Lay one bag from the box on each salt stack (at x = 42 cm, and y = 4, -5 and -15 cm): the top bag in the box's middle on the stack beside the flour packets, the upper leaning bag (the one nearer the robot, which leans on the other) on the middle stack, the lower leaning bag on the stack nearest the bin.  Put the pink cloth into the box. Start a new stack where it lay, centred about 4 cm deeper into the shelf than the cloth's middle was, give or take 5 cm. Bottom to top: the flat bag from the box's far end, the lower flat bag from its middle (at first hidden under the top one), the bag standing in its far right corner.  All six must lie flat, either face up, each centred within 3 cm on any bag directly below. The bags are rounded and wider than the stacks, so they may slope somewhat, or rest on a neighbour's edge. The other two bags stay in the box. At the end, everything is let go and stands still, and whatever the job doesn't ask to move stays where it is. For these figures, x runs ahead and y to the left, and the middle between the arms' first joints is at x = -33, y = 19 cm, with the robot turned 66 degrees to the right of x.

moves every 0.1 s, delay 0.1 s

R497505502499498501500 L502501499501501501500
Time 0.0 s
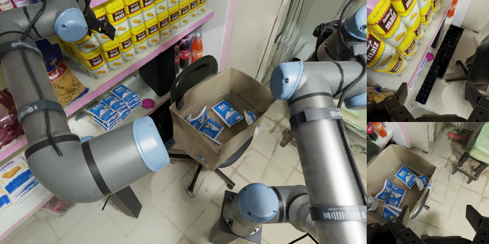C555 R602625384513589544596500473088 L425621435512587548597501475088

R494510503498497502500 L505501497501503503500
R492515504497496502500 L507501496502504504500
R494513503497497502500 L506501497502503504500
R494513504497496502500 L505501497502503503500
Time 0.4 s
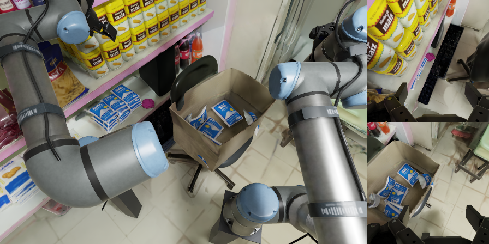C555 R600628385510590543597501476088 L427621434510586549596505472088

R493513504498496502500 L505501497502503503500
R492514504498496502500 L506501496502504504500
R492514504497496502500 L506502496502503504500
R492514505497496502500 L506501496502503504500
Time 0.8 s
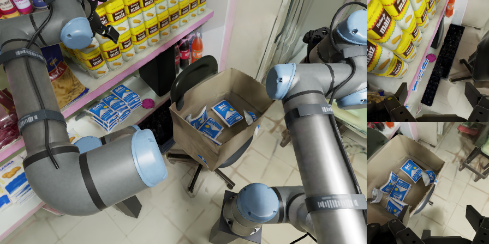C555 R597633386505591540598503481088 L429622433509586551594510468088

R492515504497496502500 L506501496502503504500
R492515504497496502500 L506501496503504504500
R494510503498497501500 L504501497502503503500
R495511503498497501494 L504501497502503503495
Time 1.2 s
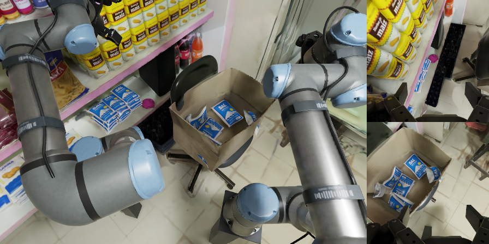C555 R594637387501593537599505486088 L431623432507585553592515465088

R494512503498496502494 L505501497501503503495
R492515504497495503494 L506501496502503504495
R492514504497496503500 L506501496502503503500
R493514504497496502500 L506501496503503504500
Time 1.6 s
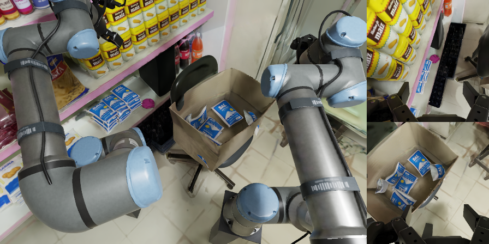C555 R592642388497594534599507490082 L432623431505584554590519462083

R493515504497496502500 L506501496502504504500
R493515504497496502500 L506501496502504504500
R493513503497497502500 L505501497502503503500
R494513503497496502495 L505501497502503503500
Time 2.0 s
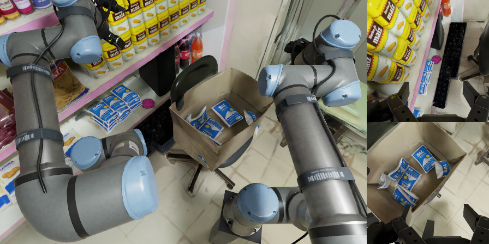C555 R589647390493595531599509495082 L434624429504583556587524458083

R493514503497496502495 L505501497502503504500
R493515504497495502495 L505501496502504504500
R492514504498496502500 L505502496502504504500
R492515504498496502500 L505501496502504503500
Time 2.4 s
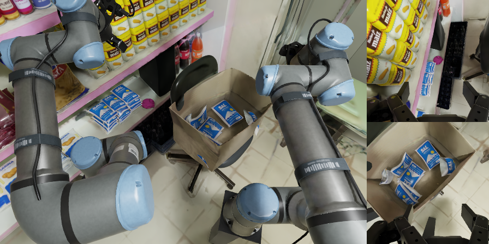C555 R586651391489596527599512500077 L436624428503581558584529455083

R492515503497496502500 L506501496502503504500
R492515503497495502500 L506501496503503504500
R493513503497496502500 L505501496502503503500
R493513503498496502500 L505501496502503503493
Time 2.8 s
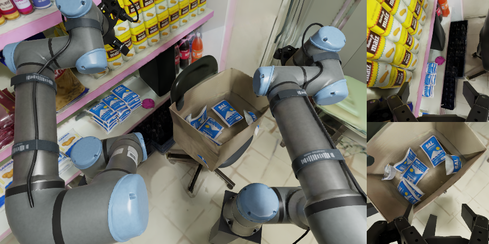C555 R584657392485596523599514504077 L438625427501580560581534453083

R493513504497496502500 L505501496502503503493
R493515504497495502500 L506502496502503504493
R493515504497496502500 L505501496502504504500
R493514503498496502500 L505501496502504504500
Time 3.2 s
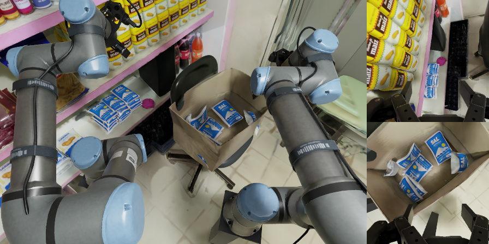C555 R581662393482596519598517509077 L440625425500579562578539450076

R492515503497496503500 L505501496503504504500
R492515503497495503500 L505501496503503504500
R493513503497496502500 L505501497502503503500
R494512503498497502491 L504501497502503503500
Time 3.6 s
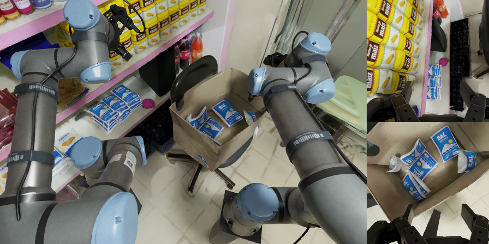C555 R578667395478596515597521513077 L442626424499577564573544448076

R494514503497497502491 L504501496502503503500
R493516503497496502491 L505501496502504504500
R494515503497495502500 L505501496502504504500
R493515503498495502500 L505501496502504504500
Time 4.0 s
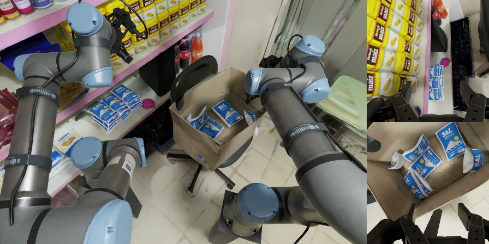C555 R576672396475596510596523517068 L443626423499575566569548446076

R493515503497496502500 L505501495502503504500
R493515503497496502500 L505501496502503504500
R494513503497496502500 L505501497502503503500
R494513503498496502495 L504501497502503503494
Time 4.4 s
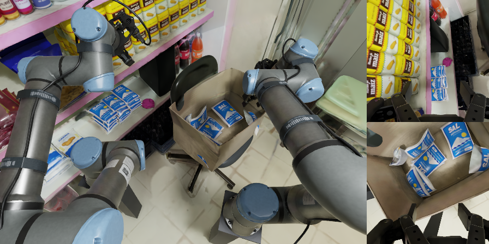C555 R574677396472596505594526521068 L445627421498574567564553444076

R494513503498496502495 L504501496502503503494
R493515503498496502495 L505502495503504504494
R493515502497496503500 L505502496503504504500
R493515502497496503500 L505501496502504504500
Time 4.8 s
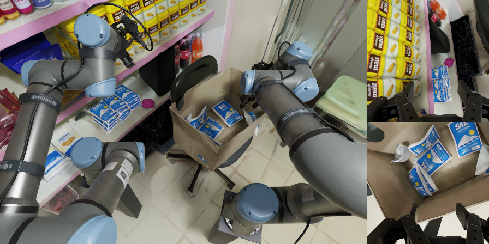C555 R571682398469595502592529525063 L447628420498572570560557443070

R493516502497496503500 L505501496502503503500
R494515503498496502500 L505501495502504503500
R494513503498496502500 L504501496502503503500
R494513502498496502495 L504500496502503503500
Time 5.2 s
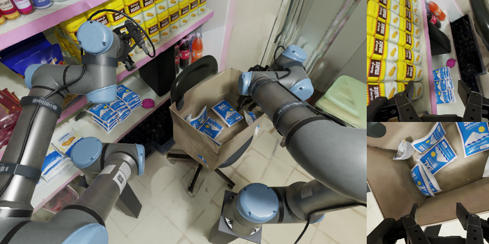C555 R569687398466594497590533528063 L449628418498570571555561442070

R494514502497496502495 L504501496502503503500
R494515502497496502495 L504502496502504504500
R494516502497496502500 L504502496502504504500
R494515502498495502500 L505501496502504504500
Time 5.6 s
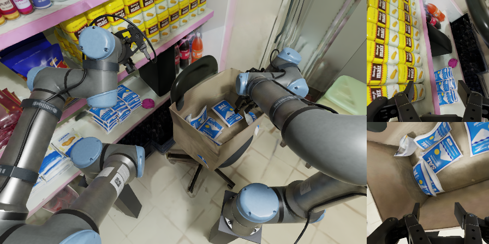C555 R567692399464593492588536532058 L450629417498568573549564441070

R493515503498495502500 L505501496503503503500
R493515503498495502500 L505501496503503504500
R494513503498497502500 L504502496502503503500
R495513502498497502495 L504501496502503503500
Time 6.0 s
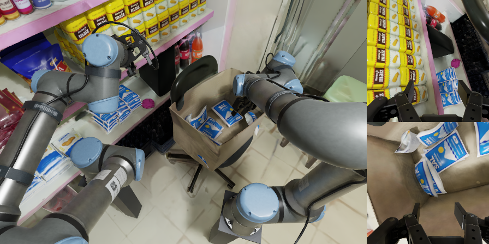C555 R565698400462592487585540536058 L452629415498566575544568441070

R495514502497496502495 L503501496502503503500
R494516502497495502495 L504501496502504504500
R494515502497496502500 L504501496502504504500
R493515502498496503500 L505502496502504504500
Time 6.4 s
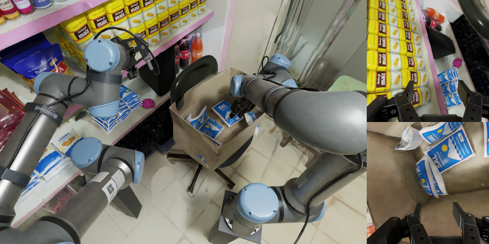C555 R563703400461590482582543538053 L453630414499564577538571441070

R494515503498496503500 L504502495502503503500
R494516503498495503500 L504501495502504504500
R495513502498496502500 L503501496502503503500
R494513502498496502495 L504501496502503503500
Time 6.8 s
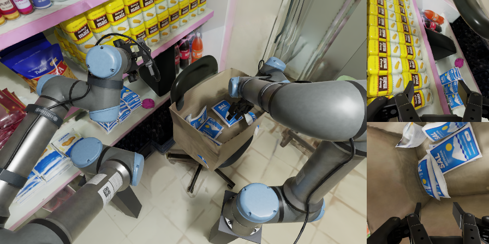C555 R561708401459588478578547541053 L455631413499562578532574441070

R494513502497497502495 L504501496502503503500
R494516502497496502495 L504501496502504503500
R494516502497496502500 L504501496502504504500
R494516502498496502500 L503501496502503503500
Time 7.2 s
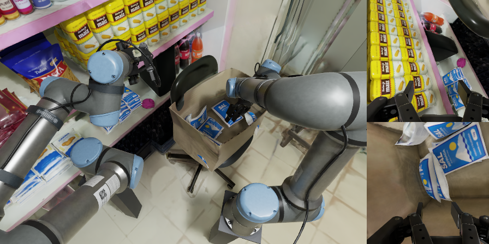C555 R559713401458587473575550543048 L456631411500561580527577442070

R494515502498496502500 L504501496503503504500
R494515502498496502500 L504502496502503503500
R495513502498496502500 L504501496502503503500
R495514501498496502500 L503501497501502502500
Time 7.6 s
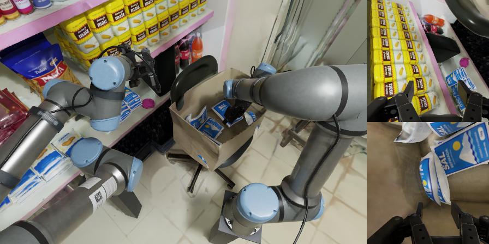C555 R557719402457585469572553545048 L457632410501558581521579443070

R495514501497496502500 L502501498501502502500
R494516501497496502500 L502501498501502502500
R494516502497496502500 L502501498
R495516501498496502500 L502501498502502501500
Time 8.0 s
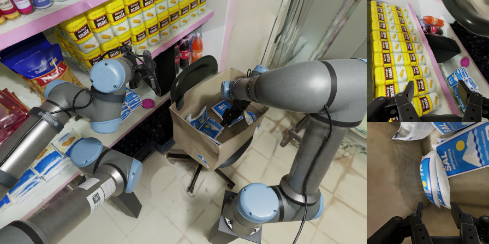C555 R555724402457583464568556547048 L458632409501557582518580443070

R495516502498496502500 L502501498501502501500
R495516501498496502500 L502501498501502502500
R495514501498496502500 L501500498
R495513501498496502500
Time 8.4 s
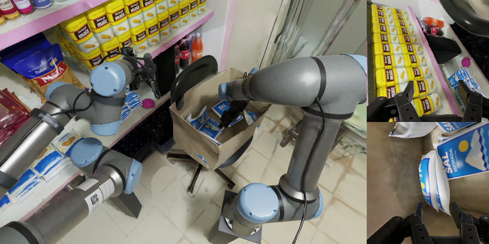C555 R553729403457581460565559549048 L459633408502556583515581444070

R495514501497496502500
R494515501497496502500
R495514501497497502500
R496512501498497502500
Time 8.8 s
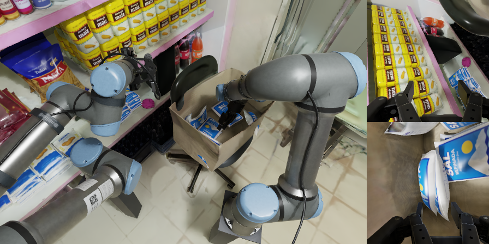C555 R552734403457578455561562550048 L459633408502556583515582444070

R496511501498497502500
R496510501499497501500
R496509501499498501500
R497509501499498501500
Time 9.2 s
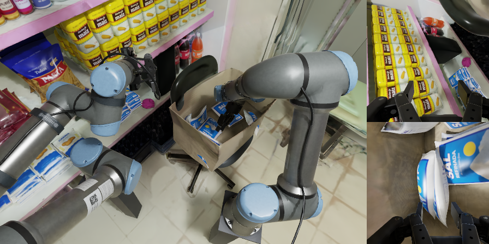C555 R550738403457577452558564550048 L459632408502556583515582444070

R498508501
R498506500499498501500
R498505500
R498505500499498501500
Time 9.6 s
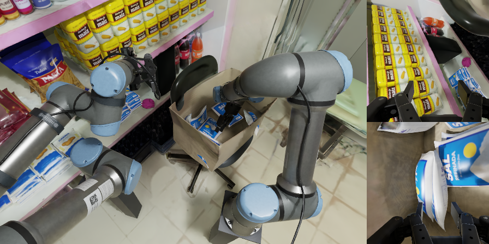C555 R550741404457576451556565551048 L459632408502556583515582444070

R498506501
R498505501
R498505501499499501500
R499504500
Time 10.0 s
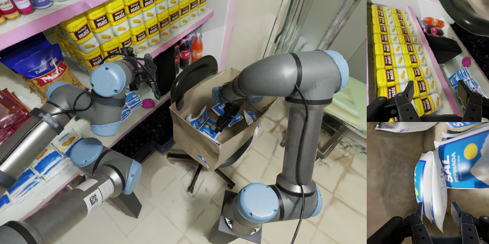C555 R549742404457575449555566551048 L459632408502556583515582444070

R499504500
R499503500499499500500
R499503500
R499503500
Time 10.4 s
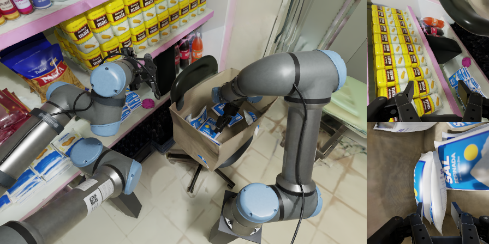C555 R549743404457574448554567551048 L459632408502556583515582444070

R499503500
R499504500499499500500
R499504500
R499504500
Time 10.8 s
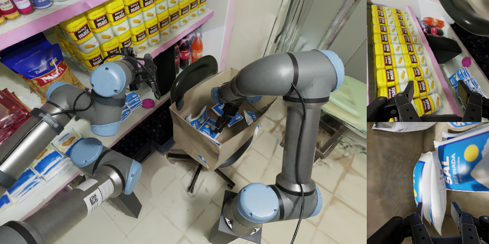C555 R548744404458574447554567551048 L459632408502556583515582444070

R499503500500499501500
R499503500
R499503500
R499503500
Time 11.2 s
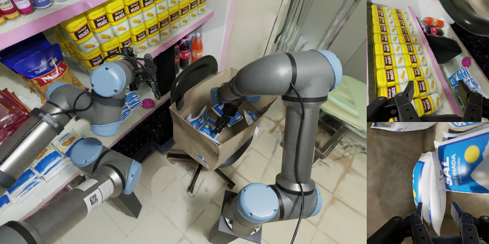C555 R548745404458573447552568551048 L459632408502556583515582444070

hold
hold
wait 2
R499506498
R499511495
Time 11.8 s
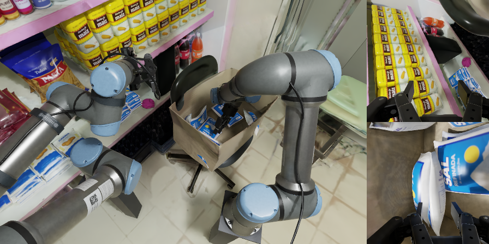C555 R548746404458573447552568551048 L459632408502556583515582444070

R498515492
R498514492
R497514492499499500500
R497514492
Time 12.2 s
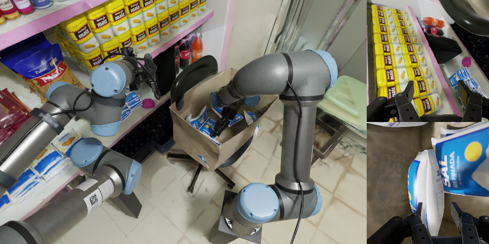C555 R547751402458573447552568551048 L459632408502556583515582444070

R497512493
R497512493
R495511492
R495511492
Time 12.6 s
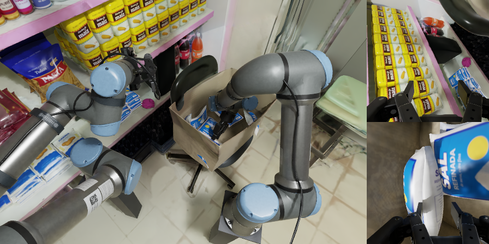C555 R546755399458573446552568551048 L459632408502556583515582444070

R495510492
R494511492
R495509492
R497505496500500500460
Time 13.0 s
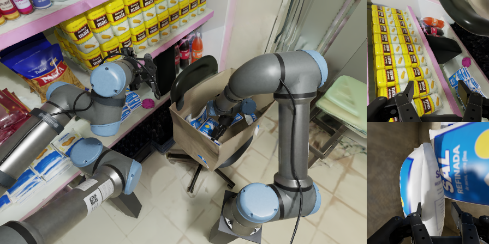C555 R544759397458573446552568551048 L459632408502556583515582444070

R500501499500500500460
R500500500500500500460
R500500499500500500467
R500501500500500500478
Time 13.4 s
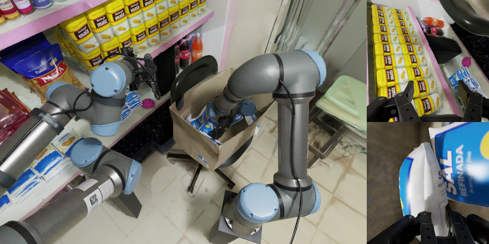C555 R543760396458573446552568551021 L459632408502556583515582444070

R500500500500500500481
R500500500500500500481
R500500499500500500481
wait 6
R504492504
R507483508
R511474514
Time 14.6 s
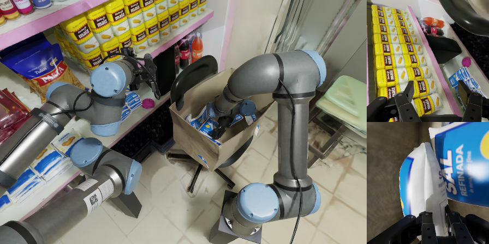C555 R544759396458573446552568551019 L459632408502556583515582444070

R512471517
R513470517
R513469517
R511471516
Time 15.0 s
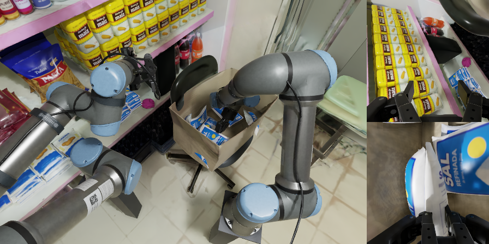C555 R548749402458573445552568551019 L459632408502556583515582444070

R510473515
R506483509
R503491504
R501498500
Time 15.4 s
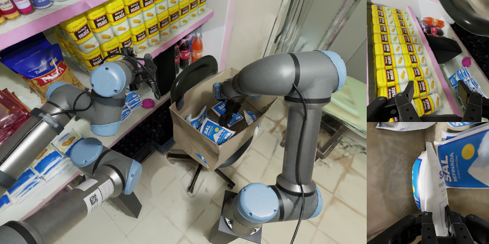C555 R551742406458573446552568551019 L459632408502556583515582444070

R501498500
R501498501
R500498501
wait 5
R496489501500503500490
R493478502500507499490
R487458502501513498490
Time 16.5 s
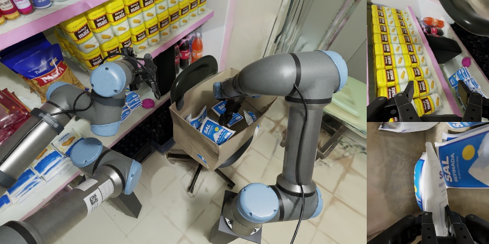C555 R551739406457573447553568550019 L459632408502556583515582444070

R485448501501517498490
R483438499501519499490
R485437498500520499490
R486436496500520499490
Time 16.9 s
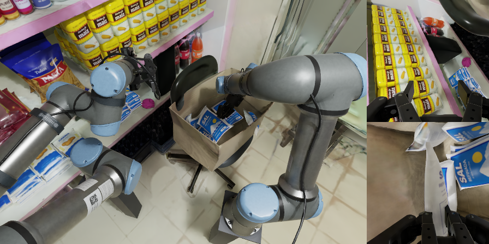C555 R545720406448574457563567539019 L459632408502556583515582444070

R487436496500520499490
R486436495501520500490
R486436495500520500490
R483437495500520500490
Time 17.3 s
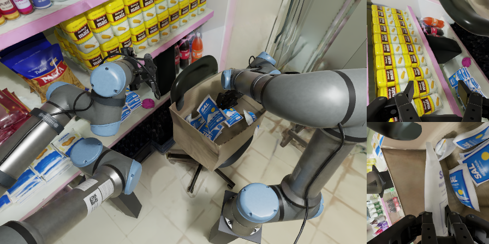C555 R540696405440575472572566522019 L459632408502556583515582444070

R481438497500519500490
R475439498500520502490
R472440499500520503490
R465444501500520504490
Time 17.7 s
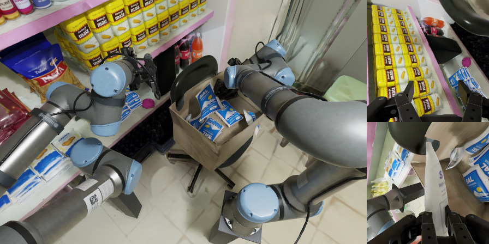C555 R533674404434574488574567503019 L459632408502556583515582444070

R461447503500519505490
R453455508499519507490
R449460511498518509490
R459476510497513507490
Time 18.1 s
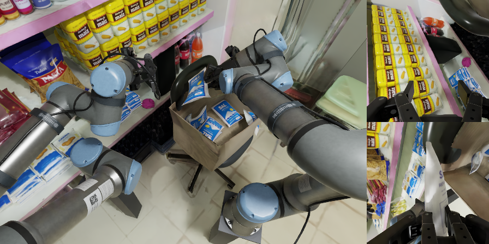C555 R518655405428569505568572485019 L459632408502556583515582444070

R474487507497508505490
R485497506498504503490
R485497507498504504490
R485497507498504504490
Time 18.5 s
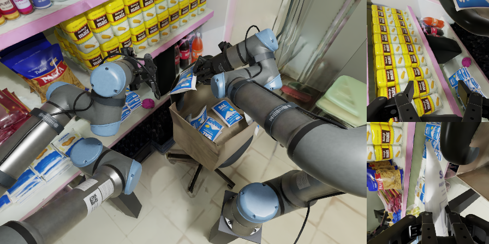C555 R508650408424564511561576476019 L459632408502556583515582444070

R485496506498504504490
R484497506498503504490
R485497506498503503490
R485498507498503504490
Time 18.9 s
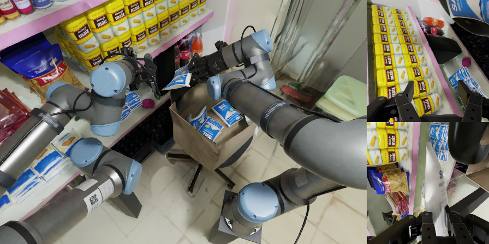C555 R503648410421561513556578472019 L459632408502556583515582444070

R485497508498504504490
R484499508498504504490
R484499507497504504490
R485499508498503504490
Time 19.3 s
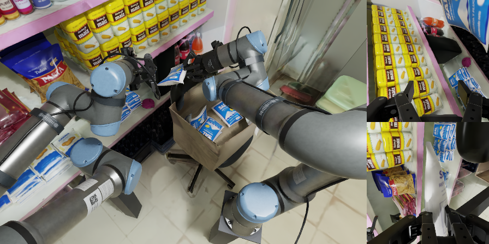C555 R498647413419557515550580467019 L459632408502556583515582444070

R485499508498503504490
R484499508498503504490
R486499507498503503490
R487499508498503504490
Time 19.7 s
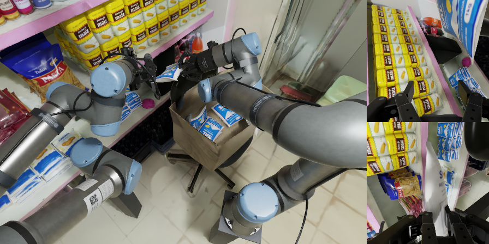C555 R492646415417553516545581463019 L459632408502556583515582444070

R486499508498503504490
R485500509497503505490
R484500508497503504490
R485500509497503505490
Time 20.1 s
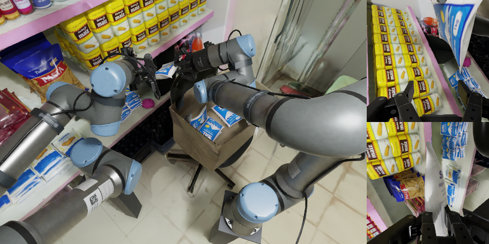C555 R488646418415549518539582459019 L459632408502556583515582444070

R484500509498503505490
R485500509498503505490
R487500506498502503490
R488500507498502503490
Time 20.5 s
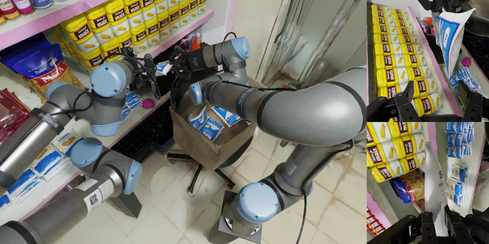C555 R482645420413545520533583455019 L459632408502556583515582444070

R487500508498502504490
R486501509498503504490
R487501508497503504490
R488501507498503503490
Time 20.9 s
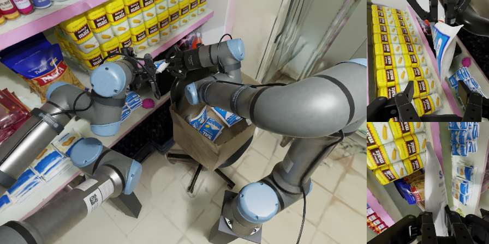C555 R478645423411542521528583452019 L459632408502556583515582444070

R489501507498502504490
R490501506499502503490
R491501506498501503490
R492500505499501502490
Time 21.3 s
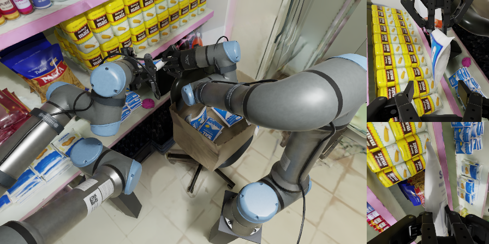C555 R475645425410538522523583449019 L459632408502556583515582444070

R493501505499501502490
R494501503
R495501503499501501490
R495500503499501502490
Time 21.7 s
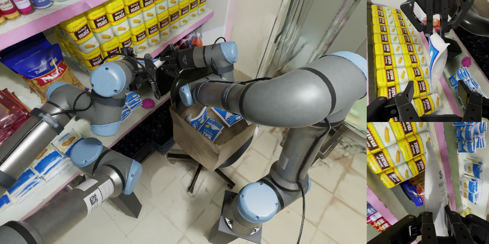C555 R472645426410537523521583448019 L459632408502556583515582444070

R495501504
R495501503
R495501503499501501490
R495501503
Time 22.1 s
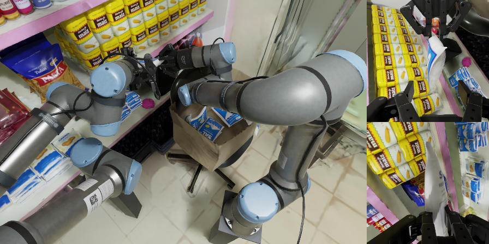C555 R471645427409535523519582447019 L459632408502556583515582444070

R496501503
R497501502500501501490
R497501502
R496501502
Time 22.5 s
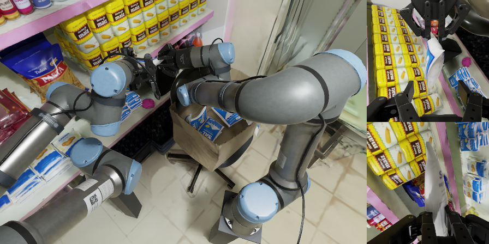C555 R470645428409535524517582446019 L459632408502556583515582444070

R497502502499500501490
R497501502
R497501502
R497500503
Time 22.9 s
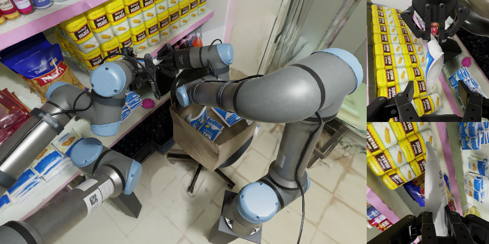C555 R469646428409534524516582445019 L459632408502556583515582444070

R497501503500501501490
R497501502
R497502502
R497502501
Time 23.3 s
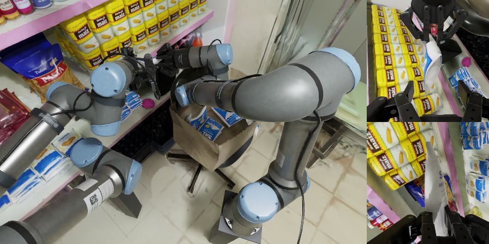C555 R468645429409533524515582445019 L459632408502556583515582444070

R498502501
hold
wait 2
L499503505501502499500
L498506510501503499500
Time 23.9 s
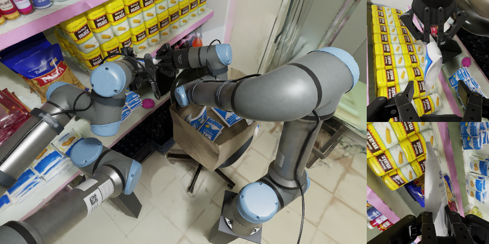C555 R468646429409533524515582445019 L459633408502556583515582444070

L497508514501504498500
L498508514501504498500
L498508514501503498500
L500508513
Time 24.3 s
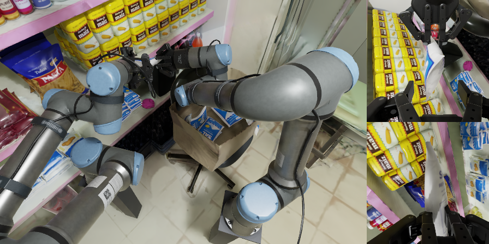C555 R467646429409533524515582445019 L458635413507555583514582444070

L500508511
L501508511499501499500
L500507510
L501506509
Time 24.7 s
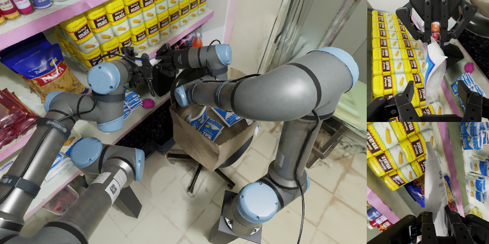C555 R467646429409533524515582445019 L458638417509555583514582444070

L500507508
L500506507
L500505506
L501504505
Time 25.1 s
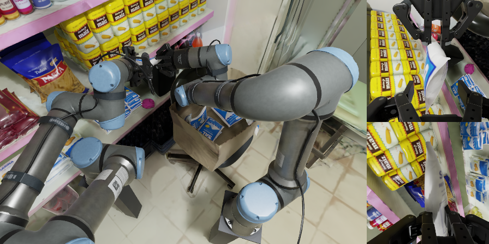C555 R467646429409533524515582445019 L458639419510555583514582444070

L501504505
L501504505
L501504505
L501504504
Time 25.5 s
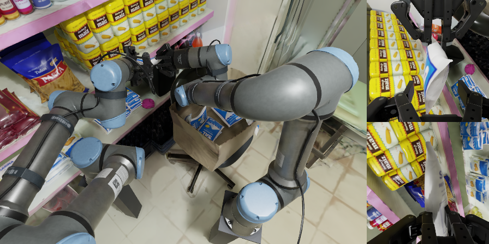C555 R467646429409533524515582445019 L458641421510555583514582444070

L501503503
L500503503
L500503503
L500503503
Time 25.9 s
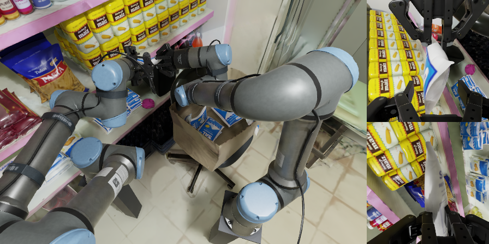C555 R467646429409533524515582445019 L458641422510555583514582444070

L501503503
L501502503
L501503502
L500502502
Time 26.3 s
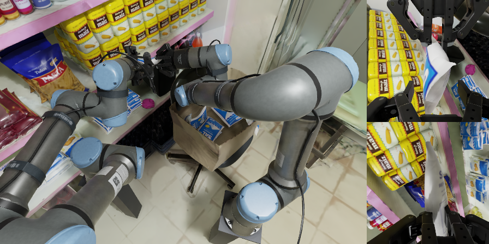C555 R467646429409533524515582445019 L458642423510555583514582444070

L500502502
L500502503
L501503503
L501503503
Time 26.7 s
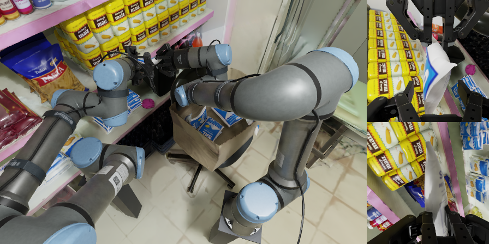C555 R467646429409533524515582445019 L458642424510555583514582444070

L501503502
L500502501
L500501501500501500460
L500501501500501500460
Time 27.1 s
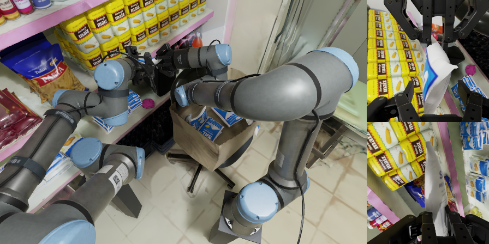C555 R467646429409533524515582445019 L459643425510555583514582444070

L500501500500500500460
L500501499500500500460
L500500500500500500463
L500499501501500500471
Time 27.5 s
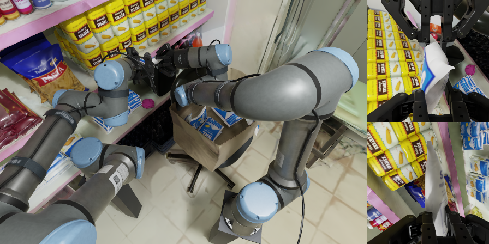C555 R467646429409533525515582445019 L459644425510555583514582444027

L500498501501500500476
L500498500501500500478
L500499500500500500478
L500499500500500500478
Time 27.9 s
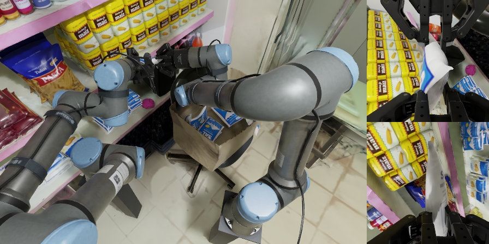C555 R467646429409533525515582445020 L459644425510555583514582444023

hold
hold
hold
L500498500
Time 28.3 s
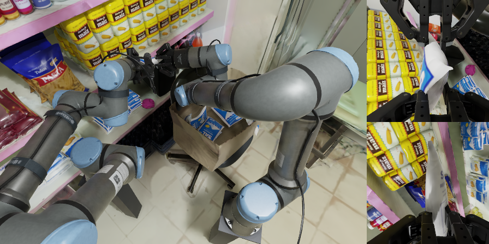C555 R467646429409533525515582445020 L459644425510555583514582444022

L500498500
L500498500
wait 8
R500500500499500500540
R500500500499500500540
R500500500499500500540
R500501500500500500535
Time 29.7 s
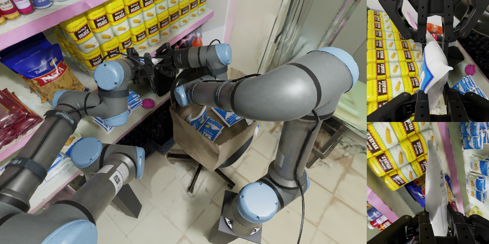C555 R467646429409533524515582444034 L459644425510555583514582444022

R500501500500500500523
R500501500500500500511
hold
hold
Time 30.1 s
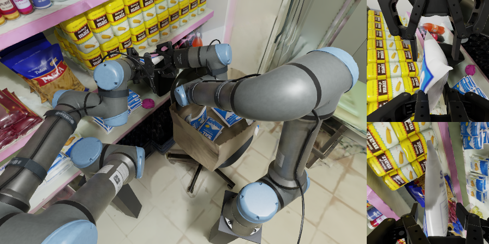C555 R467646429409533524515582444062 L459643425510555583514582444022

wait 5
R506498499
R511496497
R516493496
R514493496
R515493496
R515493496
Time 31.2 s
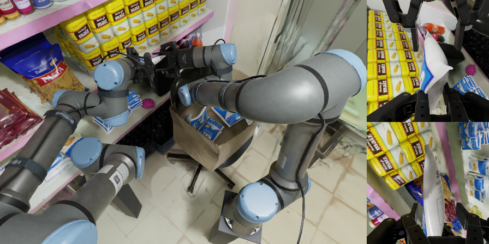C555 R472645428409533524515582444062 L459643425510555583514582444022

R516492495
R516493495
R516493495
R516493496
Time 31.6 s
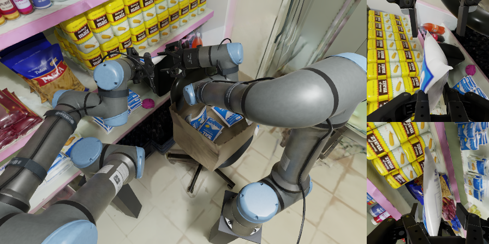C555 R477643426409533524515582444062 L459643425510555583514582444022

R516493496
R513494497
R511499495502500498500 L500504502500499500490
R510504493503499496500 L499507504499498500490
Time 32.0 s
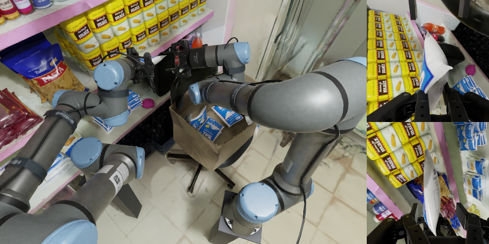C555 R482641425409533524515582444062 L459643425510555583514582444022

R512507492503498495500 L498511506
R513507492503498495500 L497512505498497500490
R513507492503498495500 L498512505499497501490
R512507492504498495500 L498512505498497501490
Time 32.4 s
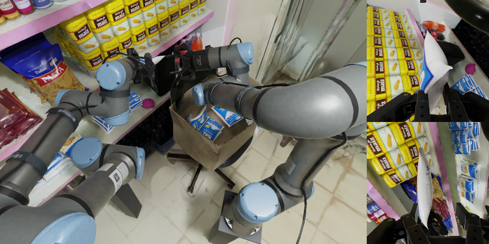C555 R486644422410538523521582447062 L458646427508556583516581444022

R508508494503498495500 L498514506498498501490
R504509495503498496500 L496516506498497500490
R501509495503498496500 L496518506498496501490
R500509495503498496500 L496517506498496501490
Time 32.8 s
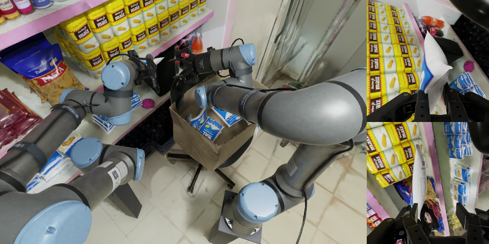C555 R489648420412542523527583451062 L457650429504557582517581443022

R500510495503498495500 L497517506497496501490
R500510495503498495500 L496517507497496500490
R500510495503498495500 L497518506497496501490
R500509495503499496500 L497516506498497501490
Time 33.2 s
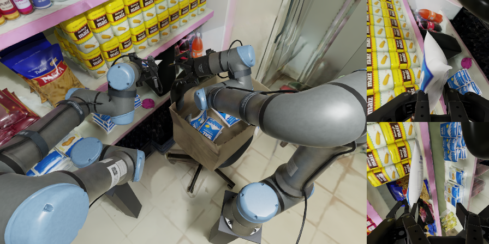C555 R489652418414547522534583455062 L455656431499559581519579442022

R501509496503498496500 L497517505498497501490
R501509496503498496500 L496516506498496500490
R501510496502497496500 L495518506498496501490
R501510496502498496500 L496517506498496501490
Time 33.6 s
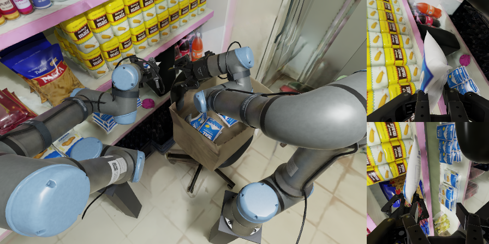C555 R489656417416551521539582458062 L454661434495561579521578441022

R501511496503497496500 L496517505497496501490
R501511496503497496500 L496517505497496500490
R501511496503497496500 L496516506498496501490
R501511496502498496500 L496517506498496501490
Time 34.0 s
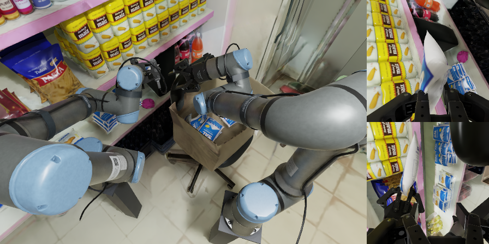C555 R490660416418554520544581462063 L453666436491563577524577440022

R501507497502498497500 L497513504498497501490
R502507497502498498500 L497512504498497500490
R503508497502497498500 L496512505499497500490
R504511497502496497500 L494516506498496501490
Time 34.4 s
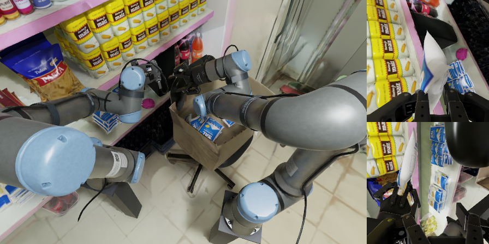C555 R490664414420557519549580465063 L451671438488564576525576440022

R505512497502496497500 L494516506499496501490
R505513497502496497500 L494517505498496501490
R505513497502496497500 L495516506499496501490
R505512497501496497500 L495516505498497501490
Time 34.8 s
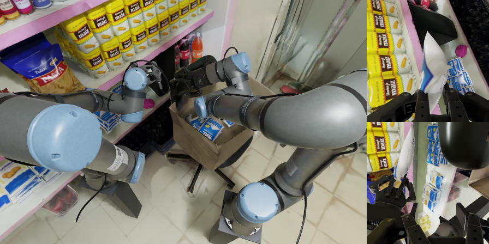C555 R492668413421559517553579470063 L449676440483565574528575440022

R505512497501496497500 L495516506498496501490
R504509498501498498500 L496512504498497500490
R504509498501497498500 L496512504499497500490
R505510498501497498500 L495512504499497500490
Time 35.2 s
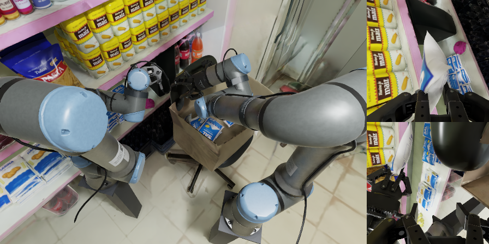C555 R493672412423562514557578473063 L448680442480566572530574440022

R507512497501495497500 L494516505499496501490
R507511498502495498500 L493516506499496501490
R507512497501495498500 L494515507499496501490
R507512498501496498500 L494515506498496501490
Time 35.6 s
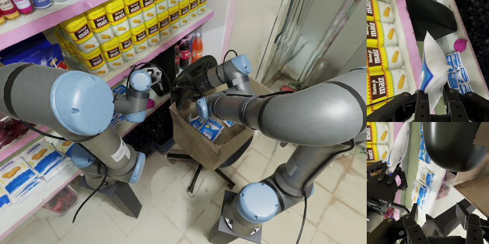C555 R496676411424564511561576478063 L446685444476567571532574441022

R507512497501496497500 L493515506498496501490
R507512498501495497500 L494515506499497501490
R505509498501496498500 L495511504
R506508499501497499500 L495511504499497501490
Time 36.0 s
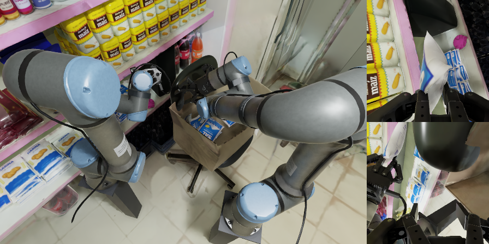C555 R498681410425566507564574482063 L444690447473567569534574441022

R506508499501497499500 L494512504499496501490
R508511499500495499500 L493516506499496501490
R508511498500495499500 L494515506499496500490
R508510499501495499500 L493515506499496500490
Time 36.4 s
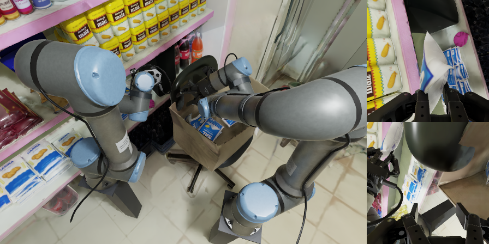C555 R500684409426567503566573486063 L442694449469568567535573442022

R508510498501495498500 L493515506499496501490
R508511498500495498500 L492515505499496501490
R508511498500495498500 L493515506499496501490
R506507500501497499500 L495511504499497500490
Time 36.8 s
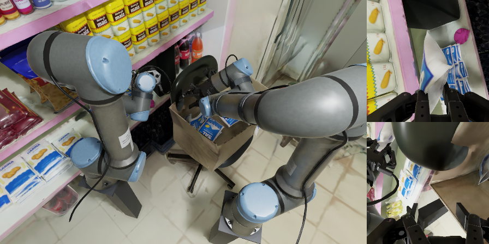C555 R503689408428569499569572490063 L439699451466568565538573443022

R506507500501496499495 L495511504499497501490
R507507500501496499495 L494511504500497501490
R509511498500495499495 L492515506500496501490
R509510499500495499500 L493515506499496501490
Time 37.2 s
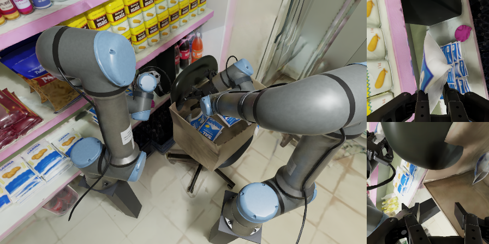C555 R505692408429570496570571494058 L437703453463568563539573445022

R509510499500495499500 L492515506499496501490
R508510499500495499500 L493515505499496501490
R508510499500495499500 L492516505499496501490
R508510499500495499500 L493515506499496501490
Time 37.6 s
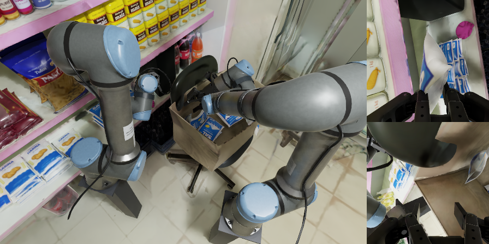C555 R509696407430571491571570499057 L435708455459568561541573446022

R506506500501496499500 L494511504
R506507499501496499500 L495510503500497500490
R507508500501496499500 L494512503499497500490
R509511499500495499500 L492515505499496501490
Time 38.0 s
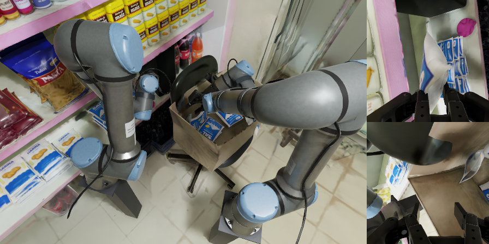C555 R511699407432572488572569503057 L433712457457568559543573447022

R509510499500495499500 L492515505499496501490
R509510499500495499500 L492515505500496501490
R509510499500495499500 L492515505500496501490
R509511500500495499500 L492515505499496501490
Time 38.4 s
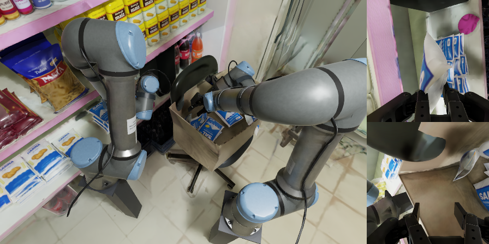C555 R514703406434573483573568508057 L430717459454568557545574449022

R509511499500495499500 L492515505499496501490
R507507500501496499500 L494511503
R507507499501496500500 L494511503499498501490
R507508500501496500500 L494512504500497501490
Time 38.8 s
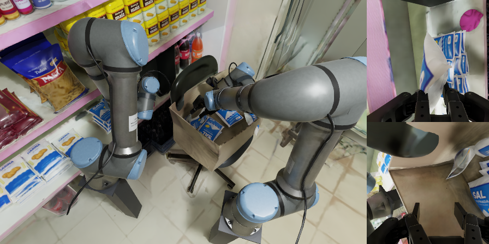C555 R517706405436574479573567512057 L428721461451568555546574451022

R509511499500495499500 L492516505500496501490
R508511499500495499500 L492516504500496501490
R509511499500495499500 L492515504499496501490
R509511499500495500500 L493515504499496501490
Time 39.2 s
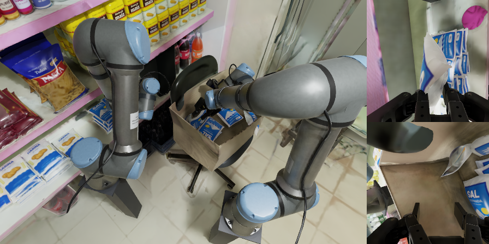C555 R520710404438574475573567517057 L426726463448567553548574453022

R509511500500495499500 L492515504499496501490
R509511499500495499500 L492515504499496501490
R506508500501496499500 L494511503
R507508499501496500500 L495511504500497502490
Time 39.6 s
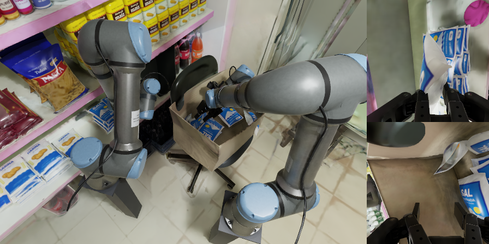C555 R523714404440575471572566521057 L423730465445567550549574455022

R507509500501495500500 L494512504500497503490
R509512499500495500500 L492514506500496503490
R509512499500495499500 L493514506500497503490
R509513498500495499500 L493514506500497502490
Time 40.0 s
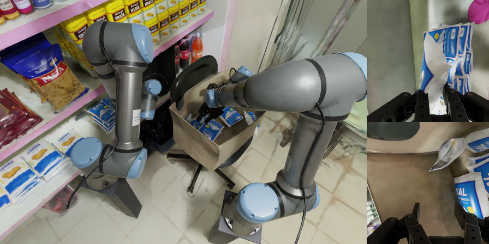C555 R525718403442575468571566526057 L421734468441565548549576457022

R509512499500494500500 L493514506500496503490
R509513499500494500500 L492514506500496503490
R509511499500495500500 L493514506500496503490
R508512499500495500500 L495511508500497503490
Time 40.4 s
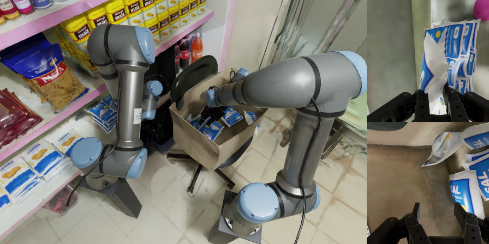C555 R528723402445575464569566530057 L418739471437563546548578460022

R508512499500495501500 L496507511500496503490
R508513499500495501500 L496506513499496504490
R508512499501495500500 L497506513499496504490
R508512499501495500500 L497507513499496505490
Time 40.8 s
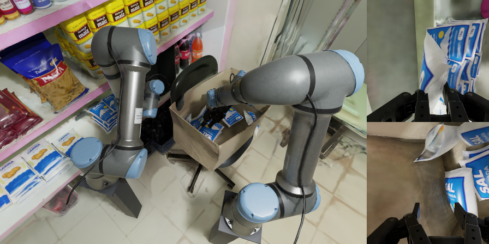C555 R531727402447575460567566535057 L417741475433560543547580462022

R508512499500494501500 L497507513499496505490
R508513499500495501500 L497507514499496505490
R508512499500495501500 L496506513499497504490
R505509500500497500500 L498505509500498503490
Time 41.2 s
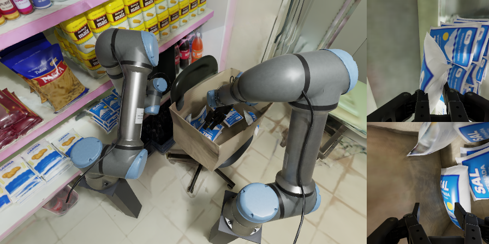C555 R534732401449574457564567539057 L416743481427556540544582464022

R506508500500496500500 L498504508499498503490
R506509500500496500500 L498504510499497504490
R508511499500494501500 L498505514499496504490
R508511500500495501500 L498505513499496504490
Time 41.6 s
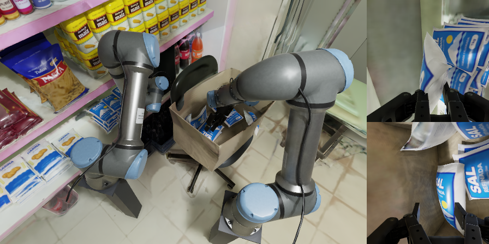C555 R536735400451574454561567542057 L415744485424553537542584465022

R507510500500495501500 L498505512499497504490
R507509500500496500500 L498504510499497504490
R506508500500496500500 L499504509499498503490
R506507500500497500500 L499503508499498503490
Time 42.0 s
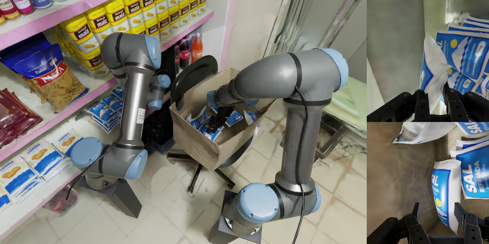C555 R538739400453574451558567546057 L414745490420550534540585467022

R505507500500497501500 L499503507499498503490
R504506500 L499503506499498503490
R503505501500498500500 L499503504
R503504501 L499503504499499502490
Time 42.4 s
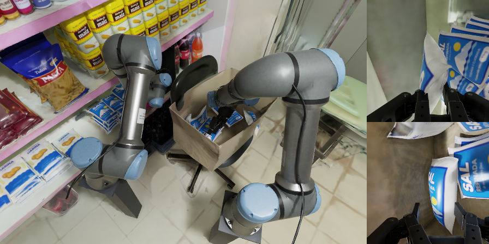C555 R540741400454573449556568548057 L414746493418548532538586467022

R504504501500498500500 L499503504
R503504500 L499502504500498502490
R503503500500498500500 L500502503
R503503500 L499502503
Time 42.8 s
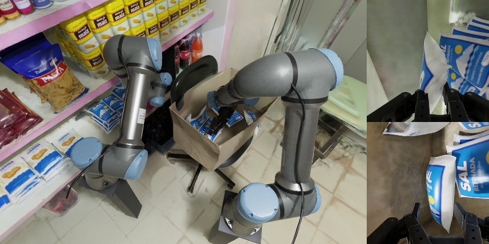C555 R541743400455573448555568548057 L413746495417547531537587468022

R503503501500498500500 L500503502499499501490
R502503501 L499503502
R502502501 L499502501499499502490
R502502500500499500500 L500502501
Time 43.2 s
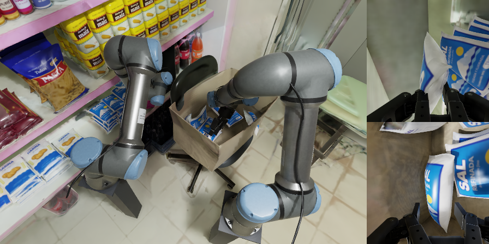C555 R542744400456573447554568549057 L413746497416546529537587469022

R502502501 L499502501
R502502501500498500500 L500502501499499501490
R501501501 L500502501
R502502500 L499502501
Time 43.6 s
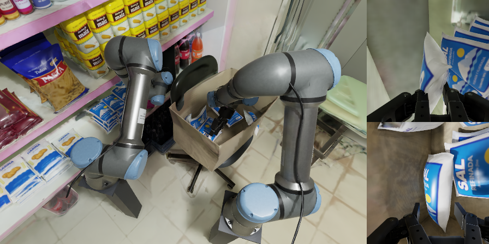C555 R542745400457573446553568550057 L413746498416545529536588468022

R501502500 L500502501499500501490
R502502500500499501500 L500502501499499502490
R502502501 L499502501
R502502501 L500502501
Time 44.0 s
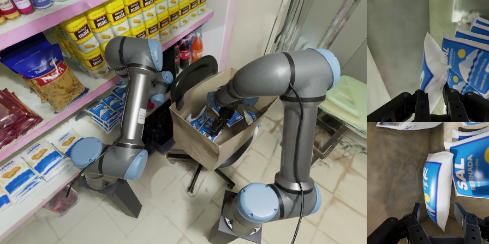C555 R543745399457573446552568551057 L413746499415544528536588469022

R501502501501499500500 L500502501
L500502500
L499502499
L499502498
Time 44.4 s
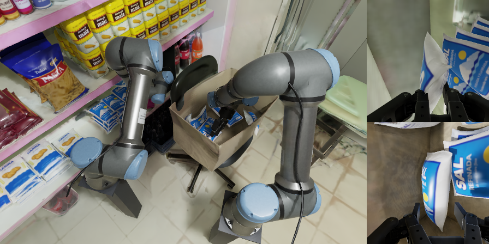C555 R543746400458573446552568551057 L413747499415544528535588469022

L499502498
L500501499
L500501499
hold
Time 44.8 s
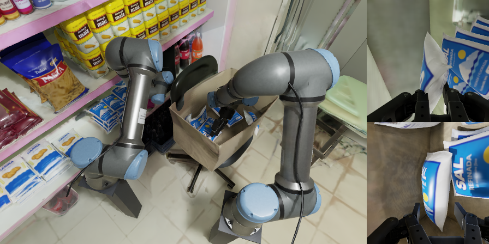C555 R543746400458573446552568552057 L413747499414544527535588468022

hold
hold
R499505498 L497504503
R497510496 L494508506
R495515493499500499500 L491511508
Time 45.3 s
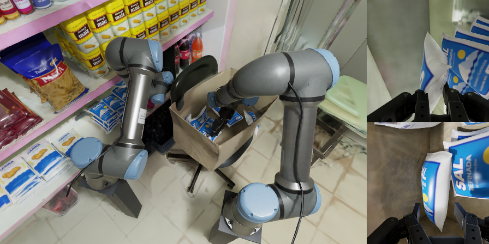C555 R543747399458573446552568552057 L413748499414544527535588468022

R496511494 L493507506
R496511494 L494507505
R497512493 L495507505
R495515492 L494509505
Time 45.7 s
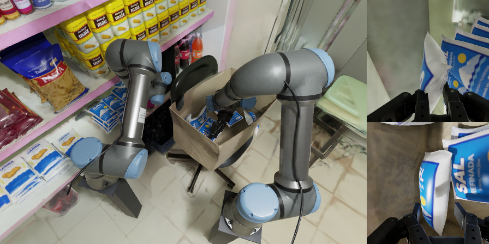C555 R542751398459573446552568552057 L410751502414544527535588468022

R495514492 L494508505
R494514492 L496509504
R494514491 L498510503
R494512491 L500510501
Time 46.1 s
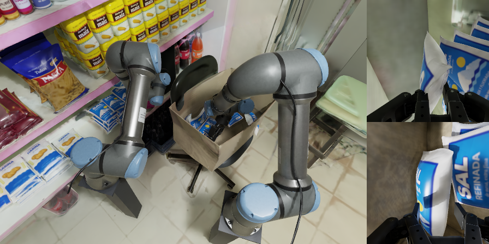C555 R540755395459573446552568552057 L408754503414544527535588468022

R494511491 L499504501500500500514
R493512490 L499498501500500500514
R494511491 L499495501500500500514
R496507495499500500460 L501497499500500500521
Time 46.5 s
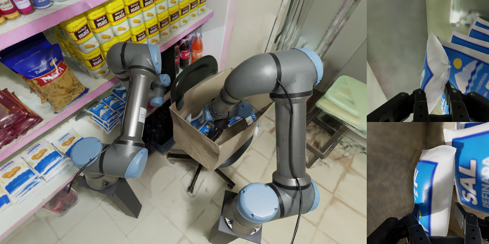C555 R538759392459573446552568551057 L408756503414544527535588468031

R498503499499500500460 L503499497500500500512
R499501500499500500460 L506504494500500500518
R500501499500500500460 L508508493500500500507
R500501499500500500470 L509511493500500500506
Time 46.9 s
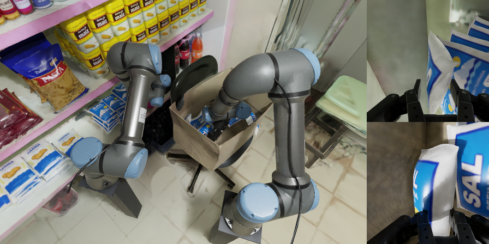C555 R537760392459573445552568551030 L409756502414544527535588468051

R500501499500500500472 L508512492
R502496501499500500473 L508512493
R504492504499500500474 L507513493
R505489506500500500474 L508515494
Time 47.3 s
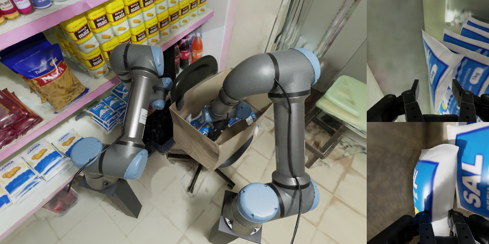C555 R537760392459573445552568551026 L412760499414543527535588468054

R505488507 L508515494
R503492504500500500476 L505510496
R504491505500500500476 L503510497
R505489507500500500476 L502510498
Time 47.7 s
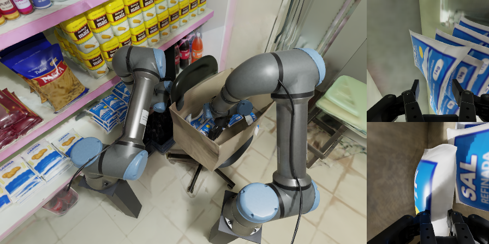C555 R539756393459573445552568551025 L414764497414543527535588468054

R506486508 L503514498
R506485509 L504514498
R504490506 L503512498
R505489506 L505509495499500498500
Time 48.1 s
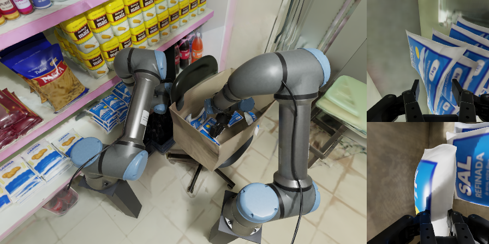C555 R541752396459573445552568551025 L415767497414543527534589469053

R505489506 L507506493499500497500
R506485508 L509505491498500496500
R506486509 L509504492498500497500
R504489506 L506501495
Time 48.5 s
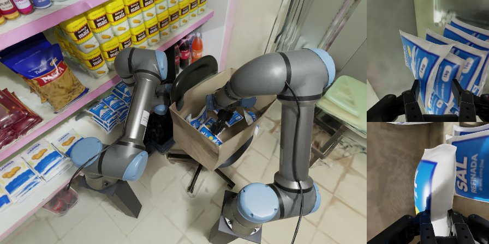C555 R542748398459573445552568551025 L417769494415546527537587468054

R506486508 L509495493499500494500
R508482510 L511489490497500490500
R507484509 L511486487497501490500
R503493504 L508488488498501494500
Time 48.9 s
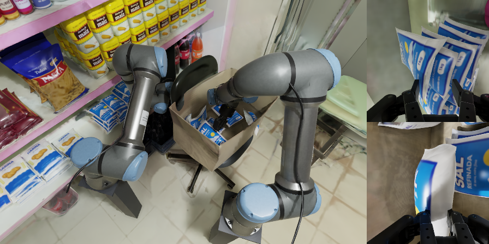C555 R544743401459573445552568551025 L420767491419553525543583466054

L506490488500501497500
L506491490
L500497490499501496500
L494500490499501494500
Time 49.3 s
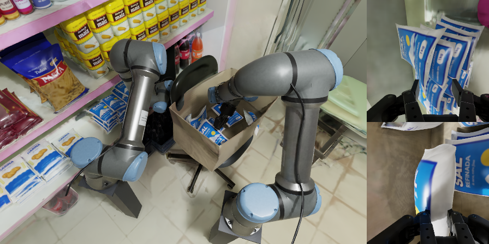C555 R545742402459573445552568551025 L422764487421556526546581465054

L490503489498501493500
L490502489499501494500
L490503488498502493500
L490502488498502493500
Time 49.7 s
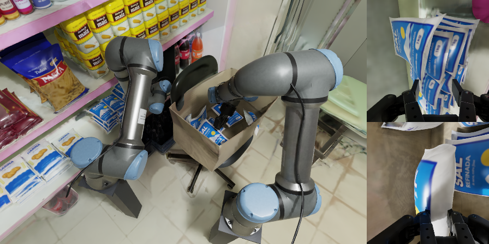C555 R545742402459573445552568551025 L419765483426562526552577462054

L493501493499501495500
L493502495499501496500
L491504495499501495500
L487506492498501494500
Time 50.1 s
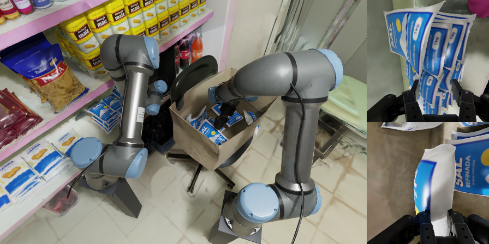C555 R545742402459573445552568551025 L416766480431567526556573460054

L487505492499501494500
L487505492499501494500
L488505493499502494500
L488506493499502494500
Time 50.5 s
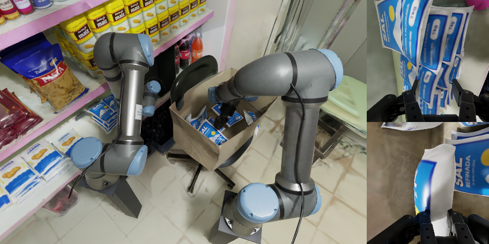C555 R545742402459573445552568551025 L411768477436573525561568458054

L490501491499503494506
L493496488499504494506
L495492487499505494506
L495493487499505494500
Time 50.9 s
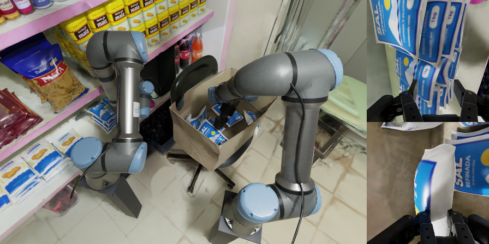C555 R545742402459573445552568551025 L408768473443577527563563455059

L495493487499505494500
L496494489499504495500
L500491491500504496500
L504489493501503498500
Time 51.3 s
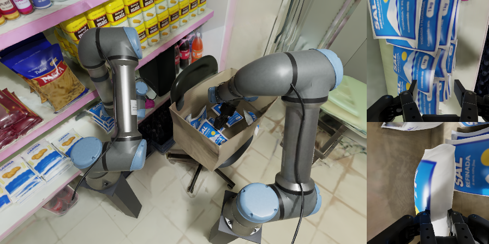C555 R545742402459573445552568551025 L406766468449581529565558450060

L506486493501504498500
L506486493500504499500
L507486493500505498500
L507486493501504499500
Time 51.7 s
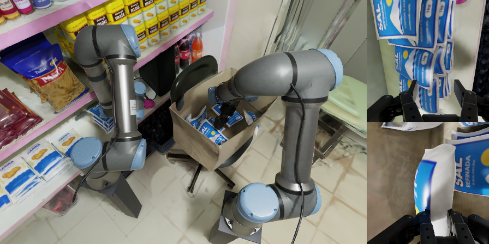C555 R545742402459573445552568551025 L408761465452582531563557448060

L507486492501504498500
L505487493501503499500
L507488494500504499500
L507488495500504499500
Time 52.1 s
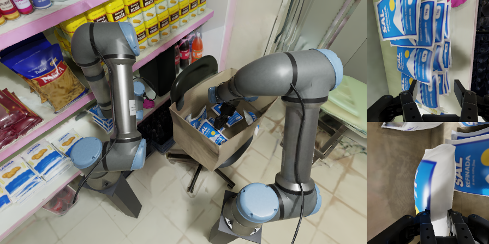C555 R545742402459573445552568551025 L410757462455582534562556445060

L509486495501504499500
L509486494501503499500
L509486494501503500500
L509486494500504500500
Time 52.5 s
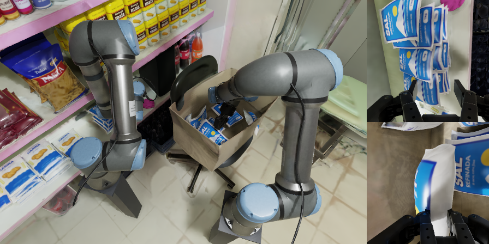C555 R545742402459573445552568551025 L412752460457582537560557443060

L509487494501504500500
L508487495501504500500
L508489496501503500500
L507489497
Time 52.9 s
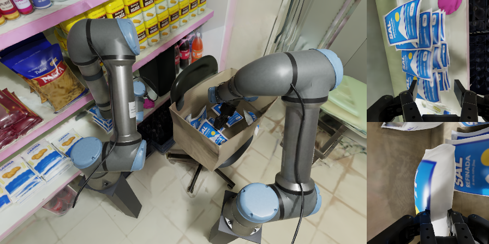C555 R545742402459573445552568551025 L415747458458582539557557441060

L508491496500502499500
L506491496501502500500
L506493497
L505493498501502500500
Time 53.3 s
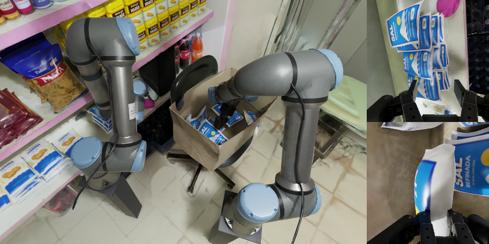C555 R545742402459573445552568551025 L417744457459582541555558440060

L505493498
L505494498500502500500
L504494499
L504496498500502500500
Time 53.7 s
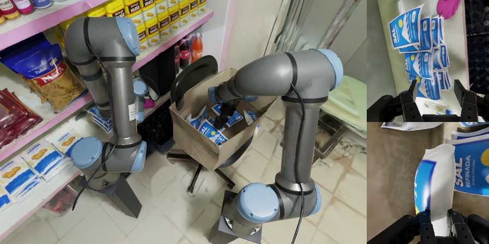C555 R545742402459573445552568551025 L419742456460581542554558439060

L503496498
L503496498
L503496499
L503497499
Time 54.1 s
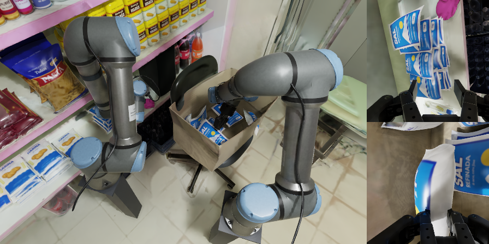C555 R545742402459573445552568551025 L419741455460581543553558439060

L503497499500501500500
L502497499
L503497499
L503498500
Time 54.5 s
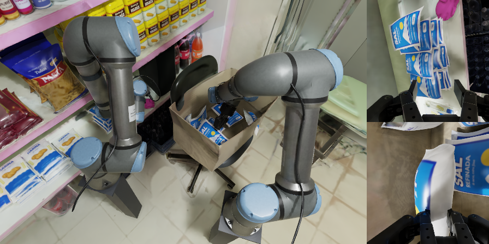C555 R545742402459573445552568551025 L420740455460581543553558438060

L503498499501501500500
L502498499
L502497499
L502498499
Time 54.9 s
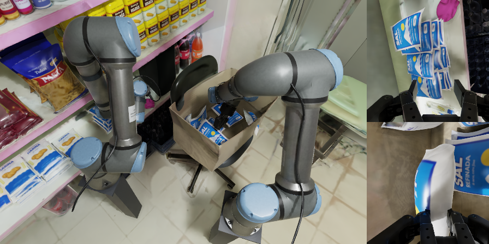C555 R545742402459573445552568551025 L421739455460581544552559439060

L502498499
L502498499500501499500
L502498499
L502498500
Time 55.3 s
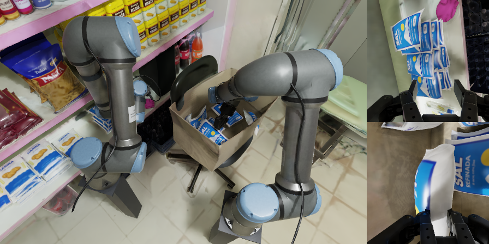C555 R545742402459573445552568551024 L421738454461581544552559438060

hold
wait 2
R500494501500502500490 L505500495500500502500
R499488503500504499490 L508500491499500503500
R499484504500505499490 L511500487499500504500
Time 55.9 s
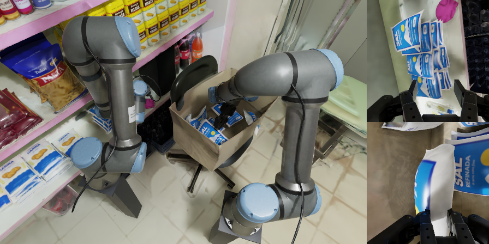C555 R545741402458573446553568551024 L422738454460580544551559438060

R499484503501505499490 L510501486499500504500
R500490502501503500490 L507500491500500503500
R499489501501504500490 L505499490499500503505
R499488502500504500490 L504496490499500503505
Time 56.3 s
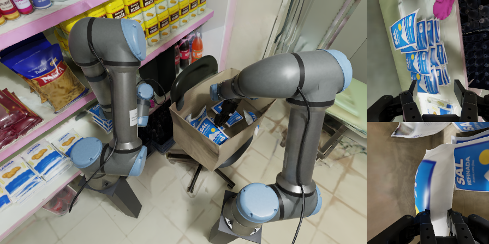C555 R545736403456574449556567549024 L425737450457579544549561438060

R498484502500505500490 L506493486499501503505
R498484503500505500490 L506492486500501503500
R498484503500505500490 L506493486499501503500
R499483502500505499490 L507493486499501504500
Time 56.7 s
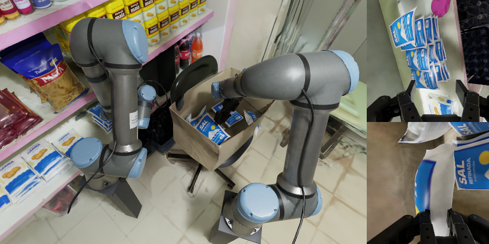C555 R544731404453574451559567545024 L427735445454578543546562437064

R499483502500505499490 L506493486499501503500
R498485502500505499490 L506493487500500503500
R496468503500510500490 L505479476499502504500
R494450504501515499490 L506464464498504507500
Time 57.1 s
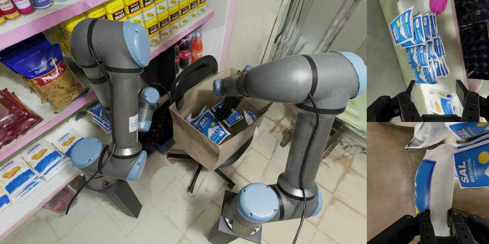C555 R544724405451575455563566541024 L429732440451576543543564436064

R492434504501520499490 L504450456497506507500
R491434504501520499490 L502447459497505506500
R490434503500520500490 L497445462497505505500
R490434502500519500490 L495445463497506504500
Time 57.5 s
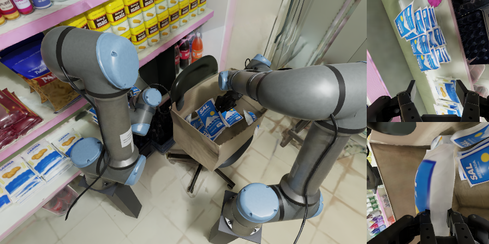C555 R541702406443576468571565526024 L430715426448573543533564431064

R486435501499519500490 L494444465498507503500
R483436500500519501490 L494443466498507502500
R476438500500520502490 L496441468499507502500
R473439499500520503490 L498441470499507501500
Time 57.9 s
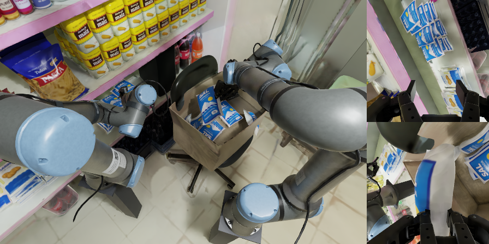C555 R536679406437575482575565508024 L428695413448573545525563427064

R464444499500520504490 L504439474502509499500
R459448498500520506490 L508438477503510498500
R465465498500514505490 L509454485503508498500
R476480499499509504490 L507471492502505498500
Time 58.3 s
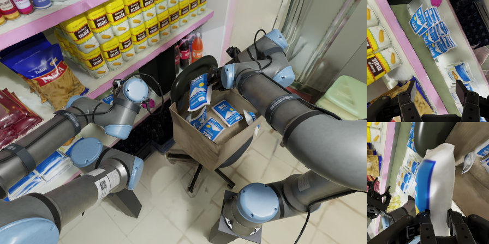C555 R524659406430572499571569490024 L429673404454572552517565426064

R485492501499504502490 L505486497501503498500
R485492501500505503490 L505485498502504498500
R485491501500504503490 L506485497502503498500
R484491501500504503490 L506484497502503498500
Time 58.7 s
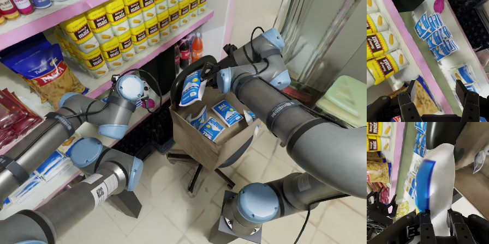C555 R518655406428569504568572484024 L431666402458572556515566426064

R484491501499504503490 L506484497502503498500
R485491501500504503490 L505484497502504499500
R490494501500503502490 L504490498
R490496502500502502490 L505490499501502499500
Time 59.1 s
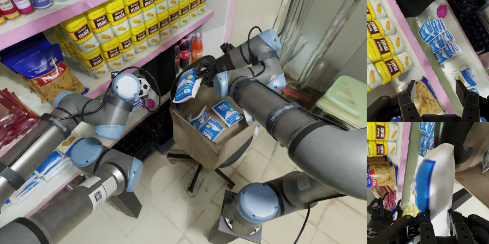C555 R512652406426567508564574480024 L433661401462571559514568428064

R488497504499503503490 L506490500502502498500
R484496505498504504490 L509486500502504497500
R483496505498504504490 L509485500503504497500
R484496505498503503490 L509484500503504497500
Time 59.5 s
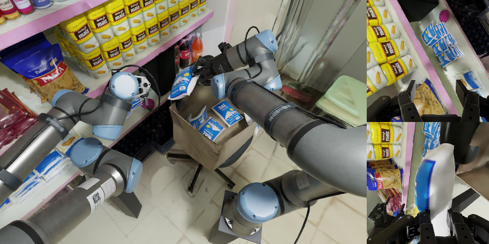C555 R508650408424564510561576476024 L436657401466570562513569429064

R484496505498503503490 L508485500503504497500
R484496505498504504490 L509485500503504497500
R484495505499504504490 L509485500503504497500
R489498503499502503490 L506490500502502498500
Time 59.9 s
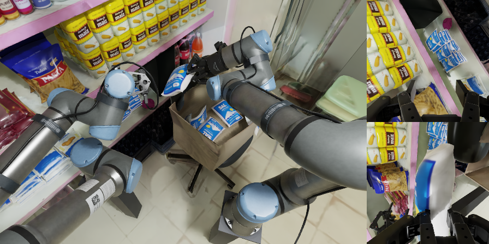C555 R503648409422561512556578472024 L439651401471569566512571431064

R489499505499502502490 L506491501502502498500
R488499506498503503490 L507491502502503498500
R484497508498504504490 L511487502503504497500
R484498508498503505490 L511487502503504497500
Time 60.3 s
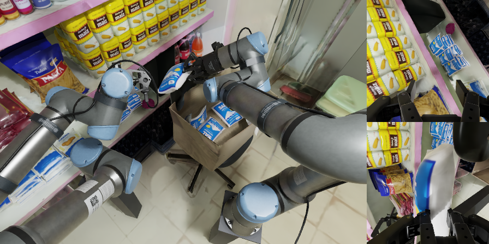C555 R499648411420558514552579468024 L441648401475568569512573432064

R484498508498503505490 L511486502504504496500
R484498508498503505490 L510488503503504497500
R483497507497503504490 L510487503503504497500
R486498506498502503490 L509489502503503497500
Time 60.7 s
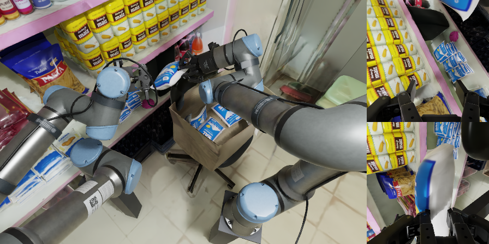C555 R493647413417554516546581464024 L445643402482566573511575435064

R486498507498502503490 L509491502503503497500
R487499508498503504490 L510491503503503497500
R484499509497503505490 L511491504503503497500
R484499509498503505490 L511490504503504496500
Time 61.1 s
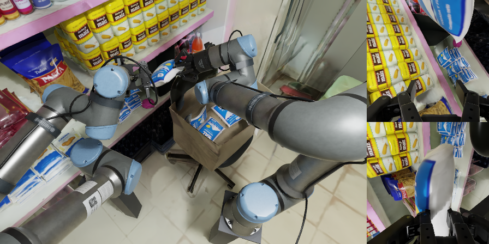C555 R489646416415551517541582460024 L448639403487563576512577438064

R484499509498503505490 L511490504503504496500
R484499509498503504490 L510489504503504497500
R484499509497503504490 L511489504504503497500
R487499507498502503490 L508493503503502498500
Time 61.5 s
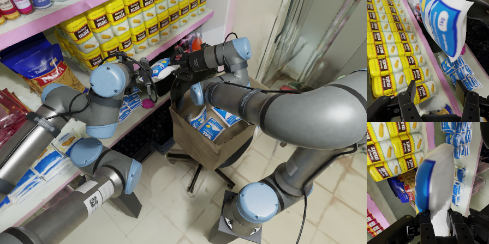C555 R483646419413546519534583456024 L452635404493561579513579440064

R488500507498502504490 L507495502502502498500
R487500508498502504490 L506497502501502498500
R485500509498503505490 L506496502501502498500
R486500508498502504490 L505495503502502498500
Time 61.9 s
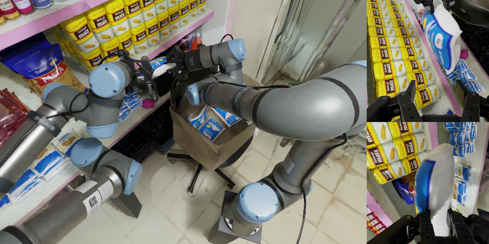C555 R479646422412543521529583452024 L454633405497559581513581442064

R488500507498502504490 L504496502
R489500507498502503490 L504497502
R490500506498502503490 L504498501501501499500
R491501506499501502490 L504497502
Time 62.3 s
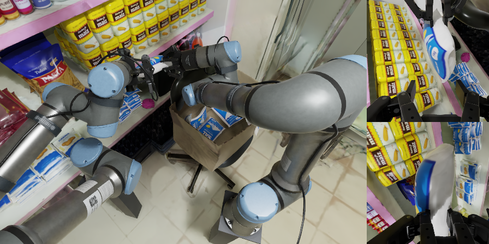C555 R475646424411539522524583449024 L456632406499557582514581443064

R491500505499501503490 L504498502
R492500504 L503499501500501499500
R494500503499501502490 L502498501
R495500503
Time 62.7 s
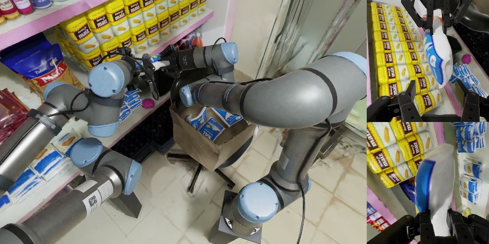C555 R473646426410537523521583448024 L457631406500556583514582444064

R494500503499501502490
R494500504
R494501503
R495500503499500501490
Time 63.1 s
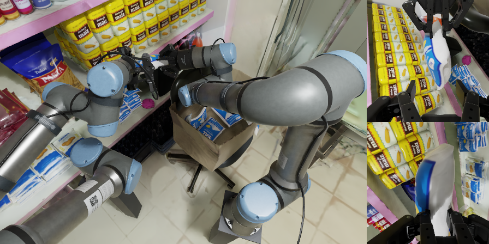C555 R471646427410536523519583447024 L457631406501556583514582444064

R495500502
R496500503499501502490
R496500502
R496501502
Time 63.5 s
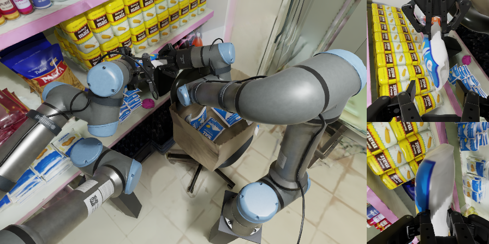C555 R470645428409535524517582446024 L457631406501556583514582444064

R496501501
R497501502
R496500502500500501490
R496500502
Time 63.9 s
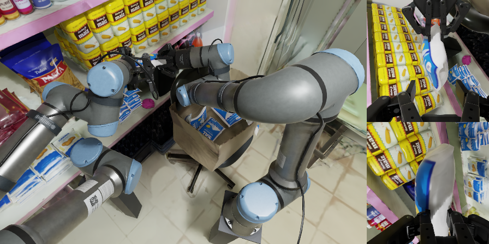C555 R469646428409534524517582445024 L457631406501556583514582444064

R496500502499501502490
R496500502
R496501502
R496501502
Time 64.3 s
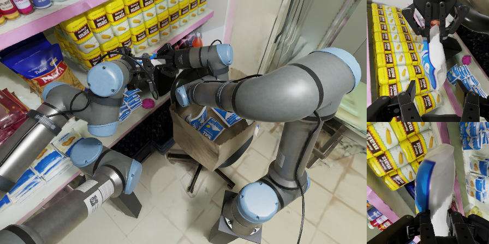C555 R468646429409533525515582444024 L457631406501556583514582444064

R497501501
R498500501
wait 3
L499504505501501499500
L497507509501502498500
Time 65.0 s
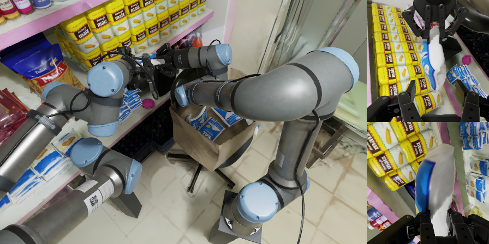C555 R468646429409533525515582444024 L457631407501556583514582444065

L495509512501503498500
L496508511501503498500
L497509512501503498500
L498510513
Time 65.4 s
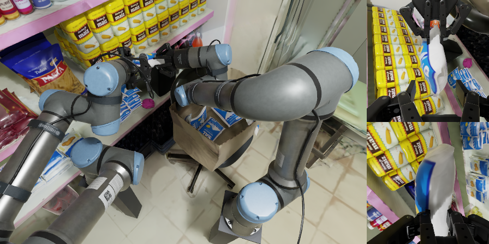C555 R467646429409533525515582445024 L456634411505556583514582444065

L497509513500502499500
L498509511500502499500
L498506507
L500506506
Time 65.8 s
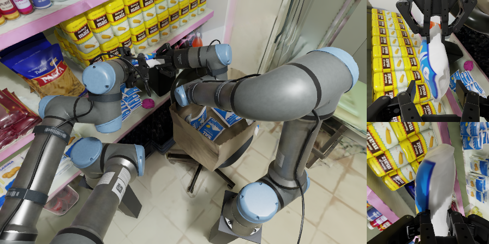C555 R467646429409533525515582445024 L455637415508555583514582444065

L500504507
L500507509
L501506508
L501506507
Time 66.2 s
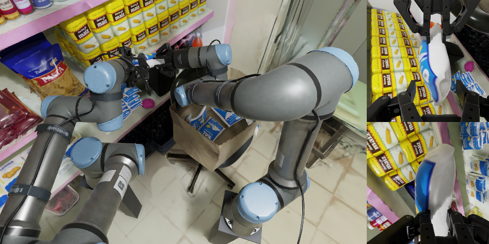C555 R467646429409533525515582445024 L455639418509555583514582444065

L501505506
L500505506
L500505505
L500505505
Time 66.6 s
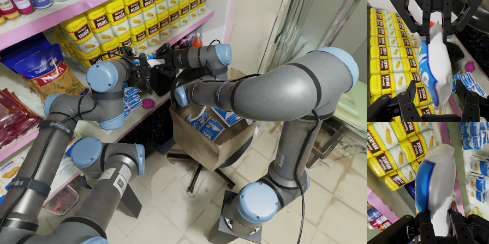C555 R467646429409533525515582445024 L455640420509555583514582444065

L500503503
L500503503
L500502503
L501503503
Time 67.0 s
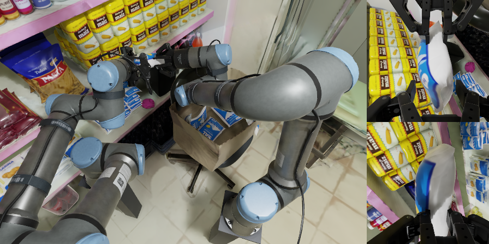C555 R467646429409533525515582445024 L455641421509555583514582444065

L501503503
L500503502
L500503503
L500503502
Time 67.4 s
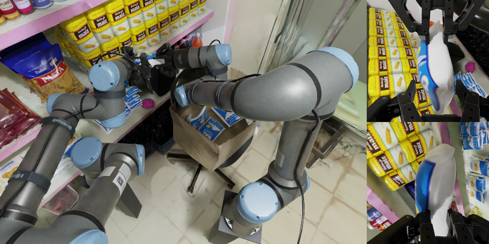C555 R467646429409533525515582445024 L455642422509555583514582444065

L501503502
L500502502
L500502502
L500502502
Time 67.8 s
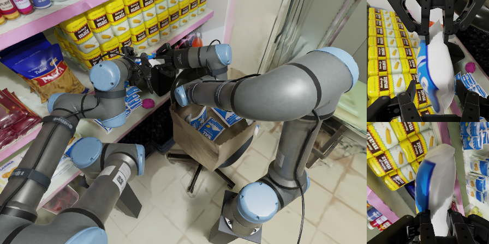C555 R467646429409533525515582445024 L456642423509555583514582444065

L500503502
L500503502
L500503502
L500502502
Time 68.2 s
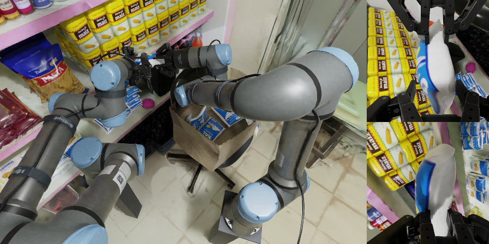C555 R467646429409533525515582445024 L456643424509555583514582444065

L500502502500500500460
L500501501500500500460
L500501500500500500460
L500501499500500500460
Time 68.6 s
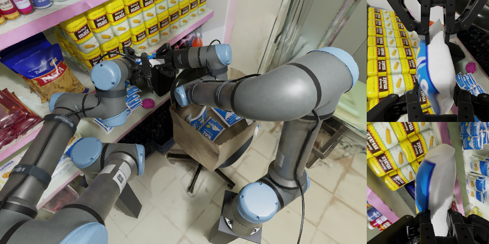C555 R467646429409533525514582445024 L456643425509555583514582444041

L500500500501500500468
L500500500500500500472
L500500500500500500472
L500499500500500500473
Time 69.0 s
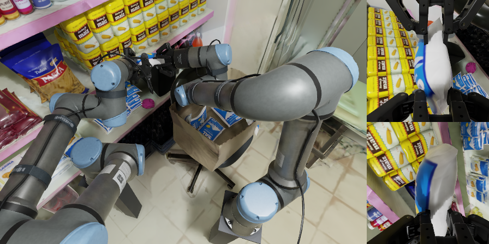C555 R467646429409533525514582445024 L456644424509555583514582444028

L501499500
hold
hold
hold
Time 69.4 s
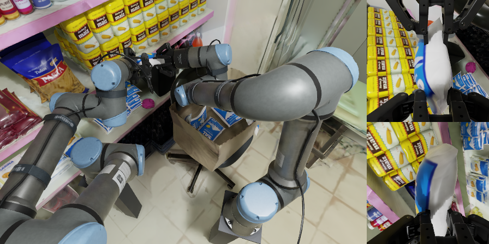C555 R467645429409533525514582445024 L456644424508555583514582444028

hold
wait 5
R500501499499500500538
R500501499499500500538
R500501499499500500538
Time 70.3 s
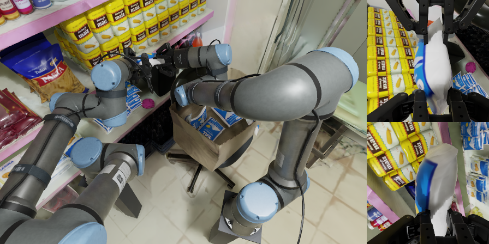C555 R467645429409533525514582445028 L456644424508555583514582444028

R500501500500500500530
R500501500500500500518
R500501500500500500506
hold
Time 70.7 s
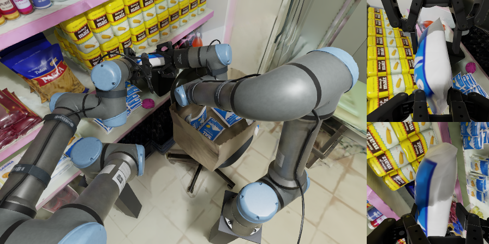C555 R467645429409533525514582444062 L456643424509555583514582444028

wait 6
R506498499
R511496497
R516493496
R514493496
R515493497
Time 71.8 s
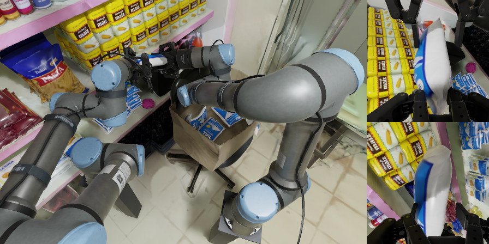C555 R471645428409533524515582444062 L456643424509555583514582444028

R515494496
R517493496
R516493496
R517493496
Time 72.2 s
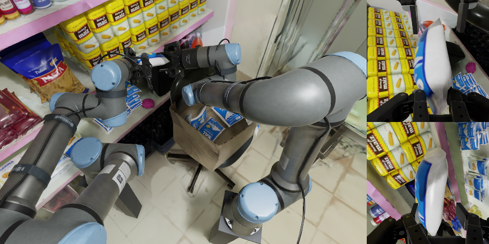C555 R476643427409533524515582444062 L456643424509555583514582444028

R516493496
R516493496
R512494497
R513498497498502500500 L499503501
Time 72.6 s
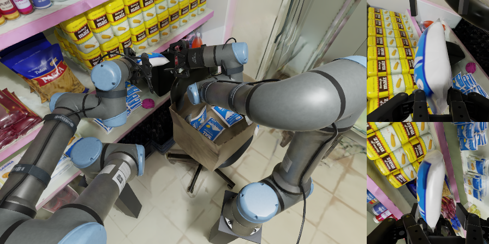C555 R481641425409533524515582444062 L456643424509555583514582444028

R514502497497503499500 L498506503499499500490
R517504497496504498500 L497509504499498500490
R517505498497504498500 L497510505498497500490
R516505498496504499500 L498510504499497500490
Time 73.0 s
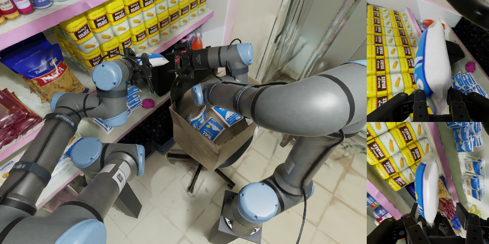C555 R486643424410535526514579441062 L455645425508555583515582444028

R516505497496504499500 L498511505498497501490
R515503497496503499500 L498509504
R513504498497503498500 L497512505498497501490
R510506499497503499500 L496513506498497500490
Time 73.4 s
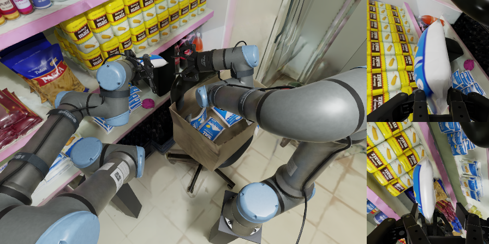C555 R491645423412538528513576436062 L455648427504557582516581443028

R509508499496504498500 L496518507497496501490
R509508500496504499500 L495516507497496501490
R509508500496504498500 L496517507498495501490
R509508499496504499500 L495516507498495501490
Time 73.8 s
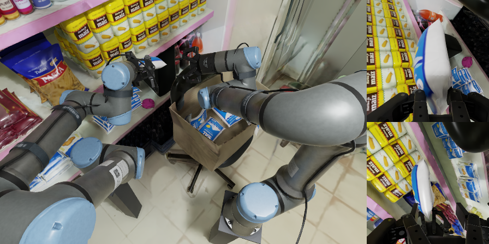C555 R494648423414541530511572432062 L453653430500559581518579442028

R509508499496504498500 L496517506498496501490
R508506499497504499500 L496514505498497501490
R507506500497503499500 L497515505498497500490
R507506500496503499500 L497515505497496501490
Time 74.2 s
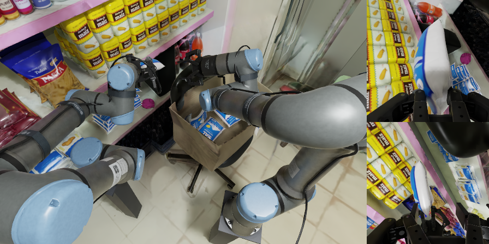C555 R497651423416545531510569428062 L452658432496560580520579442028

R508507500496503498500 L496517506497496501490
R508507500496504498500 L496516506497496501490
R507508500497504499500 L495516506498496501490
R507508500496504499500 L495517505498495501490
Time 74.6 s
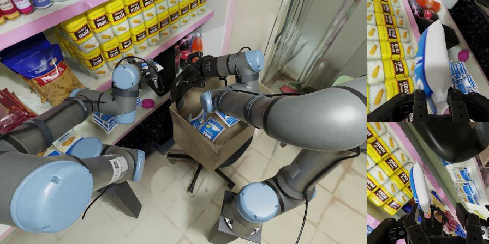C555 R499654422418548532508565424062 L451663434491563577523577440028

R507508499496504499500 L496517505498496501490
R507508500496504498500 L496517506498496501490
R507507500496504498506 L496517505497496501490
R507507500496503498506 L495517505498496501490
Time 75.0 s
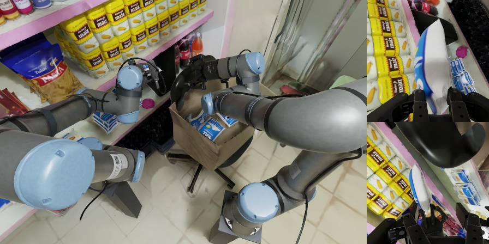C555 R502658422421551534506561421062 L449669436487564575525576440028

R506508499496503499506 L495516505498496501490
R506508500497503499500 L494516506498496501490
R507508500497504499500 L494517505498496501490
R507508500496504498500 L495515505498496501490
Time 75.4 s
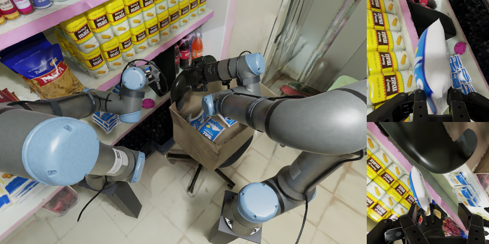C555 R503661422423554534504557418068 L447674438482566573527575439028

R507508500496504498500 L495516505498496501490
R506508500496504499500 L495516505498496501490
R506508500496504499500 L494516505498496501490
R506508500496504499500 L493515505498495501490
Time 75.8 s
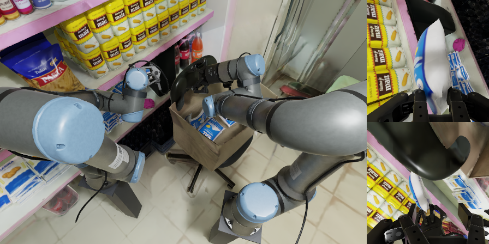C555 R506664422426557535501553415068 L446680440478567571529574439028

R507509500496503498500 L493516505498495500490
R507508500496503499500 L493515506499496500490
R507508500496503499500 L493515505499496501490
R507508500496504499500 L492516504499496501490
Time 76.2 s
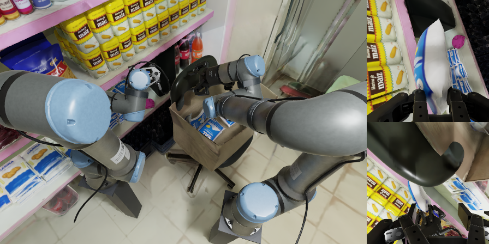C555 R508668422428561534499548412068 L444685442474568568532573440028

R507510500496504498500 L492516504499496501490
R507509500496504498500 L492515505499496501490
R506509501496503498500 L492515504498496501490
R506508500496503499500 L491515505499495501490
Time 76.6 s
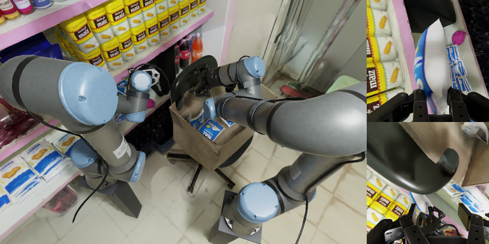C555 R510671422431564534496543410068 L441690444470569566534572440028

R507509501496503499500 L491514505499496500490
R507509501496504499500 L491515505499495501490
R507510501496504498500 L491514505499496500490
R507510501496504498500 L491515505499496501490
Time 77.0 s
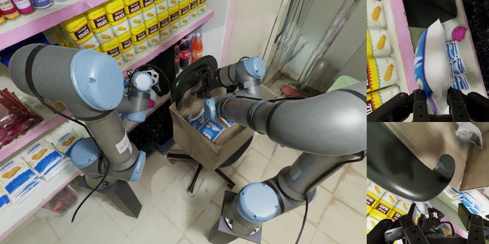C555 R512675422433567534493539408068 L438695446466569564537572441028

R507510500496503499500 L491514505499496500490
R507510500496503499500 L491515504499496501490
R507510500496504499506 L490514505500495501490
R507510501496504498506 L490514504500496501490
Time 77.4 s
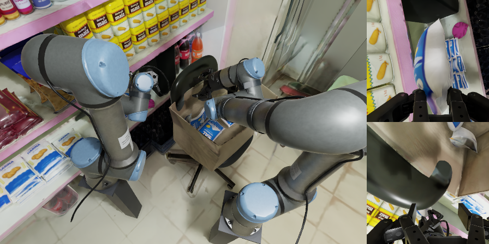C555 R514678422436569533490535407068 L435700448463569562540572443028

R507510501495504499506 L490514504500495501490
R507510501495503499500 L490514504499496500490
R507509502496503499500 L490514505499496501490
R507510502496503499500 L490514505499496500490
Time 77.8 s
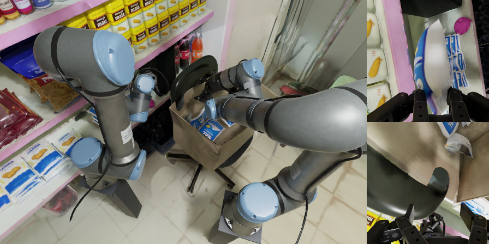C555 R516682422438572531486529405074 L432705449459569560542572445028

R507510502496504498500 L490514505500496501490
R507510502496504499500 L489514504500495501490
R507509502496503499500 L490514504500496501490
R507509501496503499500 L490514504500495501490
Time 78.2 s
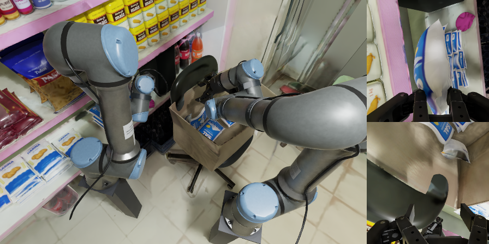C555 R519686423441575530483525405074 L429709451456569558544572447028

R508509501495503499500 L490514504500496501490
R507510502496504499500 L490514504500496501490
R507511502496503499500 L490514504499496501490
R507510502496503498500 L490514505499496501490
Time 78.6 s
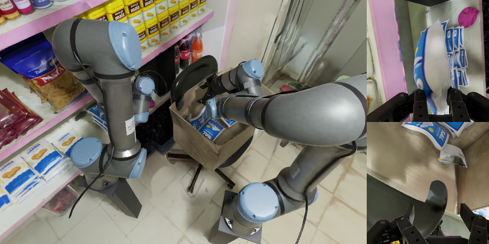C555 R521690423443577528480520404074 L426714453453568556546573450028

R508510501495503498500 L490514505500495502490
R508509502496504499500 L490514504500496502490
R508510502496504499505 L490514504500496502490
R508510503496503499505 L491514504500496501490
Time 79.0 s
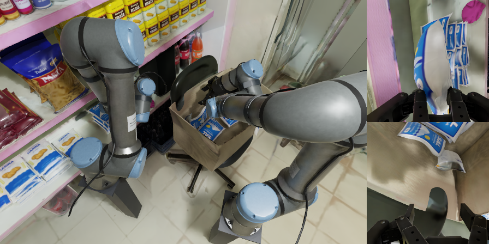C555 R523693423446580526476515404074 L422719455449567553548574452028

R508511502495503499505 L490515504500496502490
R507510503496503499500 L491514504500496502490
R507510502496504499500 L490514505500496502490
R507510503496503499500 L491514505500496502490
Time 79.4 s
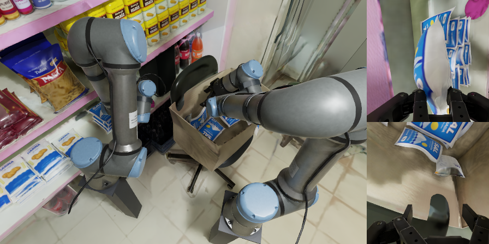C555 R526697424448582523473510404079 L420724457445566551548575455028

R508510502495503499500 L490515504500496502490
R508510502495503499500 L491515504500496502490
R508510502496504499500 L491514504500495502490
R508510503496504499500 L492514505500496503490
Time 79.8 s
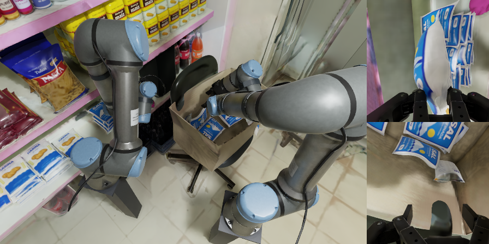C555 R528701424450584520470505405079 L417728459441565549549576458028

R508510503496503499500 L492514505500496504490
R508510503495503499500 L492515505500496504490
R508511503495503499500 L492515505500496503490
R507510503496503499500 L492515504500496503490
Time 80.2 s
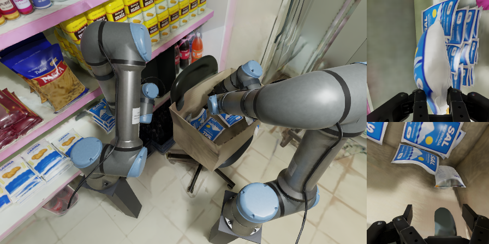C555 R531705425452586517466500406079 L414733461436562546548578461028

R508510503496503499500 L492515504500496503490
R508510503496503499500 L491514504500496504490
R508511503495504499505 L491512506500496504490
R508512503495504499505 L490511507499496505490
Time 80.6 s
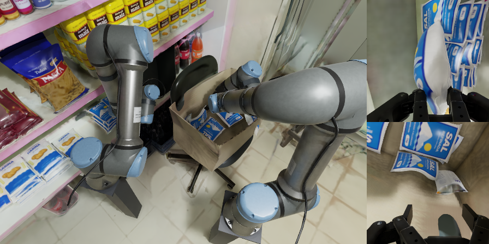C555 R533709425453587514463495407079 L411738463432559543547580463028

R508513503495504499505 L490510509499495505490
R509513503495504499500 L489510508499495505490
R509513503495504499500 L489510508500495505490
R509512503495504499500 L489510508500495505490
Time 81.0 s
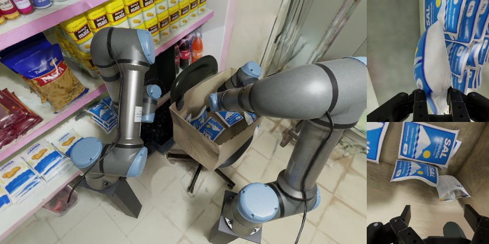C555 R536714426455589511458490410084 L408741467426555539544583466028

R508511503495503499500 L490510507500495504490
R508512503495503499500 L489506508499495504490
R508513504494504499500 L488503508499496505490
R508514504494504499500 L487500510499496506490
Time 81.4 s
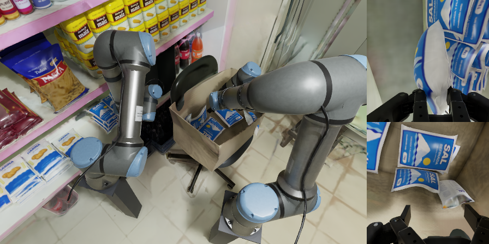C555 R539719427456590506455484412084 L405744470421551535541585468028

R508514504494504499500 L487501510499495505490
R509514504495504499500 L487501510499495505490
R509514504495504498500 L488501510499495505490
R507510503496503499500 L491501507499496504490
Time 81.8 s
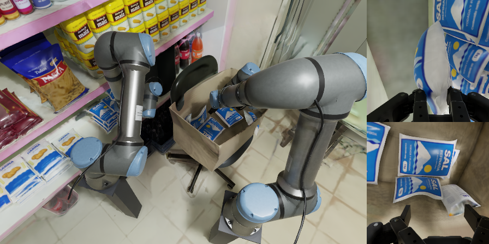C555 R541724428458591502450479416084 L400744474417546530538588470028

R506511503496503499500 L492500506499497503490
R506512503495503499500 L493499504499498503490
R507515504494504498500 L492498505498498503490
R507514504494504498500 L493498504498497503490
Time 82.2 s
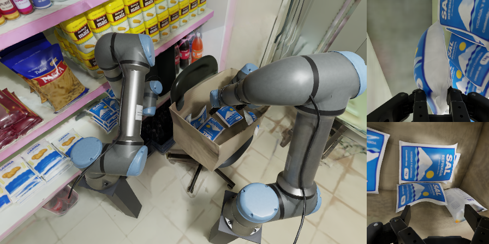C555 R543728429459591498447474419084 L398743477414543527535589471028

R507514504495504499500 L493498505499497503490
R507514504495504499500 L493497505500497503490
R506511503496503499500 L494499503
R505511504496503499500 L496500501
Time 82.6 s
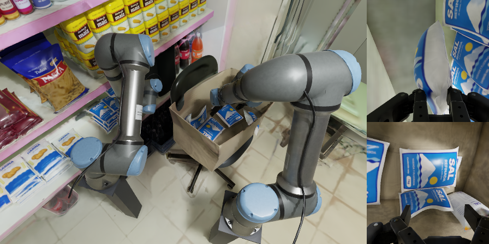C555 R546734430461592493443470423084 L396742479412540524533590472028

R504512504495503499500 L498501499
R505515505494504498500 L499501499
R505515504494504498500 L499501498
R506515504495504498500 L499501498
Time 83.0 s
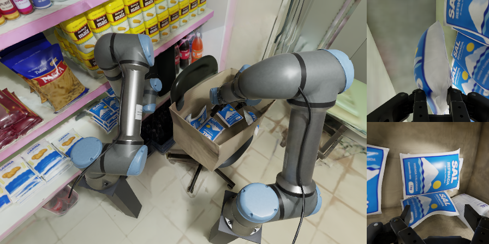C555 R547738431462592489440466428084 L395742480412540524533590472028

R505515504495504499500
R504511504496503499500
R504511504496503499500
R504511503496503499500
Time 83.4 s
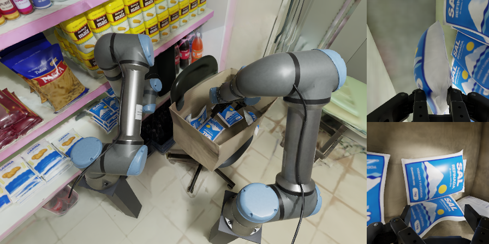C555 R548743432463592485436463432084 L395742479412540524533590471028

R505513503495503499500
R504511503496503499500
R504510503496503499500
R504509503497503499500
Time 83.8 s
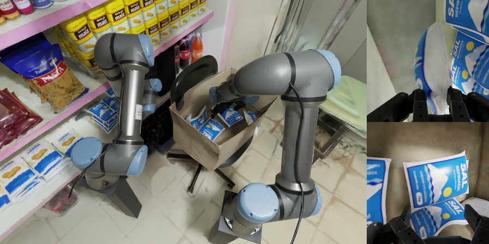C555 R549748433464591481434460437084 L395743479411540523533590471028

R504508503497502499500
R503507503497502499500
R503506502497502499500
R503506502
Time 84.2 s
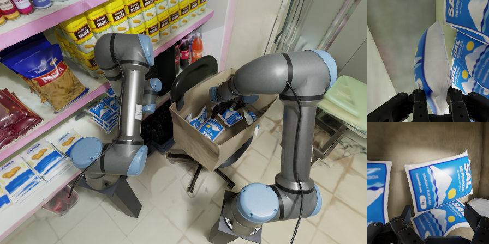C555 R550750434464591478431459440084 L395743479411540523533590471028

R503504501
R502504502499501500500
R502503502
R502504502498501499500
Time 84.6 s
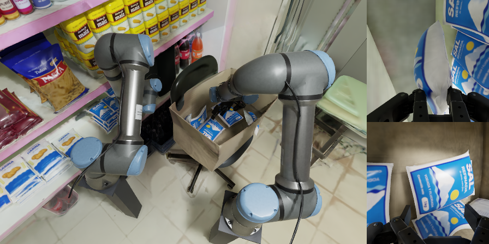C555 R551752434464591477431458441084 L395743479411540523533590471028

R502503501
R502503502498501499500
R502503501
R502503502
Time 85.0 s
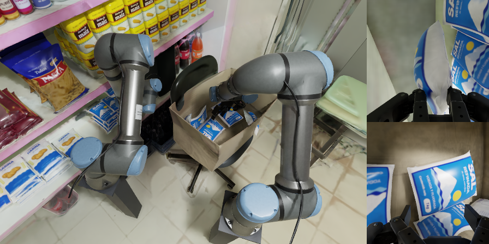C555 R551753434465590476430457443084 L395743479411540523533590471028

R502502501499501500500
R501502502
R502502501
R502503501499501500500
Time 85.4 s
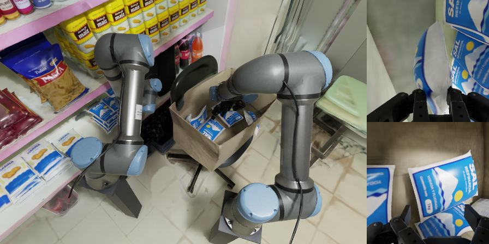C555 R552754434465590475429457444084 L395743479411540523533590471028

R502502501
R501502501
R502502501499501500500
R502503502
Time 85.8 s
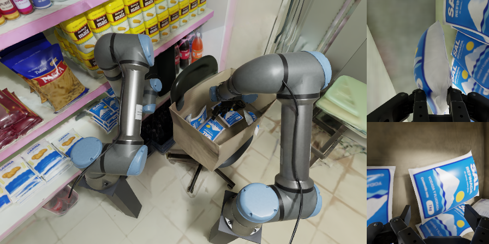C555 R552755435465590474429456445084 L395743479411540523533590471028

R502502502
hold
hold
hold
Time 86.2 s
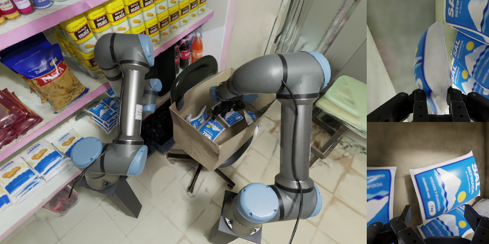C555 R552756435465590474429456446084 L395743479411540523533590471028

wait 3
R500506498499501500500 L498505502
R501511496 L495510504
R501516495498500502500 L493514506
R501511496 L495510504
R500511495498500502500 L496510504
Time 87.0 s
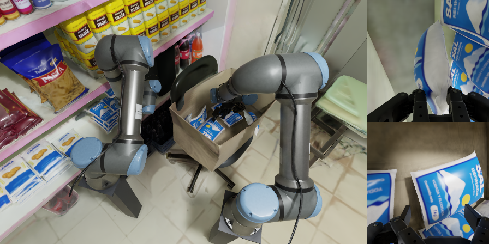C555 R553760434463589473429454447084 L394746480411540523533590471028

R499511493498500502500 L496510504
R499515491498500503500 L495513505
R499511494499500503500 L497509503
R496505492498500503500 L499509502
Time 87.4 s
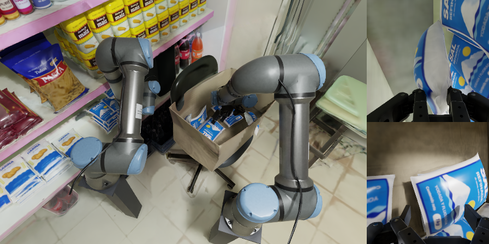C555 R552764432461587471430451448084 L392750482411540523533590471028

R492500490496500504500 L500510501
R491499488496500505500 L500510501
R489498489496500505500 L499504501500500500514
R489498489497500505500 L499499500500500500514
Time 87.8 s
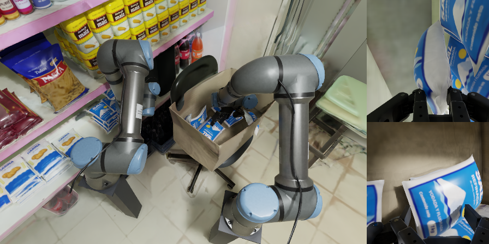C555 R550764429456584468433446450084 L392753482411540523533590471028

R490498489496499504500 L499497500500500500514
R489498488496499505500 L501498499500500500521
R488498487496499505500 L503499498500500500512
R489498489497500505500 L503500497500500500512
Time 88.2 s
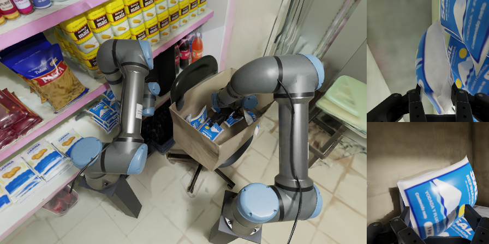C555 R547763425452580464436440452084 L392752482411540523533590471048

R490499489497500504500 L506504496500500500507
R491499491497500503500 L507508495500500500506
R491499490497500504500 L509512493500500500506
R491499491497500503500 L508512492
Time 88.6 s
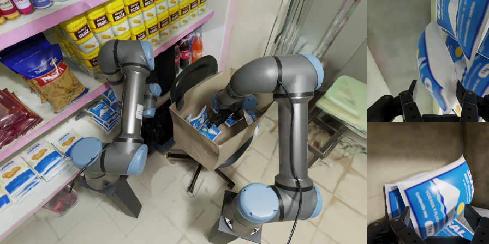C555 R543763422448576461439435455084 L393754480411540523533590472060

R492499490497499503500 L508512493
R492499491497499503500 L508514494
R491499490497499504500 L508515494
R491499491497500504500 L507515494
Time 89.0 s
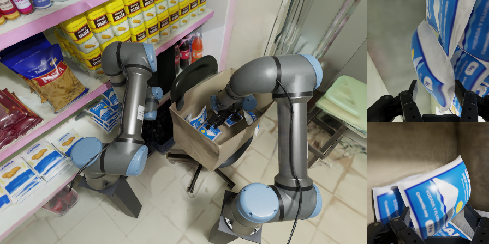C555 R541762419445573459442431457084 L396758478411540523533590472060

R494500493 L505510496
R494500493498500502500 L504511497
R493499491498500502500 L503512498
R490498489497500504500 L504517497
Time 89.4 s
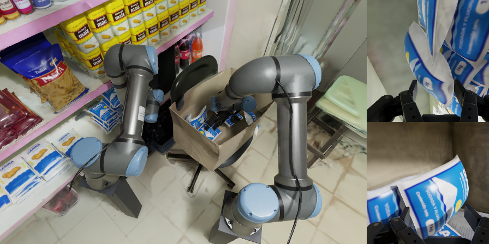C555 R539762417442570457444428458084 L398762476411540523533590471060

R492499491498499503500 L503513498
R495499495 L507508495499500498500
R498501497 L510503492499500497500
R499500498 L511501491499501496500
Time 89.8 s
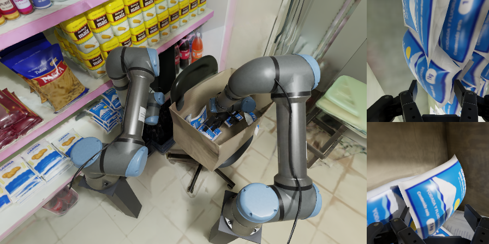C555 R537761415440567456446426460084 L399767475412541523534590471060

L510496492499501495500
L510492492498500492500
L511490491497500491500
L511489492498500493500
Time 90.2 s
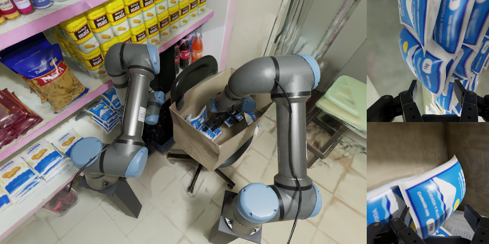C555 R537761415440567456446426460084 L402765472415548522540586469060

L510490492499501497500
L510489492
L509491493500501499500
L508490492500502496500
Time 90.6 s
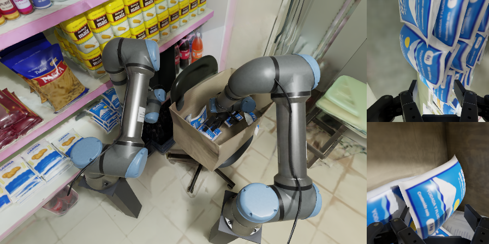C555 R536761415440567456446426460084 L406762468417551522544584468060

L508490492500503494500
L508489490500503493500
L508489491499503493500
L508490490499503493500
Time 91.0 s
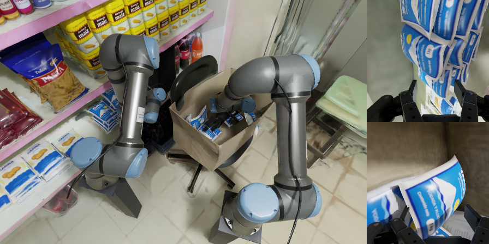C555 R536761415440567456446426460084 L409758465421557524548581466060

L506490490499505490500
L504491489499507486500
L502493492499507488500
L504491494499506492506
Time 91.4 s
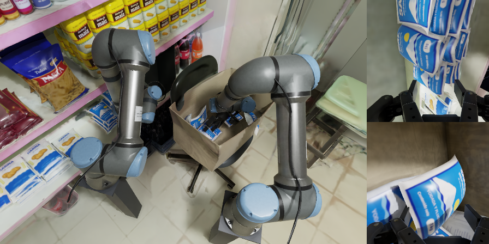C555 R536761415440567456446426460084 L410755461431567528556573462060

L506489495500505495506
L507485494500505495506
L507486494500506495500
L507486495500506496500
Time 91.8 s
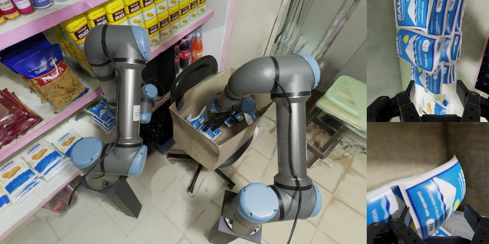C555 R536761415441567456447426460084 L412751459439572532559569458066

L506487495500505496500
L506488496500504497500
L506489497500504498500
L506490497500504499500
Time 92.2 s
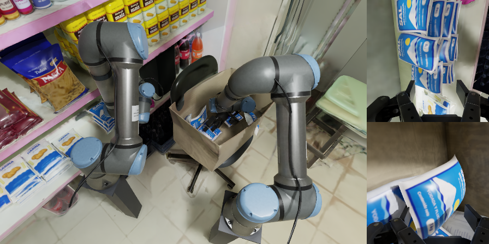C555 R536761415441567456447426460084 L414746457444574536559567454066

L505490498
L505491498500502500500
L505493498500502500500
L504494498500503499500
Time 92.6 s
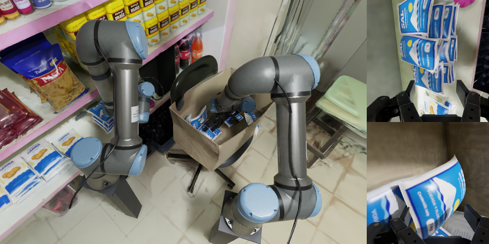C555 R536761415441567456447426460084 L416743457445575538558566452066

L504494498
L503494499
L503495499500501500500
L503495499
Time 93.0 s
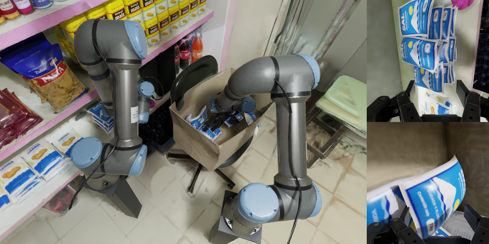C555 R536761415441567456447426460084 L417741456447575539557566451066

L503496499500502500500
L503496499
L503497499
L503497499500501499500
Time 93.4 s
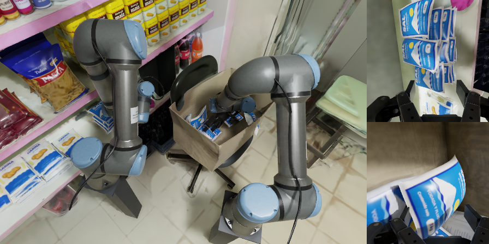C555 R536762415441567455447426460084 L417740456447575540556566450066

L502497499
L502497499
L501497500500501500500
L502498499
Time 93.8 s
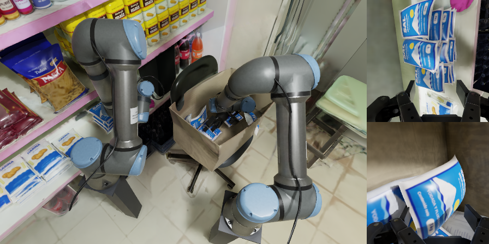C555 R536762415441567455447426460084 L418739455448575540556566450066

L502497499
L503497499500501499500
L502497499
L503498499500502500500
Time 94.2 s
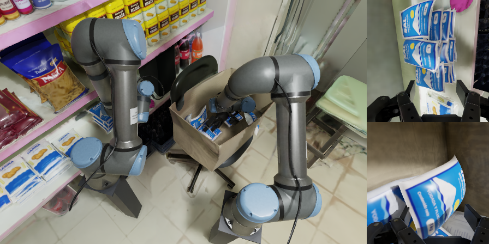C555 R536762415441567455447426460084 L418738455448575541556566449066

L502497500
L502498500
hold
hold
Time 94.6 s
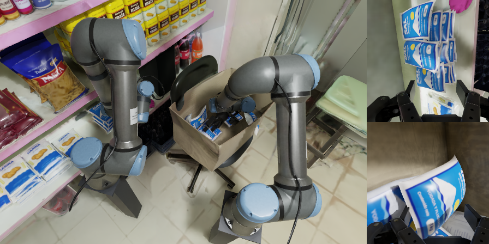C555 R536762415441567455447426460084 L419737455449575541555566449066

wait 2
R500499499499500501500
R499499499498500503500
R499499499498500503500
R499500499
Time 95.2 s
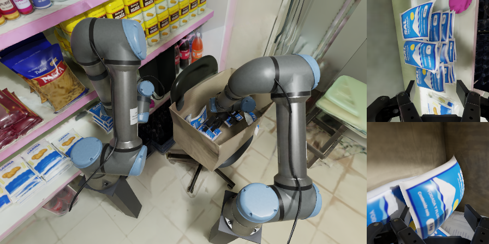C555 R536761414439565454448424461084 L419737455449575541555566448066

R499500498
R498500498
R498500498
R497500498
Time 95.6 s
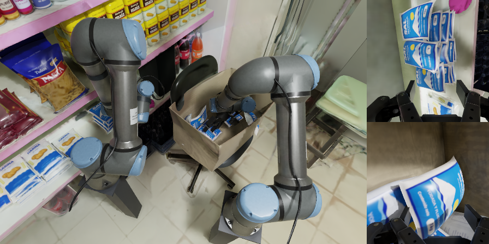C555 R536761414439564454449424461084 L419737455449575542555566448066

R498500499
R498499499
R498499499
R498499499
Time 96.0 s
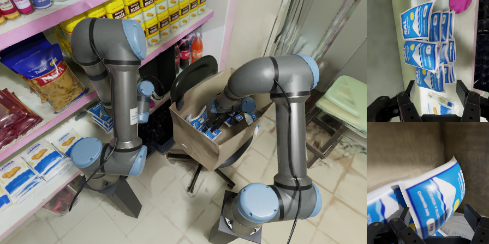C555 R535761413439564454449424461084 L419737455449575542555566448066

R497499499
R500500500
hold
R501500501
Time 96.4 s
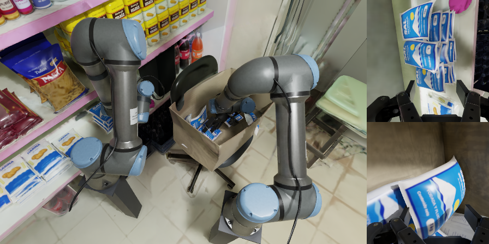C555 R535762413439565454449424461085 L419737455449575542555566448066

hold
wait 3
R499500500
R497499499
R497497498
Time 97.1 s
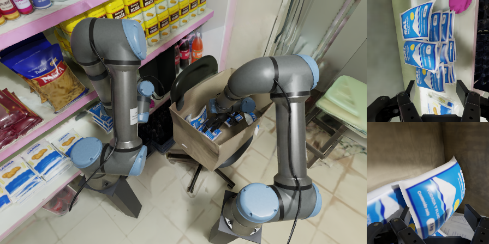C555 R535762413439564454449424461084 L419737455449575542555566448066

R497494498
R497490498499500501500
R497488498498500502500
R497487498498500503500
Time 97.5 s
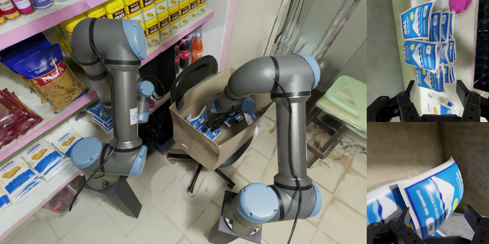C555 R535760413439564454449423461085 L419737455449575542555566448066

R496486499498500503500
R496486499
R496487499
R498494500
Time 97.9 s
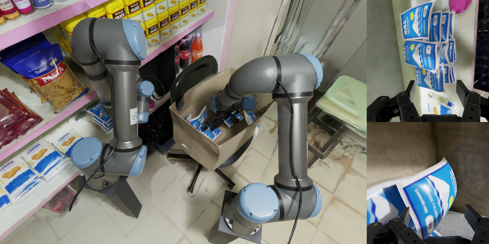C555 R535756412437562453451421463085 L419737455449575542555566448066

R499500501499500501500
R500504502
R501504501499500502500
R501503501
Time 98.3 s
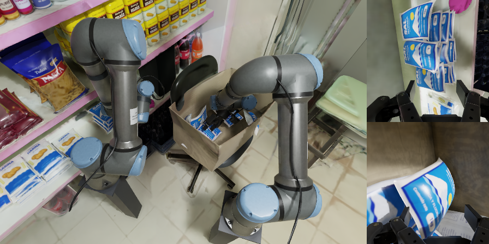C555 R535756413437561452451421463084 L419737455449575541555566448066

R502503501
R502504502499500500500
R502504502
R502504502
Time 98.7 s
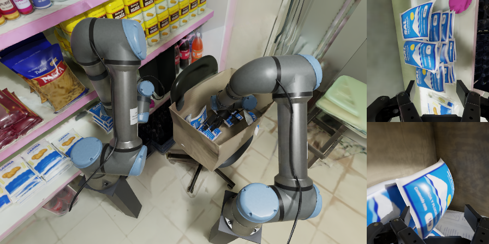C555 R535757413436560452452420464084 L419737455449575541555566448066

R502503501500500501500
R502503501
R501502501
R501502501
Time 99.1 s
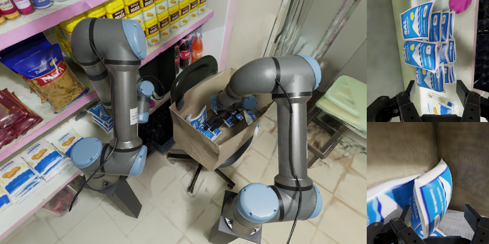C555 R536758414435559452453419464084 L419737455449575541555566448066

R500502500
R500503500
R500503500
R500503499
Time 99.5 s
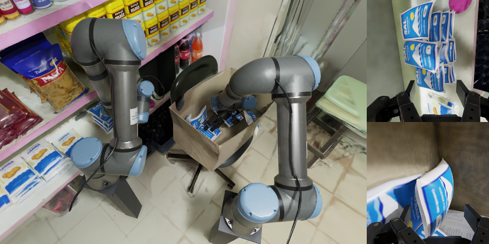C555 R536759414435559452453419464084 L419737455449575541555566448066

R499503500
R499503500
R499503499
R499502500
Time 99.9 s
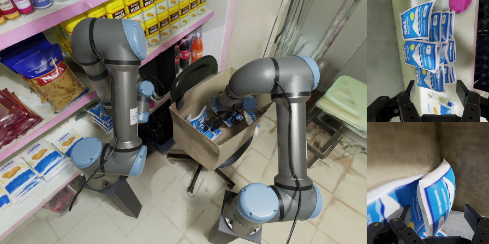C555 R536760414435559452453419464084 L419737455449575541555566448066

R499502500
hold
hold
hold
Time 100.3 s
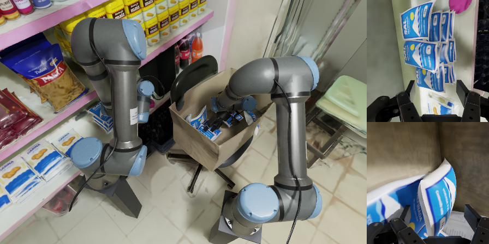C555 R536761414435559452453419464084 L419737455449575541555566448066

hold
R498500498499499500500 L503495500500502500500
R496501497499497500500 L505489500499503500500
R495501496500495500500 L508485500499504500500
R494501496500494500500 L508485500499504500500
R497501497500496500500 L505491500
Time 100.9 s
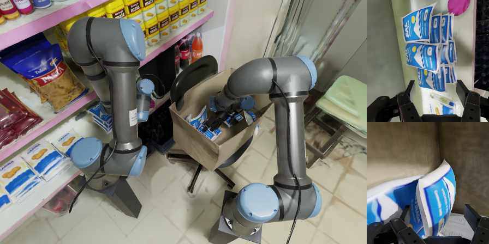C555 R534761413437559449454419463084 L421733455450576543553565446066

R497500498 L505491500500503500500
R499500498 L506490500500503500500
R498500497500499500500 L508485499499504500500
R498500498500498500500 L508485499499504500500
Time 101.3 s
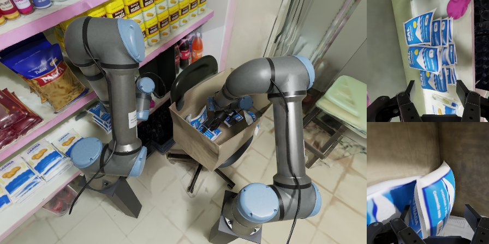C555 R533761412439559447455419462084 L423729455452576545551565444066

R497499498 L508485499499504500500
R498499498500498500500 L508486500500504500500
R498500497 L507486500500504500500
R498499498500498500500 L507487499500504500500
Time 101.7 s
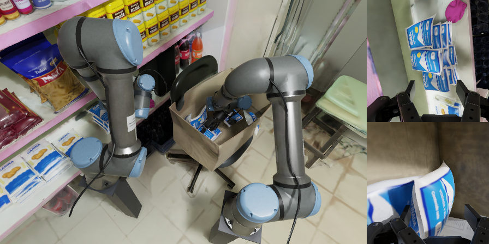C555 R532761411440559446456419461084 L426724455454576546548565441066

R498499499 L507487499499504500500
R498499498 L508486498499504501500
R499499499 L508486499500504501500
R499498498 L508485499500504500500
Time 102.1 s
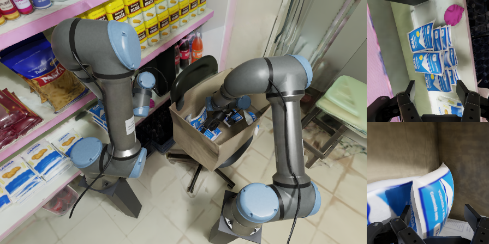C555 R532761410440558445457419461084 L429719454456576548544565438066

R499497499 L507486498500504500500
R498497499 L508485498500505500500
R498498499 L508486498500505501500
R498498499 L508485498500505500500
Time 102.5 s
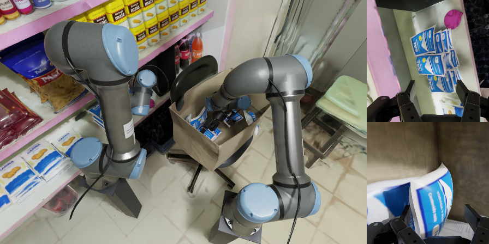C555 R531761410441559445457419461084 L431714454459576551541565436066

R499498499 L505490499
R498497499 L505490498500503500505
R498497499 L506490498500503500505
R498497499 L508485497501505500505
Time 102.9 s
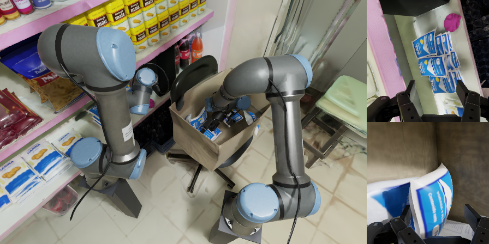C555 R531761409441559445457419461084 L434710453461576552538565434068

R498497499 L508486497501505500500
R498497498 L507486496500505501500
R497497498 L508486497500504500500
R498497498 L507486497500505500500
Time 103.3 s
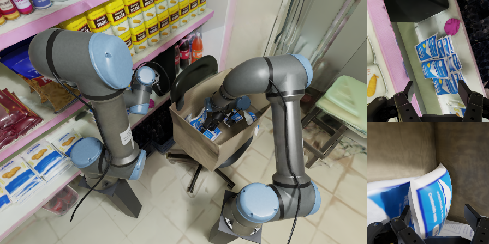C555 R530760409441559445457419461084 L436704452464575555534566432071

R497497498 L508486497501505500500
R498498499 L505490497500504501500
R498498499 L505490497501503500500
R498497499 L505489497501504500500
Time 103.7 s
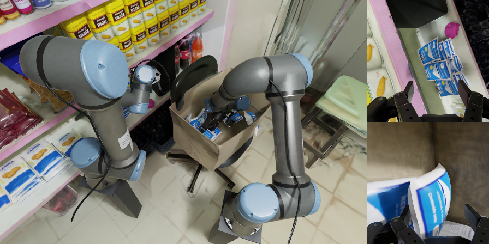C555 R530760408441559445457419461084 L439700451467575558530566431071

R498496498 L508486496501505500500
R497496497 L508486495501505500500
R498496497 L508487495501505500500
R497496498 L507486495501505500500
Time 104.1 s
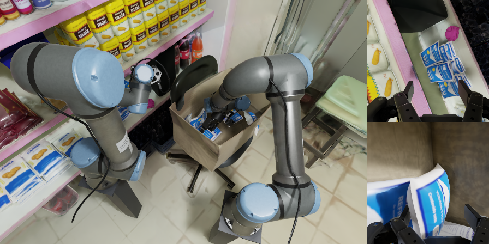C555 R529759407441559445457419461084 L441695450470574560526567431071

R498496498 L507487495501505500500
R497496498 L507486494501505500500
R498497499 L505491496501503500500
R498497499500500500491 L505491496501504500500
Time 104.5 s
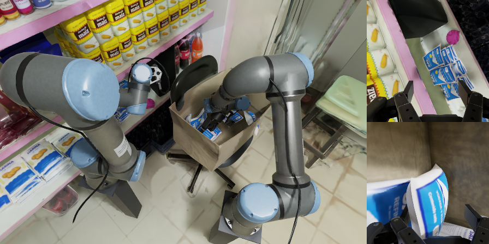C555 R528758406441559445457419461084 L444690448474573563522568430071

R499497499500500500491 L506491495502504500500
R499496499500500500491 L507487493502505500500
R499496499 L507486493502505500500
R499496499 L507487493502505500500
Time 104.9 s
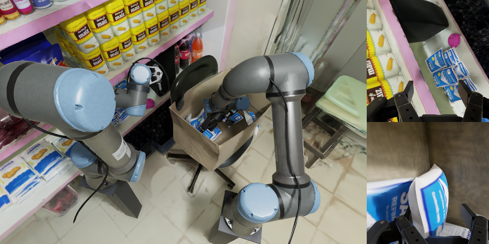C555 R528757406441559445457419461075 L446686446477572566518570431071

R499496499 L507487493502506500500
R499496499 L507487493502505500500
R499495499 L507487493502505500500
R499496499500500500480 L506488492502505500505
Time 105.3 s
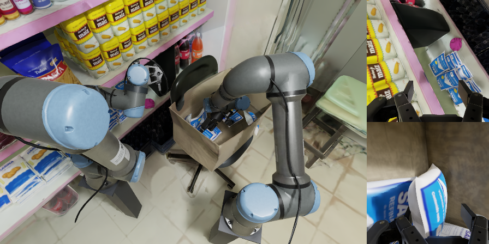C555 R528756406441559445457419460075 L449681444482570569513572431071

R500496500500500500480 L506488491502506500505
R500497500500500500480 L506488491503506500505
R500497500500500500495 L506488491503505500500
R500497501 L506488491503505500500
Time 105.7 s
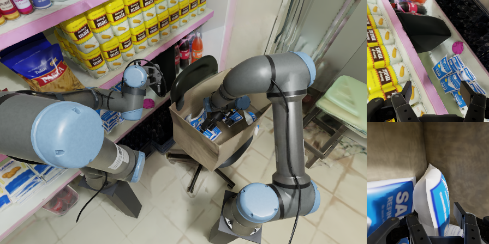C555 R528755406441559445457419461055 L451676441487567573509574433076

R501497501 L506488490503505500500
R501496501 L506489490503506500500
R501497501 L505491493502504500500
R503501503501500500460 L505491493502504500500
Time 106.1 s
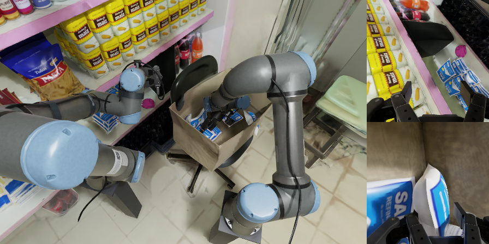C555 R528754406441559445457419461055 L453672437492565576504576436076

R505505505501500500460 L504492492503504500500
R507508506501500500460 L505489489504506499500
R507509505500500500460 L505489489504506499500
R507509505500500500463 L505489489503505499500
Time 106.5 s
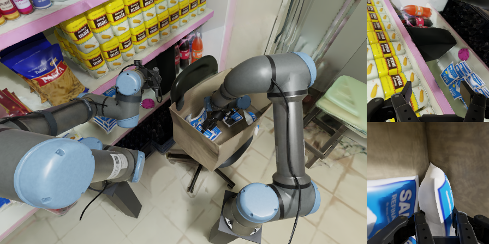C555 R529756407440559445457419460037 L455669434497562579501579438076

R508509506500500500463 L505490489503505500500
R507508505500500500463 L504492490503504500500
R505506502 L504492490503505500500
R503503501 L504492489504505499500
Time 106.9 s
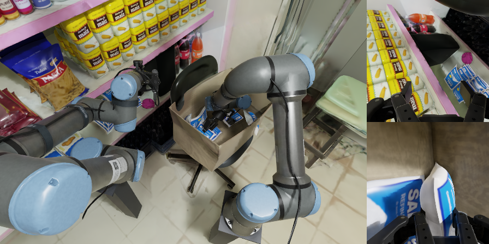C555 R531758409440559445457419460037 L457665430502558581498581442076

R503502500 L504490488504505499500
R502502500 L503493491503504500500
R505497501 L501496496
R507491502
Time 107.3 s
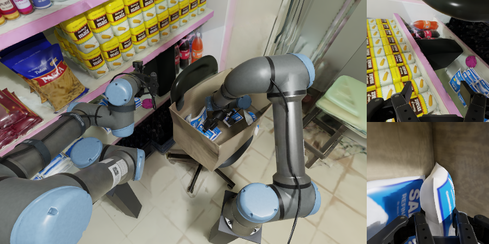C555 R531758409440559445457419460037 L458662427507555583495584446076

R509486503
R505489504
R505489504
R506488504
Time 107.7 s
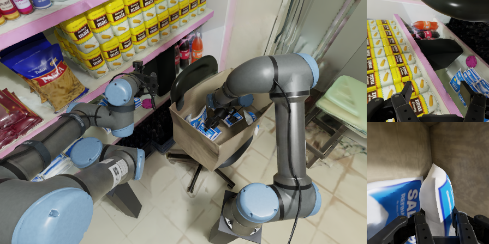C555 R533755410440559445457419460037 L458662427508555583495584446076

R507484505
R506485505
R504489504
R505490503
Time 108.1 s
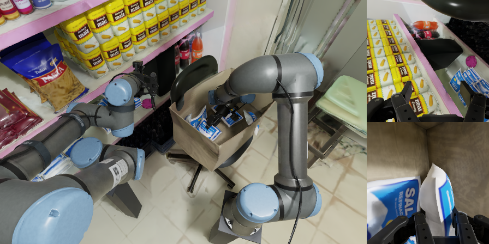C555 R535750411440559445457419460037 L458662427508555583495584446076

R505490503
R505489503
R504490503
R504491503
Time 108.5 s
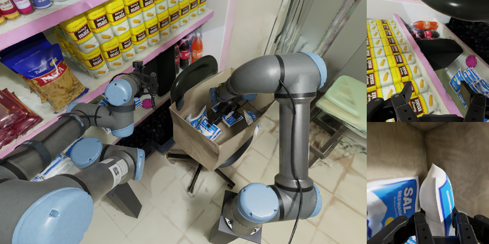C555 R536747412440559445457419460037 L458662427508555583495584446076

R504492503
R503492503
R503493503
R503494502
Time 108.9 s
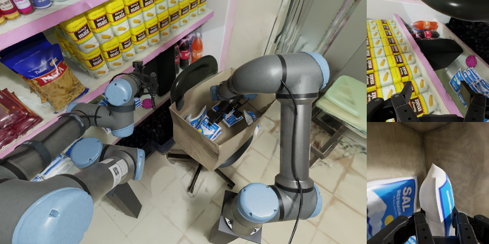C555 R537745412440559445457419460037 L458662427508555583495584446076

R503495502
R502494502
R502494502
R502495502
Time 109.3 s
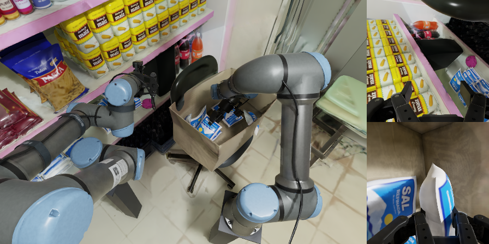C555 R538744413440559445457419460037 L458662427508555583495584446076

R502495502
R502496502
R502495502
R502496502
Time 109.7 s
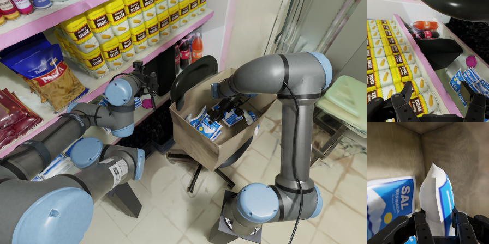C555 R538742413440559445457419460037 L458662427508555583495584446076

R502496502
R502496502
R502496501
R502495501
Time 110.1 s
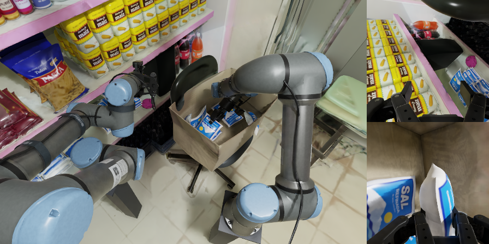C555 R539742413440559445457419460037 L458662427508555583495584446076

R502496501
R502496501
R502496502
R502497502
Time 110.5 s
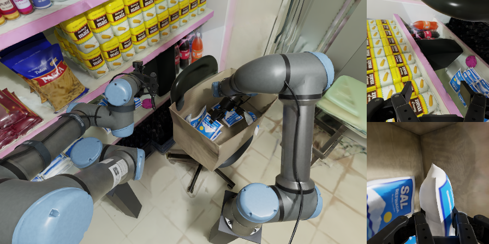C555 R539741413440559445457419460037 L458662427508555583495584446076

R501498502
R501498501
R501498501
hold
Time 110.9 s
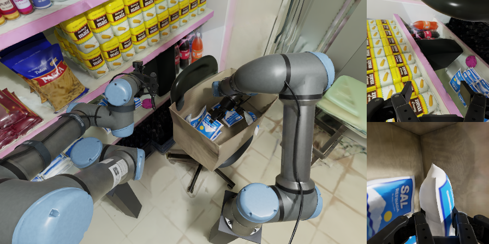C555 R539740413440559445457419460037 L458662427508555583495584446076

hold
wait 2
R501494499499500500490 L506499500501500499500
R503489499498501499490 L512497501502500498500
R504484498 L517495502502501497500
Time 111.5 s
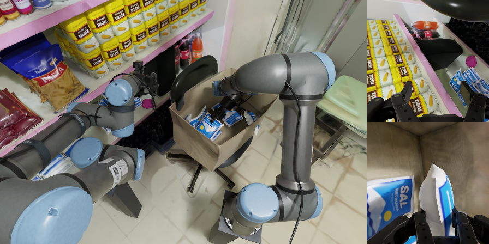C555 R540739413440559445457419461037 L459662427508554584495584446076

R504486498498502499490 L515494503502501498500
R504485498498502500490 L515494502502501498500
R505486498497503500490 L515495501503501498500
R506484498498502500490 L516494501503501498500
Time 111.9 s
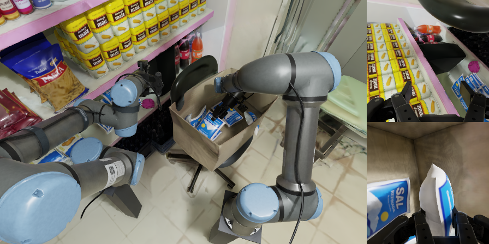C555 R541734413440558445455418464037 L465660427510552585497585448076

R506485498498502500490 L517495501503501498500
R506485498498502500490 L517495501502501498500
R506485499498502500490 L517495501503502497500
R505484499498502499490 L516494502503502497500
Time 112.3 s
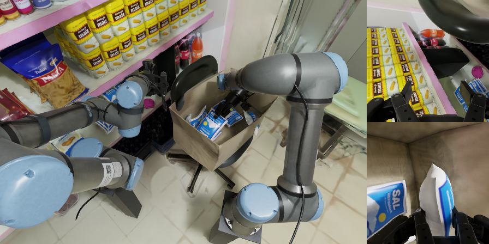C555 R543728412438556445454417467037 L471659428513549586498587451076

R504488499 L513495501502501498500
R505489499498502500490 L513496500502501498500
R506488499497502500490 L514496499502501498500
R507485499497502500490 L517496499503502497500
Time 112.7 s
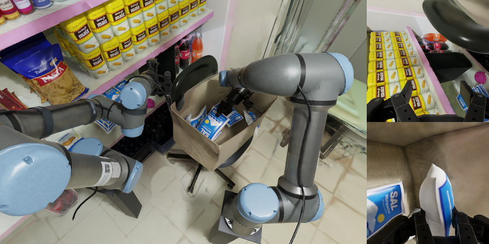C555 R545723412438555445453417470037 L476658428515546587500588453076

R506484498 L517495499503502498500
R507485498498502500490 L517495499503502497500
R506485499498502500490 L517495499503502498500
R507485499497502500490 L517495499502502497500
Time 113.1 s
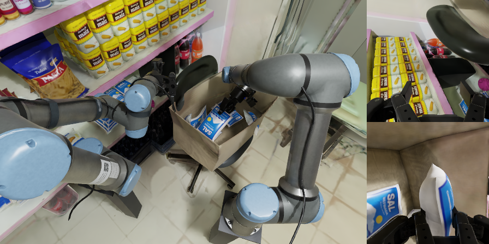C555 R548718411436554445452416473037 L482656428519543588501590456076

R506486499 L516495499502502498500
R507486498498502500490 L516496498503502497500
R506486498498502500490 L516497496503502497500
R507485499497502500490 L516497495503502497500
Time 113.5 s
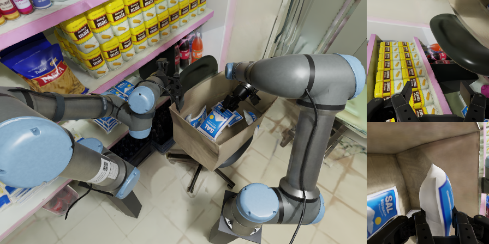C555 R550713411435552444452416476037 L487655427522540589503591459076

R507485499497502500490 L516497495503502497500
R508486499497502500490 L517497495503502497500
R507485498498502500490 L517497495503503497500
R507485499498502500490 L516496495503503497500
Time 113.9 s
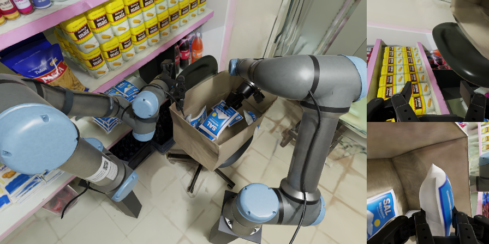C555 R553707410434550444451415481037 L493655425526536590505592462076

R506486499498502500490 L515497496503503497500
R506487499497502500490 L515498493503503497500
R505486499498502501490 L514499491503503497500
R506485499498502501490 L514499489503503497500
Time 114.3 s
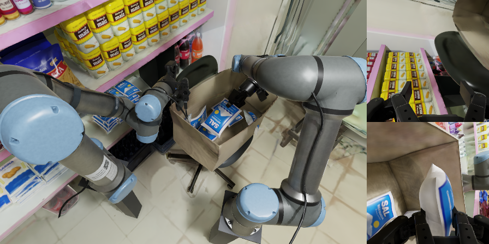C555 R555702410433549444451414484037 L498654423530532590507593465076

R506484499498502501490 L513500490502503497500
R506485499497502501490 L513500490502503497500
R506484499498503501490 L513500490503503497500
R506485499498503501490 L514500489503503497500
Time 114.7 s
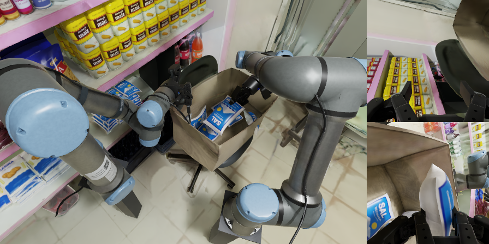C555 R557697409431546445452413488037 L503654420535528590509594467076

R505486499498502500490 L513500490503503497500
R504486499498502501490 L511500489502504497500
R504485499498503501490 L510501488503504497500
R504484499498504501490 L510502486503504497500
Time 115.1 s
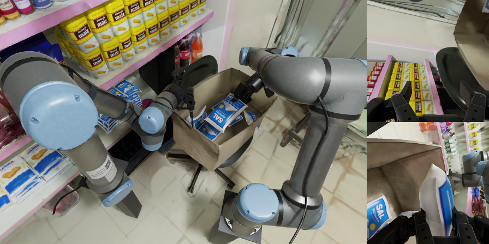C555 R559692409429545446452413491037 L507654416539523589511595470076

R504484500498503501490 L511503486503504497500
R504484500498503501490 L510503486502504497500
R504484499498503502490 L510502486502504497500
R504484499498503502490 L510502486502503497500
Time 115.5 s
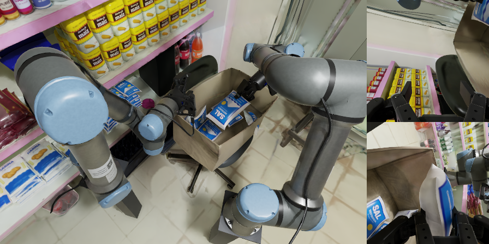C555 R561686409426542448453412495037 L511656411545519587513595473076

R503485499499503502490 L509502487502503498500
R503485500499503501490 L509502488503503497500
R502484499499504502490 L510502488503504497500
R502484500498504502490 L511503487503504497500
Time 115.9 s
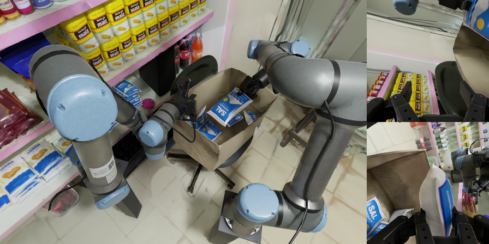C555 R562680408423540450455411498037 L514656407549515586515596475076

R502483500498504502490 L511502486502504497500
R502484500498504502490 L511502486503504497500
R502483499498504502490 L511502487503504497500
R502484500499504503490 L511502487503504497500
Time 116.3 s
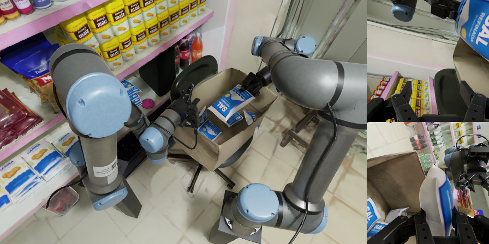C555 R563674408420537453457410503037 L518658402553510584518596477076

R502485500499503502490 L510501488502503497500
R501485500499504502490 L511501488503503496500
R500484500499504502490 L511501489503503496500
R500484500499505503490 L512502489503503496500
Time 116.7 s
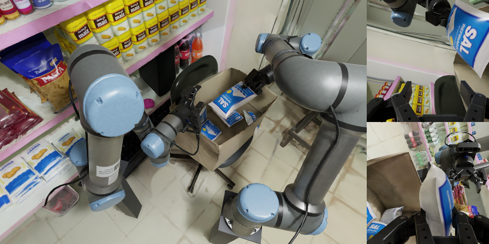C555 R563669408417534456460409506037 L522658397557505582520596480076

R500485500499504503490 L511501490502503497500
R500487500499504502490 L510501491502503497500
R500488500499503502490 L508501492502503498500
R500490500499503502490 L508501492502502498500
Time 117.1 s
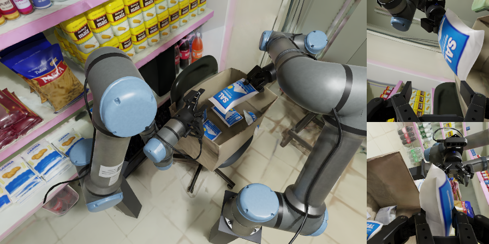C555 R563663408414531460463407509037 L526659394560501580523595482076

R500491500499503502490 L508500493502502498500
R500491500 L507500494502502498500
R500492500500502501490 L506501495502502498500
R500494500 L505501495
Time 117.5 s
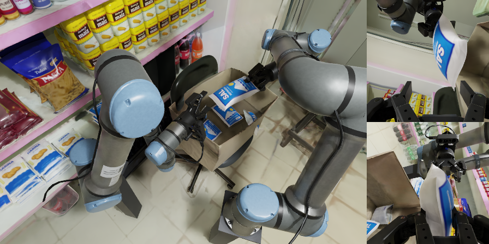C555 R563660408412529463465407511037 L528659392562498578525595483076

R499494500500502502490 L505500496501501498500
R499495500 L504499496
R499494500499502501490 L505500497501501499500
R500496500499502501490 L504500497501501499500
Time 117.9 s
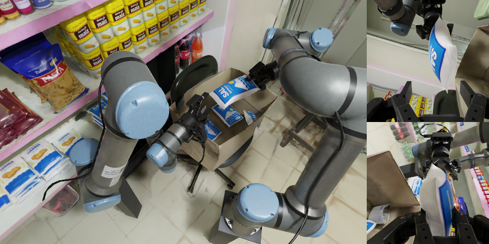C555 R563658408411527464467406511037 L530660390563496578526595484076

R500495500 L504500497
R500497500 L504499497501501499500
R499497500 L504499497
R500497500500501501490 L503500498501501499500
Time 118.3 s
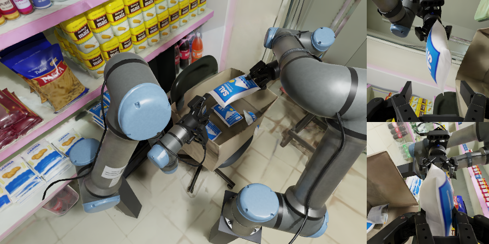C555 R563656408410526466468406512036 L531660390564494577527595485076

R499497500 L502500498
R500497500 L502500498501501498500
R499498500500501500490 L503499498
R499497500 L503500498
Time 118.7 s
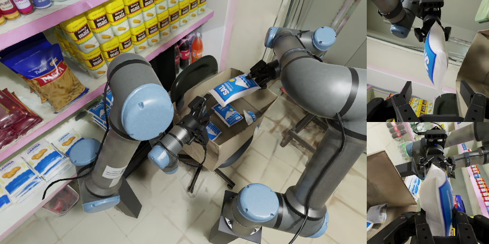C555 R563655408409526467469406512036 L532660389564493576528595485076

R499497500500502501490 L503500498
R500497500 L503500498501501499500
R500498500 L503499498
R500498500 L503500498
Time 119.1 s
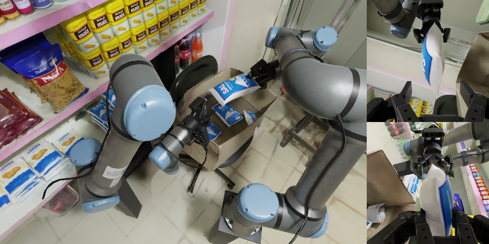C555 R563654408409525468470406513036 L533660388565492576529595486076

R500497500499501500490 L502500499
R500498500 L502500499
hold
hold
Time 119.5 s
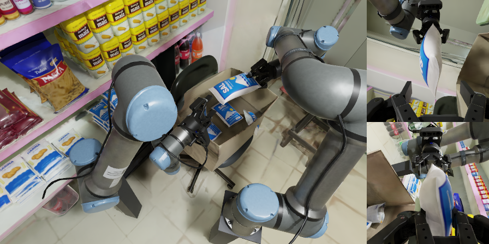C555 R563653408408525469470406514036 L533660388565491576529595486076

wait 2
L504499504501501499500
L508498508
L511498512501502500500
L511498512
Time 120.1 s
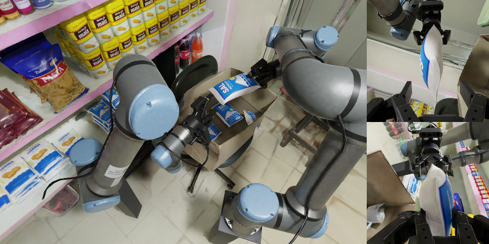C555 R563653408408525469470406514036 L535660390566490575530595487076

L510498513
L510497512
L509498511
L509498510500501499500
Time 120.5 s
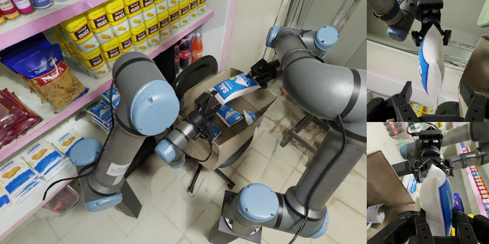C555 R563653408408525469470406514036 L539659394567490574529595487076

L508499509
L507499508
L506500507
L505499506
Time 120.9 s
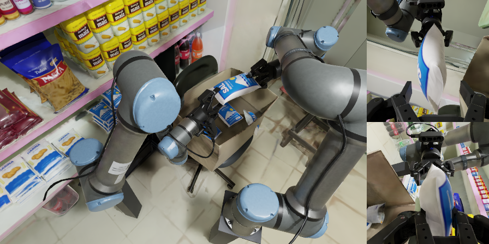C555 R563653408408525469470406514036 L542659397567490573530595486076

L504499505
L504500505
L504500505
L504500505
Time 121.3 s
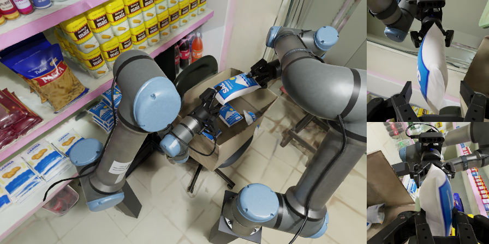C555 R563653408408525469470406514036 L543658399567490573530595486076

L503500504
L503500504
L503500504
L503500503
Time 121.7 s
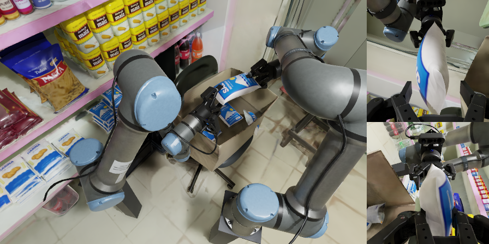C555 R563653408408525469470406514036 L545658400567490573530595486076

L502500503
L502500503
L502500503
L502500503
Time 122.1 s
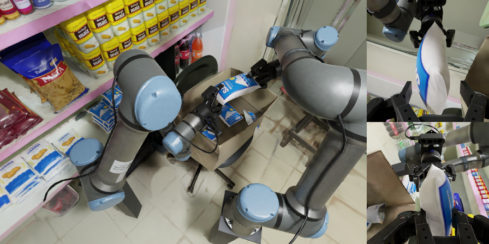C555 R563653408408525469470406514036 L545658401567490573530595486076

L502500502
L502500502
L502500502
L502500503
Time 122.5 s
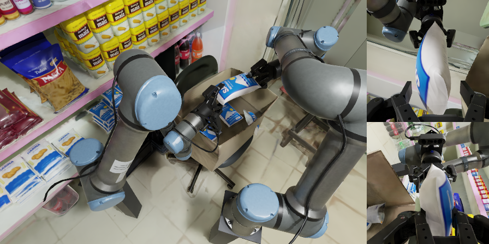C555 R563653408408525469470406514036 L546658402567490573530595486076

L502501503
L502501503
L502501502
L501500502
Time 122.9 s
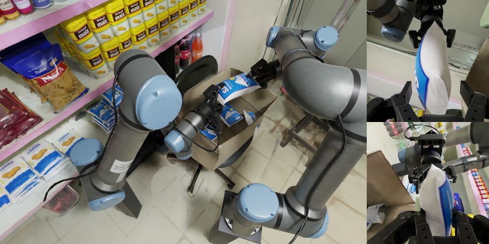C555 R563653408408525469470406514036 L547658403567490573530595486076

L501500501500500500460
L500500501500500500460
L500500500500500500460
L500500500500500500460
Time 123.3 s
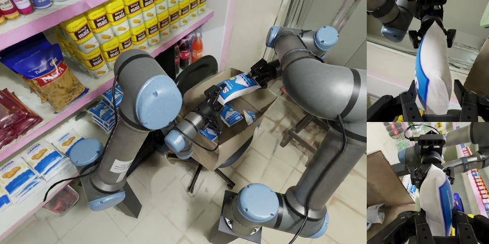C555 R563653408408525469470406514036 L547658403567490573530595486052

L500500500500500500460
R500499500500500500465 L500501500500500500464
R500499500500500500465 L500501500500500500464
R500499500500500500465 L500501500500500500464
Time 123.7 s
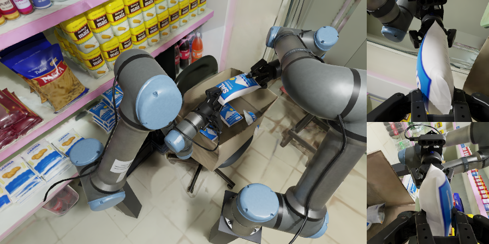C555 R563653408408524469470406514035 L547658403567489574530594487036

hold
hold
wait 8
R500500500500500500536
R500500500500500500536
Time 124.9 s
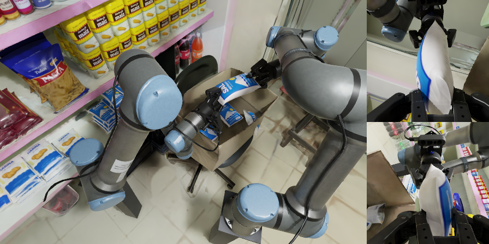C555 R563653408408524469470406514035 L547658403567489574530594487035

R500500500500500500536
R500500500500500500529
R500501500500500500517
R500501500500500500505
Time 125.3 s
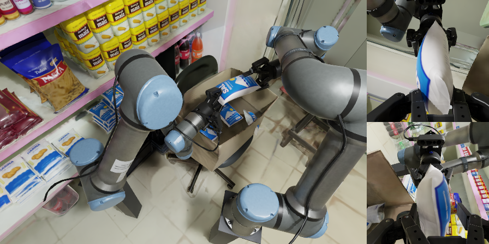C555 R563653408408524469470406514068 L547658403567490574529595486036

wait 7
R505499502
R511497503
R516496505
R516496505
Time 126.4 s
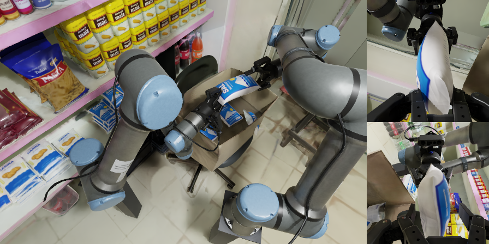C555 R565653409408524469470406514070 L547658403567490574530595486036

R515496506
R515496505
R516496505
R516496505
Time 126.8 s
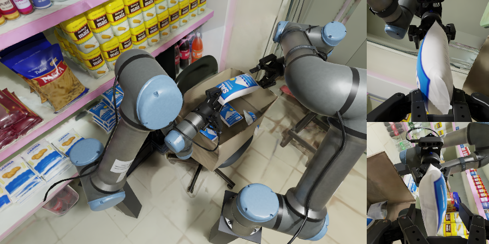C555 R570651411408524469470406514070 L547658403567490574530595486036

R516496506
R516496506
R516496505
R514497504
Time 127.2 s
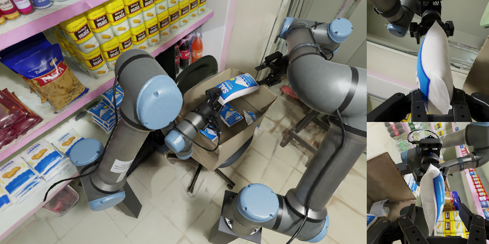C555 R576650413408524469470406514070 L547658403567490574530595486036

R513502506503497499500 L495499503499499501490
R512506508506495497500 L491499505498497501490
R512509509507493496500 L486500507497496502490
R511509508507494495500 L486500507498496501490
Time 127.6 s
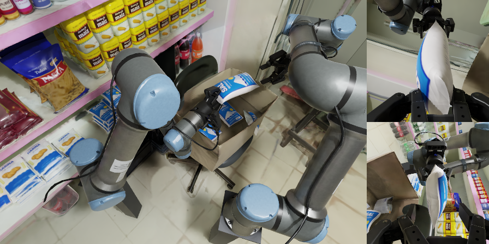C555 R581651415410528466468406509070 L545658404566491575529595486036

R507507506505495497500 L490500505499497501490
R503506504504496497500 L490500505499497501490
R499506503503497498500 L488500505498496501490
R499507503504496497500 L484500507497495502490
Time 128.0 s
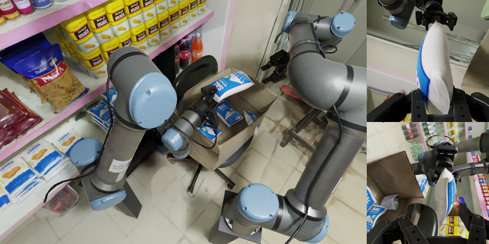C555 R583653417413534463463407501070 L541658406563493578529595485036

R499507502504496497500 L484500508497495501490
R499506502504496497500 L484500508498495501490
R498507502504496497500 L485500507498495501490
R498506502504496498500 L485500507498495502490
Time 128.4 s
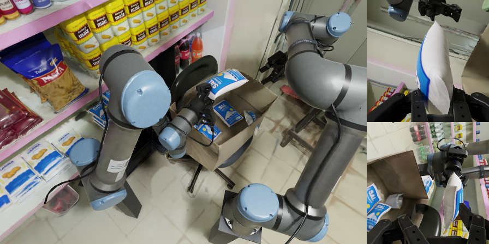C555 R583656418416539461460408495070 L535657408558496582528595484036

R498505502504497498500 L487500506498496501490
R499504502504497498491 L487500506498496501490
R498505501504497497491 L486500506498496501490
R497505501504496497491 L484499507498496502490
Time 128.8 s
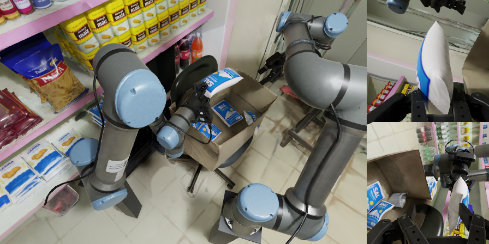C555 R582658419419543460458410489066 L531657410554499584528595483036

R497506501504497497500 L484499508498495501490
R497506502504496498500 L484499507498495501490
R498506501504496498500 L484500507498495501490
R497505502504496498500 L484500507498496502490
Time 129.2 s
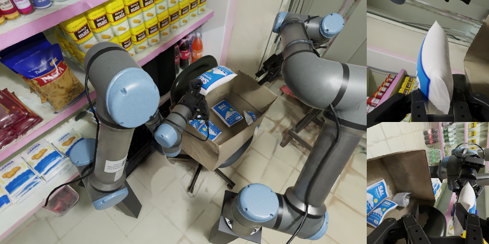C555 R582661419422547458456412483061 L525656413549502587528595483036

R498506502503497497500 L485500507498496501490
R497505501503497497500 L485500507498495501490
R497505501504496497500 L485500507498495501490
R497506501504496498500 L484500507498495502490
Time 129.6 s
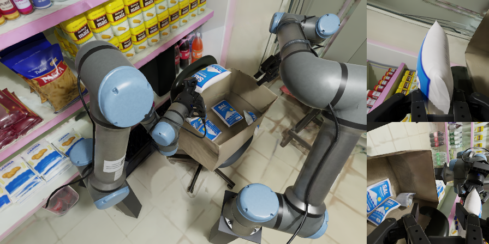C555 R581663420426551457454414477061 L519656415544504590527595482036

R497506502504496498500 L484500507498495501490
R497506501504497497500 L484500507498495501490
R497506501504496497500 L484500507498495501490
R497506501504496497500 L483500507498495502490
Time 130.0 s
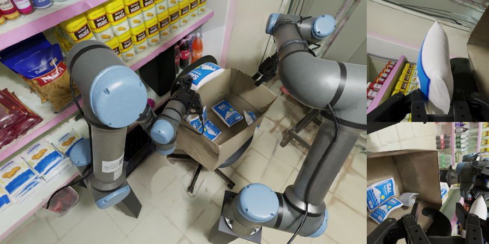C555 R580666420429556456453417471061 L514656417538507592527594482036

R497505502504496498500 L485500506498495501490
R497506502504497498492 L485500507498495501490
R497505501504497498492 L485501507498495501490
R497506501504496497492 L483501507497495502490
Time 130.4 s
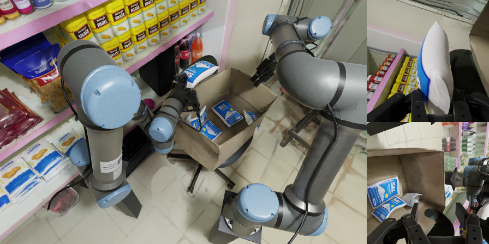C555 R579668421433560456452420465058 L508655420532509594527594481036

R497506501504496497500 L483502507497495501490
R497506502504496497500 L483501507498495501490
R497506502504497498500 L484502507498495501490
R497506502504496497500 L484501506498495501490
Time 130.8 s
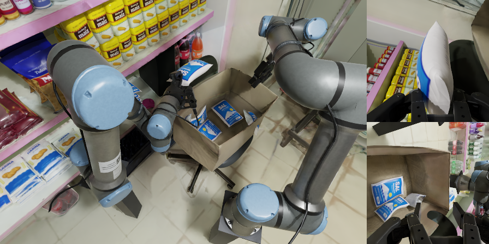C555 R578671422437564456451423459053 L503656422527513596527594480036

R497505501504496498500 L485501506498496501490
R497505501504496497495 L485502507498496501490
R497505502504497498495 L485503507497495502490
R497506502504497497495 L484504507497495501490
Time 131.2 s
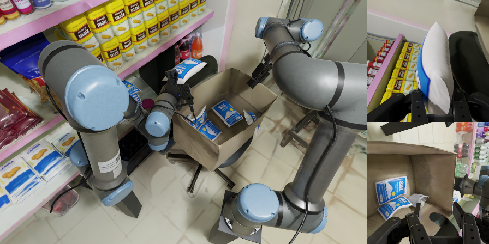C555 R577674422441568456450427453051 L497656424521515597527594479036

R497506502504496498500 L484504507497495501490
R497506502504496497500 L484504507498495501490
R498506502504496497500 L485504507498495501490
R498506502504496497500 L484504507498494501490
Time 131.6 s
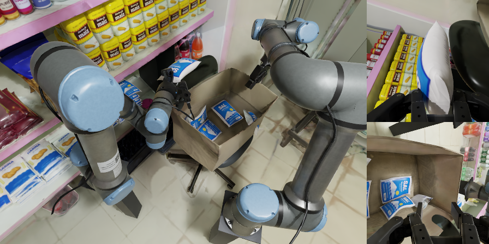C555 R576676423445572457450431448048 L492657427515518597527594478036

R498506501504496498500 L484504507497495501490
R497506502504496498500 L485505506497495501490
R497506502504497498500 L485506506497495501490
R497506503504496497500 L486507506497495501490
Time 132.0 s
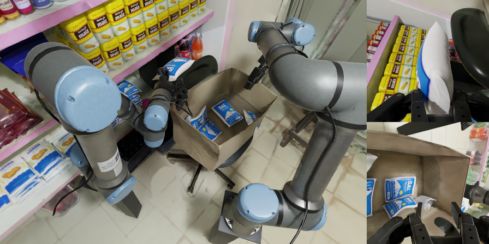C555 R575679424449575458451435442048 L486658429509522597528593477036

R498506502504496497500 L485507507497495502490
R498506503504496497500 L485507507497495501490
R498506502504496498500 L485507507497495501490
R498506503504496498500 L485507507497495501490
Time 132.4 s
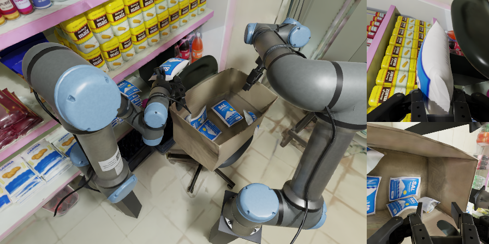C555 R575682425454579459451439437048 L481661432503525597528593475036

R498505502504496498500 L486506506497495501490
R498505502504497497491 L486507506497495501490
R498506502504497497491 L487508505497495501490
R498506503504496497491 L486510506497495501490
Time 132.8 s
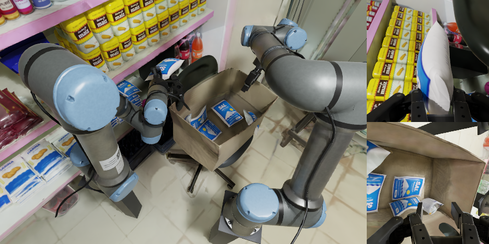C555 R574684425458582461453444432044 L476663434497528596529592474036

R498506503504496498500 L487511506497495501490
R498506503504496498500 L486512507497495501490
R499507503504496498500 L487512506496495501490
R498507503504496497500 L486511506496495501490
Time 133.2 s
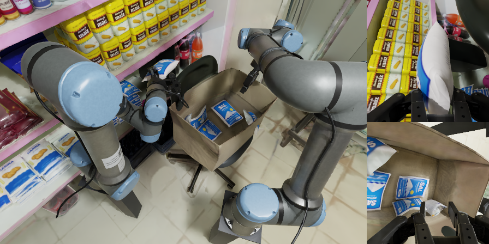C555 R573687426462585463454448428039 L472666436491531594529592472036

R498505503504496497500 L488510505497496501490
R498505503504497497495 L488510505497496501490
R499505503504497498495 L488512505497496500490
R499507503504496498500 L487513505496495500490
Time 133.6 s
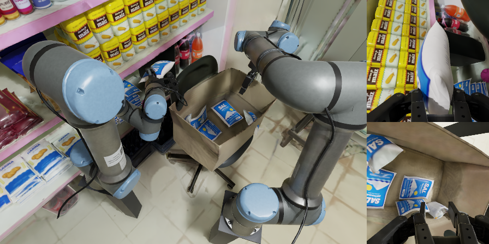C555 R573689428466588466456453424037 L468669438486535593530591470036

R499506503504496498500 L488512505497495500490
R499506503504496497500 L488513504497495501490
R499506503504496497500 L488513505497495501490
R499506503504496497500 L487513505497495501490
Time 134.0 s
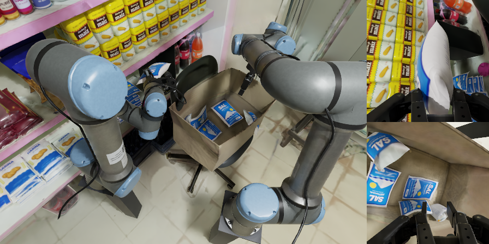C555 R573692429470590468458458419034 L463673439480538590532590469036

R499506503504496498500 L488513504496496501490
R499506503504496498495 L488512504497496501490
R499506504504496498495 L489513503497496500490
R499506504504496497495 L488513503497495500490
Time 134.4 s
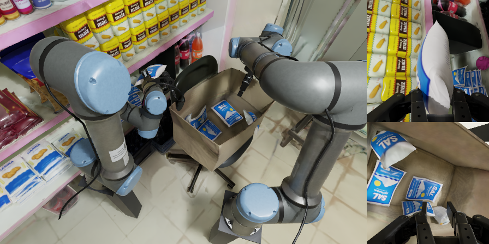C555 R572695430474592471461463416032 L459677441475541588533589467036

R499506504504496497500 L488514503497496500490
R499506504504496498500 L487514503496496501490
R500506504504496498500 L488514503497496500490
R500506504503496498500 L488514502497495500490
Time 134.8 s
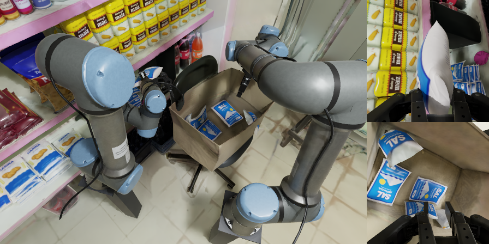C555 R572698431479594475464468412029 L455682442471545585535587466036

R499506503503496497500 L488513502497496500490
R499506504503496498495 L488513502497496501490
R500507504504496497495 L488514502497496501490
R500506505504496498495 L489515501497496500490
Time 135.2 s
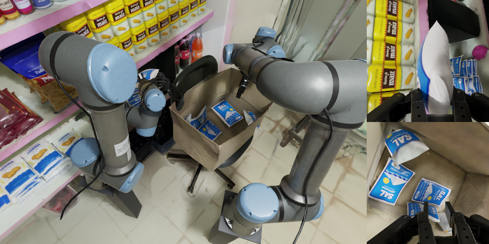C555 R572700432483596477467473409027 L451686443467547582536586465036

R500507504504496497500 L488514501497496500490
R500506504504496498500 L488514501497496500490
R500507504504496497500 L488514501497496500490
R500506504504496498500 L488514501497496500490
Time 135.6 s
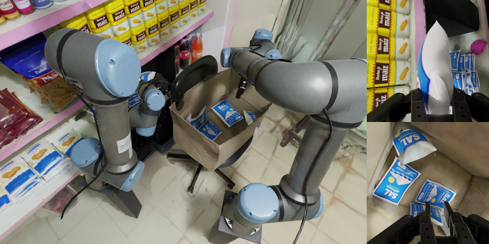C555 R572703434487597481471478407024 L447690443463550579538585464036

R500506504504496498500 L489514501497496500490
R500506504504496498495 L489515501497496501490
R500506504503496497495 L488514500497496500490
R500506505503496497495 L488514500497496500490
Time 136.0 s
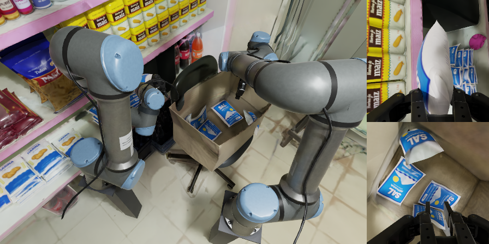C555 R572706435490598485475483405022 L443695444460552575540584463036

R501506505504496497500 L488514500497496500490
R501508504504496498500 L489515500497496500490
R501507504504496498500 L488515500497496500490
R500506505503496498500 L489514500497496500490
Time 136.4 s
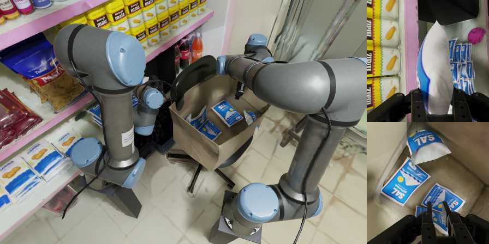C555 R573708437494599490479488403019 L439699444456555571542583463036

R500506504503496497500 L489514500497496500490
R500507504503496497495 L489514500498496500490
R501508504504496497495 L489514500498496500490
R501507505504496498495 L489515500497496500490
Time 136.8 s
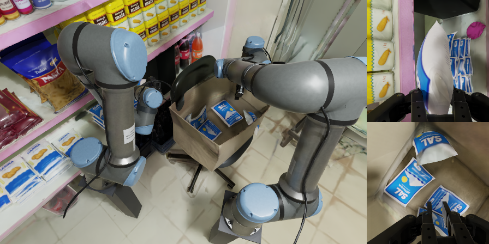C555 R573710438498600493483493402017 L435704444453557568545581462036

R501508505503496498500 L489514499497496500490
R501507505503496498500 L488515499497496500490
R500508505503496497500 L489514499498496500490
R501508504504496497500 L488515499497496500490
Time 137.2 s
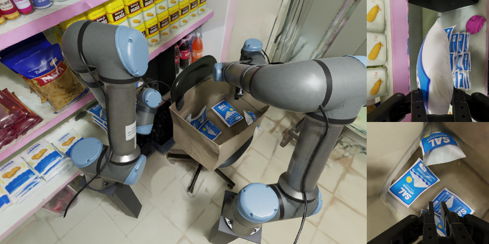C555 R573713440500600498488498401014 L432709444450559564547580462036

R500508504503496497500 L489514499497497500490
R501507504503496498494 L489514500497497500490
R500507505503496498494 L489514500498496500490
R501508504504496497494 L488514500498496501490
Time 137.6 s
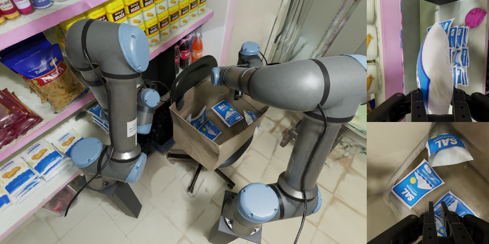C555 R574715442504600502493502400012 L428713444448561560548579462036

R501508504504496497500 L488514499498496501490
R501508504503496497500 L488514499497496501490
R500507505503496498500 L488514499497496500490
R500508505503496497500 L488514499497496500490
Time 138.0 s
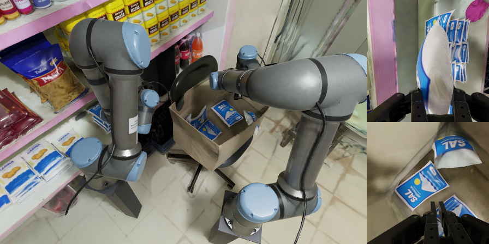C555 R574718443507600507498507400008 L424718444445562556550578462036

R500507504503496497500 L489513499498497500490
R501508504503496497495 L489513500498496500490
R501507504503496498495 L488513500498496501490
R501508505504496498495 L488514500498496501490
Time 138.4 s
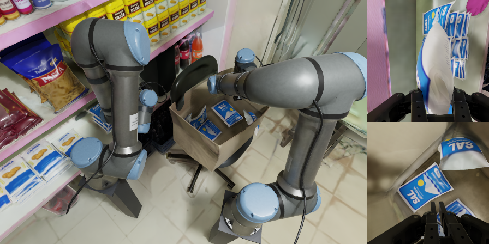C555 R574721445510599511503511401006 L420722444443563552552577463036

R500507505504496497500 L488514500498496501490
R500508505503496497500 L488513500498496501490
R500507505503496497500 L487513500497496501490
R501508505503496497497 L487513499497496501490
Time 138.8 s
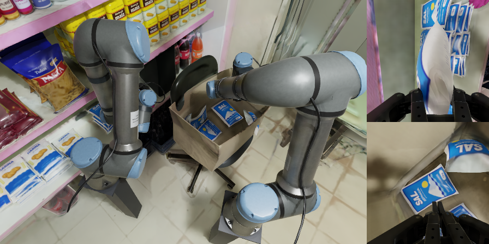C555 R575723447512598516508516402003 L416727444440564548553577464036

R500507504503496497497 L488513500498496501490
R500507504503497497497 L488513500498496501490
R500507504503497497500 L487512501498496502490
R500507504503496497500 L486511501498496502490
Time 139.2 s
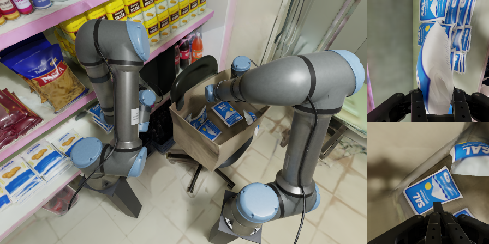C555 R575725448515597521513519403000 L412731445437564543554576464036

R500507504503496497500 L487512500498496502490
R500507505503496497500 L487512500498496502490
R500507505503496497500 L486512501498496502490
R500507505503496497500 L486513501498496502490
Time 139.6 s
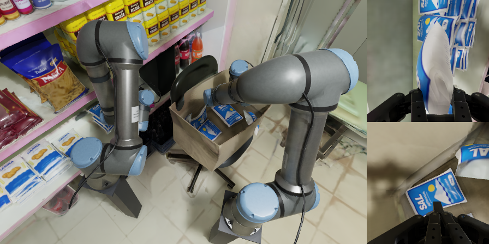C555 R575728450517595526518523404000 L407735445434564539554577465036

R500507504503496497500 L487512500498496502490
R500507505503496497500 L487511501498496503490
R500508505503496497500 L486509502498496504490
R500508506503496497500 L485510503499496504490
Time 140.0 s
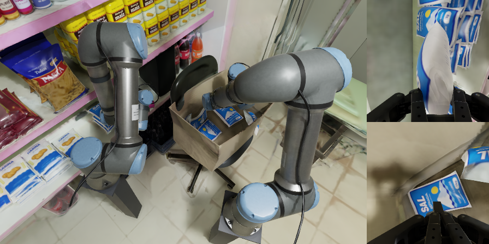C555 R575730452519593530523526406000 L403738446430563535553578467036

R500509506503496497500 L485509502499496504490
R499508506503496497500 L485510502499496504490
R499508505503496497500 L485509503498496504490
R499508506503496496500 L486510503498496504490
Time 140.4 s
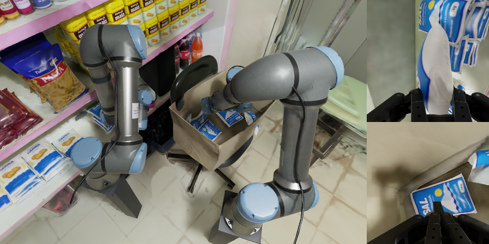C555 R575733454521591535529528409000 L398741447426559531551580469036

R500507505502496497500 L487508502498496504490
R500509506502496497500 L487507502499496505490
R500510507503495497500 L486506503499496505490
R500512508504495497500 L485506504499496506490
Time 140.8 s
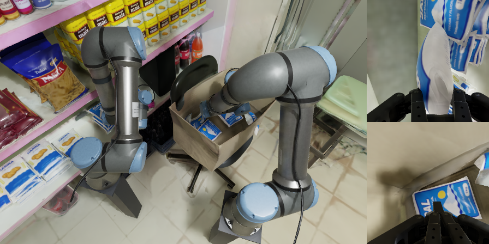C555 R575736456522589539534530411000 L393744449421556527548582470036

R499511508504495497500 L484506504499496506490
R500511508503495497500 L484507504499496506490
R500512508503495497500 L484506504499496505490
R500510507502496497500 L488505503499497504490
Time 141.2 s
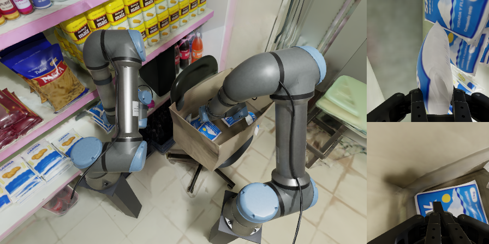C555 R575740459523587544541533415000 L388745451417550523544585472036

R500507506502497498500 L488504503498497505490
R500505505502498498500 L489503503499497505490
R500505505502498499500 L488503504499497505490
R500505504502498499500 L489502503499497504490
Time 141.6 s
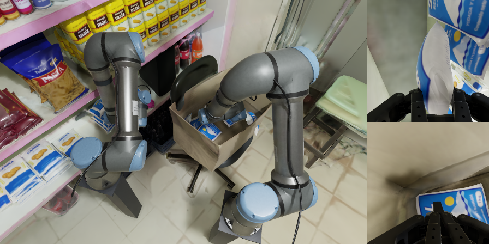C555 R575743461524585548545534417000 L383746453413546519540588473036

R499504504 L490503503499498504490
R500504503501498499500 L491502502499498504490
R500504503 L492503501499498504490
R500503503501498499500 L493502501499498503490
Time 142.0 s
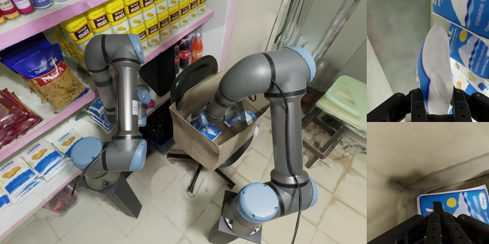C555 R575744462523584549547535419000 L380747454411541517536589474036

R500503503 L493502501499498503490
R501502502 L494502501499498502490
R501502501500499499500 L495501500
L496502500499499502490
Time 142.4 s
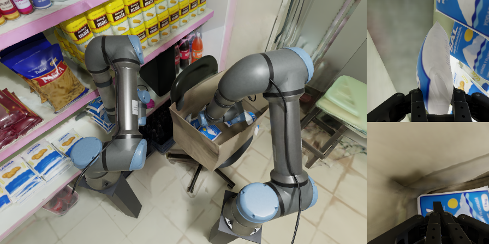C555 R575745462523583550549535420000 L378747455409539515534590474036

L496501500
L496501501499499502490
L496500500
L496500500499498502490
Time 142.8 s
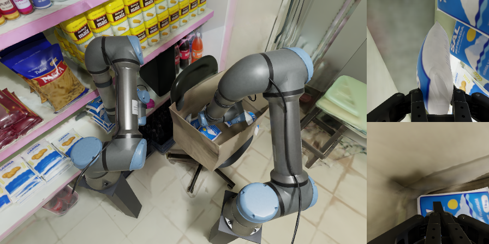C555 R575745463523583551549535420000 L377747456408537514533591474036

L496500500
L497501500
L498502500499499501490
L497501499
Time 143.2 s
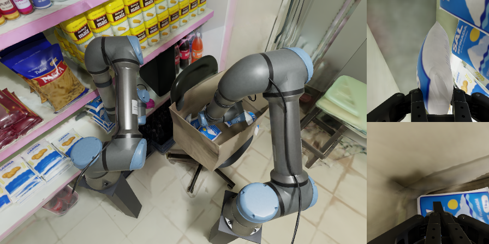C555 R575745463523583551549535420000 L376747457408536512532591474036

L497501500499499502490
L497501499
L497501500
L497501499499499502490
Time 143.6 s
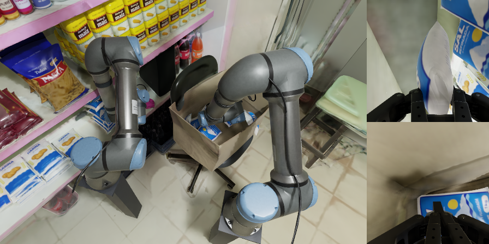C555 R575745463523583551549535420000 L375747457407535512531592474036

L497501500
L498501499
hold
hold
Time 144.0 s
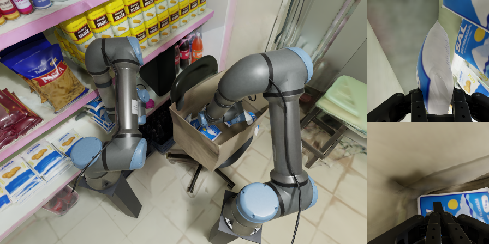C555 R575745463523583551549535420000 L374747457406533511530592474036

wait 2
R500505500 L498507501
R500509500 L497512503
R500513500 L497516505
R500508500 L498511503
R500510500 L498511503
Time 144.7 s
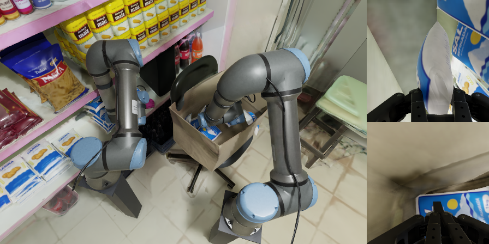C555 R575748463523583551549535420000 L373750458406533510529592474036

R500512500 L498512504
R500516500 L498516505
R500516500 L498515503
R500516500 L499514501
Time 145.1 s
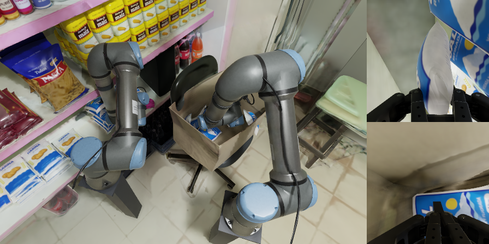C555 R575753463523583551549535420000 L372755460406533510529592474036

R500513500 L500510500
R505509502502499497500 L500504500500500500514
R510507504503498494500 L499498500500500500513
R514508506504498491500 L499496501500500500513
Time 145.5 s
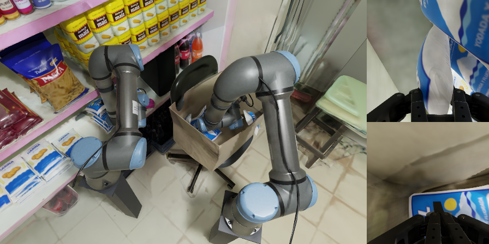C555 R576757463525582552551535421000 L372758460406533510530592474038

R511506505503498493500 L499496501500500500509
R511506504503499495500 L502497499500500500512
R512505504503500496500 L503498497500500500512
R512506504503501496500 L504498497500500500512
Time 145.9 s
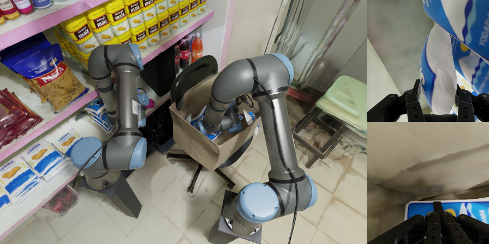C555 R580759465530577556555534424000 L372757459406533510529592474055

R509505503502500497500 L507502496500500500507
R506505502501500498500 L510505494500500500506
R506505503 L512508492500500500506
R504505502 L511511491
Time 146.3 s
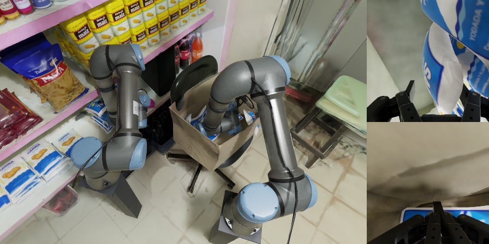C555 R583761466533575558556534424000 L375758458406533510529592474067

R504505502 L511512492
R503505501 L510512492
R503503501 L508509494
R502503500 L507510494
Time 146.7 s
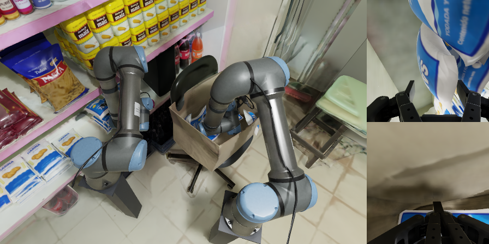C555 R584763467533575558556534424000 L378761455406533510529592474067

R501503500 L507512495
R501503500 L507512495
R499503499 L509507494500500498500
R497503499500501502500 L512503491500500496500
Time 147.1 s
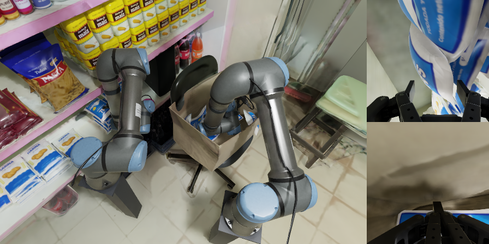C555 R584764467533575558556533424000 L380765453406533510530592474067

R496503499 L512501491500500496500
R494502497499502503500 L510497493499501495500
R491502495498501504500 L509493493499501493500
R488503494498501505500 L511490492499501491500
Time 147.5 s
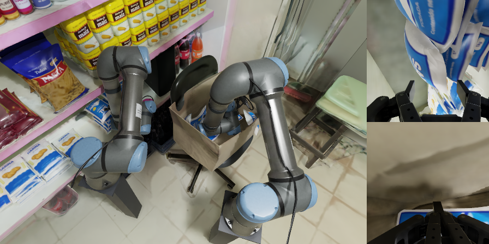C555 R583764467533575557554535423000 L384765450408538510534590473067

R486503493497502508500 L510492496500500490500
R484502491496503510500 L509494500500499490500
R486502492496502509500 L506497502500499493500
R493496497497502508500 L509497503502498492500
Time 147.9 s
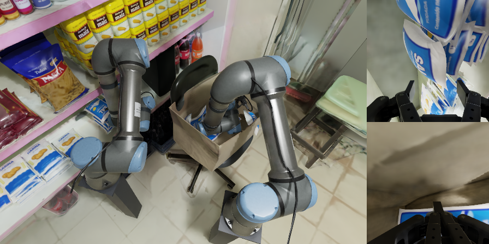C555 R579765464528580553548537420000 L387762449413549510545585473067

R499490501497503508500 L512497503503498490500
R501485502497505509500 L516496505504498487500
R497485499498505508500 L515498504503498489500
R492488495498504508500 L514501505504497491500
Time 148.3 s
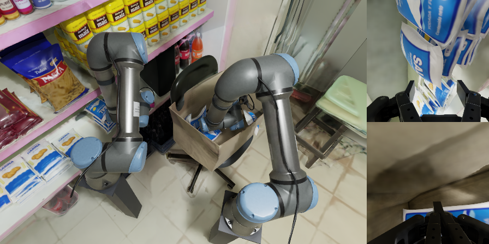C555 R578762464521584549541538417000 L391761450420559510556580477067

R488490492497504508500 L513502504504496493500
R488491492497504508500 L514502505504497493500
R489490492497504507500 L514501505504497493500
R492493494499502505500 L510501503503498495500
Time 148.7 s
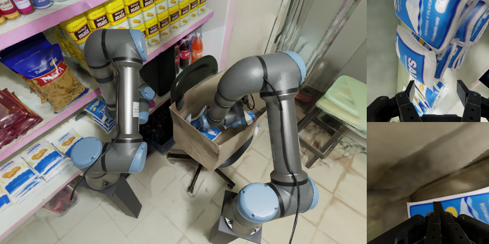C555 R574759461516588545533538414000 L396761451425565509564575484067

R494496496499502504500 L511502503503497496505
R495499497499503503500 L513503504504497495505
R494500496498504503500 L517504506505496494505
R494499496499503503500 L516505505505496494500
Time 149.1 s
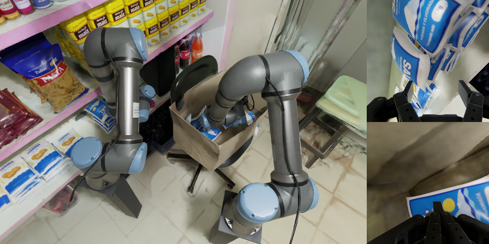C555 R572758460513589543529538412000 L400762453429569510569572490072

R494499496499503503500 L516505505505496495500
R493499494498504504500 L515505506505496495500
R491499494497505505500 L516505507505495495500
R489499492497505505500 L515505507505495495500
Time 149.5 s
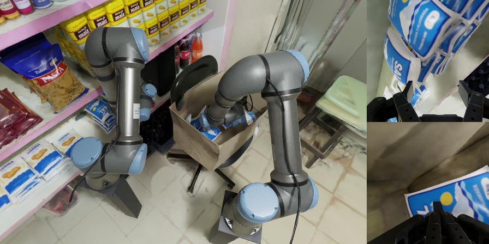C555 R569758458511591541523537410000 L405764455433573510573568498072

R489499492497505505500 L516505507506495495500
R489499492498505505500 L515506507506495495500
R493500495498504504500 L511504505504497497500
R493500495498504504500 L510505505503497497505
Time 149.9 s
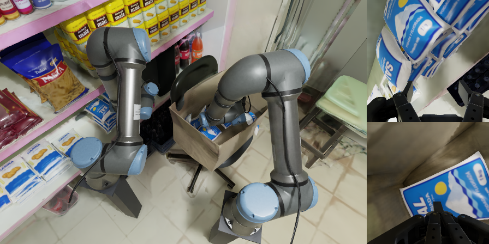C555 R566759455508593537515535408000 L410766457436576512577563508072

R492499494498505504500 L511506506504496497505
R489499493498506506500 L514508508505494496505
R489500492497506506500 L514508508505494496500
R489500492497505506500 L514508508505495496500
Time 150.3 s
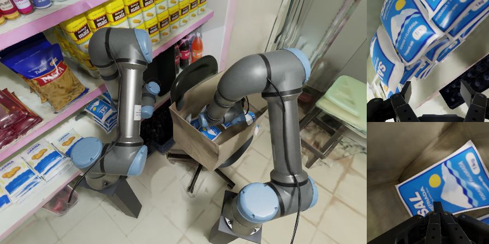C555 R563759453505594534508533406000 L414767460438578512579560516077

R493499494498504503500 L510506505503497497500
R492499494498504503500 L509506506503497498500
R492499494498504504500 L509506507504496498500
R490499492497505506500 L512508510506494497500
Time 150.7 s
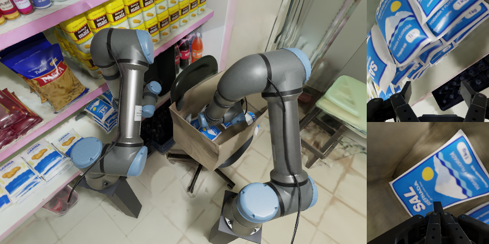C555 R560759450502595530501530405000 L418769462440579513580556523077

R490500492497505506500 L512509509505494496500
R490500492497506505500 L512509510505494496500
R493499495499504503500 L508506507503496498500
R494499496499503503500 L508506507503496498505
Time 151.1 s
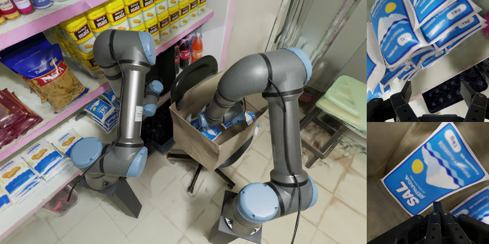C555 R556760448497596527493527404000 L421772466443581515580551532077

R495499497499502503500 L508507508503496498505
R494499496498503503500 L510509511505494497505
R495498496499504503500 L510509511505494497500
R495499496499504503500 L510508511505494497500
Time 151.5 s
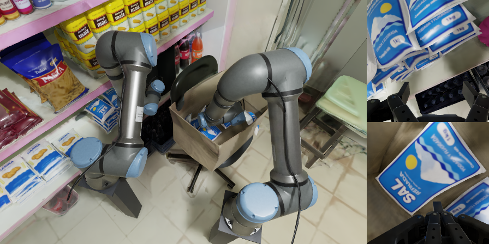C555 R554760446495597526489525404000 L424774470444581516579547540082

R496499497499502502500 L508506507503496498500
R498499499 L507506507503496498500
L507507508504495498500
R500498501 L509509512505494498500
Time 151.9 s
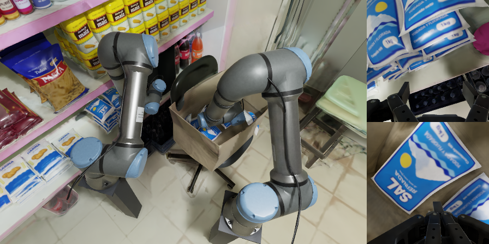C555 R553760445494597524486523404000 L426776473445582516577543547082

R500498501 L509509512505494498500
L509509512505494498500
L507507507503496498500
L507507508503496498505
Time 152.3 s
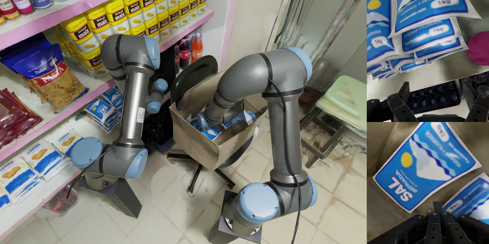C555 R553760445494597525486524404000 L429778478445582518574537556082

L506507509503495498505
L508509513505494498505
L508509512505494498500
L508509512505494498500
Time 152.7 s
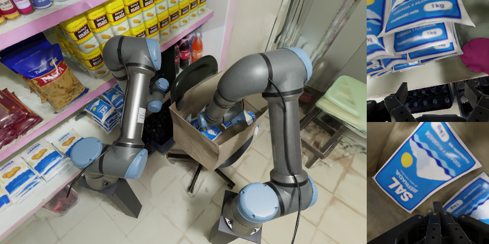C555 R553760445494597525486524404000 L431781482446582519571533562087

L506506508503495498500
L506507508503495498500
L507508509503495498500
L508509513505494498500
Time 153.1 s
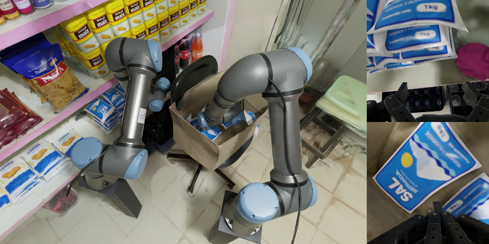C555 R553760445494597525486524404000 L433783486447582519567528568087

L508509512504494498500
L507509512505494498500
L506507508503496499500
L506507508503496499500
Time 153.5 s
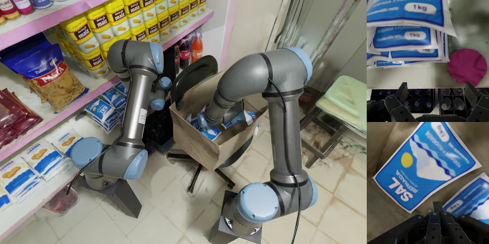C555 R553760445494597525486524404000 L435785490447582520562522575087

L506507510503495498500
L507509513505494498500
L508509512505494498500
L508509511505494498500
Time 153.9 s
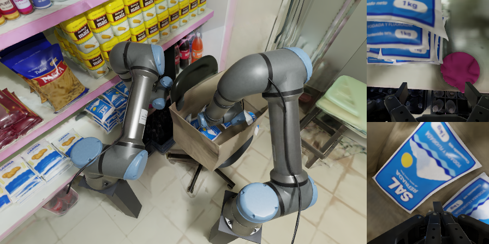C555 R553760445494597525486524404000 L437788495447582521558517580087

L506507509503495498500
L505507508503496498500
L505506508502496499500
L505507509503496499500
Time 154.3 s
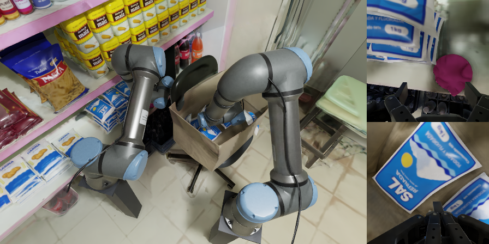C555 R553760445494597525486524404000 L439790498447582522553511584087

L505506508502496499500
L504506506503497499500
L505505506502497499500
L504506505502497499500
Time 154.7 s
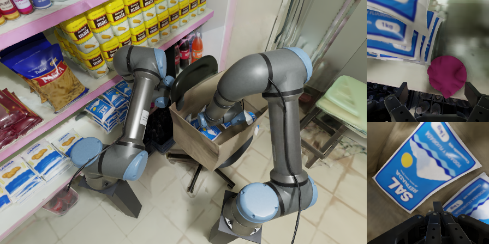C555 R553760445494597525486524404000 L440791502447582522549508587087

L504505505501497499500
L503505503501498499500
L503504503501498499500
L502503502
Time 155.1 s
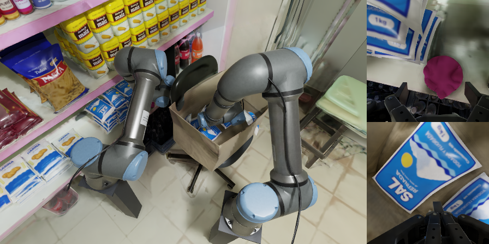C555 R553760445494597525486524404000 L441792504447582522546505589087

L502503502
L502503502501499499500
L503504502
L503503502
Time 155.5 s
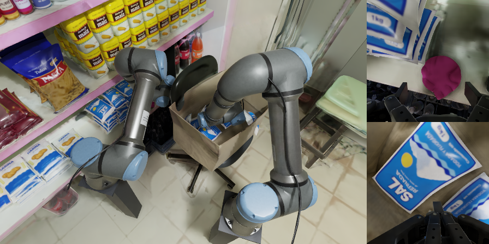C555 R553760445494597525486524404000 L442793505447582523545504589087

L502503502500499500500
L502503501
L502503501501499500500
L502503501
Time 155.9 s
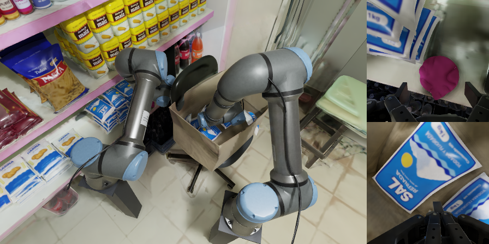C555 R553760445494597525486524404000 L442793506447582523543503590087

L502503502501499499500
L502503502
L502503501500499499500
L501503501500499500500
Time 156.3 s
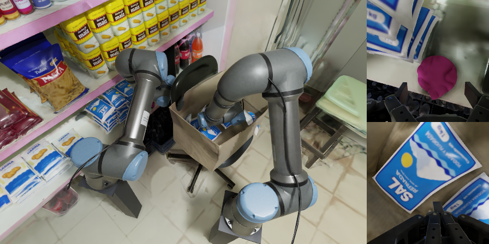C555 R553760445494597525486524404000 L443794507448582523543501590087

L501503501
L501503501501499500500
L502503501
L502502500
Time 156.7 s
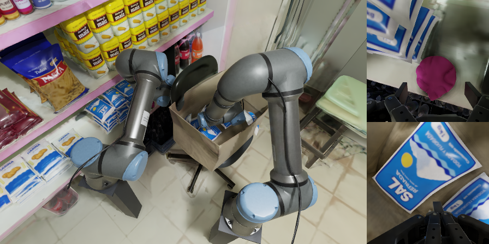C555 R553760445494597525486524404000 L442794507447582524541500591087

L501502499
L501502498
L501501499
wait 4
L500501500
R500501500 L499502500
R499502500 L499503500
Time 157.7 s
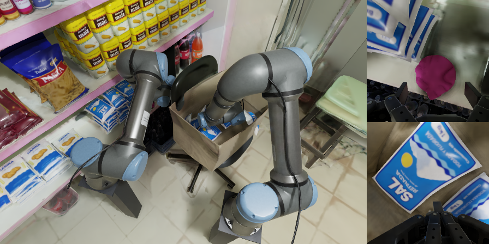C555 R553760445494597525486524404000 L443795507447582524541500591087

R499503499 L499503501
R499504499 L498503501
R499504499 L498502501
R499504498500501500500 L498502501
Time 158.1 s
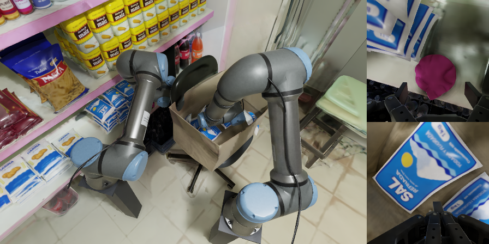C555 R553760445494597525486524404000 L443796508447582524541500591087

R499504499 L498502501
R500504498 L498503501
R500504499 L498502501
R499503499 L498502502
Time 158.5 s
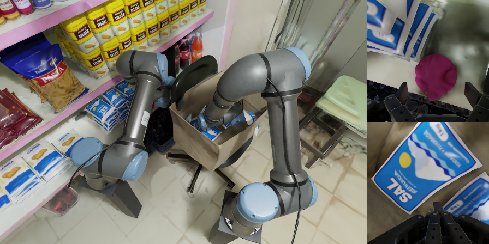C555 R553761445494597525485524404000 L442797508447582524541500591087

R499504499499500501500 L498502502
R499504499 L498503501
R500505498 L498503501
R500504498 L498502501
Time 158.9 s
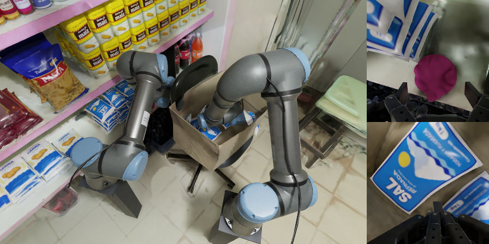C555 R553762445493597525485524404000 L442798508447582524541500591087

R500504498 L498502501
R500504499 L498502501
R500504499 L498503501
R500504499 L498502501
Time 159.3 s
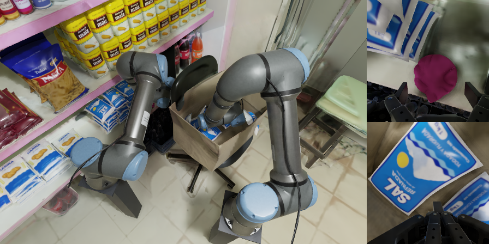C555 R553762445493597525485523404000 L442799508447582524541500591087

R499504499 L498502501
R499504498 L498502501
R499503499 L498502501
R500503499 L498502501
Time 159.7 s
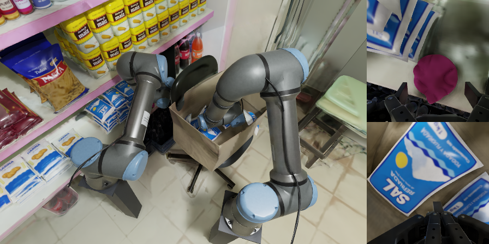C555 R553763445493597525485523404000 L441800508447582524541500591087

R500504499 L498502501
R500504499 L498503501
R499503499 L498503501
R499503499 L498503501
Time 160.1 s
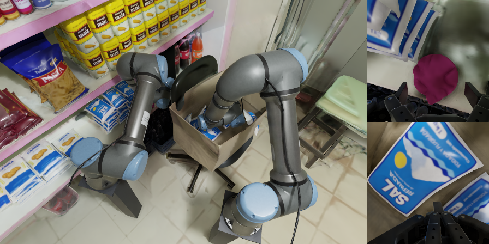C555 R553764445493597525485523404000 L441800509447582524541500591087

R499503499499501500500 L498502501
R500504499 L498502501
R500504499 L498502501
R500503499 L498502501
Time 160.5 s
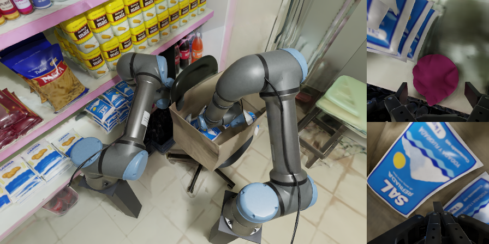C555 R553764445493597524484523404000 L441801509447582524541500591087

R499502499 L498502501
R499502499 L498502502
R499503499 L498503501
R500503499 L498503501
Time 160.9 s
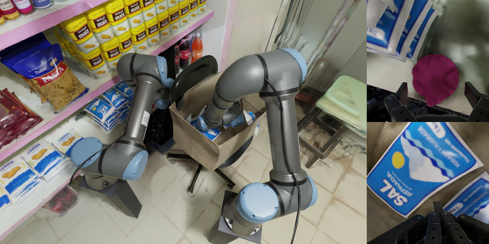C555 R552765445493597524484523404000 L440802509447582524541500591087

R500502499 L498503501
R500502500 L498502501
R500502500 L498502501
R500502500 L498502501
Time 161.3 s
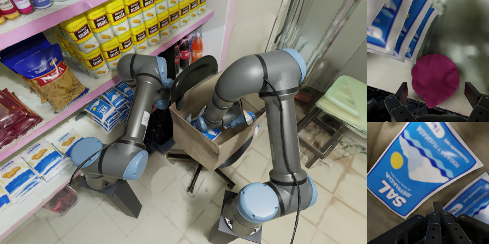C555 R552765445493597524484523404000 L440803509447582524541500591087

R500502500 L498503501
R500502500 L498502501
R500502500 L498502501
R499501500 L498502501
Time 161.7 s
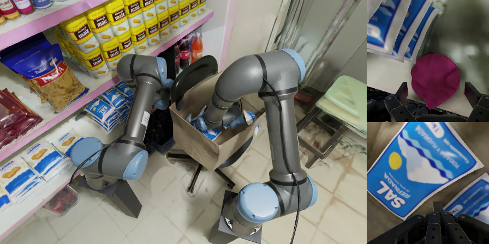C555 R552766445493597524484522404000 L440804509447582524541500591087

R499502500 L498503501
L498503501
L498502501
R500501500 L498502501
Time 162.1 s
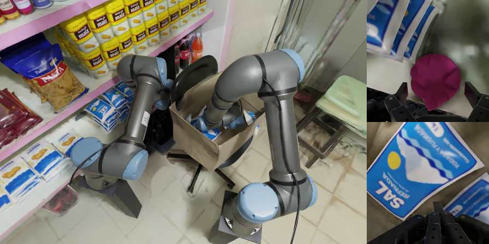C555 R552767445493597524484522404000 L439805510447582524541500591087

R500502500 L498502501
R500502500 L498502501
R500502500 L498502501
R500502500 L498502501
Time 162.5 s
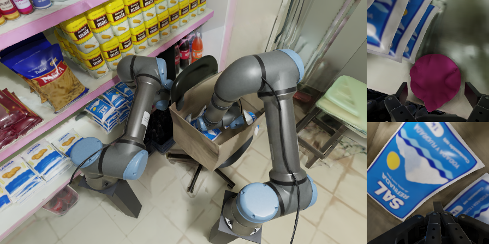C555 R552767445493597524484523404000 L439806510447582524541500591087

R500502500 L498502501
R500502500 L498502501
L498503501
R500502500 L498503501
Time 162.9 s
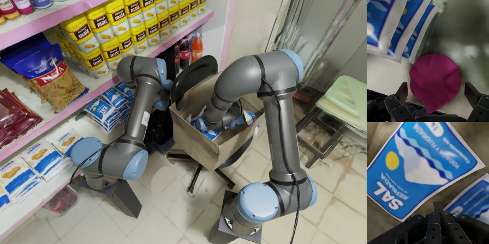C555 R552768444493597524484523404000 L439807510447582524541500591087

R500502500 L498502501
R500503500 L498502501
R500502500 L498502502
R500502500 L498503501
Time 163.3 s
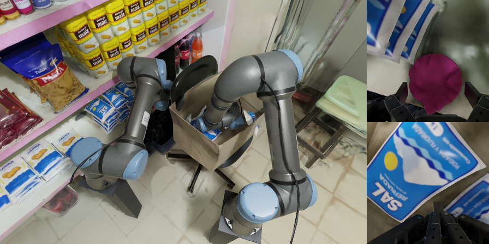C555 R552769444493597524484523404000 L438808510447582524541500591087

R500502500 L498502501
R500502500 L498503501
R500502500 L498502502
L498502501
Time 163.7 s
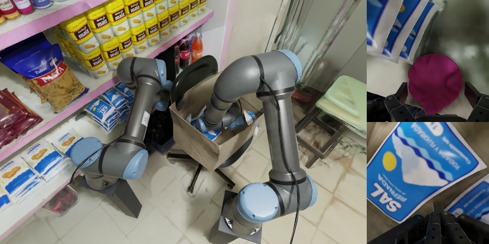C555 R552769444493597524484523404000 L438809511447582524541500591087

R500502500 L497502500
R500502500 L497503501
R500503500 L497503501
R500503500 L498502501
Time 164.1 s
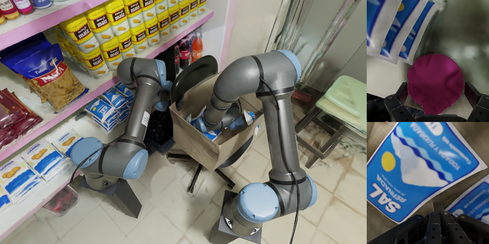C555 R552770444493597524484523404000 L438809511447582524541500591087

R500503500 L498502501
R500503500 L498502501
R500503500 L498502501
R500503500 L498502500
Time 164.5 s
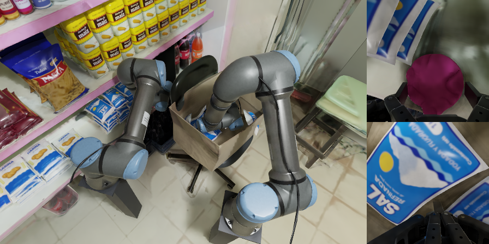C555 R552771444493597524484523404000 L437810511447582524541500591087

R500502500 L497502501
R500502500 L497503501
R500502500 L497503501
R500503500 L498502501
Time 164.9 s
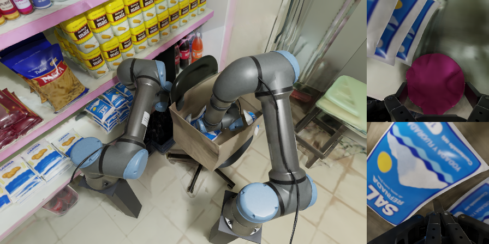C555 R552772444493597524484523404000 L437811511447582524541500591087

R500503500 L498502501
R500503500 L498502501
L498502501
L498502501
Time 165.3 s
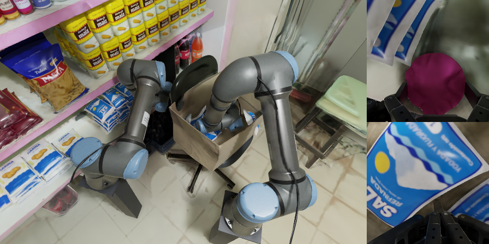C555 R552773444493597524484523404000 L436812511447582524541500591087

L498502501
L497503501
L497502501
L497502501
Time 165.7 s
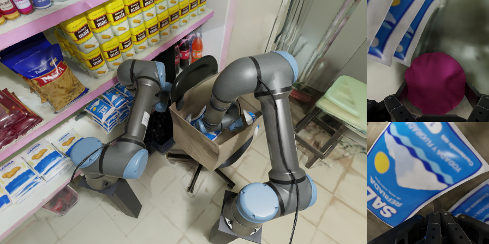C555 R552773444493597524484523404000 L436813512447582524541500591087

L498502501
L498502501
L498502501
L497502501
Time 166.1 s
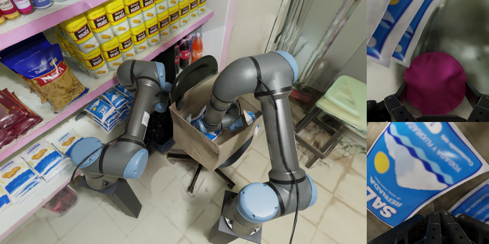C555 R552773444493597524484523404000 L435814512447582524541500591087

L497503501
L497503501
L498502501
L498502500
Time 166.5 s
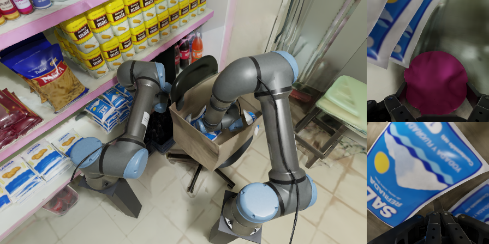C555 R552773444493597524484523404000 L435814512447582524541500591087

L499502500
L499502500
L499502500
L499502499
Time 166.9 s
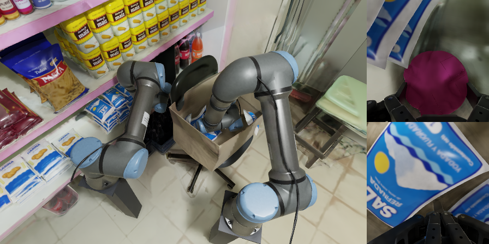C555 R552773444493597524484523404000 L435815512447582524541500591087

L499502499
L500500500
hold
hold
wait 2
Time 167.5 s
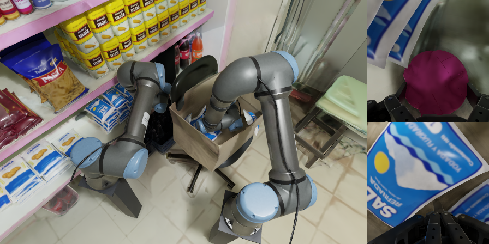C555 R552773444493597524484523404000 L435815512447582524541500591087

R504500503501503499500 L500498499500500500495
R508501506502506499500 L500497499500499500495
R509497507502506498500 L501496498500499500487
R508494505502504498500 L501496499500500500490
R507489504502502498500 L501495499500500500481
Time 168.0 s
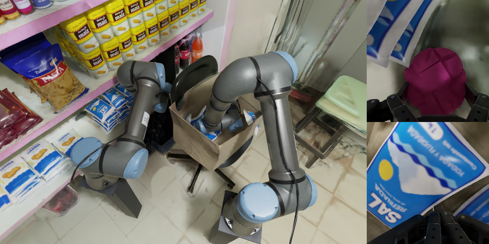C555 R554773446496596526479525405000 L435815512447582523541500591082

R507487504503501499500 L501495500500500500483
R507486505503500499500 L502495500500500500471
R508486505503499498500 L502496501500500500472
R508487505504497497514 L502496500500500500460
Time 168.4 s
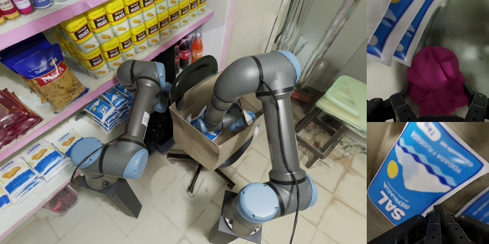C555 R557769447498596529479528406000 L435814511447582523541501591077

R509488505505495496500 L502496500500500500460
R508490503504493496518 L502496501501500500460
R508490504503493495507 L502497501501500500460
R507493503501490494520 L501497501501500499460
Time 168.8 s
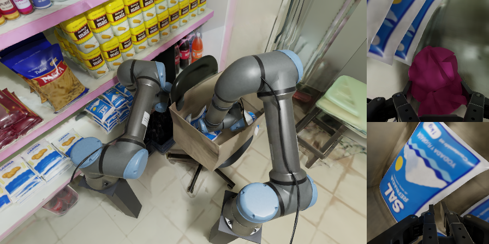C555 R559766448500594533487533406016 L436813511447582523541500591073

R508495503501489492516 L501498500500500500460
R508497504501487491532 L500498501500500500460
R508497507503487491521 L500498502500500500460
R507500508503486492532 L500499501500500500460
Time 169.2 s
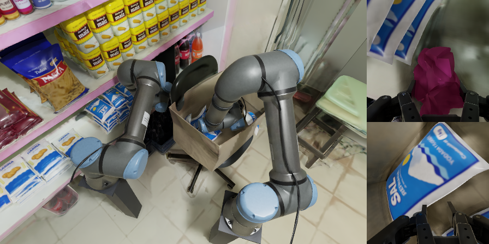C555 R562765449504594534503534406040 L436813511447582523541500591061

R506503509504486493521 L500499501500500500460
R505504508503489494526 L500493500500500500460
R505503507503492495515 L501488499500500500460
R507499509504496496512 L503486498500500500460
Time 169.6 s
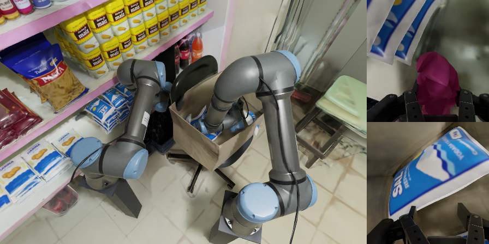C555 R563766452507592539521537409071 L436812511447582523541500591051

R508495512506498496500 L503488499500500500460
R509493514507500496500 L503490499
R510493513507504498500 L503488498
R510492511507507500500 L504487497
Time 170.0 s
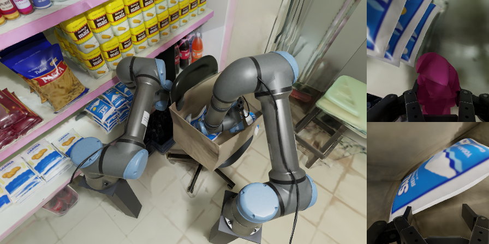C555 R566764456510589545525542413078 L437808511447582523541500591051

R509492509507513504500 L505486496
R509493506506516506500 L506486496
R507496503505518507500 L506486495
R507497502504517507500 L506487496
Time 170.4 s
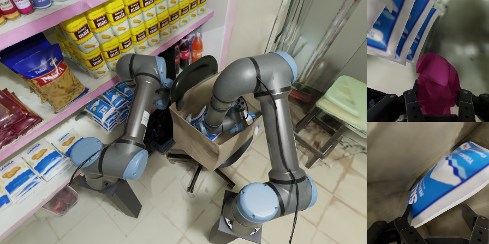C555 R569762459513585550509550414078 L439803509448582523541500591051

R504499501503512505500 L504491497
R504500501502512506500 L502495499
R505501501503514506500
R506503501503518508494
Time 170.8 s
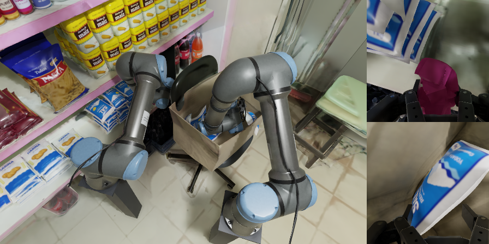C555 R570761459516585551491553416078 L440800508448582523541500591047

R507504501503519507494 L500499500500500500460
R505506502502518506492 L500499500500500500460
R505506502502516504500 L500500500500500500460
R504506502501513503500 L500500500500500500460
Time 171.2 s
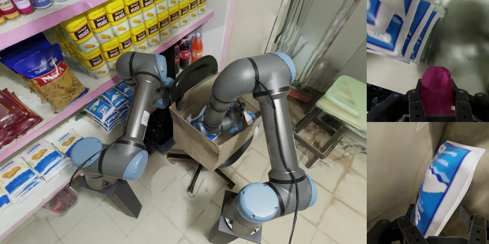C555 R572763460520584550468554422071 L440800508448582523541500591042

R504505501501511503500
R504505501502510503500
R503505501502509502500
R503504501502509502500
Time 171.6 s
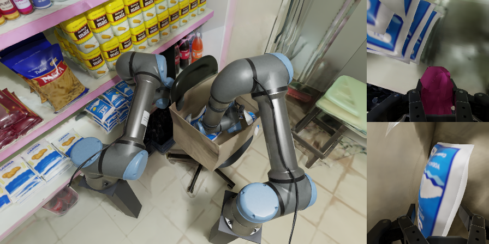C555 R574765460524584549455554429070 L440800508448582523541500591042

R502503501501507502500
R503503500501506501500
R502503501501505501500
R503503501501505500500
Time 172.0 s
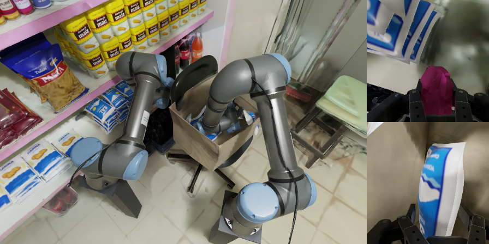C555 R575766461527584548448554434070 L440800508448582523541500591041

R502503501501504501500
R502502500501503500500
R502502500501503501500
R502502501501504500500
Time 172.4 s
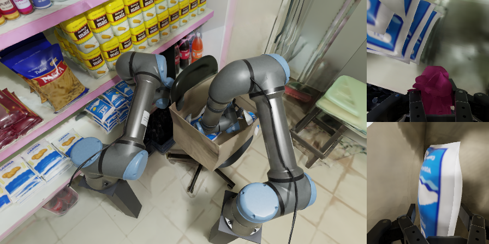C555 R575767461528583548444555438070 L440800508448582523541500591041

R502502501500504500500
R502502500500503500495
R502502500501503501495
R502502501501503501495
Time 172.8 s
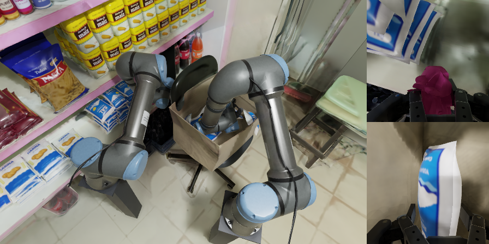C555 R576767461530583547442555440068 L440800508448582523541500591041

R502503500501504501500
R502502501501503501500
R502502500501503501500
hold
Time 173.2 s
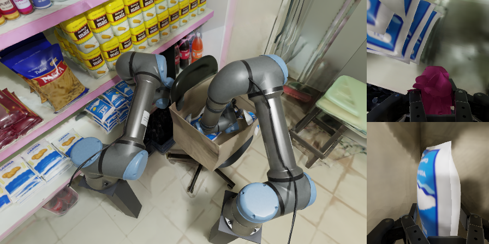C555 R576768462531583547439555444066 L440800508448582523541500591040

hold
hold
hold
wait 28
R500500500500500500460 L502495497500501499490
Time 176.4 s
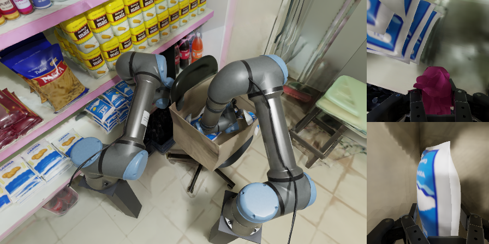C555 R577768462531583547438555444065 L440800508448582523541500591039

R500500500500500500460 L505491494500502498490
R500500500500500500460 L507486493501502497490
R500500500500500500460 L507487494501502497490
R500500500500500500460 L506486494501502497490
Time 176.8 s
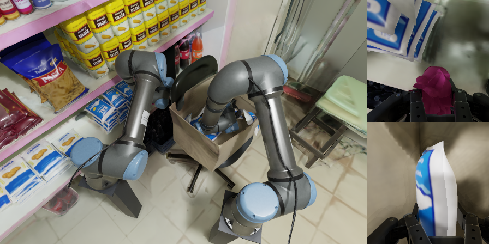C555 R577768462531583547438555444058 L441797506450583524542499591039

R500500500500500500460 L505486493500502497490
R500500500500500500460 L505485493501502497490
L504485493501502497490
L504485493501502497490
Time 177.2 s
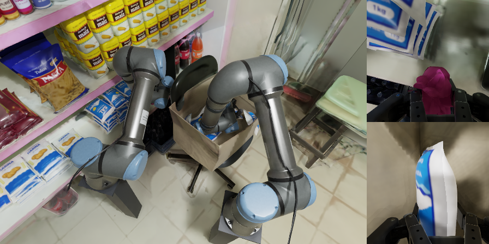C555 R577768462531583547438555444057 L443793503454585526545497589039

L504485493500502497490
L504485493501502497490
L503488495501501497490
R499500499 L503488494
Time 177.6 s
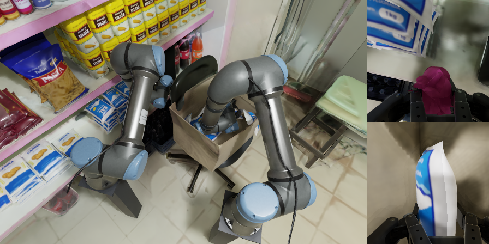C555 R577768462531583547438555444057 L445788500457586528547494588039

R498499498499500501490 L502487494500501498490
R497498497498501502490 L502485492501502497490
R496498497498500503490 L503485492501502497490
R496498497498500503490 L502485492501501497490
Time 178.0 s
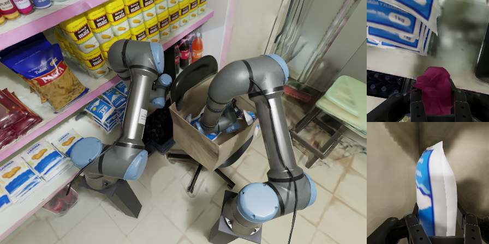C555 R576768461531584546437554444057 L446783498461587529548492587038

R496498498 L503485492501501498490
R496497498498501502490 L503485493501502497490
R496497498 L502486493
R496496497497500503490 L502485493501502498490
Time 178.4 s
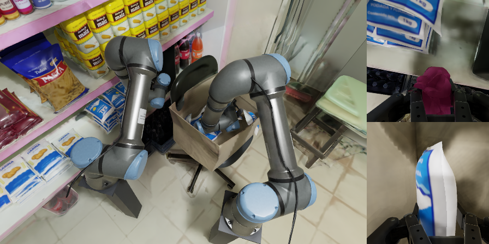C555 R576768460529585544435551443056 L447778495464588531549490587038

R496495497497500503490 L502485493501501498490
R495494496496500504490 L502485493501502498490
R496494496497500503490 L501485493500501498490
R496493496497500504490 L501485492501501498490
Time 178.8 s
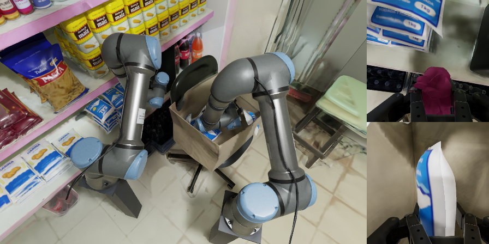C555 R574766459526588540433546442055 L448773492466589532550488586038

R497493496497500504460 L501484492501501497490
R497492497497501504460 L501485492501501498490
R497493497498501503460 L501485494501501498490
R497492497498500503490 L502485494501501499490
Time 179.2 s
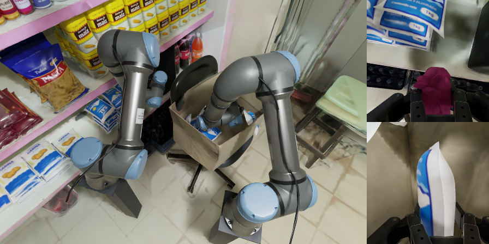C555 R573765457522591536431540440053 L448768489469589533551486585038

R497491496497500503490 L502485495500502499490
R497490495496499504490 L502484495500502499490
R497490495496500504490 L502484494
R497489496497500504490 L501484494500501499490
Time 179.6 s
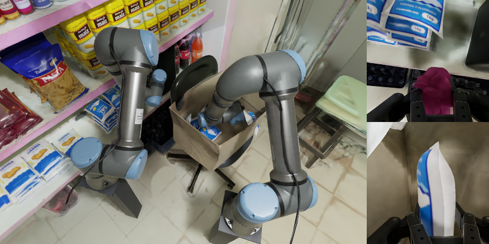C555 R572763455518593532430535438053 L449763487471589534553485584038

R497490495496500504490 L501484494500502499490
R497489496496500504490 L502484494
R498490496496499504490 L502485494
R496475490493495505490 L504468491500503499490
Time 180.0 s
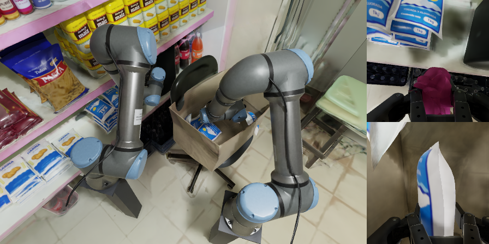C555 R571760453514596526428528436053 L449758484473590535554484583038

R494461483489491508490 L506451486499506499490
R493448480487487508490 L508436484498508500490
R495447482488485506490 L508437485498507501490
R497462489493488503490 L507454490498505501490
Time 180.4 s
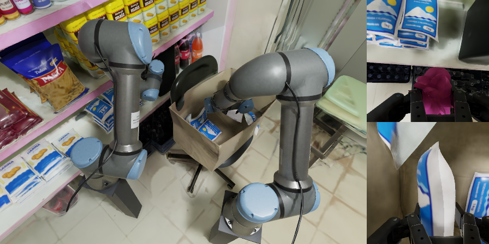C555 R570748446504599513434512426053 L451741480475590535559486579038

R498478495497493502490 L505471494499503500490
R499491499 L503484497
R499491499499498501490 L503483497500502501490
R499490499499498501490 L503483496
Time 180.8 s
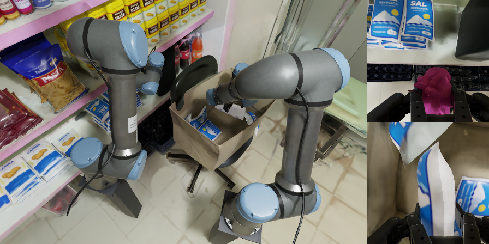C555 R569740444500600508441507420053 L453730477476591535562487577038

R499491499499497501490 L503483497499502501490
R499490499499497500490 L502483497499502500490
R499491500 L502484498
R499493501 L502484497500502501490
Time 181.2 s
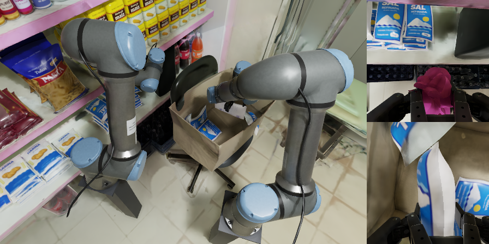C555 R569738443500600506443505418053 L454724476476591534564488576038

R499496501 L503484497499502501490
R499497501 L503483497
R499497501 L503482498499502501490
R499498501 L503483498
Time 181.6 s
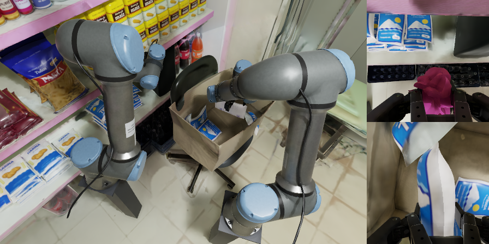C555 R569737443500600506444505418053 L454718475476591534566490574038

L503482498499502501490
L502483498499502500490
L502484498
L503484498500502501490
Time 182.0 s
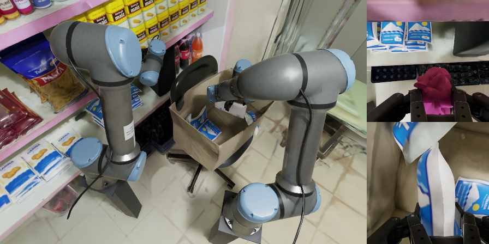C555 R569736443500600506444505417053 L455712474476591533568491573038

L503483498500502501490
L503482498499503501490
L502482498
L502483499499502501490
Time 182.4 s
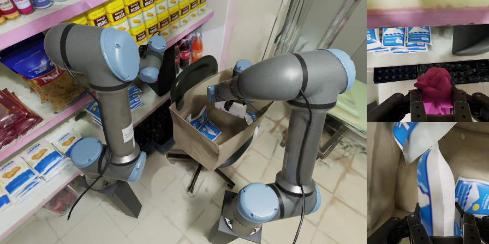C555 R569736443500600506444505417053 L456707473476591533570493571038

L503483498
L503483498499502502490
L503483498
L502483499499502501490
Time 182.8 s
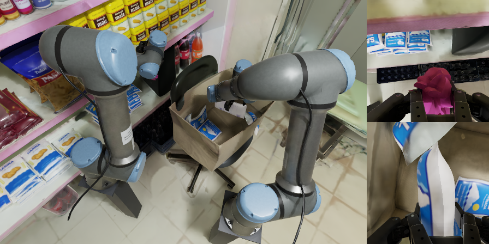C555 R569736443500600506444505417053 L457701472475591532571495570038

L502483498500502501490
L503483498499503501490
L503484498
L503485499
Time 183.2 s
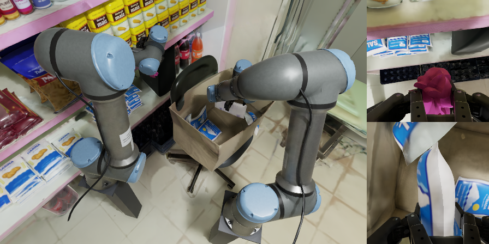C555 R569736443500600506444505417053 L458696472475591532573496568038

L502487499500501501490
L502488499
L501489499499502501490
L502490499
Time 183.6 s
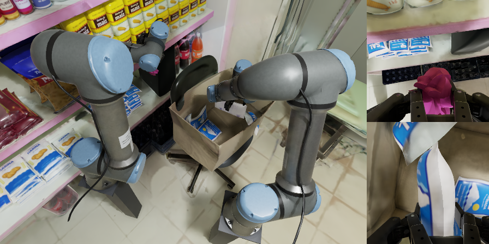C555 R569736443500600506444505417053 L458691471474591532574498567038

L502491499
L501493500
L501494499500501500490
L501494500
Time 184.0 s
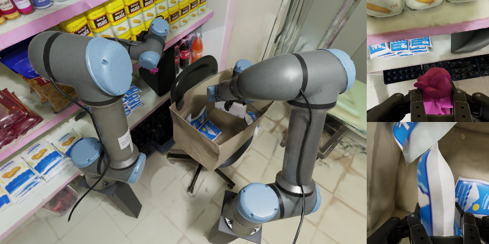C555 R569736443500600506444505417053 L459689471475591531575498566038

L501493499
L501494500500501501490
L501494499
L501495500
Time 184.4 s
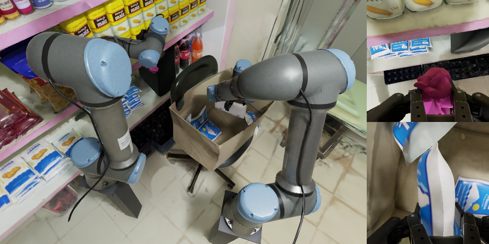C555 R569736443500600506444505417053 L459687471474591532576499565038

L501495500
L501495500
L501496500
L501496500
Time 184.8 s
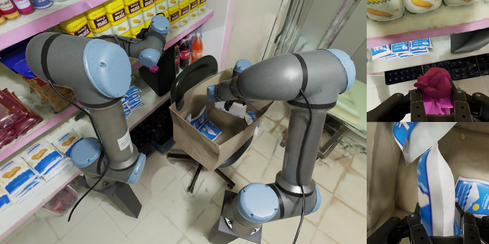C555 R569736443500600506444505417053 L459686471474591532576499565038

L501496500
L500496499
L500496499500501500490
L501496500
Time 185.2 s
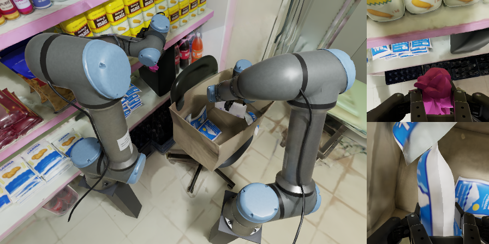C555 R569736443500600506444505417053 L460685470474591532576499565038

L501496500
L501496500
L500496500499500501490
L501496500
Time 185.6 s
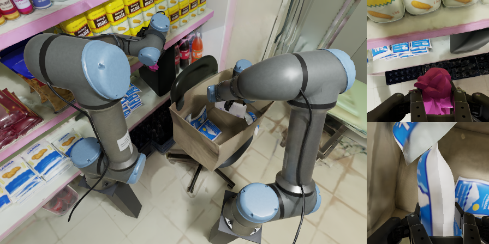C555 R569736443500600506444505417053 L460684470474591531577500564038

L500497500
hold
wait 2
R499490496501501500490 L507492495500501499490
R499479493503503499490 L514485489499502498490
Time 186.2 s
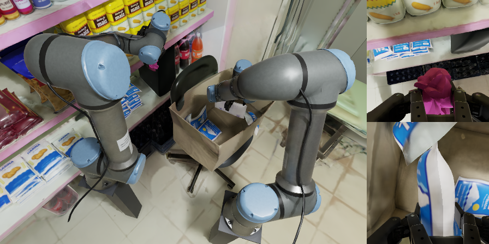C555 R569736443500600506444505417053 L460683470474591531577501564038

R500461487505506497490 L527471479498503497490
R502452486506507495490 L534464474498504496490
R505442485507508494490 L541458469497504496490
R508441487508507494490 L542460467497505495490
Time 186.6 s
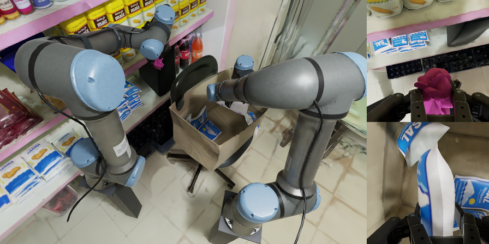C555 R569722439504599513439513422052 L469673463478593529579499561037

R509457491506505495490 L531471475497503497490
R507474495504503497490 L520483484498502498490
R505487498502502498490 L512491492
R504486498502502498490 L512492491499501499490
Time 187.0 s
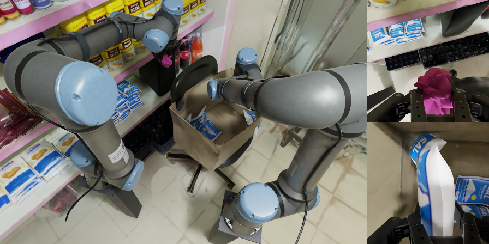C555 R571707436510598519435521427052 L480663455482595527581498558037

R505486498502501498490 L512492491499502499490
R505486497502501498490 L511491491
R505486497502501498490 L512490491499502499490
R505486497502502498490 L512490491
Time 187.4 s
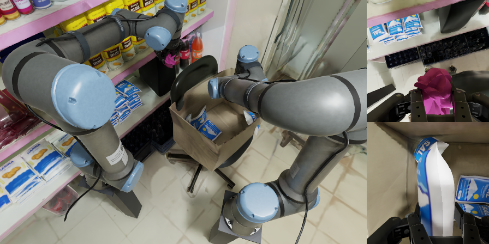C555 R573702436513597522435525429052 L484661451484595526582499557037

R504491498 L508494494
R504491499501501499490 L508495494499501499490
R505491499501501498490 L509495492
R507486499502501498490 L513494489498501499490
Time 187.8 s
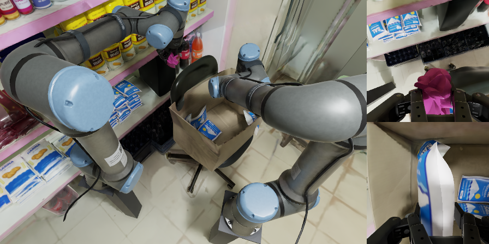C555 R574698435515596523434527430052 L487659449485596525583498556037

R507486498502502498490 L513494490498501499490
R507486498502501498490 L513494491
R508486498502502497490 L513495490498502499490
R508486499502501497490 L513495490
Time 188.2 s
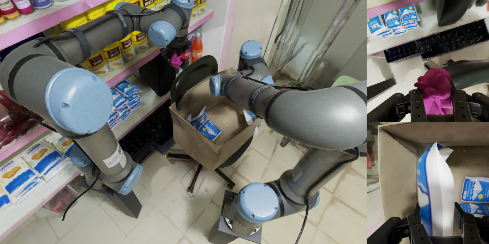C555 R577693435518595526434531432052 L491656445486596523584499555037

R507486498502502498490 L513494490498502499490
R505491499 L509496494
R506492498501501499490 L509499493498501499490
R508493496501501498490 L510501492498501500490
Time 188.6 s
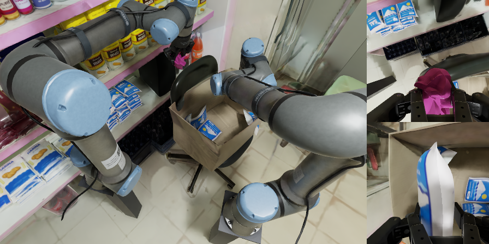C555 R578688434520594528433534434052 L495655442488597522585499553037

R511490494502502498490 L513501489497501500490
R512490493503502498490 L513501490497501500490
R512490493503502498490 L513501490497501500490
R511490494503502498490 L514500490498502500490
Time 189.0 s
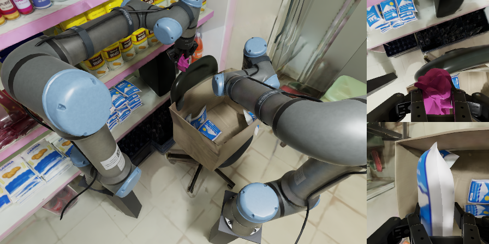C555 R582685432523593530433537436052 L499655439488598519585500552037

R511490494502502498490 L514500489498502500490
R511491494502502498490 L514501490498502499490
R512492492502502498490 L513503490497501499490
R513494491502503498490 L513505490497501500490
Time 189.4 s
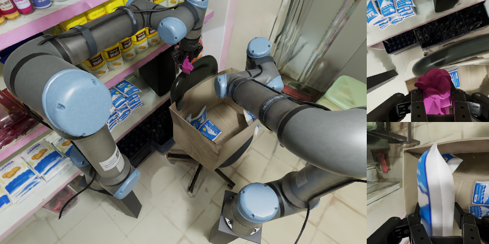C555 R585681430525591532433540438052 L504655435489598516587501550037

R513494491502503499490 L513507490497501500490
R513494491502503499490 L513507490
R513494491502502499490 L512507491498501500490
R513494491503502498490 L512507490497502500490
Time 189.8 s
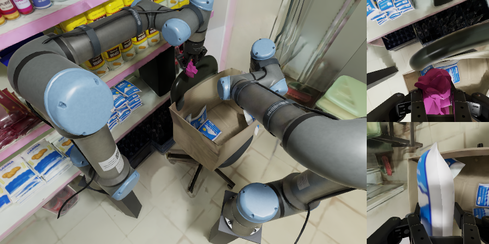C555 R589679427528590534431543442052 L509657432489598514587502549037

R513494491503502498490 L512508490497502500490
R513494491503502498490 L513507490497502500490
R513495491502503498490 L512508491
R513496490502503499490 L511510492498501500490
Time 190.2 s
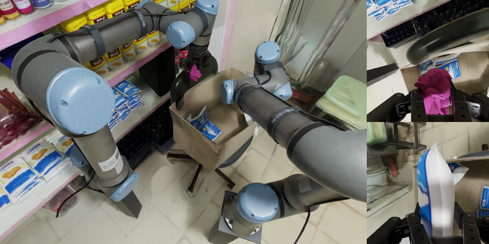C555 R593676424530588536431547445052 L513660428490599511588504547036

R512497489502503499490 L510511492498501500490
R513497489502502499490 L511512492497501500490
R512497490502502498490 L511512492
R513496490502502498490 L511511492498501500490
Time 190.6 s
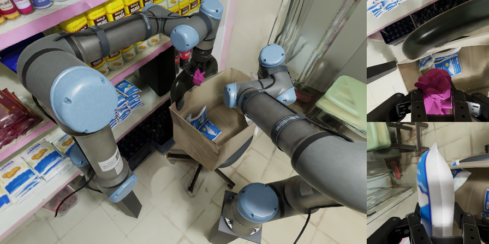C555 R598675421532587538430549448052 L517663425490599508589505546036

R513497490502502499490 L510511492498502500490
R514496490503502499490 L510512491497502500490
R509498493 L507508494
R508498493502502499490 L507509495
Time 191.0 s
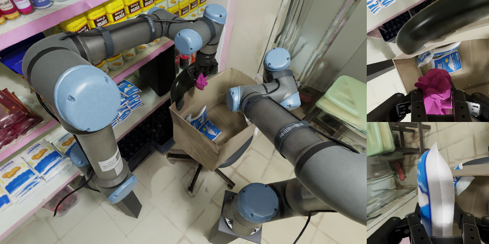C555 R602673417534585540430551451052 L520667422490599506590507544036

R509499492 L506510495499501500490
R513499489502503499490 L508514493
R513498489502502499490 L508514493498501500490
R513498489502503498490 L509515493498501501490
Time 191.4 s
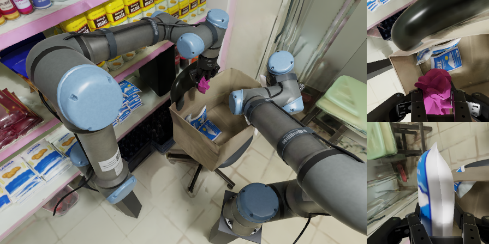C555 R605673414536584541429553454052 L522670421490599505590507543036

R513498489502502499490 L509514494
R513499489502502499490 L509514493498501500490
R513499489502502499490 L508513494
R508499493 L505510495
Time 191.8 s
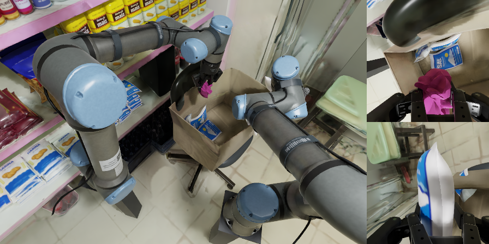C555 R609672410538582542429555457052 L526675418490599503590508542036

R509499493501502499490 L505510496499501501490
R509499492502502499490 L506511495498501501490
R513499489502502499490 L508515494
R512499488502502499490 L508514494498501500490
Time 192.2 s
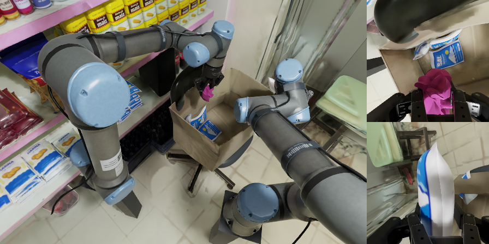C555 R612671408540581543428557459052 L527679417489599501591510541036

R513499489502502499490 L508515494
R512500489502503499490 L508515493
R513499489502503499490 L508515494498501500490
R513499488502502499490 L508515494
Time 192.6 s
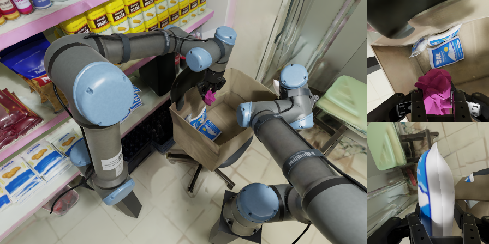C555 R616671404542580544428558463052 L530684415489599500591510540036

R509499492 L505510496
R508500493501501499490 L505509496
R509500492501502499490 L505511495499501500490
R512500488502503499490 L508514493
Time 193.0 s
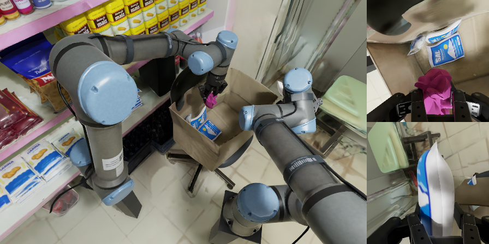C555 R619670401543578545428560465052 L532687413489599498591510539036

R513500488502502499490 L508514493498501500490
R512500489502502499490 L508515493
R513500489502502499490 L508515493498501500490
R512500489502503499490 L508515493
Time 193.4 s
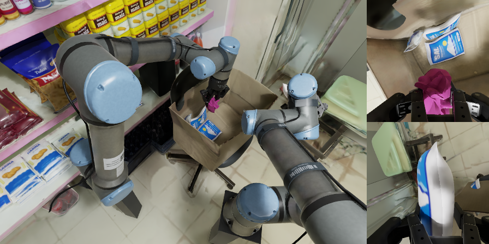C555 R624670397545577546428561469052 L535692411489599497592511538036

R513500488502502499490 L508514493
R508500492 L505510496
R508501492501501500490 L505510495499501501490
R508501492501502500490 L506511495
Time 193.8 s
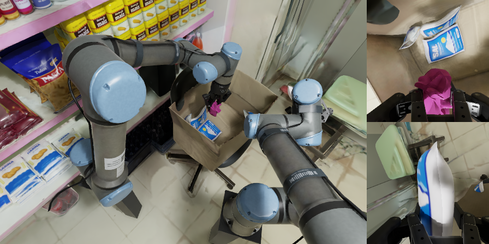C555 R627669394547575547428563471052 L537696409489599496592511537036

R512501489502502499490 L508514493498501501490
R511500489502502499490 L509514494
R512500489502502499490 L509514493
R511500489 L509514493499501500490
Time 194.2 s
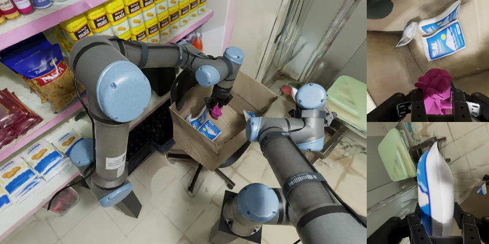C555 R631669390548574547427564475052 L540701407488599494592513536036

R511501489502502499490 L508514493
R511501489 L508514493
R508501493 L506509496
R506500495501501500490 L505509495499500500490
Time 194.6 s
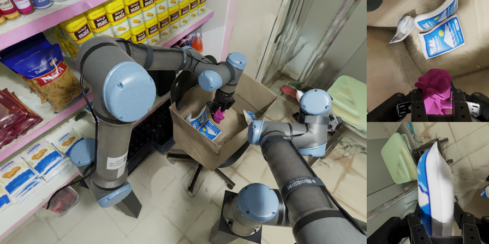C555 R634669387550572548427565477052 L543705405488599494593513535036

R504501496 L506511495
R506501494501502500490 L508514493498501500490
R506501494 L508514493
R506501494501502499490 L508513493
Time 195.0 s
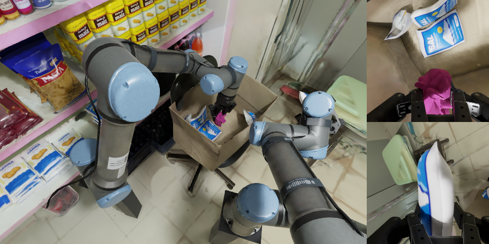C555 R636669385550572548427565479052 L545709403488599492593514535036

R506501494 L509513493
R506501494 L509514493
R506500494 L509514493499500500490
R504501496 L506509495
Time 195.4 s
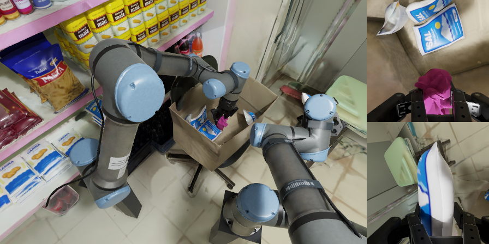C555 R638669383551571548427566480052 L548714400488599492593514534036

R503501498 L506508495
L507510495499501500490
L509513493
L509513493
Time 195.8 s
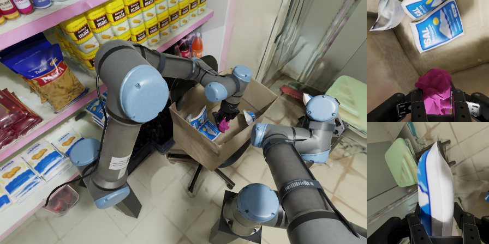C555 R639669383551571548427566481052 L550717398488599491593514533036

L509513493
L509514493499500500490
L509514493
L509513493
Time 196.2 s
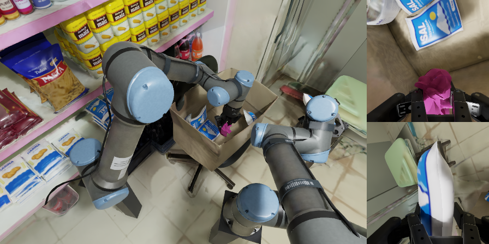C555 R639669383551571548427566481052 L553722396488599490593514533036

L506509495
L504510497499501500490
L503513498
L503517497
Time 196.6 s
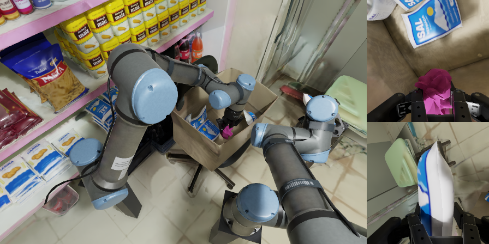C555 R639670383551571548427566480052 L555726394488599490593515532036

L503517497
L503517497
L503518497
L503517497
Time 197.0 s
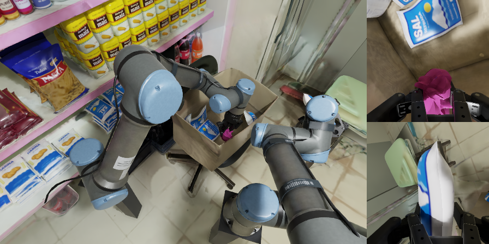C555 R639670383551571548427566480052 L556731394488599489594515532036

L502516497
L501516498
L500517499
L500518499
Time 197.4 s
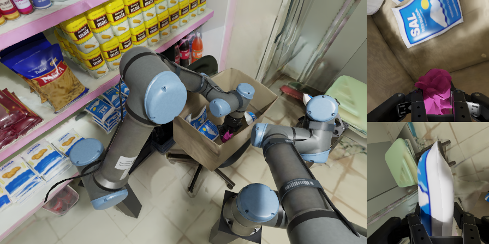C555 R639670383551571548427566480052 L557737393488599489594515532036

L500518499
L500518499
L500518499
L499518499
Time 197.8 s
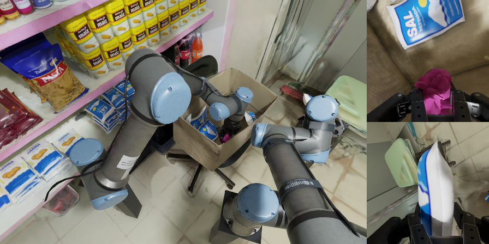C555 R639670383551571548427566480052 L557743393488599489594515532036

L499518499
L499512499
L500512499
L500513499
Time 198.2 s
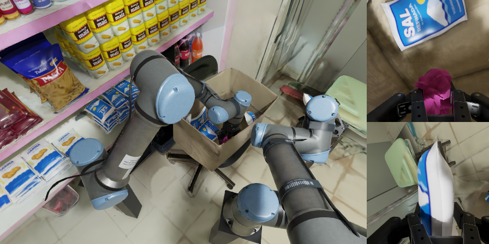C555 R639670383551571548427566480052 L557748393488599489594515532036

L500518499
L500518499
L500518499
L499518499
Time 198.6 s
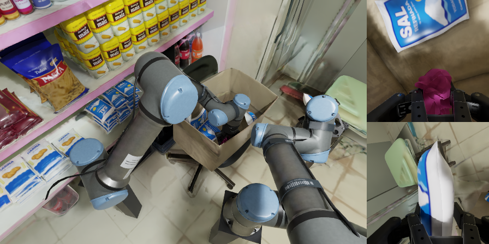C555 R639670383551571548427566480052 L557753393488599489594515532036

L499518499
L499515499
L500515499
L500515500
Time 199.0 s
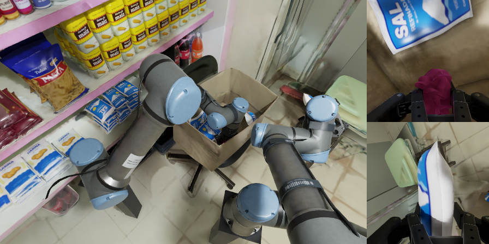C555 R639670383551571548427566480052 L557759393488599489594515532035

L500517500
L500517500
L500512500
L500512500
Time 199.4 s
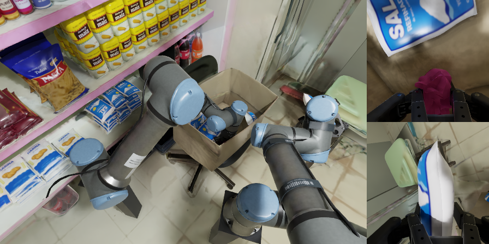C555 R639670383551571548427566480052 L557764393488599489594515532035

L501513500
L500518500
L500513500
L498508498499500501525
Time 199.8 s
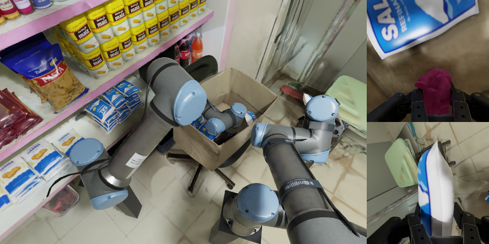C555 R639670383551571548427566480052 L558768394489599490594514532036

L500500500500500500525
L500500500500500500525
L500499500500500500519
L500499500500500500506
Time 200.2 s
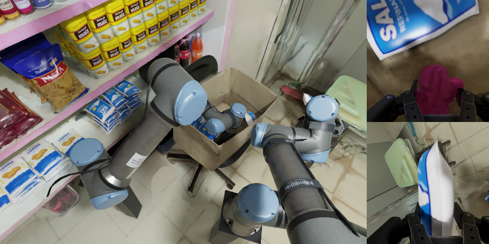C555 R639670383551571548427566480052 L558769394489599490594514532058

hold
hold
hold
hold
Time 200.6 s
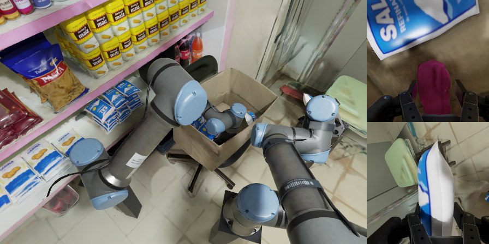C555 R639670383551571548427566480052 L558769394489599490594514532061

hold
hold
hold
hold
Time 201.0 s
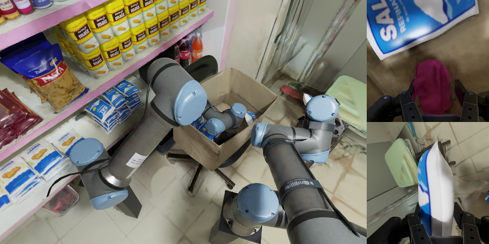C555 R639670383551571548427566480052 L558769394489599490594514532061

hold
hold
hold
hold
hold
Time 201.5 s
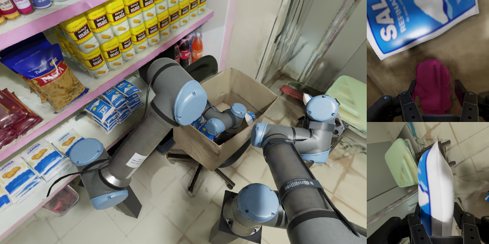C555 R639670383551571548427566480052 L558769394489599490594514532061

hold
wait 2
L500494500500500500527
L500488500500500500527
L500483500500500500527
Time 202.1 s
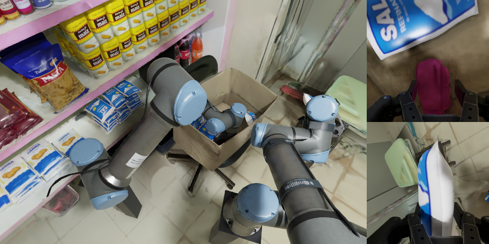C555 R639670383551571548427566480052 L558768394489599490594514532068

L500484500500500500514
L500484500
L499484500
L499483500
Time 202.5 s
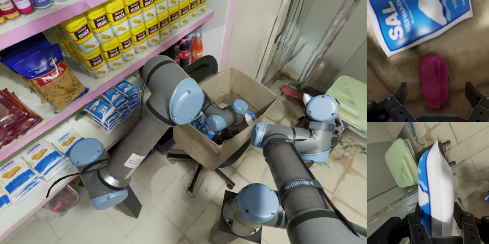C555 R639670383551571548427566480052 L558762394489599490594514532088

L499484500
L500484500
L500484500
L500483500
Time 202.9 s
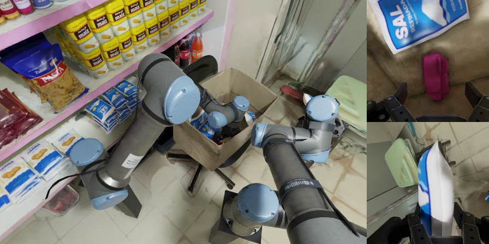C555 R639670383551571548427566480052 L558756394489599490594514532088

L500485500
L499485502501501500500
L498486504501503500500
L496485506502504501500
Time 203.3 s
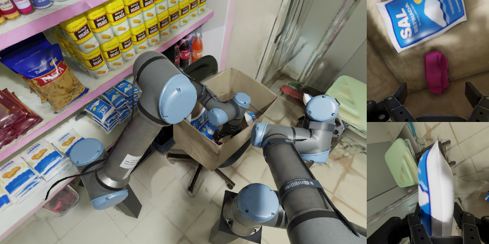C555 R639670383551571548427566480052 L557750394489599490594514531088

L496485505502504501500
L496484506502503501500
L497484505502503501500
L496486505502503501500
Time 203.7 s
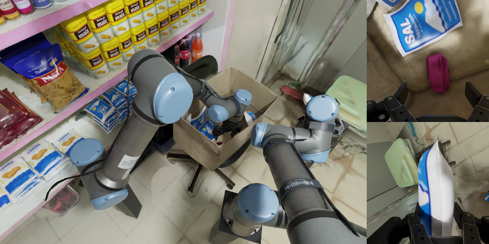C555 R639670383551571548427566480052 L556745396487599493595514527088

L496486507502505501500
L495487507503506501500
L494487508503507501500
L494486509504507501500
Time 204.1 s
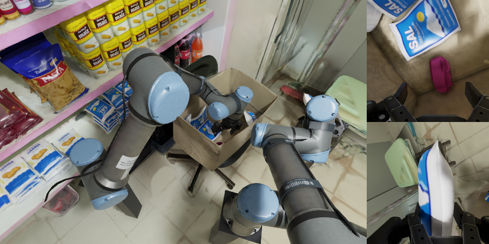C555 R639670383551571548427566480052 L554740398486599497597514522088

L495486508503507501500
L495488507503506501500
L496487506503506501500
L495486505504507502500
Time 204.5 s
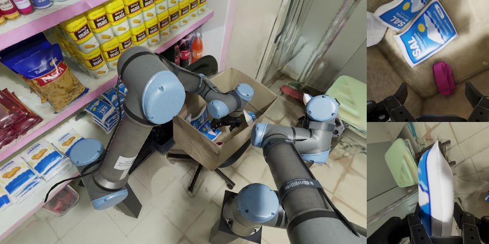C555 R639670383551571548427566480052 L553735401485599502598515514088

L496485505504508502500
L495485504504508502500
L496485505504507501500
L496488504503505501500
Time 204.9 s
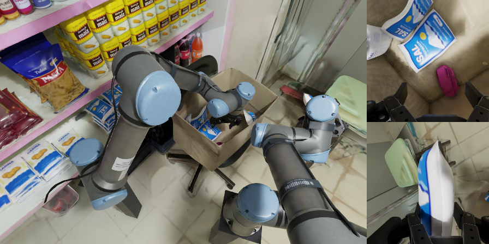C555 R639670383551571548427566480052 L551729403483598509599516506088

L497488503503506501500
L497487503503506502500
L496485503504508502500
L496485504504507502500
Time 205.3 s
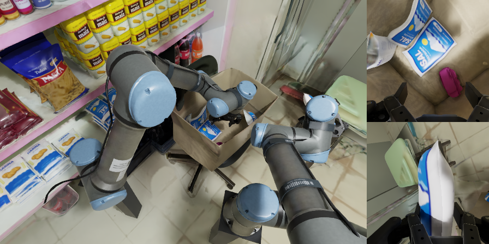C555 R639670383551571548427566480052 L550725404483597514598518499088

L497484503504508502500
L498489502503505502500
L497489502503506502500
L497488503503506502500
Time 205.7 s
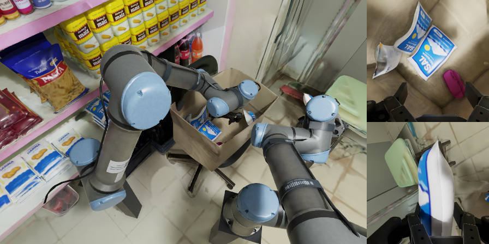C555 R639670383551571548427566480052 L549720405482596520598520492088

L497484503504508502500
L497484503504507502500
L496484503504508502500
L496484503504508502500
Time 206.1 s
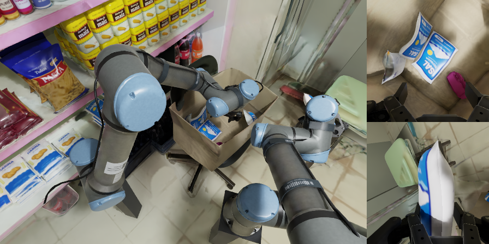C555 R639670383551571548427566480052 L548714407481595526596523484088

L497484502505508502500
L497484502505508502500
L497484503505508502500
L497485503504508502500
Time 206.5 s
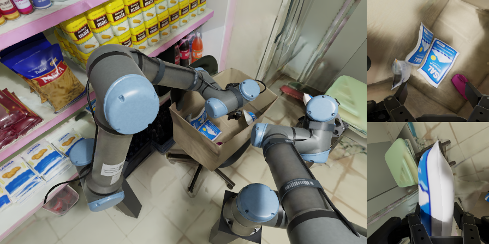C555 R639670383551571548427566480052 L546708408482593533593527476088

L497485503504507502500
L497485502504508502500
L497484503505508502500
L497484502505508502500
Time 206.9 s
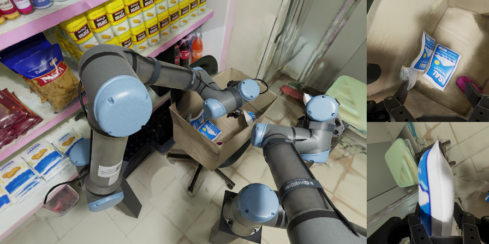C555 R639670383551571548427566480052 L545703409483590540590530469088

L497485502504507502500
L497485502504507502500
L497485503504508502500
L497484503505508502500
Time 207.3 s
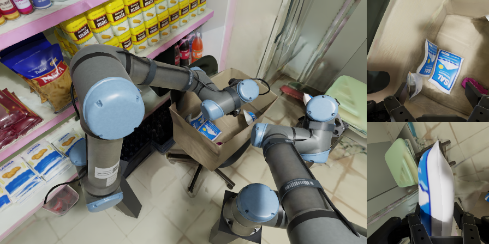C555 R639670383551571548427566480052 L544697410485587546586534462088

L497484502505508502500
L497486502504507502500
L497486502504508502495
L497485502504508503495
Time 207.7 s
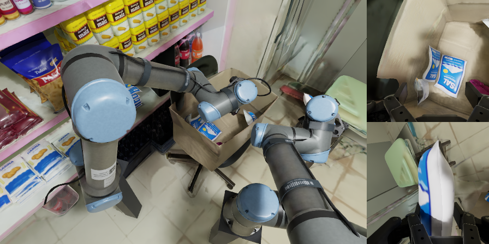C555 R639670383551571548427566480052 L543692410488584552581539456088

L497484502505509503500
L497484502505508503500
L498488502504507502500
L498487502505507502500
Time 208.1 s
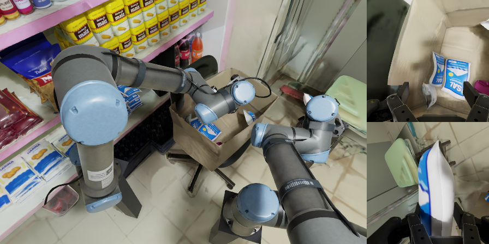C555 R639670383551571548427566480052 L542686411491581558575544450083

L497487502505508502500
L496484501506509503500
L496485501506509503500
L497484501506509504500
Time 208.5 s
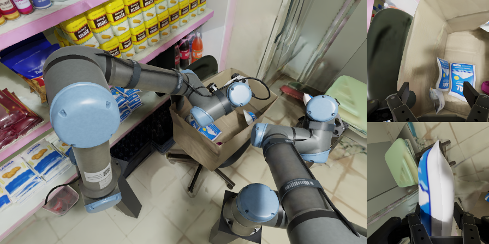C555 R639670383551571548427566480052 L541681412495577564568549446083

L496484502507510504500
L497484502507510504500
L497488501506508503500
L497487500506508503500
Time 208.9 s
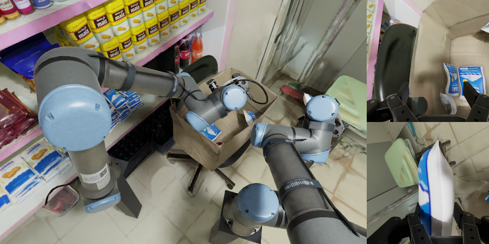C555 R639670383551571548427566480052 L540675413500571571559557443083

L496486500507510504500
L496484501508512505500
L496484501509512505500
L496484500510512505500
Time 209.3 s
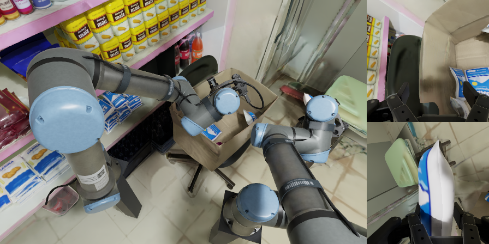C555 R639670383551571548427566480052 L538670413506564576549565442083

L496487499509511505500
L496487500509512505500
L495486500510513506500
L496489500509511505500
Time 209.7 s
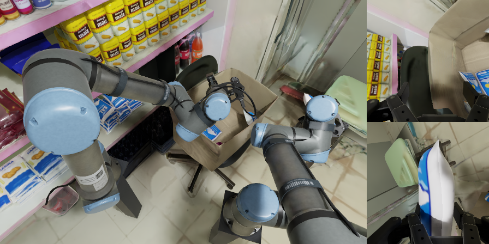C555 R639670383551571548427566480052 L537665413514555582536574444083

L496489499510511505500
L496488499511512505500
L494487499514515508500
L495488499514515508500
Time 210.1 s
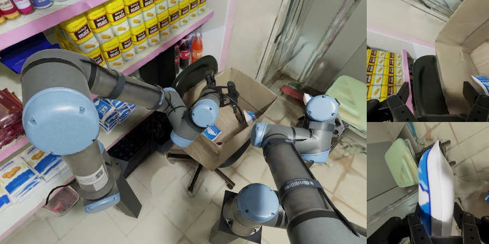C555 R639670383551571548427566480052 L535659412524545586522584450083

R496499504499501499490 L496491499512513507500
R492497508499502499490 L497494498509510505500
R489495512499503498490 L497496499507508504500
R490494511499503499490 L497497499507507504500
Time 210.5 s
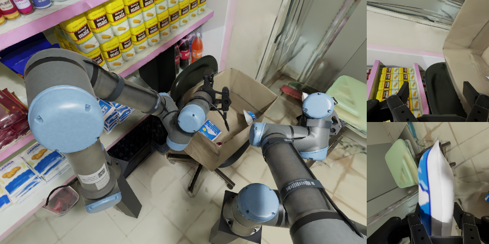C555 R637669384553571546428566481052 L534655412534535587509591460083

R490495512498503498490 L498498500505506504500
R490495512498503499490 L499499499504505503500
R489495513499504498490 L499499500503504502500
R489495512499504498490 L499498500504504502500
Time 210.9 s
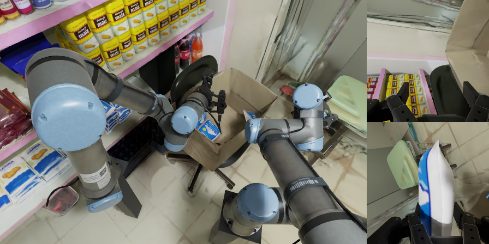C555 R634668388556571543428567482052 L533654411539530587502594466083

R489495512499503498490 L499498500504504502500
R489496512498503498490 L499499499504504503500
R489496512498503499490 L499499499504504502500
R491496510499503499490 L499500500503503502500
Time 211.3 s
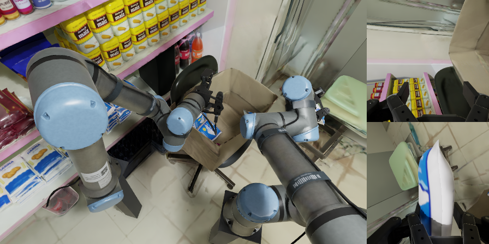C555 R630666392559571539429568484052 L533653411543527586498596471083

R492496509499503499490 L499500500503503502500
R491496510499503498490 L499500500503503502500
R489496512498503498490 L499499499504504502500
R489496512498503498490 L499500500504504502500
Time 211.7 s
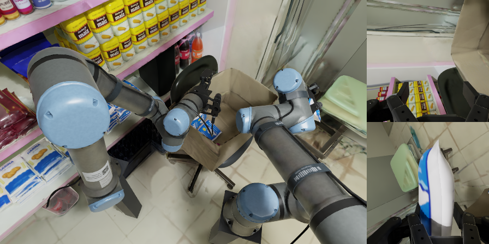C555 R626665396562570535429569486052 L532652411546524585495597476083

R489496512498503498490 L499500500504504503500
R488495512499504498490 L499500500503504502500
R488495512499504498490 L499500499503504502500
R489495512499503498490 L499499499503503502500
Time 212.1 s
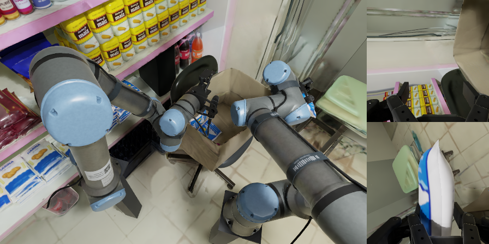C555 R622664400565570531430571487052 L532652410550521584492598480083

R490496512498503498490 L499499499504503502500
R490496511498503498490 L499499500504504502500
R489496511498504498490 L499500500504504502500
R488496511499503498490 L499500500504504502500
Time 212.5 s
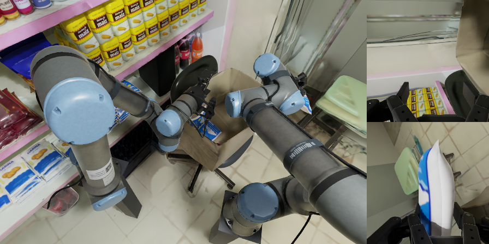C555 R619662404568569526431572489052 L531651410554518582489598486083

R488495512499503498490 L499499499504503502500
R488495512499503498490 L498500499503504502500
R489495512498504498490 L499500499503504503500
R489496512499504498490 L498500499503504502500
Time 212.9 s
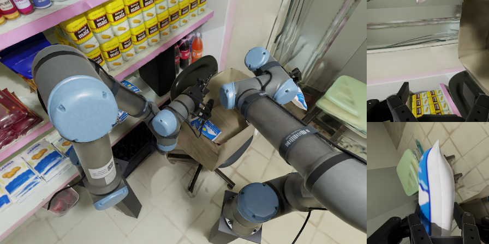C555 R614661408570567522433573490052 L531650409557516581486599491083

R489496511499503498490 L499499499504503502500
R488496511499503498490 L499499499504503502500
R488496511498503498490 L499500500504503502500
R488496512498504498490 L499501500503504502500
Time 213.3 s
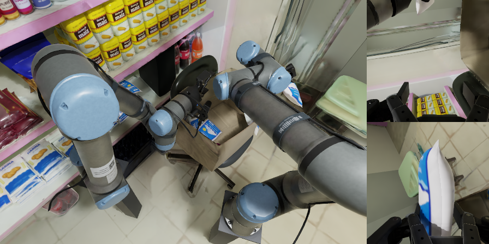C555 R610659412573566518434575492052 L530649409560513579483598497083

R489496512499504498490 L499501500503503502500
R488496512499504498490 L499500499503503502500
R488496511499503498490 L499499499504503502500
R488496511498503498490 L499500499504504502500
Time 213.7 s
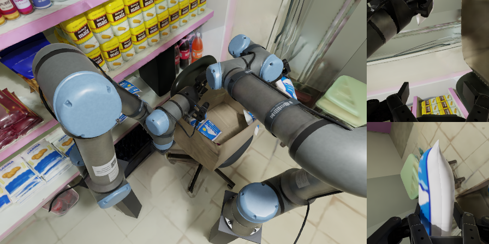C555 R606658416575565513435576494052 L530649408563511577481598502083

R489497510499503498490 L499500500503503502500
R488497511499504498490 L499501500502502501500
R487497510499504498490 L500501500501502501500
R487496511499504498490 L500500499502502501500
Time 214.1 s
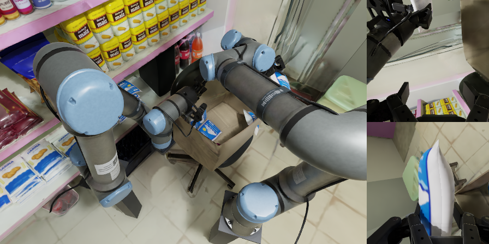C555 R602657419577563509437577496052 L530649408566509575479598506083

R487497510499503498490
R487497511499503498490 L499500500502501501500
R487497511498503498490 L499501500502502501500
R488497510498504498490 L499501500502502501500
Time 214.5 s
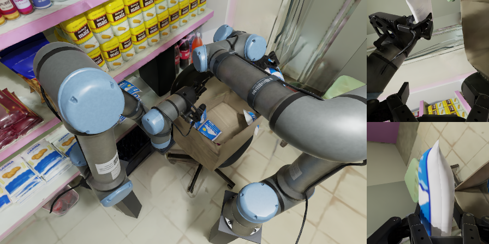C555 R598656423579561504439579498052 L530648408567508574479597509083

R488497509499504498490
R487497509499504497490
R486497509499504497490
R485498509499504497490
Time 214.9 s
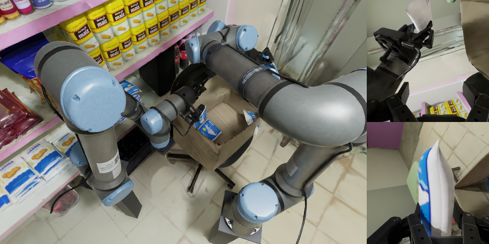C555 R593654427581559499441581500052 L529648408568508573478597510083

R486498509500504497490
R486498509500504497490
R486497509499504497490
R486498509499503498490
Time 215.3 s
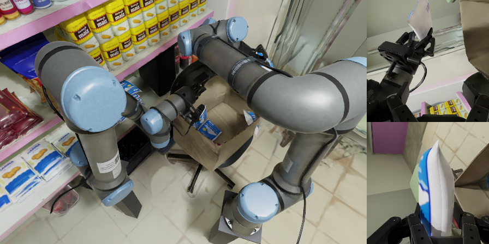C555 R588654430583556495444583502052 L529649408568508573478597510083

R485498507499503497490
R485499505500503497490
R484499504500504496490
R484499505500504496490
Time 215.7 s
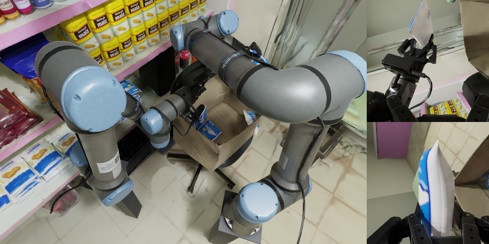C555 R583653432584553491447585504052 L529649408568508573478597510083

R483499505499504496490
R483498505499503496490
R484499504499503497490
R485499504500503497490
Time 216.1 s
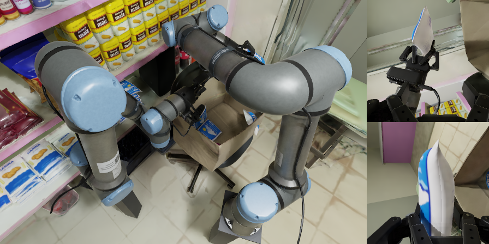C555 R578652434586549486451587506052 L529649408568508573478597510083

R484499502500503496490
R483499501500502496490
R483499500499502496490
R483500500499502496490
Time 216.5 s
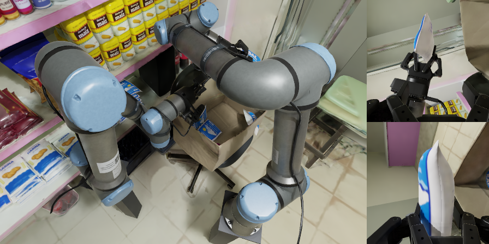C555 R572652435588545483455589508052 L529649408568508573478597510083

R483499500499503495490
R483499500500503495490
R483499500500503496490
R483500499500502496490
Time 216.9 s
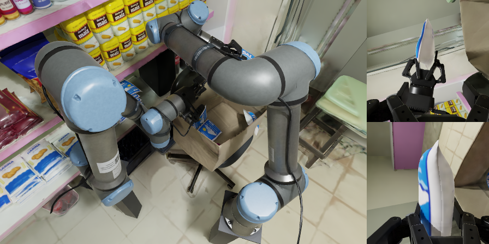C555 R566652435589540480461592509052 L529649408568508573478597510083

R483500498499502496490
R484499497499501496490
R484499497499501496490
R485500497500501496490
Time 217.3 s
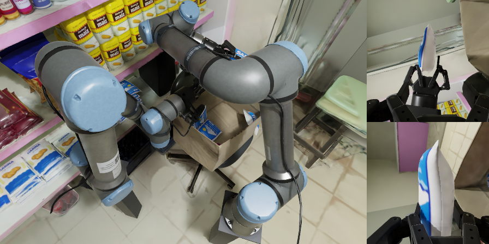C555 R560651434591536478465593510051 L529649408568508573478597510083

R486500498500502496490
R487500498500502497490
R488499498499501497490
R489500498
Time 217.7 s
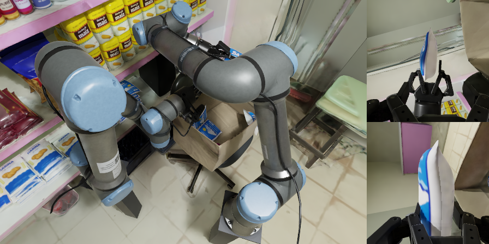C555 R556651433592532476469595510051 L529649408568508573478597510083

R491500498499501497490
R492500498
R494500498
R494500498500500499490
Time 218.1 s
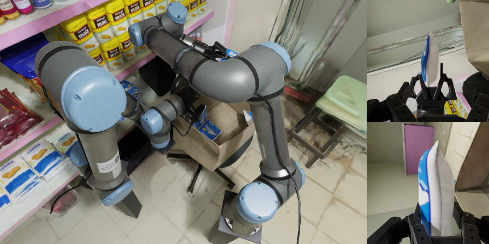C555 R553651433592530475472595510051 L529649408568508573478597510083

R494500498500500498490
R493499498
R494499499499500498490
R495500499
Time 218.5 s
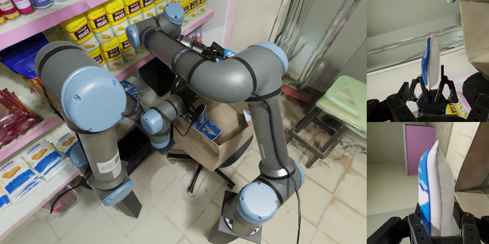C555 R551651432593528475474596511051 L529649408568508573478597510083

R496500499
R496500498500501499490
R496500498
R496500499
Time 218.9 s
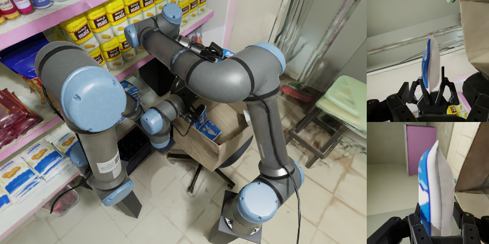C555 R549651432593527474475596510051 L529649408568508573478597510083

R496500499499500499490
R497500499
R497500498
R497500499500500499490
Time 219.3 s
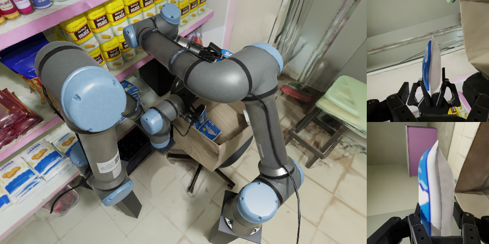C555 R548651432593526473476596510051 L529649408568508573478597510083

R496500499
R496500499500500498490
R497499498
R497499498
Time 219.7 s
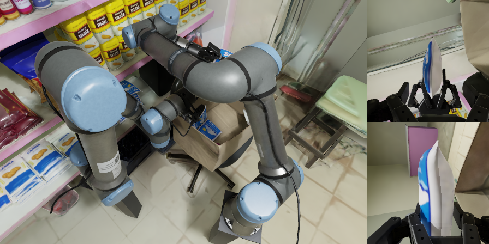C555 R547651431593525473477597511051 L529649408568508573478597510083

R497500499
R498500499
hold
hold
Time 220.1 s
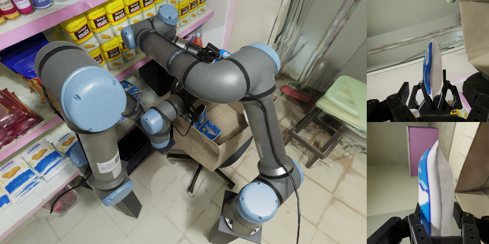C555 R546651431593525473477597511051 L529649408568508573478597510083

hold
L505501505
L509501509500501500500
L510501510500502500500
L510501510
L511501510
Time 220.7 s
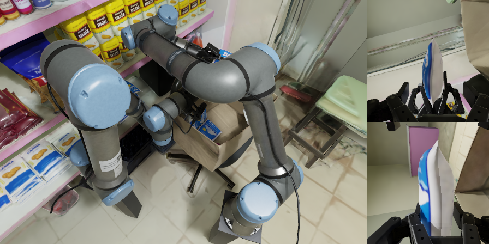C555 R546651431593525473477597510051 L532649410569508572478597510083

L512501512499501501500
L510501511
L509501509
L509500508
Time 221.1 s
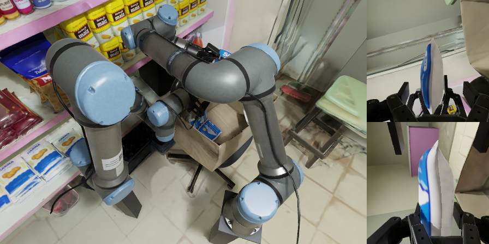C555 R546651431593525473477597510051 L536650414570509571477597510083

L508501507
L508501507
L507501506
L506500506
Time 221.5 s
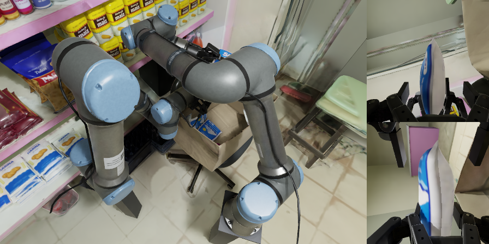C555 R546651431593525473477597510051 L538650417570509571477597510083

L505500505
L505500504
L505501504
L504500504
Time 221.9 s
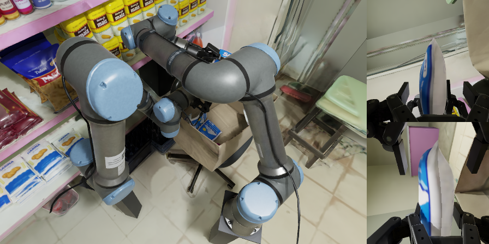C555 R546651431593525473477597510051 L540650419570509571477597510083

L503500503
L503500502
L503500502
L503500503
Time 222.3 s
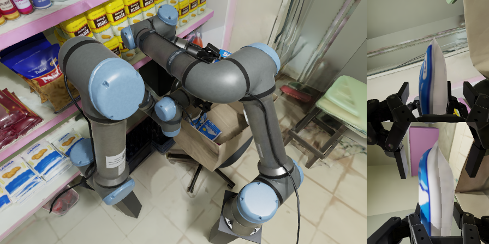C555 R546651431593525473477597510051 L541650420570509571477597510083

L503500502
L503501502
L503500502
L503500502
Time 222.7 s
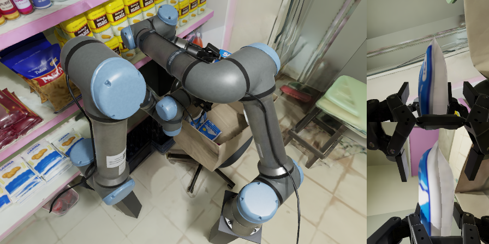C555 R546651431593525473477597510051 L542650421570509571477597510083

L502500502
L502500502
L502500502
L503500502
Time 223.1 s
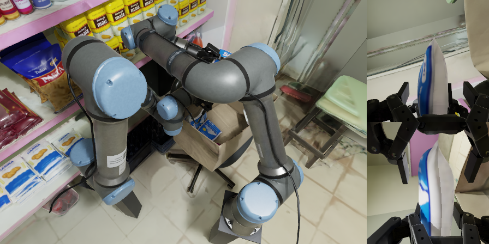C555 R546651431593525473477597510051 L543651421570509571477597510083

L503500502
L502500502
L502500502
hold
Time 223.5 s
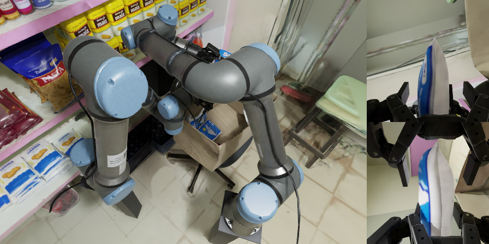C555 R546651431593525473477597510051 L544651422570509571477597510083

L501499501500501499460
L501500500500501500460
L500500500500500500460
L500500499500500500460
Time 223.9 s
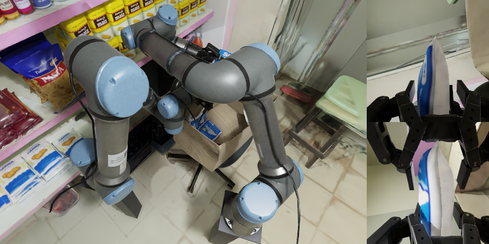C555 R546651431593525473477597510051 L544651423570509570478597510060

L500499499500500500460
R499500500500500500460 L500498500501500499460
R499500500500500500460 L500499500501500500460
R499500500500500500460 L500499500501500500460
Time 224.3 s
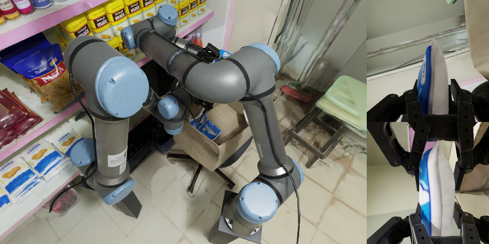C555 R546651431593524473477597510050 L544651422570509571478597510050

hold
hold
hold
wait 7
R500500500500500500539
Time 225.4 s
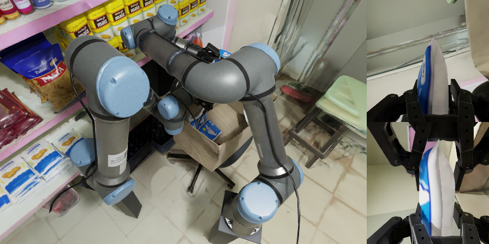C555 R546651431593524473477597510050 L544651422570509571477597510049

R500500500500500500539
R500500500500500500539
R500500501500500500532 L500498500500500500460
R500500501500500500520 L500498500500500499460
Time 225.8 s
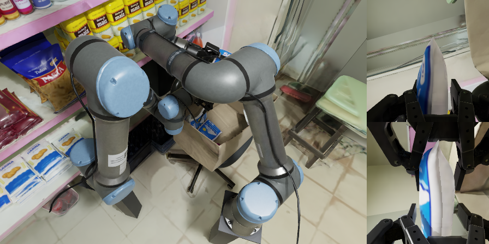C555 R546651431593524473477597510074 L544651422570509571477597510051

R500501501500500500508 L500499500500500499460
hold
hold
hold
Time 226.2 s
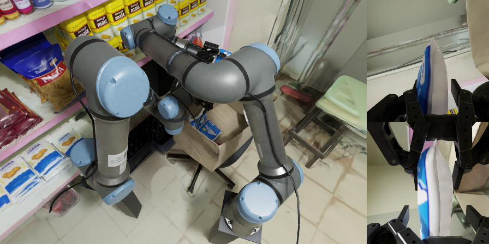C555 R546651431593525473477597510088 L544651422570508571478597510051

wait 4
R502499505
R504499511
R505499516
R504499514
R504499514 L499500497
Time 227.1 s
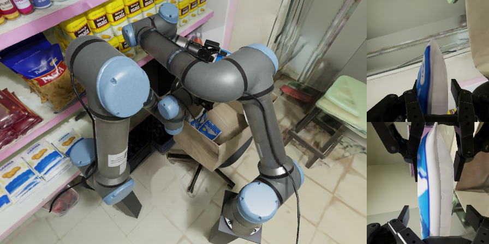C555 R548651435593524473478597510088 L544651422570508571478597510051

R505499514 L498500494
R505499516 L497500491
R505499516 L497499490
R505499516 L497499491
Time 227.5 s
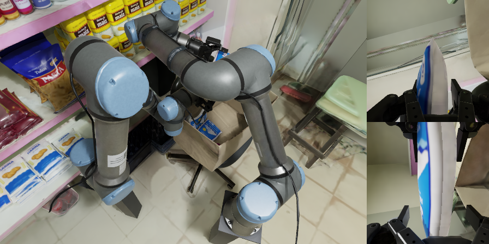C555 R549651440593524473478597510088 L543651421570509571478597510051

R506499515 L497499491
R505499515 L497499491
R504499512 L498499492
R504500513 L496500490
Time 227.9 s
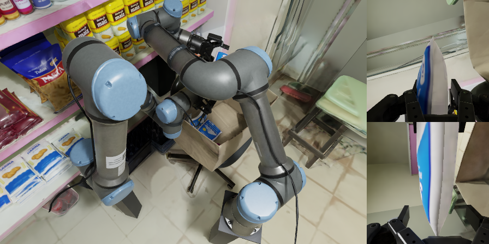C555 R551651446593524473478597510088 L542651418570509571478597510051

R505500513 L494500488500499501490
R505500516 L492501485
R505500515 L492501485
R505500516499500501500 L491503485
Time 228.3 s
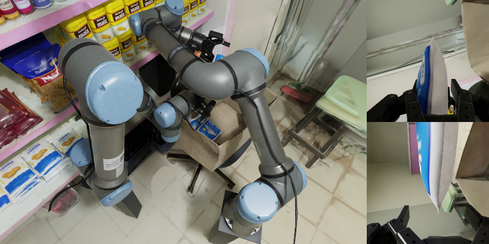C555 R553651451593524473478597510088 L540652414569509571477597510051

R505500515 L491502485501499501490
R505500516 L491502485
R505500513 L493501487
R504502508500499502500 L491502488500499500490
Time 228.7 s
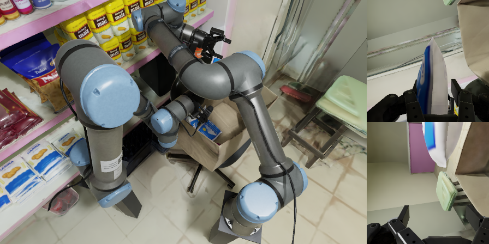C555 R554651456593525473477597509088 L537653409569509572476597510051

R502504501499498504500 L490503489500498501490
R501505498499498505500 L488504488
R501502497499498505500 L488504488501498502490
R501503497499498505500 L488504488
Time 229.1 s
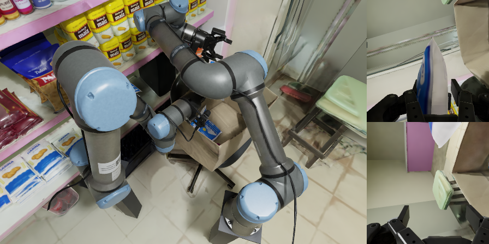C555 R555653457592529475472596507088 L534654405567510573475596510051

R501503497499498506500 L488504488501498502490
R501503497499498506500 L488504489
R501503497499498505500 L488504488501498501490
R502501498500499503500 L492503492
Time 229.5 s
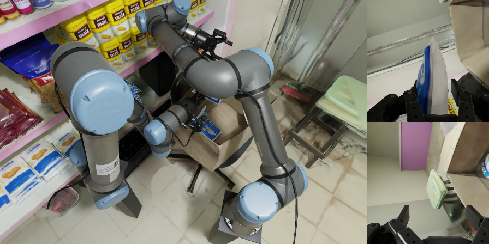C555 R556655457591534477466594505088 L529656401565511575473596510051

R501502498500499503493 L491503493500498501490
R501502498500499504493 L489504494500497502490
R501504496499498505493 L485505492500497502490
R501504497499498506500 L486504492501497502490
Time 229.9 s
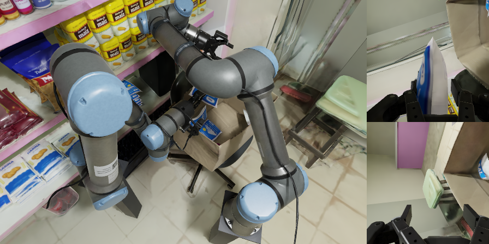C555 R556657456590538478462592504081 L526657398563511577471595509051

R501504497499498506500 L486504492500497501490
R501504497499498505500 L486503492501497502490
R502504496499498505500 L485504492501497501490
R502504496499498505500 L485504492501497502490
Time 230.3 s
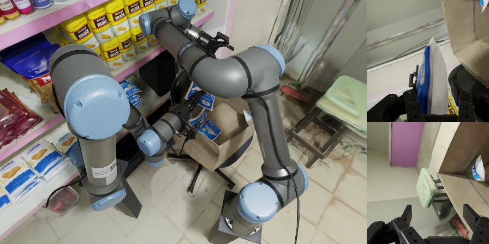C555 R556659455588543479456590501081 L521659396560512579469595509051

R501504497499499506492 L484504494500496501490
R501504497499499505492 L483503497500495502490
R501504497499498505492 L483502499501495502490
R501504496499498505500 L483501499501495502490
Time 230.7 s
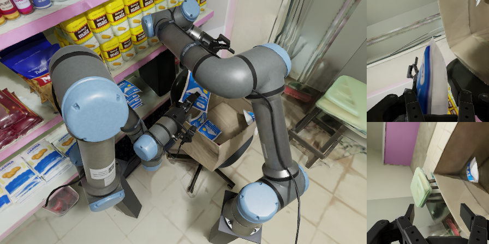C555 R557662454585548480450587498073 L515660394555513583467594508051

R501505497499498505500 L483501499501495502490
R501505497499498505500 L483502499500495501490
R501505497499498505500 L483502499500495501490
R501504497500498506500 L483502499500496501490
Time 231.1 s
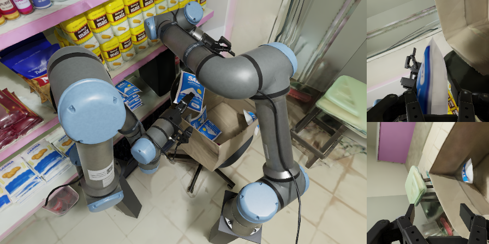C555 R557664453583553482445584495073 L509661394549513586464593506051

R501505497500498506492 L484500503501495502490
R502505496499498505492 L485499506501495502490
R501506496499498505492 L485498509501494501490
R501506497499498505500 L485498508500495501490
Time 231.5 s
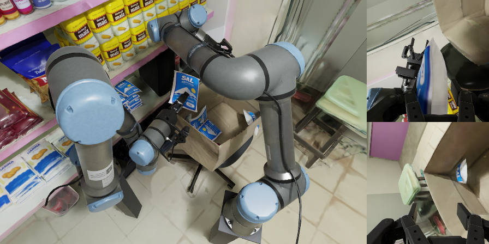C555 R558667452580558483440580493065 L504661395544513589462592505051

R501506497500498506500 L484498508500495501490
R501505497499498505500 L484498508500495502490
R501505497499499505500 L484499509501494501490
R501505497499498505500 L485499508501494501490
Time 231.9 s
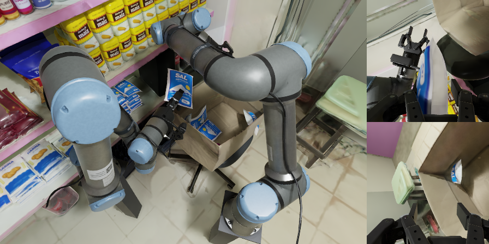C555 R558670451576563484435576490065 L498660399538514592461592503051

R501506497499498505492 L486498509501495501490
R501506497499498505492 L488498511500495501490
R501507497499498505492 L488497512500495501490
R501507497500498506500 L489497512500495501490
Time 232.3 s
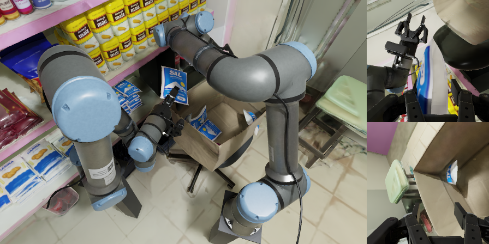C555 R558673450573567485431572487057 L493659402531513594460592501051

R501506497500498506500 L488496512500495501490
R501506497500499505500 L488497512500495501490
R501506497499498505500 L488497512501495501490
R501507497499498505500 L489497512501495501490
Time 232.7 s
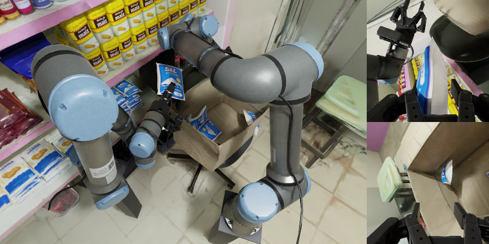C555 R559676449568571486427567485057 L489658406525513596459591498051

R500503498499498504500 L493498508501497500490
R500504498500499503492 L493499509500497500490
R500505498500499504492 L492499510499497500490
R501508497500498505492 L489499513499496501490
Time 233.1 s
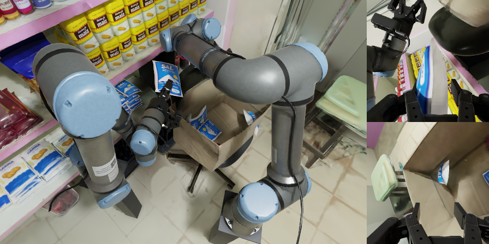C555 R559678449565574487424563483053 L486658410521513597459591497051

R501508497499498506500 L490498513499496500490
R501508497499498505500 L490498513500496500490
R501508498499498505500 L490498513500496500490
R501508498500498505500 L489498513500496500490
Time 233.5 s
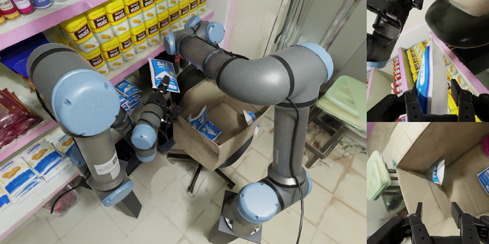C555 R560682448561578487421558480049 L483657415516514598459591494051

R501508497500498505500 L489498513500496500490
R500504498500499504500 L493499509500497500490
R500505498500499504492 L494500509499497500490
R500507499500498504492 L493502510499497500490
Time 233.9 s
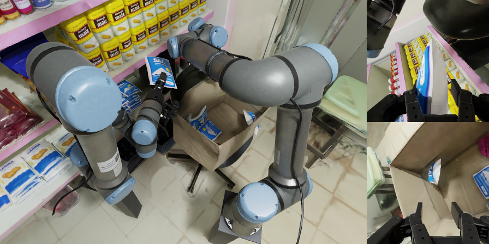C555 R560685447557581488419554478049 L479657419512514598459591492051

R501510497500498505492 L490502513498497499490
R500510497499498505500 L491502513499497499490
R501509497499498505500 L491503513498497499490
R500510498499498505500 L491503513498497499490
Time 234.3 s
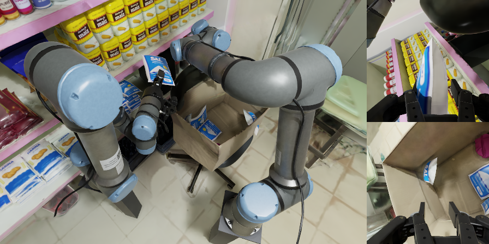C555 R560689446552584488416549476041 L476657423508515598460591489051

R501510498500498505500 L490503514498497499490
R500510498500498506500 L490502513499497499490
R501505498500498504500 L493501509
R500506498500499504491 L494503508498499499490
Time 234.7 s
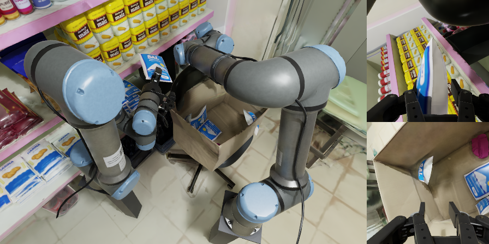C555 R560693445547587489414543473041 L473658428504517598462591486051

R500508498500499504491 L494505509498499498490
R500512498500498505491 L492507512497499498490
R501511498500497505500 L492507512497499498490
R501511498500498505500 L491507513497499498490
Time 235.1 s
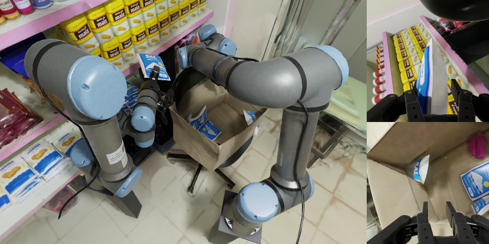C555 R561697445543590489413539471031 L471660432504519598464592483051

R501512498500498505500 L491507512497498498490
R500512498500498505500 L491508512497498498490
R500513498500498505500 L492508512497498498490
R500507499500499504500 L495504509
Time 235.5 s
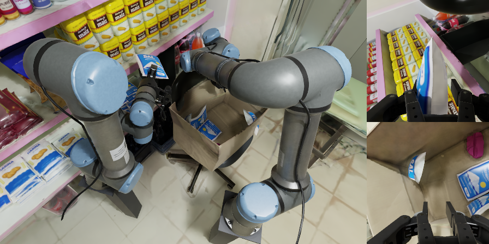C555 R561702444538592490411533468031 L467663436502523597467592479051

R500507499500499504491 L496506508498500498490
R500509499500498504491 L496508508497500498490
R500513498500498505492 L493511511495500497490
R500514498500498505500 L494511510496500497490
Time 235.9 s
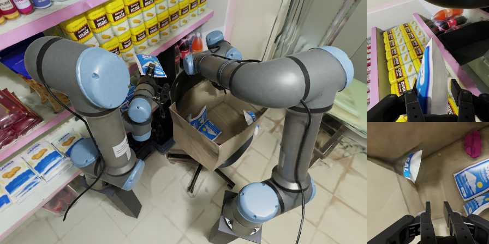C555 R561705443533594491410529467023 L466665440502526597470592476051

R500515498499498505500 L493510511496501496490
R500514498499497505500 L494511510496501496490
R500514498499497505500 L493511511496500496490
R500514498500498505500 L494511510496500497490
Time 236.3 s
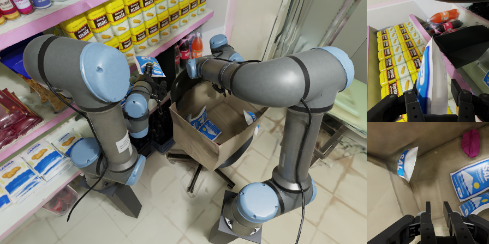C555 R561710443528596491410523464023 L463669444504531595474592471051

R499515499500498505491 L494512510496500497490
R499515499500498506491 L495513509495501496490
R499516499499497506491 L496513509496502496490
R500516498499498506500 L496514509495502496490
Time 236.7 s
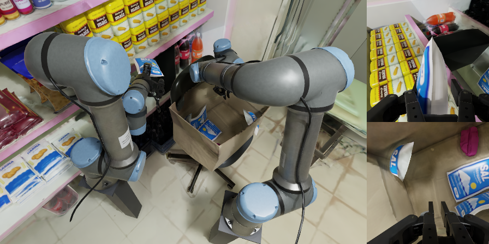C555 R561716442521597491409516461014 L461673447506535593478592467051

R499517499500497505500 L496514509496502496490
R499517499500498506500 L495514508495501495490
R499517499500497506500 L495513509496501495490
R500510499500499504500 L497509505497501497490
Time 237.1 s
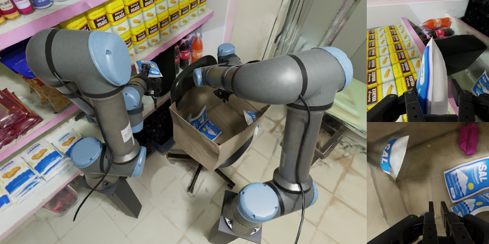C555 R561722442515599491410510458014 L460678451511540591482591462051

R499510499500498503490 L498509505497501498490
R498511500500498504490 L498509505497502497490
R498516500500497506490 L497514507495502496490
R498516501500498506500 L497514506495502496490
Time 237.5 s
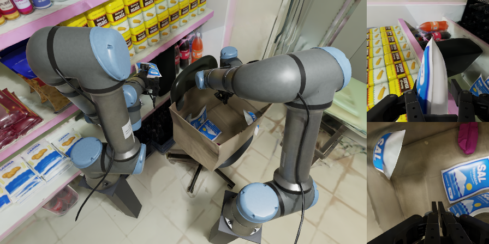C555 R560726442510599492411505456004 L459681453514543589485590459051

R498517501500498505500 L498514506495502496490
R498516501499498505500 L498513507496502496490
R498516500500497506497 L498514507496502496490
R499511500500498504497 L498510505497501497490
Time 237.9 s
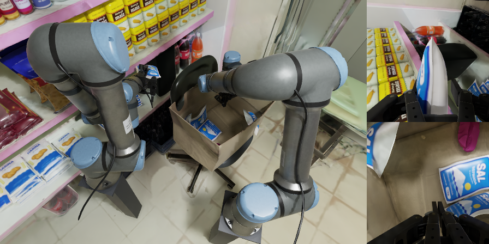C555 R560732442503600491412499453004 L458686455518547586489588455051

R498512501500498504497 L498511504497501497490
R497513501500498504500 L498511505497502497490
R496516502500498506500 L498515506496502496490
R496515502500498506500 L498514507496502496490
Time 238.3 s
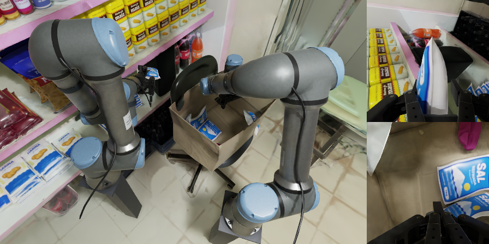C555 R559737442498600491413494451001 L457690457522549584491587451051

R497516501500498505499 L499515506496502496490
R497516502501497505499 L498515507496502496490
R497516502501497505499 L498515506496502496490
R498513501500498505499 L498512505496502496490
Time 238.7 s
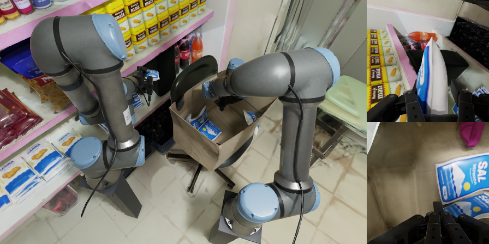C555 R558743442492599492415489448001 L456695460526552581495585447051

R497512501500498504499 L499512505497502497490
R497512501500498504499 L499513506497501497490
R497514502501498505499 L499516507497501497490
R498514501501498505499 L498515506496501496490
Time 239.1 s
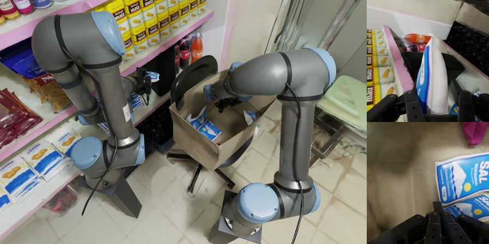C555 R557748442487599491418484446001 L456700462530554579497583444051

R498514501501498505499 L499516506496502497490
R497514500500498505499 L499516506496501497490
R497514501500498505499 L499516506497501497490
R497514502500498505499 L498515506497501496490
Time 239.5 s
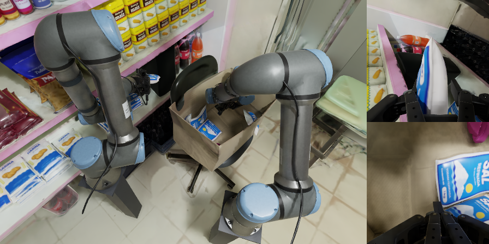C555 R557753442481598491420479444001 L455706464534556576500580440051

R498509502500498503499 L499510504498501498490
R499507501 L500510504498501498490
R498505501501499502499 L500512504
R498507500 L500516505498501497490
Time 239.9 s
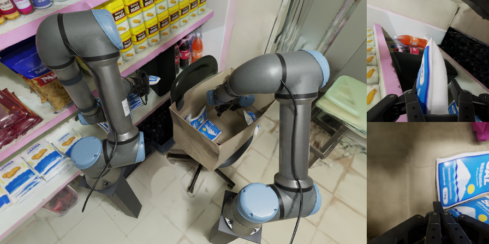C555 R556757443477597491422476442001 L455710466536557574502579438051

R498507500501499503499 L500516506498500498490
R499507500 L500515506497500497490
R499507500500499503499 L500515506498500498490
R498507500500499503499 L500516505498501498490
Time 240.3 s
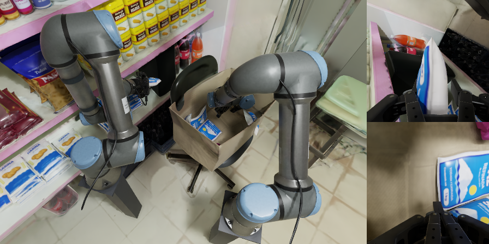C555 R556760443475596492423475441001 L454715468538558572504577436051

R498507501500499503499 L499516505498501498490
R499505501 L499510504
R500502501 L500510503498500499490
R500499501 L501512504499499499490
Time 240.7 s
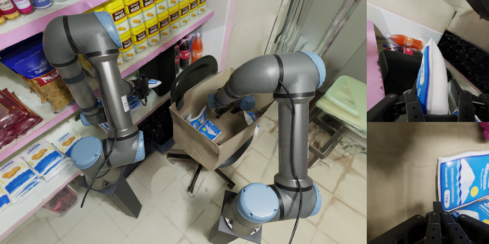C555 R555762443472596491424472441001 L454720470540558571505576435051

L501517505
L501516505499499499490
L501516504
L501516505498499499490
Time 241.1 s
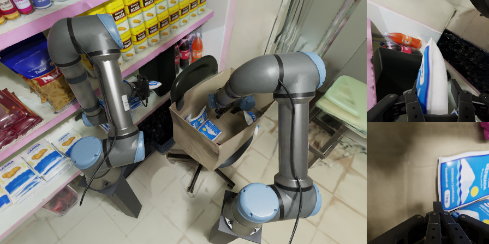C555 R555762443472596491425472441001 L454725472539559571507575434051

L501517505
L501516505
L501511502
L501510503500499499490
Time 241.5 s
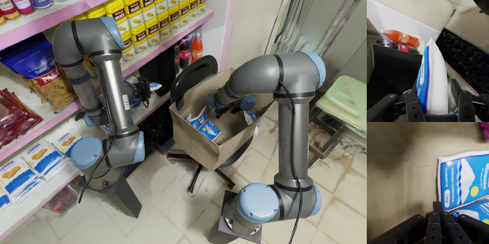C555 R555762443472596491425472441001 L454731474539559570508574433051

L502512503
L502516505500498500490
L502516504
L502516504500498500490
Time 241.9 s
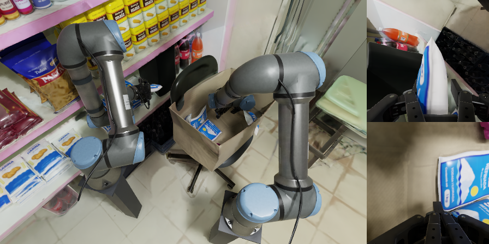C555 R555762443472596491425472441001 L454735476538559571509574434051

L501517504
L502516504499498500490
L501516505
L502510503
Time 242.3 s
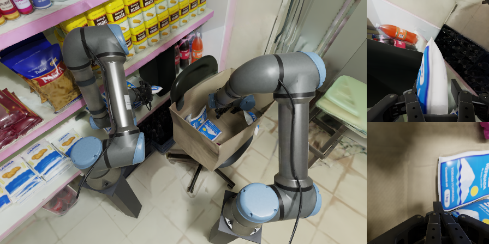C555 R555762443472596491425472441001 L454741478536559572511574433051

L501511503501499501490
L502512502501498502490
L503517503501497502490
L503516503501497502490
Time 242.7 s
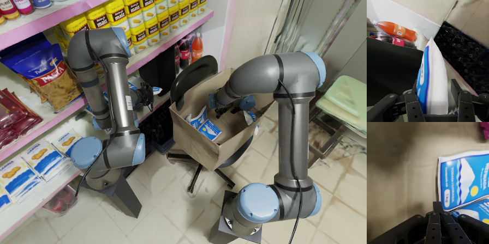C555 R555762443472596491425472441001 L455745479534559573511575434051

L503516504501497501490
L502516504501497501490
L502516504501497501490
L503516503501497502490
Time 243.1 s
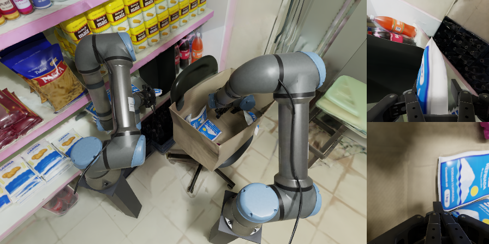C555 R555762443472596491425472441001 L455751481530559575512576436051

L502511502
L502511502501498502490
L501512503502498502490
L502516505502497502490
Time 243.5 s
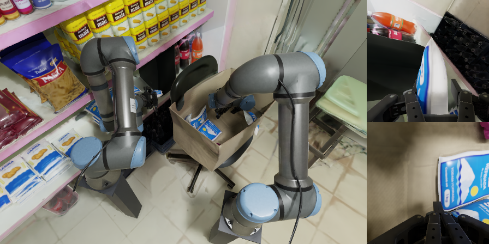C555 R555762443472596491425472441001 L456755482526558577512577437051

L502516505502497502490
L502516504502496502490
L502516504502496503490
L502516504501496502490
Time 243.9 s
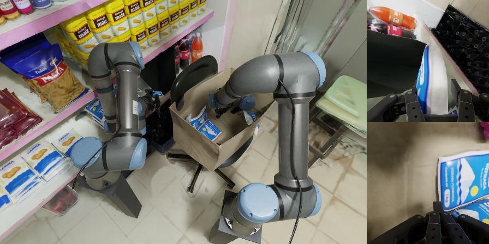C555 R555762443472596491425472441001 L456761484521557580513579440051

L502516505501497502490
L502511502
L501510503502498502490
L500511504502497502490
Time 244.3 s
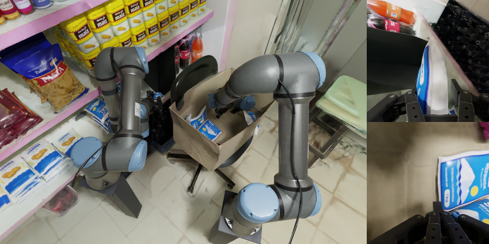C555 R555762443472596491425472441001 L456766485517556581513580442051

L500515507503496502490
L500515507502495502490
L500515507503496502490
L500515507502496502490
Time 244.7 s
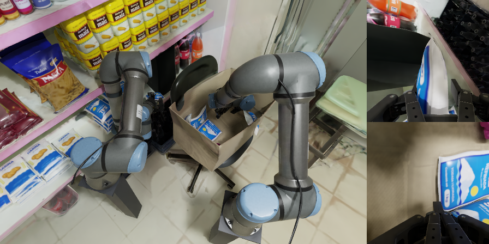C555 R555762443472596491425472441001 L456770488511554584514583445051

L499515507502496502490
L500515507502496502490
L500510504502497502490
L499509505502497502490
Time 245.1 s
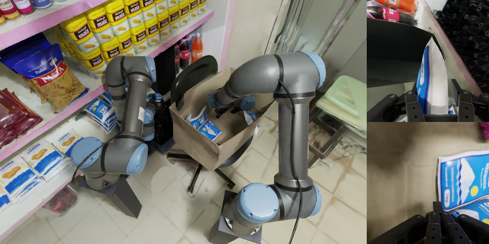C555 R555762443472596491425472441001 L456776491506551586515584449051

L497508507502496501490
L496512510503496501490
L496513510503496501490
L496512510503496502490
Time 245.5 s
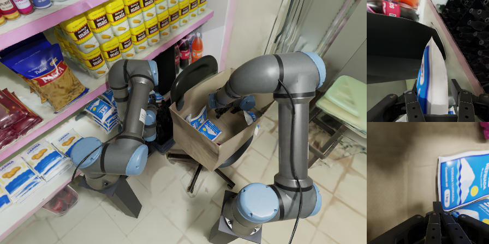C555 R555762443472596491425472441001 L454779494501548587516586452051

L496512510503495502490
L496512510503495502490
L497511508503496501490
L495509509503496501490
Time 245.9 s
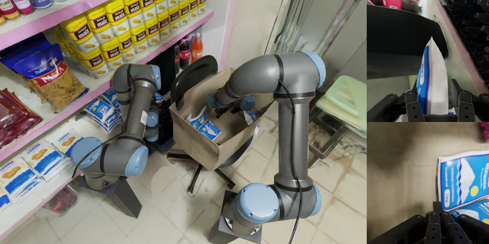C555 R555762443472596491425472441001 L453783498494544589516589457051

L494508510503496501490
L493506512503496501490
L494507511503497501490
L494506510503497500490
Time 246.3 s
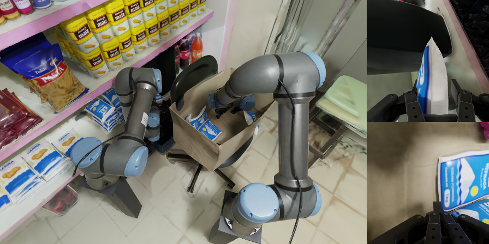C555 R555762443472596491425472441001 L450785501490541591517591461051

L494506510502497500490
L494504509502497500490
L495504508502497501490
L495504506502497501490
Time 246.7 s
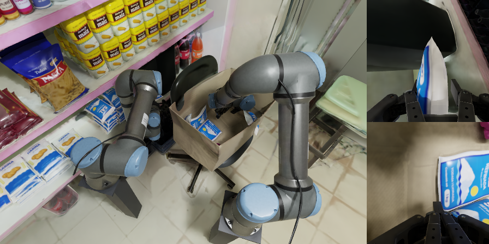C555 R555762443472596491425472441001 L448787505486538592518592465051

L496503505
L498503504
L498503504501499500490
L497502504
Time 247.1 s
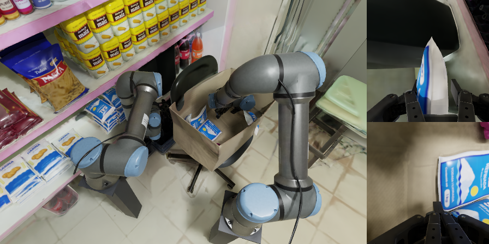C555 R555762443472596491425472441001 L447788507484536592519593467051

L496502504501498500490
L497501503
L497502504501498500490
L498502503
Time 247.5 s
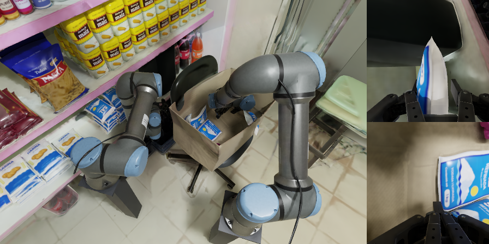C555 R555762443472596491425472441001 L446788509482535592519593469051

L498502503
L499501502
L499501502501499500490
L498501502
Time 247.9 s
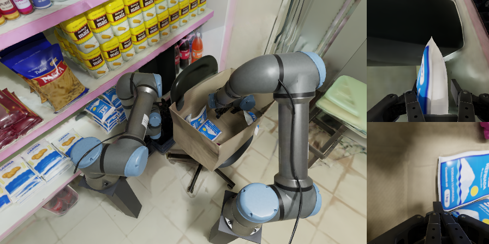C555 R555762443472596491425472441001 L445789510481534592520593470051

L498501502
hold
L499501502
L499502502500499500490
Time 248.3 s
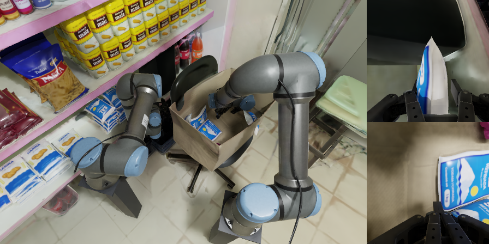C555 R555762443472596491425472441001 L444789511481533592520594471051

L498502502
L498501502
L499501501501500500490
L499501502
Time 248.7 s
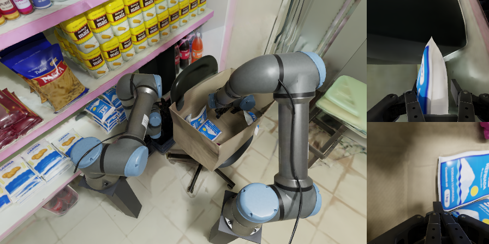C555 R555762443472596491425472441001 L444789511480533592520594471051

hold
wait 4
R498506500 L496503504
R496511499 L492505507
R495516498 L488507510
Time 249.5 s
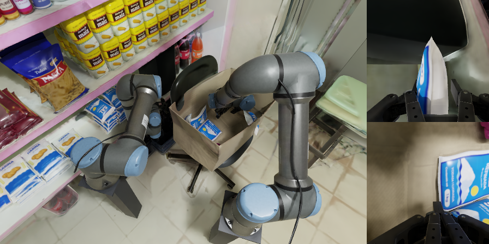C555 R555762443472596491425472440001 L443790512480532593520594472051

R496514498 L491506508
R497514498 L491506509
R497513498 L491506509
R496514498 L489507510
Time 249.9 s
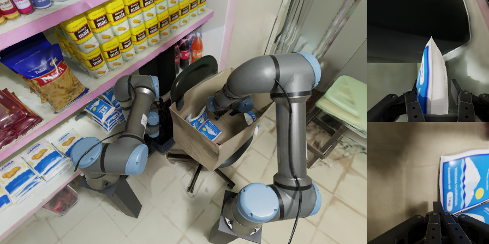C555 R554767443472596491424473440001 L439792516480532593520594472051

R497512498 L491507509
R498514499 L494510506
R499516499 L497512503
R499514499 L499510501
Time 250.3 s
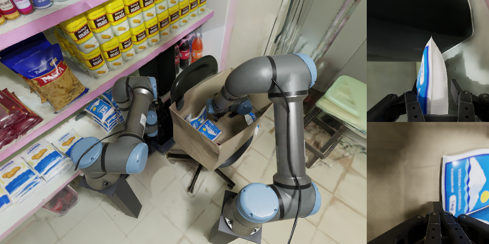C555 R553771442472596491424473440001 L436795518480532593520594472051

R499508499 L500502502500500500514
R499503500 L499496502500499500513
R499502500 L501495500500499500525
R499502499 L503493499500500500522
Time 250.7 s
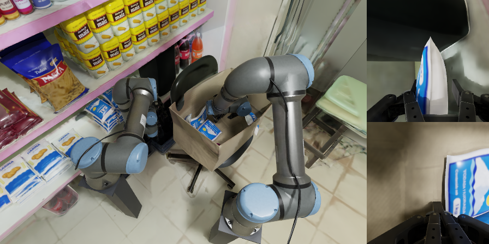C555 R553773443472596492424473440001 L436797519479532592520594472059

R499502498 L508499494500501500518
R499502498 L509503492500500500510
R499501499 L510506491501500500506
L508509490
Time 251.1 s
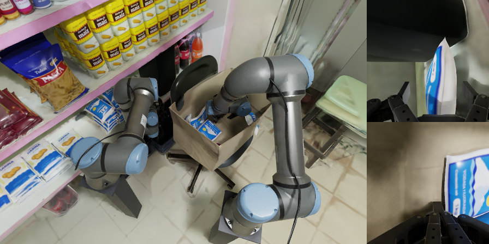C555 R553774442472596491425472440001 L438796517479532592520594472081

L508510490
L508511490
L508512490
L507513491
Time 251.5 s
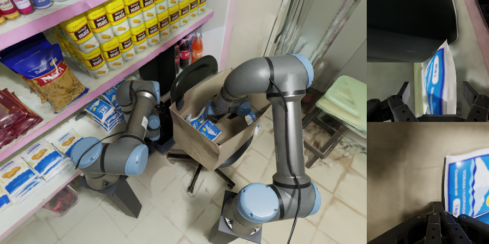C555 R553774442472596491425472441001 L441800513479532593520594472082

L506510493
L507505492
L509501489
L509501487
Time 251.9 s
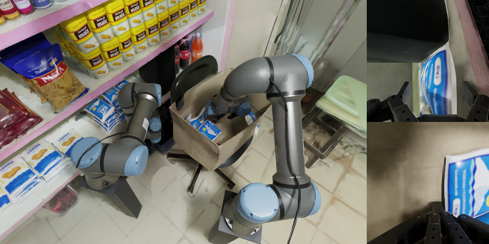C555 R553774442472596491425472441001 L443803511479532593520594473082

L508497488
L508493489
L509490489
L507491493
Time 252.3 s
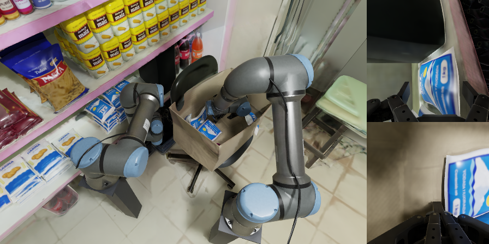C555 R553774442472596491425472441001 L446801506479532593520594472082

L505490493
L504488494499501500500
L504485493
L504485493
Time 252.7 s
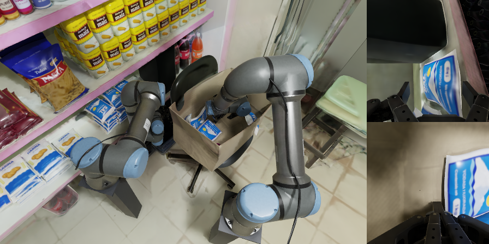C555 R553774442472596491425472441001 L447798503480532592520594472082

L502484494498501500500
L501483495497502500500
L500483497497503500500
L500484496497503500500
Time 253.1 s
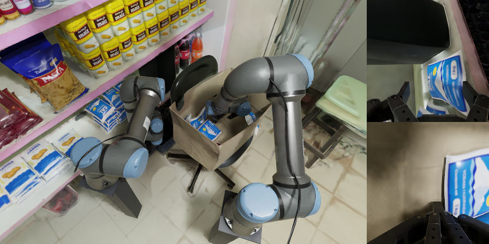C555 R553774442472596491425472441001 L448792501482535592520593469082

L499483496497503500500
L499483496497503500500
L499484496497503500500
L500485496498502500500
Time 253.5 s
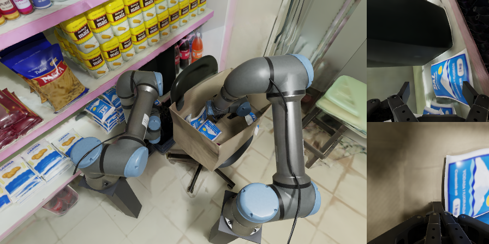C555 R553774442472596491425472441001 L448787499485538591518592465082

L498485498497503500500
L497485499497503500500
L496484499495504500500
L497483499496504501500
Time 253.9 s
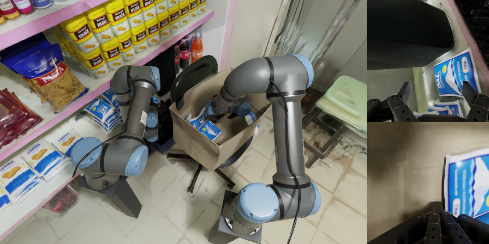C555 R553774442472596491425472441001 L447782498488542590517590460082

L496483499495504501500
L496484499496504500500
L496485499495504500500
L496486499496504500500
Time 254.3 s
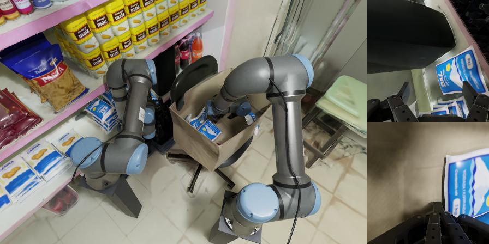C555 R553774442472596491425472441001 L446776498493547588514588455082

L497487499497503500493
L497488499497502500493
L498489500497502500494
L498490500497503500500
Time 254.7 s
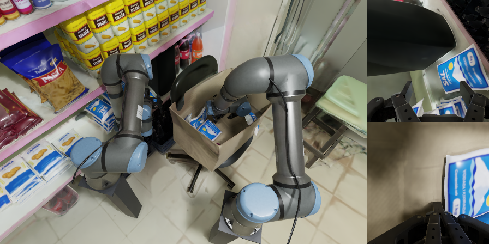C555 R553774442472596491425472441001 L444771497496550586512586450075

L498491500498503500500
L498492499
L498492499498501500500
L498493499498501500500
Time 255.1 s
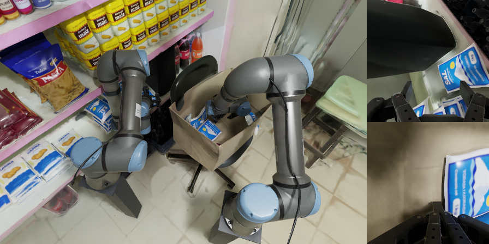C555 R553774442472596491425472441001 L444768497498552585511585448075

L498494500
L499495500499502500500
L499495500
L499495500498501500500
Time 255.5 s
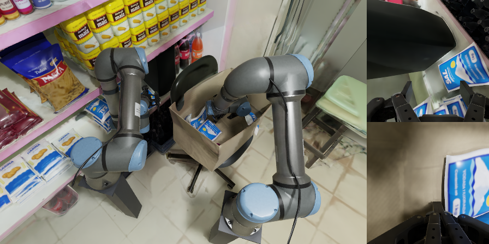C555 R553774442472596491425472441001 L443767497500554584510584446075

L499496500
L499496500498501500500
L500496500
L500496500
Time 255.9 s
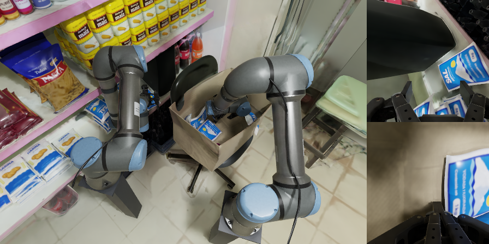C555 R553774442472596491425472441001 L443765497501556583510583445075

L500497500
L499497499499501500500
L499497500
L499497500
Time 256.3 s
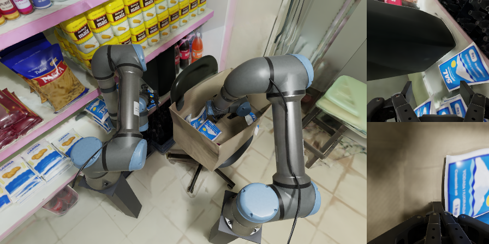C555 R553774442472596491425472441001 L443764496501556583509582444075

L500497500
L500497500499501500500
L499496500
L499497500
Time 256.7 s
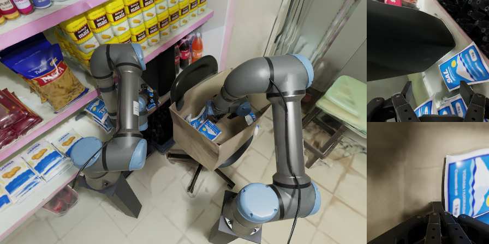C555 R553774442472596491425472441001 L442763496502557582509582443075

L499497500
hold
hold
hold
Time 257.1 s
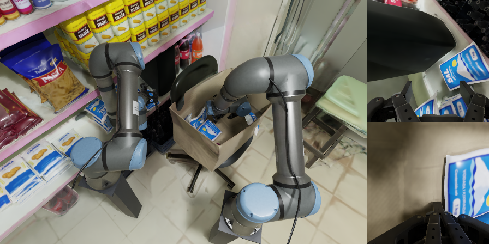C555 R553774442472596491425472441001 L442763496502557582508582443075

hold
R500501500
hold
R500502500
hold
R500502500
hold
R500502500
hold
R500502500
R500502500
R500502500
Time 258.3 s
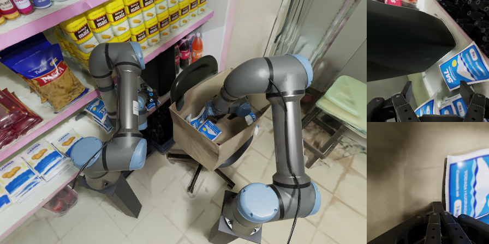C555 R553775442472596491425472441001 L442762496502557582508582443075

R500502500
hold
R500502500
hold
R500502500
R500500500
hold
R500499500
R501498499
R501497499
R501498499
R500498500
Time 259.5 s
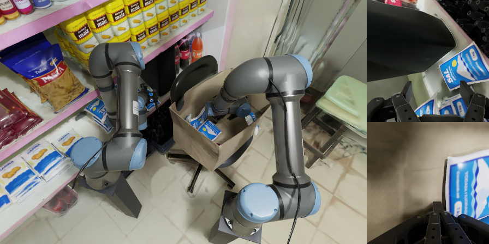C555 R553775442472596491425472441001 L442762496502557582508582443075

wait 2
R499498501
R498498500
R498499499
R498499498
R498500498
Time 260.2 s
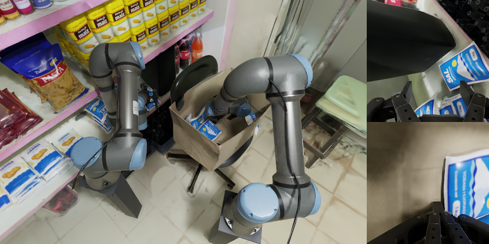C555 R553775442472596491425472441001 L442762496502557582508582443075

R498499498
R498500498
R499500498
R498500498
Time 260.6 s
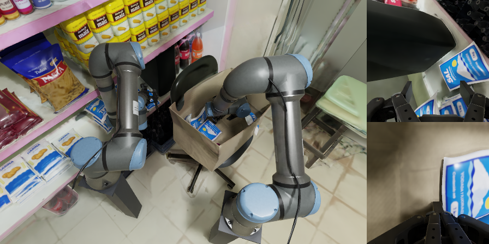C555 R552775441472596491425472440001 L442762496502557582508582443075

R498500498
R498499498
R498499498
R498499498
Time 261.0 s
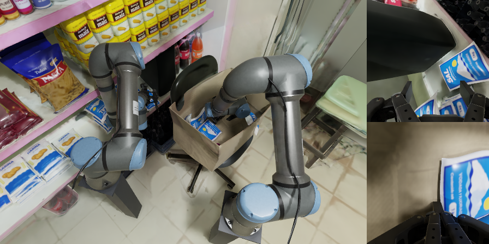C555 R552775440472596491425472441001 L442762496502557582508582443075

R498500498
R498500498
R498500497
R498500497
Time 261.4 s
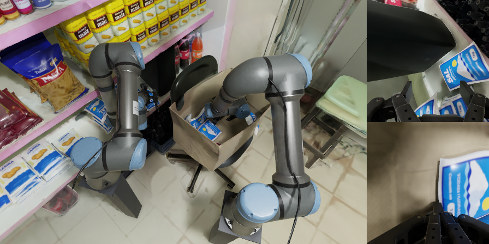C555 R551774440472596491424473440001 L442762496502557582508582443075

R498500497
R498500497
R497500497
R497500497
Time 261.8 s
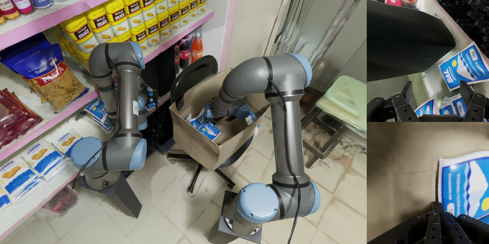C555 R551774439472596491424473440001 L442762496502557582508582443075

R497500497
R498500497
R498500497
R498500497
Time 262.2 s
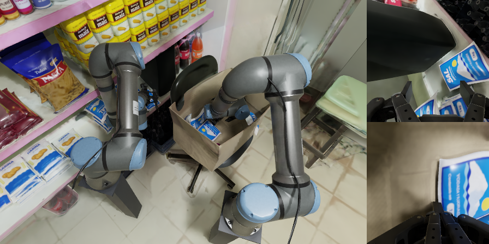C555 R550774438472596491424473440001 L442762496502557582508582443075

R498500497
R498501497
R498501497
R497501496
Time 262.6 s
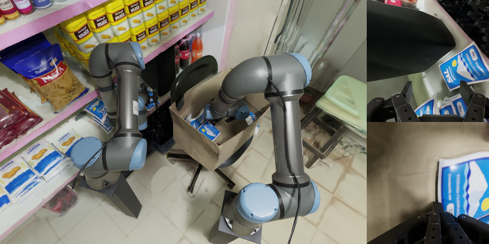C555 R550774437472596492424473440001 L442762496502557582508582443075

R497500496
R497500496
R498500497
R498500497
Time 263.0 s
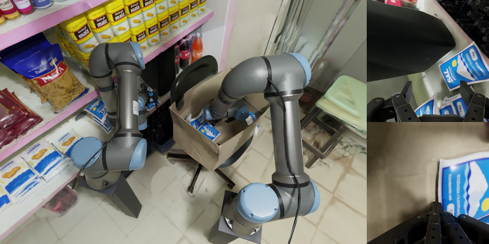C555 R549774436472596491424473440001 L442762496502557582508582443075

R498500497
R498500497
R497500497
R497500497
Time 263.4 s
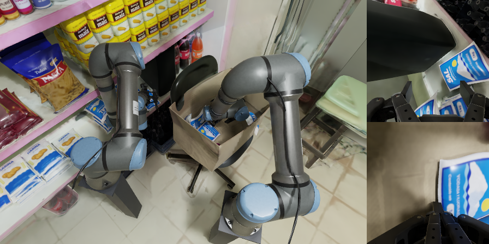C555 R549774436472596491424473440001 L442762496502557582508582443075

R497500496
R498500497
R498500497
R498500497
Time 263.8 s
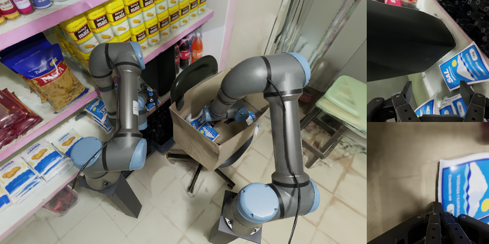C555 R548774435472596491424473440001 L442762496502557582508582443075

R497500497
R497501497
R497501497
R498500496
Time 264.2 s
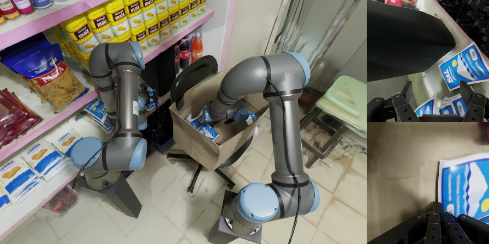C555 R548774434472596491424473440001 L442762496502557582508582443075

R497500496
R498500496
R498500498
R498500497
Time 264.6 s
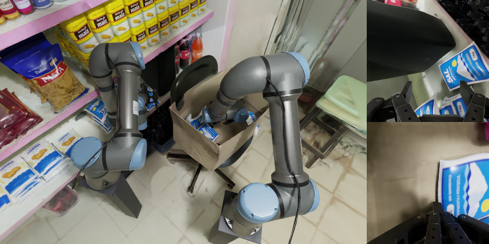C555 R547774433472596491424473440001 L442762496502557582508582443075

R497500497
R497500497
R497500497
R498500497
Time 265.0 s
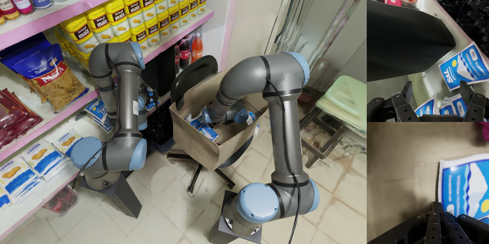C555 R546774432472596491424473440001 L442762496502557582508582443075

R497500496
R498500497
R497501497
R498500498
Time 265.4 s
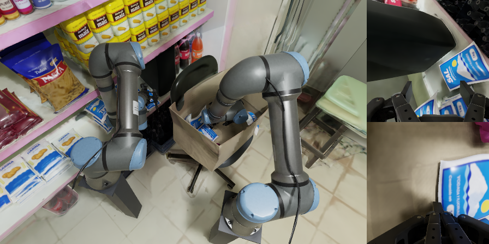C555 R546774432472596491424473440001 L442762496502557582508582443075

R498500497
R498500496
R497501496
R497501497
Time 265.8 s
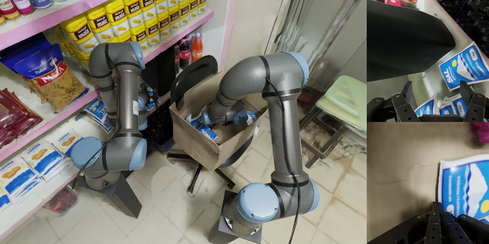C555 R545774431472596491424473440001 L442762496502557582508582443075

R497500497
R498500497
R498500496
R498500497
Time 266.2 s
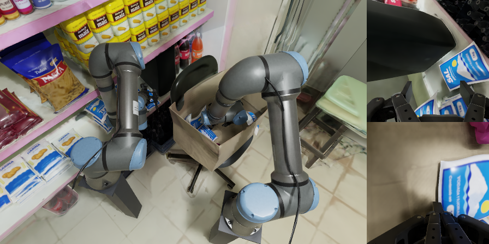C555 R545774430472596491424473440001 L442762496502557582508582443075

R497500497
R497500497
R497500497
R498500497
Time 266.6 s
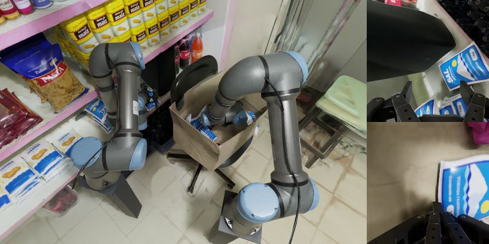C555 R544774429472596491424473440001 L442762496502557582508582443075

R498501497
R498501497
R498500497
R497500496
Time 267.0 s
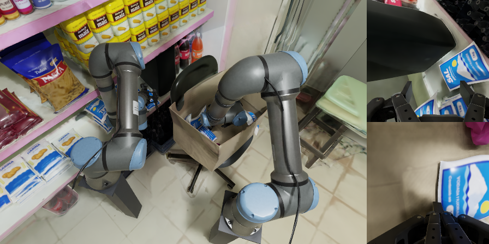C555 R544774429472596492424473440001 L442762496502557582508582443075

R497500496
R497501496
R498500497
R498500496
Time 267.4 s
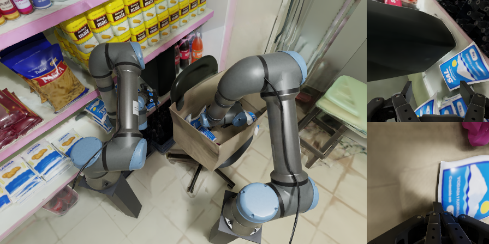C555 R543774428472596492424473440001 L442762496502557582508582443075

R498500496
R497500497
R498500498
R498500497
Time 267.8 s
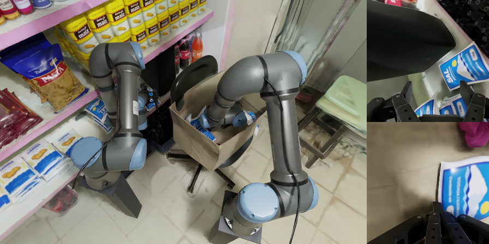C555 R543774427472596491424473440001 L442762496502557582508582443075

R498500497
R498500497
R497501497
R497500497
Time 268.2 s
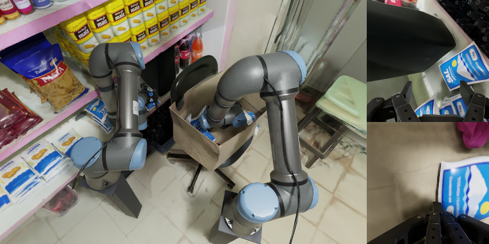C555 R542774426472596491424473440001 L442762496502557582508582443075

R498500497
R498500497
R498500497
R498500498
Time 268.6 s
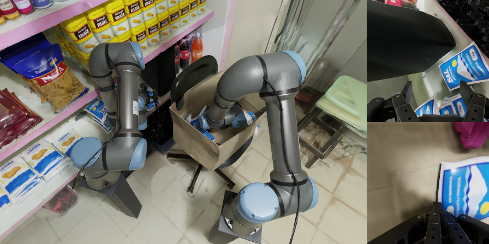C555 R542774426472596491424473440001 L442762496502557582508582443075

R498500498
R498501498
R498501497
R498500497
R498501496
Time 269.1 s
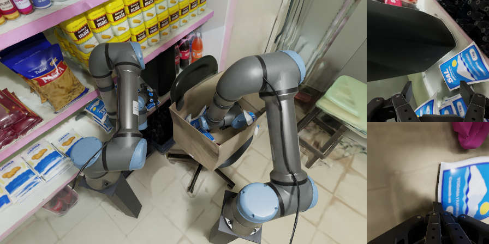C555 R541774425472596492424473440000 L442762496502557582508582443075

R500500500
hold
hold
hold
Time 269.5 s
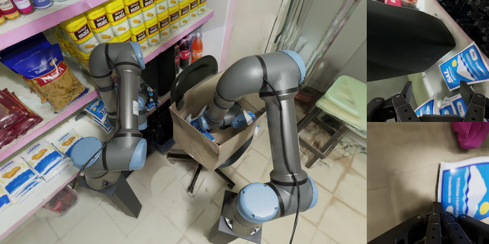C555 R541774425472596491424473440000 L442762496502557582508582443075

hold
R500501498 L501495497499500500500
R500502497 L502490494
R500502496 L503486492498501500500
R500503495 L503486492
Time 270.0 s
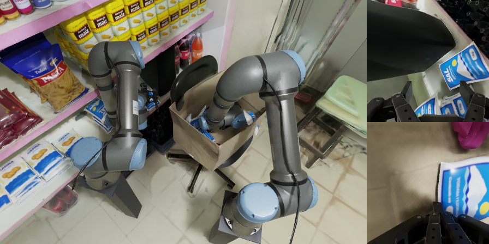C555 R541774425472596492425473440000 L442760495502558581508581442075

R500503495 L503490495
R500503496 L502490495
R499503496 L502489495
R499502496 L503485492499500500500
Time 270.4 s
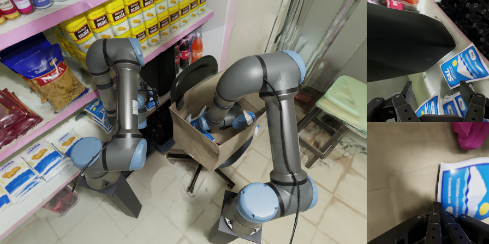C555 R541774425472596492425473440000 L443756493503559581508581441075

R499502496 L503485492
R499502496 L503485492498500500500
R499502496 L503486493
R499502496 L503486493
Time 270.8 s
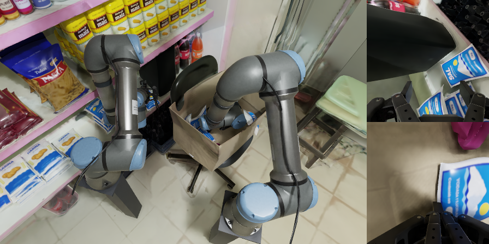C555 R541774425472596492424473440000 L444751490503560580508580440075

R499502496 L503487493499500500500
R499502496 L503486492
R499502496 L503486492499501500500
R499502496 L503486492
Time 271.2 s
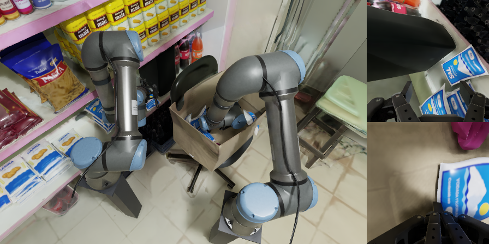C555 R541774425472596492424473440000 L445746488503561579508579439075

R499501496 L503486493499501501500
R499501496 L503485493
R499501496 L504485492
R499501496 L503486492499500500500
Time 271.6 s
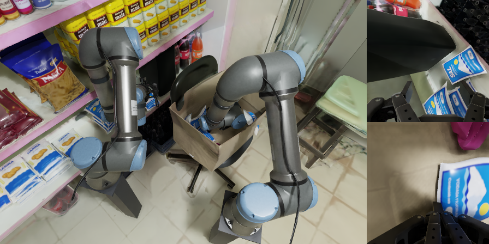C555 R541774425472596492424473440000 L446741485503561579507579439075

R499500497 L503486492
R499500497 L502490495
R499500497 L503490494499501500495
R499500497 L503489494499501500495
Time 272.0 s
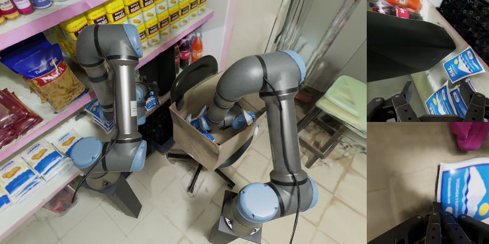C555 R541774425472596492424473440000 L446736483503562578507578438075

R499500497 L503485492499501500495
R498500497 L503486493
R498500497 L503486492
R498499497 L503486492
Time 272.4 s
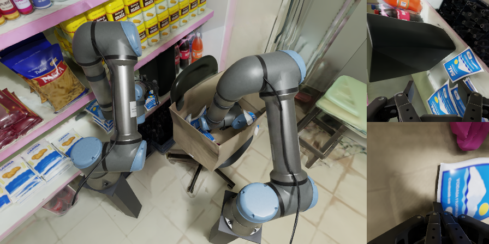C555 R541774425472596492424473440000 L447731480504563578506577437070

R498499497 L503485492
R499499497 L503485492499501500500
R499500497 L503490495
R499500497 L503490495
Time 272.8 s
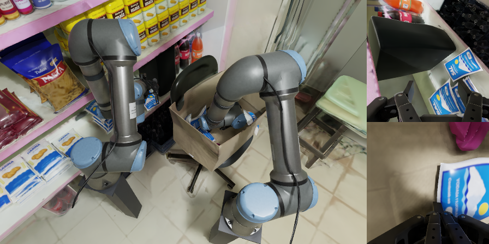C555 R541774424472596492424473440000 L448726478504563577506577437070

R498500497 L502490494
R498500497 L503485492
R498499497 L503486492
R498499497 L504485493
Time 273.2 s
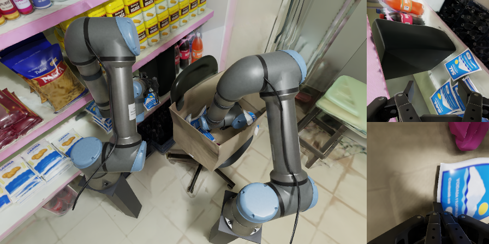C555 R541773424472596492424473440000 L449722476504563577506577436070

R498499497 L503486492499501501500
R499500497 L503485492
R499499497 L503486492
R498500497 L503490495
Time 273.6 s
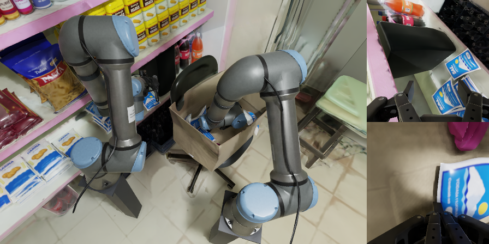C555 R541773424472596492424473440000 L450716473504564577505577436070

R498499497 L503490494
R498499497 L502489494
R498499497 L503486492
R498499497 L503486493
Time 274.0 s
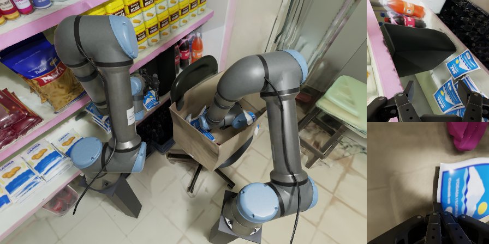C555 R541772424472596492424473440000 L451712471504564577504577436070

R498499497 L504486492500501500500
R498498497 L503486492
R498498497 L503486492
R498499497 L503486492
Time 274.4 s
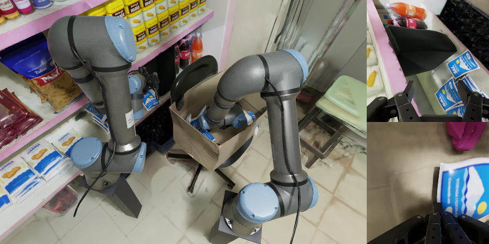C555 R541772424472596492424473440000 L452707468505564577504577436070

R498500497 L503490494
R498499497 L503490494500501501494
R498498497 L503489494500501501494
R498498497 L503485492500501501494
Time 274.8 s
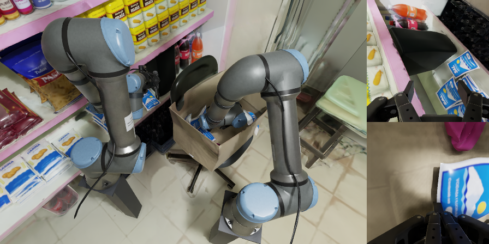C555 R541771424472596492424473440000 L452703466505564577503577436067

R498498497 L503486492
R498498497 L503486492
R498498497 L504486492500501500500
R498499497499500501500 L504486492
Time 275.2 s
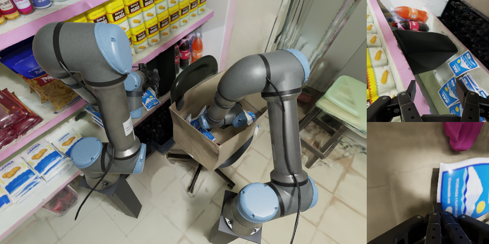C555 R541770424472596492424473440000 L453698463505564577503577436064

R498498497 L504486492
R498499497 L503490495500501501500
R498498497 L502490495
R498499497 L502490494
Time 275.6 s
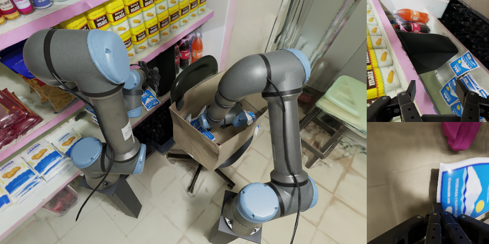C555 R541769424472596492424473441000 L454693461505564577501577436064

R498498497499500501500 L503486492501501500500
R498498497 L504486492
R498497497498500502500 L504486492501501501500
R499498496 L504485492
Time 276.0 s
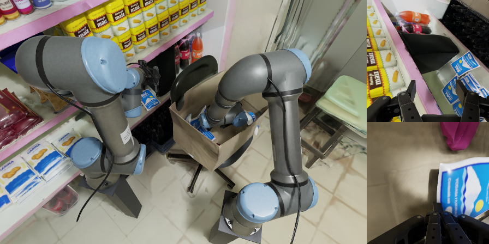C555 R541769424471595492425472441000 L455688459506563577500577437064

R499498497 L503485493
R498498497 L503485493501501500500
R498498497 L502490495
R498498497498500501500 L503491494
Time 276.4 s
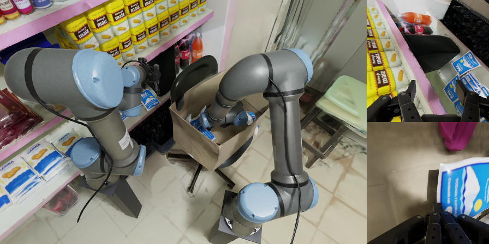C555 R541768424470595491425471441000 L456683456506562578499578438064

R498498497 L503490494500501501500
R498497497 L504486492
R498497497498500502500 L503485493502501501500
R498497497 L503485493
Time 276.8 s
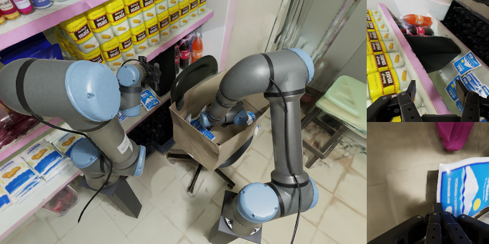C555 R540767424470595490425470441000 L457679454506562578498578438064

R498498497498500502500 L503486493502501501500
R499498497 L504486492
R499498496498500501500 L504486493
R498496496497500502500 L503487494501501500500
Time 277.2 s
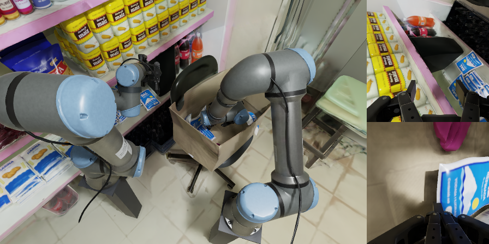C555 R540766423468594489425468442000 L458674451506560579497580440064

R498495496497500503500 L503488495
R497495497497500503500 L503490495501501501500
R498496497497500502500 L503491495
R498497497497500502500 L502492496501501501500
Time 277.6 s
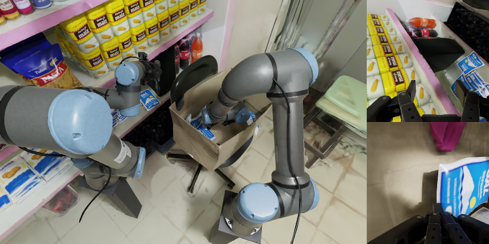C555 R540764423466593486426464443000 L459669449507560580496580441064

R498497497 L502492496
R498497497 L502494497
R498496497498500502500 L501497498
R497495496497500503500
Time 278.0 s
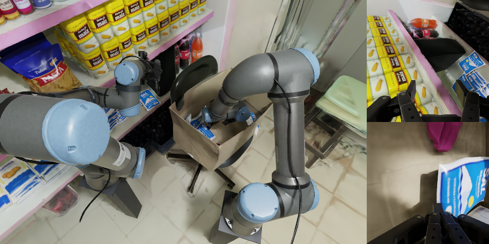C555 R539763423464592485427462444000 L460667448507559580495581441064

R497495496496500504500
R497495497497500503500
R498496497497499503500
R498496497497499502500
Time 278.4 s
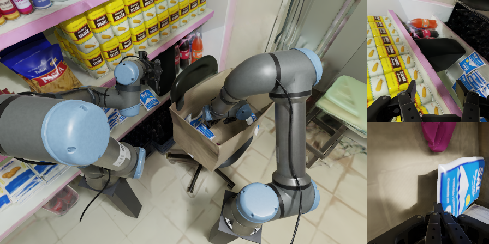C555 R539761422461590482428458445000 L460667448507559580495581441064

R499497497498500502500
R499498497498500502500
R499498497
R498498498498500502500
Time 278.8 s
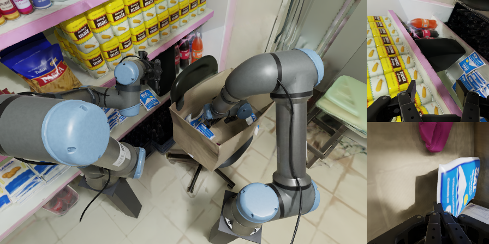C555 R538760422459589480429455445000 L460667448507559580495581441064

R498498498
R498498497498500502500
R499498497
R498498497497500502500
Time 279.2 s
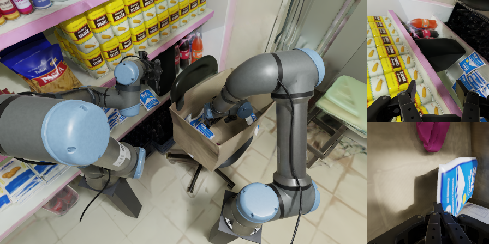C555 R538759421458588479430453446000 L460667448507559580495581441064

R498498497497500502500
R498498497498500502500
R499499497498499501500
R499499497498500501500
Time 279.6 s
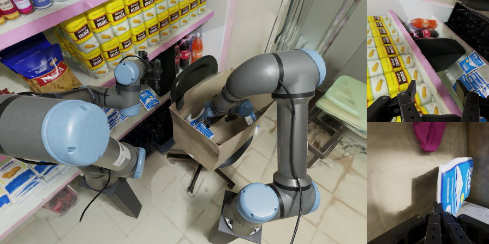C555 R537758421456587477431451447000 L460667448507559580495581441064

R499498497
R499499497
R499500498
R499501498
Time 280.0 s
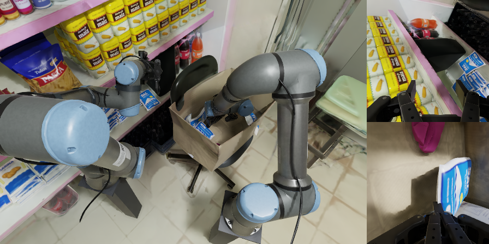C555 R537757421455586476432450447000 L460667448507559580495581441064

R499501498
R499501498
R500501498
R500501498
R499501498
R497495496496499504500
R494490494493499507500
R493486492491499510514
R493487492491500509505
R493488491491499509511
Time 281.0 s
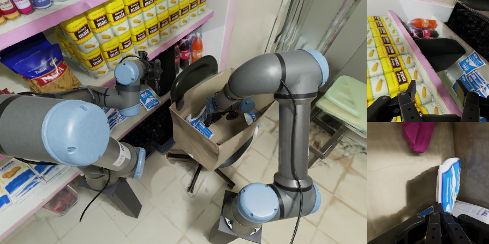C555 R536753420449580470437441450006 L460667448507559580495581441064

R492490490490499509500
R492491491491499509512
R492492490491500508508
R492492489492500507514
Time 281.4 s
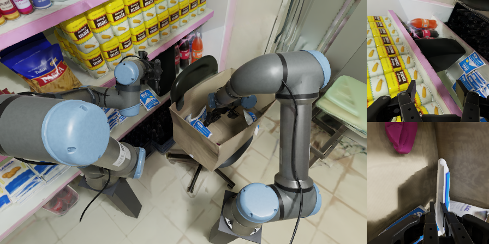C555 R533748417441570461444429457015 L460667448507559580495581441064

R491493489492500507507
R490493488492500506510
R489493488493500505500
R492496490494500505513
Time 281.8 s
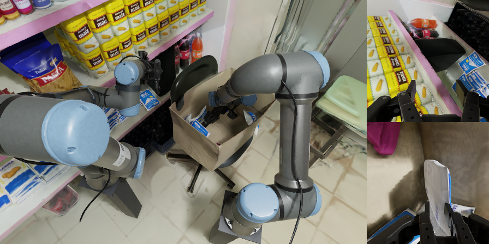C555 R529745414435561455451421464027 L460667448507559580495581441064

R493499494495499506510
R496502496495499506510
R497502498496500505500
R499502498497500503500
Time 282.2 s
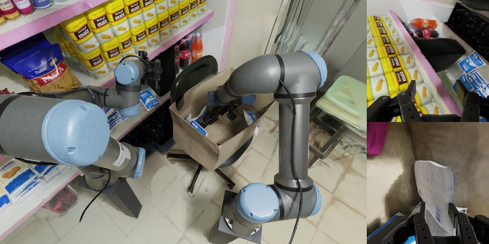C555 R527744412431554451457416468038 L460667448507559580495581441064

R499502497498500502512
R499502497498500501512
R498502496498500502512
R497502497
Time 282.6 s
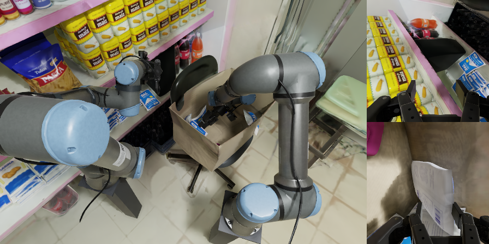C555 R526744412430551450459414470050 L460667448507559580495581441064

R497501497498500502500
R497501498
R497501497498500502500
R497501497
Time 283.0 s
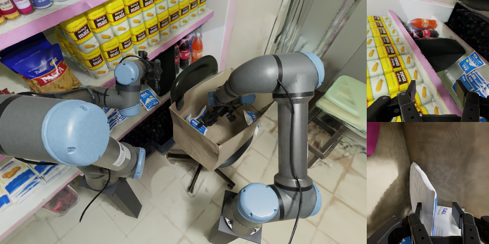C555 R526744411429549450460413472051 L460667448507559580495581441064

R497501497498500503500
R497502497
R498502498
R499502498
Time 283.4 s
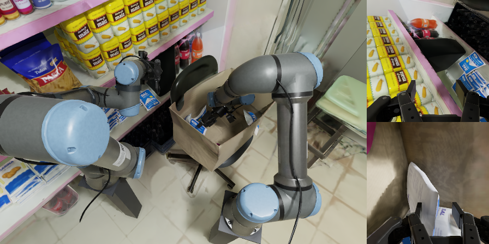C555 R525744410427546449463411473051 L460667448507559580495581441064

R499501498
R499501498
R500500500
hold
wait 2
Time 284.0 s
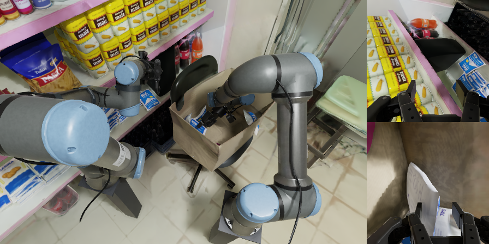C555 R524744410427546449463411473051 L460667448507559580495581441064

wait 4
R497502498502500498506
R495503496503500495506
R493506494505500491508
R493508495507500490500
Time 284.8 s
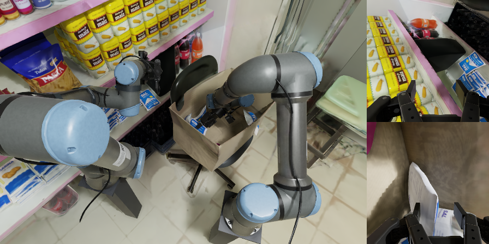C555 R524745409429550450460413471056 L460667448507559580495581441064

R495512497508500489500
R496514498508500490500
R498513499506500491500
R500513500505500492484
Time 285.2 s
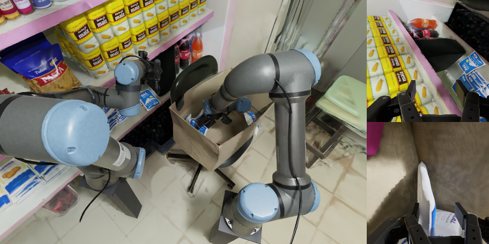C555 R522750408436563455449422464059 L460667448507559580495581441064

R502512502505500493484
R505511503504500495466
R505508503503500497479
R508508506501500498460
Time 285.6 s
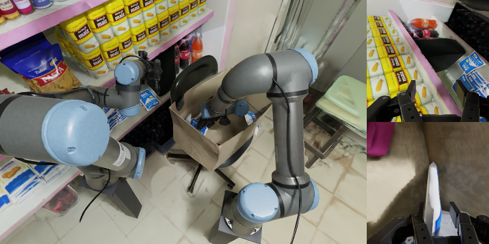C555 R523754409442570459443429459035 L460667448507559580495581441064

R509508507500500499472
R507506505500500500476
R504503503500500500479
R506493503500500500479
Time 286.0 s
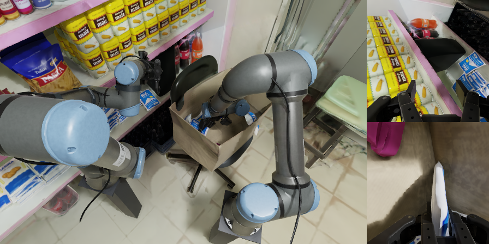C555 R525756411442570459443429459021 L460667448507559580495581441064

R510485506500500500479
R515476508
R515472510
R516471511
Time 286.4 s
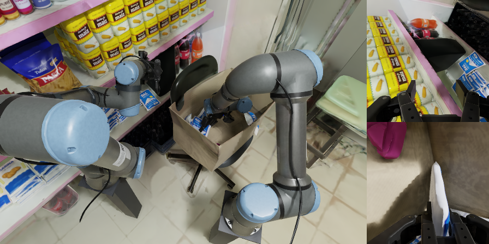C555 R529751412442570459443429460020 L460667448507559580495581441064

R516471511
R514473510
R513475509
R508484506
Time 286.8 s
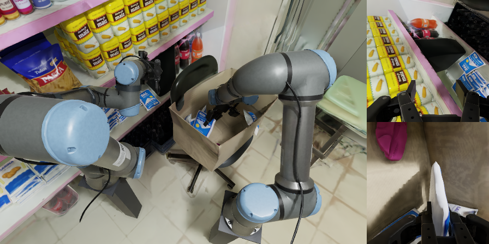C555 R534742415442570459443429460020 L460667448507559580495581441064

R504492503
R500497501
R500498501
R500498501
R500498501
R500498501
hold
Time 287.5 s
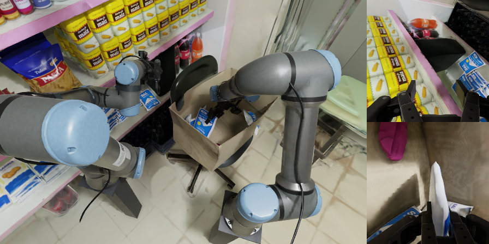C555 R535739416442570459443429459020 L460667448507559580495581441064

hold
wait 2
R502489498500498501490 L510494497503502499500
R504479497500497502490 L519487495506503499500
R508461495500495504490 L536477490512505497500
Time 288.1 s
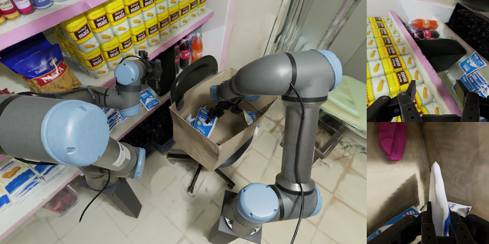C555 R536737416442570458443429459020 L462665447508557582495582443064

R510451494499494505490 L544471487515506497500
R508457496500494505490 L538476488513505497500
R504472498500496503490 L524486492508503498500
R502484499500497502490 L514492496505502499500
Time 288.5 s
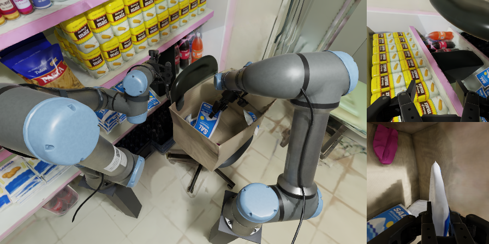C555 R539722414441567454450426455020 L475657444515543589494590457064

R502483498 L514491496505503499500
R503484498500498502490 L514491496505503499500
R503484498500498502490 L514491496505502499500
R503484499500497502490 L514491495505502499500
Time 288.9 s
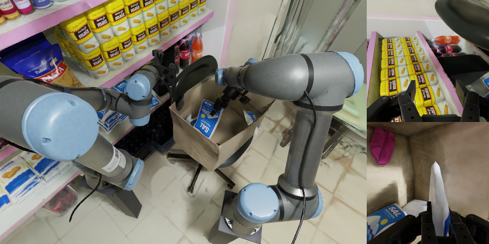C555 R540716413441565452453424454020 L480654442519538591494593463064

R502486499 L511493496505502499500
R502486499500498501490 L510494496505502499500
R502486499500498502490 L510495496505502499500
R502483499500498502490 L512494495505502499500
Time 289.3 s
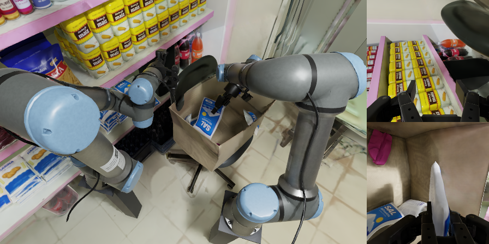C555 R540711413441564450456423453020 L484651441521531593495595469064

R502483499499498502490 L512494496505503499500
R502483498499498502490 L512494496505503499500
R502484499500498502490 L512494496505502499500
R503484498500498502490 L512494495505502498500
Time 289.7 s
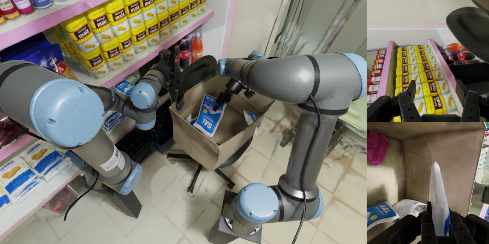C555 R541705412441562448459422453020 L488649439525525594495597475064

R502486499 L510494496504502499500
R502486499500498502490 L508495496504502499500
R502486499500498502490 L509496496505502499500
R502483499500497502490 L509496496506502499500
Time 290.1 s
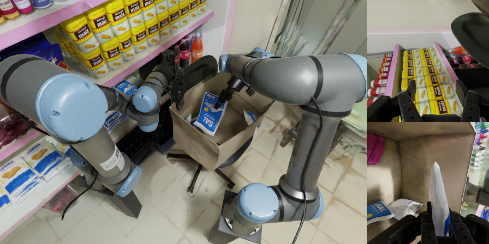C555 R542700412441561447462421452020 L492647438527520594496598481064

R502483498 L510496496505503499500
R502483498500498501490 L510496496505503499500
R502484498500498502490 L510496496505503498500
R503484499500497502490 L510496496506502499500
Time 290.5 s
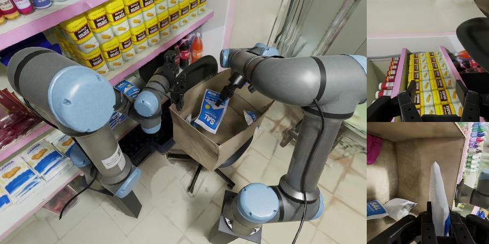C555 R543694411441560445464420451020 L495646436530513594497599488064

R502487499 L508496496504502499500
R502486499499498501490 L507497496504502499500
R502485498499498502490 L506498496504502499500
R502483498500497502490 L507499496505502499500
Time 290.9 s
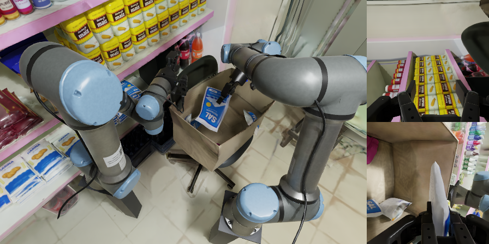C555 R544689411441558443467419451020 L498644435533507594498600493064

R502484498500498502490 L507499495505503499500
R502484498500498502490 L507498496506503499500
R502484498499498502490 L507498495506503499500
R502483498500497502490 L508498496505502499500
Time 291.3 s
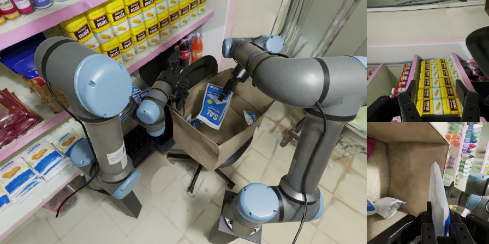C555 R544683410441556442471418450020 L500644433536500593499600500064

R502486498 L507498496504502499500
R502486498500498502490 L506499497504502499500
R502486497499498502490 L504500496505502499500
R502484498499497502490 L505500496505503499500
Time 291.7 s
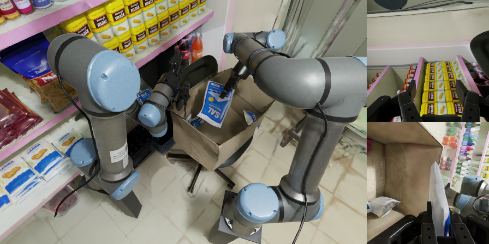C555 R545678409442555440474418450020 L503643432538494592501600506064

R502484497499497502490 L505500496505503499500
R502484497499498502490 L505500496505503499500
R502484497499498502490 L505501496505502499500
R502484497500498502490 L505500496505502499500
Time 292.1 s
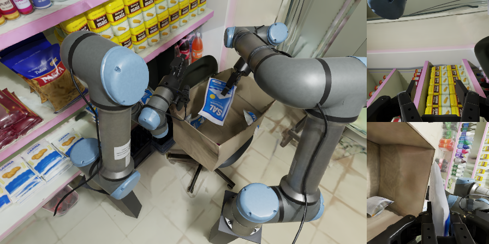C555 R546672408442553437478416450020 L504643430541488590502599512064

R501486498 L504500497504502499500
R501486497500498502490 L504501496504503499500
R502485497499497502490 L503502496505503499500
R502484497499497502490 L503502496506503499500
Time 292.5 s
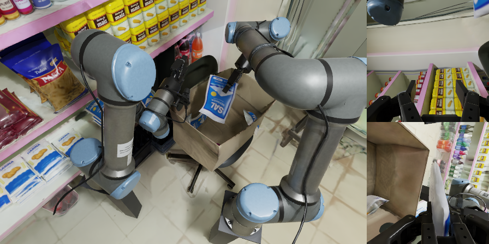C555 R546667407443551436481416450020 L506643429544482588504598518064

R502485497499497502490 L503502496506502499500
R501486497499498502490 L503502496505503499500
R502484496499497502490 L504503496505503499500
R502485496499497502490 L503502496505503499500
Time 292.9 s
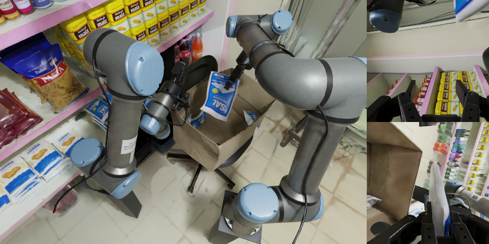C555 R547661406443549434485415450020 L507644427547475585506597525064

R502489498 L502502497504501499500
R501491498 L503503494505503499500
R501489497499498501490 L505506490507504499500
R501486496498497502490 L507508487510506499500
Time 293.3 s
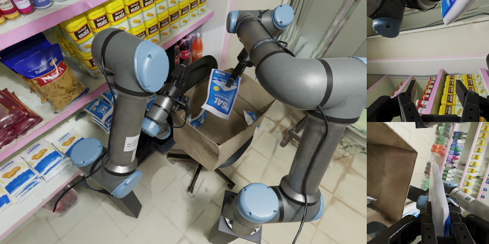C555 R547656405444548432487414450020 L508645426549469582508595530064

R501485496499497502490 L506508488509505499500
R500493498 L506507488508505499500
R500498499 L505507487506504500500
L506507486505504500500
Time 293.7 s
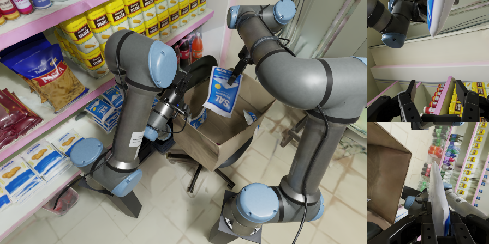C555 R548652404445546430490413451020 L510647421554460574512591540064

L505508486504504500500
L506508486505504500500
L506508486505504500500
L506507487505503500500
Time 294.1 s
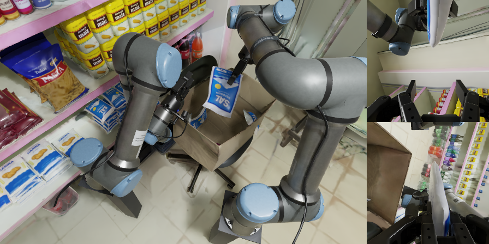C555 R548652404445546430490413451020 L512650416557456569514588545064

L505507487503503501500
L505507486503503501500
L505507485502503501500
L506507485502502501500
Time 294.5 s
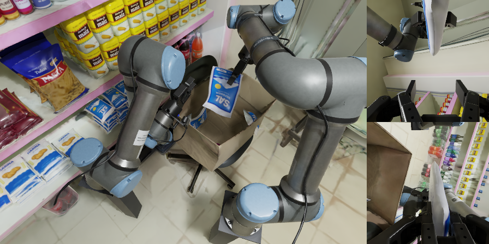C555 R548652404445546430490413451020 L514653411560453565515586548064

L506507486502502501500
L505508486502502502500
L505508486502503501500
L505507485502503501500
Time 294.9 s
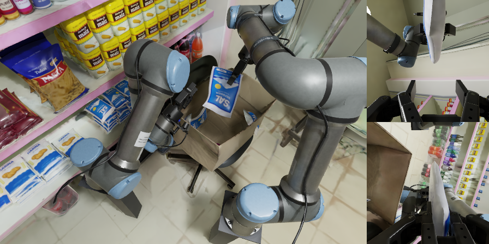C555 R548652404445546430490413451020 L516655406562452562515585550064

L505507486501503501500
L505507486
L505508485500502502500
L505508485
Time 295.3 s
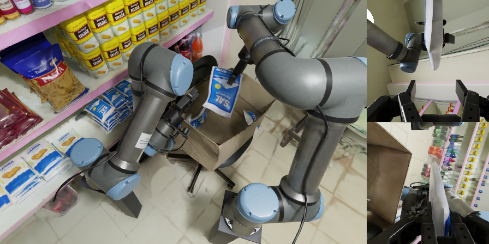C555 R548652404445546430490413451020 L518658401565453559516585551064

L505507485501502502500
L505507485501502502500
L505507486501502503500
L505508486
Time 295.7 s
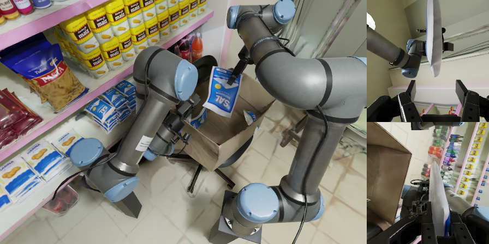C555 R548652404445546430490413451020 L520660396567453557515585551064

L505507486500501502500
L504507485499501502500
L504507486
L504507486499502502500
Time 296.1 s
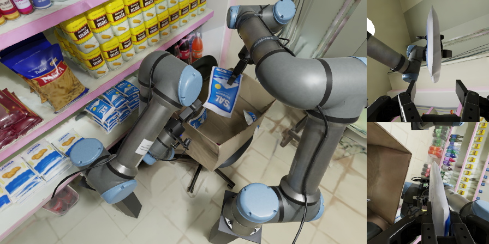C555 R548652404445546430490413451020 L521663390569455556513585551064

L504506488
L504505489500501502500
L504505490
L503505491500501502500
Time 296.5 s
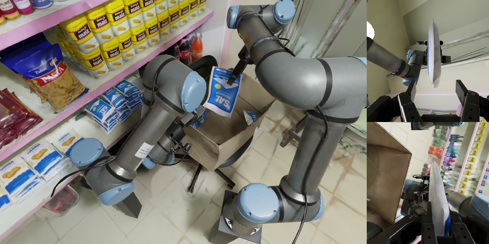C555 R548652404445546430490413451020 L523665386571457556512585550064

L502505492
L502504492
L502503494
L502502495499500501500
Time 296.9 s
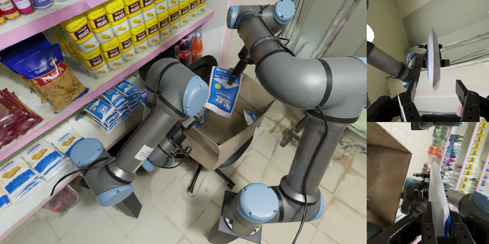C555 R548652404445546430490413451020 L524666383572458555512586550064

L502503496
L502503495
L501502495500501501500
L501502496
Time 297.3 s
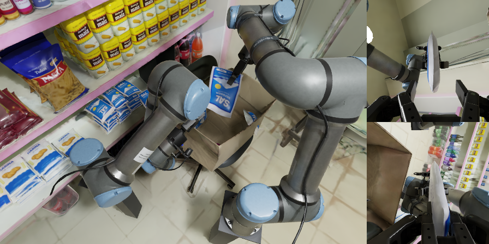C555 R548652404445546430490413451020 L524667382573459555511586549064

L501502496
L501502497
L501502497
L501501498
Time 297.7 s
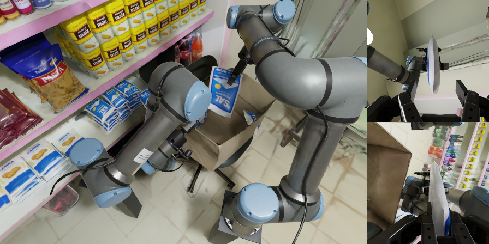C555 R548652404445546430490413451020 L525668380573460555511586549064

L501501497
L501501497
L501502497500501501500
L501502498
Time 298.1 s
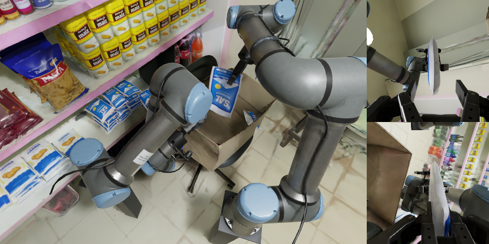C555 R548652404445546430490413451020 L525668379573460555511586549064

L501502498
L501501498
L501501497
L501501497
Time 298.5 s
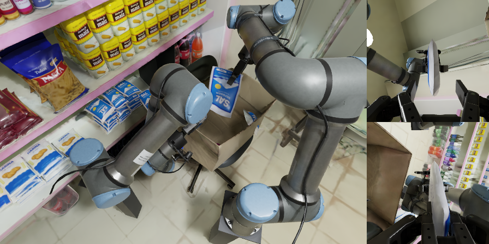C555 R548652404445546430490413451020 L525668379574460554510586549064

L501502498
hold
hold
hold
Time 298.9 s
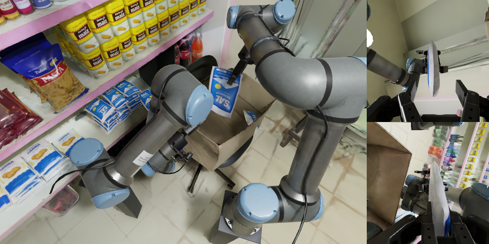C555 R548652404445546430490413451020 L525669378574460554510586549064

hold
L504497503
L508495507
L509493509
L509493509
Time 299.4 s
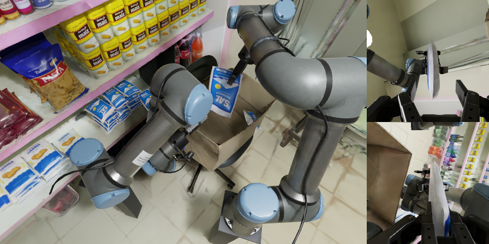C555 R548652404445546430490413451020 L527668379574461554510587549064

L510492509
L511492509
L510492509
L509493508
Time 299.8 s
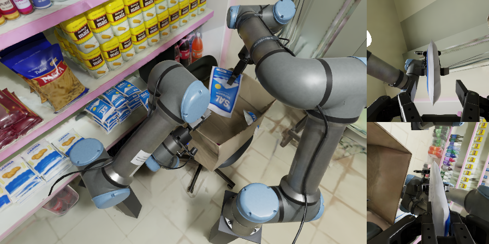C555 R548652404445546430490413451020 L531666383574461554510587549064

L508494508
L508495507
L507495506
L507495505
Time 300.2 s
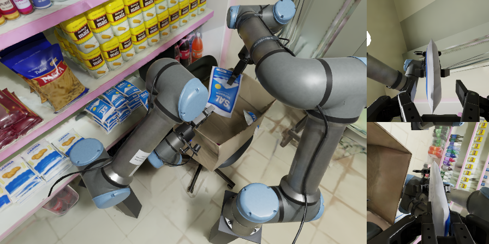C555 R548652404445546430490413451020 L534664385574461554510587549064

L506495504
L506495504
L505496503
L504496503
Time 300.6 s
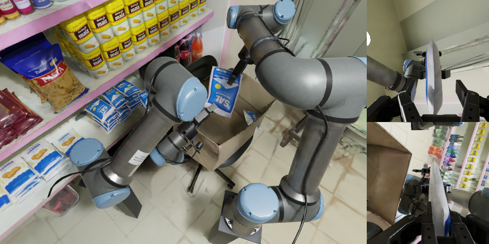C555 R548652404445546430490413451020 L536663387574461554510587549064

L504497503
L502497502
L502497502
L502497502
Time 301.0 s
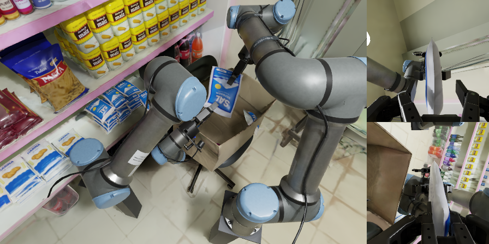C555 R548652404445546430490413451020 L537662388574461554510587549064

L503497503
L503498502
L502497502
L502497502
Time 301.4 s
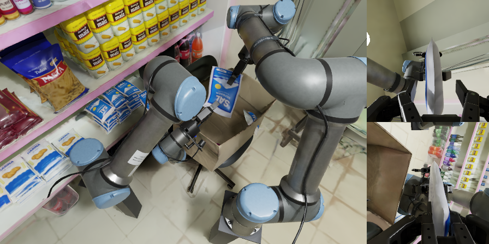C555 R548652404445546430490413451020 L538662388574461554510587549064

L502497502
L502498502
L502498502
L502497501
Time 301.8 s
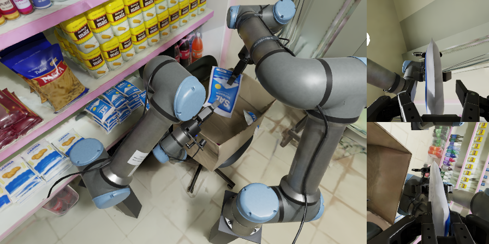C555 R548652404445546430490413451020 L539662389574461554510587549064

L502497502
L502497501
L502498502
L502498502
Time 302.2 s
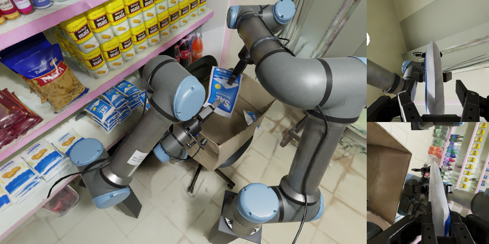C555 R548652404445546430490413451020 L540661390574461554510587549064

L501498501
L500498501500500500460
L500498500500500500460
L500498500500500500460
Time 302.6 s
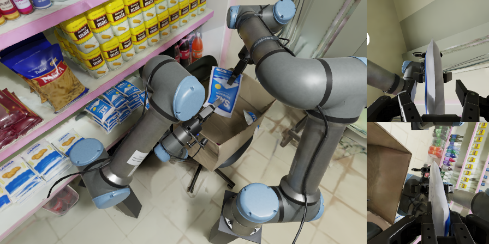C555 R548652404445546430490413451020 L540661390574461554510587549056

L500499500500500500460
L500499500500500500468
R500500500499500500482 L500500501499499500476
R500500500500500500482 L500500501500499500478
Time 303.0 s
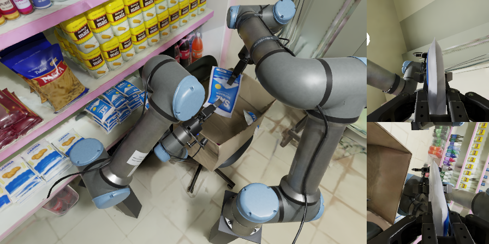C555 R548652404445546430490413451019 L540661390574461554510587549023

R500500500500500500482 L500500501500500500478
L500500501500500500478
hold
hold
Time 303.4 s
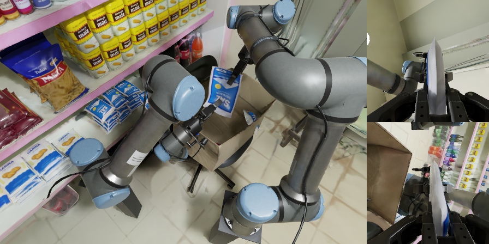C555 R548652404445546430490413451019 L540660390574461554510587549023

hold
hold
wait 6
R500499499500500500537
R500499499500500500537
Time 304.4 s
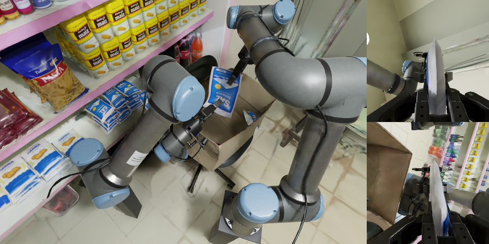C555 R548652404445546430490413451019 L540661390574461555510587549023

R500499499500500500537
R500499499500500500528
R500500500500500500516
hold
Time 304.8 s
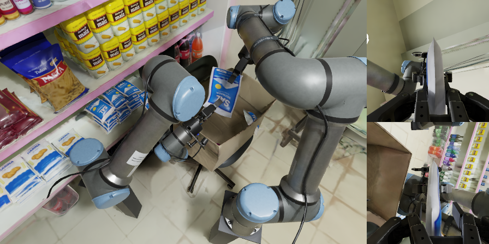C555 R548652404445546430490413451053 L540661390574461555510587549024

hold
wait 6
R503497504
R507495508
R510492511
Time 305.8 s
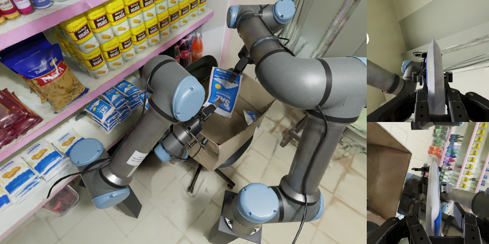C555 R548652405445546430490413451055 L540661390574461555510587549024

R509494510
R509494510
R509494510
R510493511
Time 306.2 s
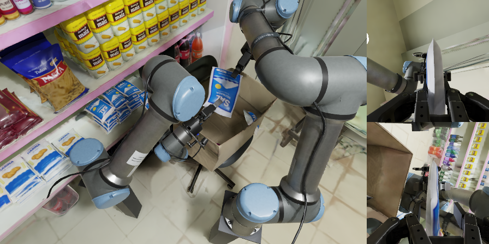C555 R551649408445546430490413451055 L540661390574461555510587549024

R510492511
R511493511
R511493511
R510493511
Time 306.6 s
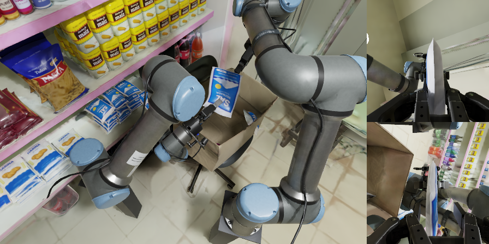C555 R554646412445546430490413451055 L540661390574461555510587549024

R507495508
R509499508500501498500 L498499503
R511502508501502497500 L496498507498499501490
R514503511502503495500 L495497510
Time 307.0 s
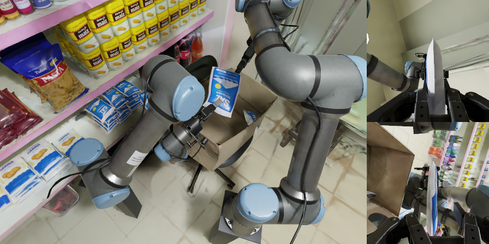C555 R557645416445547430489414451055 L540660391574461555510587548024

R513503511502503495500 L496497511497498501490
R513503511501503494500 L496498511
R512502509501502496500 L497498509498499500490
R509504505501502496500 L495498510497499500490
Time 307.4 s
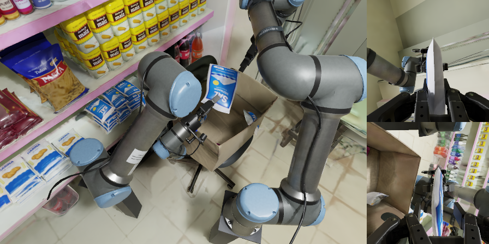C555 R561646420446552433482416449055 L538659394573463558508588546024

R506507502502502496500 L494498511496498500490
R505509501501503495500 L492498514496498500490
R506507500502503495500 L492498515497498500490
R506507500502503495500 L492497515497498500490
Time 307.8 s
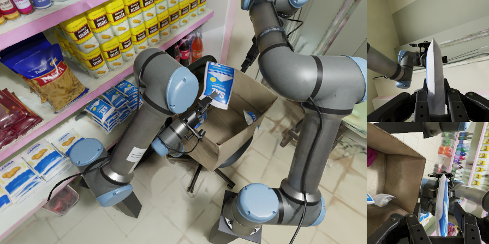C555 R563649421447556436476418448055 L536659399572466561507590543024

R506507500502503495500 L492497514497498501490
R506507500502502495500 L492497514496498501490
R505506500501502496500 L493498512497499500490
R504506499501502496505 L492498511497498500490
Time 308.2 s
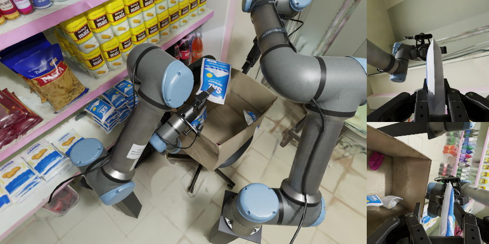C555 R565651421449560439470421447055 L533657404570469564506592539024

R504506499501503496505 L491498511497498500490
R505507499502503495505 L490498513496498500490
R505507499502502495500 L490498514496498500490
R504507499502502495500 L491498513496498500490
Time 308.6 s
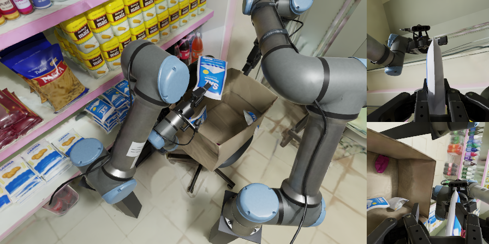C555 R567654422450564441464423447060 L529656408569471567505593535024

R504507498502502495500 L490498513497498500490
R503507499502503495500 L490498513497499500490
R503508499502502496500 L490498513497499500490
R502505499501501497500 L494498508
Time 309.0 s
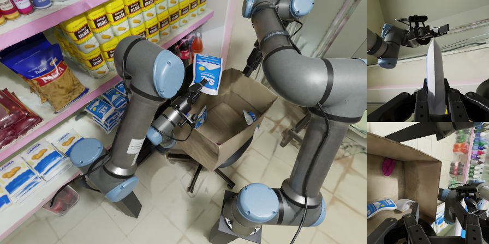C555 R568657421452568444458427446060 L526656413567474569504595532024

R502504498501501497500 L494499508497498500490
R503505499501502496500 L492499509497498501490
R503507499502503496500 L489498512496498500490
R503508499502503495500 L489498512497498500490
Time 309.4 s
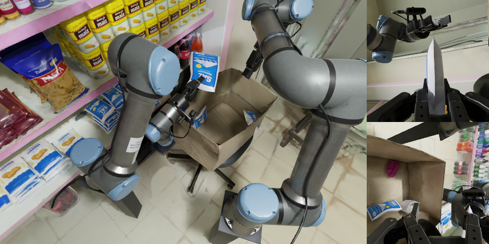C555 R569660421454571446454430446060 L523655416566477572503596528024

R503507498501502495500 L490498512497498500490
R504508498501502495500 L489498513497498500490
R503508499501502496500 L489498513496499500490
R503508499502503496500 L489499512496498500490
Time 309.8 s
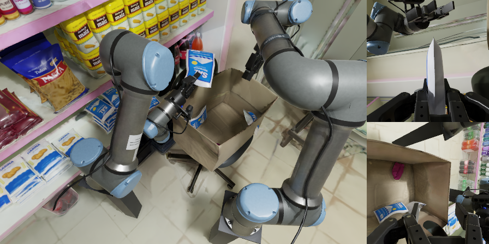C555 R570663421457574449448433446060 L519654421564479574503597525024

R502504499501502497500 L494499508
R502504498501501497505 L494499508498499500490
R503505499501501496505 L492499509497499500490
R503508499502502495505 L488499512497498500490
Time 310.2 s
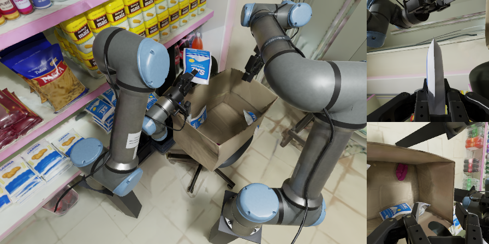C555 R571665421459577451444436447062 L516654424563482576503598521024

R503508499502503495500 L489499512497498500490
R503508498502503496500 L489499512497498500490
R504508499502502496500 L489498512496498500490
R504508499502502495500 L489498512496498500490
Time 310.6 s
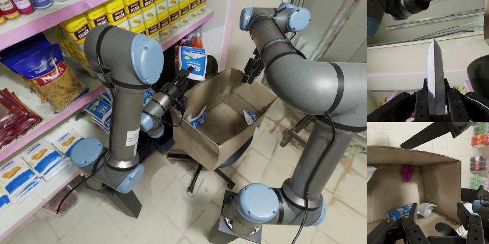C555 R572668421462580454439441447065 L511653428561485578502598517024

R503508499502502495500 L489498512496498500490
R502505499501502497500 L493499507
R502505499501502497500 L493500507498499500490
R503506499501502497500 L492501509497499500490
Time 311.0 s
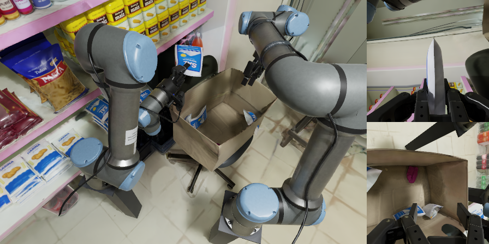C555 R573671421465583457435445447065 L508652432559488580502599514024

R504508499502502495500 L488501513496498500490
R503508500502502495500 L488501512496498500490
R503508500502503495500 L488501512497498500490
R503508499501503496500 L489501512497499500490
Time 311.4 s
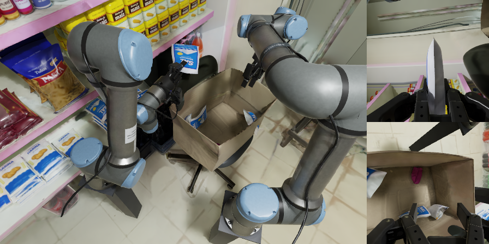C555 R574674421468586459431450448065 L504653436557491582502600509024

R504508499502502496500 L489501512496499500490
R504508499502502495500 L489501512496498500490
R504508500502502495505 L489503511496498500490
R503508500501503495505 L489504512496498500490
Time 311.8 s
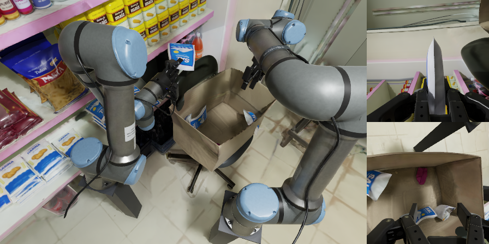C555 R575677421472588462427455449065 L500653440555495583501600505024

R503508500502503496505 L489505512496498499490
R503509499502503496500 L489505512496498499490
R504508500502502496500 L489505511496498499490
R504509500502502495500 L488506512496498500490
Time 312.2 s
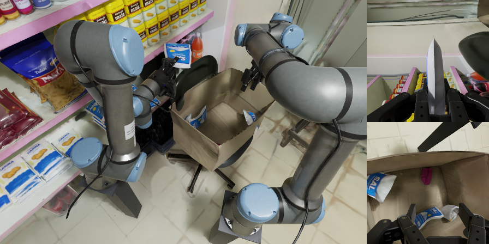C555 R576680421475590465423460451070 L496654444553498585502600500024

R504508500502502495500 L489505511497498500490
R503508500502503495500 L489506512496499500490
R503508500501503496500 L490507511496499500490
R503509500502503496500 L490508511496499500490
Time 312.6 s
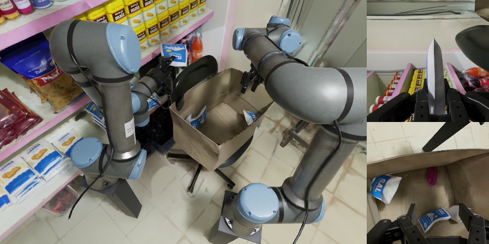C555 R577684422480592467419465452070 L491656448551502586502600496024

R504509500502502495500 L490509510497498500490
R504509501502502495500 L490511510496498499490
R504508501502502495500 L490511510496498499490
R504509501502503496500 L491511510496499499490
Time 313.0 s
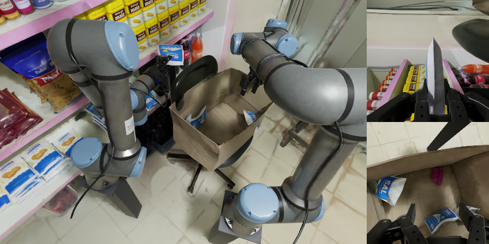C555 R578687422484594470416471454070 L488659452549506587503600492024

R503509501502503495500 L491510511496499500490
R504509501502503496500 L491510511496498500490
R503508501502502495507 L491511510496498500490
R504508501502502496507 L491512509496498500490
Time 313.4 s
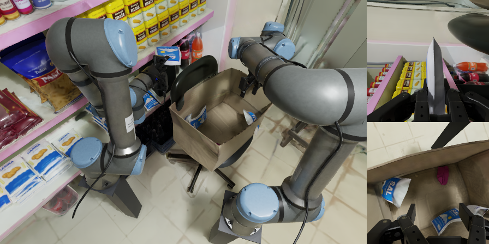C555 R580691423488596473413477456070 L484662456547510587504599487023

R504508501502502495507 L492514509496499499490
R504509501502503496500 L493514508496499499490
R504509501502503495500 L493514508497499499490
R504509502502503496500 L492514508497499500490
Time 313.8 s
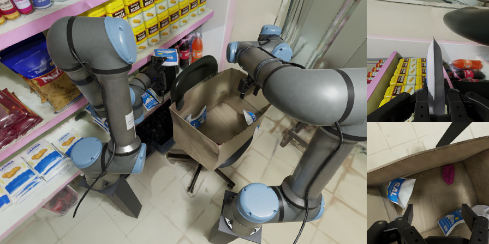C555 R581694423493597476411483458077 L481667458546513588505598483023

R504509502502502496500 L492514509497499500490
R504509502502502496500 L492513509496499500490
R504510501501503495500 L494514508496499499490
R504510501501503495500 L494515507496499499490
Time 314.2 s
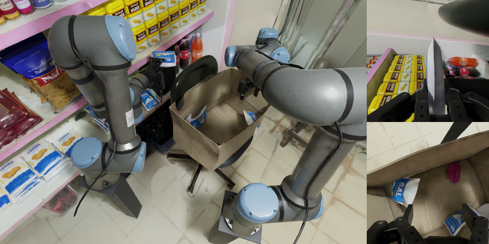C555 R582697424497598478409489461077 L478671461545516588505598479023

R504510502501503496500 L495516506497499499490
R504510502502502496500 L494516506497499500490
R504511502502503496500 L494516506497499499490
R503511501502503495500 L494516506497499499490
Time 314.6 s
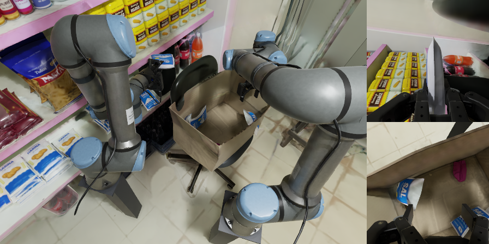C555 R584701425502598480407494464077 L476676463544520588507597475023

R504510502502503495500 L494516506497499499490
R504510502502502495500 L495516506
R503507501501501497500 L497510504
R502507501501502497507 L497511504498499500490
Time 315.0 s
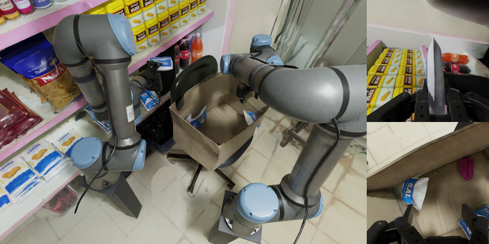C555 R585704426507598483406501466077 L474682466543522588508596472023

R503508501501502497507 L497512504
R504511502502503496507 L496517505497499499490
R504511501501502496500 L496517505497499499490
R504511501502503496500 L496516505497499499490
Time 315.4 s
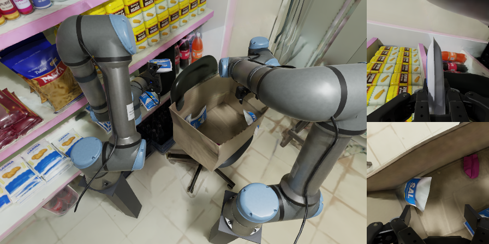C555 R586707427510598485405505469084 L473686467542524588509595470023

R504511501502502495500 L495516505497499500490
R504511502502503495500 L495517505497499499490
R503510502501502495500 L496517505497499499490
R502507501501502498500 L498512503
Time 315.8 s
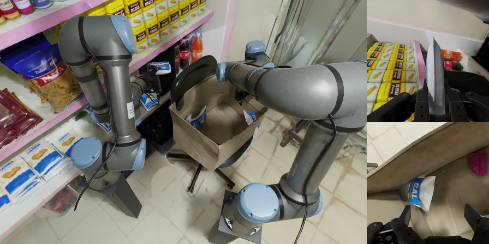C555 R587710428516598487405512472084 L471691469541526587510594467023

R502507500501501497500 L498511503
R503509501501502497500 L497512503498500500490
R505511501502503495500 L496517505497499499490
R504511501502503496500 L496517504497499499490
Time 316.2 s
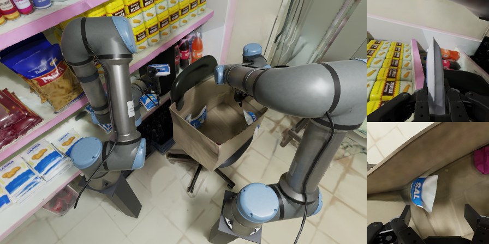C555 R588713428519597488405516474084 L470696470540528587511593465023

R504511501502502496500 L496518505
R503511501502502496500 L496517504498499500490
R504511501502502495500 L496517504
R503511501502503495500 L496517504497499499490
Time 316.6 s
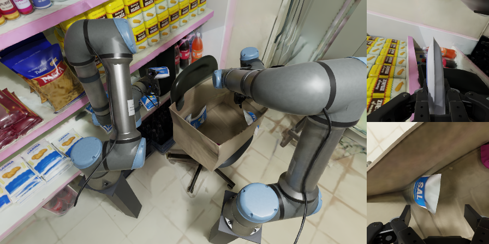C555 R589717429524597490405521478084 L468701471539530587512592463023

R503508501501502497500 L498512503
R502508500501502497500 L499511503498499499490
R503509500501502497500 L498513503
R503512500502502496500 L497518504498498500490
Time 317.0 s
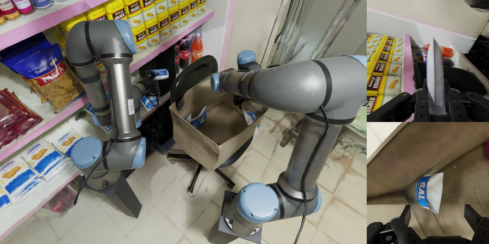C555 R590720430528596491405526481084 L467705473539531587513591461023

R504512500502502496500 L497518504
R503512500502502495500 L497517504497499499490
R503511500502503495500 L497517504498499499490
R503512500502502495500 L497517504497499499490
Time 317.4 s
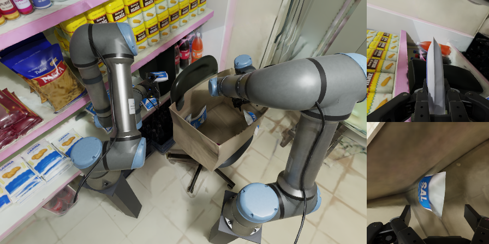C555 R591724430533594493406531484084 L466711474537533587514590460023

R504512500502502496500 L497518504
R503508500501501497500 L499512502
R502507499501502497500 L498512502499499499490
R502508499502502497500 L499513503499498499490
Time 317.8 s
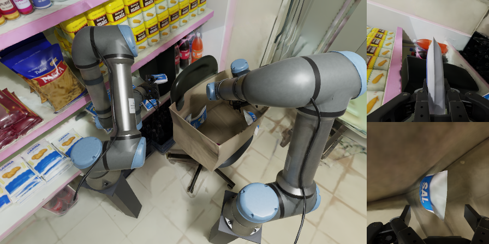C555 R592727430537593495408536487084 L465716475537535586515589458023

R503512499502502496500 L498518504498498499490
R504512500502502496500 L499518504498498500490
R504511500502502496500 L498517503
R504511499502502496500 L497518504498498499490
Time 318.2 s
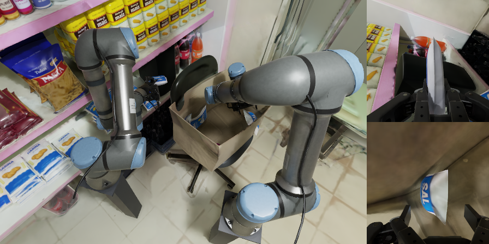C555 R593731430541591496409540490084 L464721477535536587517589457023

R503511499502502496500 L498517503
R503512499502502496500 L497517504498498499490
R502507499502501497500 L498512502
R502506499 L499512502
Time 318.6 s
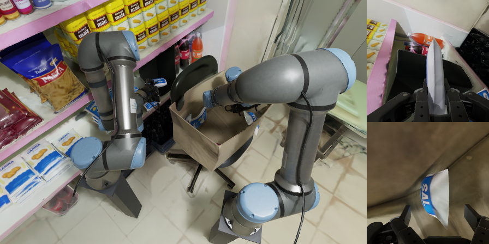C555 R594735430545589498411545493084 L463727478533537587518588456023

R502504499501501498500 L500514502499499500490
R503506500 L499518503499498499490
R503506499501502497500 L499518503
R502506499 L499518503499498499490
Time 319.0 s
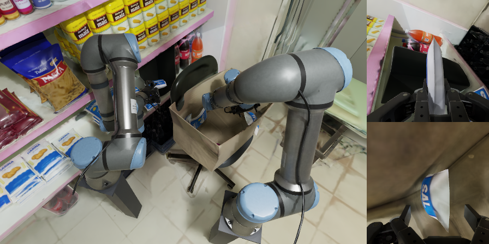C555 R595736430547588498412547495084 L462732479531538587520587455023

R502505499501501497500 L499517503
R502506499 L499518503498498500490
R502506499501501498500 L499518503
R502504499 L500512502
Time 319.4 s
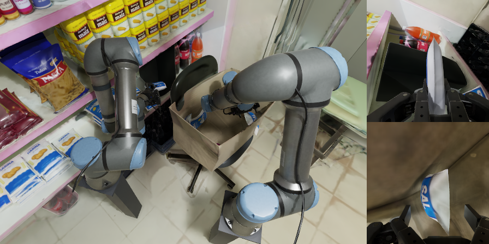C555 R595738430549587499413549496084 L462737481530538587521587455023

R502502499 L500512501499499499490
L500513502499498499490
L500518503499497499490
L500518503
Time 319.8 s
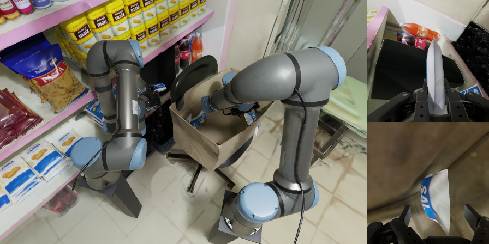C555 R595739431550587499413550497084 L461742482528539588523586454023

L500518503500497500490
L500518503
L500518503500497499490
L500518503499498499490
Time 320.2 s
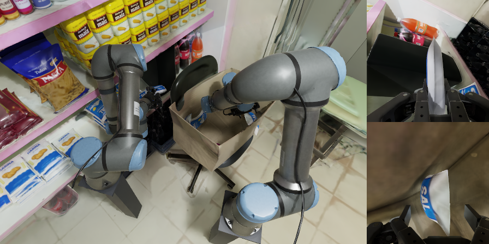C555 R596739430550587499413550497084 L461748483525539589524586455023

L500512502
L500511502499498500490
L499513503
L499518505500497500490
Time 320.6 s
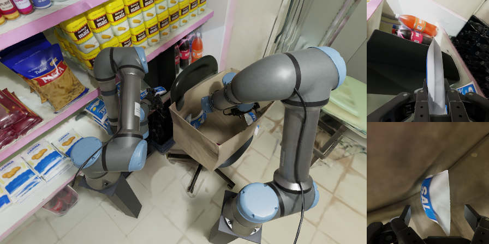C555 R596739430550587499413550497084 L461752484523539589526586455023

L499518505500497500490
L499517505500496501490
L499517505
L499518505500497500490
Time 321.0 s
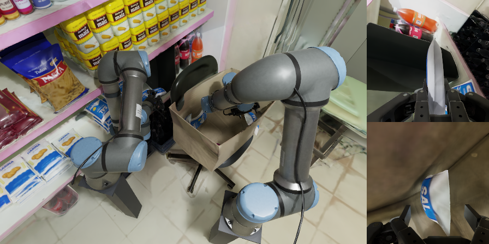C555 R596739430550587499413550497084 L460757487519539590527586457023

L498518505
L497516507500496500490
L497515508500497501490
L497515509500496502490
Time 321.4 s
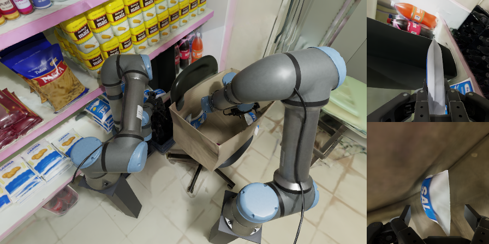C555 R596739430550587499413550497084 L459763489516539591529586458023

L497515508500497502490
L497515509500496502490
L496515509500496501490
L497515509500496501490
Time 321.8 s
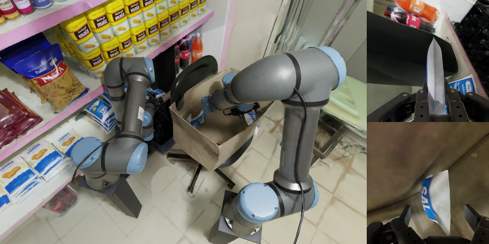C555 R596739430550587499413550497084 L457767493510538592529587460023

L497515509500497501490
L496513510500497502490
L495512511501497502490
L495510511501496502490
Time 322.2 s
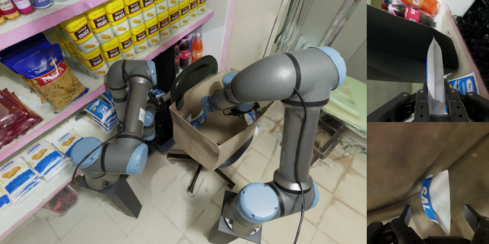C555 R596739430550587499413550497084 L456771497506538592529588462023

L496510511501497502490
L496509510500497502490
L496508509500498502490
L496508508500497502490
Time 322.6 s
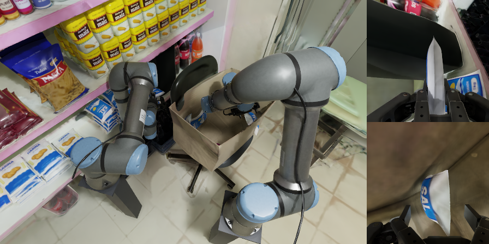C555 R596739430550587499413550497084 L454774501501537593528589465023

L497507507
L498507506500498501490
L498507505500498501490
L498506504
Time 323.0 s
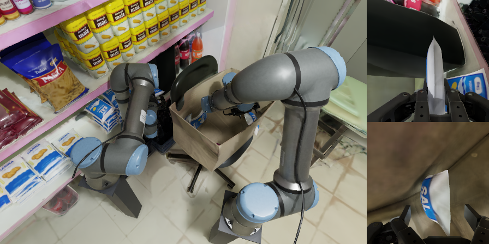C555 R596739430550587499413550497084 L452776504498536593528590466023

L499505503
L499504503500499501490
L498504504
L498504504
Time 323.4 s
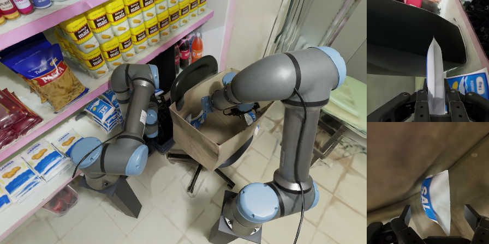C555 R596739430550587499413550497084 L452777506496536593528590467023

L499504503500499501490
L498504502
L498504502
L499504501
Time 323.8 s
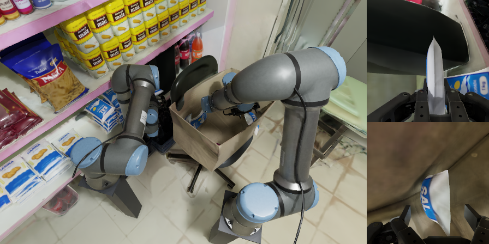C555 R596739430550587499413550497084 L451777507494535593527591468023

L499504502
L499504501500499501490
L499503502
L499503501
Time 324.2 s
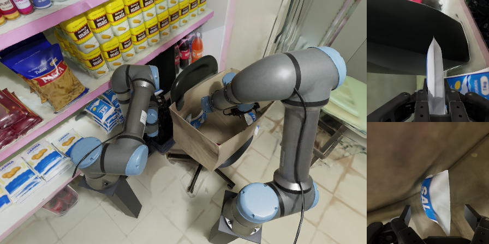C555 R596739430550587499413550497084 L450777508493535593527591468023

L500503502
L500503502
L499504502500499501490
L499504501
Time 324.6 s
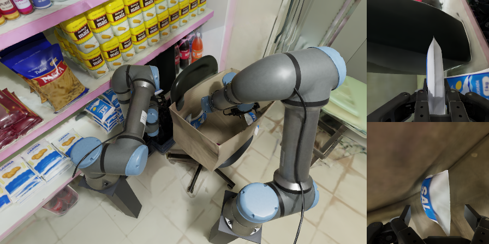C555 R596739430550587499413550497084 L450778509493535594527591468023

L499504501
L500503501
L500503500
L500503500
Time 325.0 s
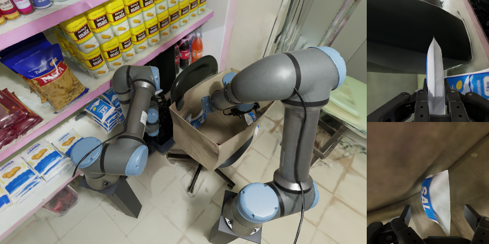C555 R596739430550587499413550497084 L450778510491534594526591469023

L500502499
L500502499
L500502499
hold
hold
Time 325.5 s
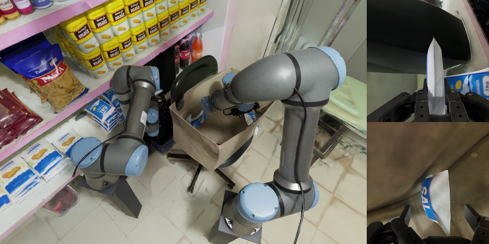C555 R596739430550587499413550497084 L450779509492535593526591469023

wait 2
R503505500 L496503503
R506510499 L492505506
R507513499 L490507508
R506511499 L490507508
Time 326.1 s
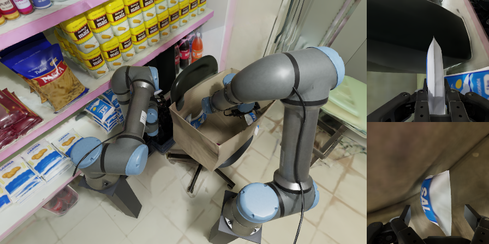C555 R597741430550587499413550497084 L448780511492535593526591469023

R506510499 L489507508
R506510499 L488507508
R505509499 L490506507
R506510500 L491507507
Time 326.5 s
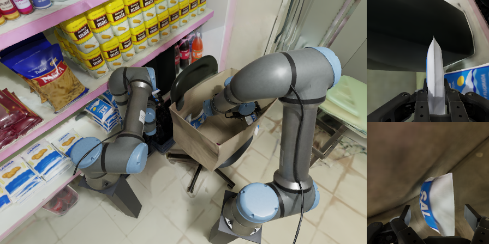C555 R599745430550587499413550497084 L444782514492535593526591469023

R507512500 L491508507
R507512500 L492508505
R507512500 L496508503
R508512500 L499509501
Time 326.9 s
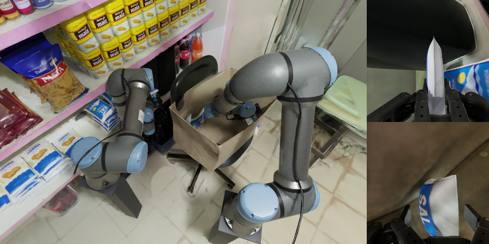C555 R601749430550587499413550497084 L441785516492535593526591469023

R507511500 L500508501
R507511500 L500503500500499500514
R507512500 L500497501500499500514
R506511500 L500495501500500500514
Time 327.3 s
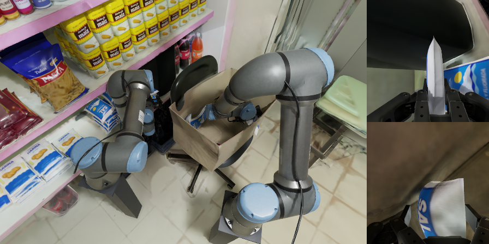C555 R604753429550587499413550497084 L441787516491535593526591469026

R503505501500500499460 L503495499500501500520
R500501501500500499460 L505497497500500500511
R500500501500500500460 L508501494501500500517
R501499500500500500460 L510505492501500500507
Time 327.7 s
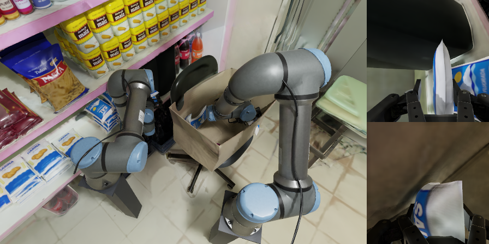C555 R604755430550586499414550497070 L441786515491535593526591468048

R500499500500500500460 L510509490500500500506
R501499500500500500460 L507508492
R497494499500500500460 L506508493
R495490499 L506510492
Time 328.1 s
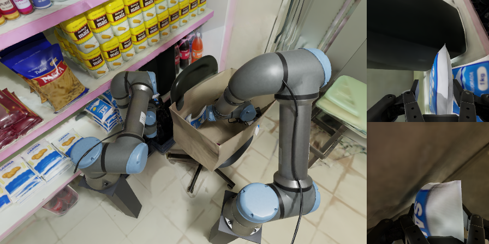C555 R604755430550586499414550497067 L444789512491535593526591469054

R492486499 L508513491
R493488502 L507510493
R492487501 L506509494
R491487501 L505509495
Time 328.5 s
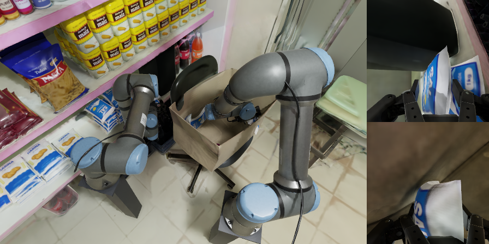C555 R602752429550586498414550497067 L446792510491535593526591469054

R489484501 L504511495
R490485501 L504511495
R490484501 L505507493
R490484501 L507504492
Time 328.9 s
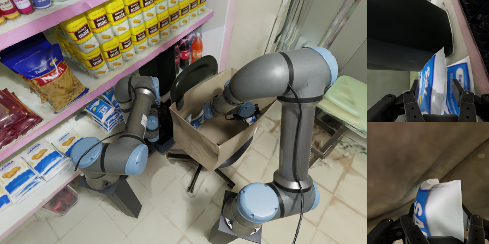C555 R599747429550586498414550497067 L448795508491535593526591469054

R490484501 L508501491
R490485501 L508501491
R488482501 L510495487
R486479501 L513489484
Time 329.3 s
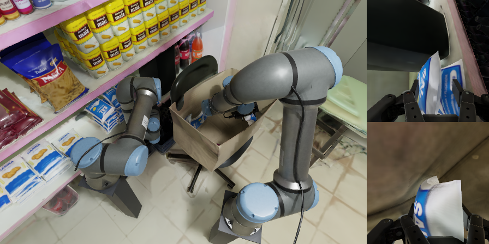C555 R596742428550586498414550497067 L450796505491535593526591469054

R490484501 L511485485
R495492502 L507484490
R499498502 L503485492500501500500
R499498502 L503486494
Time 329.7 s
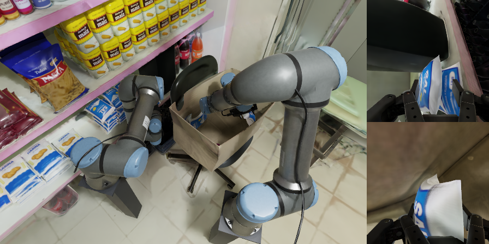C555 R593738428550586498414550497067 L453791500491535593526591468054

R499498502 L502486494499502500500
R499498502 L501485495498502500500
R499498501 L501484494498502500500
R499498501 L501484495499502500500
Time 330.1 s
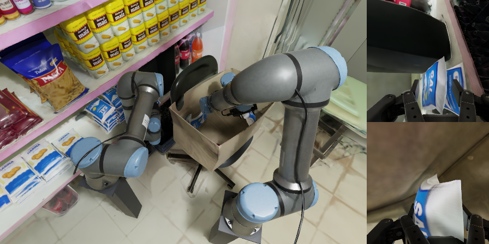C555 R593738428550586498414550497067 L454786498493536593525591466054

L500484495499502500500
L500484494498502500500
L500484494498502499500
L500489496
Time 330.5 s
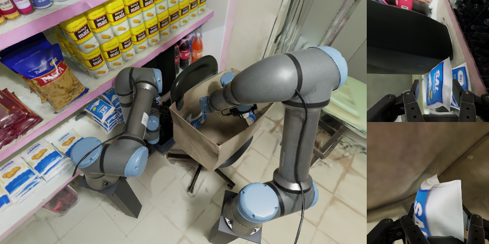C555 R593737429550586499414550497067 L454781496495538592525590464054

L499488497499502500500
L499487497499502500500
L498483496498503500500
L498483496498503500500
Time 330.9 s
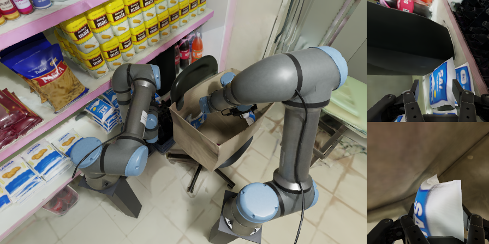C555 R593737429550586499414550497067 L454776494498540592524589462054

L498483496498503500500
L499484495498503500500
L498485496498503500500
L498486496498502500500
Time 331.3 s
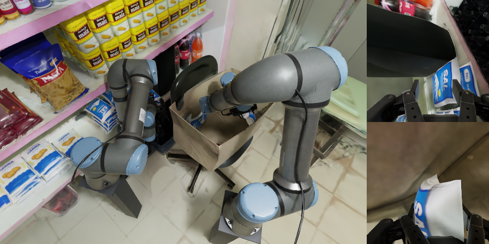C555 R593737429550586499414550497067 L453771492501542591523588459054

L498487497498502500507
L499488497498502500507
L498489498498502500507
L498490498498502500500
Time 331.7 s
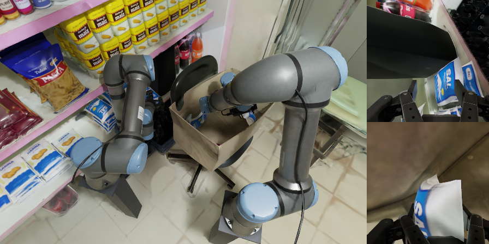C555 R593737429550586499414550497067 L452766491504544590521587456061

L498491498
L499492498498502500500
L499493498
L499493498
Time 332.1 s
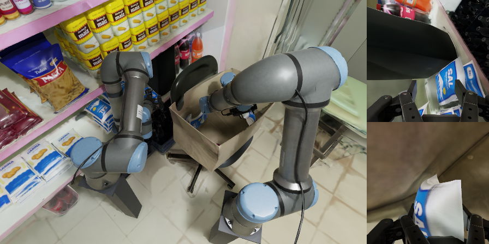C555 R593737429550586499414550497067 L452763490506546589520586454061

L499494499499501500500
L499494499
L499494499499502500500
L500495499
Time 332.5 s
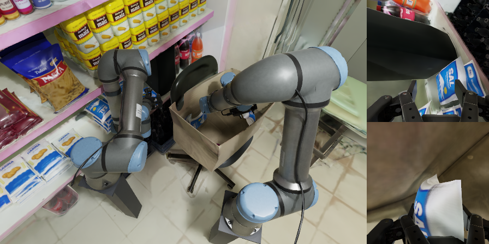C555 R593737429550586499414550497067 L451761490507547588520586453061

L499495499
L500497499
L499497499499501500500
L500496500
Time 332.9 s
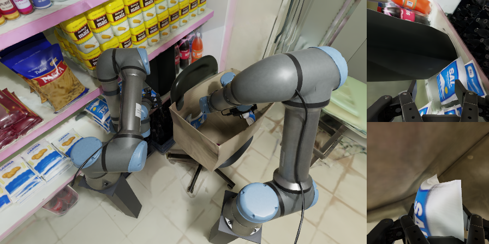C555 R593737429550586499414550497067 L451760489508547588519586452061

L499496500
L500497499
L500497499
L500497499
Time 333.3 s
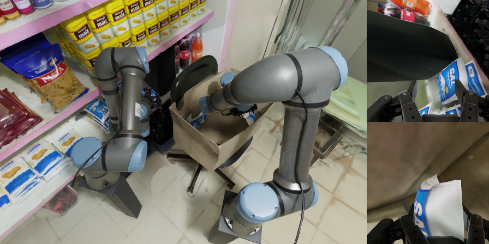C555 R593737429550586499414550497067 L451759489508548587519585451061

L500496500499501499500
L500497499
L499497500
L499497499
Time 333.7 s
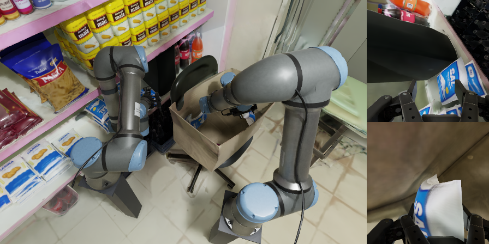C555 R593737429550586499414550497067 L451758489510548587519585451061

L499497500
L500498499
hold
hold
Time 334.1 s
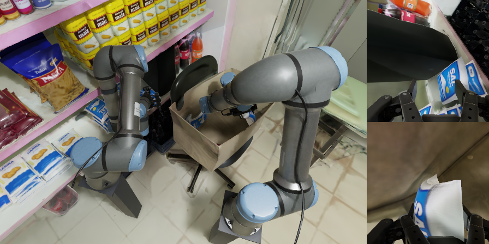C555 R593737429550586499414550497067 L451757489510548587519585451061

hold
R496491500501497501490 L499489496498501501500
R491483499503493502490 L498478491496502502500
R484467499505487504490 L495459483493503504500
R480458499507484505490 L494449479491503505500
R478448501508482506490 L491440476491503505505
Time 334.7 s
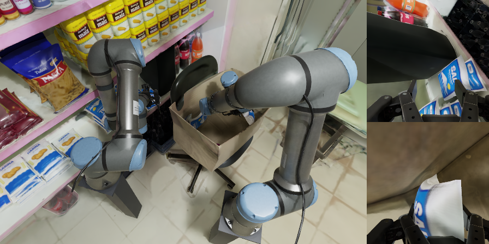C555 R589730428547588507413548490067 L450748485510554584515582445061

R479446502509482506490 L491439477492504504505
R480444504509481506490 L489438478494504504508
R482444505509481505490 L489438479494504503500
R483443506510481505490 L487438480496503503506
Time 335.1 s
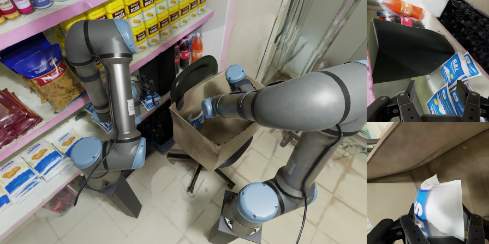C555 R582710429537589527413543475067 L446726476511563577508577437068

R484443506510482505490 L486438481497503502500
R481444507510481506490 L484437483500503501505
R480446508510481506490 L483437484501504500500
R477449509510481506490 L484437485503504498505
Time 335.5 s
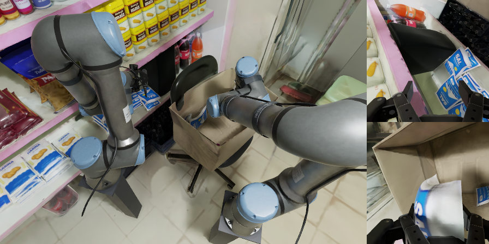C555 R575689432522586545418542460067 L441703470512565575504575434073

R475449509510482505490 L485436485504504497500
R471451510510482505490 L493436483504505492506
R470452510510482505490 L500436480504507490500
R466456511510481505490 L512440477504509485507
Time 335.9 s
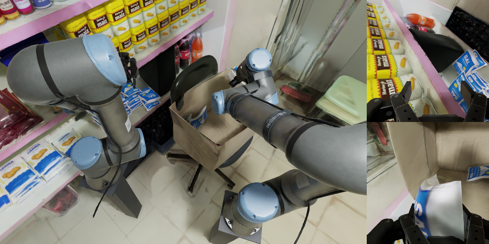C555 R566671435504581559426542447067 L437680464521561577505578437079

R465457511510481505490 L519443475504509483500
R463459511510481505490 L526450475503510480507
R462460511510481505490 L529455476502510481500
R460464512510481505490 L531462477501510480500
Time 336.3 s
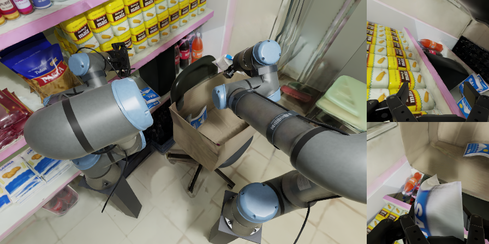C555 R553656439484573567438545436067 L444661455542550575515578439086

R459467512510481505490 L533464478501510480500
R469479509507486504490 L526475483501508485500
R479487507505490502490 L518483489501505490500
R486494505503494502490 L512491493500503494500
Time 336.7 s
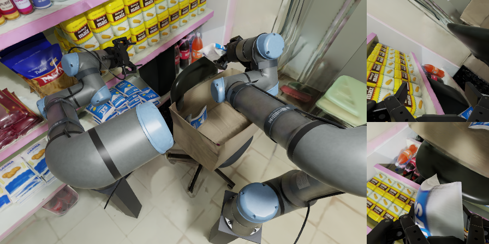C555 R540645442466564569449549429067 L455649448560538570525575438088

R485493505503493502490 L512491493500503493500
R485493505503493502490 L513491492500504493500
R487494505503494501490 L512491493501503494500
R486495505504494501490 L509493494500502495500
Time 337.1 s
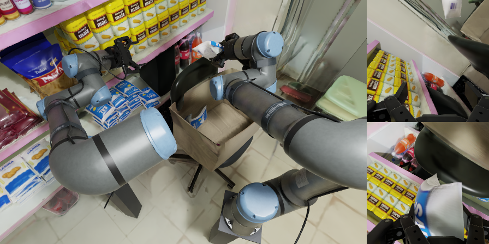C555 R534643444459561568454551427067 L459646445566532568528573438088

R485496505503493502490 L507495496500502496500
R483496505504492502490 L507495495500502496500
R484496505503493502490 L507495496500502496500
R485497505504493502490 L507495496500502496500
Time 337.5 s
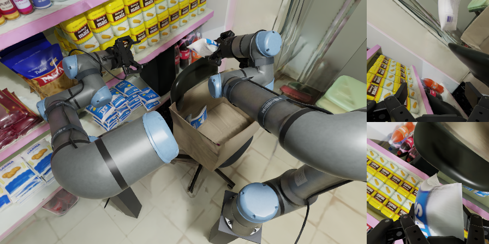C555 R529641445452557567459553426067 L462644443569529566530572437088

R487498504502494502490 L506497497500502497500
R487499504503494502490 L504498498
R487498505503494502490
R484499506504493502490
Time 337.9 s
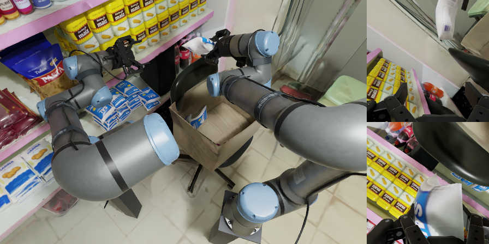C555 R524640446446554565464555425067 L464642443571526565531571437088

R484499506503492502490
R484500505503492502490
R488499504502494501490
R488500504503495501490
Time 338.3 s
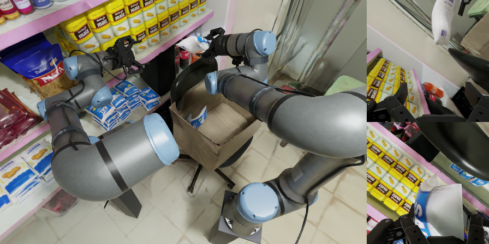C555 R518640448439550561470557424067 L464642443571526565531571437088

R487501505503494501490
R483502505503492502490
R483502505503492502490
R485501505503493502490
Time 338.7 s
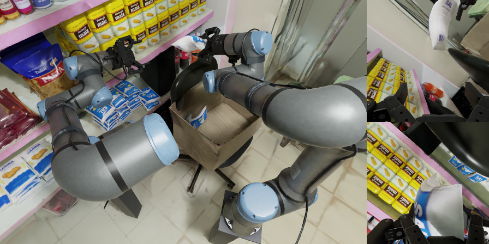C555 R513640450433547558475559423067 L464642442571526565531571437088

R488501504503495502490
R488502504503495502490
R487503504503494502490
R484504505503492502490
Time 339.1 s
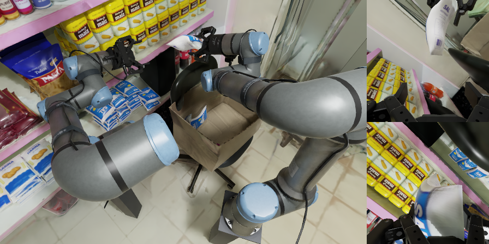C555 R509640451428543555478561424067 L464642442571526565531571437088

R484503505503492502490
R484504505503493502490
R488503504502495501490
R488504504502494501490
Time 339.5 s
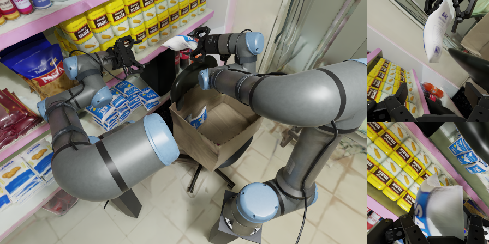C555 R503642453423539550484564425067 L464642442571526565531571437088

R487504504503493501490
R484506505503492502490
R485505505503493502490
R485506505503493502490
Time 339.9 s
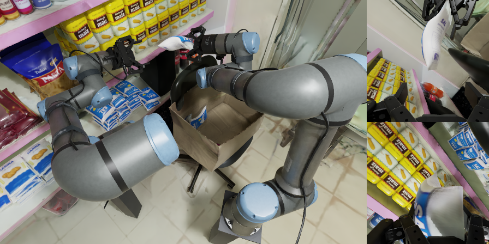C555 R498643454418536544489566425067 L464642442571526565531571437088

R487505504503494502490
R487505504503494502490
R488504503502495501490
R488505503502495501490
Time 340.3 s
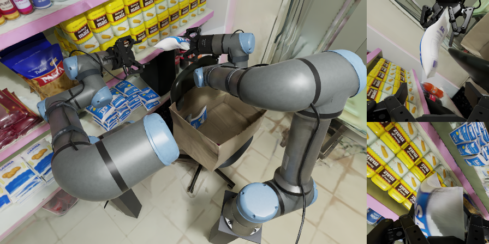C555 R494644456414533539493568427067 L464642442571526565531571437088

R490505503502495501490
R490505503502495501490
R491504503501496501490
R493504502501497501490
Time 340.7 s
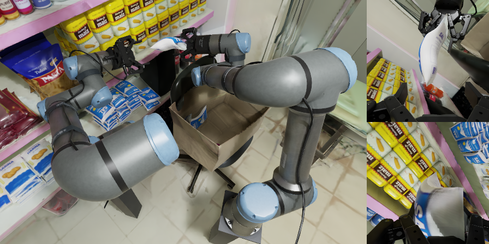C555 R490646457412531535496570429067 L464642442571526565531571437088

R493504502501497501490
R494503501501497501490
R494503502501497501490
R496503501
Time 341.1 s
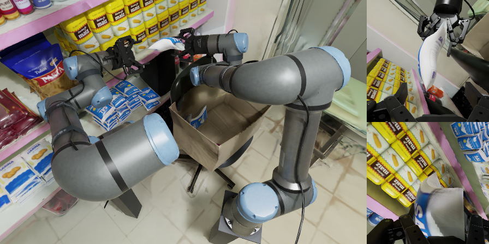C555 R488646457410530532498571429067 L464642442571526565531571437088

R496503501
R496502500501498500490
R496503501
R497502501
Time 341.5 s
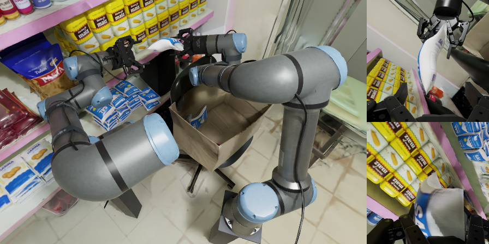C555 R486647458410529531499571430067 L464642442571526565531571437088

R497503501500499501490
R497502501
R497503501501498501490
R497502501
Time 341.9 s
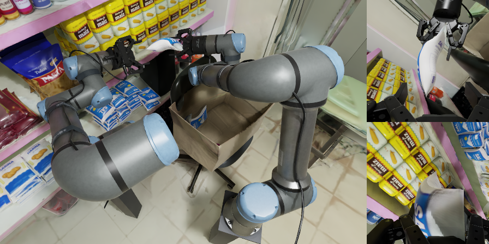C555 R485647458409528530499572430067 L464642442571526565531571437088

R497503501
R497502501500498500490
R497502501
R497502500
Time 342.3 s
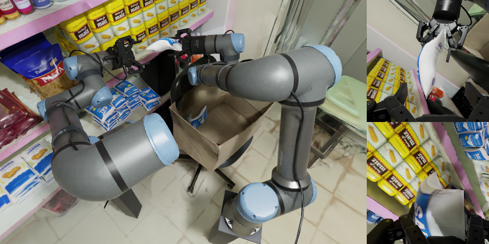C555 R484648458408528528501572431067 L464642442571526565531571437088

R499503500
R498503501501499501490
R497503501
R498502501
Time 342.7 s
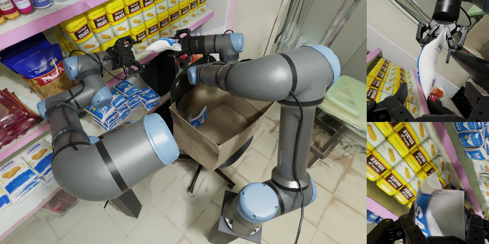C555 R484648459408528528501573431067 L464642442571526565531571437088

hold
hold
hold
hold
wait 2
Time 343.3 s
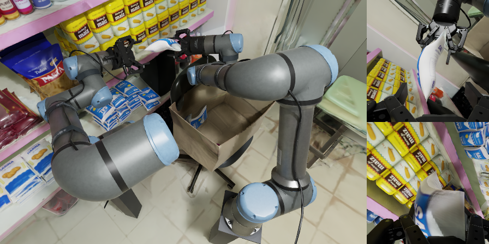C555 R483649459408527527501573431067 L464642442571526565531571437088

hold
L504500504
L508501508499500501500
L512502511
L512501511499501502500
L512501511
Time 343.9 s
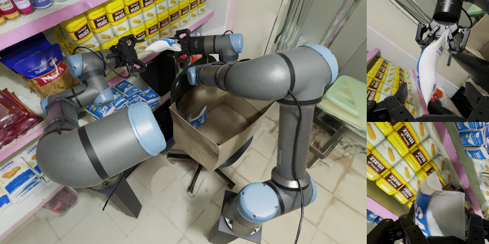C555 R483649459408527527501573431067 L467643445571527564531570436088

L511502510
L510503509
L509502508
L508502508
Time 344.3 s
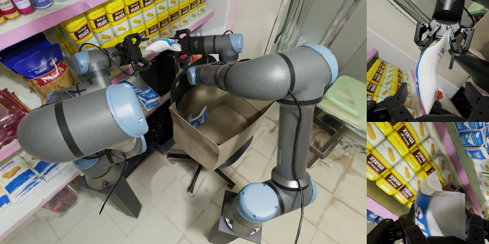C555 R483649459408527527501573431067 L471644449572528564529571436088

L507502507
L506501506
L505501506
L504501505
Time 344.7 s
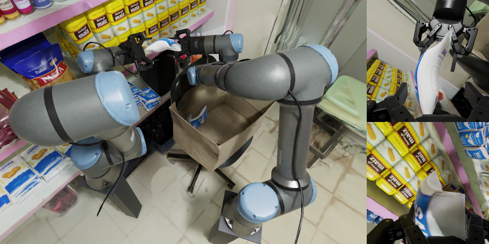C555 R483649459408527527501573431067 L473645451572528564529571436088

L504501504
L504500503
L504500504
L503500504
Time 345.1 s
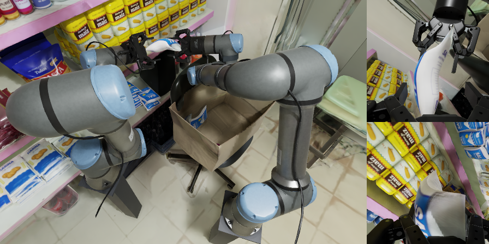C555 R483649459408527527501573431067 L475645452572528564529571436088

L503501504
L503501503
L503500503
L502499502
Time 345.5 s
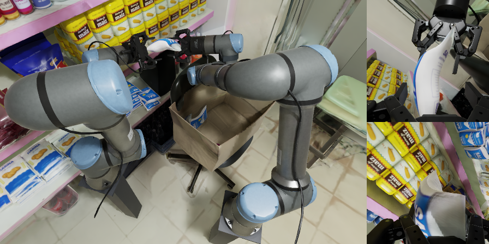C555 R483649459408527527501573431067 L476646454572528564529571436088

L502500502
L502500502
L502500503
L501499503
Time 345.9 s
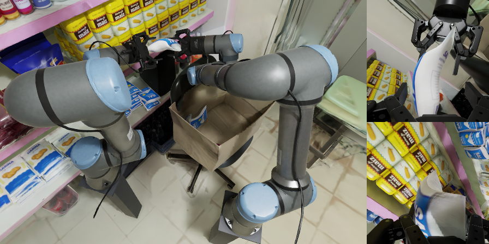C555 R483649459408527527501573431067 L477646454572528564529571436088

L501500502
L502500502
L502500502
L502500502
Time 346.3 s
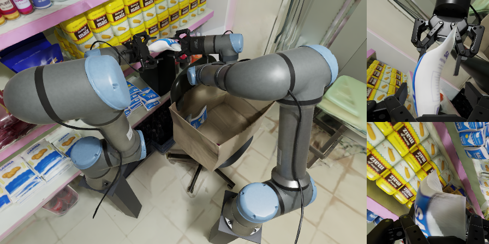C555 R483649459408527527501573431067 L477646455572528564529571436088

L502500502
L502500502
L501499502500500501460
L500499501500500501460
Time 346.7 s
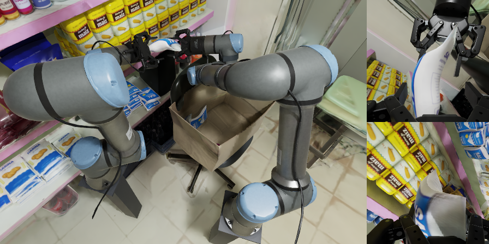C555 R483649459408527527501573431067 L478647455572528564529570435087

L500499500500500501460
L500499500500500500460
L500499500500500500460
L500499500500500500460
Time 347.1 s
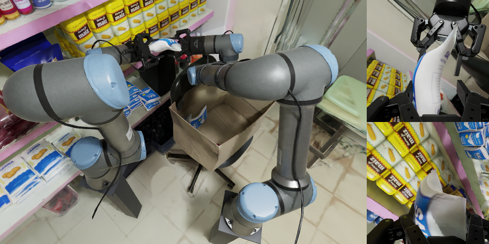C555 R483649459408527527501573431066 L478647456571529564529571435067

L500499500501500500460
hold
hold
hold
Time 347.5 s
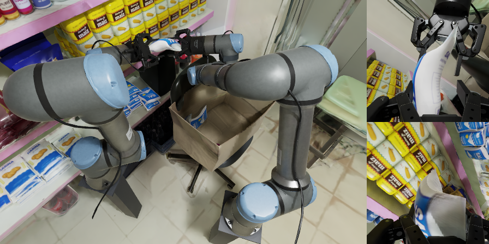C555 R483649459408527527501573432066 L478647456571529564529571436067

hold
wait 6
R499500499500499500522
R499500499500499500522
R499500499500499500522
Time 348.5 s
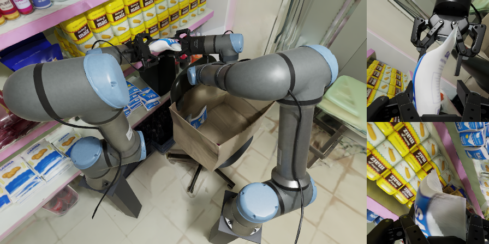C555 R483648459408527527501573432069 L478647456571529564529571436067

R500502500499500499517
R500502500499500499505
hold
hold
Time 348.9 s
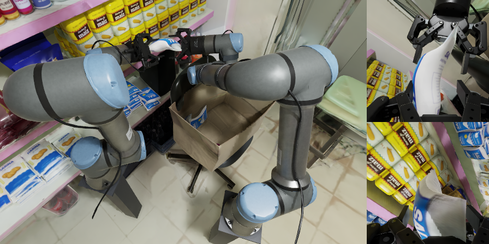C555 R483649459408528526502573431088 L478647456571529564529571436067

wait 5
R505498498
R511497497
R516495496
R515496497
R514496497
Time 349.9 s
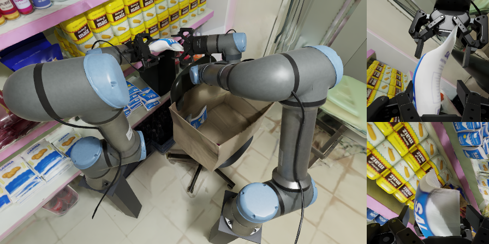C555 R487648457408528526502572431088 L478646456571529564529571436067

R515496497
R516495496
R517495496
R516496496
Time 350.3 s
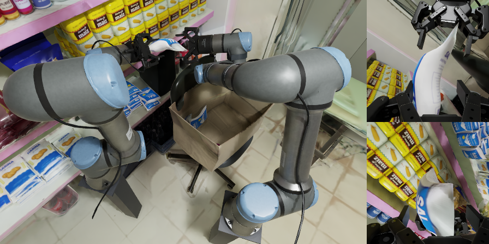C555 R492646456408528526502572431088 L478646456571529564529571436067

R517496496
R516496496
R513496497
R512495497
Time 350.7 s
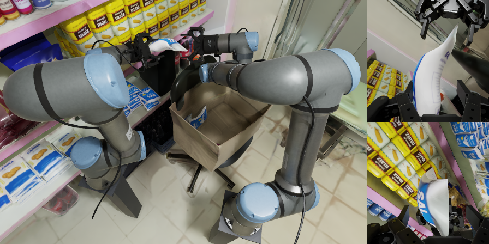C555 R497644454408528526502572431088 L478646456571529564529571436067

R513494497
R515493497
R515493497
R515492496
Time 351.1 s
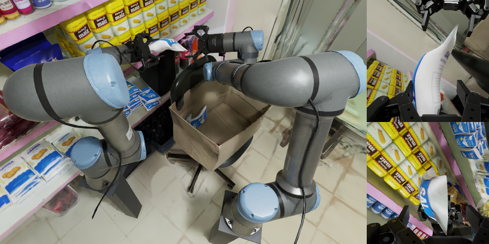C555 R501642453408528526502572431088 L478646456571529564529571436067

R516492496
R515492496
R514494497
R513493497 L499502501
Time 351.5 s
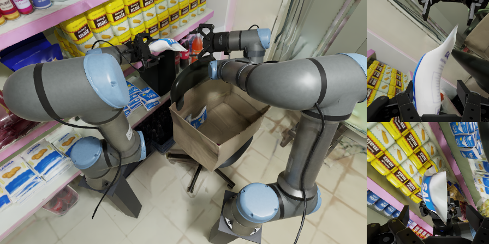C555 R507639452408528526502572431088 L478646456571529564529571436067

R514492497 L498505502499499500490
R514490496 L498507504
R514490496 L498507504499499501490
R514491497 L498507504
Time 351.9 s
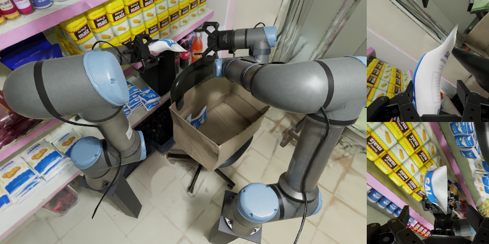C555 R511636450408528526502572431088 L477648457571529564529571436067

R514491497 L498506503500499502490
R514491497 L497506504
R513490497 L498506503
R513491497 L497509505500498501490
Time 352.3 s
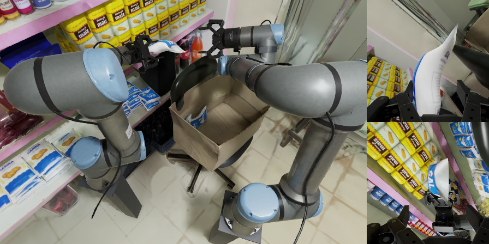C555 R516633449408528526502572431088 L477650458570531565529571436067

R513490497 L497512505500498502490
R514490497 L496514507499497503490
R514489497 L496514506499498502490
R514489497 L496514507499498502490
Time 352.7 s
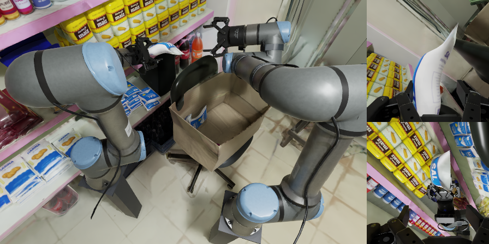C555 R520630448408528526502572431088 L475655460567533567529571436067

R514489497 L496514507500498502490
R514490497 L496514507500498503490
R513491497 L497512506500498502490
R513491497 L497513505499498502490
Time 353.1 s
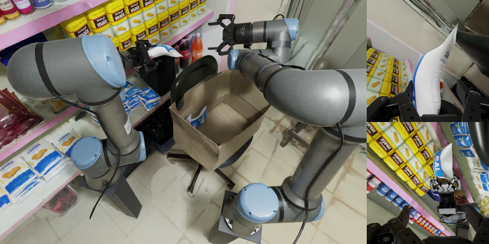C555 R525626446408528526502572431088 L474660462564535568528572437067

R513491497 L497514505499498502490
R513490497 L497516505499497502490
R513490497 L497516505499497502490
R513490497 L497516505499497502490
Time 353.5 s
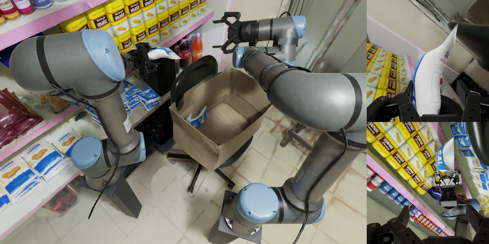C555 R529623445408528526502572431088 L472665464561537570529572437067

R513490497 L497516505499498503490
R513490497 L497516505500498503490
R512491497 L498515505500498502490
R510493498 L498515504500498502490
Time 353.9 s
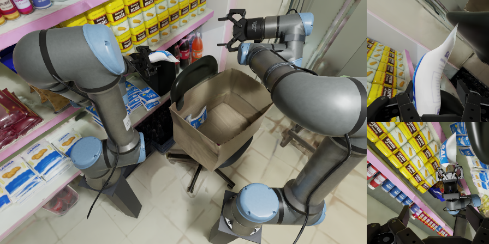C555 R533620444408528526502572431088 L471670466558539571528572437067

R508494498 L499515504499498502490
R507495499 L498516503499498503490
R507495499 L498516504499497503490
R507495499 L498516504500497503490
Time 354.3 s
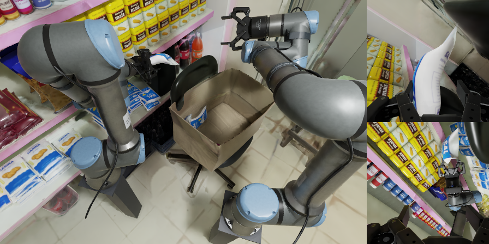C555 R536618443408528526502572431088 L470676467555542573528573437067

R508494499 L499516504499497502490
R508494499 L498516504499498502490
R507495499 L498515504499498502490
R504497499 L498515504500498503490
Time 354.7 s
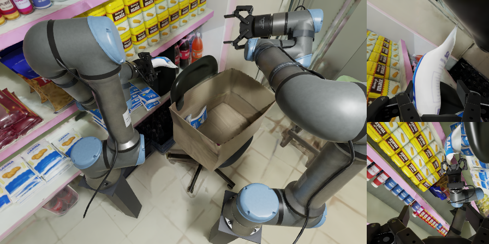C555 R538616442408528526502572431088 L469682469551544574528573437067

R502498500 L498515504500498503490
L498515505500498502490
L497515505500497502490
L498515505500497502490
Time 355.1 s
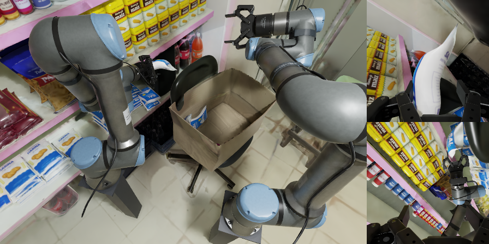C555 R539616442408528526502572431088 L468688470548546575527574438067

L498516505499497503490
L498516505499498502490
L498515505500498502490
L497514505500498502490
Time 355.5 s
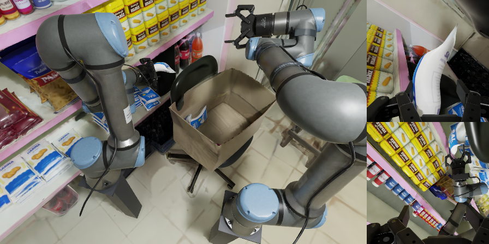C555 R539616442408528526502573431088 L468693472544548576527574438067

L497514506500497503490
L496514506500497502490
L496515506500497502490
L496515506500498502490
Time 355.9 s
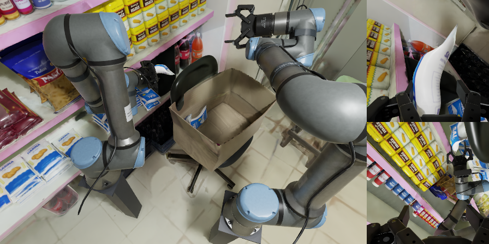C555 R539616442408528526502573431088 L466699474540549578527574439067

L496515506500498502490
L496514506501498502490
L496514506500497502490
L496513507500497502490
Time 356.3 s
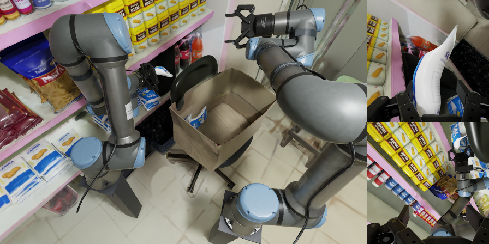C555 R539616442408528526502573431088 L465704476537550579527575440067

L496514507500497502490
L495514507
L495514507501498502490
L495513507501498502490
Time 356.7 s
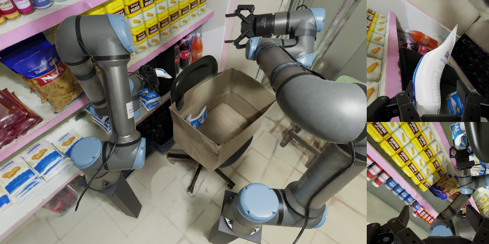C555 R539616442408528526502573431088 L463709478533550580527576441067

L494513508501497502490
L495514507500497502490
L495513507500497502490
L496513507500498502490
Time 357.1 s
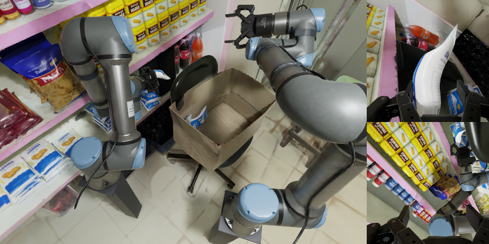C555 R539616442408528526502573431088 L461714481529551581527577442067

L495513508501498501490
L495514508501498502490
L494514507501497502490
L495513507501497502490
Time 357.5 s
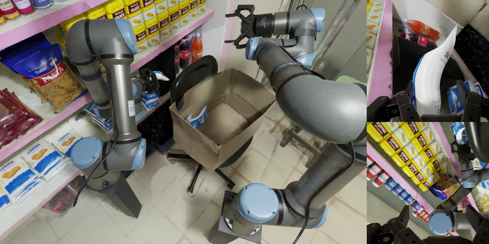C555 R539616442408528526502573431088 L459719483526551582527578443067

L495514507501497501490
L495514508501497502490
L495513507501498502490
L496513507502498502490
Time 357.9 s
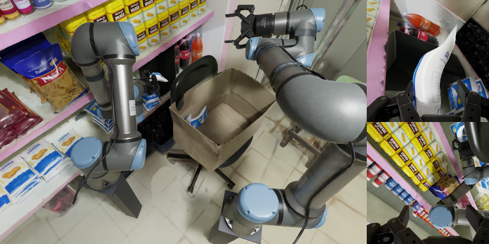C555 R539616442408528526502573431088 L457724486522551584528579445067

L496514506502498502490
L496515506502497502490
L497515505502497502490
L497515505502497502490
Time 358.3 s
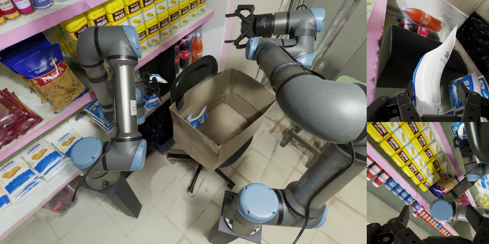C555 R539616442408528526502573431088 L455729488518549585527581448067

L497515505502497502490
L497515506501497502490
L497514505501497502490
L498514504502497502490
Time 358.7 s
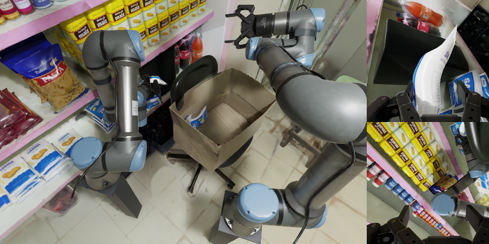C555 R539616442408528526502573431088 L454735490513548587527582450067

L499515503503498502490
L499516503503498502490
L499516503503497503490
L499516503503497503490
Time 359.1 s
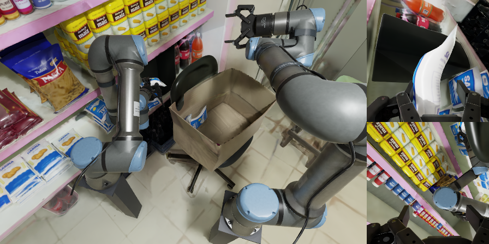C555 R539616442408528526502573431088 L453740491510546588526585454067

L500516503503497503490
L499516503502497502490
L500514503502497502490
L500515502503497502490
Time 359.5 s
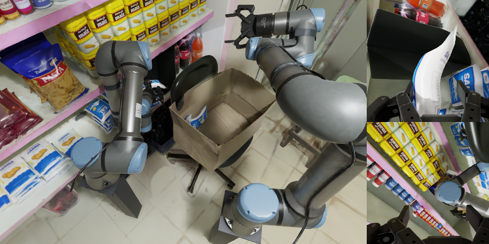C555 R539616442408528526502573431088 L453746492505543590525587457067

L500515502503498503490
L500516502503497503490
L500516502503497503490
L501516502504497502490
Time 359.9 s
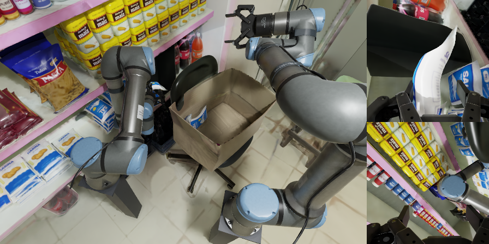C555 R539616442408528526502573431088 L453752493500540592524589461067

L501516501503498502490
L501516502503497503490
L501515501503497503490
L500515503503497503490
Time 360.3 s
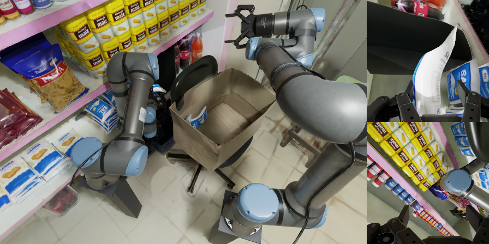C555 R539616442408528526502573431088 L453758493496536593522591465067

L498514504502498502490
L498514506502498502490
L498513505502497501490
L499512504502497501490
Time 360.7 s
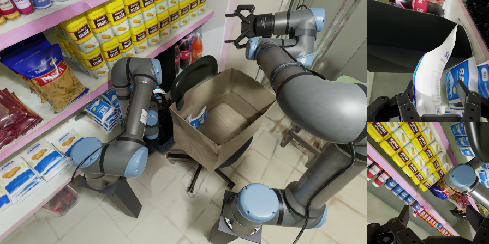C555 R539616442408528526502573431088 L452763495492534594521593469067

L499511504502498501490
L499511504501498501490
L499509503501498501490
L500508502
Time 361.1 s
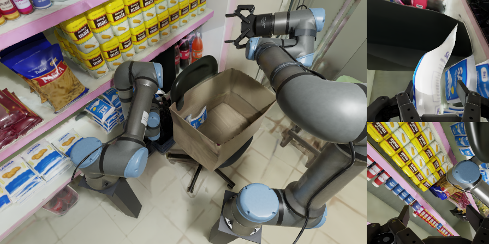C555 R539616442408528526502573431088 L452767497489532594520594471067

L500508502501499501490
L500505502
L499505502
L499503503501499501490
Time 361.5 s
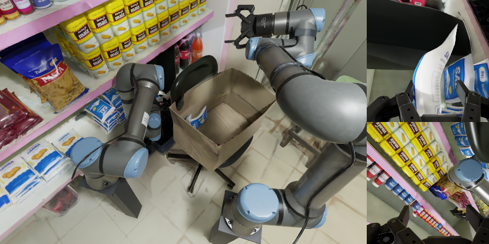C555 R539616442408528526502573431088 L452770497488531594520594472067

L499504504
L498504503
L499504502
L499504502
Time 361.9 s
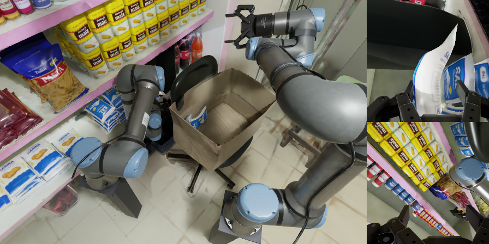C555 R539616442408528526502573431088 L451771498487530594519594473067

L499503502500499500490
L499503502
L498502502
L500502502
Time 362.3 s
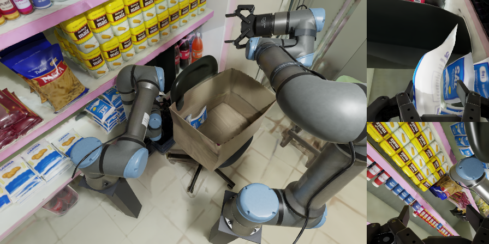C555 R539616442408528526502573431088 L451772499486530594519594473067

L499502502500499500490
L499503502
L499503501
L500503501
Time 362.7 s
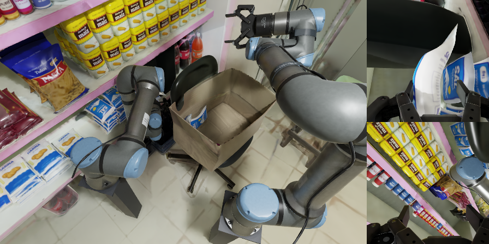C555 R539616442408528526502573431088 L451773500485530594520594473067

L500502501
L500502502501499500490
L499502502
L499502502
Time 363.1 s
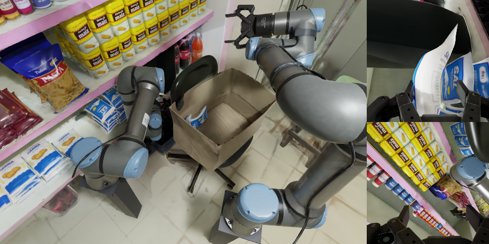C555 R539616442408528526502573431088 L450774500485530594520594474067

hold
hold
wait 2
L496502505500498500490
L493503510500497500490
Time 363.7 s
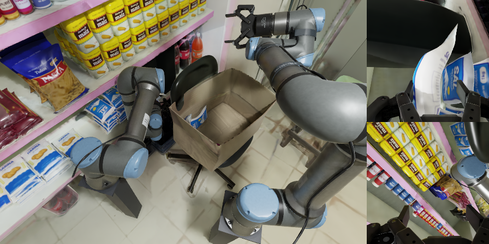C555 R539616442408528526502573431088 L450774501484529594520595474067

L492503511500496500490
L492503511500496500490
L492503511500496500490
L493503512500496500490
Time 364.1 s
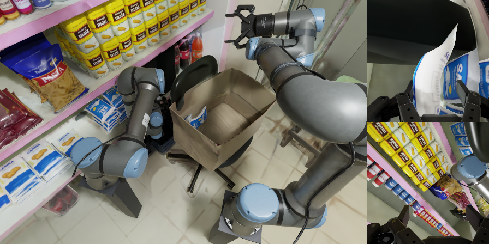C555 R539616442408528526502573431088 L447775505480529594521595475067

L492504512500496500490
L492504513500496500490
L494504511500497500490
L493503511499496500490
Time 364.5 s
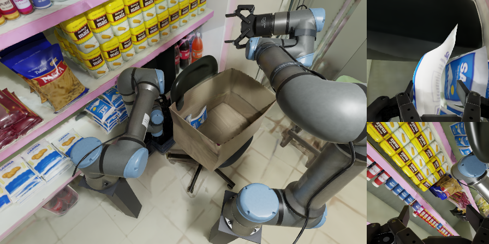C555 R539616442408528526502573431088 L445776509475529592522595476067

L492504511499496500490
L493503510500496500490
L493502510501497500490
L492503510500496500490
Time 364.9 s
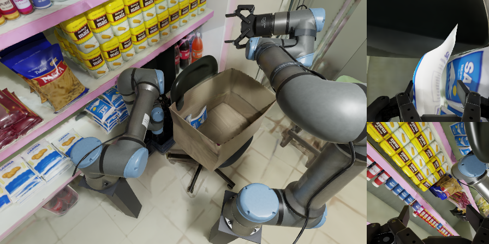C555 R539616442408528526502573431088 L442777513471529591523594477067

L494503509
L494503508500497500490
L494504508500497500490
L492506509500497500490
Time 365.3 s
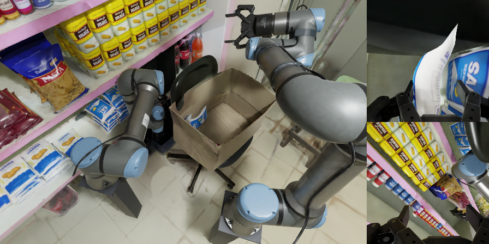C555 R539616442408528526502573431088 L440779516468529590524594478067

L492506508500497500490
L494501506500498500514
L496496506500499500514
L499494504500500500522
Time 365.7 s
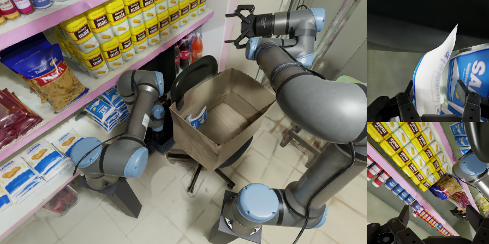C555 R539616442408528526502573431088 L437780518465529589525594478068

L500494504500500500518
L504499499500501500507
L507502497500502500500
L509504495500504500500
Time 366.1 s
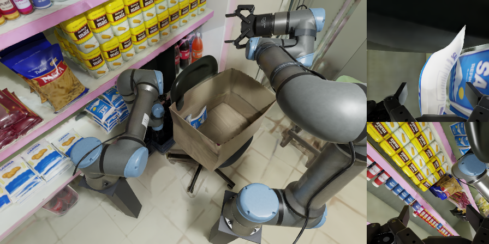C555 R539616442408528526502573431088 L437779519465529589525595479088

L509506494499505500500
L506507496500506500500
L503507498500506500500
L505506496500506500500
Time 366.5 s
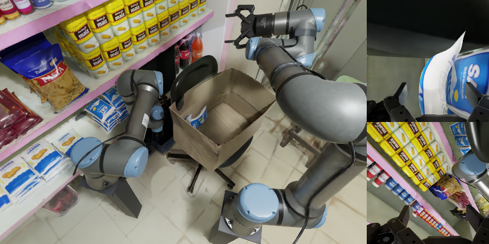C555 R539616442408528526502573431088 L440780518471529591523595477088

L510503492499506500500
L512501491500505500500
L514495489500506500500
L517488488500507500500
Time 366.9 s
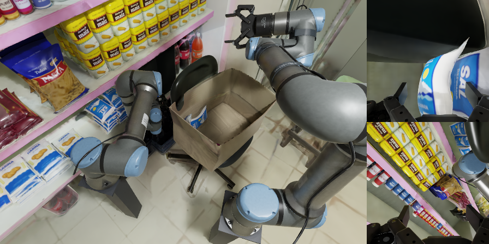C555 R539616442408528526502573431088 L443781515477529593522595476088

L515481484499506500500
L511476485499503500500
L507465480497504500500
L506455475496506499500
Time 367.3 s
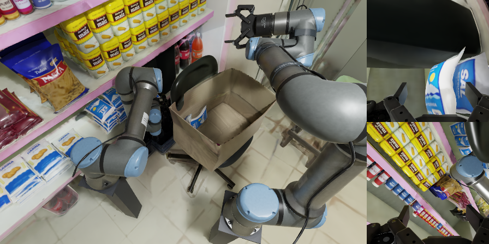C555 R539616442408528526502573431088 L448775510483530594520594473088

L501446471493509498500
L496444472491510498500
L492443473489512498500
L492443474489513498500
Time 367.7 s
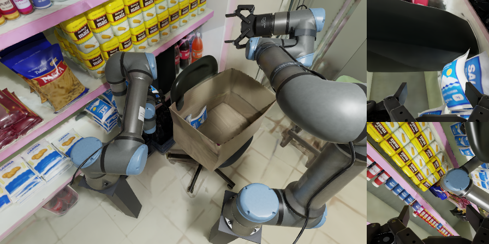C555 R539616442408528526502573431088 L448756500494539592519591462088

L495463483493508499500
L498483493497503500500
hold
hold
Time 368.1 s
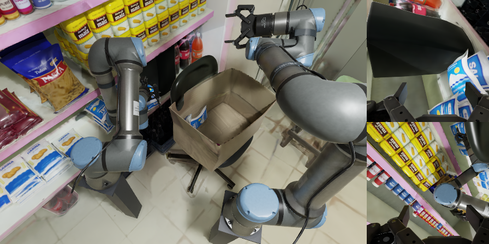C555 R539616442408528526502573431088 L446744494503546589516587454088

hold
hold
hold
hold
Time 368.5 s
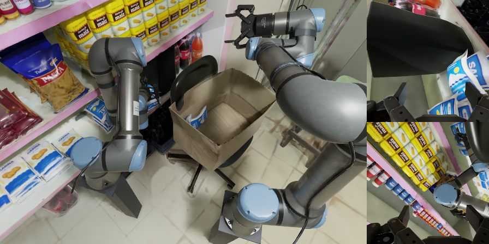C555 R539616442408528526502573431088 L446745494502546589516587454088

hold
hold
hold
hold
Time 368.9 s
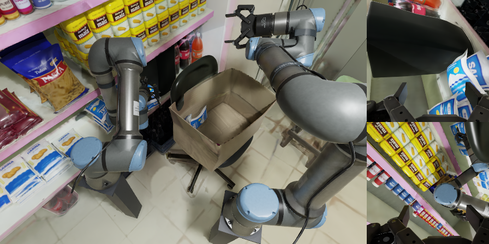C555 R539616442408528526502573431088 L446745494503546589516587454088

hold
hold
hold
hold
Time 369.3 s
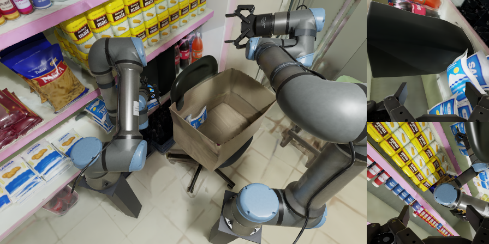C555 R539616442408528526502573431088 L446745494503546589516587454088

done
